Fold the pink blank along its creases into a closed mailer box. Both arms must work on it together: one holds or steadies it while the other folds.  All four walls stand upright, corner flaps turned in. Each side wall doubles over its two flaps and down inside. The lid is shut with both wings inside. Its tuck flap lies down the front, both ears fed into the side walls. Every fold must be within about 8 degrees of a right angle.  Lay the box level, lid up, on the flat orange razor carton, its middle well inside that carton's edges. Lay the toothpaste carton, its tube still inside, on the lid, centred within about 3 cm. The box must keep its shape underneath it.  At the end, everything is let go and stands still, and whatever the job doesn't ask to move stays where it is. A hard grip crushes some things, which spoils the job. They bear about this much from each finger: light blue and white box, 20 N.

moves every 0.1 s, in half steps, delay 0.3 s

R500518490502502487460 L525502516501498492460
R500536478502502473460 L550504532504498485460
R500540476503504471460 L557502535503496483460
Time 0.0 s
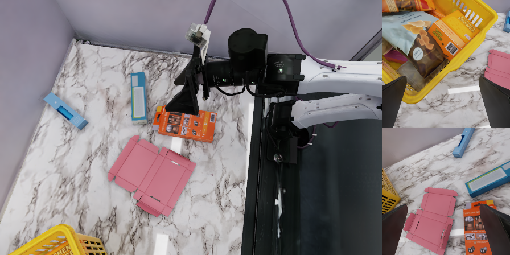C570 R485635325403522504513543589104 L471621197410530532526479594104

R501538480505506469474 L567492533507492483474
R502538487506512466478 L567482525509484482479
R501532492507512468489 L558480518509484484490
R502528489507512468500 L560484520509482482500
R502532489506514466500 L560490516506478479500
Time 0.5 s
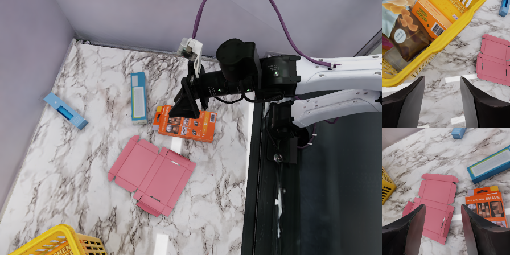C570 R485643319407537502517540590046 L480624205415539535528477593046

R503530491505512471500 L553492515505480481500
R504536487507512468500 L558494520507482481500
R504536487506514466500 L558500518506478479500
R500528488505512471500 L551498516505478481500
R500530486505512471500 L540514521508486478500
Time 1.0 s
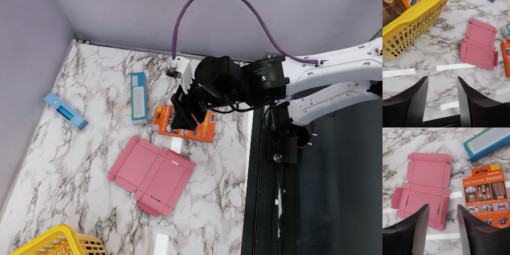C570 R485652314418557504526532591040 L494623213420548536524470592041

R504532489507514468500 L520536521510488476500
R502528489507514470500 L512546522512494476500
R501530484507512468500 L517562538511502472500
R504534487508512466500 L519572552515508467500
R504530487507512470500 L520562557517510469500
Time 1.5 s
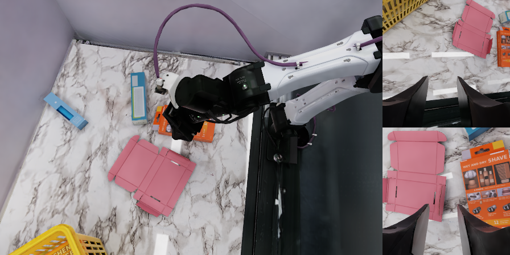C570 R486661309432573507535524591040 L503627220426558535516466592041

R506532487507510470500 L519556562519510470500
R508528490507510472500 L518546560520510472500
R505522491508510474500 L518540556518510477500
R503518493508510478500 L514534548517508479500
R504508499507508485500 L511522539514506485500
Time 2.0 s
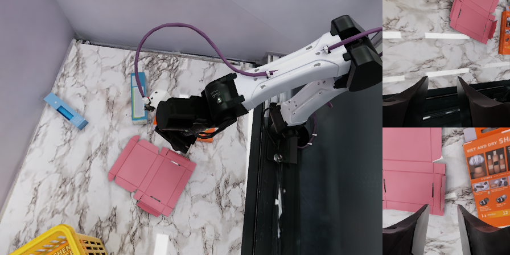C570 R486670303450586510541513590040 L506641227441570540513459590041

R506508501507508485500 L505508528512504490500
R504508499508506486500 L501500518509500494500
R502510498507506485500 L498496513508500497500
R504512497507506485500 L497498509
R504508499508506486500 L499498506
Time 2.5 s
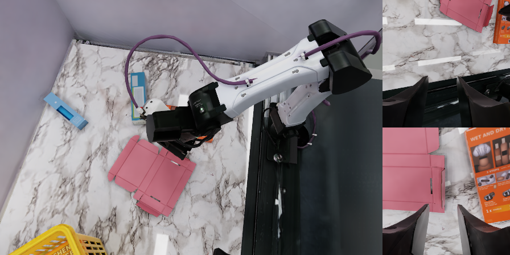C570 R486674301460591512544508589040 L508646232449573546512454588041

R504506497508506486500 L499500506
R504506497508504486500 L499500504
R502504500508504490500
R505500505507504493500
R505494507508504497500
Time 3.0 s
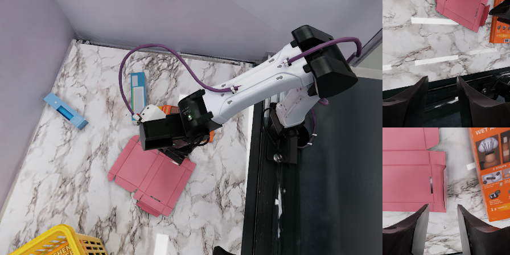C570 R486677299469594513546503589040 L508646233449572548512451587041

R503492508506504497500
R501492508506502499500
R499492508506502499500
R499492508506502499500
R501494506
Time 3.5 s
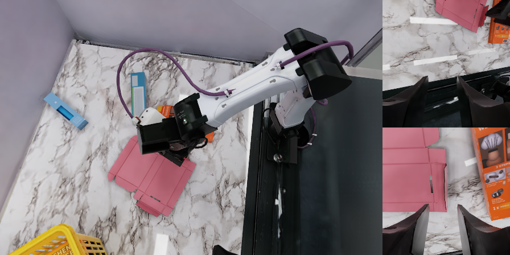C570 R487678298472595514546501589040 L508646233449572548512451586041

R501498506
R503502504
hold
hold
hold
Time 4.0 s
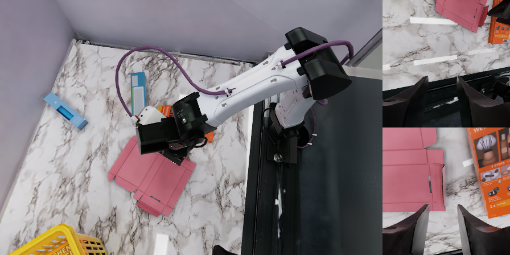C570 R487677299472595516547498588040 L508646233449572548512451586041

hold
R498520500
R498534500
R498546500
R500550502
R498544502
R496536501
R496526501
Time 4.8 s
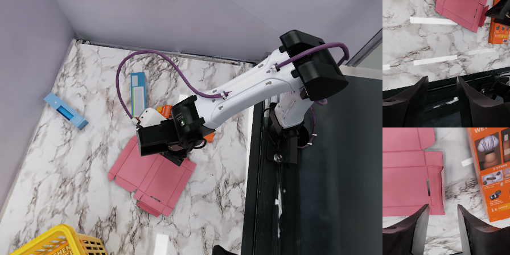C570 R487681299473595517547498588040 L508646233449572548512451586041

R498524500
R500524500
R502528502
R504532501
R504526501
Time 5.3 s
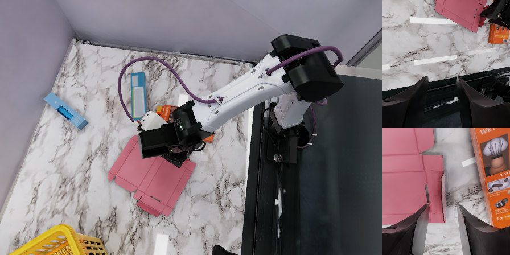C570 R486685299473595517547498588040 L508646233449572548512451586041

R502518502
R502512502
R502510502
R504510501
R505512503
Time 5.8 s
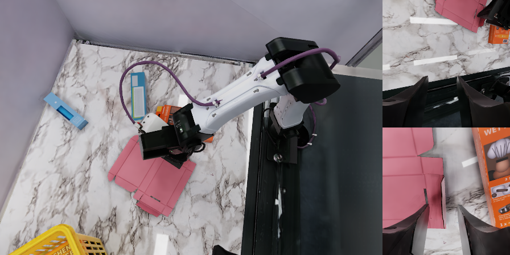C570 R486688299473595517547498588040 L508646233449572548512451586041

R505510503
R502506500
hold
hold
hold
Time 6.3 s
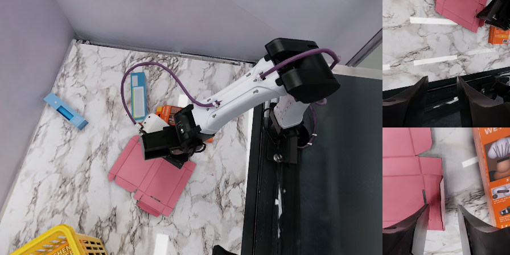C570 R487689299473595517547498588040 L508646233449572548512451586041

hold
R502500500500498500460
R502500500500498500460
R502500500500498500473
hold
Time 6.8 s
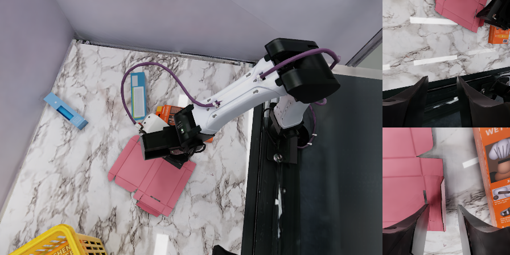C570 R486689299472595517547499588034 L508646233449572548512451586041

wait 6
R500496500 L492518512
R500492500 L483538521502502498500
R516492477500486500500 L475554533503502495500
R535492453500472500500 L473554541508504497500
R550492435500460500500 L472544549514506498500
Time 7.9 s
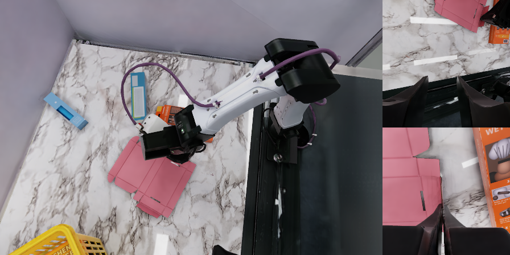C570 R487690299472595517547498588001 L508647233450572547511451587041

R554488424498454502500 L473538555516508499500
R550488424496454503499 L471536556516510499500
R543490432496458503500 L471534556516510501500
R528490449496470503500 L480520546514510502500
R513490469496482503500 L481516544515508504500
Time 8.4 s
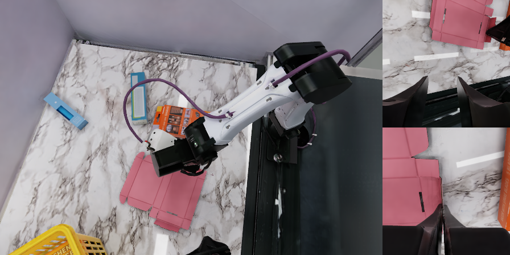C570 R495690290471595512529496596001 L503661237453576545507452588041

R500490486494492503500 L481512542515508504500
R497490494495496505499 L480516540513508502500
R497490494495498505500 L487512529511506502500
R497490494 L489506528511506502500
R495490495 L490502526511506504500
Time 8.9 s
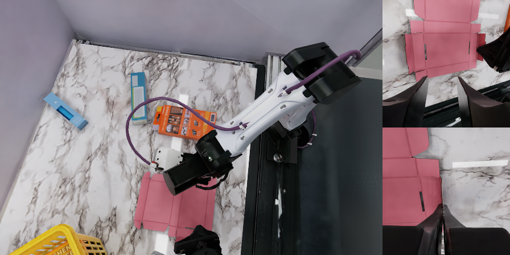C570 R500690283470595507512497599001 L499669243455575549507449586041

R495492495 L490504526509506503500
R495494497 L490508522509506503500
R498498498 L492508522506506501500
L492506522507506503500
L492506522507506503500
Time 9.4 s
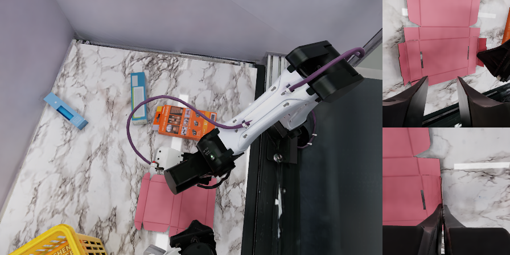C570 R500689282468595505512499599001 L497672246456574551508447584041

L495498519507506503500
L496494515507506503500
L498492513507506503500
L498492511507506503500
L500494510505506503500
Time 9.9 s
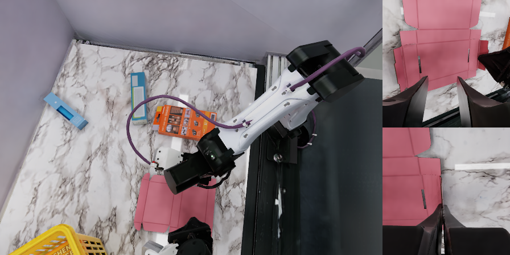C570 R500689282468595505512499599001 L496675247457574552508446584041

L499494508505504503500
L499494508
L501496506
L501498504
hold
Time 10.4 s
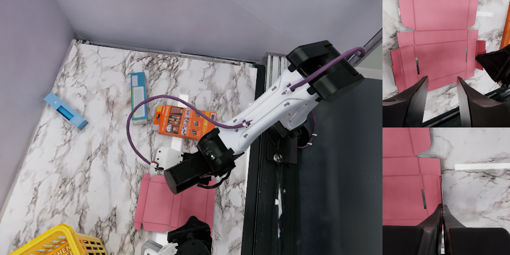C570 R500689282468595505512499599001 L496674248457573553509445583041

hold
R500500500502500500535 L499512504499502496460
R500500500502500500535 L498524511499504494460
R505486503492500501538 L497534517499504492473
R511474504482502503511 L496534521499504494500
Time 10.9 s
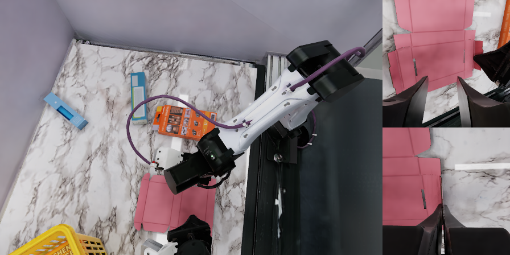C570 R500689282468595505512499599003 L495674249457572555510444582034

R515462506472500505506 L494528523501504496500
R515456504467500508500 L491522528503504495500
R521474494461498507500 L489520530505506495500
R530492487456496505500 L487520531505506495500
R537506481454494504500 L487504529506504499500
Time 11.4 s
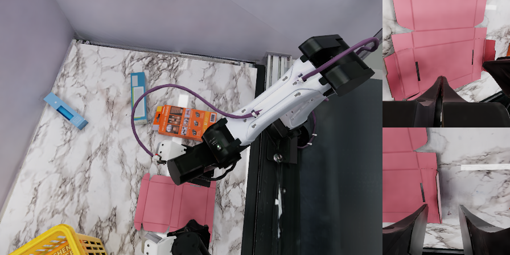C570 R501683284465593496514509599043 L496683251463576553510446584000

R534506476450494507500 L486488527509502503500
R527500471447494509500 L486474525509500505500
R523498470445494511500 L486472523509500505500
R519494470447494511500 L487474520507500503500
R517492469451494510500 L487474518507500503500
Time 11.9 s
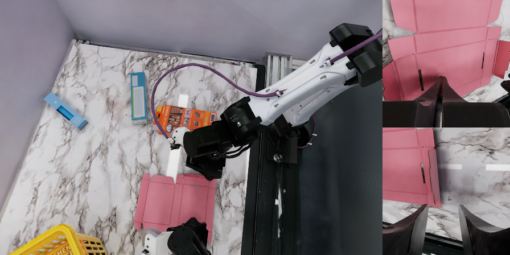C570 R510684285462589474515533593043 L496688252466578553509446584000

R513488469457494509500 L491478516
R503486471469494507500 L495490507
R496492474479496506500
R492498477487496504500
R495508483490498502500
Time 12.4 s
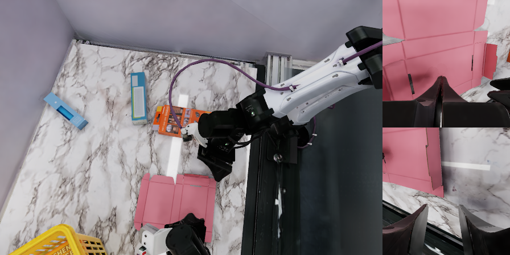C570 R515685283458578454513555582043 L495685255465575556511444582000

R497516484492498499500
R497514484494498499500
R498508486494498499500
R496500487494498499500
R496498489494498499500
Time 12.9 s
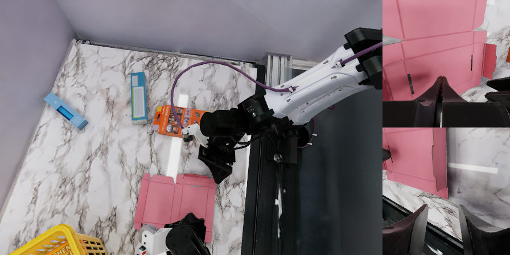C570 R514686282456576452512558580043 L495685255465575556511444582000

R498500488494498499500
R500500488494496499500
R500500490
R501500492
R501500496
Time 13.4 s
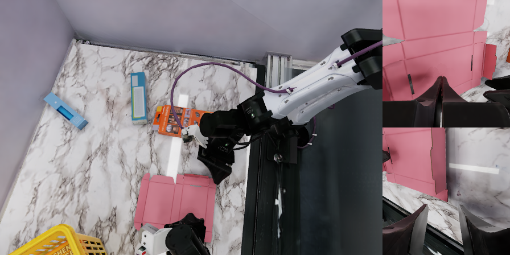C570 R513686282456575451512559580043 L494685255465575556510444582000

hold
hold
hold
hold
R502508498
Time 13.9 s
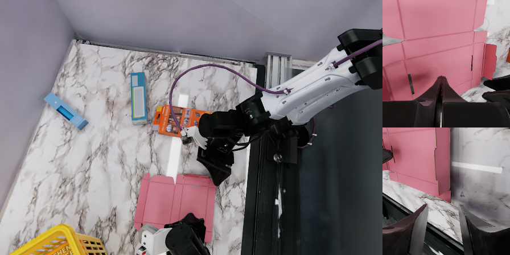C570 R513686281457574448511561579043 L494685255465575556510444582000

R501516496
R501518492 L502510502
R499514492 L503520504
R493504495 L503520504
R491502497 L505528503500498500500
R492504499 L504532499
R494506501 L504536499
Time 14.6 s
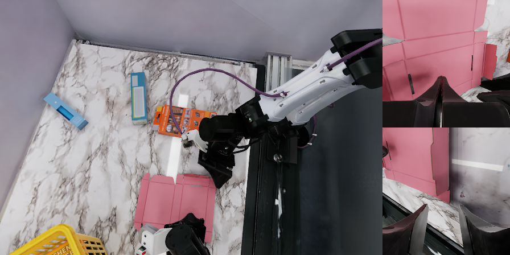C570 R515688279459574447510561578043 L494686255465575556510444582000

R494508503504504499500 L508534497
R494506501504504501500 L511536492
R493506497506504501500 L512534490
R492504491504504501500 L512536490
R490502492504506501500 L512538490
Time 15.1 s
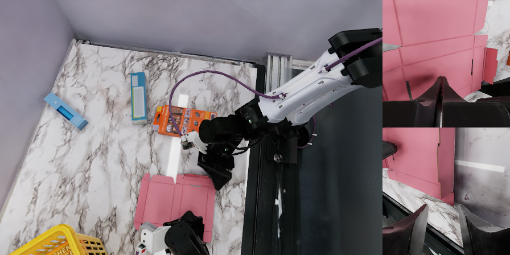C570 R514688278458574446510562578043 L494688256465575557510443581000

R489502498504506501500 L512536490
R490502504506506501500 L512530490
R491502506506506501500 L512526490
R491502508506506501500 L512524490
R491502508504506501500 L514526487
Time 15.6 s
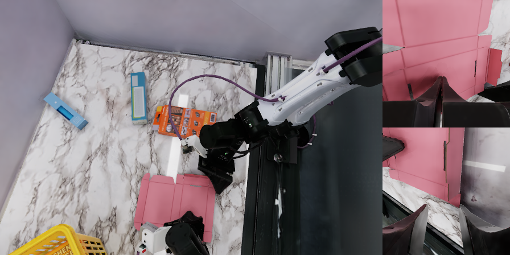C570 R515689275459573446509562578043 L494689256465574557510443581000

R491502508504504501500 L512524490
R491502508504504501500 L507514495
R491502508504504501500 L504506499
R491502508504504501500 L504506497
R493502505 L501506496
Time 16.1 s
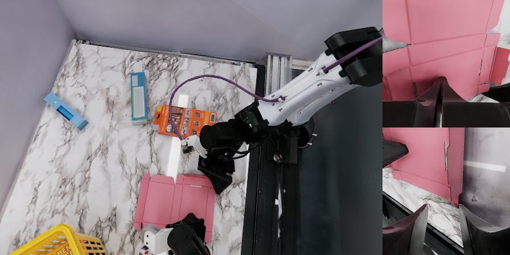C570 R514689275459573446510562578043 L495692255465575557509443581000

R495502505 L501506494
R496502503 L501506494
R499502504 L501506494
L501506494
L501506496
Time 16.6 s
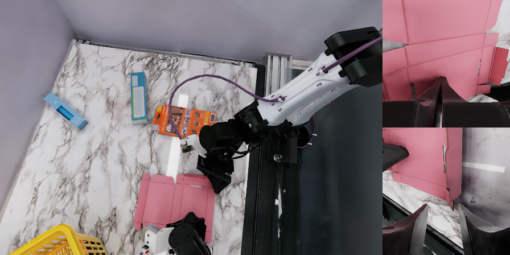C570 R514689275458574448511562578043 L495692255465574557510443581000

L501506496
L501504496
R499498496 L501504496
R497494492 L501504496
R494490489 L501504496
R495488485 L501504496
R496484478 L501504496
R498480474495498497500 L501504496
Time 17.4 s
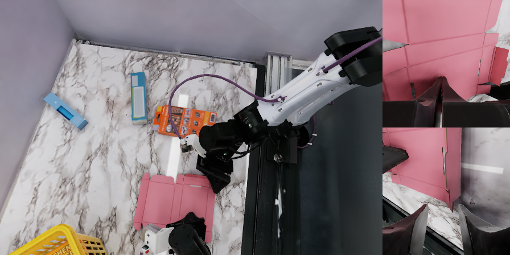C570 R513689276457574449511560579043 L495692255465574557510443581000

R497476472493498495500 L501504496
R499474470491498495500 L501504496
R499474470489498496500 L501504496
R501474469489498496500 L501504496
R502478473489500496500 L501504496
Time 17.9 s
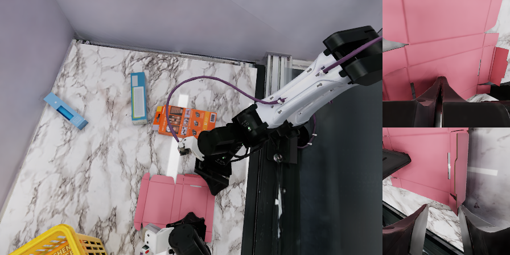C570 R511687274456576452510557581043 L495692255465574557510443581000

R502480477491500495500 L501504496
R503482481491500495500 L501504496
R503482483489498496500 L501504496
R503484483489498496500 L501504496
R503484483489498496500 L501504496
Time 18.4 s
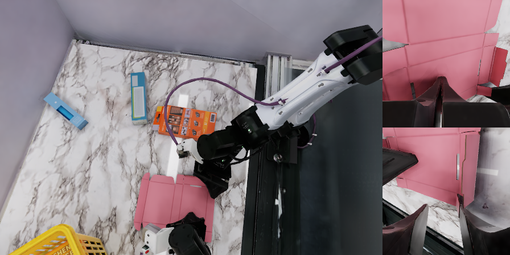C570 R511686272456576453510557582043 L495692255465574557510443581000

R504486485489498498500 L502504498
R504488487491496497500 L501504496
R504492489494496499500 L501504496
R501492494 L501504496
R499496496 L502504498
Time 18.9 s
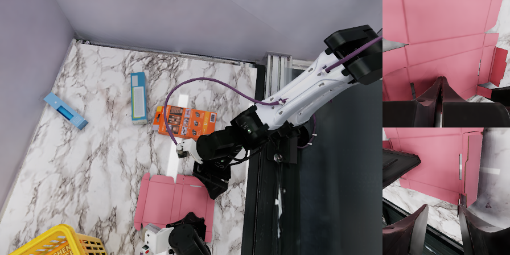C570 R511685271456576452512558580043 L495692255465574557510443581000

L502504498
L502502498
L502502498
hold
R502490514
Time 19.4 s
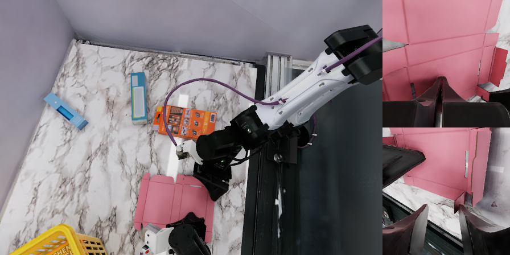C570 R511684270458575449511560579043 L495692255465574557510443581000

R507482527
R485462545
R463448557
R452464549506482501500
R459490533508462501500
R473522519512446498500
R478532516512440498500
R472522515509438505500
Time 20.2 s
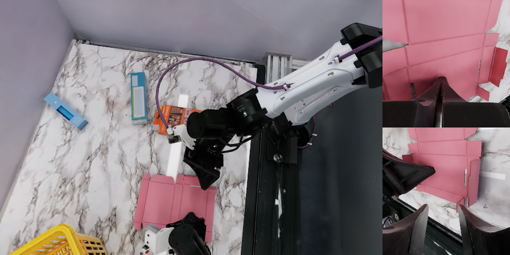C570 R502674277453572448509562578043 L495692255465574557510443581000

R466514516508438509500
R466512516506438509500
R472516515507438507500
R492516512504452501500
R507528507502468498500
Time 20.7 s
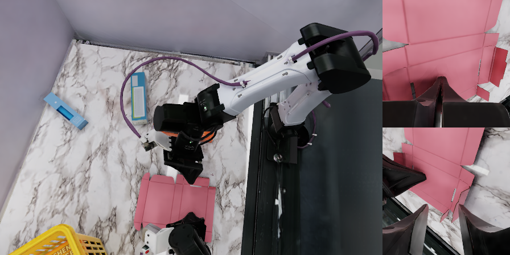C570 R491677280470575441481556580043 L495692255465574557510443581000

R521538504499482494500
R519542503499490494500
R515542504499494494500
R513540504497496494500
R513540502497496494500
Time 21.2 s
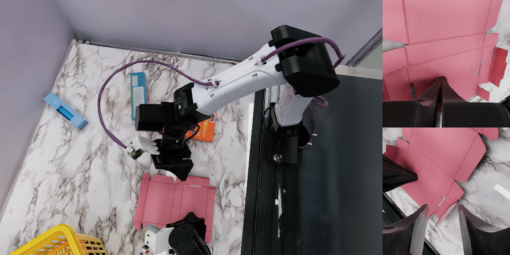C570 R487679281479575438464553577043 L495692255465574557510443581000

R514540502497496494500
R514540502497498494500
R514536502497498494500
R514530502497498494500
R514526502497498494500
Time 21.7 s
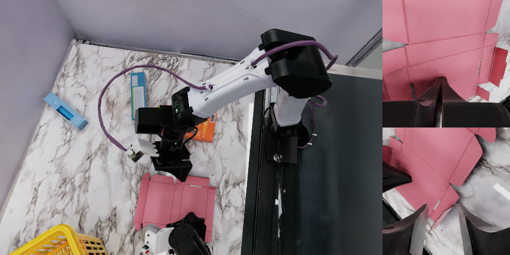C570 R487683281480576438463553576043 L495692255465574557510443581000

R519522503497498494500
R519522503497498494500
R521522503497498492500
R521520503497498492500
R517518503499498494500
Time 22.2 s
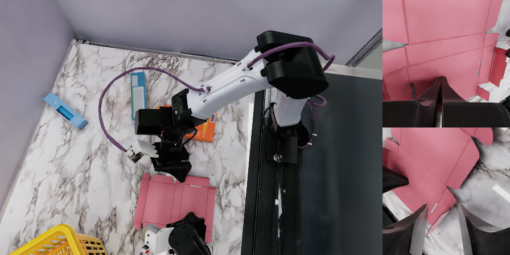C570 R486684281479575438463553576043 L495692255465574557510443581000

R511512502
R504504501
hold
hold
hold
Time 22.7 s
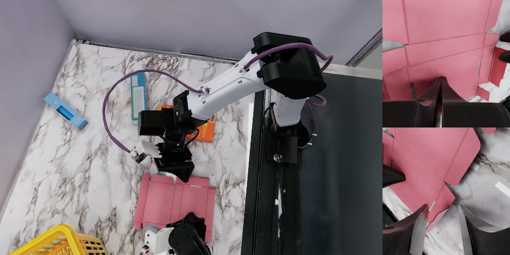C570 R489687281482575437464555576043 L495692255465574557510443581000

R500504498
R500510498
R499514496
R499518494500502498500
R498512488
R497504480
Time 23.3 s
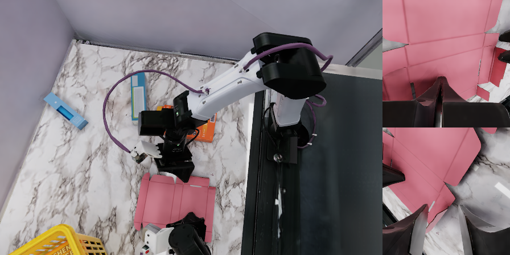C570 R489687281482575437463555575043 L495692255465574557510443581000

R498502476
R498502474
R499498472
R500494476
R500488478
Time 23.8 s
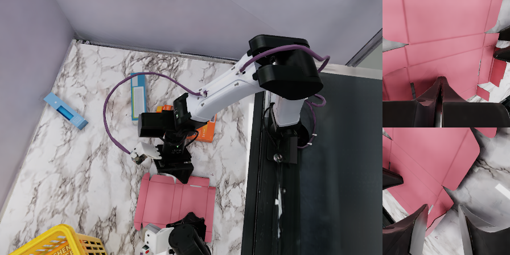C570 R488689280481575436463555575043 L495692255465574557510443581000

R499486480
R497482480504504501500
R495478481504504501500
R491474481505506503500
R489468484505506503500
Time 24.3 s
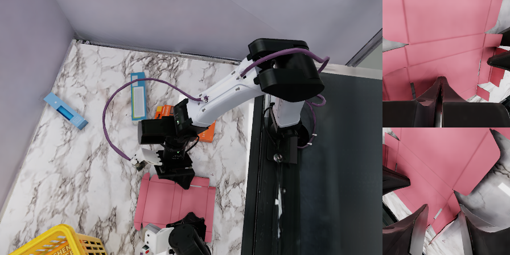C570 R489689276483574435464557574043 L495692255465575557510443581000

R488468488505506505500
R486468490503504506500
R486470492503504506500
R485472494503504506500
R485472494503504506500
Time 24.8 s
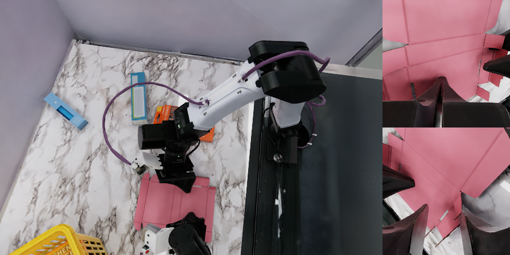C570 R490688273484575436465557574043 L495692255465575557510443581000

R485472494503504508500
R487476496503504508500
R491484497503502506500
R496494501
R498504502
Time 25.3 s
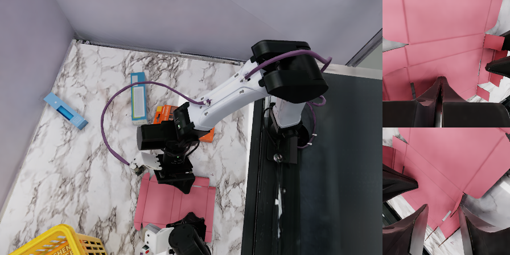C570 R489686273483575436465556575043 L495692255465575557510443581000

R502506502
R504506501
R502506502
R502506500
R502506500
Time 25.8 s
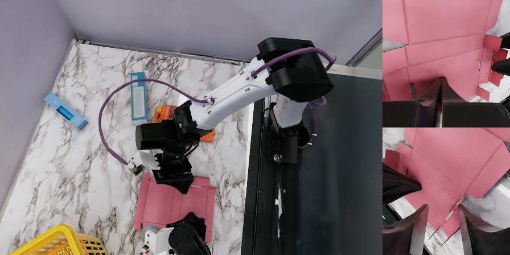C570 R488684273480575437464554576043 L495692255465575557510443581000

R502506500
R502504500
R502504500
R503498506 L500492500
R504490510 L500484500
R502484514 L500478500
R502476514 L500470500
R496474511 L497470507
R493476509 L496470513507500503500
R493478507 L493470519509500505500
R495480505497498507500 L492470522511500504500
R493480505497498507500 L492470522511502504500
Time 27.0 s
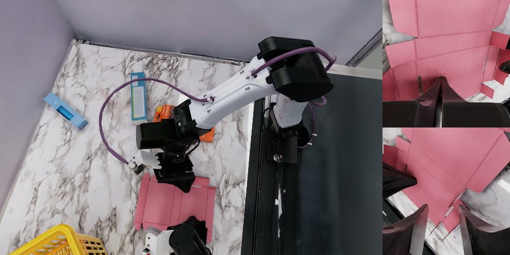C570 R489684274483577438466555577043 L496692253466578553508446584000

R492480503497500507500 L492470522511502504500
R492480503497500507500 L492470522511502504500
R494484499 L492472522511502504500
R498490498 L492474524513502504500
L490474524513502506500
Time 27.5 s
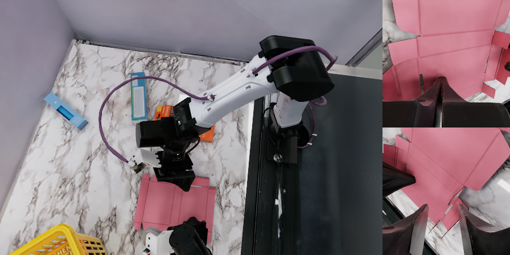C570 R489682275482576438466554577043 L496692252466579551507448585000

L490474524513502506500
L490474524513502506500
L490474522513502506500
L490476522511500506500
L491478520511500504500
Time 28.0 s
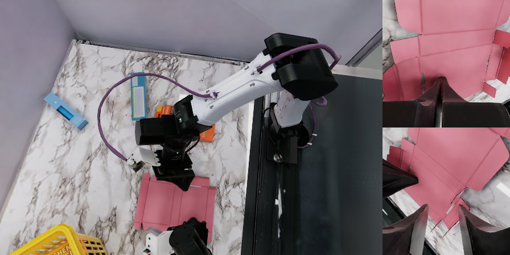C570 R488681274481575437464554576043 L496692252466579551507448585000

L493482515509500503500
L496490511
L501496504
hold
hold
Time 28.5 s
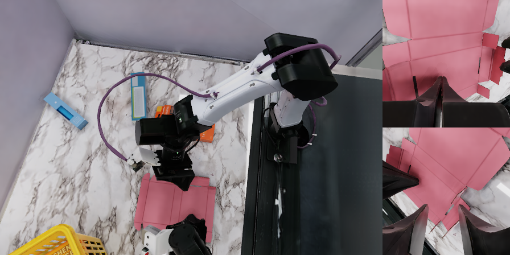C570 R488681274481575437464555576043 L495689254464576554509445583000

L502502498
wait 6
R502498498500516498487 L494484487
R503492493499532496487 L485466474
R505486491499546496490 L478448465
R496478490502554500500 L471440460
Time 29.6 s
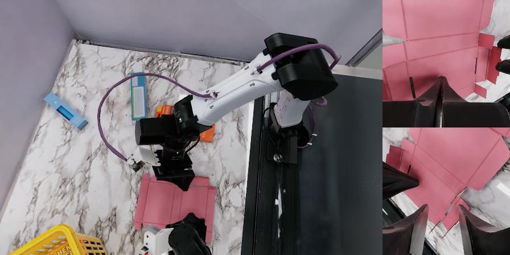C570 R489681274481575437465555576040 L495688255464575555509444582000

R488474488502560502500 L475460462491514508540
R486478488502562502500 L486486466484528513540
R486482490502564502500 L495504470478538516540
R485484494502566502500 L495508472479544518533
R486492492497564496469 L490500475479546522528
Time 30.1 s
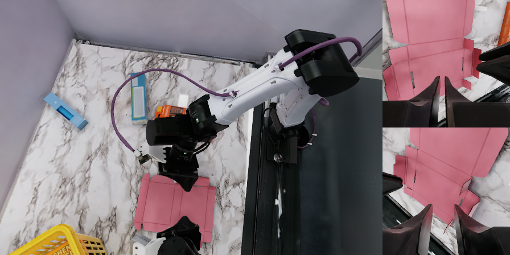C570 R491678273470576443486556582031 L490677251462572558510441580022

R490500490490564492469 L488496478482546523517
R494510487485562486480 L488496478482548525500
R498514486483560485500 L490496477482548525500
R497510484481560485500 L490512479487536518500
R497508482482560487500 L493530483490524512500
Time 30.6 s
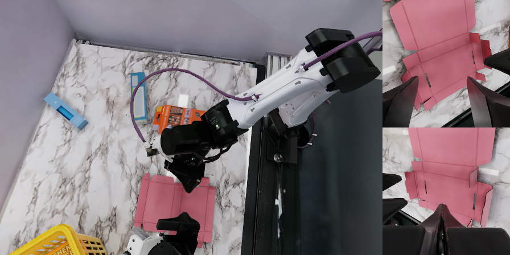C570 R493677271457578454519557580000 L488675248468574559537452580069

R497506482482560487500 L495544485493516505500
R497506482482560487500 L496558487494510501500
R497508484480560487500 L497572484494506499500
R497508484480560489500 L499584482493504497500
R492504491487546494500 L501570484493504497500
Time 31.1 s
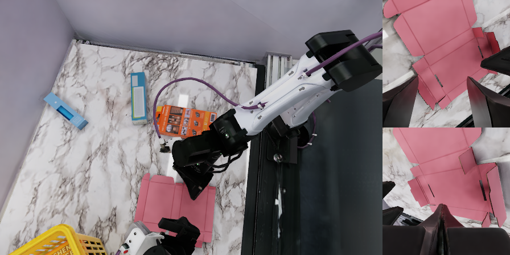C570 R496680267456580459547559566000 L486674246469573561551458575069

R485506494492534501500 L500550486496504499500
R479510497497522507500 L500534490
R482518499499514508500 L502532489
R486518498501510506500 L506534487495504497500
R488522500503508506500 L506536485493504497500
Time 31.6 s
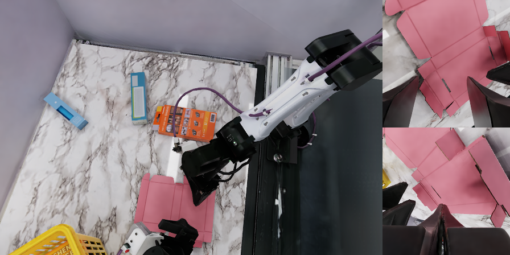C570 R498682265454581463566559546000 L485680246470573561552459575069

R489522498505508505500 L506534485493504497500
R491526497505506505500 L505524491
R491530497505506505500 L502510498
R492526501505506505500
R490518502505506505500
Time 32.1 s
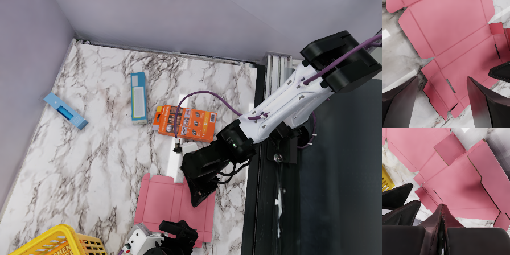C570 R498685263453580463567560544000 L486685244472575560552460575069

R490510502505506507500
R490508502505506507500
R490510504505506505500
R490510504505506505500
R493510505505506503500
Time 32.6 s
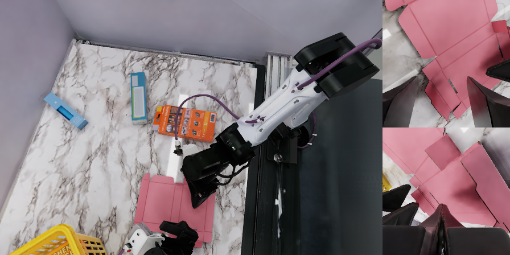C570 R498687263453580463567560544000 L486685244471575560553460575069

R497508505503504504500
R498504502
hold
hold
hold
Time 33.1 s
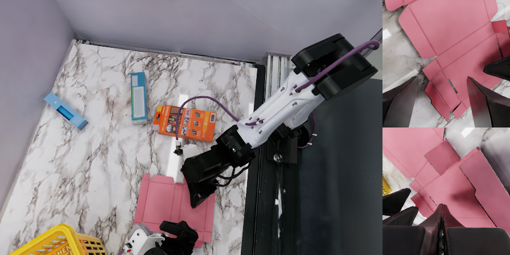C570 R497688264450580465567560544000 L486685244471575560553460575069

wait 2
R503512495
R505520493
R505526491
R503522493
R497514496 L500504500
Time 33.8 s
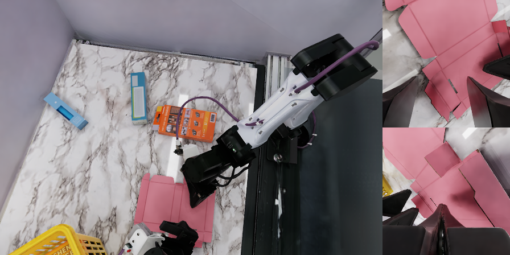C570 R497689263450579466566561544000 L486685244471575560553460575069

R496508499 L500508502
R498508500 L502512502
R500512502 L500514502
R503512504 L498514502
R505512503 L498516502
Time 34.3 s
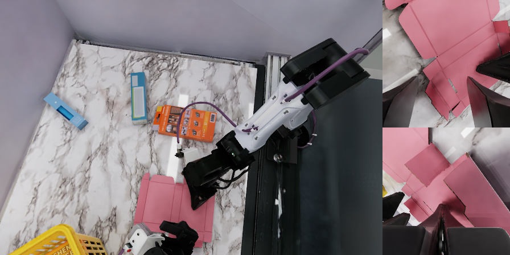C570 R497692262450579465566561544000 L486686244472575560553460575069

R507510505 L500514502
R507512507503498495500 L502510500
R507512507505498495500 L502506500
R507512507505498495500 L502504500
R507510507503498495500 L504504497
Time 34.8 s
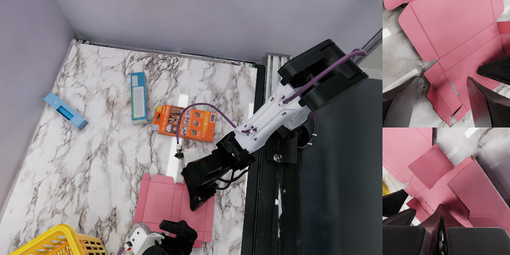C570 R497692262449578464565563543000 L485688244472575560553460575069

R507510507503500495500 L504504497
R507510507503498495500 L504504497
R509510505503498495500
R509510505503498495500
R509510503503498495500
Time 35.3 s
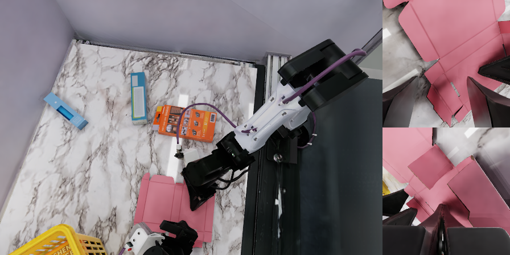C570 R497692262449578464565563543000 L486688244472575560553460575069

R509510503503498495500
R509510503
R509508503
R507508503
R507508503
R507508503
R507508503
R507508503
R507508503
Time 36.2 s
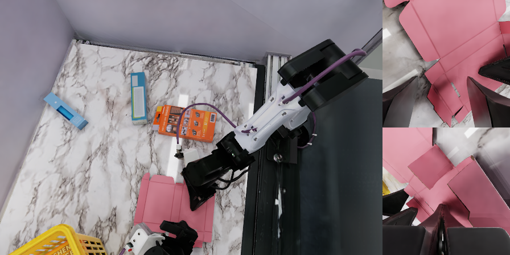C570 R497692262449578464565563543000 L486688244471575560552460575069

R507508503
R507508503
R507508503
R509508503 L501498508
R506508501 L503498516
R506508501 L504498522
R507508503 L500498526
R507508503 L497492527
R507508503 L494488525
R507508503 L493484528
R507508503 L495480529
R507508503 L496476533
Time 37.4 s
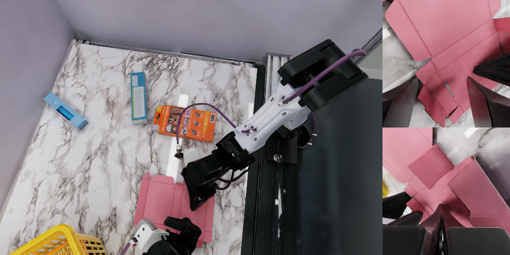C570 R497692262449578464565563543000 L488688246471575560553461575070

R507508503 L498474535
R507508503 L499472539506502499500
R507508503 L501470540508502499500
R507506503 L499478529
R507508503 L497486517
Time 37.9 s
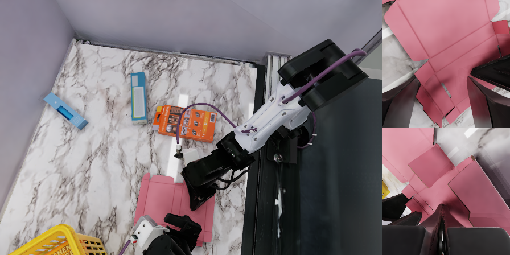C570 R497692262448578464565563543000 L488687248470576558552462577070

R507508503 L494490511
R506508501 L494490511
R506508501 L492490512
R506508501 L492490512
R507508503 L492492512
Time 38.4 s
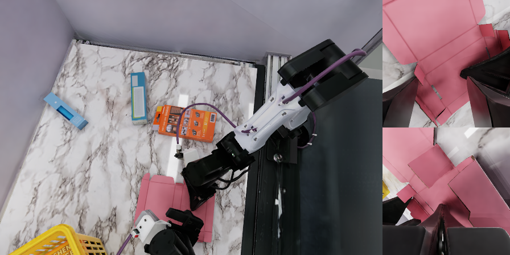C570 R497692262448578464565563543000 L489685251471575559553461575070

R507508503 L497498505
R507508503 L500504500
R507508503 L504506497
R507508503 L502504498
R507508503
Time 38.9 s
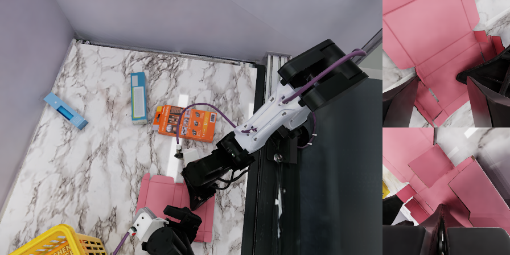C570 R497692262448578464565563543000 L488683253470574560553460575070

R507508503
R507508503
R507508503
R506508501 L497494494
R506508501 L496488489
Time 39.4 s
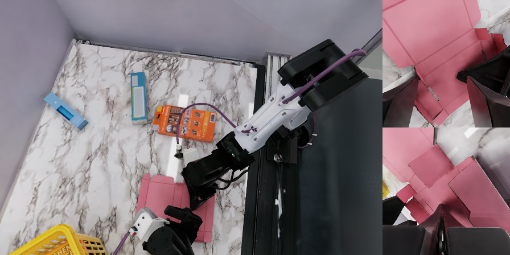C570 R497692262448578464565563543000 L488684252471575560553460575070

R506508501 L495482483
R507508503 L495476481
R507508503 L514460465500500502490
R507508503 L535446453503502504490
R507506503 L542446452503502506493
R507508503 L549472453507490503483
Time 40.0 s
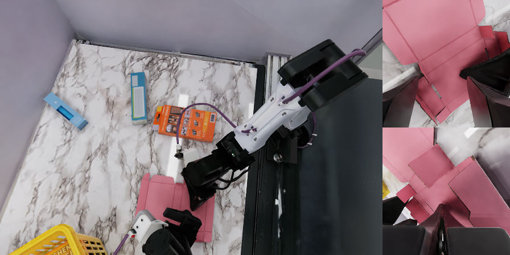C570 R497692262448578464565563543000 L488684250473576559551460576069

R507508503 L549504457508478497484
R507508503 L550524461509466494488
R507508503 L544516470514458498500
R507508503 L533498480521454503500
R506508501 L526492483523450506500
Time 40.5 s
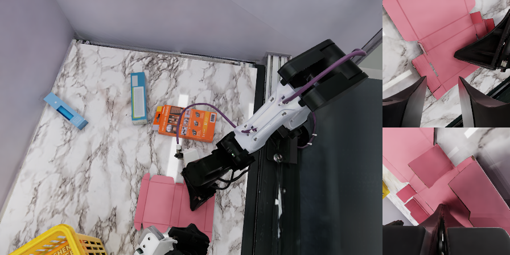C570 R497692262448578464565563543000 L497678242470574560546456577044

R506508501 L521492482525448506500
R507508503 L521496478523446504500
R507508503 L520498474523444504500
R507508503 L518500473523442504500
R506508501 L508512478519454505500
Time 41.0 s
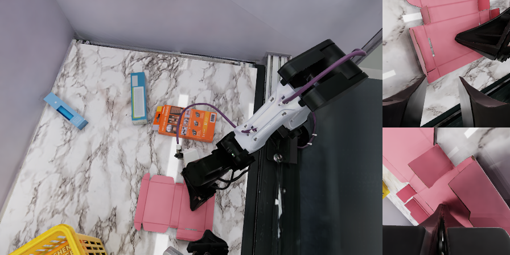C570 R497692262448578464565563543000 L506679239457568559528447581044

R507508503 L495526483513466506500
R507508503 L483524487507476507500
R507508503 L486526490505484507500
R506506501 L493522493503490508500
R506508501 L495524495503492508500
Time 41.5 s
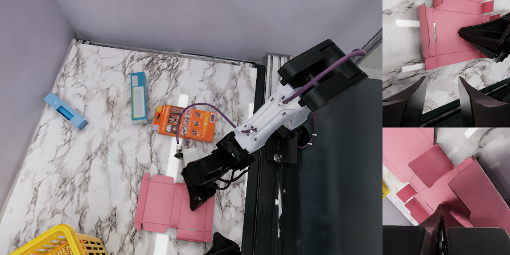C570 R497692262448578464565563543000 L511682237447564555511441580044

R507508503 L497524492501494506500
R507508503 L495520495501494506500
R507508503 L495518495501494506500
R507508503 L495520495501494508500
R507508503 L497522492499494506500
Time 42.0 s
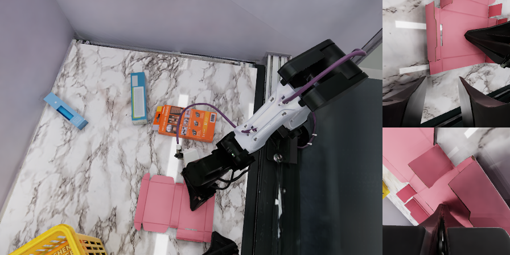C570 R497692262448578464565563543000 L510685238445563555509440579044

R507508503 L496518490499494506500
R507508503 L494510491499494506500
R507508503 L494504489501494508500
R507508503 L494506487499494508500
R508508501 L496506487499494506500
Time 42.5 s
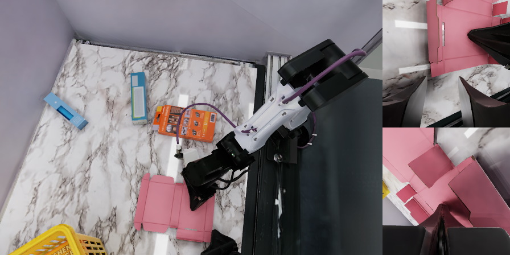C570 R497692262448578464565563543000 L511687239445563555509439579044

R508508501 L495508485497496507500
R507508503 L498508486497496505500
R505508503 L496504490
R507508503 L497500496
R507506503
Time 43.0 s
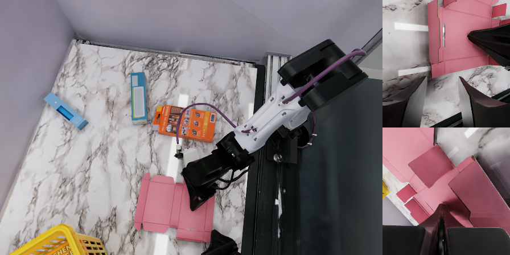C570 R497692262448578464565563543000 L510688238444562554509439579044

R507508503
R507508503
R507508503
R507508503 L501498508
R507508503 L503498516
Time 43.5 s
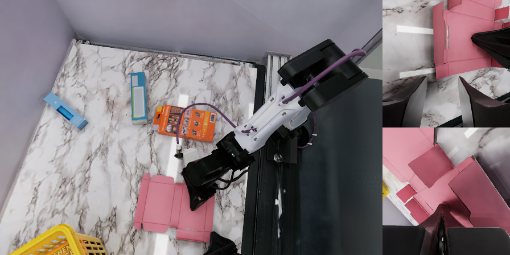C570 R497692262448578464565563543000 L510688237442562553509440579044

R507508503 L502498524
R507508503 L499496531
R507508503 L497492531
R507508503 L497488529
R507508503 L497484527
R507508503 L497482527
R507508503 L495482527
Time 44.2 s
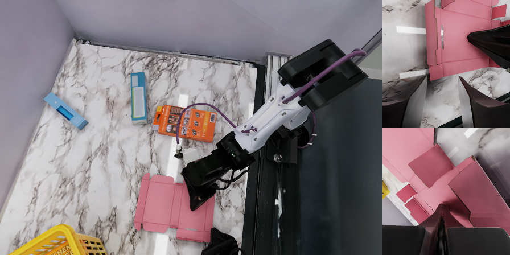C570 R497692262448578464565563543000 L510688240442561554510440579044

R507508503 L496484525
R506508501 L496484525
R508508501 L496482525
R507508503 L497486519
R507508503 L496490513
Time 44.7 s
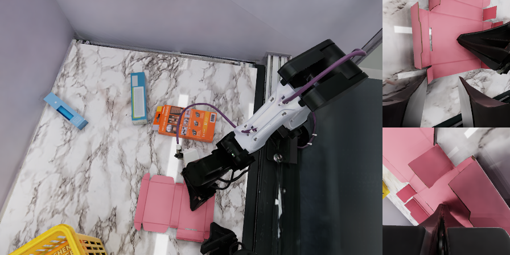C570 R497692262448578464565563543000 L510686244442561554510439579044

R507508503 L497496509
R506508501 L497496509
R507508503 L497494509
R507508503 L498494511
R507508503 L497494509
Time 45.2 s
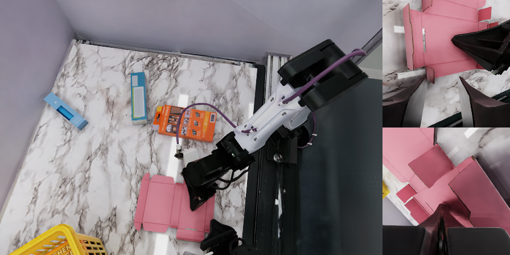C570 R497692262448578464565563543000 L510684245442561554510440579044

R507508503 L499498504
R507508503
R507508503
R507508503
R507508503
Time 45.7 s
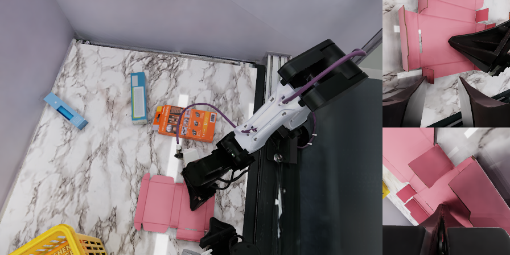C570 R497692262448578464565563543000 L509684247442562554509440579044

R507508503
R507508503 L502498502492494510500
R507508503 L504500501481490521500
R507508503 L504500501473486529500
R507508503 L499502494469480534500
R507508503 L491502483466476536500
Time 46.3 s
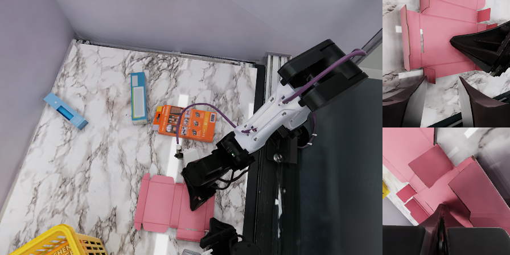C570 R497692262448578464565563543000 L510684247441562552510442581044

R507508503 L488504478464474539500
R507500503 L487506472464476541482
R507492503 L482508467462480541482
R507484503 L479508461464482541487
R507480503 L479504463466486538500
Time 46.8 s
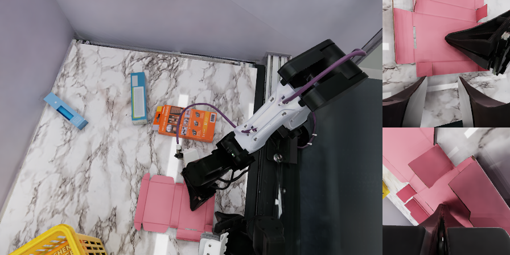C570 R497692262448578464565563543000 L513684250427557538514458590042

R505478505 L482500469471488533500
R502478502 L485500470470490536500
R498478498 L485500470468490538500
R495476495 L485502470465490543500
R493476497 L484502468461490543500
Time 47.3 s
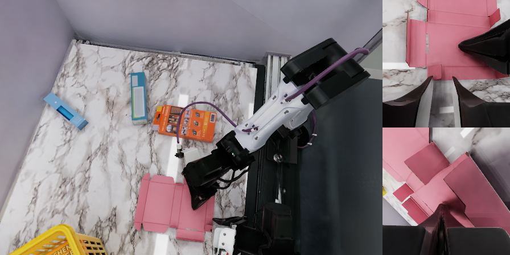C570 R498692263451580465566560545000 L512686248415547524514478596027

R493476497 L485496470472492535500
R493478495497502505500 L487490472480494526500
R488480492495500507500 L487486472489496516500
R484480491493502509500 L490486477492496512500
R480480491493502509500 L491488483493498509500
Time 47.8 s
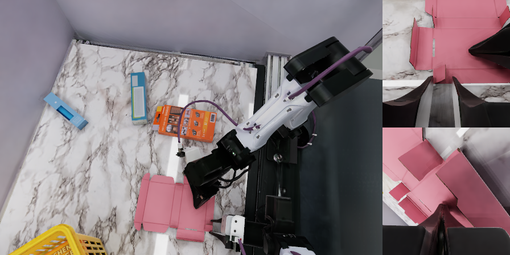C570 R499692263453582467568557546000 L511689247407533514513497599027

R482480489493502509500 L493490485493498507500
R484482489493502509500 L494492489495498507500
R484484491495502507500 L496494490497498505500
R487486494495502507500 L497496494
R489492496
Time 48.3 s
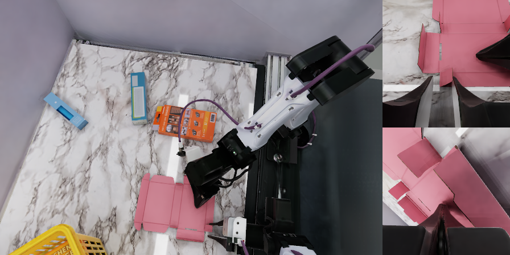C570 R499692263453582467568558546000 L510687245405529511512500599027

R494496499
hold
hold
R502504502
R504504501
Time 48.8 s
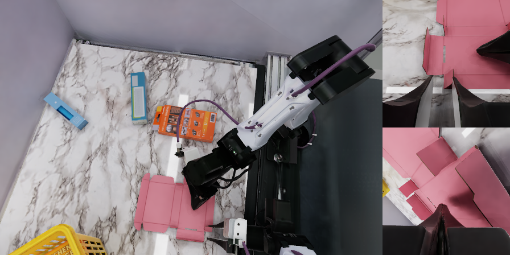C570 R498690262450579465566561544000 L510687244404528510511502599027

R502504502
R502504502
R502504502
R502504502
R502504502
R503504504
R499486508 L500502500500500498474
R498472511500500498500 L500502500500500498474
R498460513 L500502500500500498483
R498464511
R502472510497498496500
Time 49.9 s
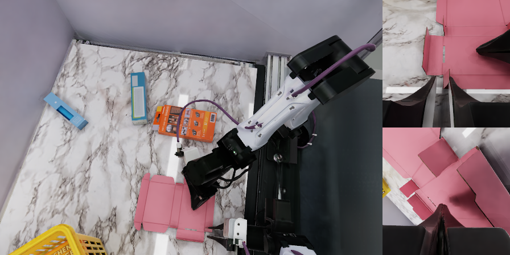C570 R498689263450579465566561544000 L510687244404528510511502599001

R508484509499496494500
R510486508499494494500
R505480505497494496500
R505478503498494498500
R505478503498494498500
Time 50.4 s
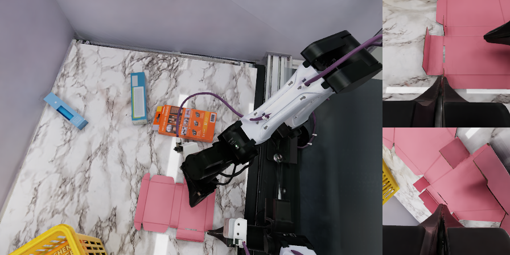C570 R496683264448578465566562542000 L510687244404528510511502599001

R505478503497494496500
R504484501497494496500
R504488501499494496500
R508494499500492498500
R508496499500492498500
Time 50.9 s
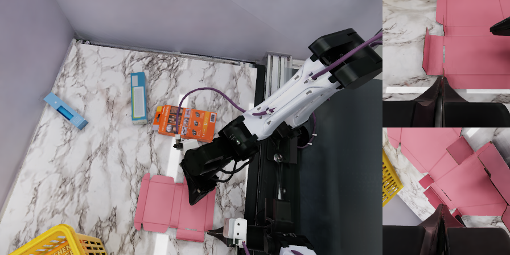C570 R496680265448578464566563541000 L510687244405528510511502599001

R506496499500494498500
R506496499500494498500
R504496499
R502496498
hold
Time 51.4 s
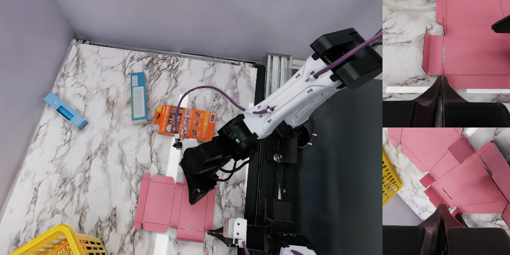C570 R496679265449578464566562541000 L510687244405528510511502599001

hold
hold
hold
hold
L498498500497500484500
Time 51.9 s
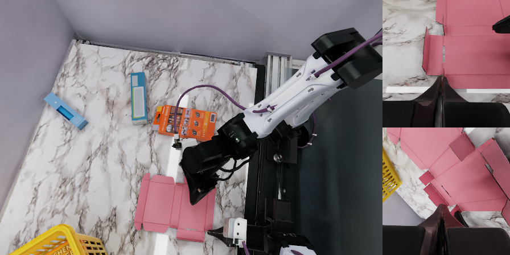C570 R497679265451578462566562543000 L510687244405528510511502599001

L494498501497500470500
L492498501494502454500
L490498502493502448500
L492502503491504447500
L495504505491506445500
L498508500488508443500
L499508496486508444500
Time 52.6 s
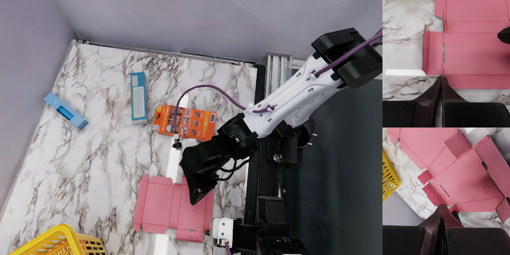C570 R497679265451578462566562543000 L508686244412546509510499600001

L501508496486508444500
L504508497488508443500
L505508495488508443500
L507510493488508441500
L509516492486508442500
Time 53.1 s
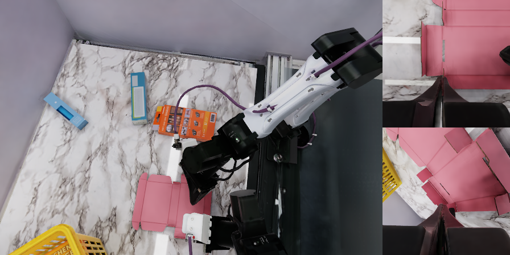C570 R497679265451578462566562543000 L504686245432573507509499600001

L510524490486508440500
L512530488483508438500
L514530487483508438500
L516526489485508438500
L518524489487508437500
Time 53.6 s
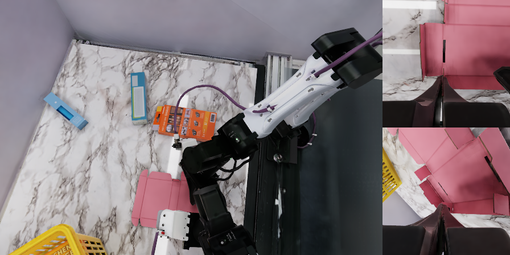C570 R497679265451578462566562543000 L501685246458591506509497600001

L520522486487508437500
L520522484487508437500
L522522486487508435500
L524520484487508435500
L528516483489506449500
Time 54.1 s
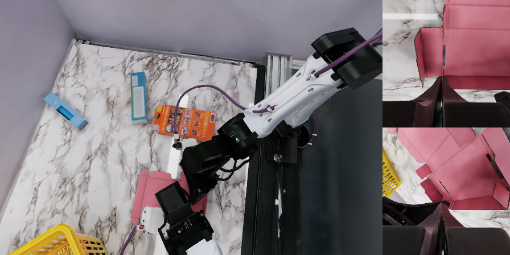C570 R497679265451578462566562543000 L498688247493600502509499600001

L530510483492506465500
L531506480492504479500
L528504485493504485500
L523506490494502487500
L521508490494502489500
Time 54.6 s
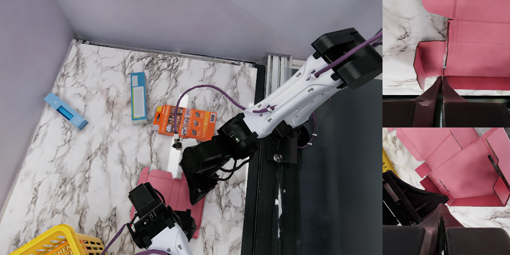C570 R497679265451578462566562543000 L497690247515599500510499599001

L517508491494502491500
L511508494495502493500
L508504497
hold
hold
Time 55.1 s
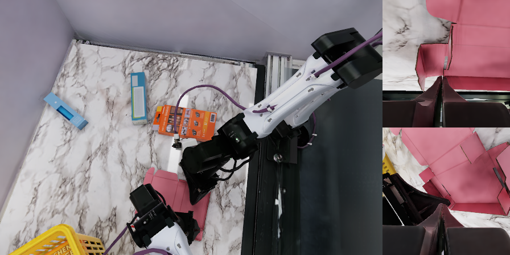C570 R496679265450578463566562543000 L500690245520598498511500599001

hold
hold
hold
hold
hold
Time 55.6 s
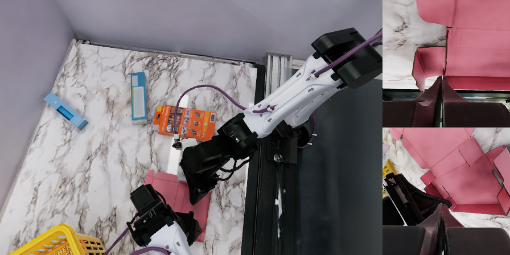C570 R496679265450578463566562543000 L501691245522597497512501599001

hold
L498500500500500502516
L498500500500500502516
L498500500500500502514
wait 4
L498488502
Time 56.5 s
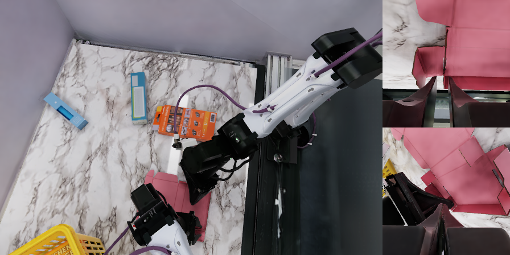C570 R496679265450578462566562543000 L501691245522598496512501599016

L498474502
R504512497500502500500 L498462502
R507522495502506500500 L500450500
R511530494504508499500 L474458502500502498518
R515538495504508497500 L454466504499504496518
R520540499505506495500 L438476507499506494513
R517534503503506495500 L456496491494506491500
R517530505504506497500 L466506479490504488500
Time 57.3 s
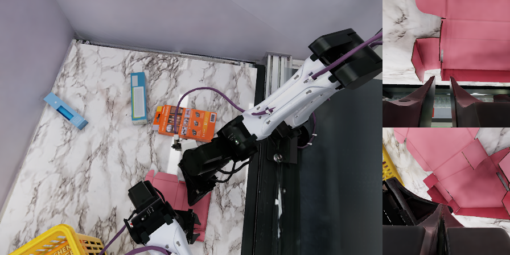C570 R495680264448578464566563541000 L498684249520598499514499599033

R517526503 L476500478492506487500
R519528503504504497500 L472494489494506491500
R519528503505502495500 L474494490497506492500
R519526505505502495500 L482496487495504493500
R519526507505502495500 L483498483494502491500
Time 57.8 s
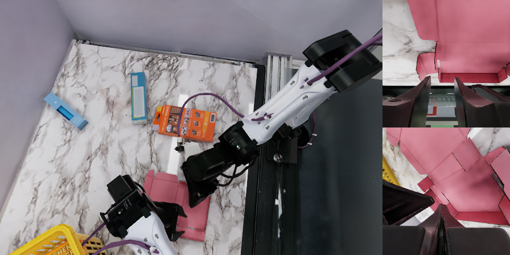C570 R496683264447578466567563539000 L489685250522598497516499599033

R519526507503502495500 L483498483494502491500
R519526507503502495500 L481498485495502493500
R521528506505502495500 L483500485495502493500
R521524504505500495500 L489498484495500493500
R519522507503500495500 L495498483495500493500
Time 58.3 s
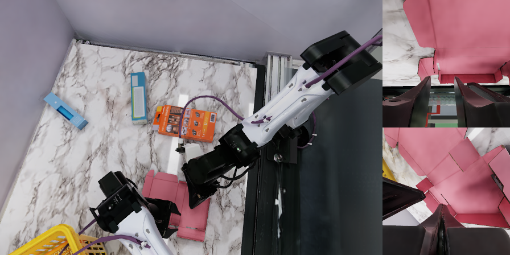C570 R496684263446578468568563538000 L485684251523597496519499598033

R519522507503500495500 L497498482497500494500
R518522509503500495500 L499500484
R520522509503500495500 L498500486
R517518507503500495500 L498500486
R511510504 L498500488
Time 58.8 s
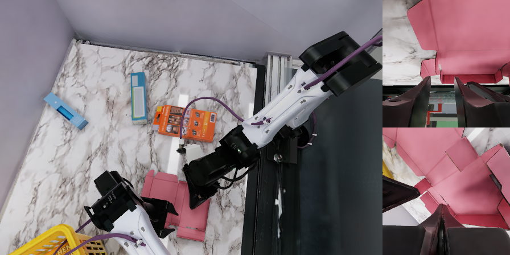C570 R496685263446578468568563538000 L484684251524597495520500598033

R504502499 L500500490
L503500493
L504502497
L504502499
L504502499
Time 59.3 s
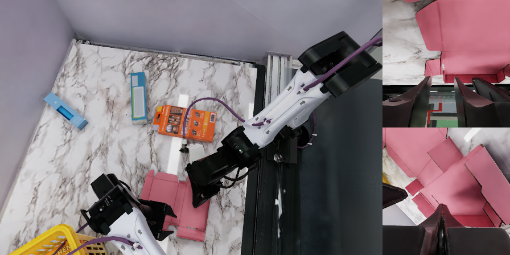C570 R498687264448579469569561539000 L483684250525597495520500598033

hold
hold
hold
hold
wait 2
R502514500 L498508500499498496500
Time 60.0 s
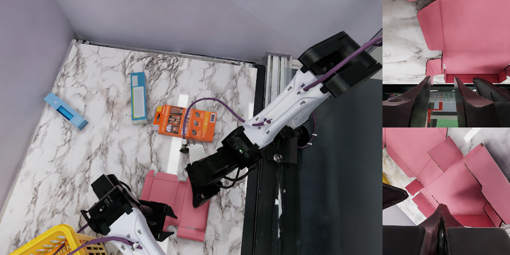C570 R499687264448579469569561539000 L483684249526596494520501598033

R502524498500498500500 L498514500
R502532498 L498520500499498492500
R499524496 L498518502499498494500
R495510493 L497516505501498494500
R492500491 L495512507503498493500
R493500493 L495510509505498493500
R497504496 L493510509505498493500
R500508498 L495506509505498495500
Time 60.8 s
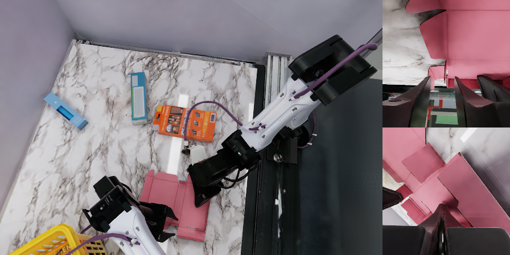C570 R500692264449580470570560540000 L484688248529595491519503598033

R500510498 L496498511506498497500
R497508496 L498494513506498499500
R500508498 L498492513506498499500
R502508500 L498492513
R504508499 L496492513
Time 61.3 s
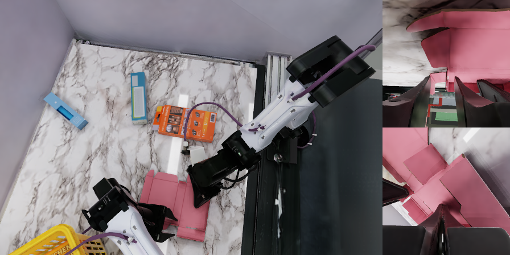C570 R499692264447579469569561539000 L483691247532594491519503598033

R504508501 L498494511
R504508501 L499496506
R504508501
R504508501
R504508501
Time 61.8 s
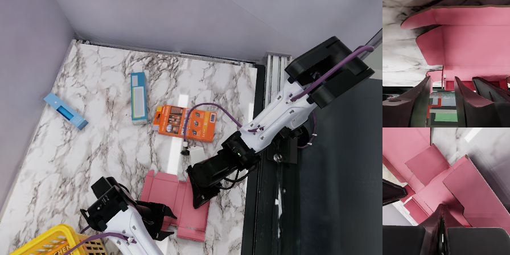C570 R499692263447579468568562539000 L483690249532595493518501598033

R505508503
R507508503
R507508503
R507506503
R507506503 L498500500500500500467
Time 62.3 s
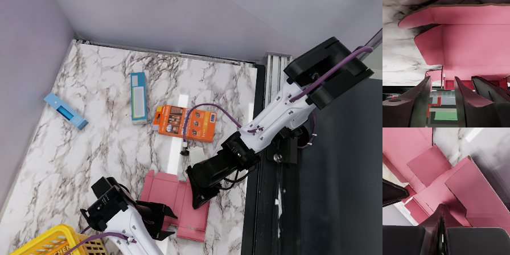C570 R498692263446578468568562538000 L483690249533594493518501598033

R507506503 L500500500500500500467
R507506503 L500502500500500500478
R507506503
R507506503
R507506503
R505506503
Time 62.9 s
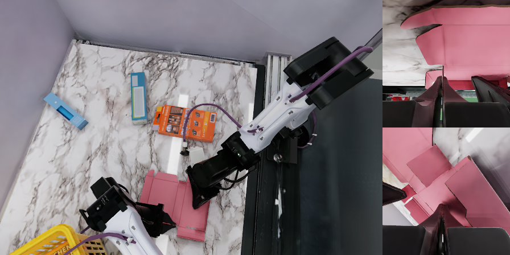C570 R498692263446578468568562538000 L483690249533594494518500598001

R504506501
R504504501
R504504501
R504504501
R504504501
R504504501
R504504501
R504504501
R502504502
R502504502
R502504502
R502504502
R502504502
R504504501
R502504502 L500498498501500518500
R502504502 L504494497504500534500
R502504502 L504492497506500548500
R503504504 L504490501504502556500
R501504504 L503488504502504560500
R501504504 L505488503502502560500
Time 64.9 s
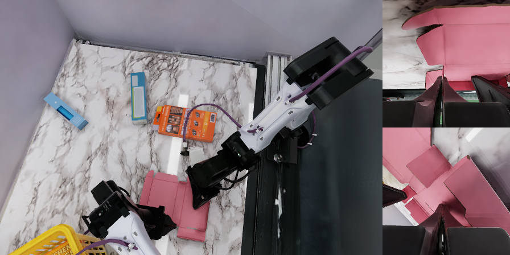C570 R499692263447578467568562539000 L483689248528596498516497599001

R501504504 L505490503504502560500
R501504504 L505490503504502560500
R501504504 L507490503504500560500
R501504504 L507490503504500560500
R501502504 L507492503504500558500
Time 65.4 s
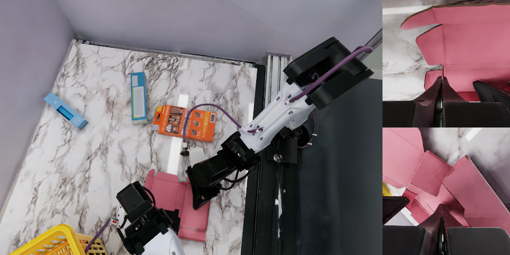C570 R499692263447578467568562539000 L486688248494600504517498599001

R501504504 L507492503504500558500
R501504504 L509492503506500558500
R501504504 L508492501506498558500
R501504504 L508494501506498558500
R501504504 L504494501503498542500
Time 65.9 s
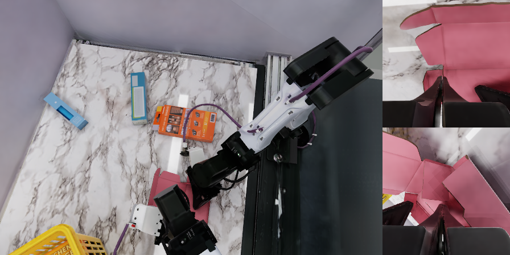C570 R499692263447578467568562539000 L488687247460591508518499598001

R501504504 L500494502500498526500
R501504504 L498494500498498513500
R501504504 L498494500497500507500
R501504504 L498496500
R501502504 L498496500
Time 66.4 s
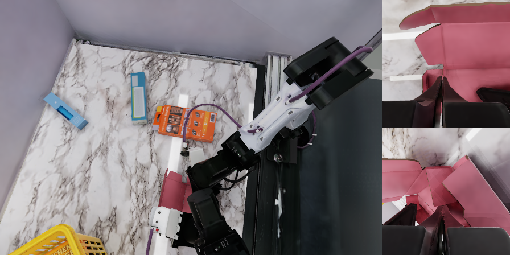C570 R499692263447578467568562539000 L490687247438578511518500598001

R501504504 L498496500
R501504504 L498496500
R501504504 L498496500
R501502504 L498496500
R501504504 L498496500
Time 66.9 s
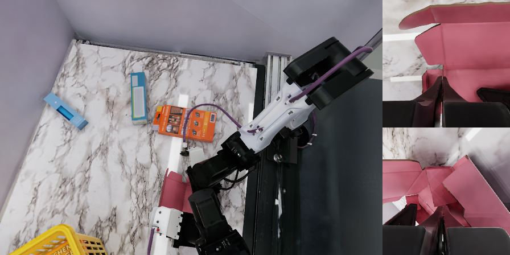C570 R499692263447578467568562539000 L490687247437577511518500598001

R501502504 L498496500
R501504504 L496496501
R501504504 L496496501
R501504504 L498496500
R501504504 L498496500
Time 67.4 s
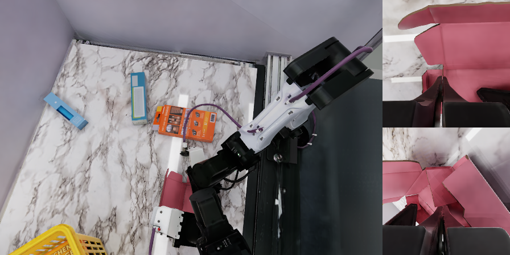C570 R499692263447578467568562539000 L490687247436576511518501598001

R501504504 L498496500
R501502504 L498496500
R501504504498500500500 L498496500
R501504504494500501500 L498496500
R501504504494500501500 L500496500502500512500
R502504502494498499500 L502494502504500524500
R504504501 L504494501508500535500
R504504501 L504496501511500541500
R504504501 L506496501513500542500
R505504503 L504496501515500540500
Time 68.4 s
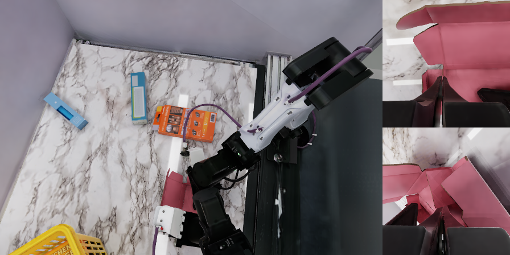C570 R499692263447577466567563538000 L490687247432573510518503598001

R505504503 L502494502513500528500
R505504503 L498494502511500516500
R505504503 L497494505510498508500
R503504504 L497494505509498505500
R505504503 L497494505509498505500
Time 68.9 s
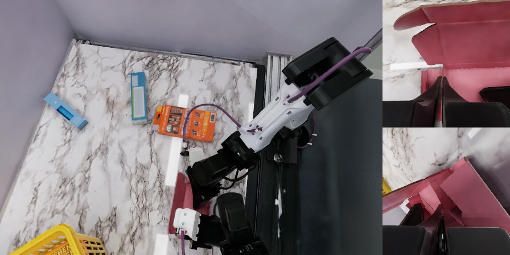C570 R499692263447577465568563537000 L492687246418555513518505598001

R505504503 L495494505509498505500
R503504504 L497494505509498505500
R503504504 L495494505509498503500
R503504504 L495494505506498501500
R505504503 L495494505506498501500
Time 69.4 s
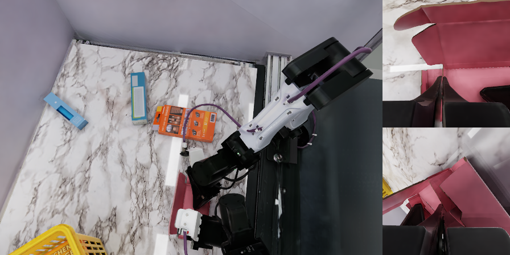C570 R499692263447577465568563537000 L492687246417553513519504598001

R505504503 L497494505506498501500
R503504504 L497494505506498501500
R505504503 L497494505
R505504503 L499496504506500509500
R505504503 L503496504507500519500
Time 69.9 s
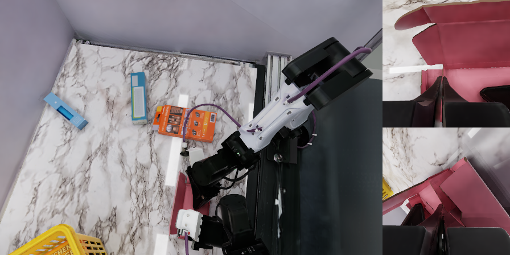C570 R499692262447577465568564537000 L492687246416553514518504598001

R505504503 L505498503509500529500
R505504503 L507498503508500533500
R505504503 L503496504505498528500
R503504504 L499496506501498518500
R503504504 L499494506500498510500
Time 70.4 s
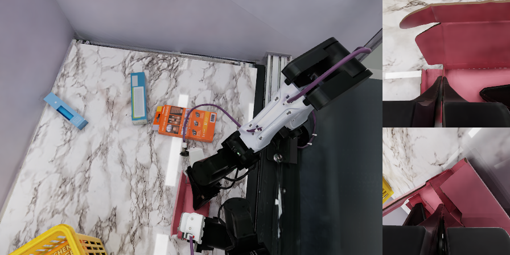C570 R499692262447577464567564537000 L493687246412544516519501598001

R503504504 L499494504499498508500
R505504503 L499496504499498506500
R505504503 L499496504499498506500
R505504503 L499496504
R505504503 L499496504
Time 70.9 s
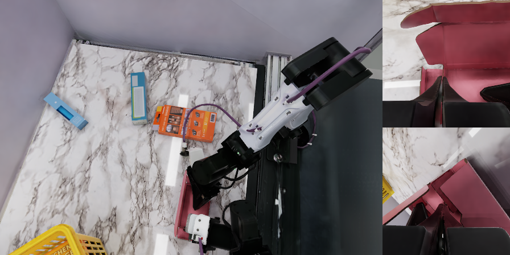C570 R499692262447577464567564537000 L493687246409539517518501598001

R505504503 L498496502
R505504503 L498496502
R505504503 L498496502
R505504503 L498496502
R505504503 L500496502
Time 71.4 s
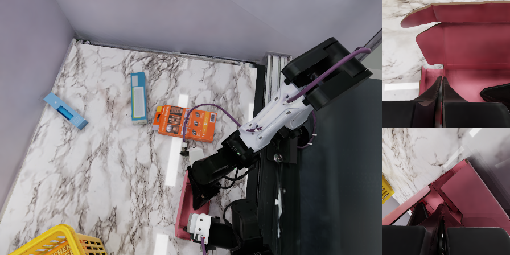C570 R499692262447576464567564537000 L493687246408537516518501598001

R505504503 L500496502
R505504503 L500498502
R505504503 L500498502500500500516
R505504503 L500498502500500500516
R505504503 L500498502500502500514
R503504504 L508514497497506494500
R503504504 L509520494495506493500
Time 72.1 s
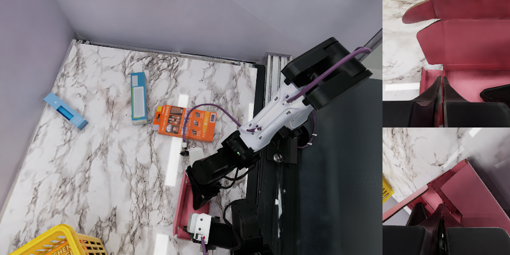C570 R499692263447576464567564537000 L492686247408535515516501599008

R503504504 L511522494494506491500
R502504502 L509522492494506491500
R502504502 L511514492494506487500
R502504502 L511502492493504485500
R502504502 L511488494495502483500
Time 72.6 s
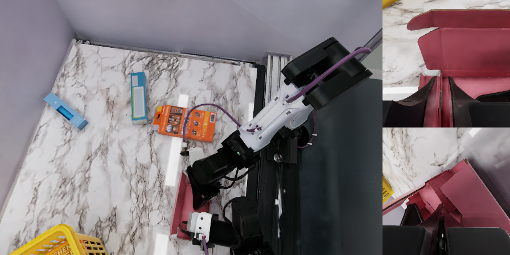C570 R499692263447577464567564537000 L492684248407533515515500599016

R502504502 L508474499499500482500
R502502502 L505466505503498481500
R502504502 L503466506503498481500
R502502502 L501474496514500475528
R502502502 L502480487525502469528
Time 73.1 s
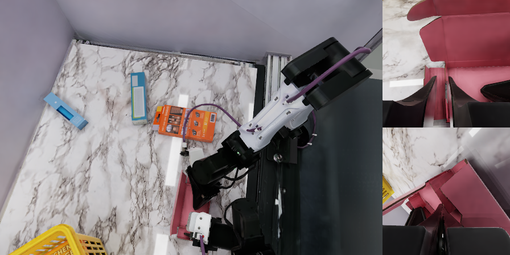C570 R499692263447577464567564537000 L494684246411542516519504598016

R502502502 L499482482539504465520
R502504502 L502488477542506462500
R502502502 L507494483544508460500
R502502502 L509494494548510461500
R502504502 L510490500550510461500
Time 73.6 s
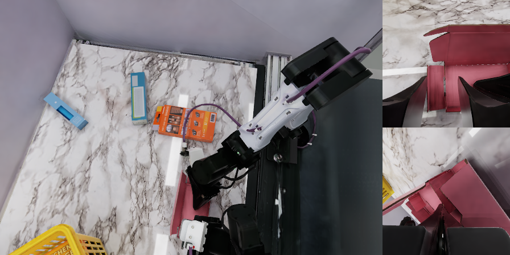C570 R499692263447577464567564537000 L494679244417552522520491598044

R502504502 L511488502552510461500
R502502502 L511484504552512461500
R502504502 L511480506554512460500
R502504502 L512498508542510471500
R502502502 L510510512529510481500
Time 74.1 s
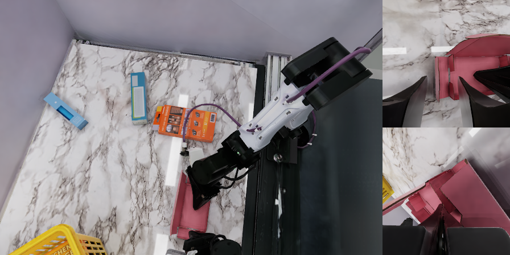C570 R499692263447577464567564537000 L495679238432562539517461591044

R503504504 L509520515519508491500
R502502502 L505512517513506496500
R502504502 L498510513512502498500
R502504502 L494508511510500498500
R502502502 L491512508510500498500
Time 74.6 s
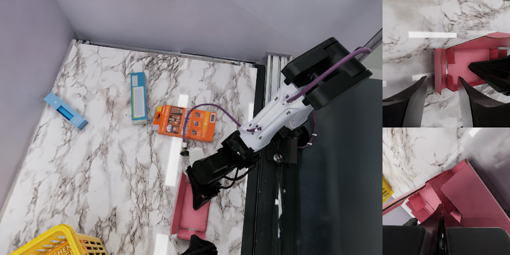C570 R499692263447577464567564537000 L496681236442564550514448584044

R502502502 L493516505508500499500
R502504502 L492516503508498501500
R502504502 L492512503508498501500
R502504502 L491504508508498501500
R502502502 L489498508508498501500
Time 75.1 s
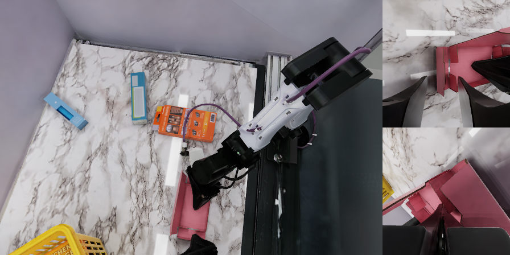C570 R499692263447577464567564537000 L497684236443564551515446583044

R502502502 L489496508506498501500
R502504502 L491496508506500501500
R502502502 L493498505
R502504502 L493498505
R502504502 L493500505
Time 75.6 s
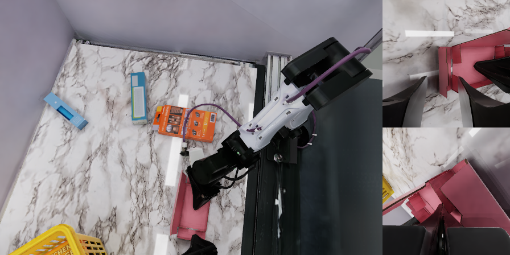C570 R499692263447577464567564537000 L497685236442563552515446583044

R502502502 L497500505
R502504502
R502504502
R502504502
R502504502
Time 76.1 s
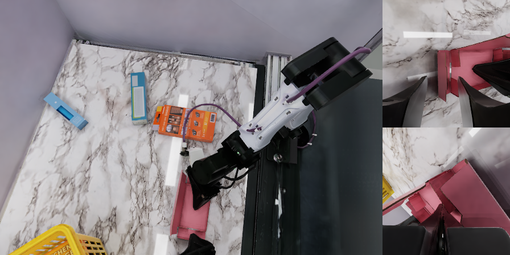C570 R499692263447577464567564537000 L496685237442562553515444582044

R502504502
R502504502 L502506502
R502502502 L503510506
R502502502 L503514508
R502504502 L502514510500498498500
R502504502 L502512514
R502504502 L503510516
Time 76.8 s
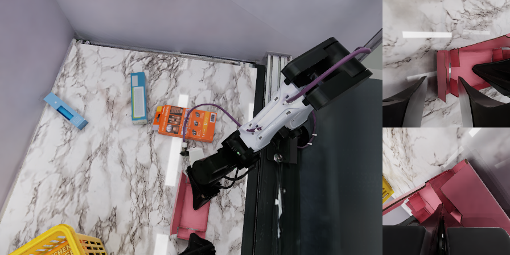C570 R499692263447577464567564537000 L496686237442562553515444582044

R502504502 L503504516
R502502502 L500498512
R502504502 L501498508
R503504504 L501498504
R502504502 L501498504
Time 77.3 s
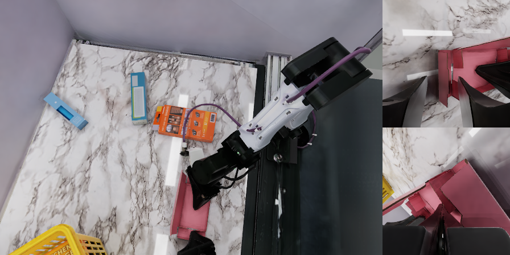C570 R499692263447577464567564537000 L496689238443563553514444581044

R502502502 L501498504
R502504502 L499498504
R502502502
R502502502
R502502502
R502502502
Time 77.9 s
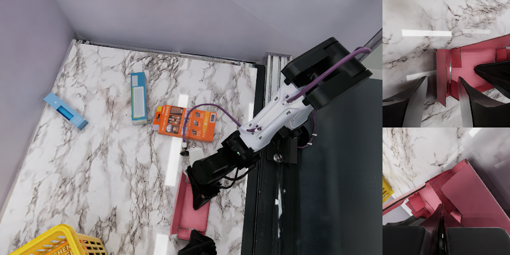C570 R499692263447577464567564537000 L496689239443562553514444581044

R503504504
R502504502
R502504502 L500498510
R502504502 L501498516
R502504502 L503498516
R502504502 L504496513
R502504502 L504498510
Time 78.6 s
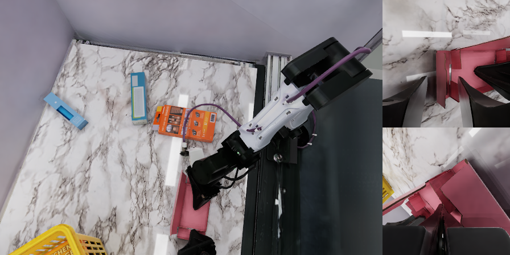C570 R499692263447577464567564537000 L496689239442562553514444582044

R502504502 L502496512
R502504502 L502496514
R502504502 L502496514
R502504502 L503496516
R502504502 L502496514
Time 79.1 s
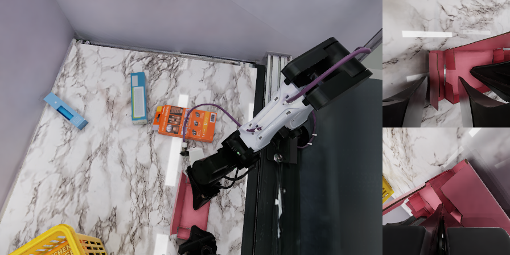C570 R499692263447577464567564537000 L497689242442562553514444582044

R502504502 L502496510
R502504502 L503496506
R502504502 L503496504
R502504502 L503496504
R502504502 L503496504
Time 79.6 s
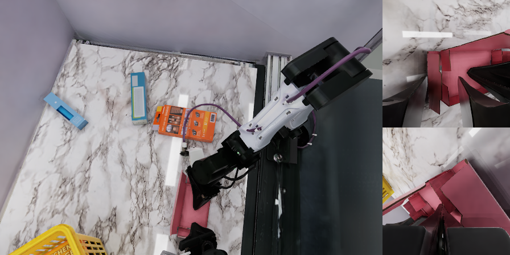C570 R499692263447577464567564537000 L497689243442562552514445582044

R502504502 L500496502
R502504502 L500496502
R502504502 L500496502
R502504502 L500496502
R502504502
R502504502
R502504502
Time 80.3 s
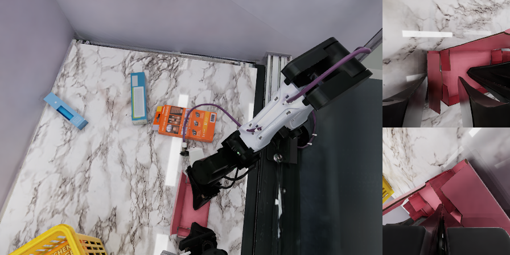C570 R499692263447577464567564537000 L497689244442563552513445582044

R502504502 L501494506
R502504502 L502492510
R502504502 L502490514
R502504502 L505488515
R502504502 L504490513
R502504502 L504492511
R502504502 L502494510
R502504502 L500492510
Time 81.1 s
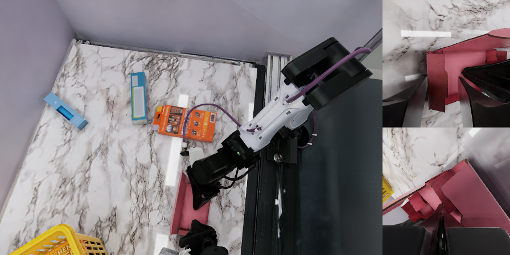C570 R499692263447577464567564537000 L497687246443562553514444581044

R502504502 L499494508
R502504502 L497496507
R502504502 L497498509
R502504502 L498496511
R502504502 L498498511
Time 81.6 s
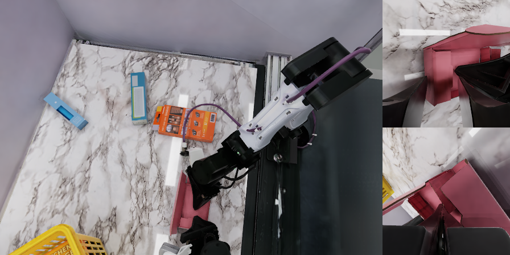C570 R499692263447577464567564537000 L498686248443563553514444581044

R503504504 L497498509
R502504502 L497498509
R502504502 L497498509
R502504502 L497498509
R502504502 L497498509
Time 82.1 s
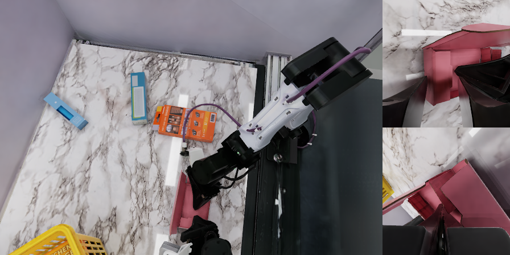C570 R499692263447577464567564537000 L498685248443563552514445582044

R502504502 L497498509
R502504502 L499496508
R502504502 L499494508
R502504502 L501494508
R502504502 L501494508
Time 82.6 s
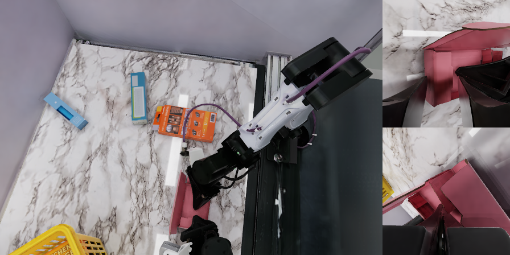C570 R499692263447577464567564537000 L498686248442564551513446583044

R502504502 L501494506
R502504502 L501494506
R502504502 L500482500495498507500
R502504502 L499470492486496513500
R502504502 L498468490472496517478
R502504502 L496468487461496519478
R502504502 L495468485455496520483
R502504502 L495462493455498522500
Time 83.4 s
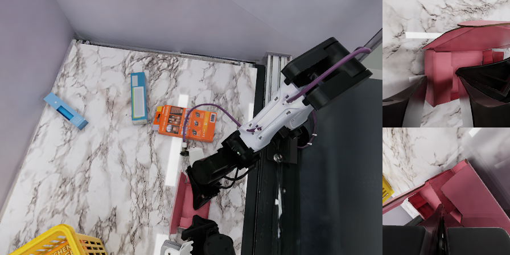C570 R499692263447577464567564537000 L498685248439564546513451586039

R502504502 L496474487451498523500
R502504502 L492510444431492522500
R502504502 L490536417416490520500
R502504502 L489530411415490523500
R502504502 L488530417430492518500
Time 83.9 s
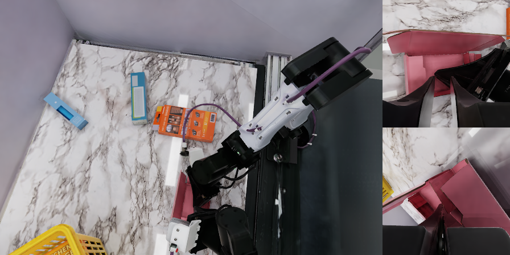C570 R499692263447577464567564537000 L499675256432562539519464591022

R502504502 L488534419444494514500
R502504502 L488538421455494510500
R502504502 L488530429463496508500
R502504502 L491530435467496508500
R502504502 L491534435467496508500
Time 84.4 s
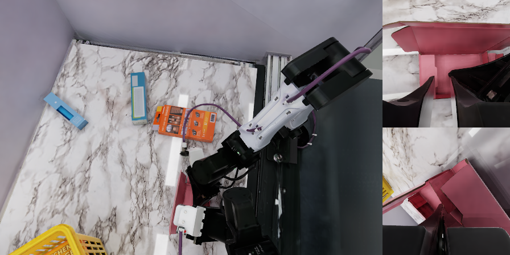C570 R499692263447577464567564537000 L499678254428565524519485597022

R502504502 L491540437468496505500
R502504502 L493542436468498505500
R503504504 L493536436470498505500
R502504502 L493530436470498505500
R502504502 L493528436470498505500
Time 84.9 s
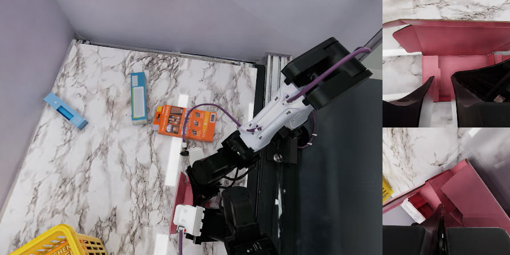C570 R499692263447577464567564537000 L498681254427565521518488598022

R502504502 L493528436468498505500
R503504504 L495528434468498505500
R502504502 L496524440470498505500
R502504502 L496516452476498502500
R502504502 L497508468484498501500
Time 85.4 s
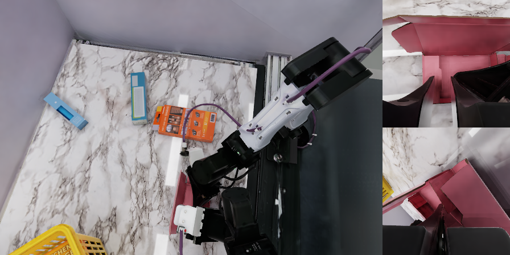C570 R499692263447577464567564537000 L498682252426564521518490598022

R502504502 L497504480492498499500
R502504502 L498502490
R502504502
R502504502
R502504502
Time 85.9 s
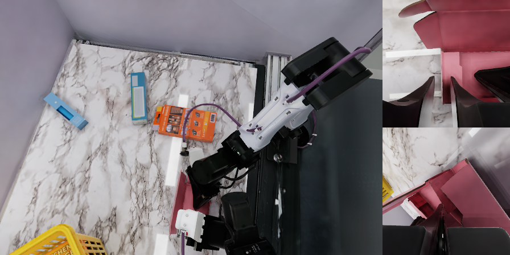C570 R499692263447577464567564537000 L498684246425565513518502598022

R502504502
R503504504 L500492502
R502504502 L500484502
R502504502 L500478502
R502504502 L501472504
R502504502 L501470506
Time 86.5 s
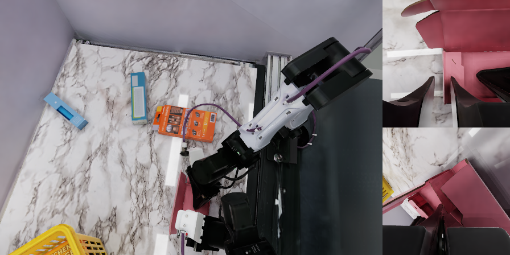C570 R499692263447577464567564537000 L498685245425565512518502598022

R502504502 L500470512506500501500
R502504502 L499470518509500503500
R503504504 L497470521511500502500
R503504504 L498470523511500502500
R502504502 L496470521511500502500
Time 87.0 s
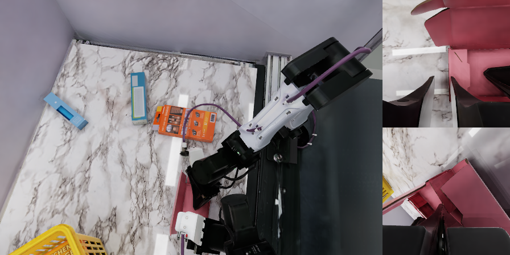C570 R499692263447577464567564537000 L498685243426566510518506598022

R502504502 L498472523511500502500
R502504502 L499478516509500503500
R503504504 L499490508
R502504502
R502504502
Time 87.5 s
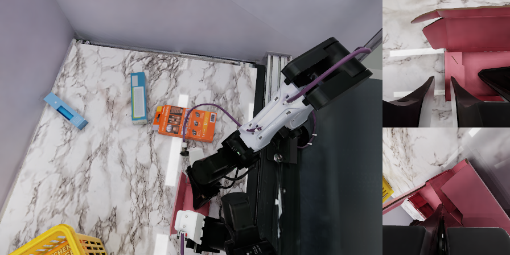C570 R499692263447577464567564537000 L498681245425565512518503598022

R502504502
R502504502
R502504502 L497506505501498504534
R502504502 L494510511501498508534
R502504502 L494516511503500506525
R502504502 L496526511
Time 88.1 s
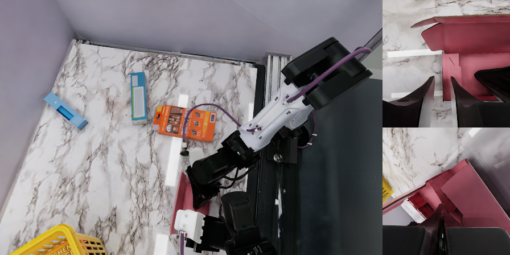C570 R499692263447577464567564537000 L497681245425565512518502598031

R502504502 L501532508
R503504504 L502540500
R503504504 L505546493492502499500
R502504502 L505548491492502499500
R502504502 L504542489492502499500
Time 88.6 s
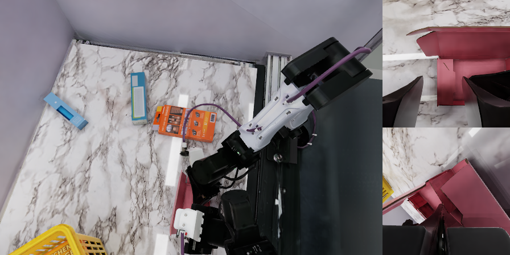C570 R499692263447577464567564537000 L496680248423562514517498599056

R502504502 L507536491492502499500
R502504502 L507530491492502499500
R502504502 L507530491492502499500
R502504502 L507530491492502499500
R503504504 L507528491494502499500
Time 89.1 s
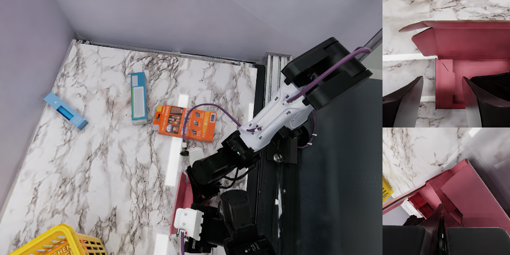C570 R499692263447577464567564537000 L496682248422562514517498599056

R503504504 L507526491494502499500
R502504502 L505516493
R502504502 L504506499
R502504502
R502504502
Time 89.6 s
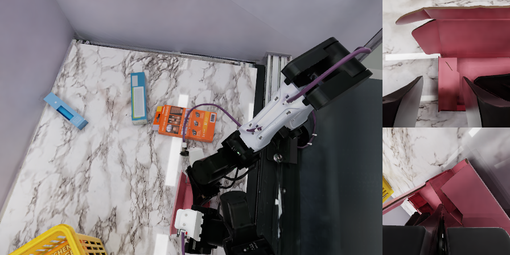C570 R499692263447577464567564537000 L496686247423562512517501599056

R502504502
R502504502
R503504504
R502504502 L498500490
R502504502 L497498480
R502504502 L495496472
R502504502 L491488471
R502504502 L487478474
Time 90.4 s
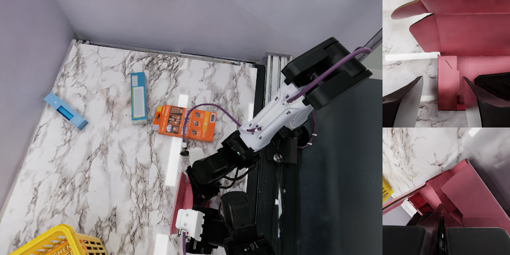C570 R499692263447577464567564537000 L497687246423562513517501599056

R502504502 L488474478508500501500
R503504504 L486478476506500499500
R503504504 L488482478506500499500
R502504502 L490486479506500499500
R502504502 L493488483506500497500
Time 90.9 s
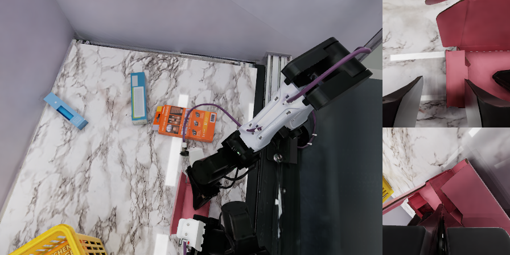C570 R499692263447577464567564537000 L497688240422562512518504598056

R502504502 L492488487508500497500
R503504504 L492488489508500497500
R502504502 L494488489508502497500
R502504502 L496488489508502497500
R502504502 L497488496508502497500
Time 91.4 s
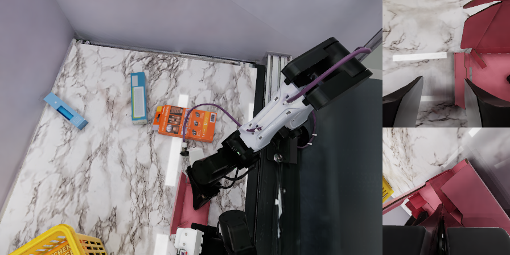C570 R499692263447577464567564537000 L495687235422562510517505598056

R502504502 L496490503510502496500
R502504502 L497490509510502496500
R502504502 L497492509507502495500
R502504502 L499490508507502495500
R503504504 L499490508507502495500
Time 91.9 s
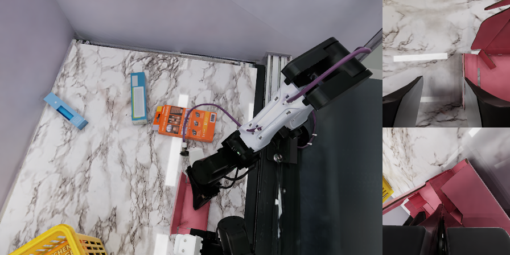C570 R499692263447577464567564537000 L495687232421561510517505598056

R502504502 L499490508508502497500
R502504502 L499492506506502497500
R502504502 L501496504
R503504504
R503504504
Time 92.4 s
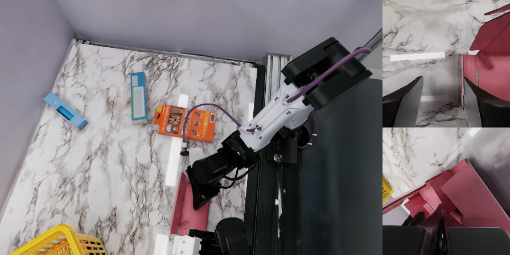C570 R499692263447577464567564537000 L495686233422562512517502598056

R502504502
R502504502
R502504502
R502504502500504502500 L498492502
R503504504501506506500 L499484504
R503504504501506506500 L499476506
R499504506501506504500 L499470506
R499504504502506502500 L495472531500498498474
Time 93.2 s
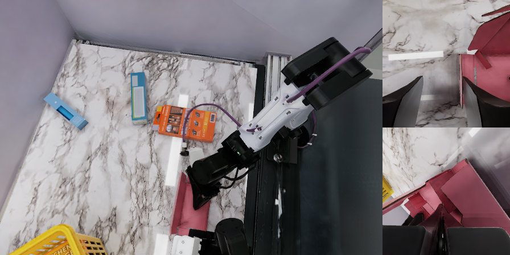C570 R499692263447576463567565537000 L495686233423563513518501598056

R501504506502506502500 L492480546499498494474
R499504506502506500500 L489488557497498492481
R499504506502506500500 L496506537495498493500
R499504506502506500500 L500516524492498491500
R499504506502506500500 L501516518492498491500
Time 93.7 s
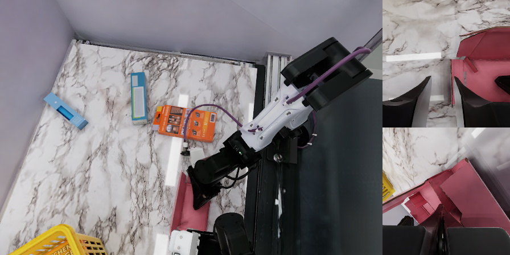C570 R499692263445575463565566537000 L493680238423562515518499598031

R499504506502506500500 L498510527495498493500
R499504506502506500500 L499508529497498492500
R499504506502506500500 L500510522497496492500
R499504506502506500500 L501510518497496492500
R499504506502506500500 L499512518497496494500
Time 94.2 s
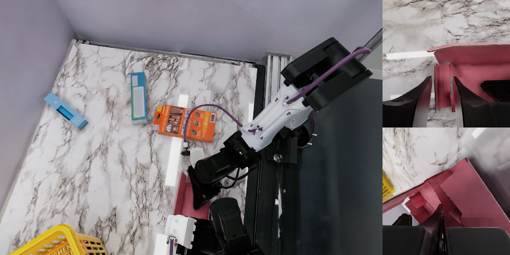C570 R499692263444574463565567536000 L492680244425565514519501598030

R499504506502506500500 L499512518497498494500
R499504506502506500500 L500512514497498494500
R499504506502506500500 L502510510497498494500
R501504506502506500500 L503510506
R499504506502506500500 L503510504
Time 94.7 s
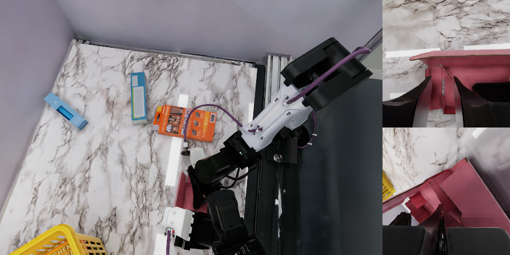C570 R499692263444574463565567536000 L492680247426566513519501598030

R499504506502506500500 L501510504
R499504506504506499500 L501510504
R499504506 L500510502
R499504506502506498500 L502506500
R499504506
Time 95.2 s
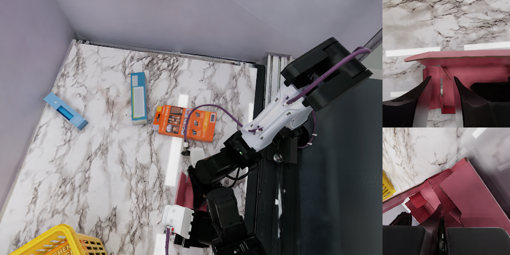C570 R499692263444574463565567536000 L492680248427567513519501598030

R499504506
R499504506
R499504506
R501504506
R501504506
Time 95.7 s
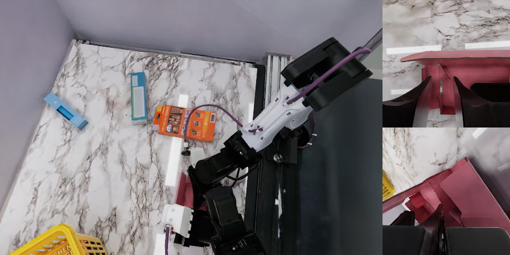C570 R499692263444574463565567536000 L492681248428568512518502598030

R499504506 L498506498500500502505
R499504506 L497512494500500502505
R499504506 L497518494
R501504506 L499524492
R501504506 L501528492
R499504506 L502532487
R501504506 L502532487
R499504506 L502532487
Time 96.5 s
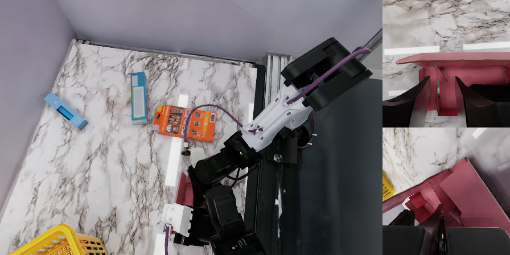C570 R499692263444574463565567536000 L492682249427567513518500598035

R499504506 L502526487
R501504506 L502520489
R499504506 L502516489
R499504506 L502514489
R499504506 L502514487
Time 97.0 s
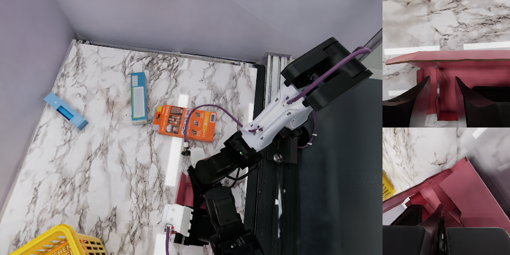C570 R499692263444574463565567536000 L492685249427567513518500598035

R499504506 L502516486
R499504506 L502514487
R499504506 L501508492
R499504506
R499504506
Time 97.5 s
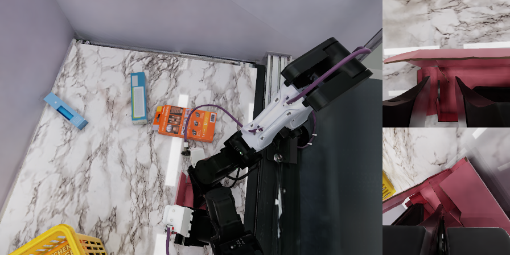C570 R499692263444574463565567536000 L492686248427568512518501598035

R499504506
R501504506
R501504506
R499504506 L499500496500500500465
R501504506 L499498494500500500465
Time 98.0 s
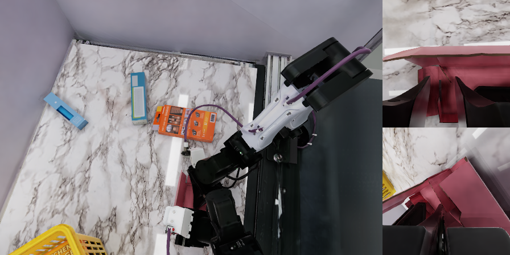C570 R499692263444574463565567536000 L492687248427568513518501598035

R499504506 L499498494500500500477
R499504506 L499498496
R501504506 L500498498
R501504506 L499498496
R499504504 L500496498
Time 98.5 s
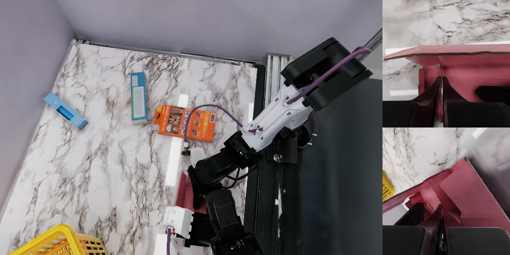C570 R499692263444574463565567536000 L492687248427568512518501598002

R501504504 L499496496
R499504506
R499504504
R499504504
R499504504
R501504506
R501504506
R501504504
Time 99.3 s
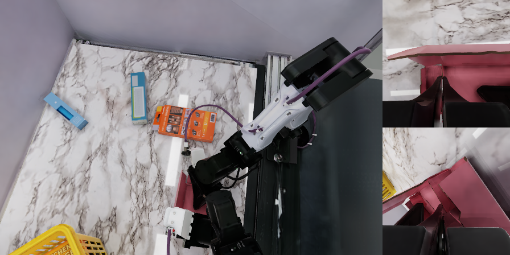C570 R499692263444574464566567535000 L492687247427568512518502598001

R499504506
R499504506
R499504506 L501498504
R501504504 L501498504
R501504504 L503498504502500514500
R501504506 L507500503505500528500
R499504506 L508502501507500539500
R501504506 L506502501508498547500
R501504506 L502500502506498535500
R499504504 L500498502502496524500
R499504506 L497498505500496514500
R499504506 L497498505500496512500
R499504506 L497498505500496512500
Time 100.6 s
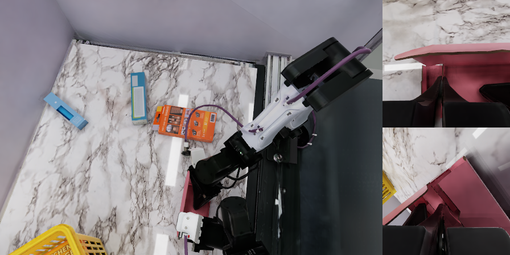C570 R499692263444574463566567535000 L493688246417554516519500598001

R499504506 L496498503500496510500
R499504504 L496498503500496510500
R499504504 L496496503501498506500
R499504504 L498496502
R501504504 L498496500
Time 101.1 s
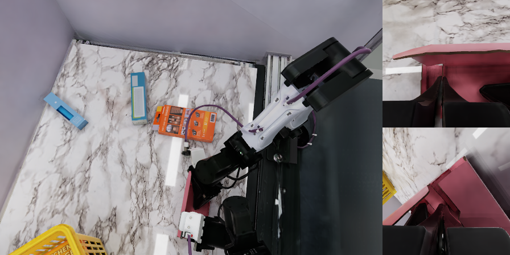C570 R499692263444574464566567535000 L493688246415551515518501598001

R501504504
R501504504
R501504504
R501504504 L498496500500500502514
R501504504 L498496500500500502514
R501504504 L498498500500500502512
R501504504 L504506499
R501504504 L508510499497504494500
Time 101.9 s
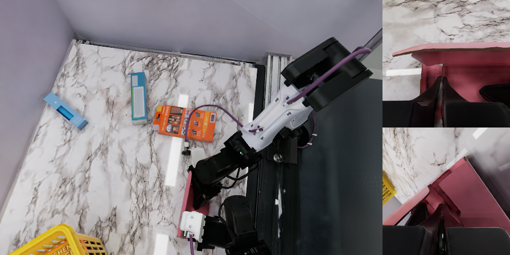C570 R499692263444574464566567535000 L493687247413548514516501599013

R501504504 L508510497497504492500
R501504504 L508510497497502492500
R501504504 L510502496497502492500
R501504504 L512492498497502492500
R501504504 L512480500499502494500
R501504504 L513468506503502493500
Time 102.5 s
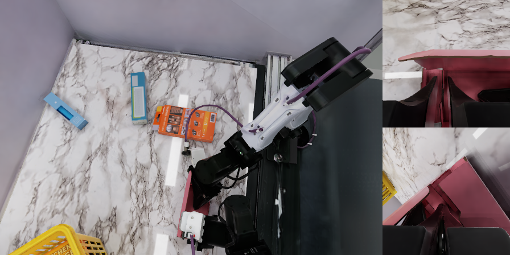C570 R499692263444574464566567535000 L492687246413547514516502599014

R501504504 L512456512507502495500
R501504504 L513452516509500494500
R501504504 L510458512522502486530
R501504504 L509468505535504478530
R501504504 L508474497544506470522
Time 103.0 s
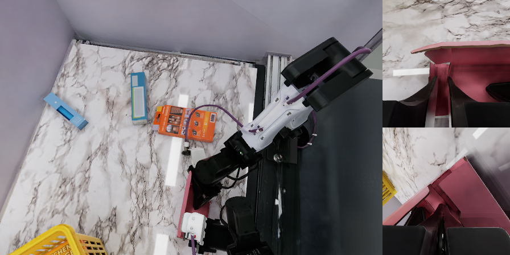C570 R499692263444574464566567535000 L494685244414550512517506598014

R501504504 L506482489549506465500
R501504504 L503486493551506465500
R501504504 L508488501554510462500
R501504504 L511486506555512464500
R501504504 L512482508557512464500
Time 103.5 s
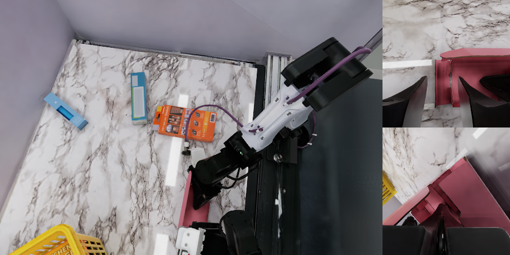C570 R499692263444574464566567535000 L495680241421557522519488598043

R501504504 L512478512557512464500
R501504504 L514476512559512464500
R501504504 L514494520546512472500
R501504504 L515510528533510482500
R501504504 L514520534523510490500
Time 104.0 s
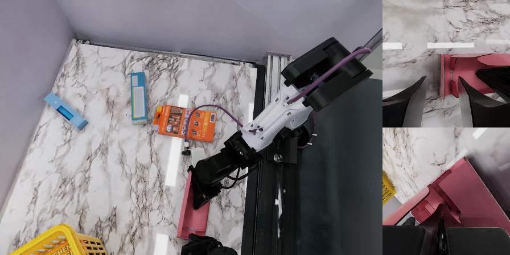C570 R499692263444574464566567535000 L495680236435564541514458589043

R501504504 L510522533517508495500
R501504504 L505516530516506497500
R501504504 L503502528516504499500
R501504504 L500498526516502499500
R501504504 L502500524514502500500
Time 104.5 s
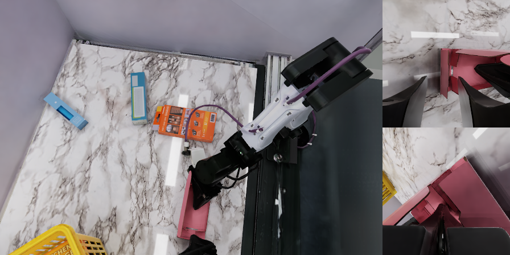C570 R499692263444574464566567535000 L496684236441565547513449585043

R501504504 L504508522512502498500
R501504504 L506512521510502498500
R501504504 L503510520510502498500
R501504504 L501502520512502498500
R501504504 L501496518512502498500
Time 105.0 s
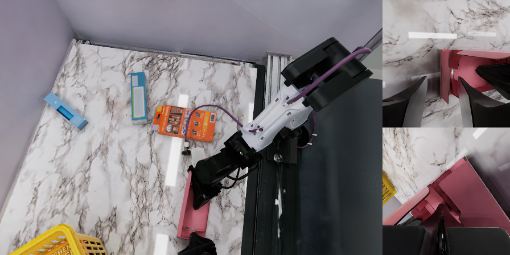C570 R499692263444574464566567535000 L496688237441564549513448584043

R501504504 L501492516512502498500
R501504504 L502494514510502498500
R501504504 L502494514510502498500
R501504504 L502494514508502499500
R501504504 L502496512508502497500
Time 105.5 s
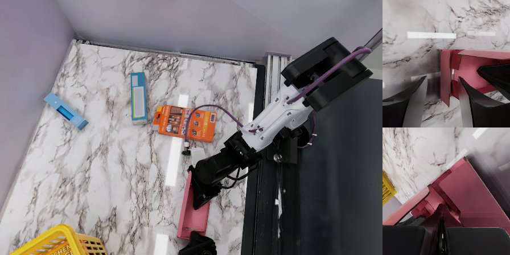C570 R499692263444574464566567535000 L496688238441563550514447584043

R501504504 L501498508
R501504504 L501498506
R501504504
R501504504
R501504504
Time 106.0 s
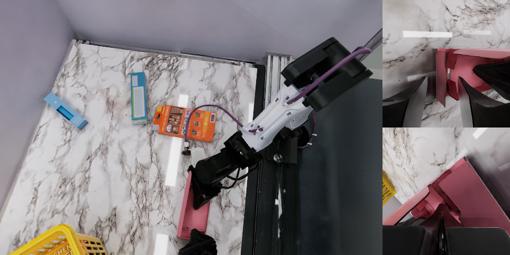C570 R499692263444574464566567535000 L497688239442562553514444582043

R501504504
R501504504 L499500506
R501504504 L502500512
R501504504 L501500516
R501504504 L499496520
R501504504 L500496524
R501504504 L502498524
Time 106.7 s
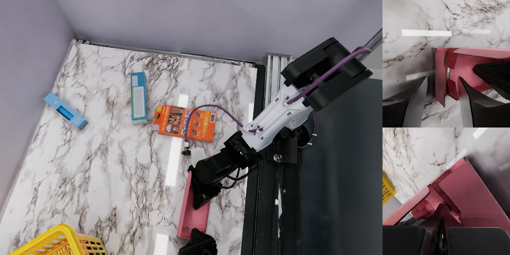C570 R499692263444574464566567535000 L497689240443562553513443581043

R501504504 L501498518
R501504504 L500498510
R501504504 L499498506
R501504504 L499498506
R501504504 L499498506
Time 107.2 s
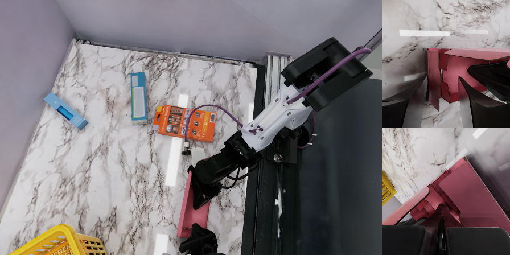C570 R499692263444574464566567535000 L497688243443562554514442581043

R501504504 L499498506
R501504504 L499498504
R501504504
R501504504
R501504504
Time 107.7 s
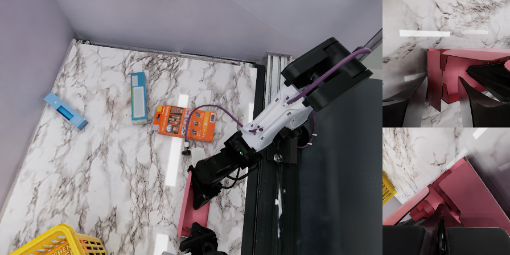C570 R499692263444574464566567535000 L497688244443562554514443581043

R501504504
R501504504
R501504504
R501504504 L501496504
R501504504 L501494508
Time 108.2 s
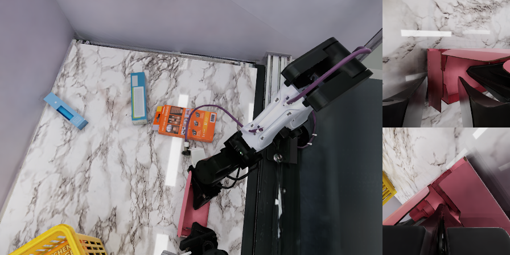C570 R499692263444574464566567535000 L497689244442563553514444582044

R501504504 L502492512
R501504504 L501490516
R501504504 L501490516
R501504504 L501490516
R501504504 L503490516
R501504504 L503490516
R501504504 L503492516
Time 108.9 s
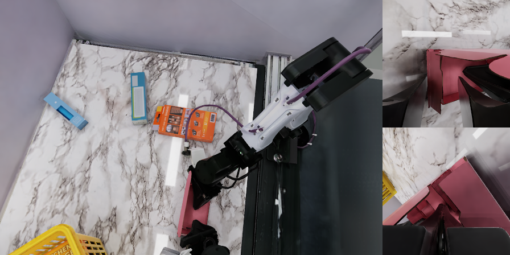C570 R499692263444574464566567535000 L497687245442563552514444582044

R501504504 L503494516
R501504504 L503494516
R501504504 L503492516
R501504504 L500494512
R501504504 L500494510
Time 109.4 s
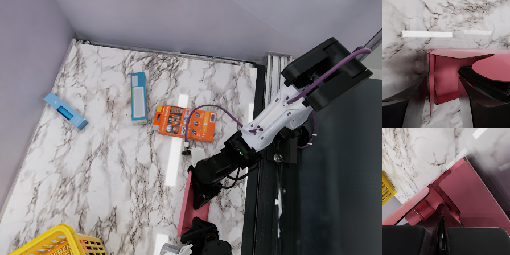C570 R499692263444574464566567535000 L498686247442563552514445582044

R501504504 L500494510
R501504504 L500494510
R501504504 L500494510
R501504504 L500494510
R501504504 L500494510
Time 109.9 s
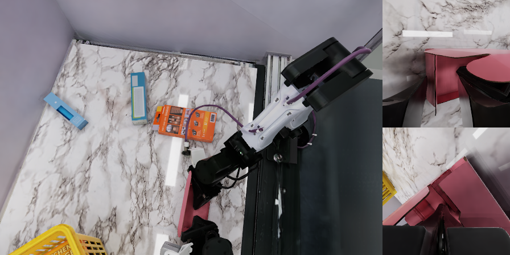C570 R499692263444574464566567535000 L498686248442563551514445583044

R501504504 L502494510
R501504504 L501494508
R501504504 L501492508
R501504504 L501494508
R501504504 L501494508
R501504504 L501494508
R501504504 L500490502502500502500
R501504504 L497486496
R501504504 L496484490501498504500
R501504504 L498480486
R501504504 L497468480490496512500
R501504504 L496456474479494518500
R501504504 L496466474477494518500
R501504504 L493482473480494514500
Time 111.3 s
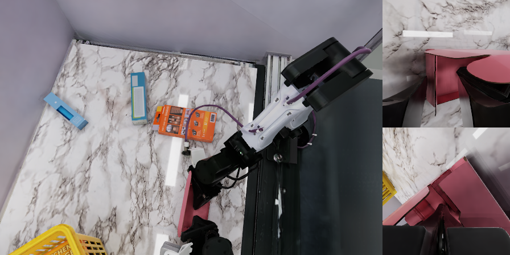C570 R499692263444574464566567535000 L498686248441563551513445583044

R501504504 L491496471483494509500
R501504504 L492510463483494505500
R501504504 L492510465483494505500
R501504504 L494508466485496505500
R501504504 L495508470487496504500
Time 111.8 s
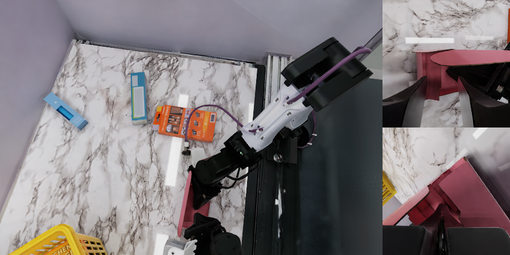C570 R499692263444574464566567535000 L498680249437561549515448584044

R501504504 L496506478490498504500
R501504504 L497508484492498501500
R501504504 L500510490
R501504504 L501508494
R501504504 L502506498
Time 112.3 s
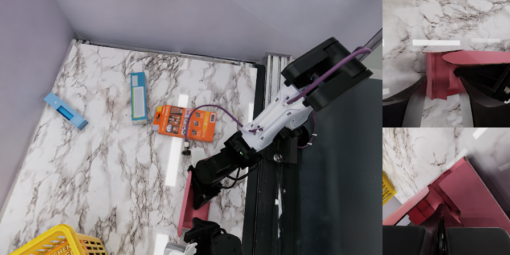C570 R499692263444574464566567535000 L497680246435561544515453587044

R501504504
R501504504
R501504504
R501504504
R501504504
R501504504 L501502508
R501504504 L502502514
R501504504 L504502522
R501504504 L505500528
R501504504 L503494528
R501504504 L499488531
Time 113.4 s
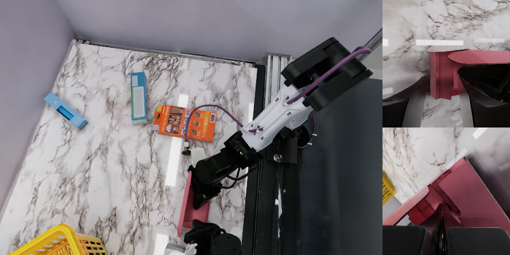C570 R499692263444574464566567535000 L498681245435563543515456588044

R501504504 L499490529
R501504504 L501494528
R501504504 L501496530
R501504504 L501494530
R501504504 L499492531
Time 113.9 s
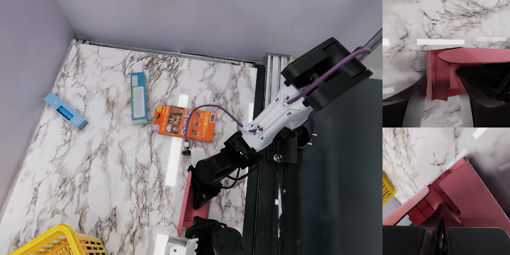C570 R499692263444574464566567535000 L498682248435563543515456589044

R501504504 L500490526
R501504504 L500490522
R501504504 L499490518
R501504504 L499490518
R501504504 L499492518
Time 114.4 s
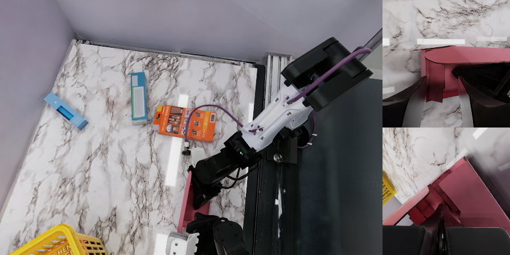C570 R499692263444574464566567535000 L499682250435563542515457589044

R501504504 L499492518
R501504504 L498492514
R501504504 L499496508
R501504504
R501504504
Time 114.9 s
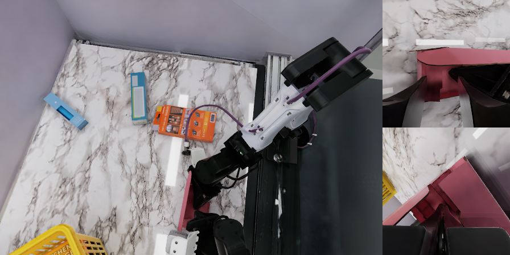C570 R499692263444574464566567535000 L499682251435563543515456588044

R501504504
R501504504
R501504504
R501504504 L497492484485500507486
R501504504 L495486468471498511486
R501504504 L497484468471498511490
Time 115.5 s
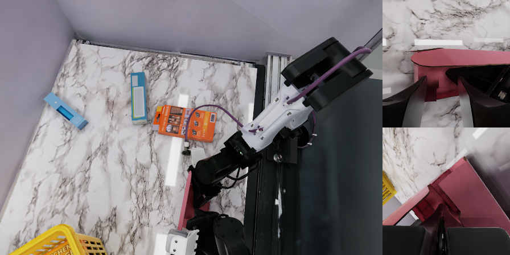C570 R499692263444574464566567535000 L499681252435562543514455588044

R501504504 L497490468464500512491
R501504504 L498498466458500513492
R501504504 L496498466452500514494
R501504504 L498504466446500515500
R501504504 L497514458442500514500
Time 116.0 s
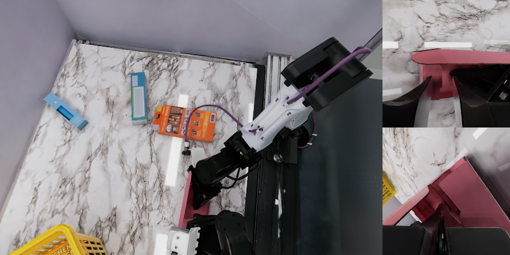C570 R499692263444574464566567535000 L498679251432564536515464592026

R501504504 L496514454440500514500
R501504504 L496520456451500512500
R501504504 L498522462465500508500
R501504504 L498524466477500506500
R501504504 L497518472483500505500
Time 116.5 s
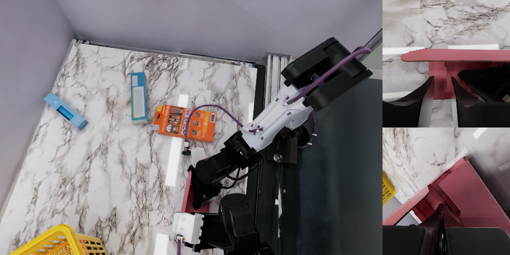C570 R499692263444574464566567535000 L498679250427565519517491598023

R501504504 L498518476487500504500
R501504504 L498522478488500502500
R501504504 L501528480488500502500
R501504504 L501528480488502502500
R501504504 L500524478490502502500
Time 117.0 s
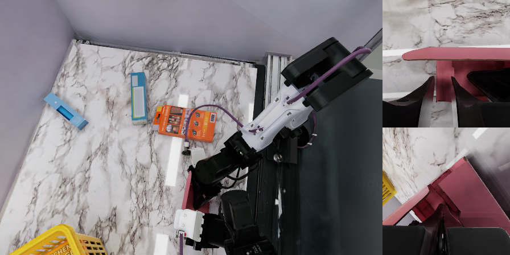C570 R499692263444574464566567535000 L498681248425565515517496599023

R501504504 L500518478490502502500
R501504504 L500516476490500502500
R501504504 L502514475490500502500
R501504504 L502514475490500502500
R501504504 L500514478490500502500
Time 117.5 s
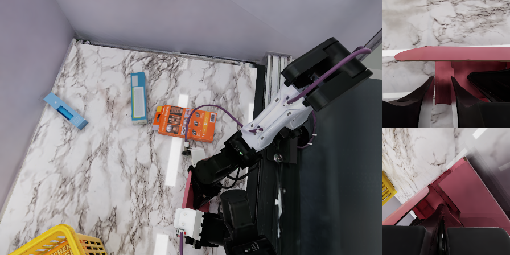C570 R499692263444574464566567535000 L497683249425565515517497599023

R501504504 L501508484492500501500
R501504504 L499502492
R501504504 L499502494
R501504504 L501502496
R501504504 L501502496
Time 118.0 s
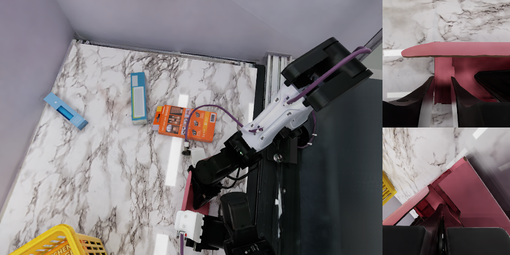C570 R499692263444574464566567535000 L498685246425565513517500599023

R501504504 L501502496
R501504504 L501502496
R501504504
R501504504
R501504504
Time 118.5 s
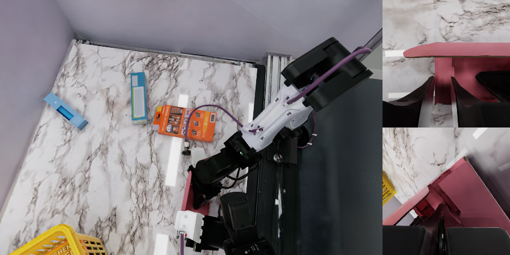C570 R499692263444574464566567535000 L497684246425565512517501599023

R501504504
R501504504
R501504504
R501504504 L500492502
R501504504 L500482502
R501504504 L500474502
R501504504 L499464506
R501504504 L498462511
R501504504 L497460517509500503500
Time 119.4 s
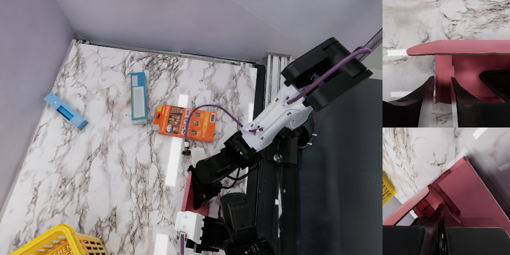C570 R499692263444574464566567535000 L498685244425565511517503599023

R501504504 L496460521513502502500
R501504504 L494462523513500504500
R501504504 L494462525513500504500
R501504504 L494464525513500502500
R501504504 L496466523513500502500
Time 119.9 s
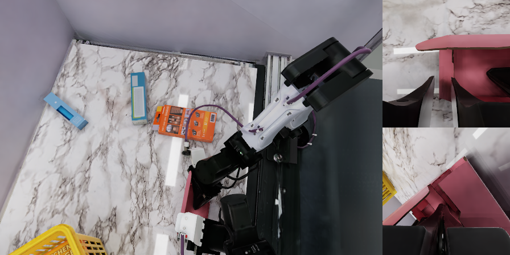C570 R499692263444574464566567535000 L498685242426567508517507598023

R501504504 L496476515509500503500
R501504504 L499492506
R501504504
R501504504 L500506500
R501504504 L500506500
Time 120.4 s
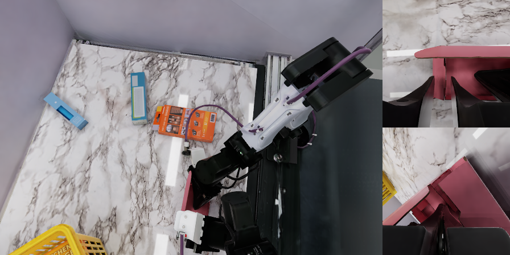C570 R499692263444574464566567535000 L497680245425565512517501599023

R501504504 L500504500
R501504504 L500504500
R501504504 L500504500
R501504504 L500504500
R501504504 L500504500
R501504504 L500504500
R501504504 L500504500
R501504504 L499506492513500496500
R501504504 L498508486529502491500
R501504504 L496510478540502487500
R501504504 L498506476550504481500
R501504504 L494498489558504482500
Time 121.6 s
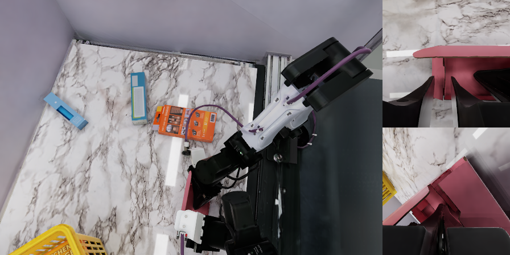C570 R499692263444574464566567535000 L498680246425565513517500599023

R501504504 L500498500556508482500
R501504504 L505500507546508486500
R501504504 L507502515540510487500
R499504504 L507506517538510487500
R501504504 L508512513540510487500
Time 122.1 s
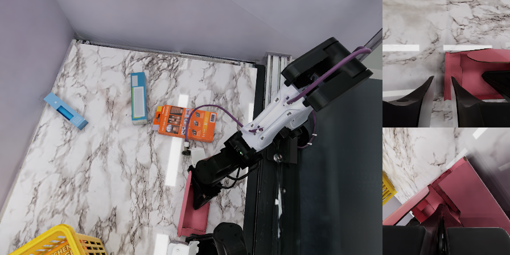C570 R499692263444574464566567535000 L496683238429565526514476596023

R501504504 L506510511539508489500
R501504504 L507500515533508492500
R501504504 L507488519528506495500
R501504504 L505484519522506496500
R501504504 L508490511517504495500
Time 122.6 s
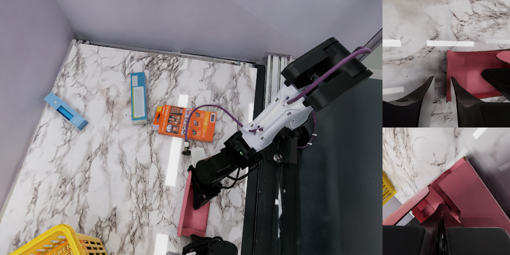C570 R499692263444574464566567535000 L496687238433564537514461591023

R501504504 L507494505513504496500
R501504504 L509496503511504494500
R501504504 L506496501510504496500
R501504504 L503496504508502497500
R501504504 L503498504
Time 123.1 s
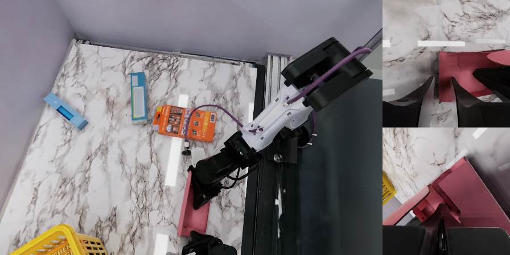C570 R499692263444574464566567535000 L496685240434562543515455588023

R501504504
R501504504
R501504504
R501504504
R501504504 L499502496
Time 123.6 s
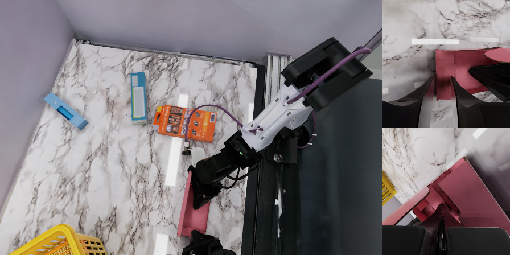C570 R499692263444574464566567535000 L497685241436561547515450586023

R501504504
R501504504
R501504504
R501504504
R501504504 L500502502
R501504504 L501504508
R501504504 L502504512
R501504504 L500504514
R501504504 L499504518
R501504504 L500502522
R501504504 L499498529
R501504504 L498492533
R501504504 L494488538
R501504504 L494488538503498506500
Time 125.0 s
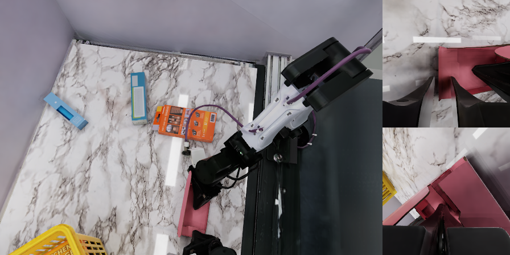C570 R499692263444574464566567535000 L498687241437563545514452587023

R501504504 L493488532503498506500
R501504504 L494486525503498506500
R501504504 L492484522505498505500
R501504504 L492484522505498505500
R501504504 L492484522505498503500
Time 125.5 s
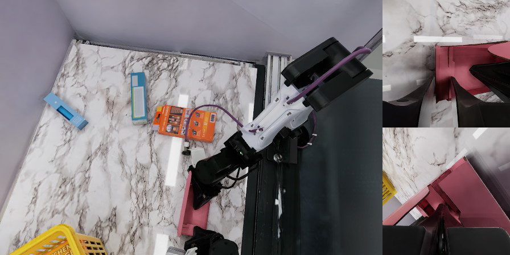C570 R499692263444574464566567535000 L499688243437563545514453587023

R501504504 L492484522505498503500
R501504504 L493486519
R501504504 L498494511
R501504504
R501504504
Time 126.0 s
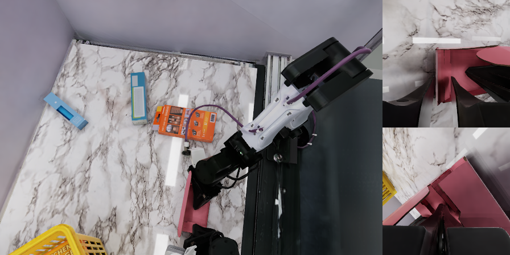C570 R499692263444574464566567535000 L498686245436562545514452586023

R501504504
R501504504
R501504504
R501504504 L500504502485500505500
R501504504 L501506504471500509500
R501504504 L503508504458500513500
R501504504 L503510504452500514500
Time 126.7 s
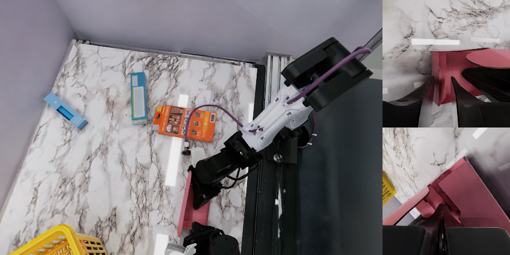C570 R499692263444574464566567535000 L497686246435561545514452586023

R501504504 L504512501449500513500
R501504504 L504514499449500513500
R501504504 L506516499449502513500
R501504504 L506518499449502511500
R501504504 L508514497465502506500
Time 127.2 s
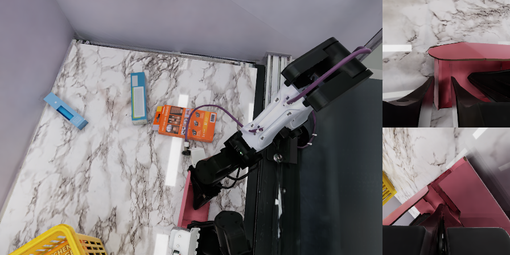C570 R499692263444574464566567535000 L497687247429564527515476596023

R501504504 L507510495478502502500
R501504504 L509506494491504497500
R501504504 L509504494495504497500
R501504504 L509504494495504497500
R501504504 L509504494495502497500
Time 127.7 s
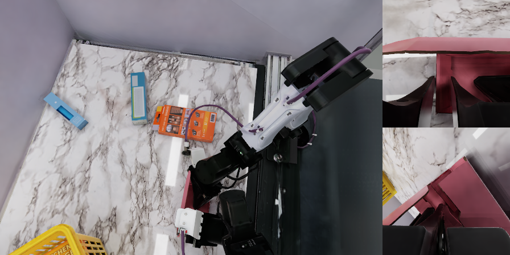C570 R499692263444574464566567535000 L497689248424563512516500599023

R501504504 L509504494495502497500
R501504504 L507504495495502497500
R501504504 L503504495
R501504504 L501502496
R501504504
R501504504
R501504504
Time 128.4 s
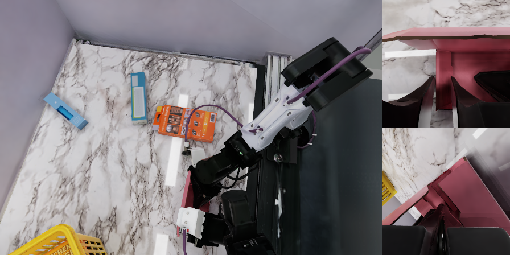C570 R499692263444574464566567535000 L498689247424564512517501598023

R501504504 L496498499
R501504504
R501504504
R501504504
R501504504
R501504504
R501504504 L498500498500500500483
R501504504 L497500496500500500483
R501504504 L499500496502500500489
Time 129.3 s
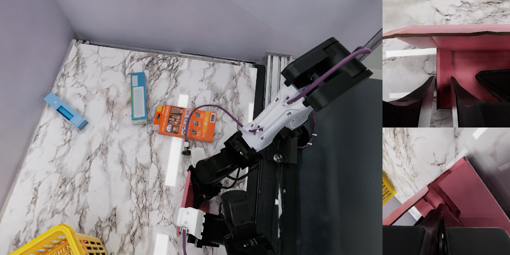C570 R499692263444574464566567535000 L498690247425565512518502598023

R501504504 L499500504506500499500
R501504504 L501498504508502499500
R501504504 L501498506508502499500
R501504504 L501500506506502499506
R501504504 L501500506508502499500
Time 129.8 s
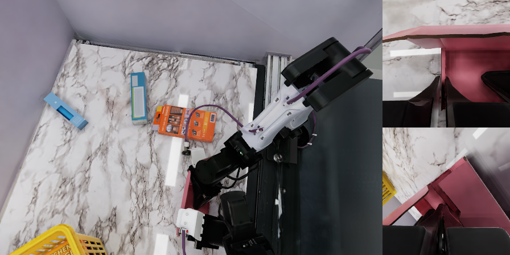C570 R499692263444574464566567535000 L498690245425565510517505598006

R501504504 L501498506508502501500
R501504504 L503500506508502499500
R501504504 L501500506506500499500
R501504504 L501500506
R501504504 L501500506
R501504504 L501500506
R501504504 L501500504
R501504504 L501500504
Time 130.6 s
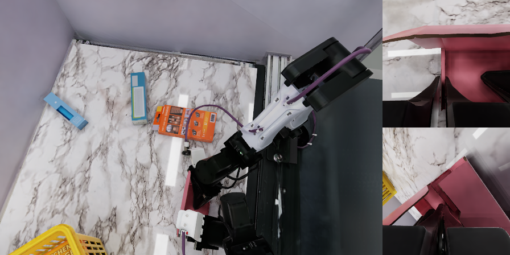C570 R499692263444574464566567535000 L498690245425565511517503598006

R501504504 L501500504
R501504504 L501500504
R501504504
R503500508
R508494509 L501500504
R512488510
R514484512
R512480508
R507474505 L497500494
R500474498 L497500494
R493474495495500507500 L497500492
R486474490495500509500 L499500492
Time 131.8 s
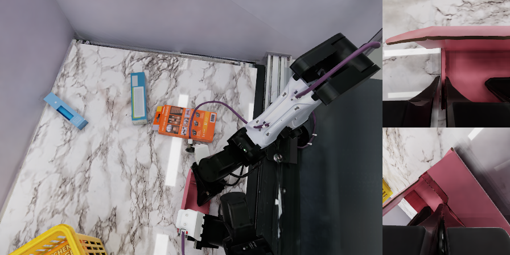C570 R502692266446577467568563536000 L498690247426565513518500598006

R484474489494500511500 L499500492
R483474487494500511500 L499500492
R482472487494500511500 L497500492
R482474487494500511500 L497500492
R482474487494500511500 L497500492
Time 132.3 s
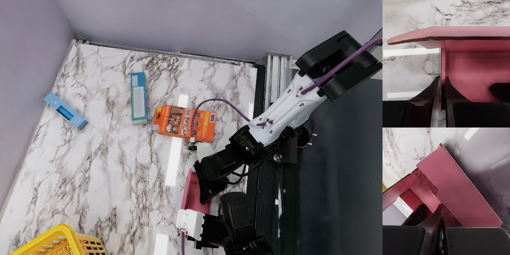C570 R504692267448579468570561537000 L498690247426566513518500598006

R482476487493500509500 L499500494
R482476489493500509500 L499500494
R482478489493500509500 L499500494
R482478489493500509500 L497500494
R482478489492500510500 L497500494
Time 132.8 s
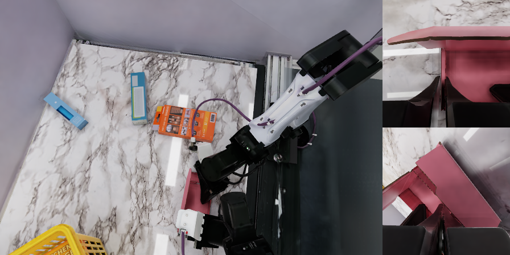C570 R504692267448579468569561538000 L498690247426566513518500598006

R482478489492500510500 L497500496
R482478489493502507500
R486480488493500507500
R488486490495500505500
R488488492495502505500
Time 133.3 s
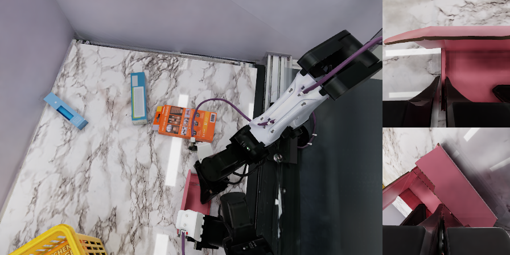C570 R504692266447578468568562538000 L498690246425565512517502599006

R493492493
R495494495
hold
hold
hold
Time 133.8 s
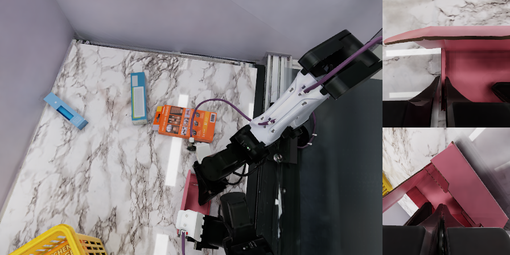C570 R503690266444576466567565537000 L498690246425565512517502599006

R502504502
R502504502
R502504502
R502504502
R502504502
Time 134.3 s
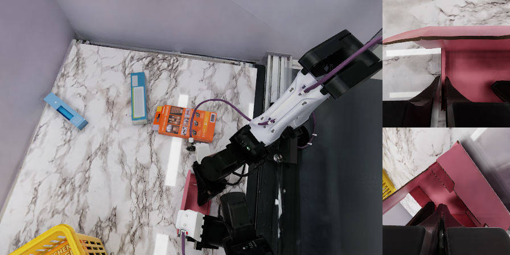C570 R502689265444575466566566536000 L498690246425565512517502599006

R502504502
R502504502
R519470517504500511514
R536436532506500525510
R536436547516492532540
R526462558527486530533
R515510566544480519526
R516534572551478514500
R519538574553474513500
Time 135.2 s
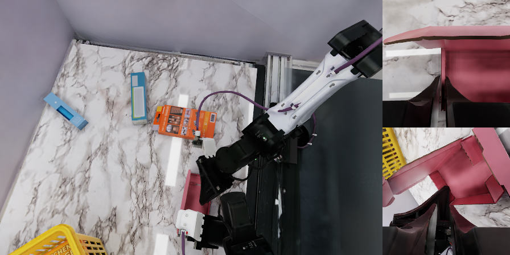C570 R504676266433564462554577534029 L498690246425565512517502599006

R517518566548470520500
R511520555548466520500
R510534545549462516500
R507544541553460513500
R502544538553460513500
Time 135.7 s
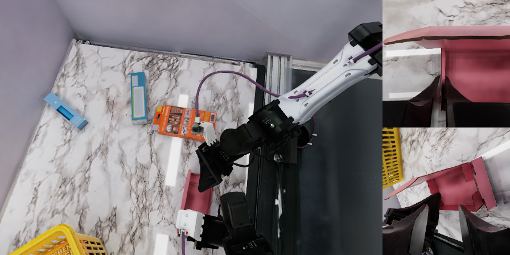C570 R504674277427561469538574555044 L498690246425565512517502599006

R504548526540468509500
R504550511525476506500
R507542503513484504500
R504536501507490503500
R500526500503494506500
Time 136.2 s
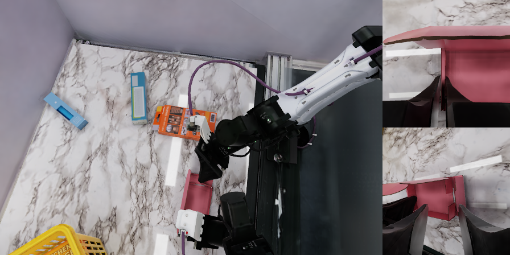C570 R503678283427562472521559578044 L498690246425565512517502599006

R500526498503496504500
R502526500
R502522498
R502520498
R502524498
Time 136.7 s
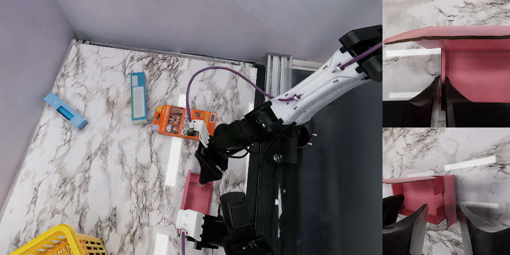C570 R503684283429564471518556581044 L498690246425565512517502599006

R504526497
R504520499
R502512502
R503506504
R503508506
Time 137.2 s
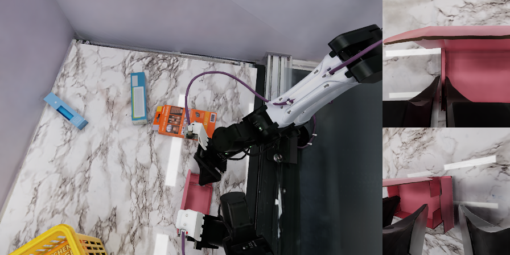C570 R503687282429564471517556581044 L498690246425565512517502599006

R505510507
R505510507
R505510505
R503506504
R500504502
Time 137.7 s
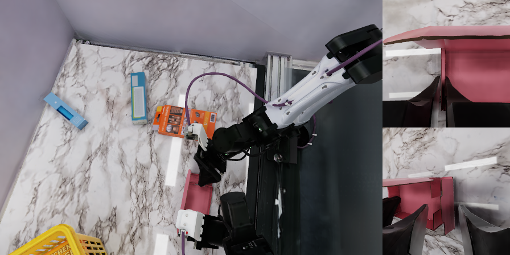C570 R503687282428563470516557581044 L498690246425565512517502599006

hold
hold
hold
hold
hold
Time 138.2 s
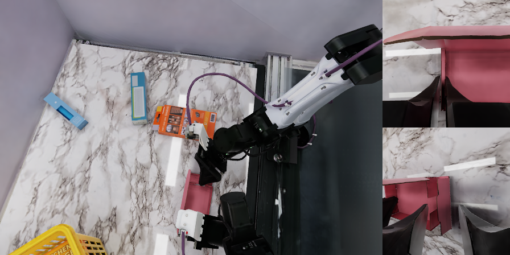C570 R503688282428563471517556581044 L498690246425565512517502599006

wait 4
R518498497
R532492495
R543488493
R546484494
R557490488486506498500
R570498484473506497500
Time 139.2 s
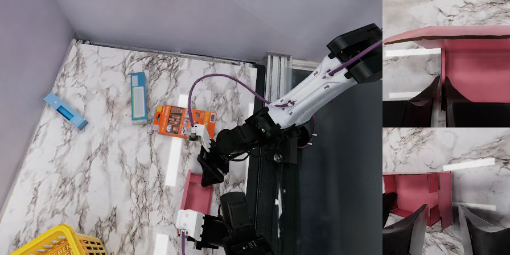C570 R507687281428562469513556582044 L498690246425565512517502599006

R549508467475508494500
R515504455483510493500
R488500455491512493500
R472490458492512499500
R469476461489512506500
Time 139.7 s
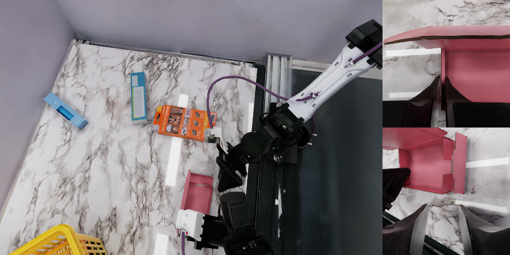C570 R517685276427557462509563577044 L498690246425565512517502599006

R475480464490510504500
R478480465492508503500
R478480469492508501500
R482482477492506501500
R479482483492506501500
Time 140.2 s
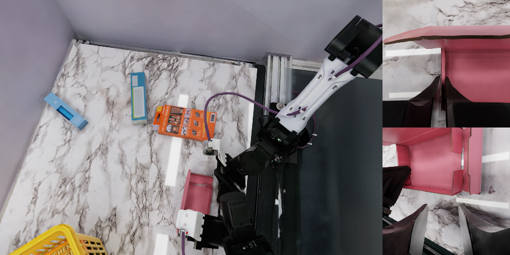C570 R515688269428559463512563577044 L498690246425565512517502599006

R476482488492506501500
R474482490494506501500
R472482491494504501500
R476482492494504501500
R481482493492502501500
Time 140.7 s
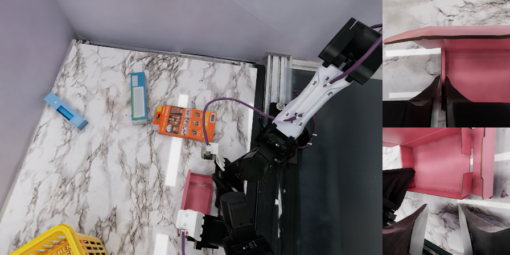C570 R514687267428559464513563576044 L498690246425565512517502599006

R486482490492500503500
R486482490494500503500
R488482490494500503500
R488484490494500501500
R488484490494500501500
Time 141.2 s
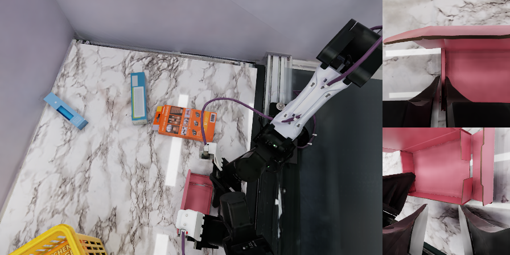C570 R512687267427559465514563576044 L498690246425565512517502599006

R490486492
R495490493
R497496496
hold
hold
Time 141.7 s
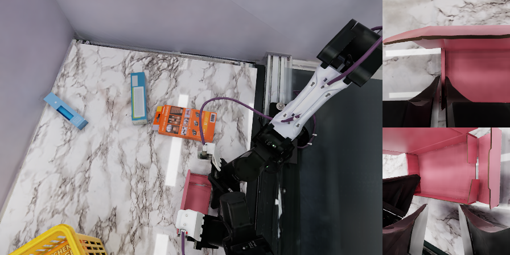C570 R511686266427558464514565575044 L498690246425565512517502599006

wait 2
R512500508
R525498514
R528498536
R533506559
R536524581507502495500
R542536588510498490500
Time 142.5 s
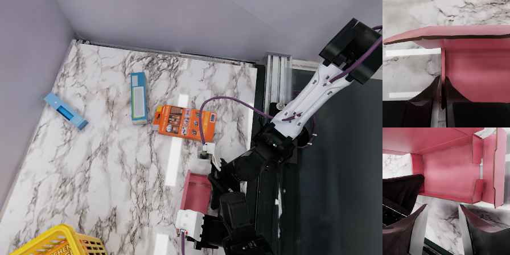C570 R511683265426556462513567573044 L498690246425565512517502599006

R526544569518494489500
R512550549526490483500
R497554531533488482500
R488548524533488482500
R474520513521490492500
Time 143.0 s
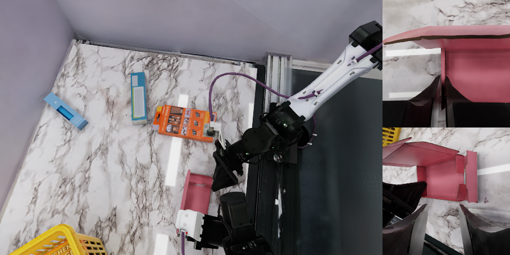C570 R511679279421551465513569571044 L498690246425565512517502599006

R468508505512490498500
R472506501506490501500
R475502494503492504500
R476496492499492506500
R478492492497492509500
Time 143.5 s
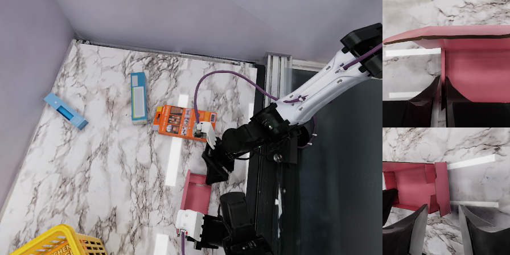C570 R507687283429565473520555581044 L498690246425565512517502599006

R481492493497494509500
R486498490499494506500
R492504487499494506500
R494504489499496504500
R501504492
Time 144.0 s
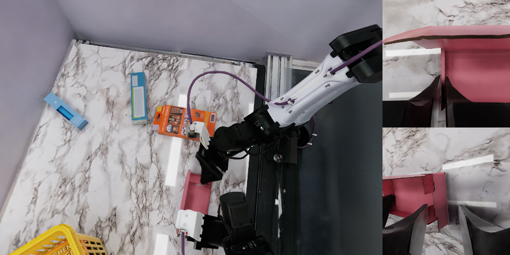C570 R504688283429564472518555581044 L498690246425565512517502599006

R505506495
R508506497
R508506497
R507506495
R508506497
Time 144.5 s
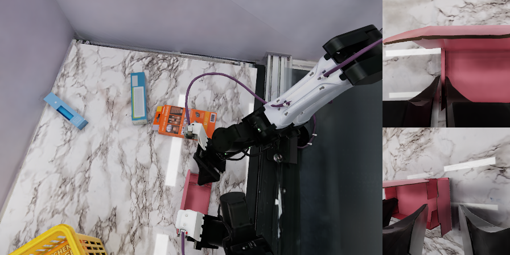C570 R502688283428563471517556581044 L498690246425565512517502599006

R508506499
R508506499
R508506499
R506506499
R506506501
R506506501
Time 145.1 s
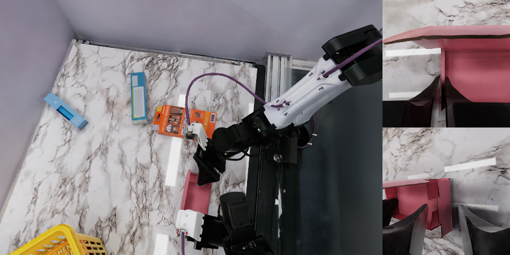C570 R502688282427562471516557581044 L498690246425565512517502599006

R506506501
R506506501
R505506503
R505506503
R505506503
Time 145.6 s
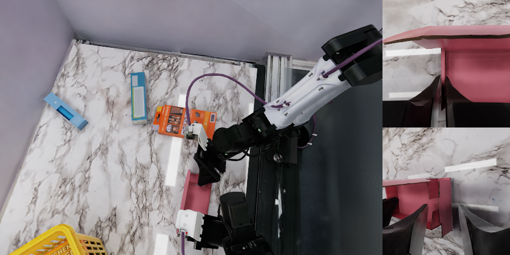C570 R502688282427562470516557581044 L498690246425565512517502599006

R505506503
R505506503
R503504495
R502504489
R502504487
R500504486
R496504487
R493504483
R493504483
R494504489501504496500
R495504495501506496500
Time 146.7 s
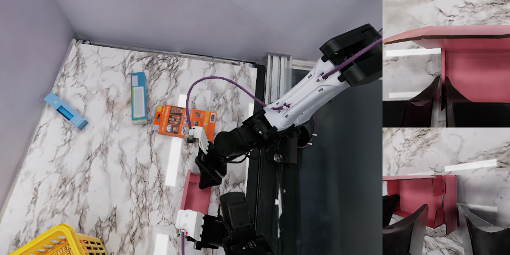C570 R503688279427561469513556582044 L498690246425565512517502599006

R496504499499506496500
R496504499499506496500
R496504499499504494500
R496504499499504496500
R498504500
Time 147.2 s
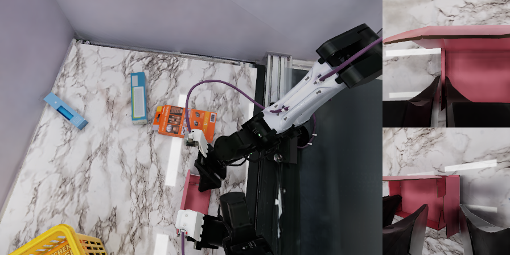C570 R503688278427561469513556582044 L498690246425565512517502599006

hold
R500504502
R500504502
R500504502
R500504502
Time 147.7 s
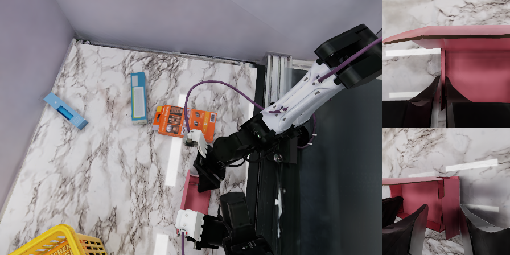C570 R502688277427561470514557581044 L498690246425565512517502599006

R503504504
R503504504
R502502500
R501498496
R501496492
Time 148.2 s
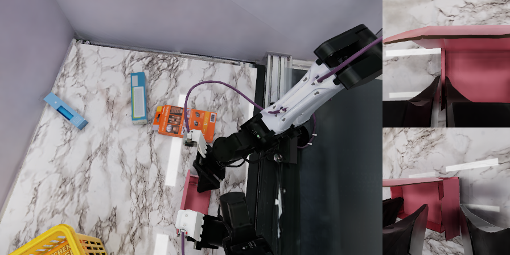C570 R502688277427562470515557581044 L498690246425565512517502599006

R500494490
R498492486
R497488484
R495486483
R495484481
R491482481
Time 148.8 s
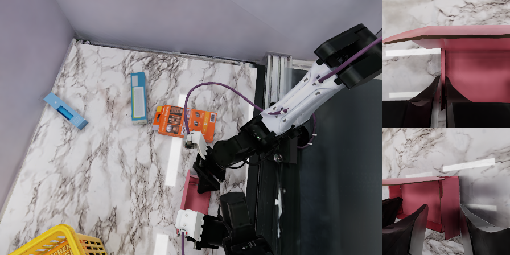C570 R502688276428563472516555582044 L498690246425565512517502599006

R491480481
R489480482495502505500
R487478482495502505500
R485478484495502505500
R484478489493502507500
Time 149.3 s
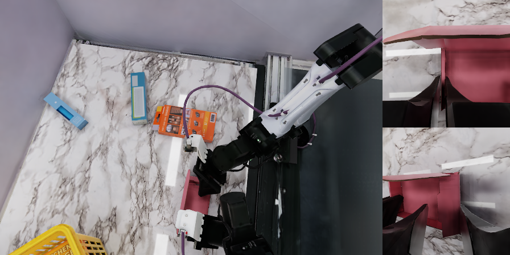C570 R503688275430565472517554583044 L498690246425565512517502599006

R484478491493502507500
R484478491493500509500
R484478491493500509500
R484478491493500509500
R484478491493500509500
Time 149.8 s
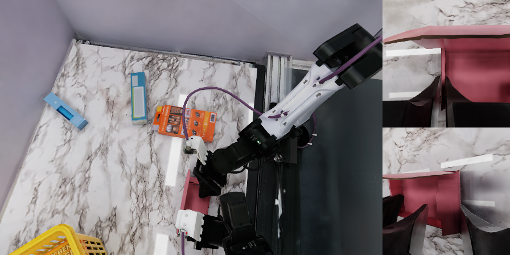C570 R503688274430566472518553583044 L498690246425565512517502599006

R484478491493500509500
R484480491493500509500
R486480492493500507500
R488482492495500507500
R489484494495500507500
R490484492497500505500
R491486495497500505500
R493488495
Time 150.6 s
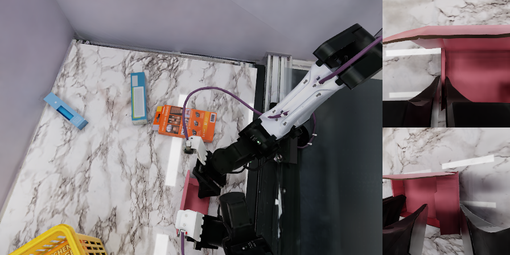C570 R503688273430565472517554583044 L498690246425565512517502599006

R495492497 L503500504
R497492496 L503500504
R497492496 L503500504
R495492497 L503500504
R498494498 L503500504
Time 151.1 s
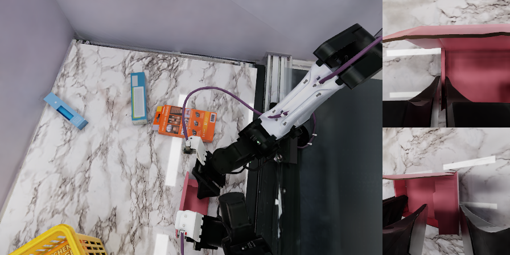C570 R502687273429564472516555582044 L497690246425565511516502599006

R498498498 L503500504
L505500503
L505500503
R500502502 L503500504
R501504508 L503500504
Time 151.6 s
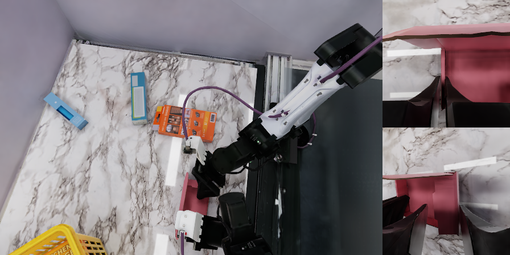C570 R502686273428563471516555582044 L497690245425565511516502599006

R502508514 L503500504
R505510517 L503500504
R507512517 L503500504
R514518520
R519526525503498495500
R521530529505498493500
R524532532507498493500
R527536528508498490500 L497500496
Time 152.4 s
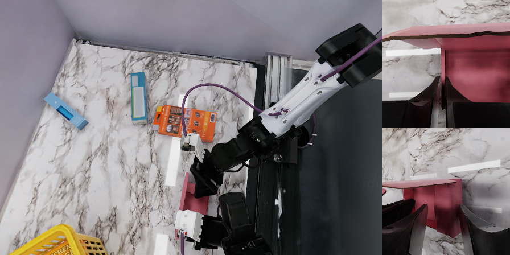C570 R500684273426560470515558580044 L497690246425565512516502599006

R531542525510498488500 L497498494
R532546523512498488500 L497498492
R533548525512498486500 L497500492
R533548525512498486500 L497498494
R533548525512498486500 L497498494
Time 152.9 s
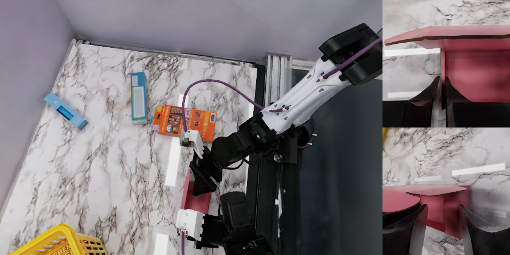C570 R498682274424557468513561578044 L498690247425565513517501598006

R530544521512498486500 L497498494
R523532514508500488500 L497500494
R512520510507500493500 L497500494
R509514507503500495500 L497498494
R505510505 L497500494
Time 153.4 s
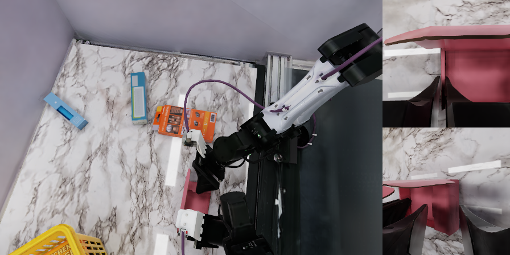C570 R501685276426560469514558580044 L498690247425565513517501598006

R502504502 L497500494
R500502500 L497500494
L497500494
L497500494
L497500494
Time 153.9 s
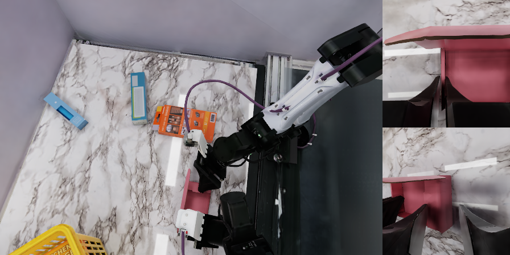C570 R503688277428563470515556581044 L498690247425565513517501598006

L497500496
L498500498500500502514
L498500498500500502509
L498500500500500500507
hold
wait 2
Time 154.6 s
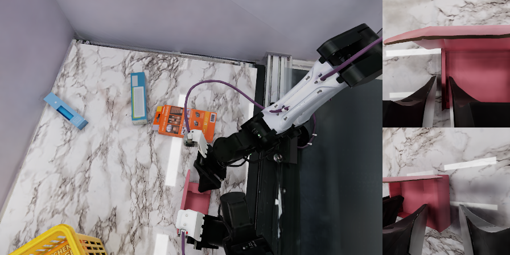C570 R503688278428563470515556582044 L498690246425565512517502599016

R498496498
L500484502
L500468502
L501454504
L499438508
R498494500508502501500 L502446524519510495485
R498490500518502501500 L505462532530518487485
R498486502526504500500 L511482539537526479491
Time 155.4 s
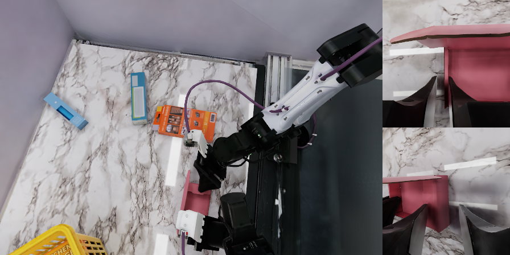C570 R503688278428563470515556582044 L498688245425566510517504598016

R497482505533506500500 L516498546542530474500
R494484511527508502500 L522502555546536474500
R495490517523508502500 L525498565550538473500
R497496521516506501500 L522500569547536478500
R497494517513504502500 L516500572542532483500
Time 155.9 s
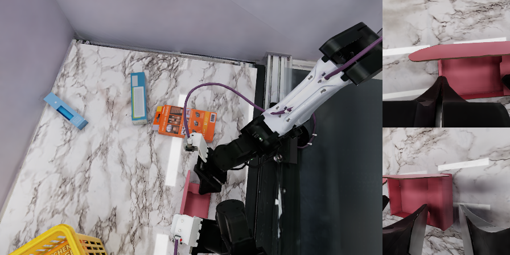C570 R503686276428565475515549586044 L498684247431568525524489596000

R493490509509502503500 L514502569534528488500
R493488507507502503500 L513504555525522492500
R492488503 L511512543519518493500
R494492501 L512514534515516493500
L510514533515516493500
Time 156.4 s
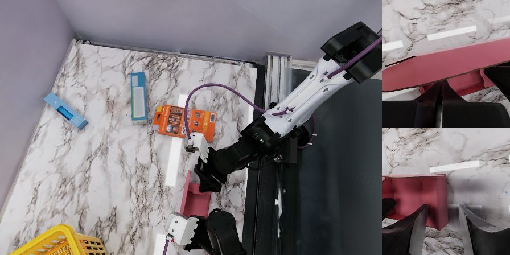C570 R503687278428567481517543589044 L499686255443567548535467588000

L509516531515514493500
L509514531515514495500
L509514531515514495500
L509508527513514496500
L508504523511512496500
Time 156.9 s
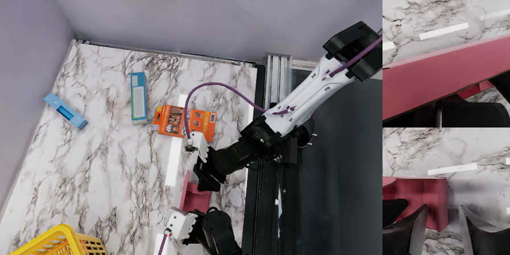C570 R502686278427567483517542589044 L499688258447566552538463585000

L507500519510510496500
L509500517508508497500
L511502514508508497500
L511502514508508497500
L508502511506506497500
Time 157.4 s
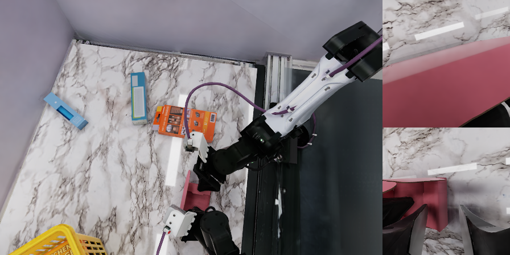C570 R502686278427567483517542589044 L499689260448565556540461583000

L505500507504504497500
L503500504
hold
hold
hold
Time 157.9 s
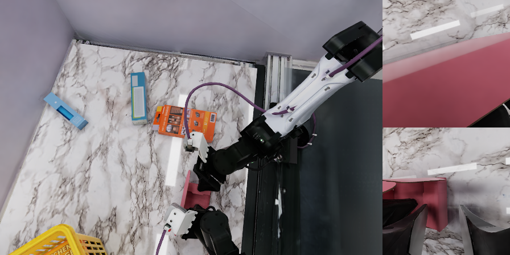C570 R502686278428567483517542589044 L500690261451564559542458580000

hold
R497492494493500505479 L499504496498500502500
R496488490487502508479 L499506496
R494484487484502511484 L499508496496502503500
R498494488487502508500 L500508498497502505500
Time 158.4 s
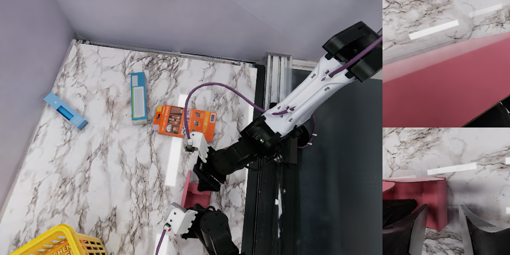C570 R502686278428567483517542589042 L500689262452564560542457580000

R503504491490502504500 L498508498497502507500
R507514495494502501500 L498506498499502506500
R508522499 L498504498
R509524503 L497506496
R509520507 L499506496
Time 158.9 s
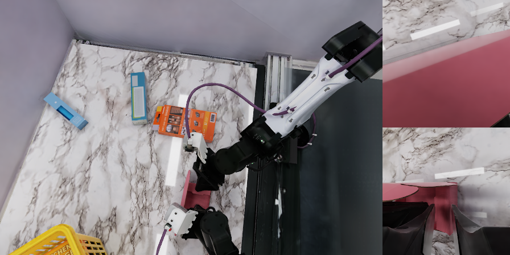C570 R500683276424562479515547587023 L500691261452564560544458580000

R508514509 L499506494
R510512508 L499506494
R510512508 L499506494
R510512508 L499506494
R508512509 L499506494
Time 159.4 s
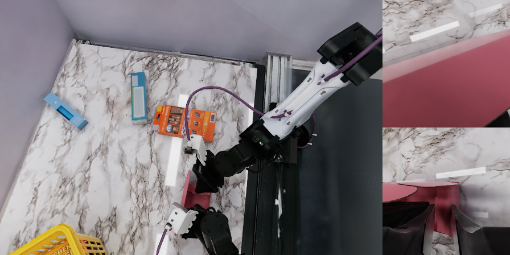C570 R500684274424562479515548586023 L500691262451563561545458579000

R503508508 L497506492
R501502506 L497506494
R499500504 L499504494
L499504494
L499504494
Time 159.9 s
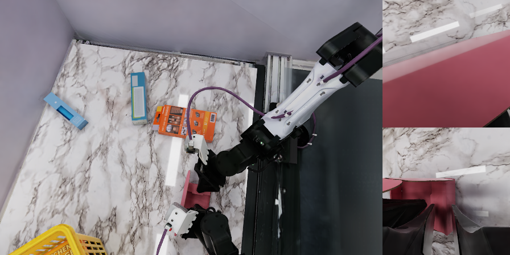C570 R501686275425562479516548586023 L500691262451562561545458579000

L501506496
L501504496
L503504495
L501504496
R498500498511502504500 L504504497
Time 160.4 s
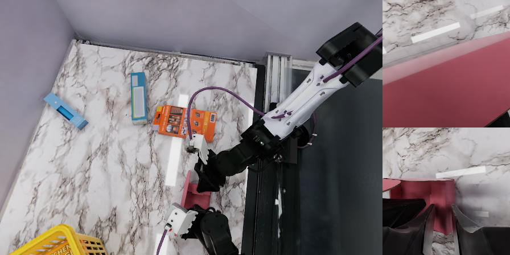C570 R501686275424562479516548586023 L499691261450562560544459580000

R498502498522504508500 L501504496
R496504499532506511500 L502504498
R492504499537508514500 L501504496
R482498501540512518500 L504504497
R480494503542512519500 L504504497
R481490505531510515500 L502504498
R481486507520508513500 L501504496
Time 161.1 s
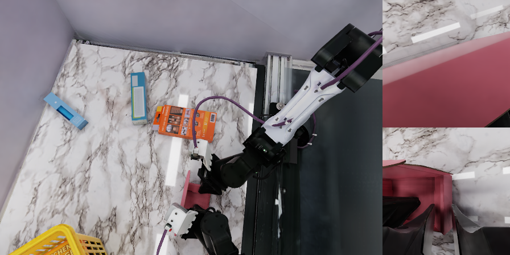C570 R503688275421561490516535592023 L499691261450562560544459580000

R483486507512506508500 L501504496
R486488502507504505500 L502504498
R487490498505502503500 L502504498
R489490498 L502504498
R491494497 L502504498
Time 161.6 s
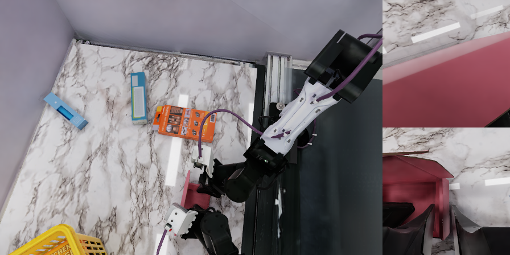C570 R501688275418557499517526595023 L499691261450562560544459580000

L502504498
L502504498
L502504498
L502504498
hold
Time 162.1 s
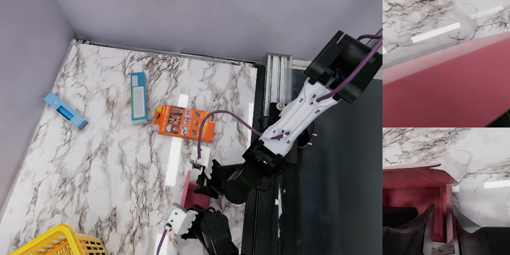C570 R500687275417555501517525595023 L499691261450562560544459580000

R500506500517502503500
R498508498532502507500
R498512498546502508500
R497512505553504511500
R498506511538504510500
R498500511523504506500
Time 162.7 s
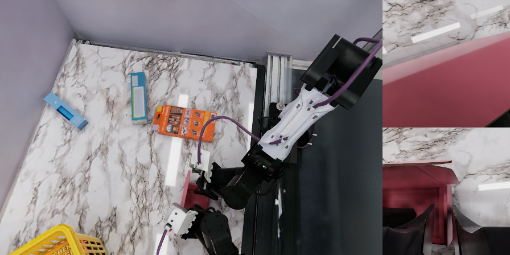C570 R499688274416554505517517597023 L499691261450562560544459580000

R500494512509504505500
R500496510505504503500
R501498508
R501498506
R503500506
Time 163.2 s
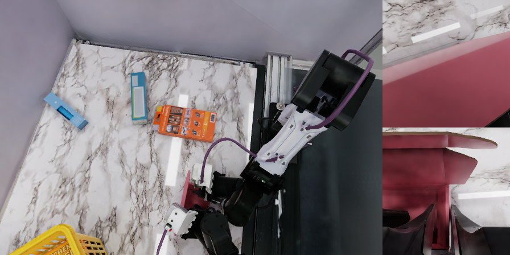C570 R499690274414549515517499599023 L499691261450562560544459580000

R503500504
hold
hold
hold
hold
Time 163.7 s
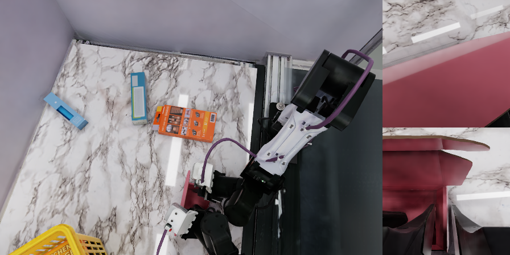C570 R499689275414548517518498598023 L499691261450562560544459580000

hold
R500500502500500500482
R501500504500500500482
R501500508500500500488
R501500504
R503500504
R503500504
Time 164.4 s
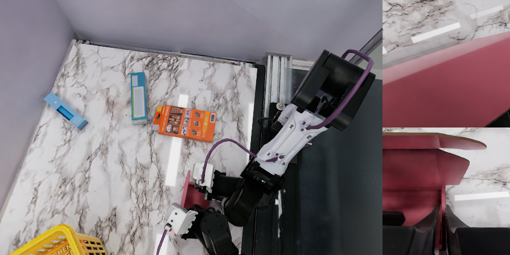C570 R499689276414548518518496598006 L499691261450562560544459580000

R503500504496498499506
R503500504
R503500504
hold
hold
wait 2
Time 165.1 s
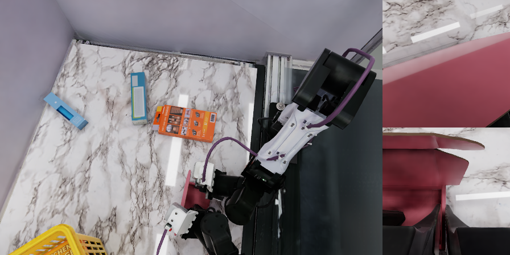C570 R500689276414548517518498598006 L500691261450562560545459579000

hold
hold
R500500498502500500514
R500500498502500500514
R498502498500500500512
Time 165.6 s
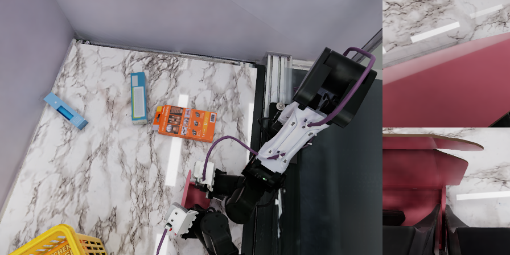C570 R500689276414548516517498598006 L500691261451562561545459579000

R500504500
R500504500
R500504498
hold
R500496500496500499500
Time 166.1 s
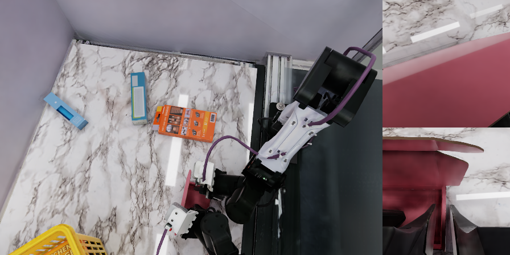C570 R500689276414548516517498599020 L500691261451562561545459579000

R502488500492500499500
R504480501487500498500
R505474503485500496500
R507476507485502496500
R510482508487502494500
R508494513495486493510
R505500517501472494510
R501504520508460497507
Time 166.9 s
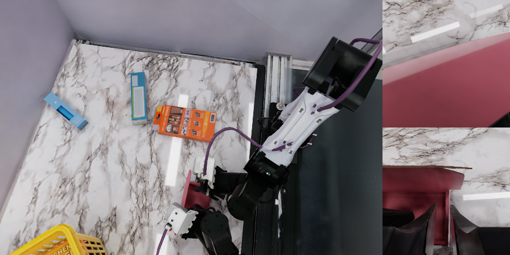C570 R499684275413548512516505599020 L500691261451562560545459579000

R498498511508452501500
R493490497507446503500
R491484493507442505500
R490482492507440505500
R492484491507438505500
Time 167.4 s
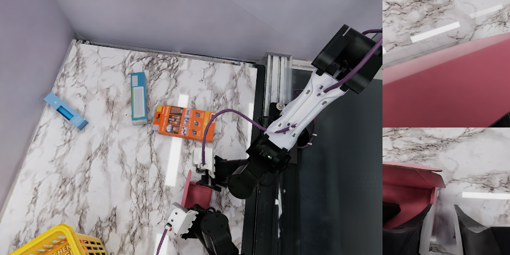C570 R501684281414552501503503600029 L500691261451562560545459579000

R489490484505440505500
R486494478501442506500
R491496473499454506500
R491496473497456507500
R489496473495458507500
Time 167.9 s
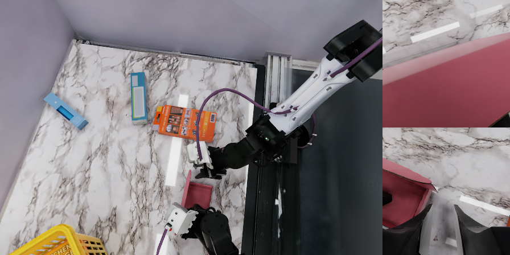C570 R499683284417552480476499597029 L500691261451562560545459579000

R486494480495464505500
R484494480495462505500
R484488476493460507500
R482484477493464509500
R483478474492472512500
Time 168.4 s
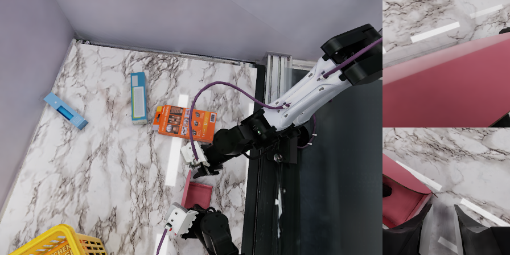C570 R497684284423553465458499591029 L500691261451562560545459579000

R483470472492478514500
R481468475492484514500
R481472481494490511500
R481472483493492509500
R482476487493494509500
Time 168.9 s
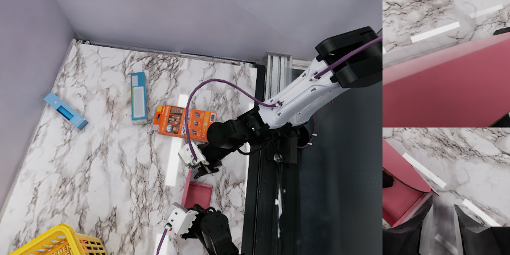C570 R498686283429554454446500584029 L500691261451562560545459579000

R488484492495496507500
R495494497
hold
hold
R502504502
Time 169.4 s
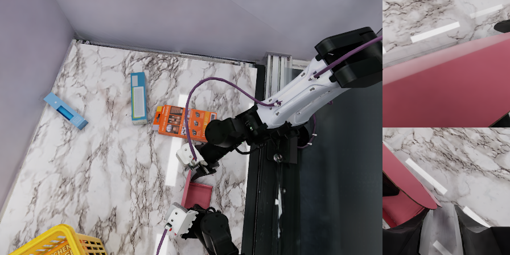C570 R495683281428548450443500582029 L500691261450562560545459579000

R503504504
R503504504
R502504502
R502504502
R502504502
R502504502
R502504502
R505504495
R508504488
R509504480
R510504478
R511504482500508498500
R512502488500516498500
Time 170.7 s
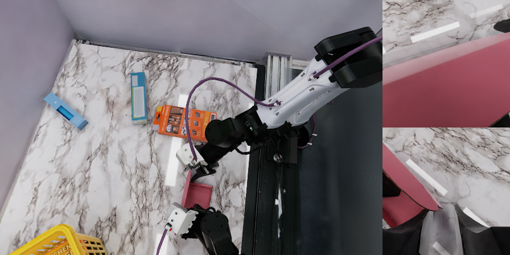C570 R495682280429548449442500581029 L500691261450562560545459579000

R513500492500520498500
R513500496500524498500
R512500498498528500500
R512502500498532498500
R513504502498532498500
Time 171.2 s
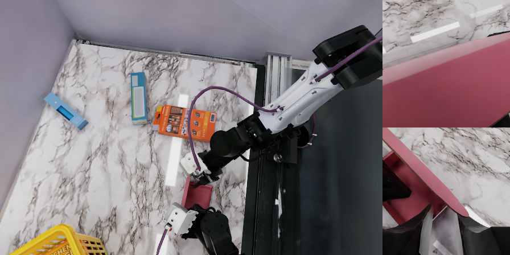C570 R497683275428549451443499582029 L500691261450562560545459579000

R507502503498534500500
R505504503500534500500
R501504506500530500500
R497502509500522500500
R493496509498518500500
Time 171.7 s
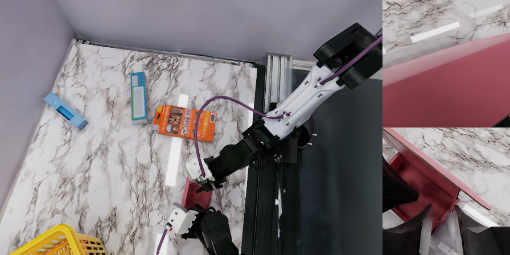C570 R499682273422549460454499589029 L500691261450562560545459579000

R493494507498512500500
R494494503498508500500
R496494501498506500500
R496494501
hold
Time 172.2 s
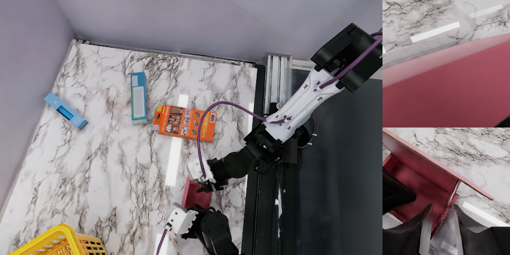C570 R500683273419549468462499592029 L500691261450562560545459579000

hold
hold
hold
hold
hold
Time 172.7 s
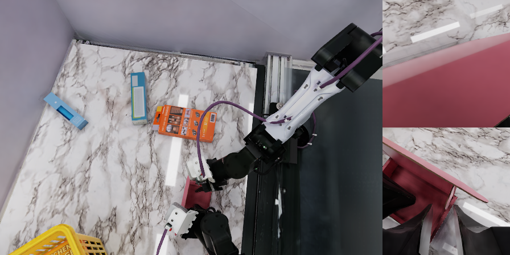C570 R499683274418549469464499593029 L500691261450562560545459579000

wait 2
R499498492500506502500
R498498488500512502500
R496498487500512502500
R495504495500510500500
R495508505502508498500
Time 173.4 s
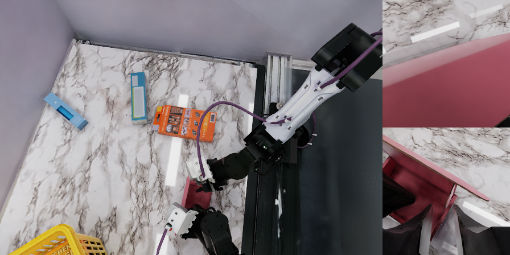C570 R499682272418548470465499594029 L500691261450562560545459579000

R496510503502506498500
R498508502
R500510502
R501510504
R501510504
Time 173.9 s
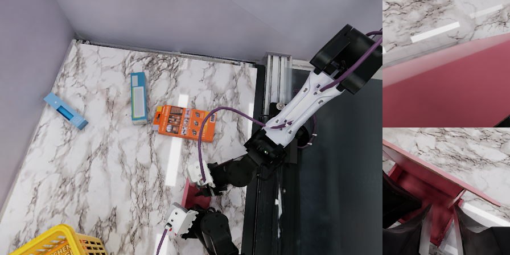C570 R498682271417548472468499595029 L500691261450562560545459579000

R501510504
R501510504
R501508504
R500504502
hold
hold
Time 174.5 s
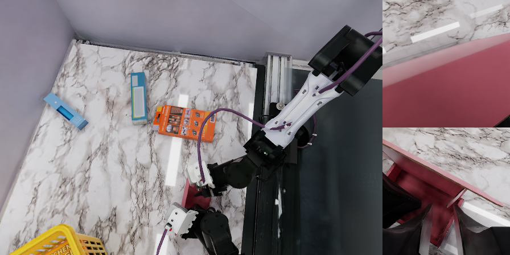C570 R499682271417548473469499595029 L500691261450562560545459579000

R499500506501514504500
R496498511499530508500
R494496515498542514500
R487488520495552519500
R484480525494556521500
R483478529494560523500
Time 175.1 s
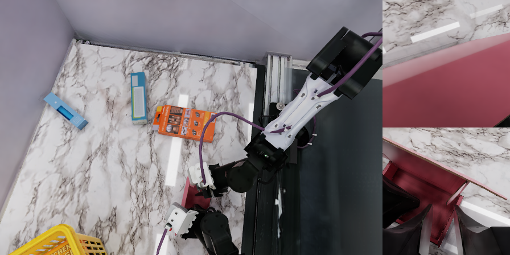C570 R499684271415549479474497597029 L500691261450562560545459579000

R481478530494552521487
R481484534497546517487
R489492532500532510474
R494494525501520506483
R499498520503512504490
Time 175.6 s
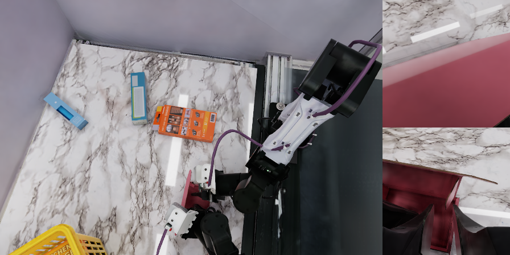C570 R497682272408539502502498600022 L500691261450562560545459579000

R500500510500506502500
R500500510
R500500510
R499500508
R499500508
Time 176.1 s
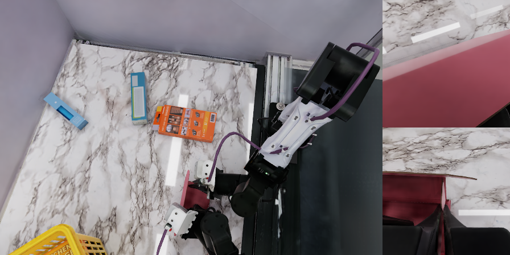C570 R496681275407536511511499599002 L499691261450562560545459580000

R499500508
R501500508
R501500506
R501500506
R501500506
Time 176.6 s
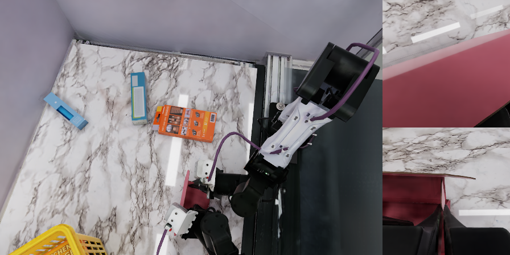C570 R496681275407536512512499599001 L499691261450562560545459580000

R501500506
R501500506
R501500506
R501500506
R501500504
R501500506
R501500506
R501500504504502499523
R501500504504500499523
R500500502502500500520
R501506492497494496500
R502508486495492495500
R504508485495492495500
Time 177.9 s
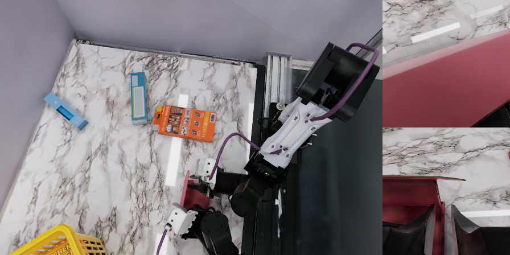C570 R495680277407533516516497599022 L499691261450562560545459580000

R504508485495492495500
R502508487497492494500
R500506490497494496500
R501502494
R501500496
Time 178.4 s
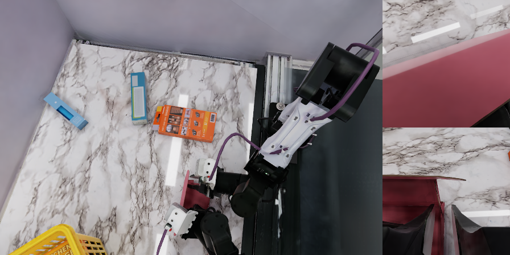C570 R496681277407534515515497599023 L499691261450562560545459580000

hold
hold
hold
R500498500500506500488
R500498498500510500488
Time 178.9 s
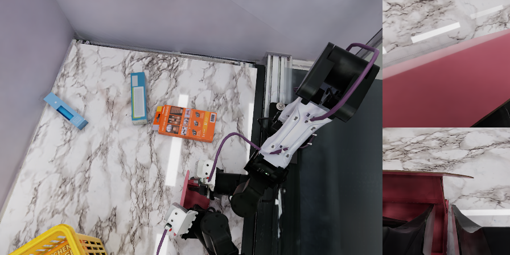C570 R496681275407536512512498599023 L499691261450562560545459580000

R498498498500510500479
R495492497499510504487
R496494499499508504494
R496494501501506504500
R496494501503506504500
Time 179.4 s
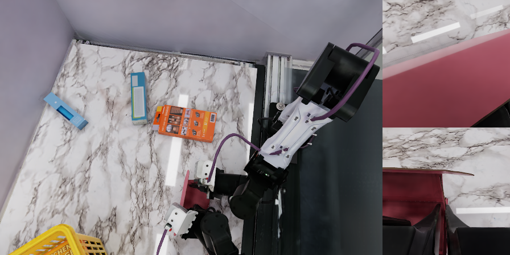C570 R496682275408537514514498599004 L499691261450562560545459580000

R496494501503504504500
R496494501
R496494503
R496494503
R496494503
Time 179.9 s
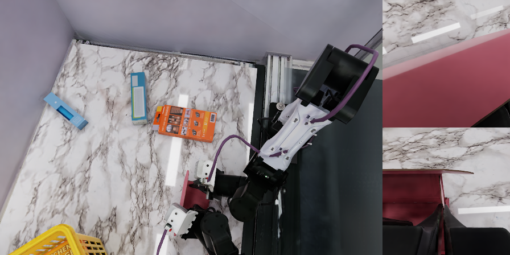C570 R496682275408537516516499599002 L499691261450562560544459580000

R496494503
R496494503
R496494503
R498494502
R498496502
R498496502
R498496502
R498496502
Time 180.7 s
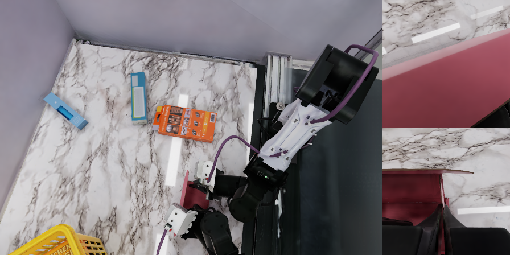C570 R496682275408536516516498599002 L499691261450562560544459580000

R498496502
hold
hold
R500498500500502502514
R500498500500502502506
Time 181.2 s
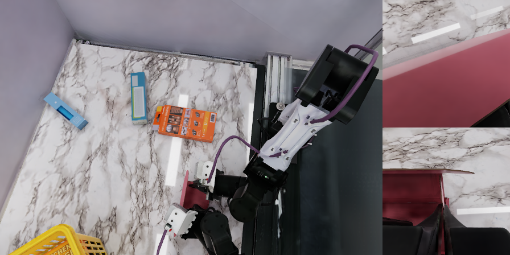C570 R496682275408536515516498599002 L499691261449562560544459580000

hold
R501506492493498497500
R502510489493496495500
R502510489493496495500
R502510489495494495500
R502510489495494495500
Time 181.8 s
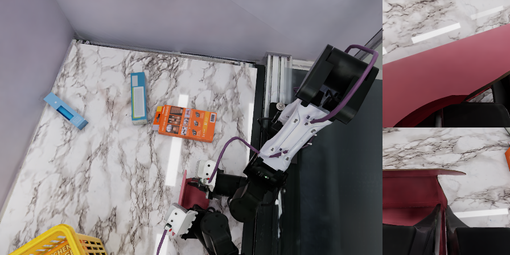C570 R495680277408533520519495598006 L499691261450562560544459580000

R503510491497494494500
R503510491497494494500
R503508495
R504506497
R502504502
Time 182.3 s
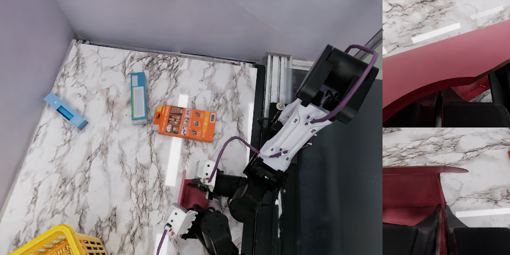C570 R495680275408534517518498598004 L499691261450562560544459580000

R503502504
R501500506
R501500504
hold
hold
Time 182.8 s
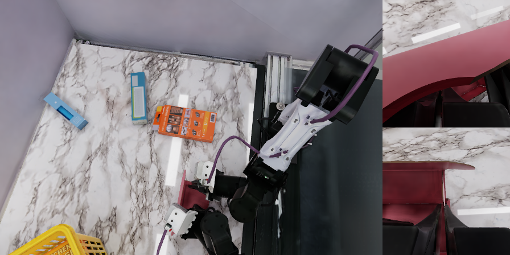C570 R496681275408536516516498599004 L499691261450562560544459580000

R502500500
R501500496
R501498496500500502505
R499498494500500502505
R499498492500500502505
R497498492
R497498492
R497498494
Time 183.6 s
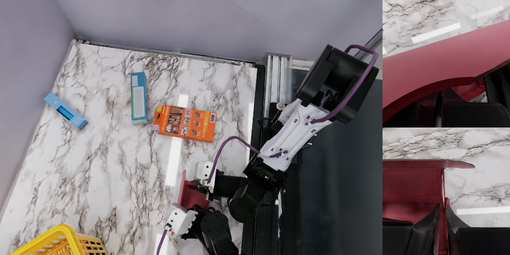C570 R496681275408536516516498599008 L499691261450562560544459580000

R497496494
R497496494
R497496494
R497496494
hold
hold
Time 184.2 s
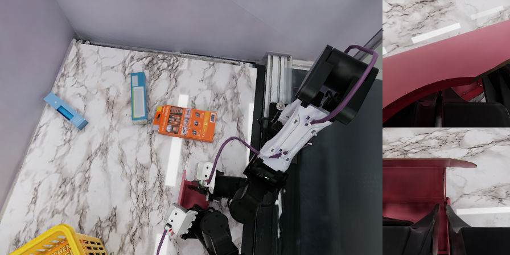C570 R496681274408536515515498599009 L499691261449562560544459580000

hold
R499498504
hold
hold
hold
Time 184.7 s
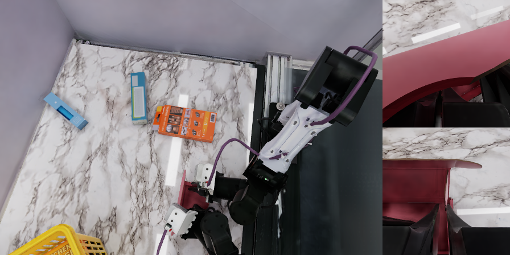C570 R496681273408536515515498599009 L499691261449562560544459580000

hold
hold
R500500502500500500505
R500500502500500500505
R501500504500500500507
R501500506
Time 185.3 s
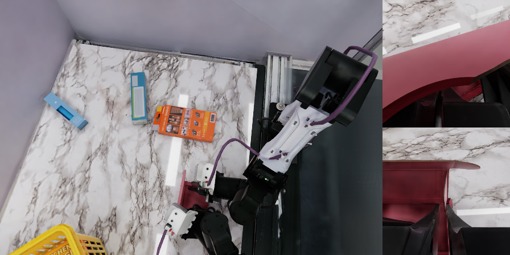C570 R495681274408535516516498599010 L499691261449562560544459580000

R503502506500500500509
R507502505500500500507
R509502505500500500505
R507504507
R507504507
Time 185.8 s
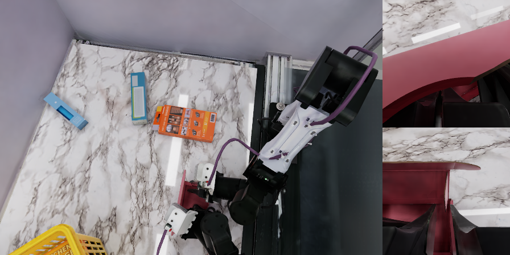C570 R495681273408535516516498599021 L499691261449562560544459580000

R507504507
R507504507
R507504507
R507502505
R504498501
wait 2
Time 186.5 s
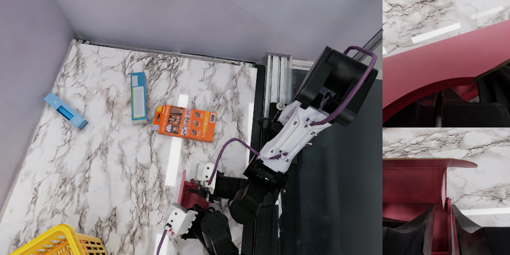C570 R496682274408535516516497599023 L499691261449562560544459580000

hold
hold
R500504502
R500504502
R500504502
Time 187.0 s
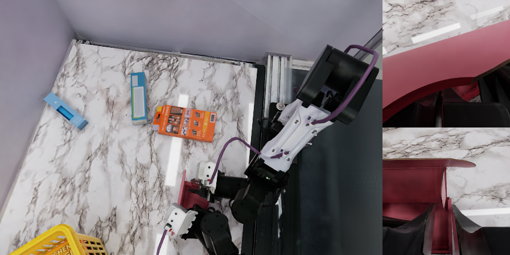C570 R496681274408535516516499599023 L499691261449562560544459580000

R500504502
hold
R501502508
R500502514
R501502518
R498498513
R495494505
R492492501
R494494499
R494494499
R494494501
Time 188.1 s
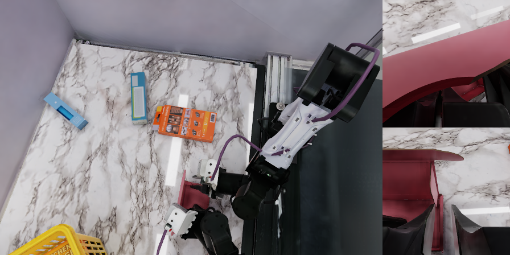C570 R497682277408535517517497599023 L499691261449562560544459580000

R494492499
R493492497
R493492495
R493496495
R493496495
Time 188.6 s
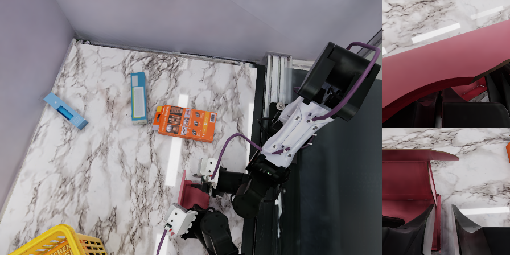C570 R498682278408535517517497599023 L499691261449562560544459580000

R493496495
R495498493
R499498494
R499500494
hold
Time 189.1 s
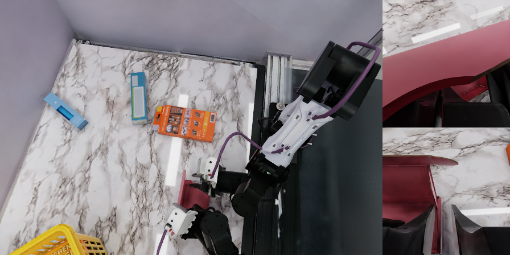C570 R497681278408535517517497599023 L499691261449562560544459580000

hold
hold
hold
R499500494
R498500488
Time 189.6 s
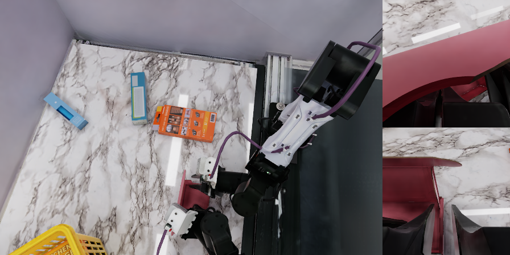C570 R497681277408535515516498599023 L499691261449562560544459580000

R498500486
R497500480
R496500478
R497502480
R500502486
R501502492
R501502494
R499502494
R499500494
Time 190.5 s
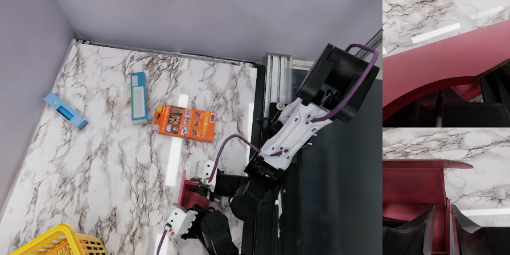C570 R496681275408535514515499599023 L499691261449562560544459580000

hold
hold
R501500504
R501500504
hold
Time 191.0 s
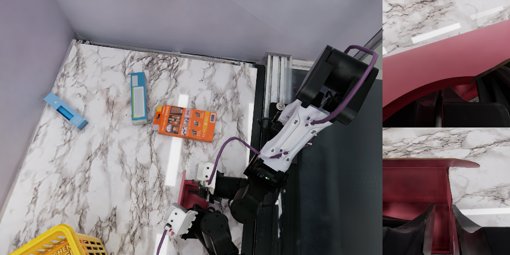C570 R496681274408536515515499599023 L499691261449562560544459580000

hold
hold
R499500496
R499500496
R499500496
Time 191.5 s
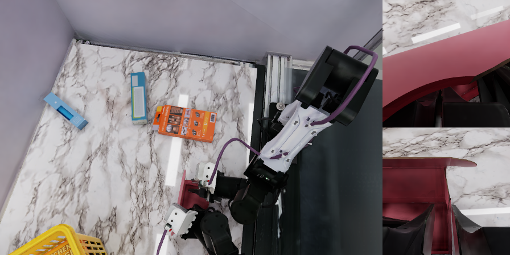C570 R496681274408535516516498599023 L499691261449562560544459580000

R499500496
hold
R499500496
R499500496
hold
R499500496
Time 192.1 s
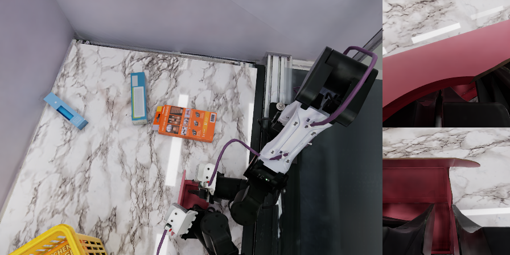C570 R496681273408535516516498599023 L499691261449562560544459580000

hold
R500502498
R500502498
R500500498
hold
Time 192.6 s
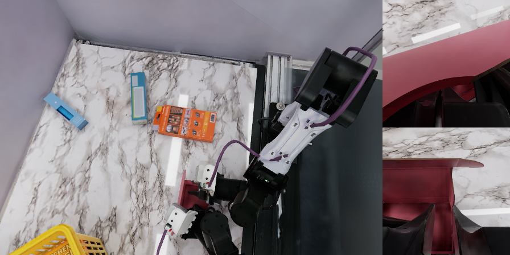C570 R496681273408535516516498599023 L499691261449562560544459580000

hold
hold
hold
R500500498
hold
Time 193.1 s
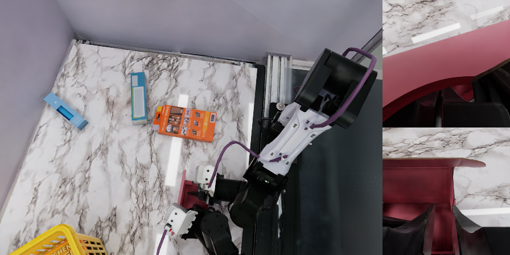C570 R496681272408535516516498599023 L499691261449562560544459580000

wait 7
R500500498
hold
hold
R500500498
hold
hold
hold
hold
hold
R510492512
R521486527
R523470528500484502506
R523456528501468504506
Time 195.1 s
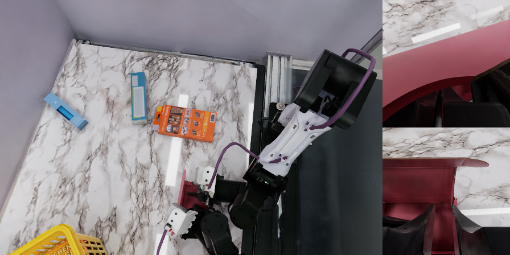C570 R496681272408535516516498599023 L499691261449562560544459580000

R520452521503454504505
R515450504501442504500
R510452498501436506500
R513456494503432506500
R507470495505430505500
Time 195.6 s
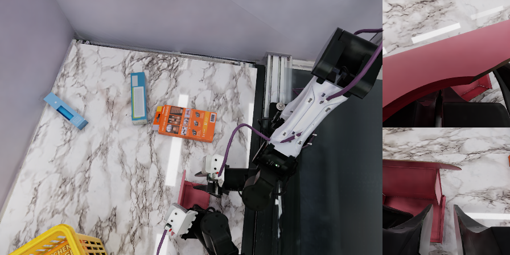C570 R499674277406533506506499600029 L499691261449562560544459580000

R504484497507428503500
R504504501510426500500
R508514497510422500500
R512510488506418501500
R515506481505418503500
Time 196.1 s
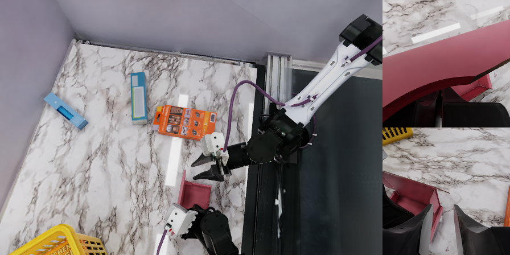C570 R497663283407528477477502597029 L499691261449562560544459580000

R522502472501428504500
R519498458499436504500
R514492453499444506500
R503486459497452509500
R493474469496458513500
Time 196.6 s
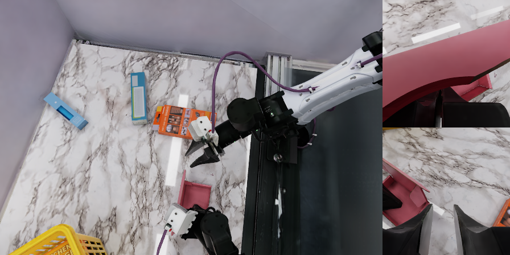C570 R496666287418531452450502587029 L499691261449562560544459580000

R487470472496462515500
R485464472495464519500
R490462475495470519500
R497464480495478519500
R499464484495482519500
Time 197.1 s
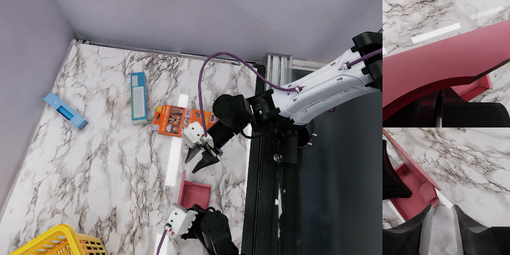C570 R496669284428535439437505577029 L499691261449562560544459580000

R500466486497484517500
R498468486497486517500
R498470488496488515500
R499476492496492513500
R501484496497494509500
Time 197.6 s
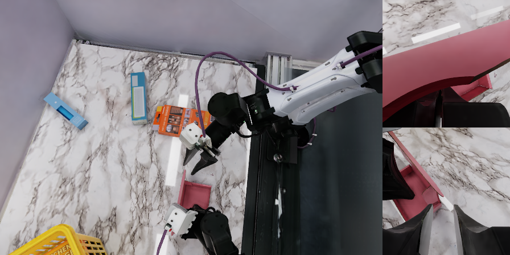C570 R495668283432533434432504573029 L499691261449562560544459580000

R502492498
hold
R502508500
R502508502
R502508502
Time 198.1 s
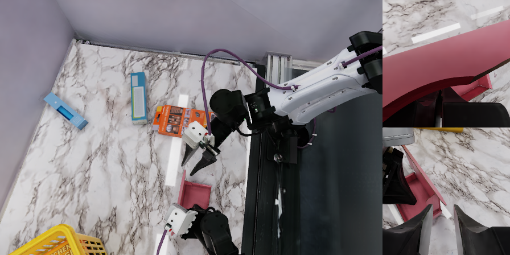C570 R495663281433526430428500569029 L499691261449562560544459580000

R502508502
R502508502
R502508502
R502508502
R502508502
R501508496
R502510489
R502510486
R501512482
R501508484
R502502487
R503500493
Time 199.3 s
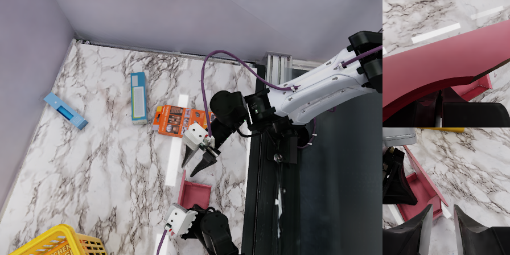C570 R495664280434527430428500569029 L499691261449562560544459580000

R506500497
R508500497
R511502496
R513504496
R513506496
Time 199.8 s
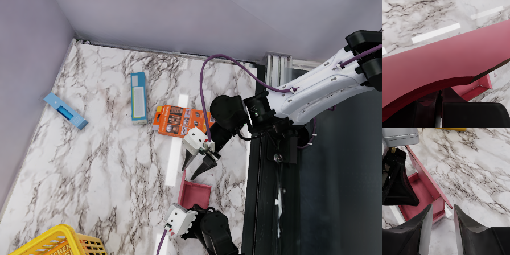C570 R495664279433528431428500569029 L499691261449562560544459580000

R513504496
R513506494
R513506494
R513508494
R511508494499512496500
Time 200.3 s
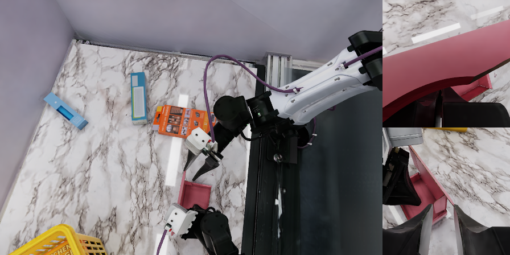C570 R496664278433527431428499569029 L499691261449562560544459580000

R509508492499522496500
R507510493499536496500
R502510498497550496500
R493510509497546496500
R487502518496536499500
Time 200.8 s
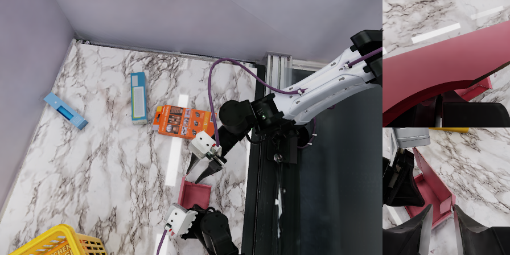C570 R498664276431527433430498571029 L499691261449562560544459580000

R484496525496526501500
R487496520496518503500
R492496512496512503500
R495496509496508503500
R497496505496504501500
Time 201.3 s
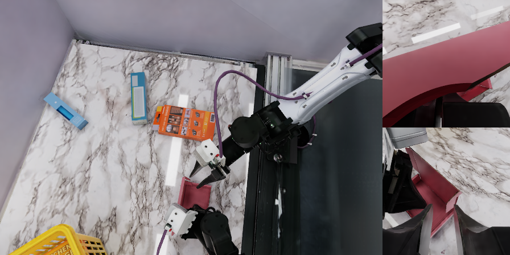C570 R499666274422530445442499581029 L499691261449562560544459580000

hold
hold
hold
hold
hold
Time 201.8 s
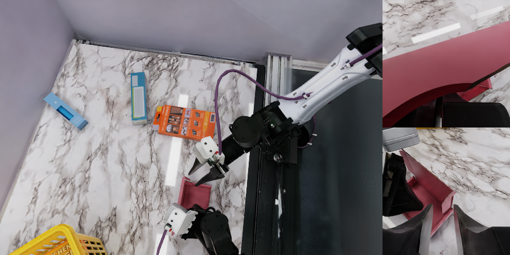C570 R498665275420528447445500584029 L499691261449562560544459580000

hold
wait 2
R500500498500512500500
R500498500500528500500
R498496500500540500500
R495496505502550500500
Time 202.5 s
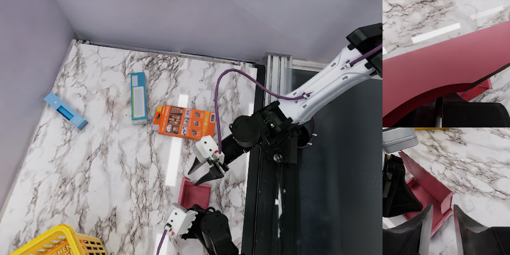C570 R498665276419528448446500584029 L499691261449562560544459580000

R487494517502558502500
R481488521500564502500
R477478520499564504500
R477474520497566507500
R481478521499566506500
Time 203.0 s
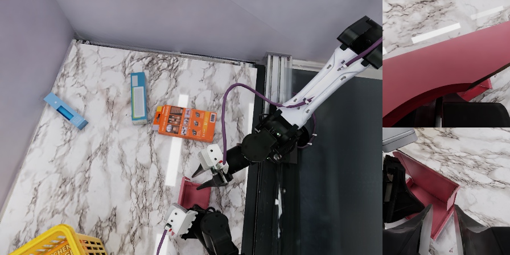C570 R500667274411531466464498593029 L499691261449562560544459580000

R486486523501566504500
R490490524500566502500
R492492524502564502500
R498496525504548501500
R502500524508534501500
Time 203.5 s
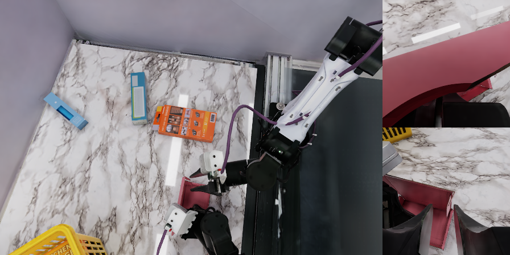C570 R496664273404528496495500600029 L499691261449562560544459580000

R506502525510522500500
R505500517510514500500
R504498510510508498500
R503498508508506499500
R503500504508504499500
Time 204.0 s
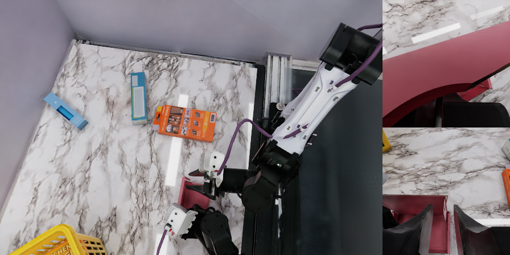C570 R495664276405527513514501599029 L499691261449562560544459580000

R503502504506504499500
R503504504
hold
hold
hold
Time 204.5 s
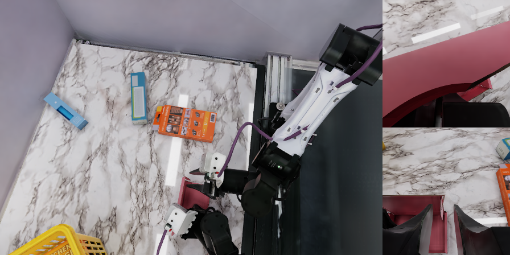C570 R496664276405527516517498599029 L499691261449562560544459580000

hold
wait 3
R500498498498494500484
R500498500498488500484
R500498500498488500482
R502502500500490500493
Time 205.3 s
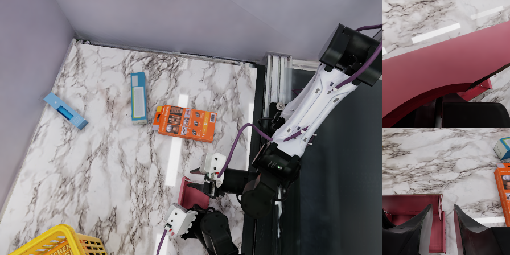C570 R496664277405527517517497598028 L499691261449562560544459580000

R502508500502492498500
R502512502504494497500
R502514502504494497500
R500512502
R500506502
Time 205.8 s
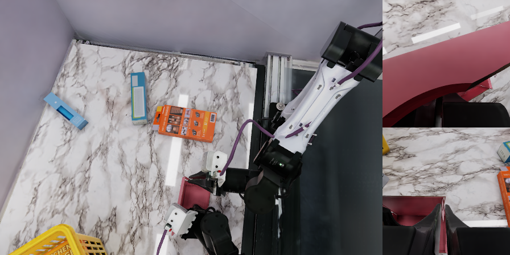C570 R496662276404526514514499599006 L499691261449562560544459580000

hold
hold
hold
hold
hold
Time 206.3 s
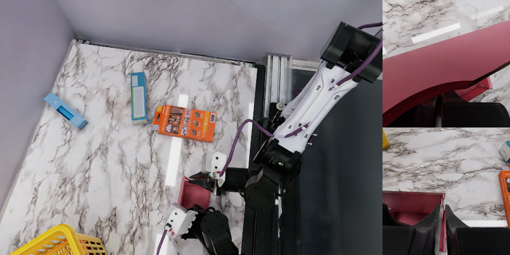C570 R496664276404527512511498599006 L499691261449562560544459580000

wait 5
R500500502
R501500504
hold
hold
R498500502
hold
R500500502
hold
R500500502
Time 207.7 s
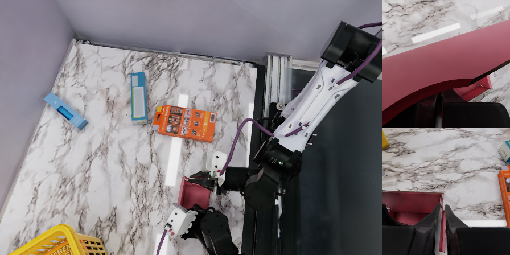C570 R496664276404527512512498599006 L499691261449562560544459580000

hold
hold
hold
hold
hold
hold
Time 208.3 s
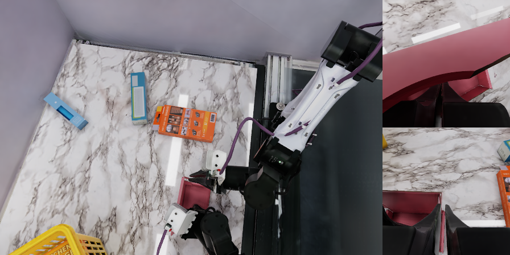C570 R496664277404527512512498599006 L499691261449562560544459580000

R500500500
hold
R500500502
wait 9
R500500500500500500505
R500500500500500500505
hold
hold
hold
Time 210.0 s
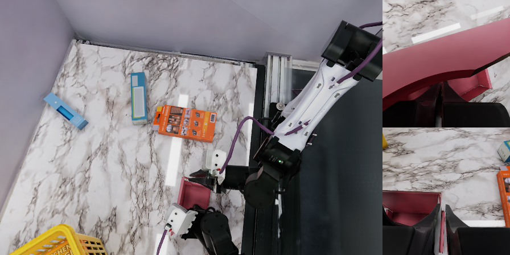C570 R496664277404527512512498599010 L499691261449562560544459580000

hold
R500500500500500500505
R500500500500500500505
hold
hold
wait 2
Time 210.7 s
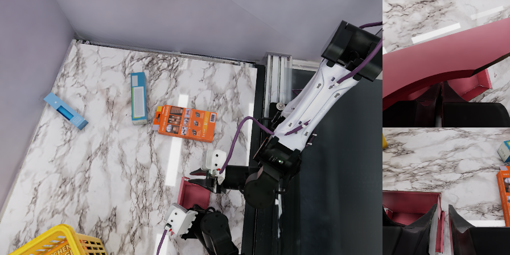C570 R496664277404527512512498599015 L499691261449562560544459580000

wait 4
R498500500
R494500503
R492500503
R490500502
R494502501
hold
hold
R500502500
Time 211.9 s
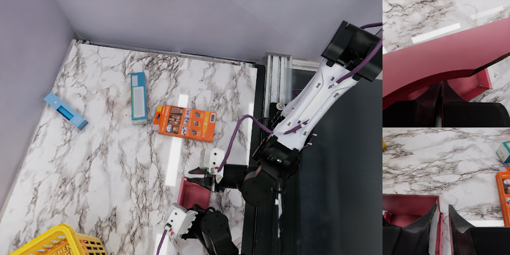C570 R495663278404527512512498599015 L499691261449562560544459580000

hold
hold
R500502502
hold
R501502504
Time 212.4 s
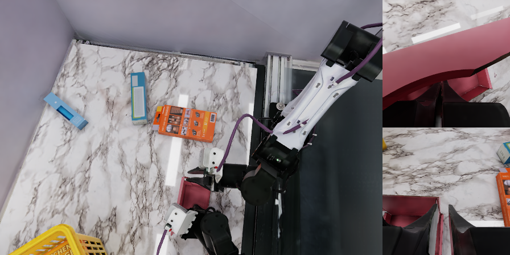C570 R495664278404527512512498599015 L499691261449562560544459580000

hold
hold
hold
hold
hold
hold
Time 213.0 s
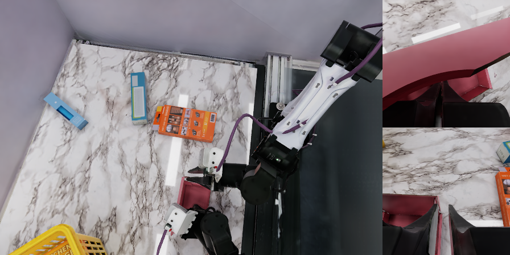C570 R495664279404527512512498599015 L499691261449562560544459580000

R500498498
R499498496500502500500
R499498494
R498498490500504500500
R498498490500504500493
R498498490500504500493
R497496492500506500495
R497494492
R497494494
R497494496
R497494496
R500498498
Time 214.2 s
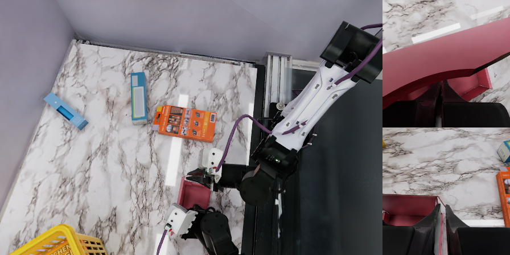C570 R495664278405527513512498599007 L499691261449562560544459580000

hold
hold
hold
hold
hold
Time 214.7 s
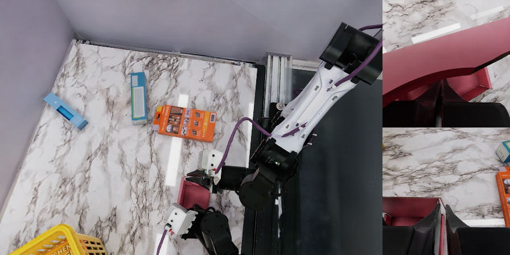C570 R494664278405527515514498599007 L499691261449562560544459580000

hold
R500500498
R499500496
R499502496
R499502496
R499500494
R499498496498500500493
R499496496498500500493
R498496498
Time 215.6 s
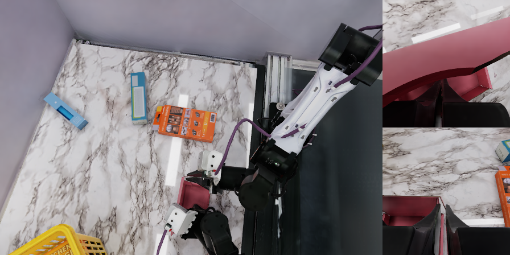C570 R494665278405527515514497599007 L499691261449562560544459580000

R498496498
R498496498
R498496498
hold
hold
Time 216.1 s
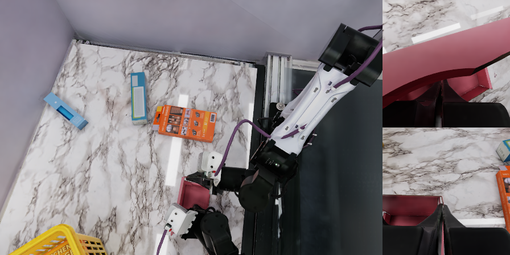C570 R495665277405528515514497599001 L499691261449562560544459580000

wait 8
R500498498498500502514
R500498498498500502509
R500498500498500502507
R503504504
R503508508
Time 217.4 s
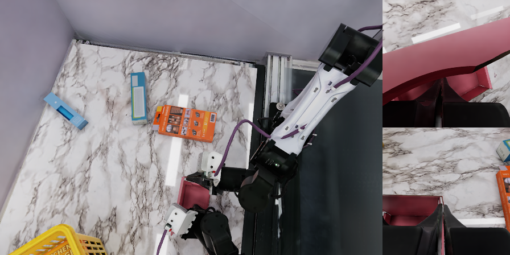C570 R494664277405527514514497599006 L499691261449562560544459580000

R505510507
R505510507
R501510508
R499510508
R495510507
R495512505
R495512505504498497491
R497512507504498497491
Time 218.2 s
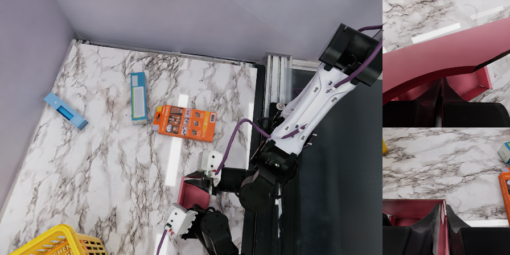C570 R494663276404526514515500599009 L499691261449562560544459580000

R499512504503496495500
R500512500503496495500
R500512500503496495500
R500512500503496495500
R500512500503496495500
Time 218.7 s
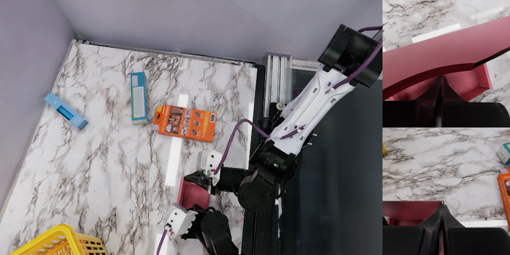C570 R493663277405526515515499599000 L499691261449562560544459580000

R500510500503496495500
R502510500
R504510499
R504510501
R504510499
R504510499
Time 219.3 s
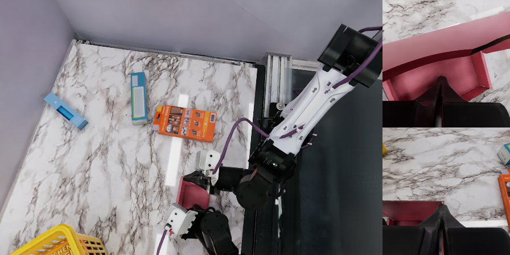C570 R492663277405526514515499599000 L499691261449562560544459580000

R504510501
R504510501
R504508501
R504508501
R504508501
R504508501
R504508501504498497514
R504508501502500498506
R502506502502500500505
R493480497493504507500
R487466494488504512500
R487466494488504512500
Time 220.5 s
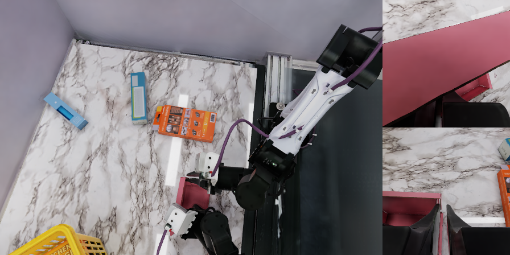C570 R494668278406530513512494599006 L499691261449562560544459580000

R488468492488504512500
R491470493492504510500
R491474495493504507500
R494480499497504507500
R496488501
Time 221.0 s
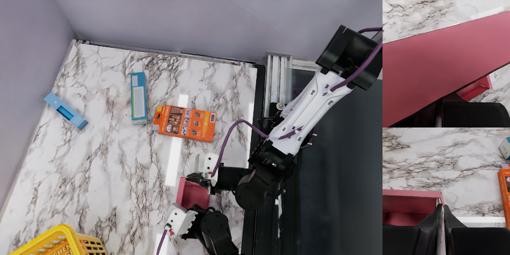C570 R494667277405530513512495599003 L499691261449562560544459580000

R498496502
R501502504502502500506
R500504502502500498506
R502504502502500498505
R500504500
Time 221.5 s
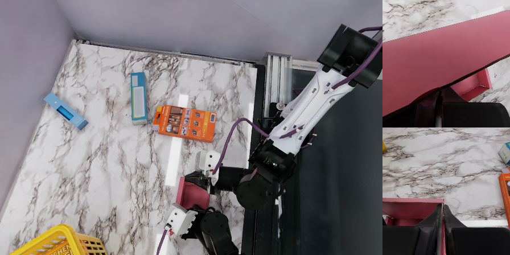C570 R493664277405527514514499599003 L499691261449562560544459580000

R502504500
R502504500
R502506502502500498507
R502506502502500498507
R500504502500500500505
hold
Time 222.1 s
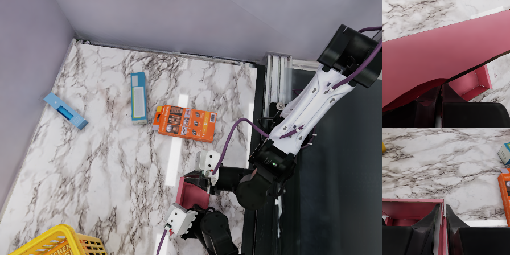C570 R493664277405527514514498599009 L499691261449562560544459580000

hold
hold
hold
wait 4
R502504500
R502506502
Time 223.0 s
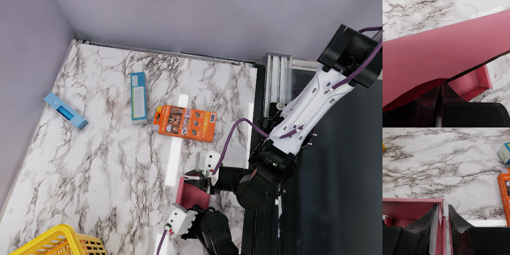C570 R493664277405527514514498599014 L499691261449562560544459580000

R502506502
R503506504
R502504502
hold
hold
hold
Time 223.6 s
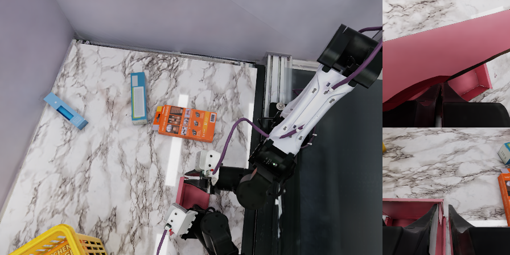C570 R493664277405526514514499599014 L499691261449562560544459580000

R510502498 L500492500
R522500496 L500484500
R530500497 L500478500
R532500499 L500474500
R529496505 L498470502
R520496509 L495470509
R518496509 L494470513507498503500
R518496509 L491468516509498505500
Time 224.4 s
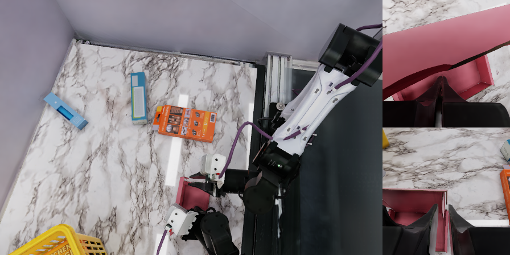C570 R496665275404527512512498599014 L500691260451565558544461581000

R521496506 L491468516509498505500
R521494506 L491468518511498504500
R515494507 L489468518511498504500
R510496508 L489470518511498504500
R506496509 L489470520511498506500
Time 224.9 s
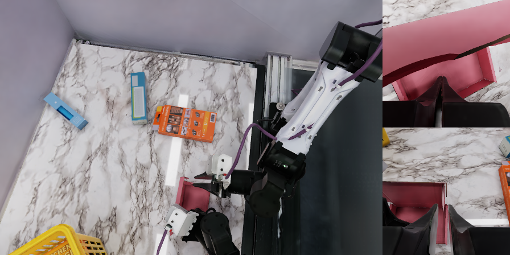C570 R500664275405527512512498599014 L500691259451567557544463582000

R503494508 L489472520513498506500
R503494506 L491472520513498504500
R503494506 L492472522513500504500
R503494506 L491472520513500504500
R503494504 L491474520513500504500
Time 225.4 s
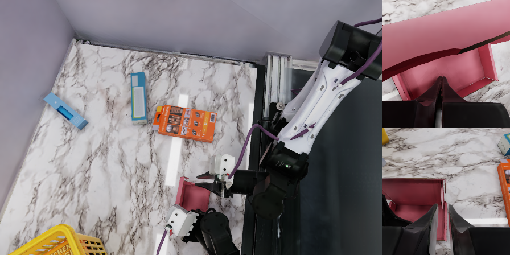C570 R501665275405527513513498599014 L501691258452568556544463582000

R500496502 L491474520513500504500
L491476520511500504500
L493478519511500504500
L494484515509500505500
L496488511507500503500
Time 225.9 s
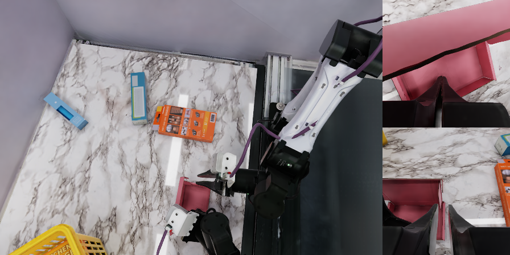C570 R501664276405527514514498599014 L501690259452567557544463582000

L497494505
hold
hold
hold
hold
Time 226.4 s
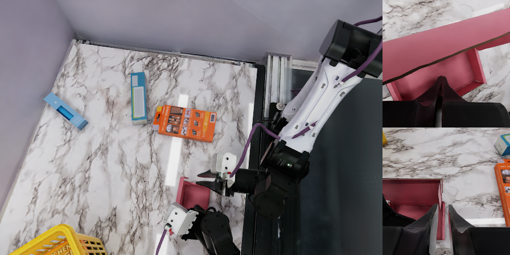C570 R501664276405527514514498599014 L500688261451563560545460580000

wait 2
R500492498505486491515 L499488484
R498486498509474484515 L499474470
R499480496512462478512 L499464458
R499480494514454473500 L500468443493500497500
R500486488517448471500 L508498438481512505520
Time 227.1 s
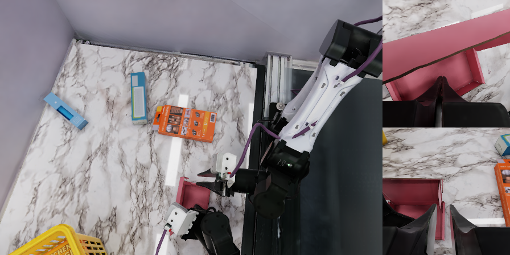C570 R501663276405528512511497599028 L500685261450562561545458579000

R503490483519444468500 L513526437469522511520
R505492481521442468500 L518540438465532518518
R509490480519440466500 L516542442463538523500
R504492477519440468514 L513534443466540526500
R502494475517440469514 L510526450467542530500
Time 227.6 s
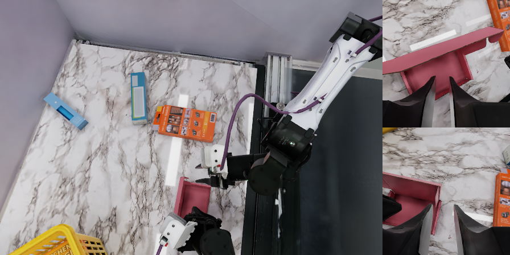C570 R500658278409541495490490599030 L498675256448557564551461576020

R499496472515440469510 L510524452467542530500
R497498470513440469500 L510524452467544530500
R497498470513440469500 L510526452466544528500
R497496470511440472500 L512528449466544528500
R499494470511440472500 L504540455478530524510
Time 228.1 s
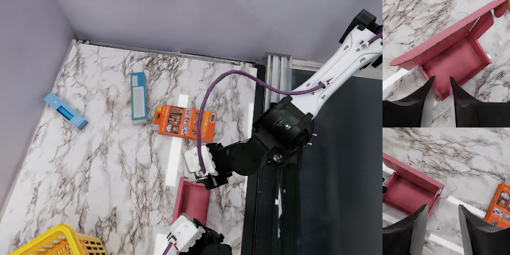C570 R498656278421557477463485592043 L497673249451556567572482567020

R499492472509442472500 L498550456489516520510
R500492474509442472500 L489558459501504516508
R500492476507442472500 L480548469511498516500
R500496474507442472500 L482526487512500512500
R501502471507444472500 L489514498510502508500
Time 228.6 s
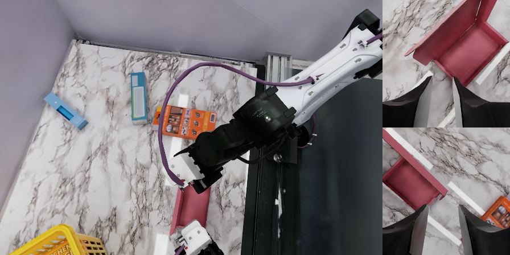C570 R495655276438570466440486579043 L496675243453555569582498557029

R503506469507444470500 L499510504505504503500
R503508469505444471500 L506516501
R501506471505446471500 L509526494496504499500
R502504475505446471500 L511530492493504497500
R506504477503450471500 L510530490493504497500
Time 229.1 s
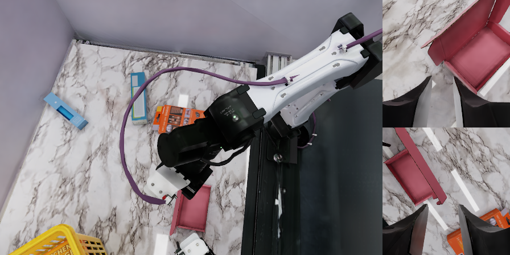C570 R491654273460582458420491559043 L493676241448546572581500559030

R508504478502454473500 L507522493493502497500
R515504483500460474500 L504510497
R515502483500462476500
R513500483500464476500
R511500484500466476500
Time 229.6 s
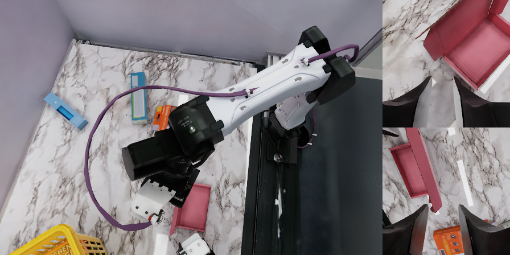C570 R487656270482589458407499537043 L494680240449548572582500558030

R516500485496474478500
R523500490495482481500
R527498491491488485500
R522494488490492490500
R516494487488494492500
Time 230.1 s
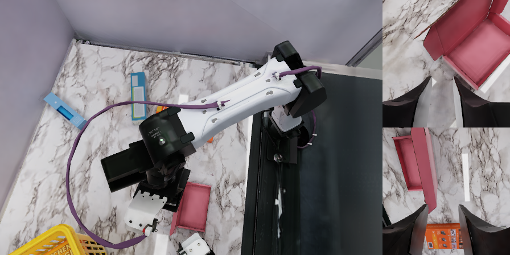C570 R485657269497592461403506522043 L494680240449548572582500558030

R516494485488494492500
R514494485488496492500
R508496490491498493500
R505498493493498497500
hold
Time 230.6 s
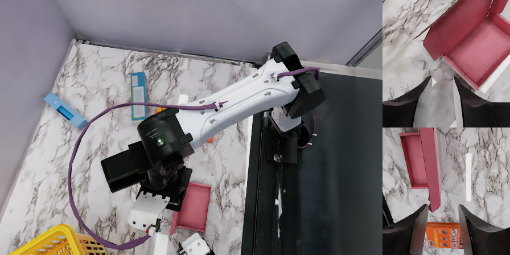C570 R487656268502592460402510518043 L494680240449548572582500558030

hold
hold
hold
L498496502
L498496502
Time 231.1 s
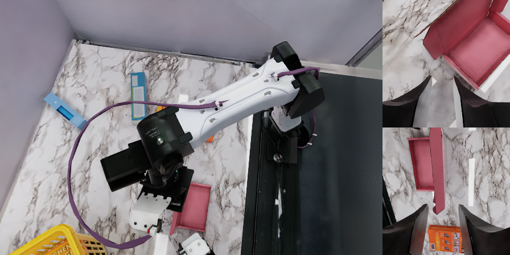C570 R488656267504590457402512517043 L494680239450549571582500558030

L498496502
L498496502
L498496502
L498496502
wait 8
R500514498502502498500 L492502501
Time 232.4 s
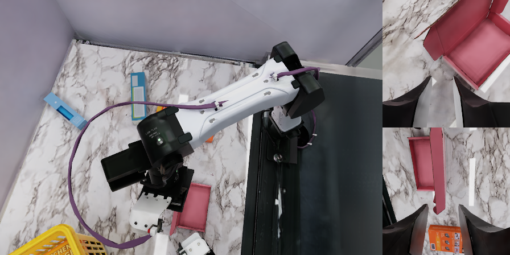C570 R488656267504590457402512517043 L494680240449549571582500558030

R501530496 L484504503
R503544493 L476506504
R498550488500500498500 L475504506
R493532485 L483496509505504503500
R489526482 L487492517507504503500
R491526481497500505500 L490490522507506503500
R495528481 L488492522505504503500
R493520483 L491492518505504503500
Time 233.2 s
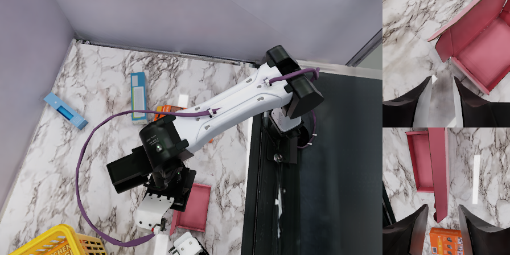C570 R490663268507591459403516517043 L490682239448551569580501560030

R491516483 L493492515505504503500
R493516483 L494492513505504503500
R497520482 L493492515505504503500
R499522482 L493492515505504503500
R499522480 L491492516505504503500
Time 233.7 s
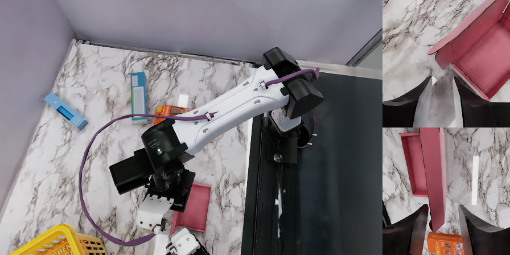C570 R489667268506591458403515517043 L489682241449550570581500559030

R497516482 L492494514
R495510483 L496494511
R495506485 L497494509
R498504486 L499492508
R498504486 L499492508
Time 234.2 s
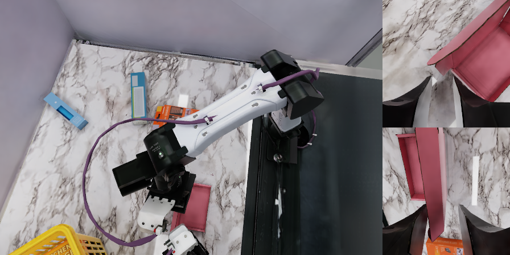C570 R490670267506591458403515517043 L487682243449550570581500559030

R500504486 L499492506
R500504488 L499494506
R499502492 L499496504
hold
hold
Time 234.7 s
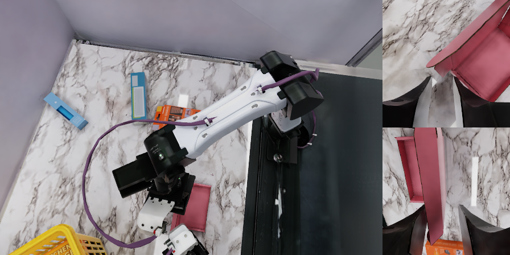C570 R489671266506590458403514517043 L487682243449549571581500558030

hold
hold
R504498499500500500484
R510498498498500500484
R510498498498500500475
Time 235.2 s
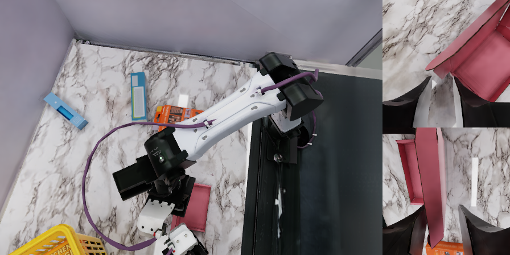C570 R489671265506590458403514517043 L487681244449548572582500558030

R510496498498500500486
R506490497498500502490
R503486495
R504486497
R502486498
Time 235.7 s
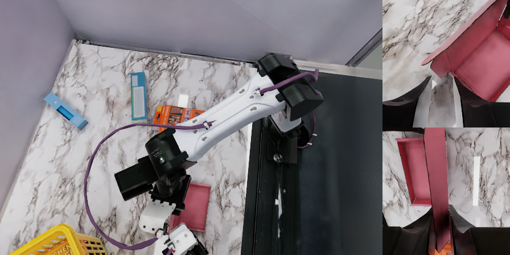C570 R490672266507591458403515518015 L487681244449548572582500558030

R498488500498500502494
R496488501498500502494
R492490501498500502487
R490490502498500502491
R490490502
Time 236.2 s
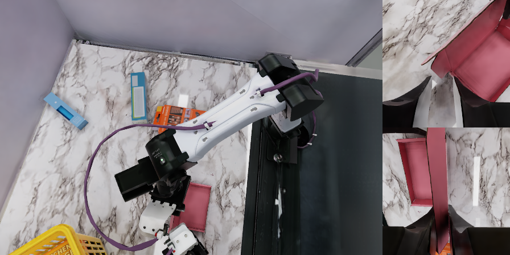C570 R490672265507591458403515518011 L487681244449548572582500558030

R492490499
R492490499
R492490499
R492490499
R496492499
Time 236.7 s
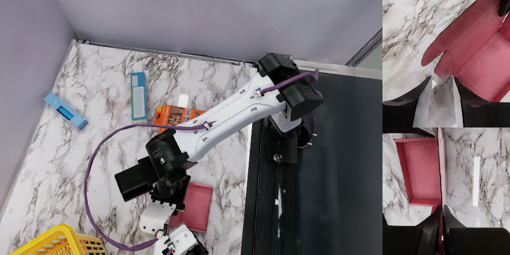C570 R490672265507591458403515518001 L487681244449548572582500558030

hold
hold
hold
hold
hold
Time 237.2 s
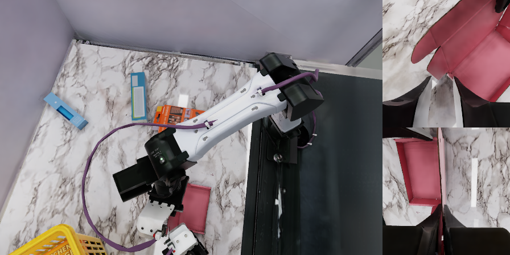C570 R489671265505590457403514518002 L487681244449548572582500558030

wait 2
L505500505
L508498511
L510496512
L512496512500502498500
L520498509
L521500503
L523500504500494500500
L523498504504488501500
L521496504507474505500
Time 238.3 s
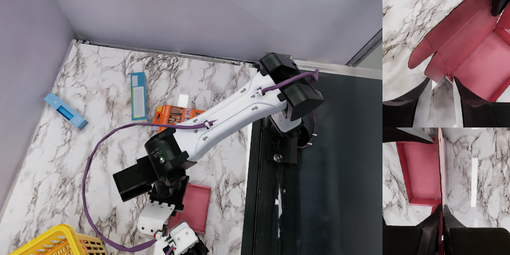C570 R489671265505590457402514517002 L488681245450548572582501557030

L519496503511462506500
L514498500512450508500
L507504493512442508500
L498508486510436508500
L489502486510432508500
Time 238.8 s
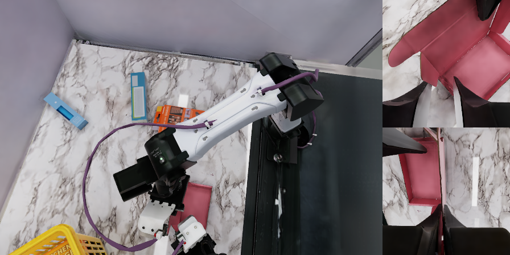C570 R490671265506590458403515517002 L492680248443545569578502563030

L483490487512436510494
L480482489512442510494
L482488481507450507495
L487498474503454506500
L492502475501458504494
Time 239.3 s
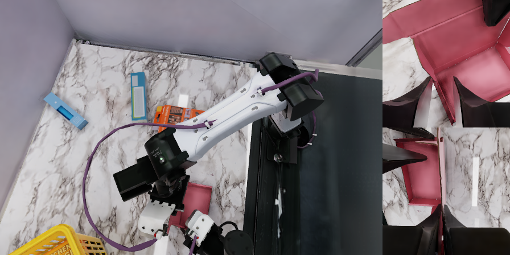C570 R490671265506590458403515517002 L493681250422539548553502585025

L496506476499460504494
L496506476497462505495
L496506476497462505500
L500506474497470505500
L502506475495478505500
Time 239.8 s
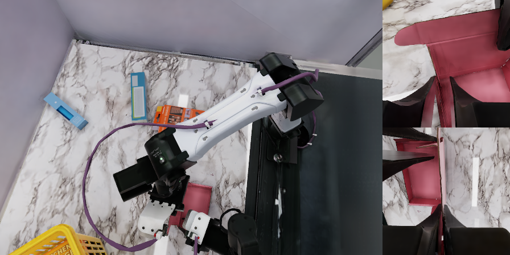C570 R490671265506590458403515517002 L491680250412536531533499594019

L504506475494486503500
L504506479494490503500
L503504483494494503500
L504502485494494503500
L504502487496496503500
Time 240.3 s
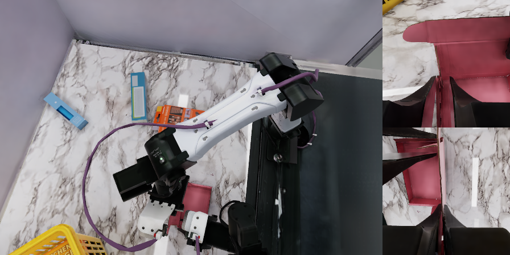C570 R490671265506590457403515517002 L490680249409536522524499597018

L505502491
L501502494
L501502496
L499502496
hold
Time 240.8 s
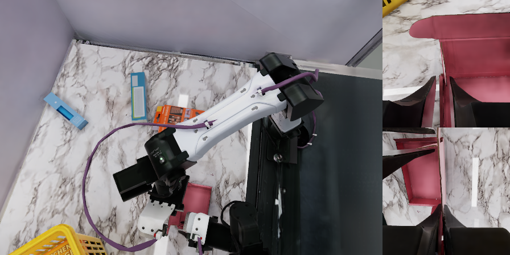C570 R490671265506590457403515517002 L490680247408535519521501598018

hold
hold
hold
hold
hold
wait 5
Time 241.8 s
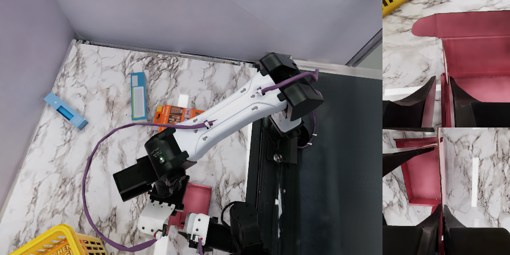C570 R490671265506590457403515517002 L490680247408535519521502598018

hold
hold
L500500500
hold
L500500498
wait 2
L500498500
L500498500
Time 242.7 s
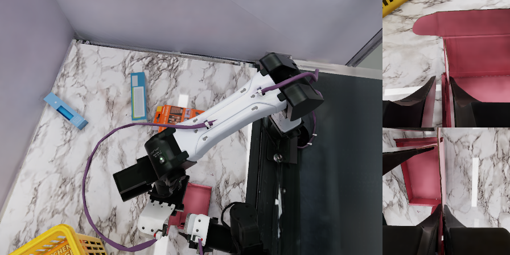C570 R490671265506590457403515517002 L491681246408535519521501598018

L500498498
hold
L500496500
L500494502
L500494502
L500494502
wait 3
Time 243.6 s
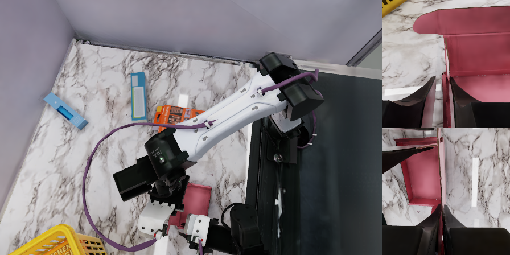C570 R490671265506590457403515517002 L491681246408535520521501598018

hold
L500500498
hold
hold
L500500498
L501502496
L501502496
L501502494
L499502496
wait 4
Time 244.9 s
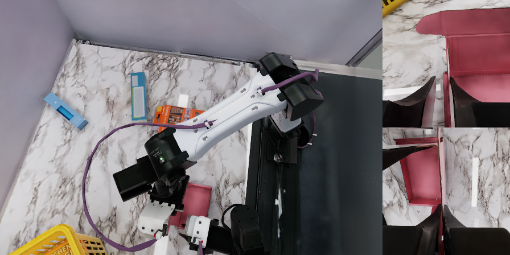C570 R490671265506590457403515517002 L491680246408535520522501598018

L500500498
hold
L500500498
L498498498
hold
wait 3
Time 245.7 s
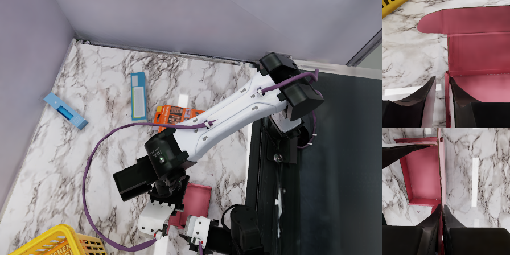C570 R490671265506590457403515517002 L491681245408535520521502598018

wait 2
L503500506
L504500511
L505500515
L501500518
L502500524
L502500526
L504504522
L505508515
L506510511
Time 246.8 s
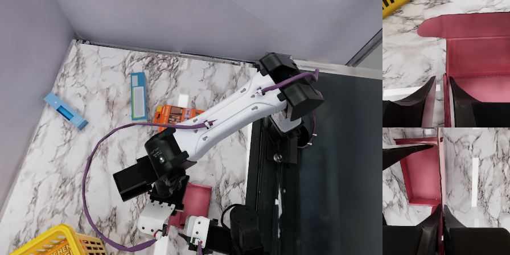C570 R490671265506590457403515517002 L490680246408535520521500598018

L506508513
L506508513
L506508513
L504506510
hold
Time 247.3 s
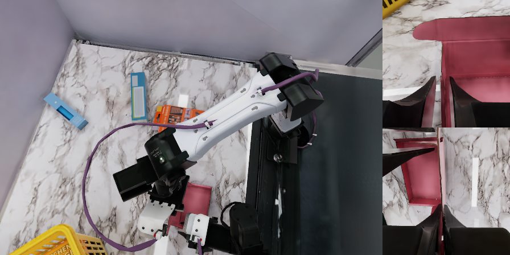C570 R490671265506590457403515517002 L490680247408535520521501598018

hold
L498498498
hold
hold
hold
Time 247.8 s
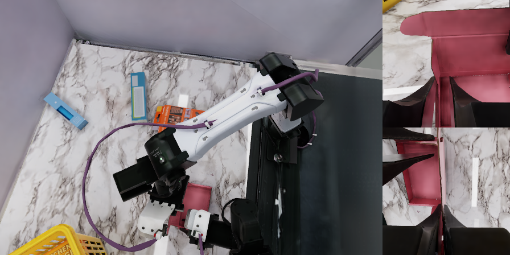C570 R490671265506590457403515517002 L491681249409535520522501598018

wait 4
L500498502
L501500504
hold
hold
L500500502
hold
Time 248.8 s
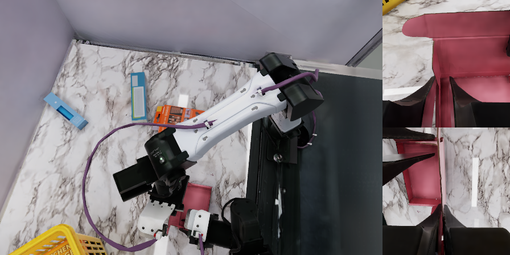C570 R490671265506590457403515517002 L491680249408535519521501598018

L500500502
hold
L500500502
hold
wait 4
L504500497
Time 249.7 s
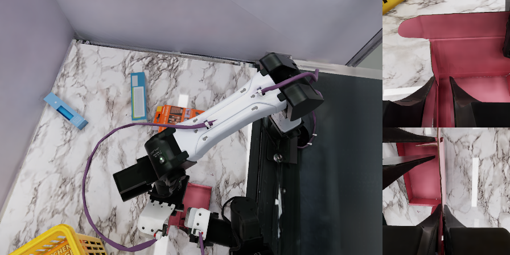C570 R490671265506590457403515517002 L491680249408535519521501598018

L505498491
L508498486
L507496483
L514474475500498500508
L521452468500498500508
L518442464502514502510
L510442466503528506505
L502456465501542506500
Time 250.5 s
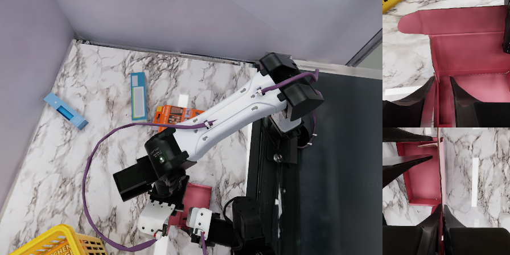C570 R490671265506590457403515517002 L492680249408535519522502598023

L498464478499552506500
L497460492501558506500
L498454500505562507500
L495462505505564507500
L490472504505564507500
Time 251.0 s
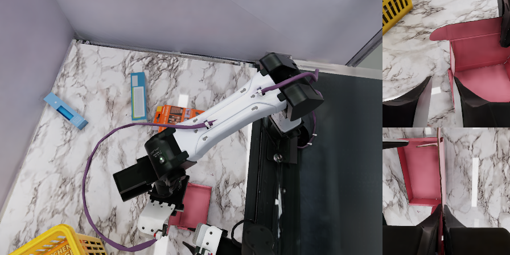C570 R490671265506590457403515517002 L494670241412533535538502592030

L489482504503564506500
L491486506503566506500
L495482509507568507500
L499480508510570508500
L513482514510558508500
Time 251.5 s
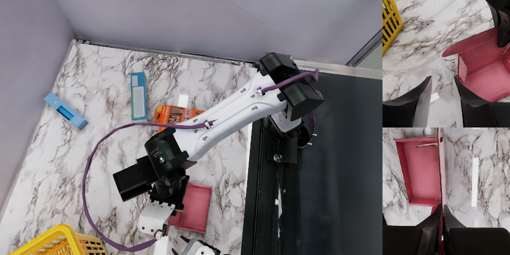C570 R490671265506590457403515517002 L488665238424532557560501580030

L517484526508552509500
L520482533508546509500
L512484532507540507500
L504482524507530507500
L498474525510528508500
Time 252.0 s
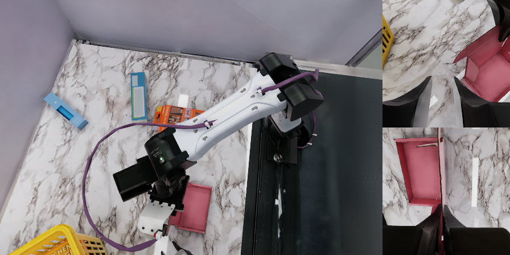C570 R490671265506590457403515517002 L485665237439532572576500565030

L495464529512528510500
L491466528512528510500
L491466528512526510500
L498468523512522512500
L501466520512520512500
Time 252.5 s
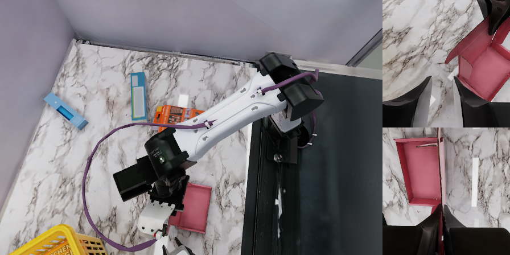C570 R490671265506590457403515517002 L484667239448534579583498555030

L503466516510516512500
L500468514510514512500
L500468512510512510500
L500468512510512510500
L500472510510510508500
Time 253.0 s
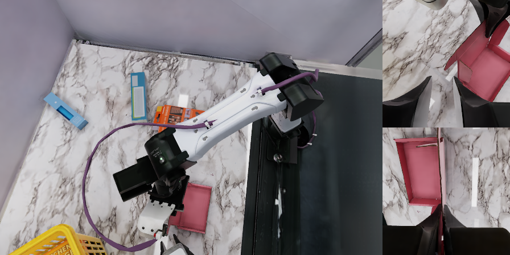C570 R490671265506590457403515517002 L484667241453533582586498551030

L500476510507508507500
L501484506505504505500
L503492504
hold
hold
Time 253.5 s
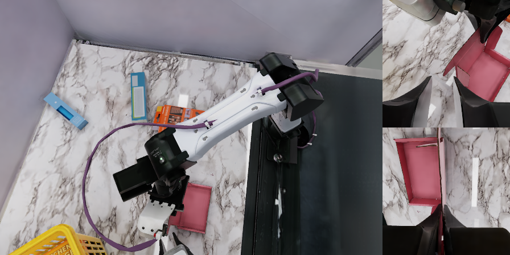C570 R490671265506590457403515517002 L483663242456528585589499546030

L499502496
L499504496
L499504496
L502504498
L499504496
L499504496
L499504496
L502504498
L502504498
L499506496
L501506496
L502508498
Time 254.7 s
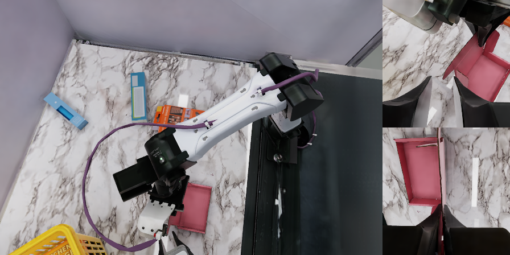C570 R490671265506590457403515517002 L483662242456526586589500546030

L504508499
L507508503
L507506507
L510506512
L515506516
L518506519
L516506520
L516506520
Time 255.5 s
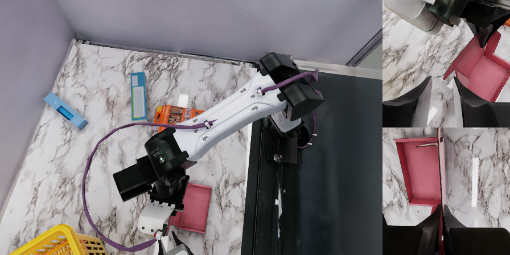C570 R490671265506590457403515517002 L484662243455526585588501547030

L516504520
L513504514
L512504510501496496500
L511504506501490496500
L513504506501486496500
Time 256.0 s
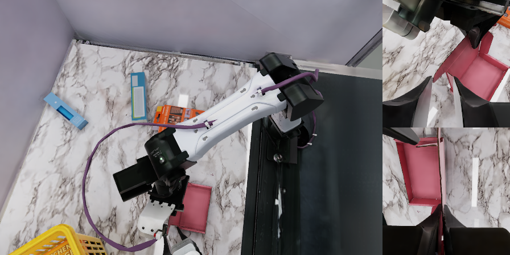C570 R490671265506590457403515517002 L486662245455527585589501546030

L513504506502478498500
L511504502502470498500
L505504503502460498500
L500500500502452498500
L492500499502444498500
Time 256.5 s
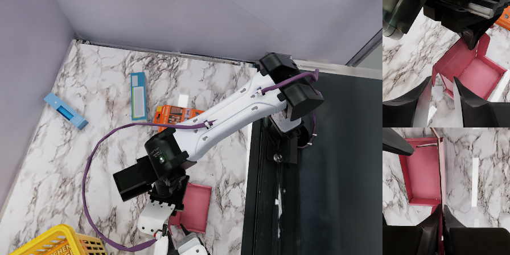C570 R490671265506590457403515517002 L488663247450527582586501551030

L486500498502438498500
L481500497502438498500
L479496496504438499500
L479494494504440501500
L483494493504442501500
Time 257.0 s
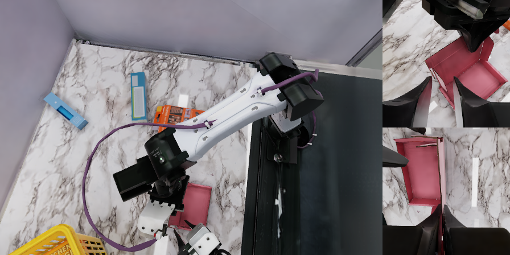C570 R490671265506590457403515517002 L491664248432528568571502570030

L483496493502444500500
L484496491502444500500
L484500489500444500500
L485504486500446500500
L492508487498460500500
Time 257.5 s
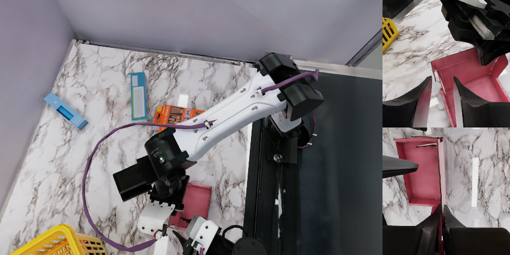C570 R490671265506590457403515517002 L489663249415527545547502588030

L496508487496472501500
L500508488496484501500
L501506494496490501500
L502504500498494500500
L503502504
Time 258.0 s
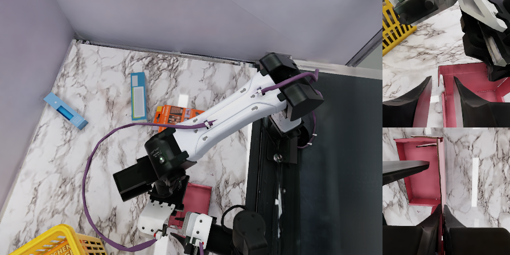C570 R490671265506590457403515517002 L487662248407526524525500597030

L503502504
hold
hold
hold
hold
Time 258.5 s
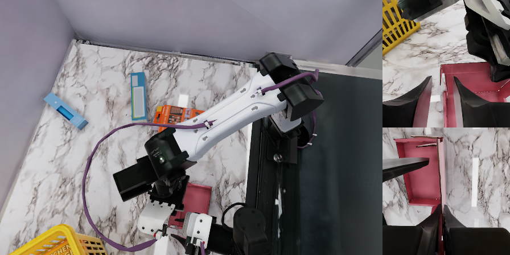C570 R490671265506590457403515517002 L487663247406526521522501598030

hold
hold
L496500503500500500486
L494500503500500500486
L494500501500500500490
L492500499
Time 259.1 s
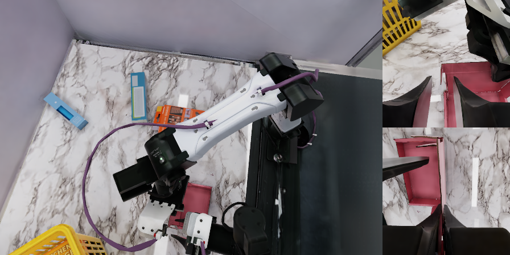C570 R490671265506590457403515517002 L487663247406526520522502598027

L492500499500500500493
L492500499500500500493
L494500499500500500495
L494498499
L494498501
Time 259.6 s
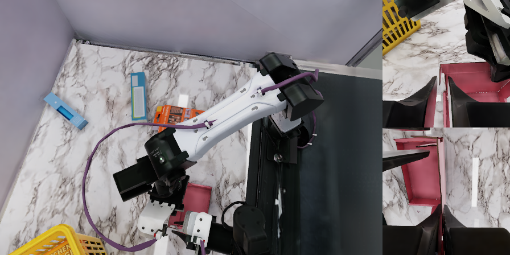C570 R490671265506590457403515517002 L487663248406527520522502598009

L494498501
L496498503
L496498503
hold
hold
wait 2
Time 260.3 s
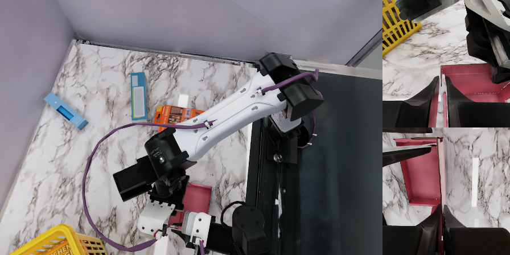C570 R490671265506590457403515517002 L487663248406526520521502598009

hold
hold
hold
hold
hold
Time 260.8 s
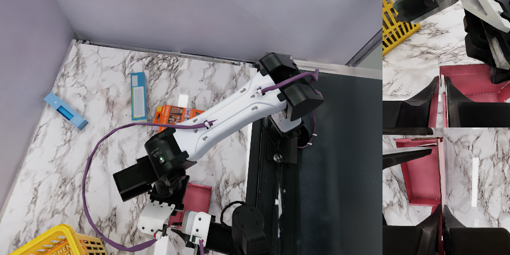C570 R490671265506590457403515517002 L487663248406526521522502598009

hold
hold
L500500498500500500513
L500500498500500500513
L500500498500500500510
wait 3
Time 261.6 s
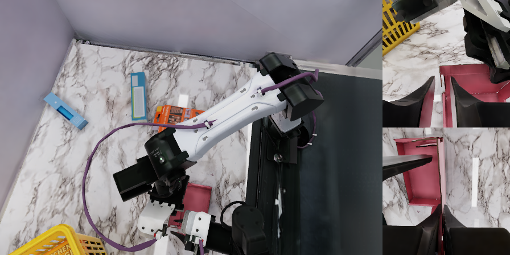C570 R490671265506590457403515517002 L487663248406527521522502598022

L513496496
L527492493
L539490489
L548486486
L536486472500510500488
L519490456500522498488
L507500444497534496491
L505508448497544494500
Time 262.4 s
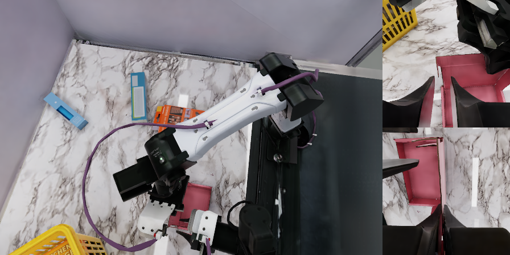C570 R490671265506590457403515517002 L491663248407528523525502597021

L503508461497550492500
L509512470495554493500
L514514475495558493500
L518518475493560493500
L519524481490564492489
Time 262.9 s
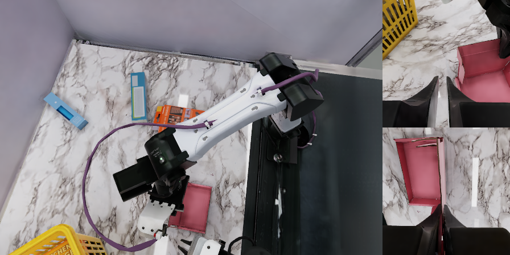C570 R490671265506590457403515517002 L491662238413531539541501591011

L520528486486568492490
R510498498503500516499 L525538492482572491495
R520496497505500532499 L533548492480574489500
R528494495508500547499 L537548492480576487500
R525486494510500559499 L539544491482576489500
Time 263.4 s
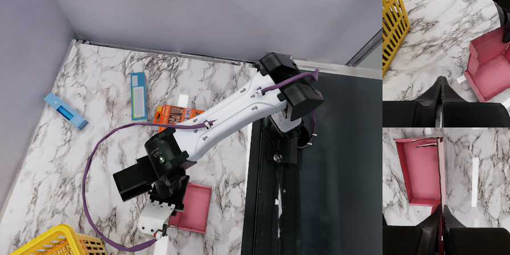C570 R490671265506590457403514517002 L488661231427533560564501577000

R510488490509502563499 L539538493484578489500
R499490492510506567499 L538530498486578490500
R495492493508508568499 L535520500488578490500
R495496493508508568499 L534514498490578492500
R497500492508510568499 L535514494492576491500
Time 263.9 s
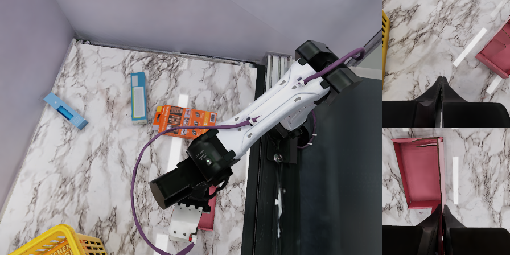C570 R499672265483591462402488513001 L487669225456547577588503548000

R497502492508510568499 L537518490492576489500
R495504495507510564499 L542514495496558489500
R493504497504510556499 L545510500500542490500
R493504497502510546499 L547504504505528491500
R494498499500508533499 L540500507507518491500
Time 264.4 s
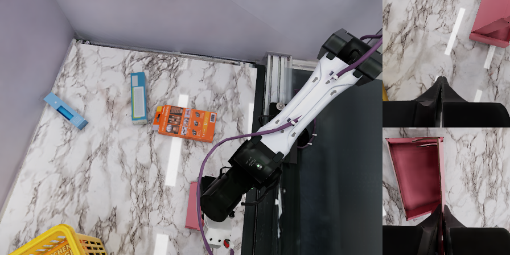C570 R503674264455583467411455510001 L485671222483554582598503518000

R496496499499506531499 L530496507507512493500
R500498498499506531499 L526496508507510493500
R502500498502504534499 L521496506505508493500
R502498498502504534499 L517498503503504493500
R498496498500504526499 L512502500501502494500
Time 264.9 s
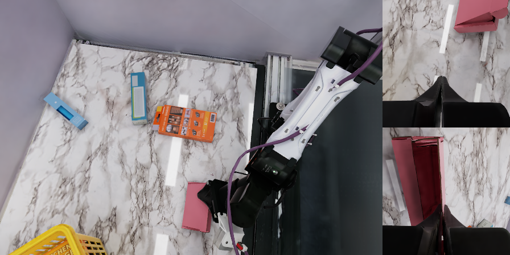C570 R504677263437572470423437509001 L488672222494555583600502506000

R494492499499504518499 L510502498
R492490499498504514499 L506504499
R492490499498504513499 L504504499
R492490501500504510499 L502504500
R492490501500504510499 L502504500
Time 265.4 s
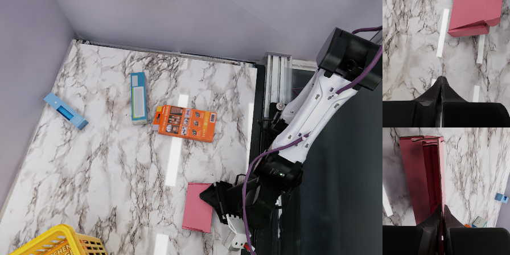C570 R506678263429564470431428509001 L490671222498553585600500503000

R492490501499504508499
R494492501499504508499
R496496501
hold
hold
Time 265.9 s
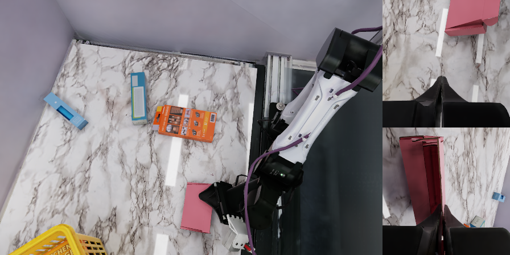C570 R505677263427562471434426509002 L491671222498553585600499503000

hold
hold
hold
R506504499502500510499
R510506498504500522499
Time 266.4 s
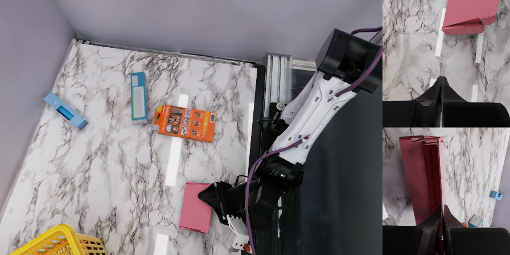C570 R504677263425560472435424510002 L491671222498553585600499503000

R514512498506500534499
R510510498505500544499 L498502498
R504504497504502546499
R501502496503502542499
R499500496502502536499
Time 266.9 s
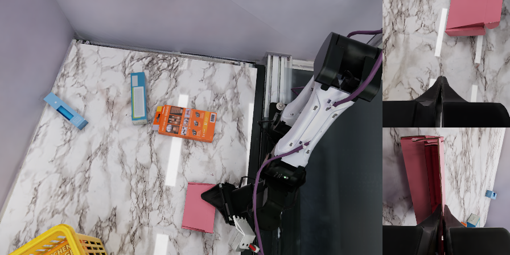C570 R507679263420554472442418506001 L491671222498553585600498503000

R497496496500502524499
R498496498500500524499
R498498498500500524499
R502502498501500528499
R500498498499500520499
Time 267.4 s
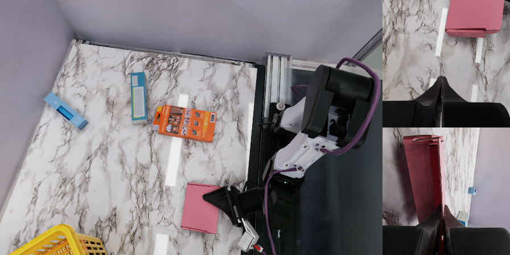C570 R508682262410535474463407503001 L491672222498553585600499503000

R498492498498500513499
R498490498
R497490496
R498494498
R498496500
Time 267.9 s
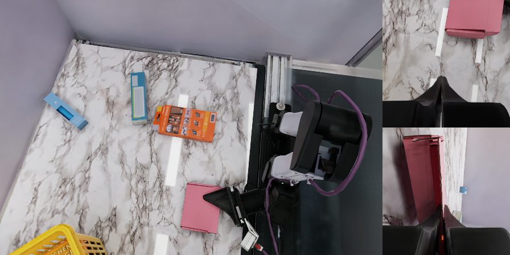C570 R508684262407525474473404502001 L491672222498553585600499503000

R498496500
hold
hold
hold
R498496498499502492499
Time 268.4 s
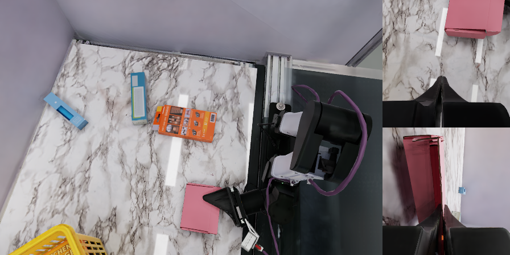C570 R508683262407524473474403502002 L491672222498553585600499503000

R496494499499506484499
R495490497498508476499
R495492493497508470499
R492502499499506458499
R491512506501500445499
R490514510501498437499
R493514507499496433499
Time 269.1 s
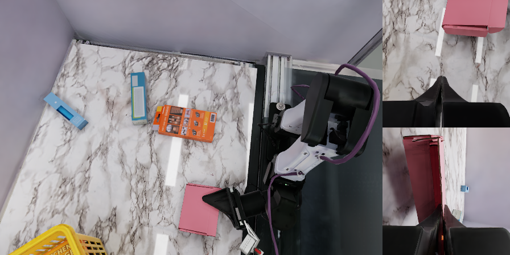C570 R507678261407529476468406508002 L491672222498553585600499503000

R499522506500492429499
R503528508500490427499
R503526508497490425499
R503520506493492426499
R504516501489492427499 L504494511504486501500
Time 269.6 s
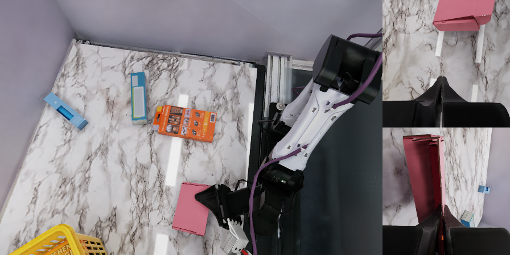C570 R501674262419553476443419513002 L491672222498553585600499503000

R506514499489492427499 L506490523509470503500
R508522499489490425499 L510482535513456506500
R510528500491490424499 L498466545518448509500
R513528502489490423499 L483458545522440510500
R513524502487490425499 L475456545524436508500
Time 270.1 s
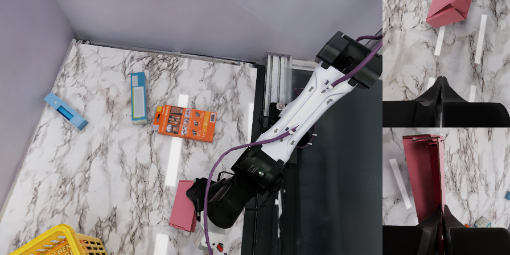C570 R495673264441576473419444517002 L494673223494553584600498508000

R512522500487490425499 L475458541524432508500
R514520500485488425499 L473454541526432510500
R516520499485488425499 L472458537524430512500
R518520501483490426499 L469462534524428512500
R530512497486490442499 L469466532523426514500
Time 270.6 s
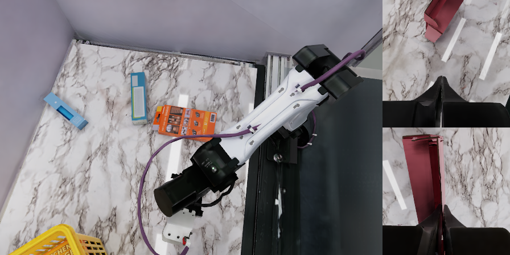C570 R488676266474591469404480521002 L499671232468546583593501536000

R542510497491492457499 L469472530523424514500
R550508495493492469499 L470474525521424515500
R548506496496494474499 L470468525523424516500
R544506496496494474499 L468456528527424518500
R542506495496494476499 L470444536530426519500
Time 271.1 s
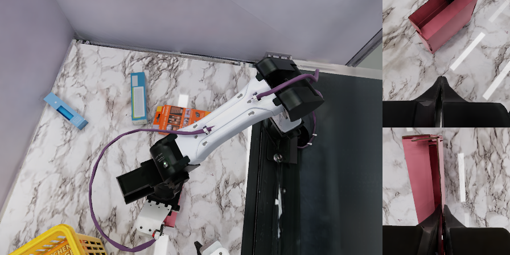C570 R484678267494593463402501521002 L501672239445541572580504559000

R536506496496496478499 L469438530531440517500
R530504497497498484499 L465444522529456513500
R522502498498498490499 L464454514524468510500
R514502502499500494499 L467462520519478507500
R506502501 L470466525517484505500
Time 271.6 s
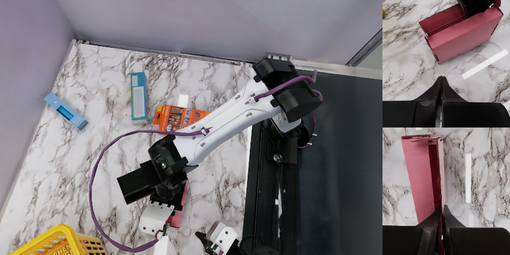C570 R487678266501592462402509518001 L501672244422534552558508581000

L470466527517488505500
R496502501 L470468527515488506500
R494502501 L472468527515490504500
R494502501 L478468524513492504500
L483468519513492504500
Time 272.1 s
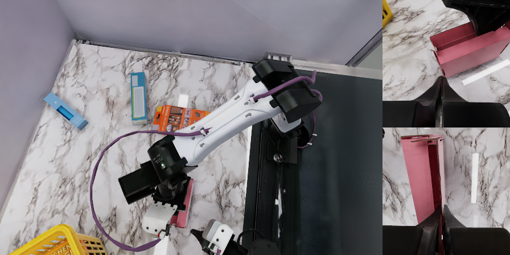C570 R490678266506592461403514517001 L498671245418531548552506585000

L487470518513494504500
L487472518511494504500
L487472518511494504500
L488474514511494504500
L491482506507494503500
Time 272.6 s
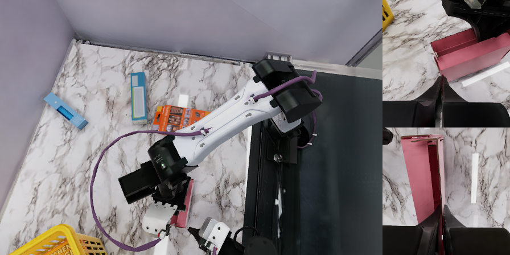C570 R490678266506592461402514517002 L497671247417530547551505586000

L493492497
L495498497
hold
hold
hold
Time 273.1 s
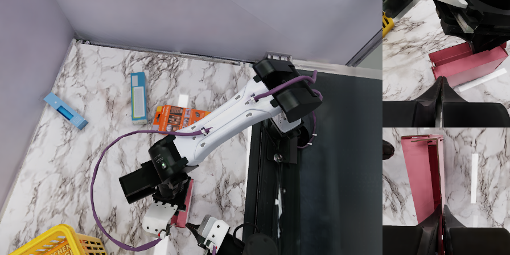C570 R490678266506592461402514517002 L495667249416527547549502587000

hold
L498502502
L494504503
L492504503
L492504503
L493502505
L493500509
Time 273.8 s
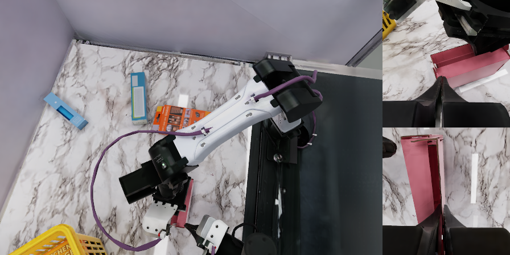C570 R490678266506592461402514517002 L494668249415527545547502588000

L495498509
L500500510502508500500
L502500510500508500500
L504500510500508500500
L503502508498508498500
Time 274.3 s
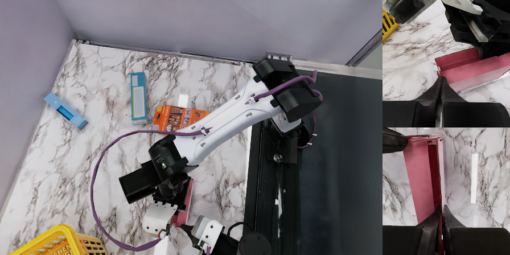C570 R490678266506592461402514517002 L492668248414527543545502589000

L503502508498508498500
L501502506498506500500
L501502504498506500500
L501502504
L501502504
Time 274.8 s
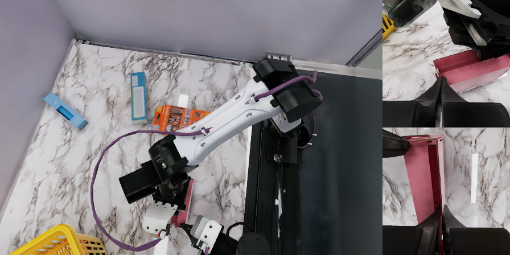C570 R490678266506592461402514517001 L492668249414526545546500589000

L501502504
L501504504
L501504504
L503502504
hold
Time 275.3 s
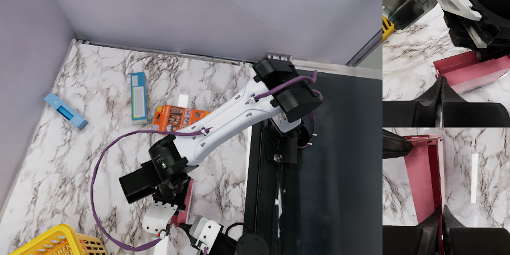C570 R490678266506592461402514518001 L491668249415526545547500588000

hold
hold
hold
L500500498
L498500498
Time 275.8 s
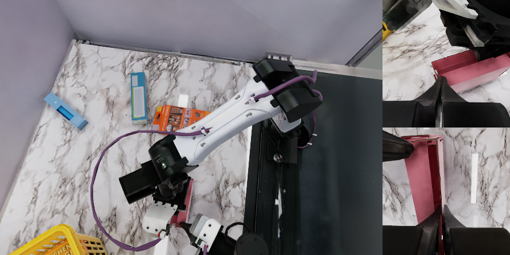C570 R490678266506592461402514518001 L491668250416527546549501587000

hold
L498500498
L496500499
L496500499
hold
L496500501
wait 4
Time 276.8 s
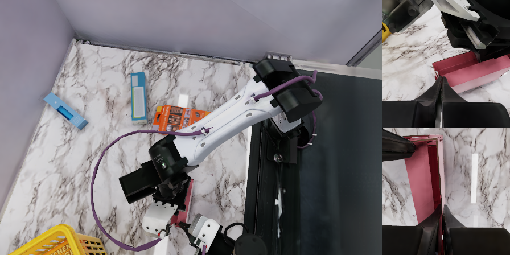C570 R490678266506592461403514518001 L491668250416527546548501587000

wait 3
L498500500
L496500501
L496498503
hold
L498498502
L498496502
L498496502
L498496502
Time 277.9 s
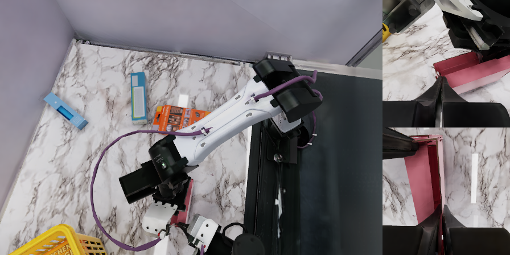C570 R490678266506592461403513518001 L490668249416527546548501587000

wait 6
L500502498
hold
L500500498
hold
hold
hold
hold
hold
L499500496
hold
L499500496
L501500496
L501500496
L501500496
L501500496
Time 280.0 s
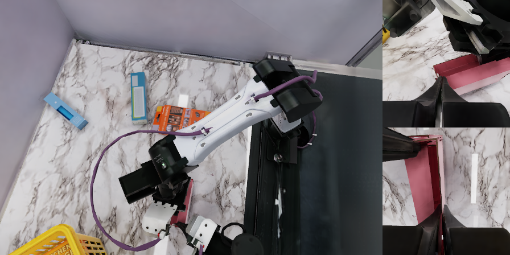C570 R490678266505592461403513518001 L490668250416527546548501587000

L501500496
L501502496
L501502496
L501504496
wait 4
L501498504
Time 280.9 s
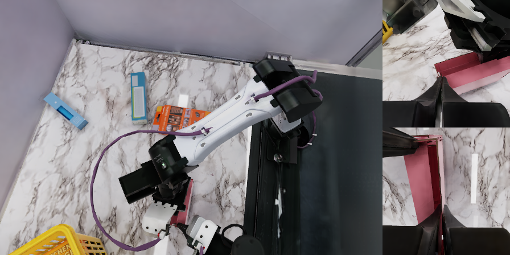C570 R490678266505592461403513518001 L490668249416527546549501587000

L501500506
L501500508
L501500508
L499498508500488500500
L497498509500476500500
L495498507500464500500
L497502509498458498500
L498506500498454498500
L499510492496452499500
L496512489494462501500
L496514487494474501500
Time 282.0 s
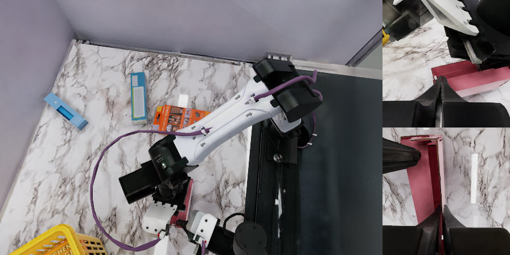C570 R490678266505592461403513518001 L489666251410526535536500593000

L493512485494484501500
L494508491494488501500
L495506495494490501500
L493506495494492501500
L493504497496492503500
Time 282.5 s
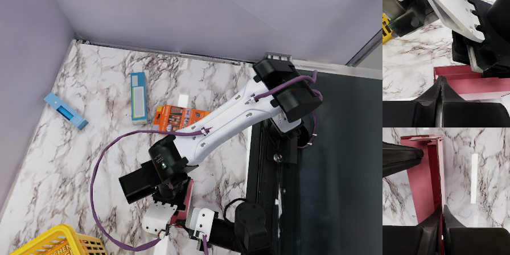C570 R490678266505592461403513518001 L489667251406527523524500597000

L494504499496492503500
L496504501496494503500
L496502501496494503500
hold
hold
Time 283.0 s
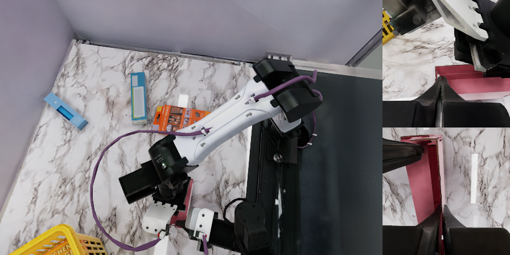C570 R490678266505592461403513518001 L489668250406527522523501597000

hold
hold
hold
hold
hold
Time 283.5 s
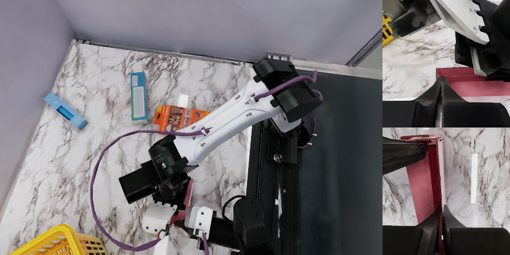C570 R490678266505592461403513518001 L488667250405526519520502598000

hold
L500500502502500498514
L500502502500500498505
L500500502
L502502500
hold
L500502500500502500505
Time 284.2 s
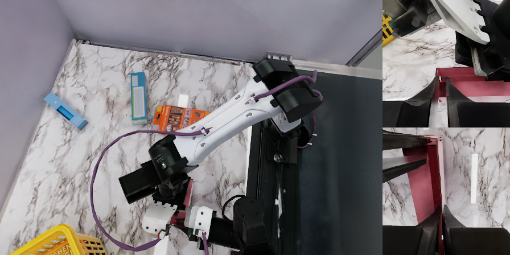C570 R490678266505592461403513518001 L488667250405526518520502598005

L500500500502502500505
L500500500502502500505
L500500500500502500505
L500500500500502500505
L500500500500502500505
L500502500500502500505
L502502500500502500505
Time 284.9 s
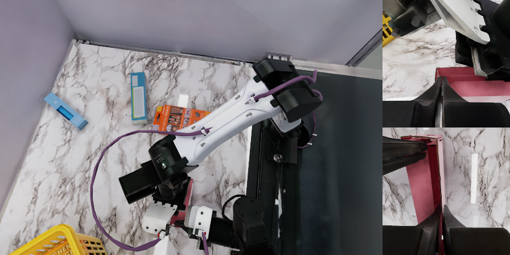C570 R490678266505592461403513518001 L488668250405526518520502598001

L502504498498502500505
L501504496498500500505
L501504496498500500505
L502502498500500500505
hold
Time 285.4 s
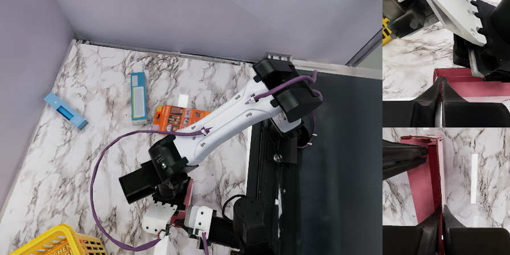C570 R490678266505592461403513518001 L488667251405526519520501598001

hold
hold
hold
hold
L502498500
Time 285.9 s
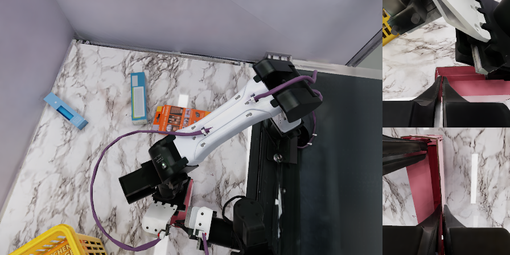C570 R490678266505592461403513518001 L488668250405526519520502598002

L506498501
L508498501
L512498500
L524498498500500500505
L535498494500498500505
L528498485500498500512
L516494477500494502511
L501490471500492502508
L497490472500492502500
L494492479500494502500
L491494481500494502500
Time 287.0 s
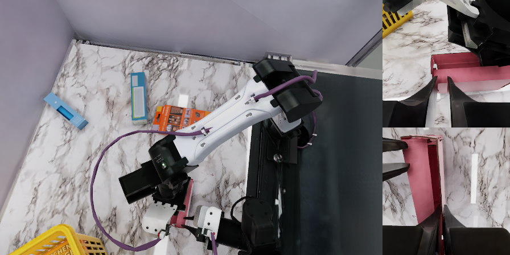C570 R490678266505592461403513518001 L493669250406527522523502597013

L487494486500494502500
L484492491
L483490495
L481490497
L482492499
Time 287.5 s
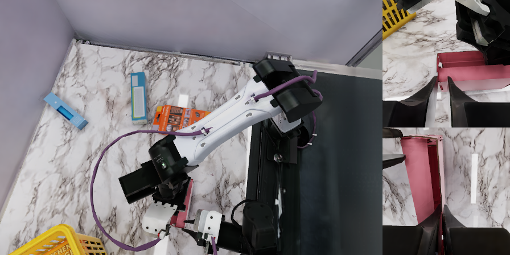C570 R490678266505592461403513518001 L493669248406528521522502597014

L482494501
L482494503
L485498505
L489498504
L493500505
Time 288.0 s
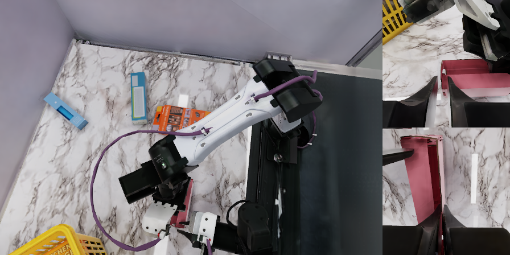C570 R490678266505592461403513518001 L490668248406527519520502598014

L495500505
L494502503
L494502503
L494502503
L496502503
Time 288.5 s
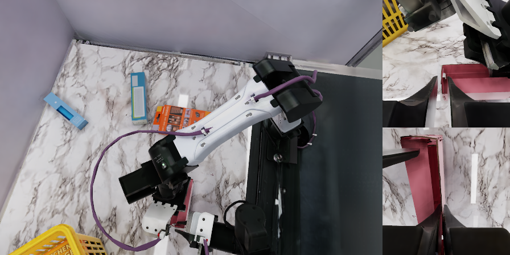C570 R490678266505592461403513518001 L489667248406526520521501598014

L498502502
hold
hold
L499498504
L499496504
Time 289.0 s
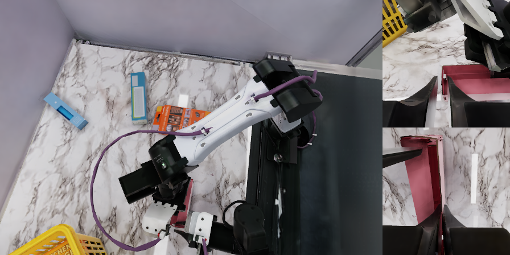C570 R490678266505592461403513518001 L488668248406527519521502598014

L499496504
L499494504
L498494502
L500496502
hold
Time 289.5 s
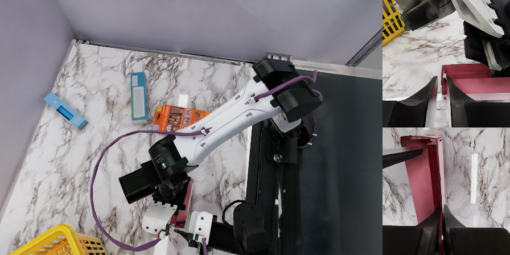C570 R490678266505592461403513518001 L488668248406527519521502598014

hold
L500498500500500500495
L500500500500500500495
hold
hold
hold
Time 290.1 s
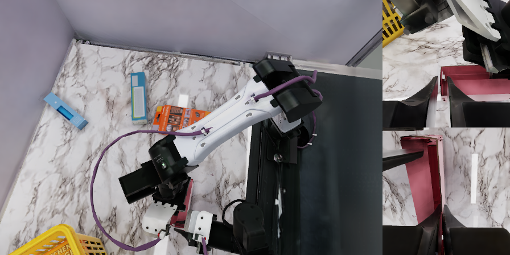C570 R490678266505592461403513518001 L488668248406527519521502598010

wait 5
L500500498500500500506
L500500498500500500506
L500500500500500500505
hold
hold
hold
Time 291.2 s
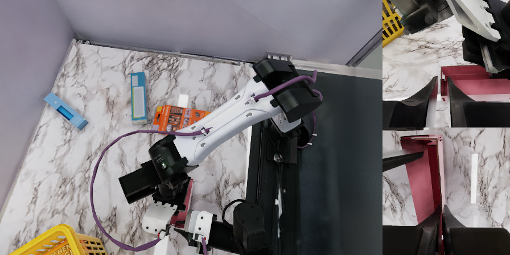C570 R490678266505592461403513518001 L488668248406527519521502598013

L506500499
L510498498
L515498495
L517498493
L523496492
L527494493
L529490489
L528488487503496504500
L524486496505508503487
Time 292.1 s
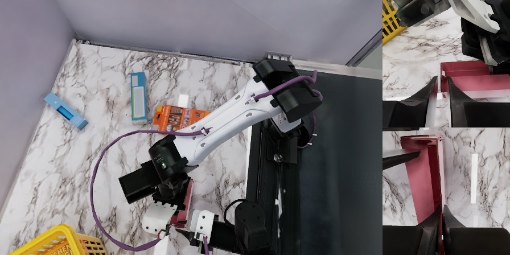C570 R490678266505592461403513518001 L490669248406528520522503597013

L517486507505520503487
L513488516503532504492
L515492526502540502500
L510492525502532502500
L502492522504522501500
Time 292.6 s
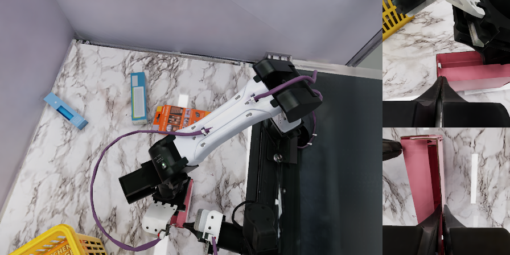C570 R490678266505592461403513518001 L494668249407528525527502596000

L492492514504512501500
L487496508502508502500
L487500506
L489502506
L495506505
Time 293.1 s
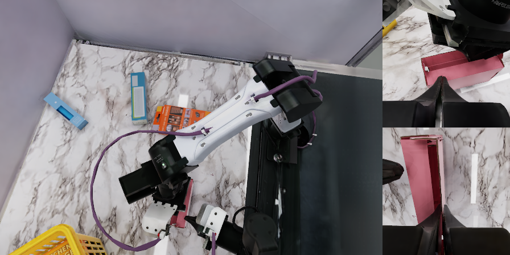C570 R490678266505592461403513518001 L494667253412527539541502591000

L497510505
L501510504
L500510502
L500510502
L500512500
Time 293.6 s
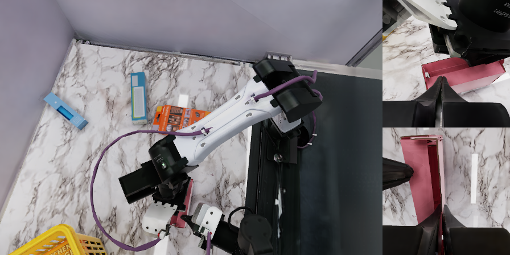C570 R490678266505592461403513518001 L492667254412527540542502591000

L500512500
L500510498
L500510498
L500510498
L502510498
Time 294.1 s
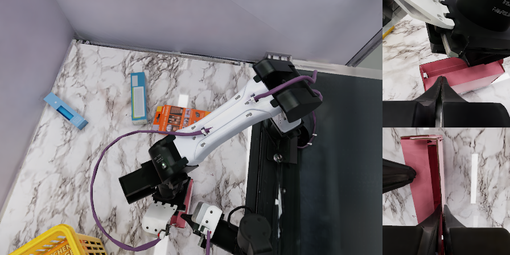C570 R490678266505592461403513518001 L492667254412527540542502591000

L501510496
L501508496
L501508496
L501506496
L502504498
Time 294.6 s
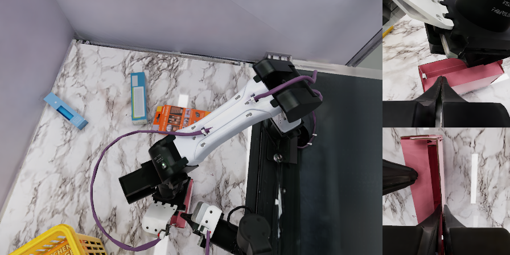C570 R490678266505592461403513518001 L492668255412526541542501591000

hold
hold
hold
R500500500502500500514
R500500500502500500505
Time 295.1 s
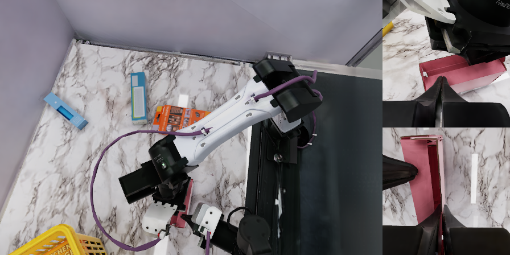C570 R490678266505592461403513518001 L492669254413527541543502591000

R498500502502500498505
R509490503
R511480504
R511476502
R511472504
R511468504
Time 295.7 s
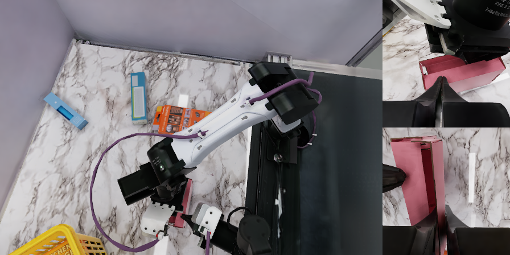C570 R488680266504592462402511518006 L492669254413527541543502591000

R513466504
R515464504
R517462505499502494500
R519460507499502492500
R520458509499502492500
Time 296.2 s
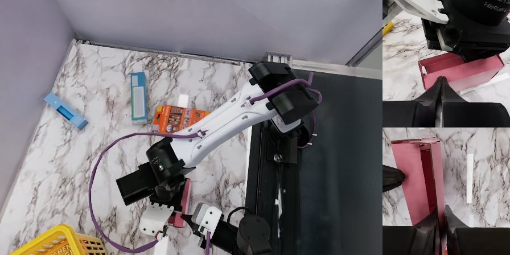C570 R487679266503592462402510517006 L492669254413527541543502591000

R520454509499502494500
R519454507499502494508
R520454509499504494508
R519450507499504494507
R519450507
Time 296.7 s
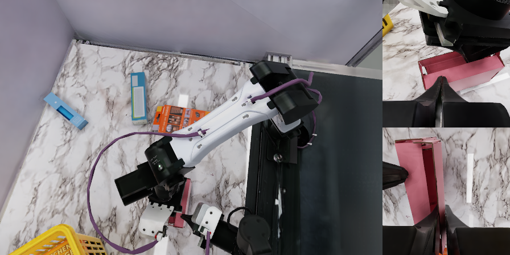C570 R487678266504592462402510516006 L492669254413527541543502591000

R520446509497504496505
R520446509
R518442509
R516436509
R516428509
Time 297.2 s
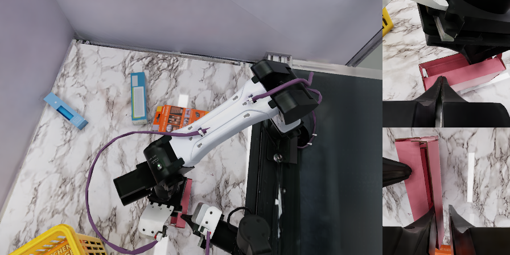C570 R488677266505593462402511516016 L492669254413527541543502590000

R518422513
R521418515
R521414517
R523424516
R525436514
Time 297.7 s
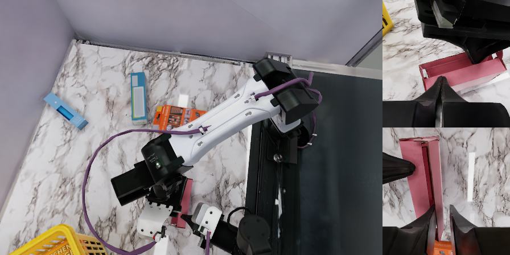C570 R487673266505593462402511516018 L492669254413527540543502590000

R527448514
R524452512
R522452510
R520452511
R518454509
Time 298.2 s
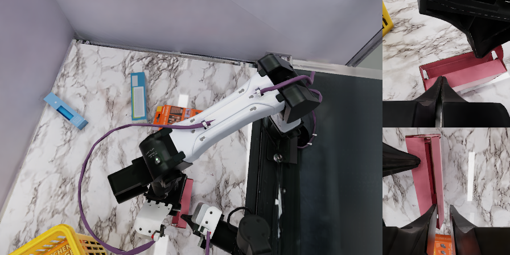C570 R487669267505593463402512516018 L492669254413527540543502590000

R515468506
R513488502499502494500
R512506498501500492500
R506510497501500492500
R501510496
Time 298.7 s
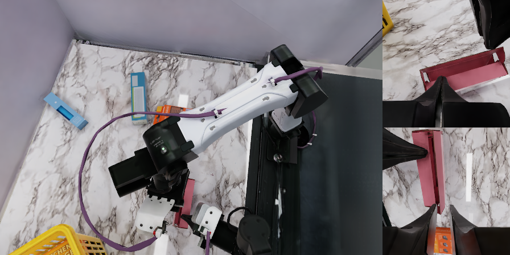C570 R489662268503592461402510517018 L492669254413527540543502590000

R499512494
R497514496
R497514496
R498508498
hold
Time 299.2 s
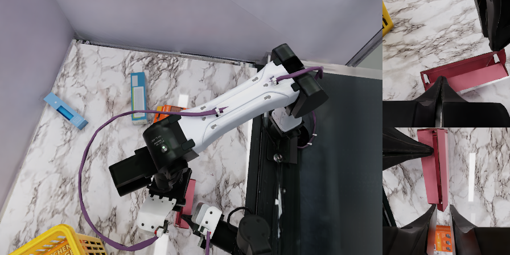C570 R490661268505592461402512517018 L492669254413527540543502590000

hold
hold
R496498515488498510491 L508496497
R493498530477498520491 L517494495
R489498544466496528493 L527490491
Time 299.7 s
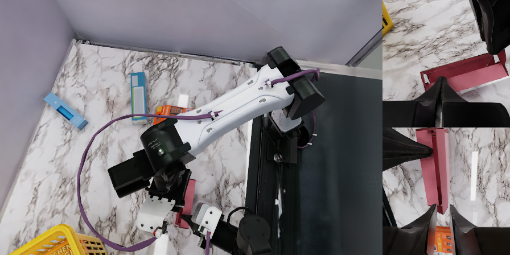C570 R490663268506592462402514517018 L492669254413527540543502590000

R481484546460494537500 L535486490
R474484527456492538492 L531486482504514497530
R478494512455490532492 L522490472504526497530
R485508505455490524500 L514500461501538496526
R489512504455490520500 L515502467501548494500
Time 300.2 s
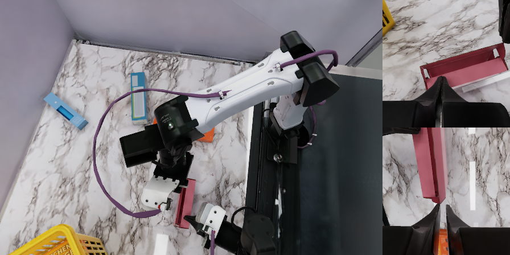C570 R491665276499587450402510519006 L495668253413527540543504590002

R490508504455492520500 L514498477501554496500
R490502504455492522500 L522496486503560495500
R493492497465492522500 L527498489501564496500
R494486491477490520500 L531500489501566496500
R496482487485490517500 L526506498501568496530
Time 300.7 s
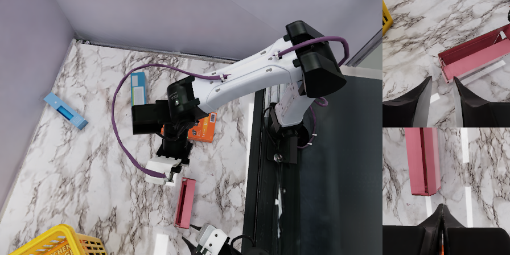C570 R489670281493571430402508518000 L495669244423531556559503580030

R498482488490492514500 L523518502497570496530
R501486492494494511500 L521528506495574495522
R501488494496496511500 L524530508497576494500
R501490496495496509500 L526530510499578496500
R504494497 L528524511501578496500
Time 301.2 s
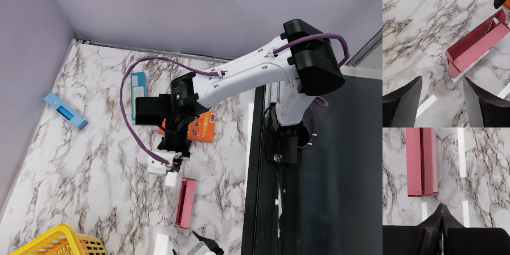C570 R488669281491564424401505516000 L492669239441533574579501562060

L527512516504580499500
R502504502 L521498519508580501500
R502504502 L516492520511578502500
L518498513508578501500
L527514526506578497500
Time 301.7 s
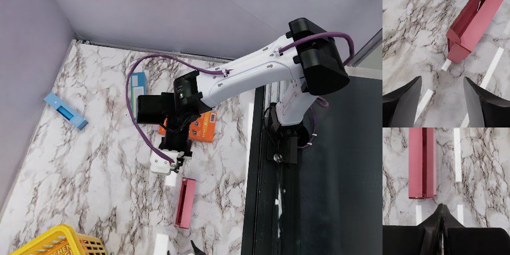C570 R488667280490562422401501513000 L490677236467541585593497537060

L531526541505576495500
L537522540505560493500
L543514539507542495500
L546502541510530496500
L541494548510522498500
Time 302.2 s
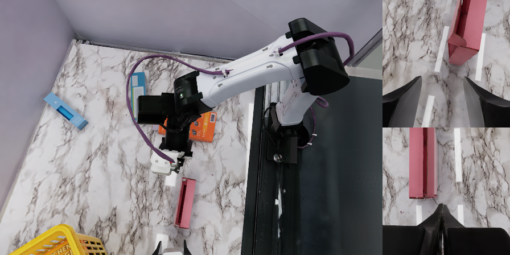C570 R488668280490562422401501513000 L486681239498541591600496504060

L531494549510518498500
L522488543512514498500
L512484534510510500500
L509486529510506498500
L511488529508506499500
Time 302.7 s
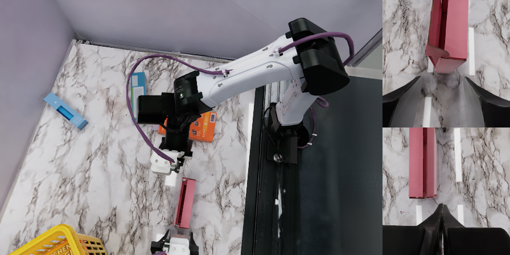C570 R488668280490562422401501513000 L491685245511542590599494491060

L511490531508506499500
L512492532506506499500
L509490531508506499500
L509488527508506499500
L507486519508506499500
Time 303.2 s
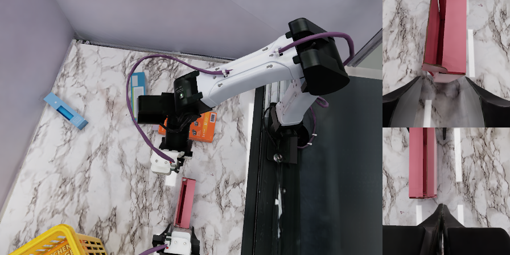C570 R488668280490562422401501513000 L491686248511541591599494490060

L507486515506506499500
L509486515506506499500
L509486515506506499500
L510488512506506499500
L510488510506506499500
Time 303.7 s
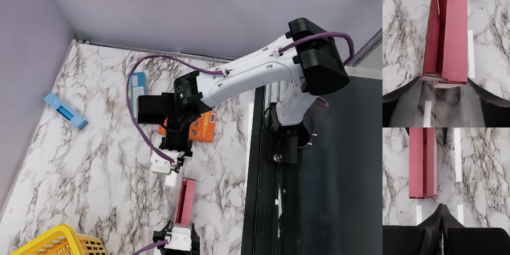C570 R488668280490562422401501513000 L491686250511541591599494490060

L508490509506504499500
L507492505504504499500
L507494503
L506498501
L504498501
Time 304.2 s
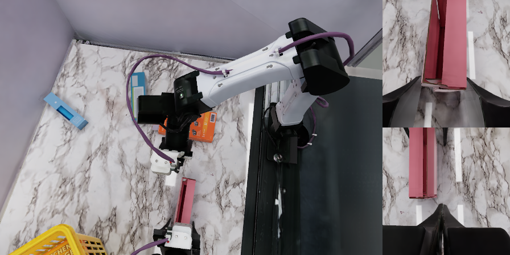C570 R488668280490562422401501513000 L492685251511539591599495490060

hold
hold
hold
hold
L494502499500502500495
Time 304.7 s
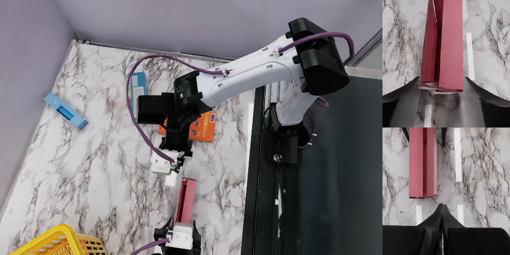C570 R488668280490562422401501513000 L492684252513538592599494488060

L490502500500504500495
L490502500500502500495
L495508495498502498495
L498510490496500499495
L498510490496500499495
L496510490496498499495
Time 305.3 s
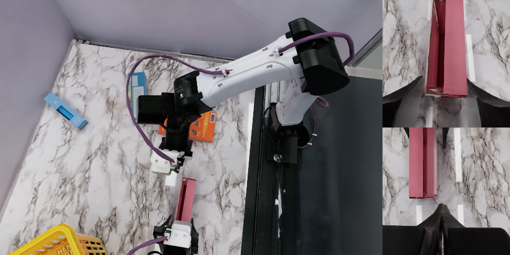C570 R488668280490562422401501514000 L492683253514537592599495486054

L496510490498498498495
L497508492
L499508494
L499506494
L499504496
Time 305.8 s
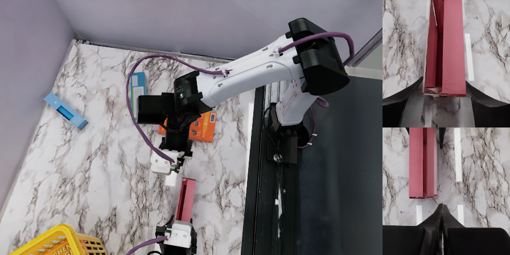C570 R488668280490562422401501514000 L492684253515537591599494486046

L502502498
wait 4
L502502498498500500495
L502502498498500500495
L502502500500500500495
hold
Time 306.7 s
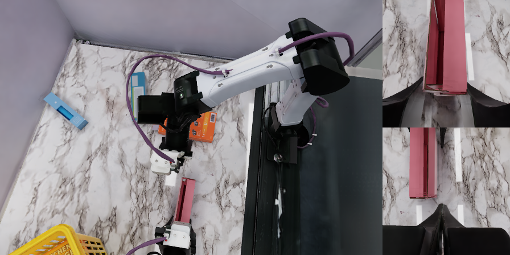C570 R488668280490562422401501514000 L491684252515538591599494486045

hold
hold
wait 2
L500500500500500500495
L500500500500500500495
L500500498500500500495
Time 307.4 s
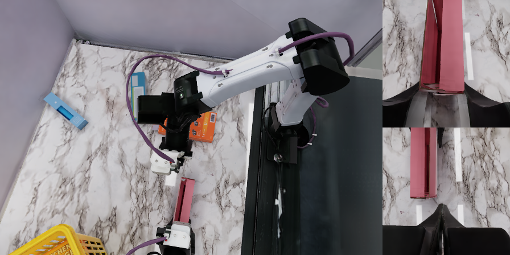C570 R488668280490562422401501514000 L492684252515538591599494486040

hold
hold
hold
hold
hold
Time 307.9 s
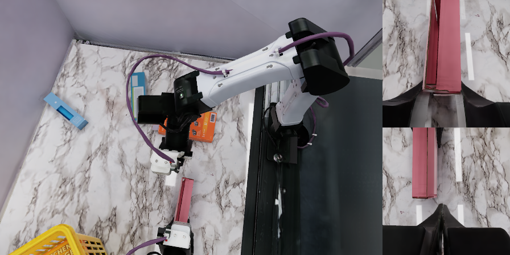C570 R488668280490562422401501514000 L492684252515538591599494486034

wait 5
L500500500500500500495
L500500500500500500495
L500500500500500500495
hold
hold
hold
hold
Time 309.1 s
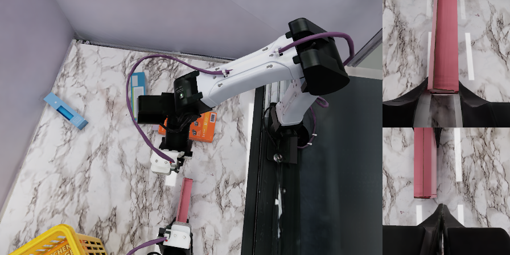C570 R488668280490562422401501514000 L492684252515538591599494486028

hold
L502500500500500500495
L502500500500500500495
hold
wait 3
L502500500498500498495
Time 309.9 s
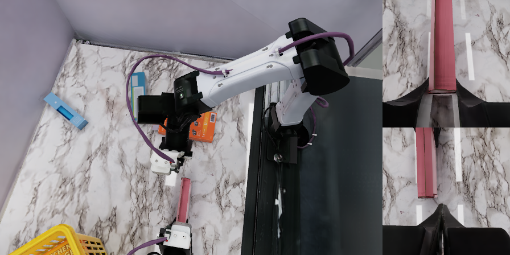C570 R488668280490562422401501514000 L492684252515538591599494486025

L500500500498500498495
L500500500498500498495
L500500500498500498508
hold
hold
hold
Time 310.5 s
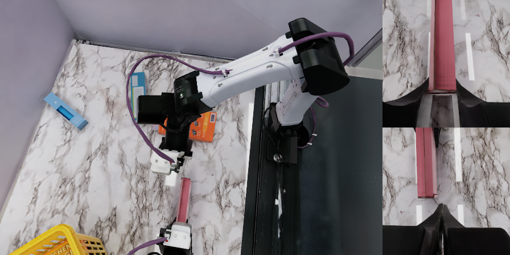C570 R488668280490562422401501514000 L492684252515538591599494486025

hold
hold
hold
hold
hold
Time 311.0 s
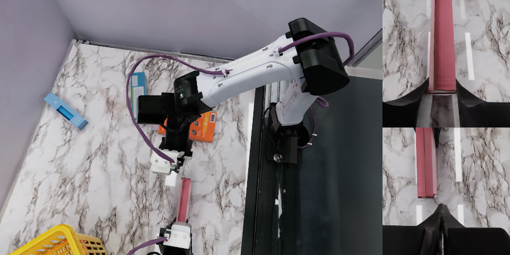C570 R488668280490562422401501514000 L492684252515538591599494486025

L498502498
L498504500
L498506500
L498508500
L498508500
L498510500
L498510500
L498510500
L498510500
L500510502
L498510500
L498510500
L498510500
L498510500
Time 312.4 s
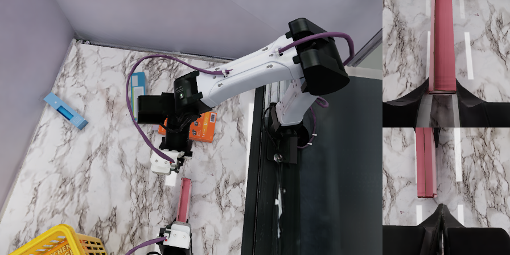C570 R488668280490562422401501514000 L492684252516538591599494486025

L498510498
L497508496
L497508494
L497508496
L497508496
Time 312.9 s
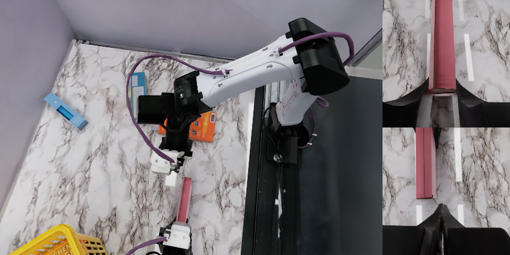C570 R488668280490562422401501514000 L492684253517537592599494484025

L499508496
L499504496
L499502496
L499500496
L499498494
L499498496
L499498496
L499498496
L499498496
L499498496
hold
L499498496
L498498498
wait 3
R497498470
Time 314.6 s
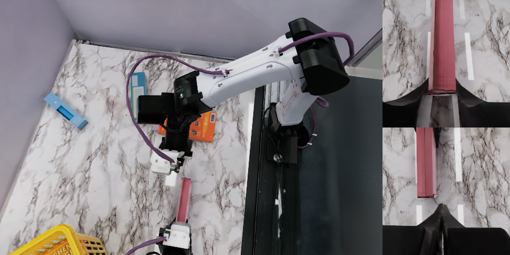C570 R488668280490562422401501514000 L491684252516538591599494486025

R496496442
R493494434
R491494426
R486494440
R482494444501506504500
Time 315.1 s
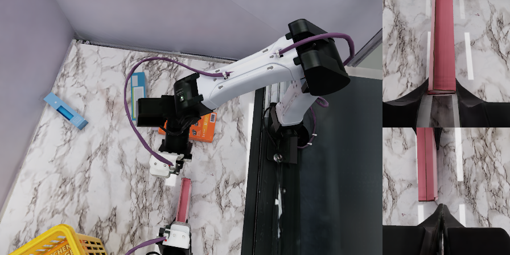C570 R488668277491562422401502514000 L491684252516538591599494486025

R482496452501506504500
R483496458
R485496472499504506500
R487494482499502506500
R491492485499502508500
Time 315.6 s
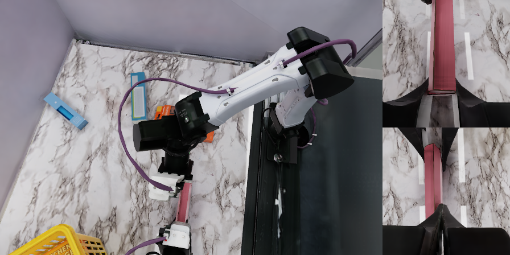C570 R489667266492563423401504513000 L491684252516538591599494486025

R498494486499500506500
R500494488499500506500
R502494489499500506500
R503496491499500508500
R502494489497498509500
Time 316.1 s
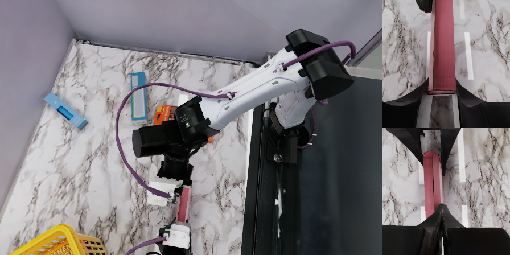C570 R489668264491563423401504515000 L491684252516538591599494486025

R500490490498498511500
R500486490498498511500
R500484488498498511500
R502486487498498511500
R502486489496498511500
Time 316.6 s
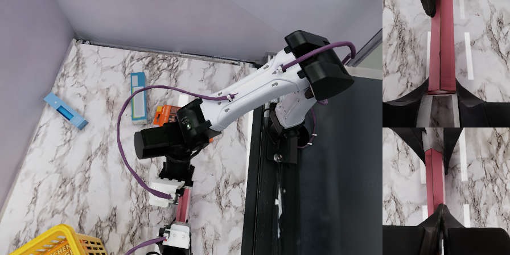C570 R490669264492564424401505515000 L491684252516538591599494486025

R502488489498500511500
R502488489498500511500
R500486490498498511500
R498486490496498511500
R496484490496498511500
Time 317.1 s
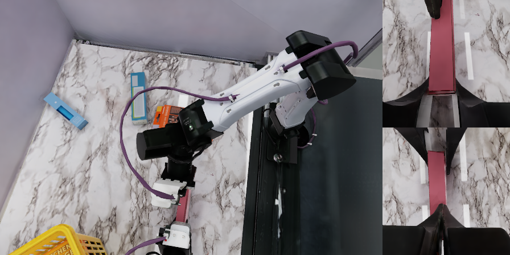C570 R491670264492564424401505515000 L491684252516538591599494486025

R496484490496498511500
R496482490495498509500
R494482491496498511500
R496484490497498509500
R497488492497498507500
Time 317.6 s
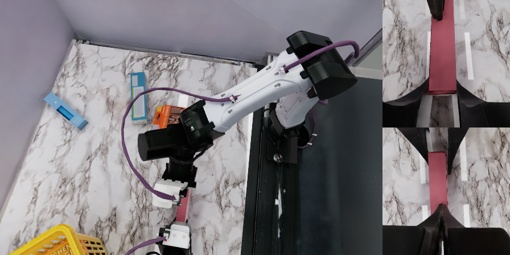C570 R491670264491564424401505515000 L491684252516538591599494486025

R499496494
hold
hold
hold
hold
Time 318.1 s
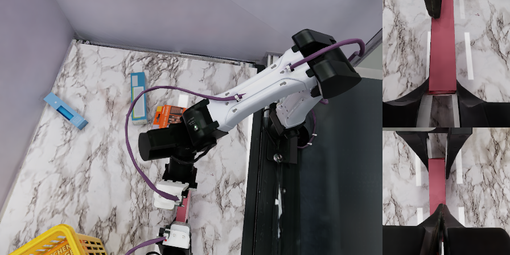C570 R491668263489562422401501514000 L491684252516538591599494486025

R510504498501492508500
R516506497503484516500
R516506497503484516500
R510502496503486516500
R502502498500492512500
R502504500502494510500
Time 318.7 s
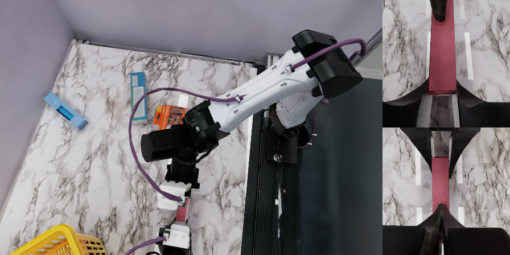C570 R493669262491563423401499512000 L491684252516538591599494486025

R500502500501496508500
R498498500501498506500
R498500500501498506500
R498502502
R498504502
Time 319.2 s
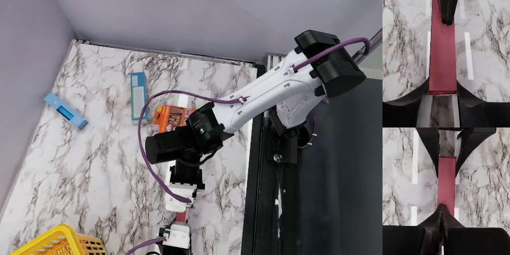C570 R494670262491562422400496508000 L491684252516538591599494486025

R498504502
R498506502
R498508502
R498510502
R500510502
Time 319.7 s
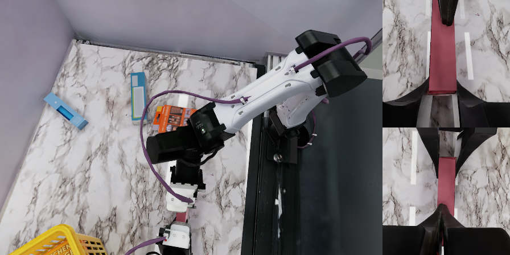C570 R494670262490562422400494508000 L491684252516538591599494486025

R500510502
R501510504
R503508504
R503510504
R503508504
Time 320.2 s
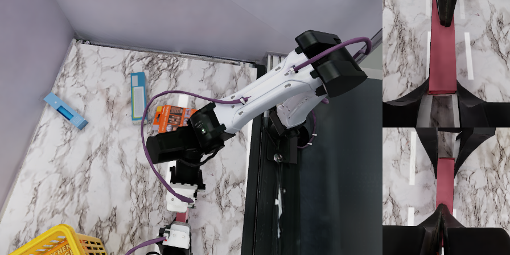C570 R494670262490561422401493508000 L491684252516538591599494486025

R503508504
R503508504
R503508504
R503508504
R503508504
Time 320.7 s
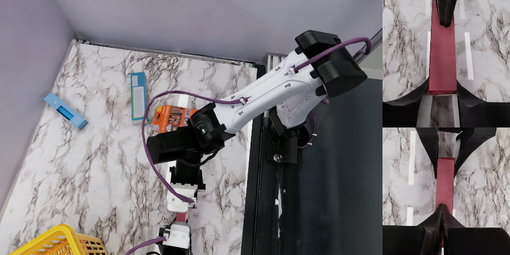C570 R494670262490561422401492507000 L491684252516538591599494486025

R503508504
R503508504
R503498504
R503490504
R503480504
R503472504
R500470502
R500472502
R500474498
R498474498
R497472496
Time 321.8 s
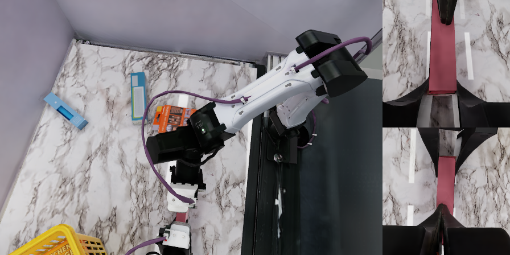C570 R494670262490563423400493507000 L491684252516538591599494486025

R497472496
R497474496
R493474493495500505500
R488478492495500505500
R490484492495500505500
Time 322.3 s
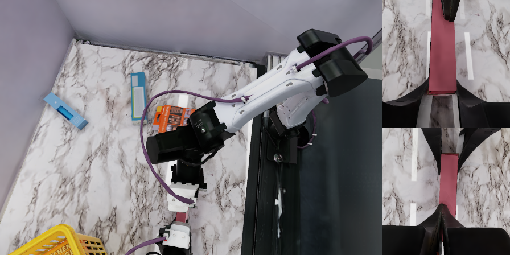C570 R495670263492564424400496507000 L491684252516538591599494486025

R493492493
R497498496
R497498496
R499500496
R499498496
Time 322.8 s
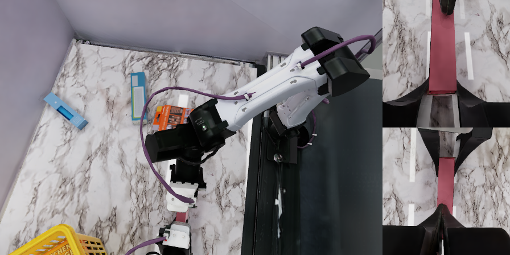C570 R494667263490564423400493507000 L491684252516538591599494486025

hold
hold
hold
R502504500
R502504502
R502504502
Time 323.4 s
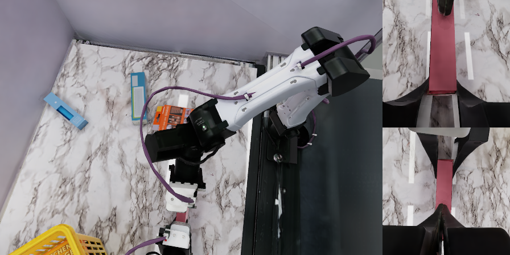C570 R493666262490562423401492507000 L491684252516538591599494486025

R502504502
R507500531503502495530
R512496559507506491530
R519492576508506488526
R518490582508508488500
R522490569507504491500
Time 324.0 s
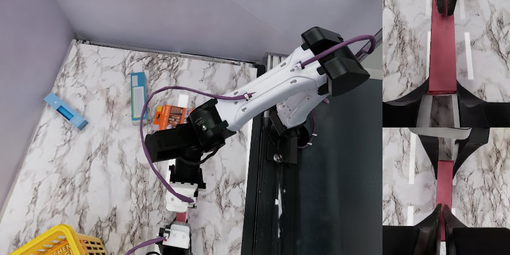C570 R494666263490562422401493507016 L491684252516538591599494486025

R518492544505500493500
R516490534503498495500
R511488531503498495500
R507486531
R505484530504500497500
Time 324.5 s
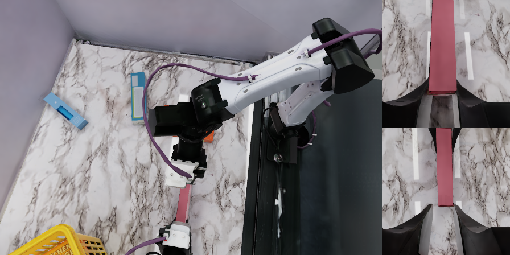C570 R496666275489565425401498513029 L491684252516538591599494486025

R506486525
R508486523
R506486525502500498500
R506486525
R503488518
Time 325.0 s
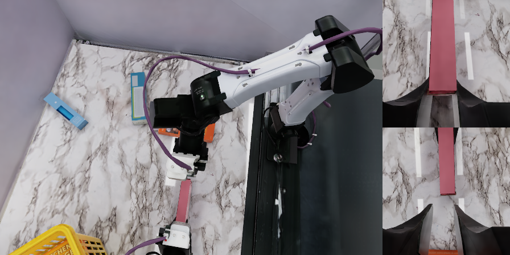C570 R497665279490567426401500514029 L491684252516538591599494486025

R504488511
R503488506
R501488504
R501488504
R501488504
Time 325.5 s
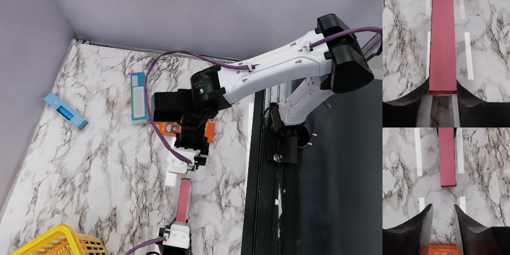C570 R498665282490567427401501515029 L491684252516538591599494486025

R501490504
R501494504
hold
hold
hold
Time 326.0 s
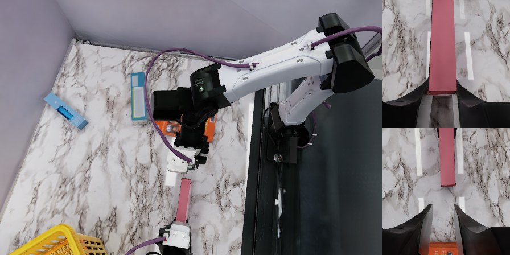C570 R497663283490567427401501514029 L491684252516538591599494486025

hold
hold
R498490500502500500530 L502494500
R496480501500500500530 L502490500
R496470501500500500522 L502486500
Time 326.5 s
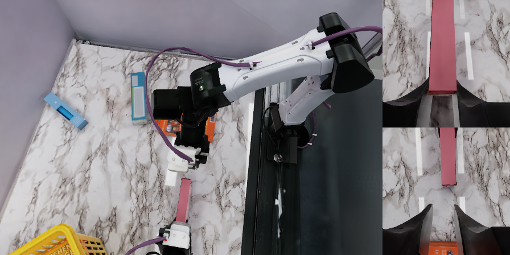C570 R498663283491567427401501514029 L491684252516538591599494486025

R498470500 L500482500
R502470502 L498480502507504515500
R504470501 L495478507513508528500
R501482496505506495540 L492476512520514543500
R500496490509510492540 L491472516525516552500
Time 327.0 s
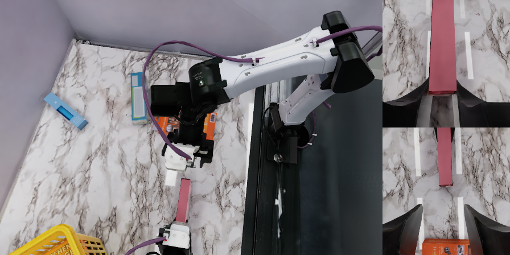C570 R496658283490567426401500514059 L491684252515539591599493486025

R497508484514514489532 L489470520529518560500
R491512485519518491505 L488466524533520563500
R483512485519520493500 L489462528534522565500
R476514488521524494500 L491462530536524565500
R474514490522526496500 L495460529536526565500
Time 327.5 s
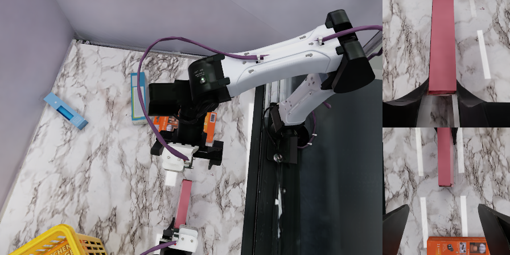C570 R497655281490569428401503517101 L489684252511536593597516482025

R472516489522526496500 L497460529536528565500
R470520489522526496500 L501458530536528565500
R470520489521526494500 L503454530536530565500
R468522489523526494500 L507454527536530565500
R470522489523526494500 L509452527536532565500
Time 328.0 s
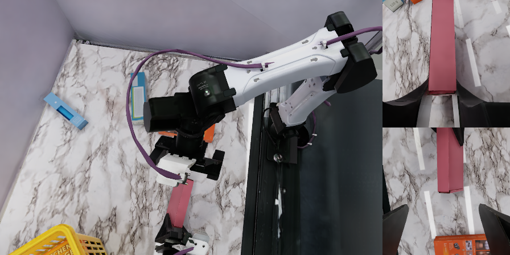C570 R496655277487575435403505525102 L486684254509529595587544479025

R470522489524526496500 L511454527536532565500
R470522489524526496500 L510454525536532565500
R470524491524528496500 L508452525536530565500
R470526493526530496500 L506448525536530567500
R473528495528532495500 L502444526536530569500
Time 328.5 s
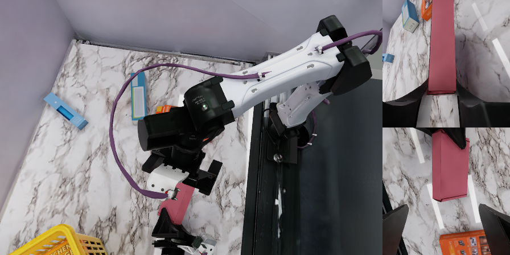C570 R494656274485581444406507535102 L484683257511520597567571477025

R473526495530534495500 L498440527538530569500
R475526496529534493500 L500442526538530569500
R479528497531534493500 L504446524536530569500
R482530501531534491500 L503450520536528569500
R486530502531534491500 L505452517534528569500
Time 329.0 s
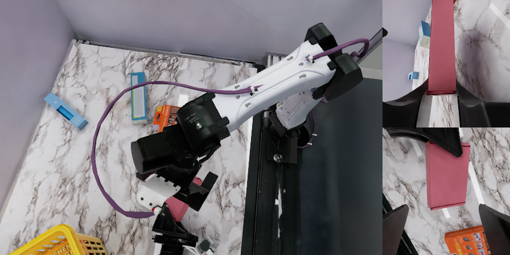C570 R490659270481588456412505548102 L483681261519512598537591482025

R489526506525528494500 L506456513530522554500
R492526510520522497500 L512460508521518537500
R494528511516514499500 L513462504517514526500
R493526509513510502500 L513466502513514518500
R493530507513508502500 L511468502513512516500
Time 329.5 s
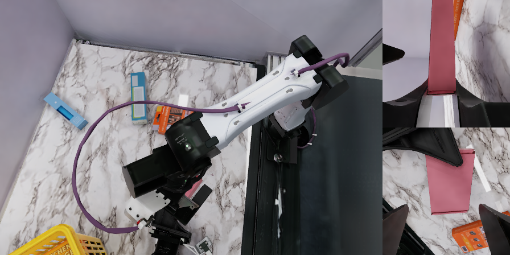C570 R489661268482593468419504559102 L481679264525506597510599491025

R493536507510508500500 L511470502510512512500
R495536505510506500500 L509476503508508511500
R495536505510506500500 L506486501505506507500
R493534505511506502500 L502492502
R493532505511506502500 L500494500
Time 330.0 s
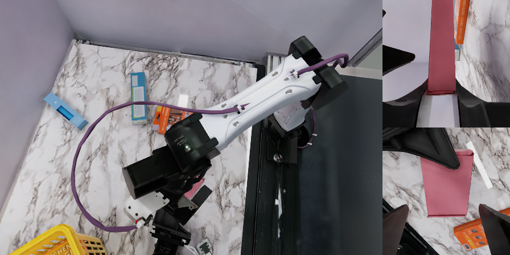C570 R489661269481593470421504561102 L482677264528504596503600495025

R493532505511506502500
R493530505511506502500
R494526503510504500500
R494516503506504501500
R496506503
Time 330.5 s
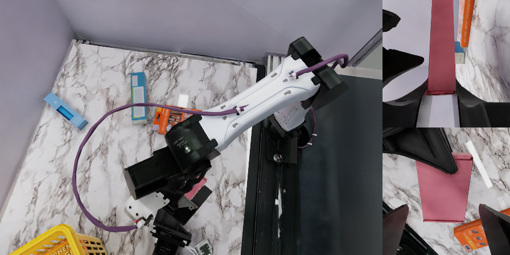C570 R489663269481594471421503562102 L483675264531502595499600498025

hold
R500496500
R500494500
R502494500
R502494500
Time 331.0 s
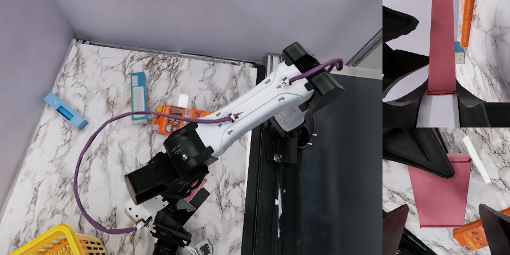C570 R488667270480595475423500564102 L483675264531502595499600498025

R502494500
R502494500
R502494500
R500494500
R500494500
R500494500
R500494500
R502506502
R504516501
R506526501
R506532501
R502526498500502502500
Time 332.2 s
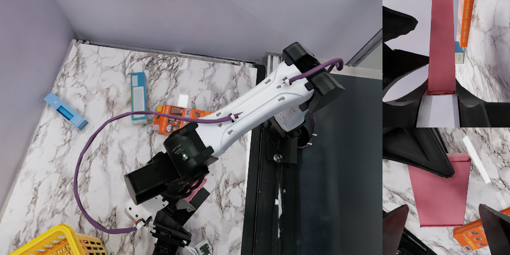C570 R488667270480595475423500564102 L483675264531502595500600497025

R497522496
R493518495
R495518495
R497518494
R497522494
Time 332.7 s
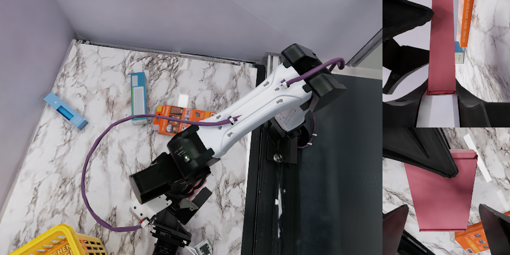C570 R490671270481595476423501564102 L483675264531502595500600497025

R497520496
R497516496
R497512496
R497510496
R499510496
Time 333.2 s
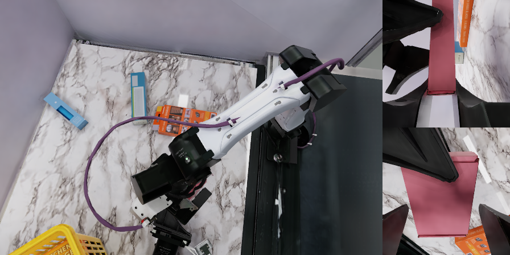C570 R489673270480595475423500564102 L483675264531502595500600497025

R500510498
R500510498
R500508498
R500506500
R500506500
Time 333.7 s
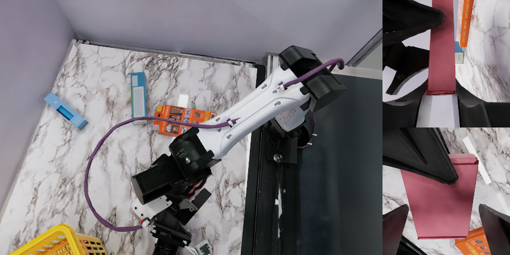C570 R489674270479595475423500564102 L483675264531502595500600497025

R500506502
R500506502
R500504502
R500504500
R500504500
R500504500
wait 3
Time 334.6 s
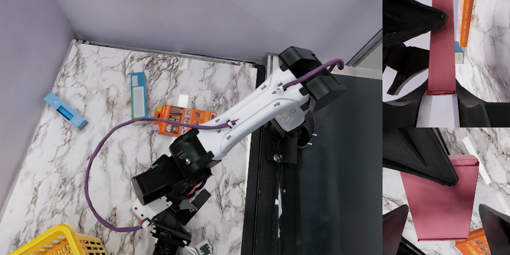C570 R489674270479595475423500564102 L483675264531502595500600497025

hold
R502498500498500500495
R504498497498500500495
R504498497500500500495
R504498497500500500495
R504498497500500500495
R502498500500500500495
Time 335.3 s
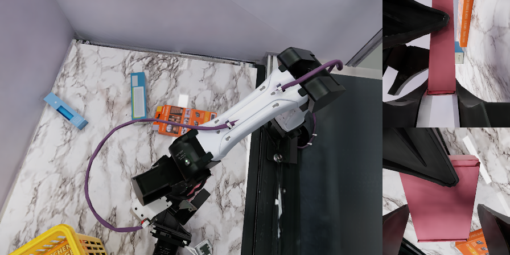C570 R489675270479595475423500564097 L483675264531502595500600497025

R502498500500500500495
R502498502500500500495
R502498502500500500495
R502498500
hold
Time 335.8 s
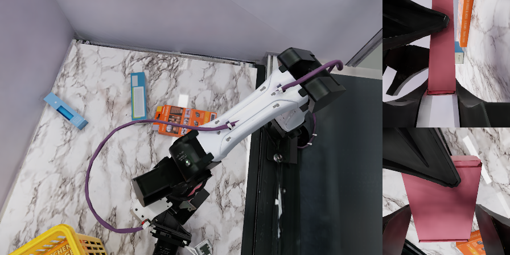C570 R489675269480595475423500564088 L483675264531502595500600497025

R502500502
R500500502
hold
R500500502500500500495
R500500502500500500495
R500498502500500500495
R500498502500500500495
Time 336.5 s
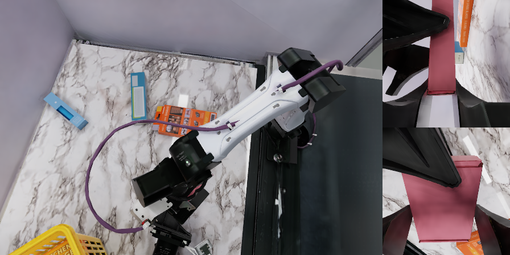C570 R489675269480595475423500564085 L483675264531502595500600497025

R500498502500500500495
R500498502500500500495
R500498500498500500508
hold
hold
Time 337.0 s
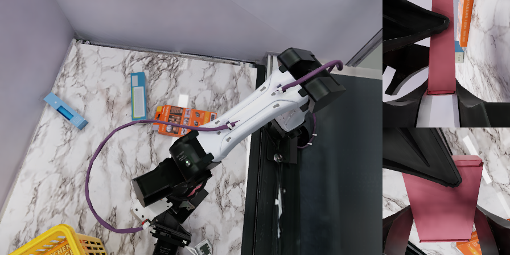C570 R489675269480595475423500564082 L483675264531502595500600497025

hold
L500500500500500500514
L500500500500500500509
L500500500500500500506
R498496498
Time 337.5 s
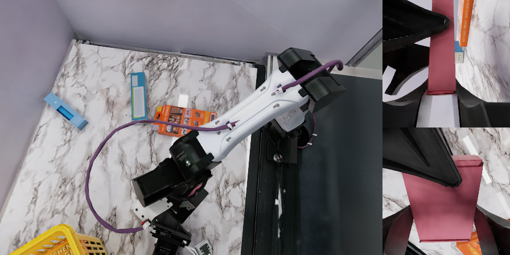C570 R490675269480595475423500564082 L483675264531502595500600497026

R498496498
R498496498
R498496498
L500500500500500500512
L500500500500500500512
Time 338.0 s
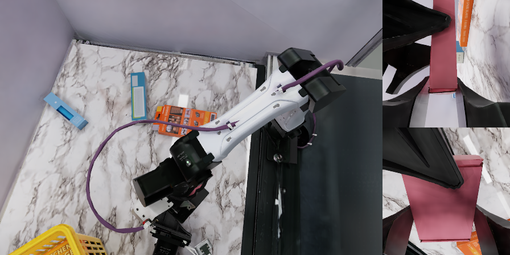C570 R490675270480595475423500564081 L483675264531502595500600497034

L500500500500500500509
hold
hold
hold
R505500507
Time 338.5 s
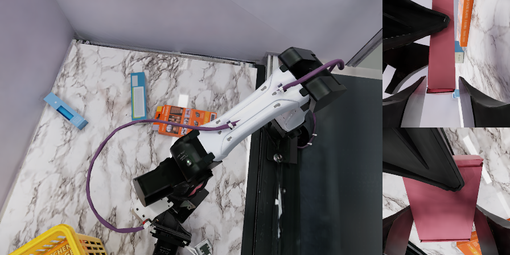C570 R490675270480595475423500564081 L483675264531502595500600497046

R513500516502500500500
R521502525
R522502531504500497500
R522504535
R521506537
R527508550503514495500
R529508560503530495500
R521506576504542497500
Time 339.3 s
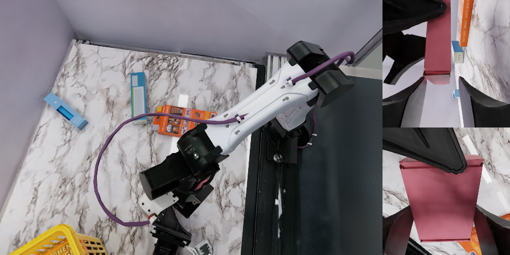C570 R494674273479595476424500565081 L483675264531502595500600497046

R515506585502552498500
R503508591502556500500
R498510594502556500500
R491512591504556499500
R489514591504556499500
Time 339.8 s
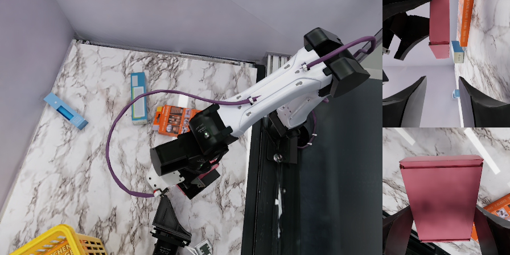C570 R498674284477595479436501577081 L483675264531502595500600497046

R487516590504556499500
R487518591504556499500
R485520590504556499500
R484522586502552500500
R487520563502540500500
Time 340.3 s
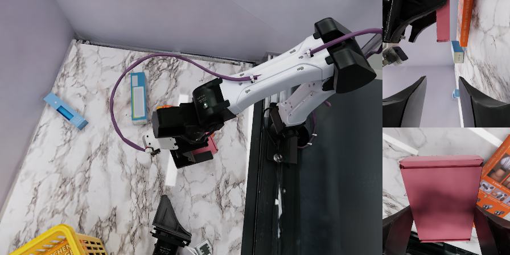C570 R497675301472595488465501594081 L483675264531502595500600497046

R489524555504538499500
R492526546504538497500
R493528542503536495500
R495532541503536495500
R496534535503534493500
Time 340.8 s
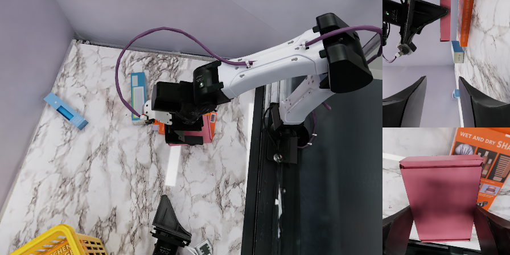C570 R494676314468595497494501600081 L483675264531502595500600497046

R498532533503532493500
R497530531503530493500
R498528527505524495500
R500528524505518495500
R500530524505512495500
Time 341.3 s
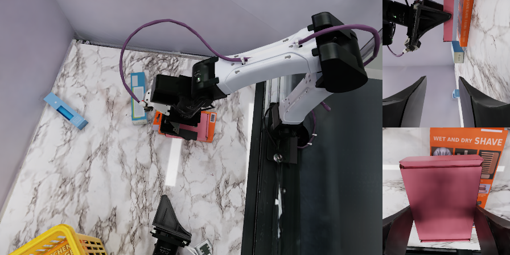C570 R492678319468595502511502599081 L483675264531502595500600497046

R502532526505508493500
R502530522505508493500
R503526518503506493500
R504522513503504493500
R504522513503504493500
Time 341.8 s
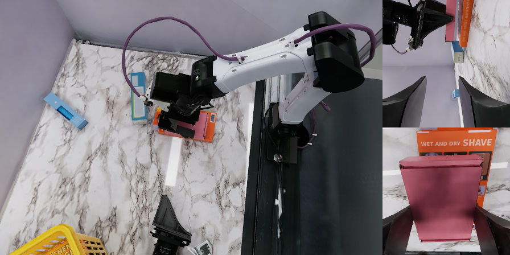C570 R492680321468595504517502599081 L483675264531502595500600497046

R506522511503504493500
R506522511503504493500
R506520509503502493500
R503512508
R499504506
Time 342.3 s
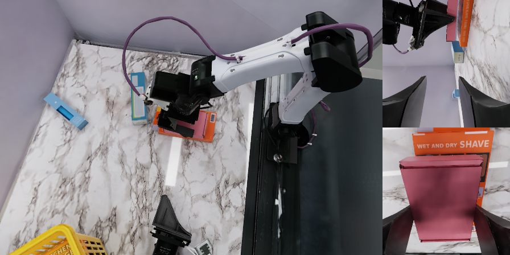C570 R492681322469595504518502598081 L483675264531502595500600497046

hold
hold
hold
hold
hold
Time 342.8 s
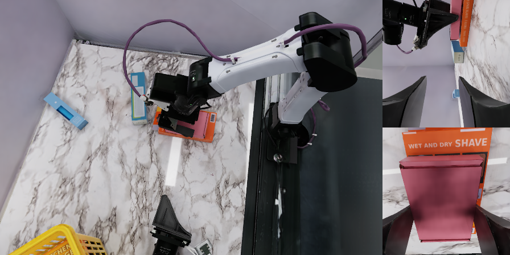C570 R492683323471596506519500598081 L483675264531502595500600497046

R501500504
R500500510500498500500
R500502512
R499504508
R498506502
R500508498
R499510496
R501508496
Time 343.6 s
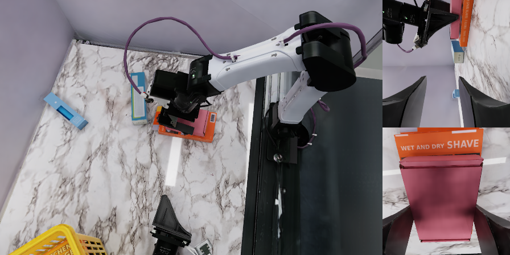C570 R492683325471596506520499598081 L483675264531502595500600497046

R501506496
R502504498
R502504498
R501504496
R501504496
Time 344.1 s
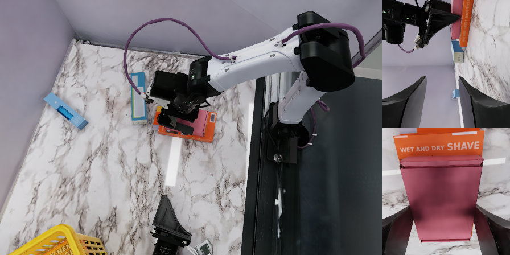C570 R492684326471595506519499598081 L483675264531502595500600497046

R501504496
R502502498
R501502496
R502502498
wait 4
R502502500500498500514
R502502500500498500507
hold
R494494501
R494492501
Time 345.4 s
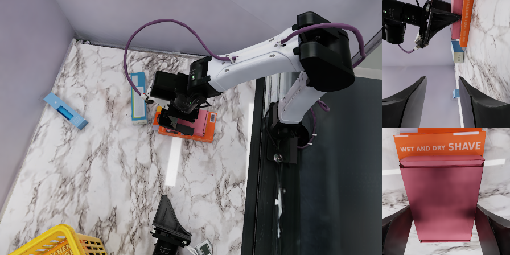C570 R492685325471596506518500598088 L483675264531502595500600497046

R494492501
R494492501
R494492501500502502511
R494492501500502502511
R494492501500502502509
R494492501
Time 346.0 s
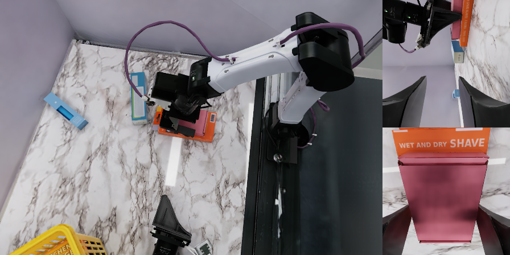C570 R493685325472596505517500599090 L483675264531502595500600497046

R494494501
R498496500
R500482500
R502466500
R502450500
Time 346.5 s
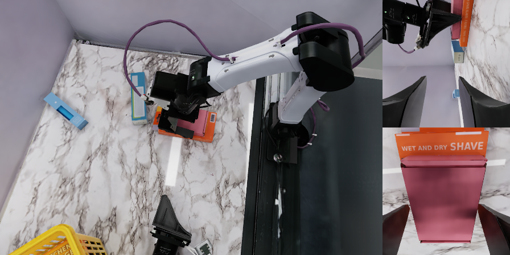C570 R492685325471595505517500599099 L483675264531502595500600497046

R506442501
R512456500
R516476499
R518492499
R516500499
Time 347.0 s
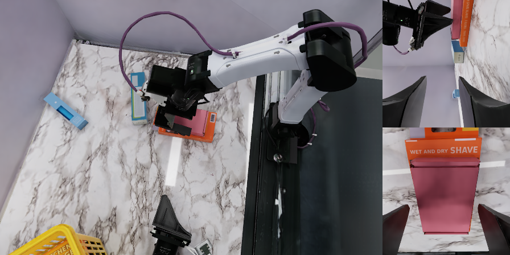C570 R490677325469595505517500599099 L483675264531502595500600497046

R512498500
R510498500
R508498501
R506498499
hold
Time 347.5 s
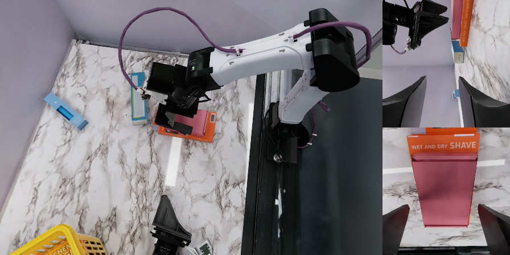C570 R491676325471595505517500599099 L483675264531502595500600497046

hold
hold
R502504502
R502504502
R502504502
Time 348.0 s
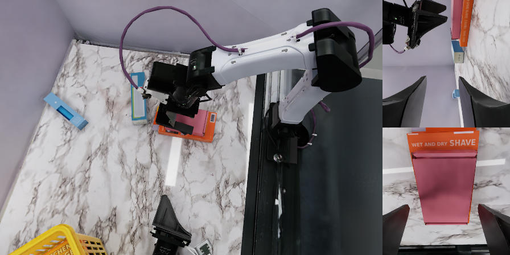C570 R492676325471595505518500598099 L483675264531502595500600497046

R502504500
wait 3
R491488506498514498495
R480470512493528497495
R463462521491540495495
R449460531489548494495
R447476533488552490495
R453488532488552488495
R455494532488554488495
R453496532488554488495
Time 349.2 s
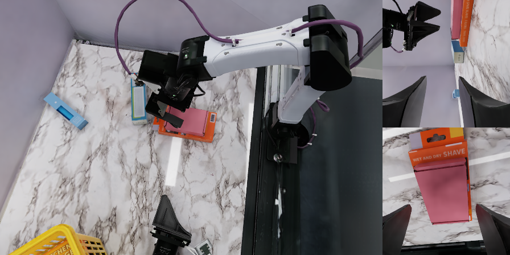C570 R486670328472596507534503594092 L483675264531502595500600497046

R451498535488554488500
R449502535488554488500
R451504533486554488500
R453506532486554488500
R453508532486554490500
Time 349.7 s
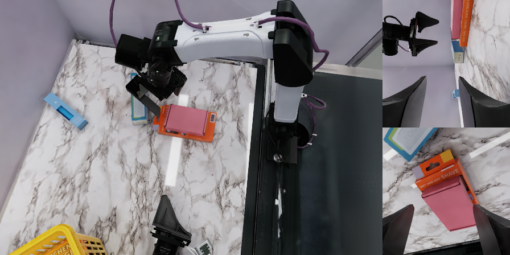C570 R475668335479597508561507579085 L483675264530502595500600497046

R455510532486554488500
R454512530486554488500
R454514528486554488500
R460516525484550489500
R467518520486546488500
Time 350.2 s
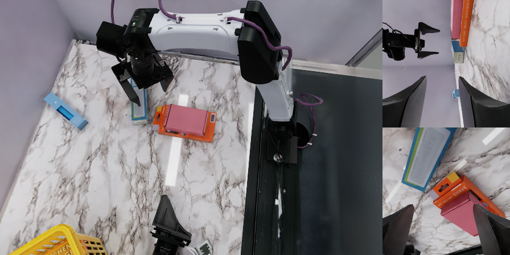C570 R464669342485599508583508556085 L483675264530502595500600497046

R476518516486540488500
R489514506488528490500
R494514503488522490500
R494512501488520492500
R490512504489518494500
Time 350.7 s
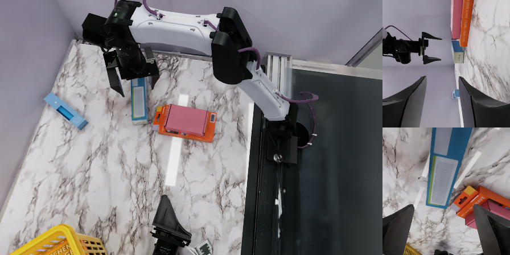C570 R454671348490599507595508531085 L483675264530502595500600497046

R491516506489518494500
R493518505488518492500
R491518506489518494500
R494516501489514494500
R502514498491510493500
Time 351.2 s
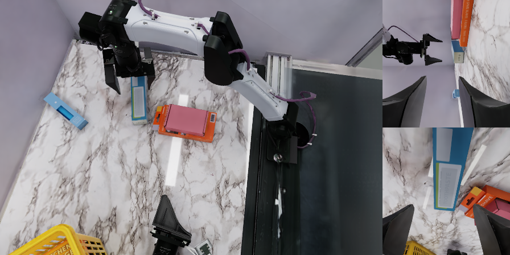C570 R452672350492600505598507521085 L483675264530502595500600497046

R503510495491506493500
R505508495493504495500
R503508495493504495500
R505512495493502495500
R504510497493502497500
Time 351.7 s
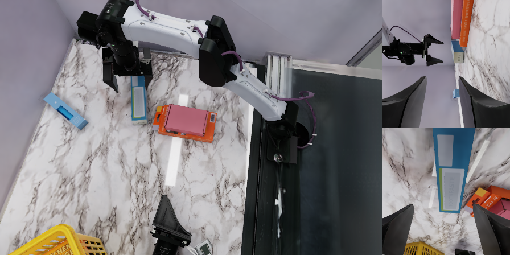C570 R450673351493600504599506514085 L483675264530502595500600497046

R504508497
hold
hold
hold
hold
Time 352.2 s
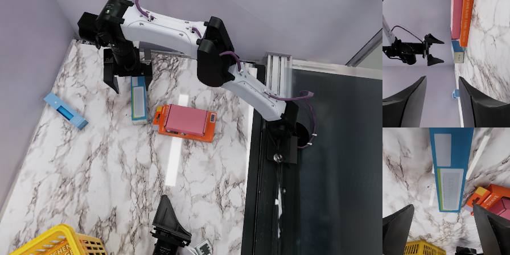C570 R451674350495600501599505513085 L483675264530502595500600497046

hold
R498496500
R496494501
R494492501
R494492501
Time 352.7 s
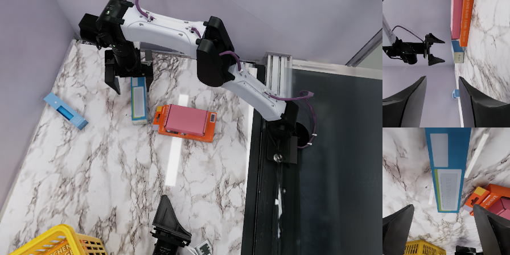C570 R451675350497600500599503513085 L483675264530502595500600497046

R496490501
R496492501
R501506504502500498495
R505520505499500494495
R509534505498502490494
R509546507498502488500
R510560508498502488495
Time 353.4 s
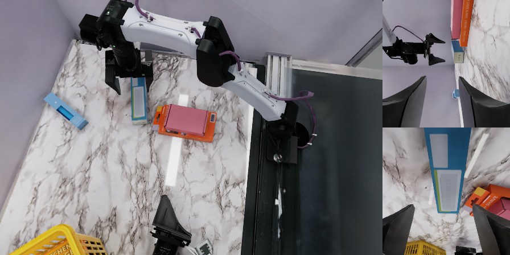C570 R451675350497600500599503513082 L483675264530502595500600497046

R509572507498502488490
R511578506498502488490
R505570507499502492492
R502558510
R500544510
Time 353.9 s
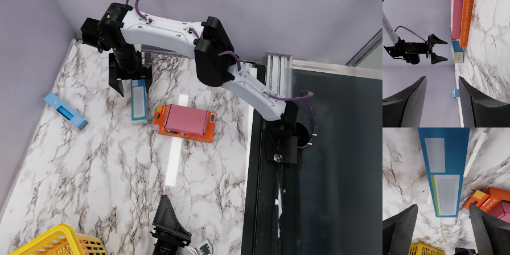C570 R452679350499600499599501513071 L483675264530502595500600497046

R501540508
R503538508
R507544505499502494500
R509544505499500492500
R507540505499500494500
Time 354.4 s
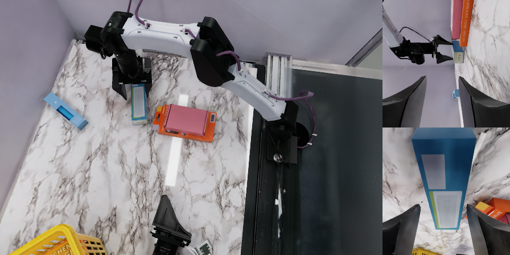C570 R452685350499600499599501512066 L483675264530502595500600497046

R507534505499500494495
R509534505499500492495
R511530504499500492490
R511528504499502492492
R511528504499500492494
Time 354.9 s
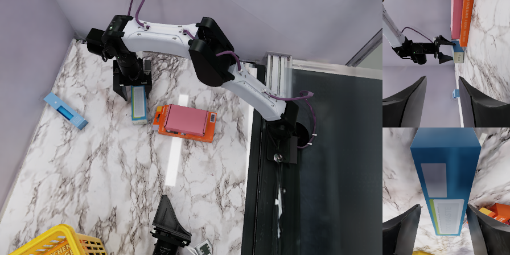C570 R451688350499600499599501512062 L483675264530502595500600497046

R511528504499500492500
R511528502499500492500
R509524503499500494500
R506514501
R502502502502500498495
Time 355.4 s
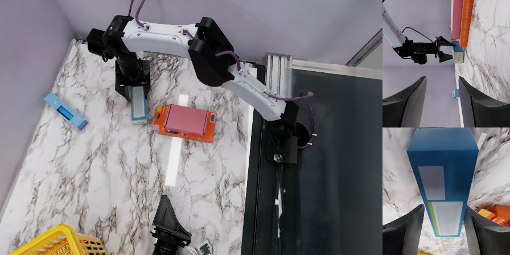C570 R452689350500600499599501512055 L483675264530502595500600497046

R498496502502500500495
R498496502502500502490
R500496502502500500490
R500496502502500500490
R500496502502500500490
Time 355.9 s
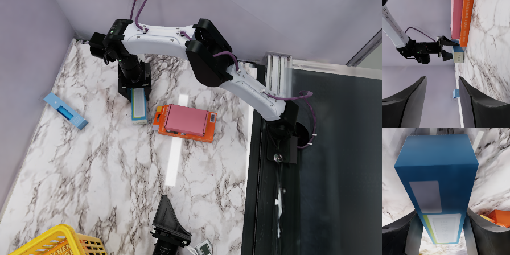C570 R453692350502600498599498512050 L483675264530502595500600497046

R500496502502500500495
R500496502502500500495
R500496502500500500495
R500496502500500500505
hold
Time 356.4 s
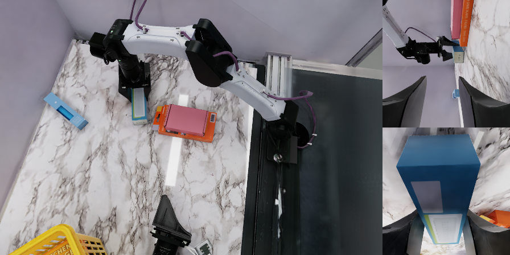C570 R453692350502600498599498512048 L483675264530502595500600497046

hold
hold
hold
hold
hold
R499488496
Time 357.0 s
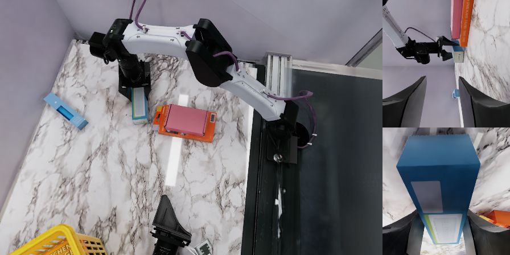C570 R453691351502600499599498512048 L483675264530502595500600497046

R499476496
R499466496
R499462496
R510438490498506500500
R522416486498510498500
R548408470497516496500
R566396458498520500500
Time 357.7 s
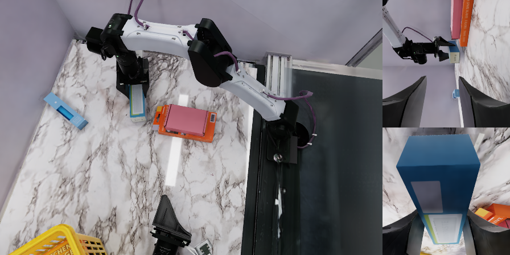C570 R452687351501600500599499512048 L483675264530502595500600497046

R583406449501520504500
R582420445501520508500
R555444454504516513500
R547472457504516513500
R549492455504516511500
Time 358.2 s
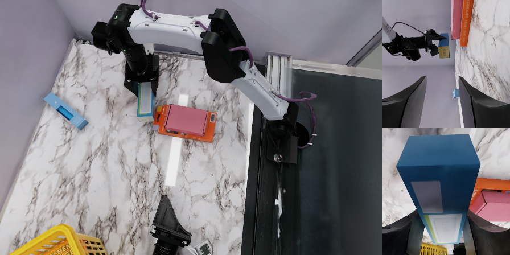C570 R464676347508600497600492503048 L483675264530502595500600497046

R547496455502514512500
R549492453504514513500
R542488458505514515500
R542494458504512513500
R525494469502510512500
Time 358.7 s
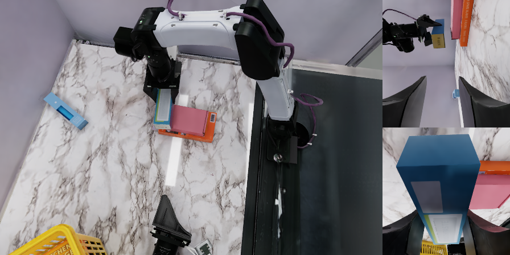C570 R479673339509600497599491493048 L483675264530502595500600497046

R518498475502508512500
R516502477502508512500
R520504474502506510500
R518500475502506510500
R510498478502504510500
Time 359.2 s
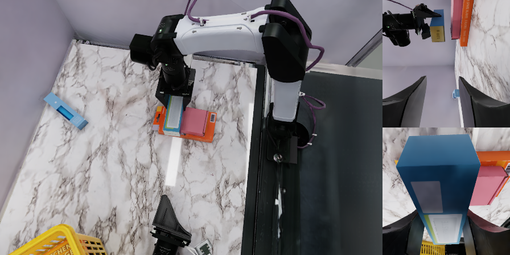C570 R487674334506600498599494486048 L483675264530502595500600497046

R509500480502504510500
R511500480501504508500
R513500480501504508500
R513498480501504508500
R507498483501502508500
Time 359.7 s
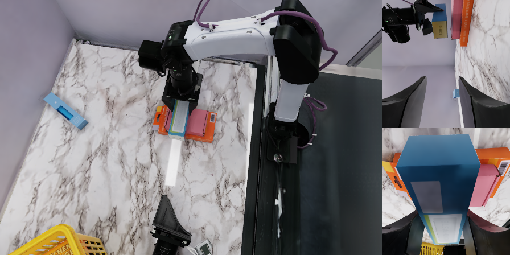C570 R491675332505600498599494484048 L483675264530502595500600497046

R502496487501500508500
R498496490501500508500
R498496490501500508500
R500496490501500506500
R502496489501500506500
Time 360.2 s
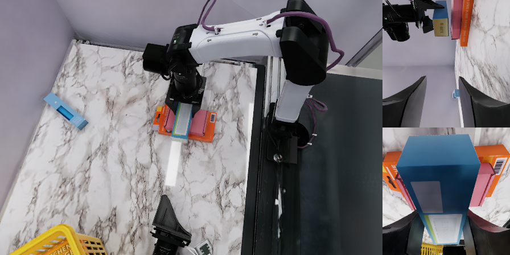C570 R493676330505600498598495482048 L483675264530502595500600497046

R500494490
R499496494
R498498498
hold
hold
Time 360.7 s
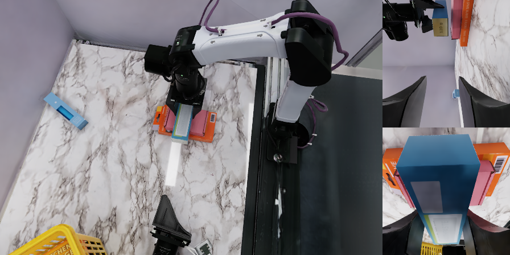C570 R493675329503600499598497482048 L483675264530502595500600497046

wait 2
R502506500
R504512499
R504518499
R504518501
R500514502
R498510502
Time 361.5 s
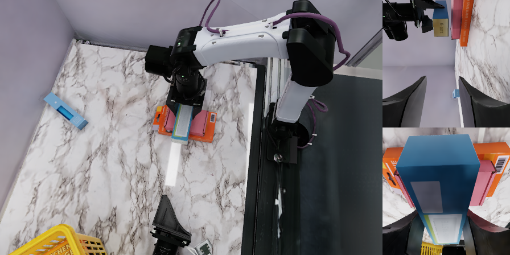C570 R493676329502600499598498482048 L483675264530502595500600497046

R496508501
R498506500
R498506500
R500508500
R500506500
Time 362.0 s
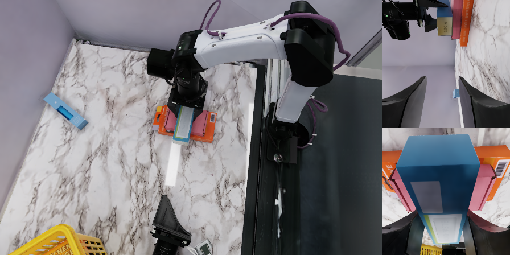C570 R494678329502600499598498482048 L483675264530502595500600497046

R500506500
R500504502
R500504502
R500504500
R500504500
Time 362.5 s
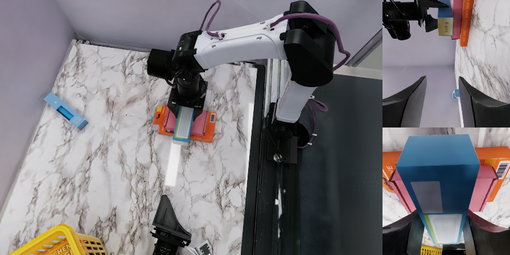C570 R494679329501600499598498482048 L483675264530502595500600497046

R502504498
hold
R500504500
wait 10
R500502502500498500514
R500502502500500500505
R500500502500500500524
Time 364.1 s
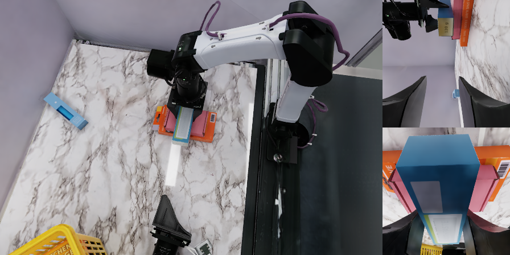C570 R493679329501600499598498482048 L483675264530502595500600497046

R500496502500500502516
R500496502500500502515
R500496502
R500496502
R500496500
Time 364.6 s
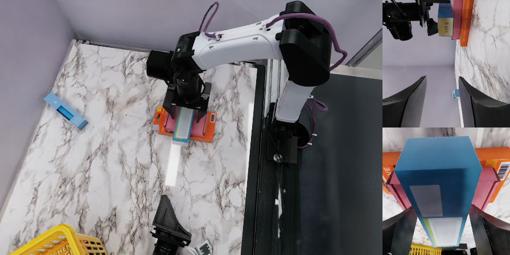C570 R494680329503600498598497483073 L483675264530502595500600497046

R500496500
R500480502
R500464500
R500448500
R500434500
R502430500
R508434499
R523424494
R537414490
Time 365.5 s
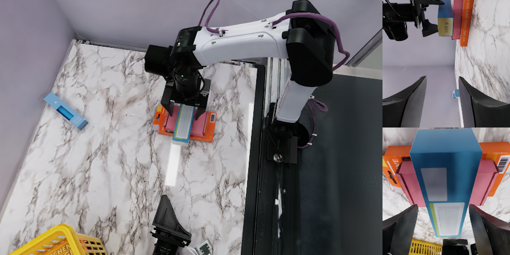C570 R492674329500600499599499483073 L483675264530502595500600497046

R568408480
R595408472
R595434472499502494500
R581462476499502492500
R564492481498502486500
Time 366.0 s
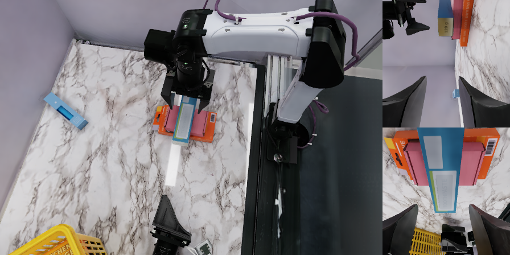C570 R495661328498600499599501483073 L483675264530502595500600497046

R546508486497502484500
R536506488498502488500
R532502488499502492500
R532498488499502494500
R532496488499502494500
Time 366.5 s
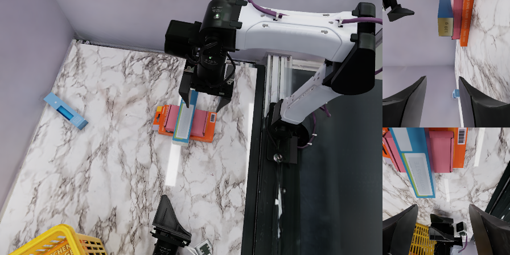C570 R506653325499600499599501483073 L483675264530502595500600497046

R529500491499502492500
R523502492499502492500
R517504493499502492500
R515506493499502492500
R515504493499502492500
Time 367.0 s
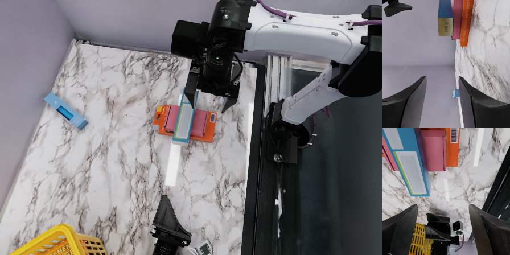C570 R509652324498600499599502483073 L483675264530502595500600497046

R513504496499502494500
R511504496499502494500
R508502497
R504500497
hold
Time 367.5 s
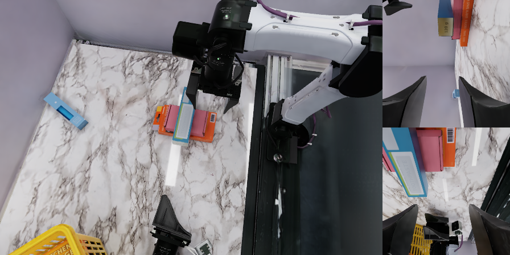C570 R511652324500600499599500483073 L483675264530502595500600497046

hold
hold
hold
hold
hold
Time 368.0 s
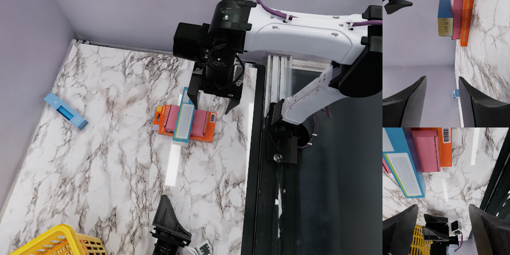C570 R512652324502600498598498482073 L483675264530502595500600497046

hold
hold
hold
hold
hold
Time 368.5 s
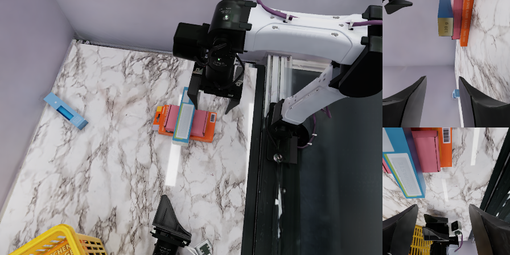C570 R512653324502600499598498482073 L483675264530502595500600497046

hold
hold
hold
hold
hold
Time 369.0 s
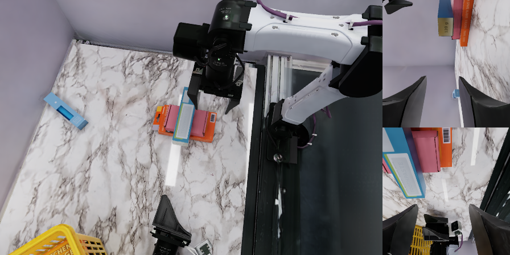C570 R512653324502600499598498482073 L483675264530502595500600497046

done
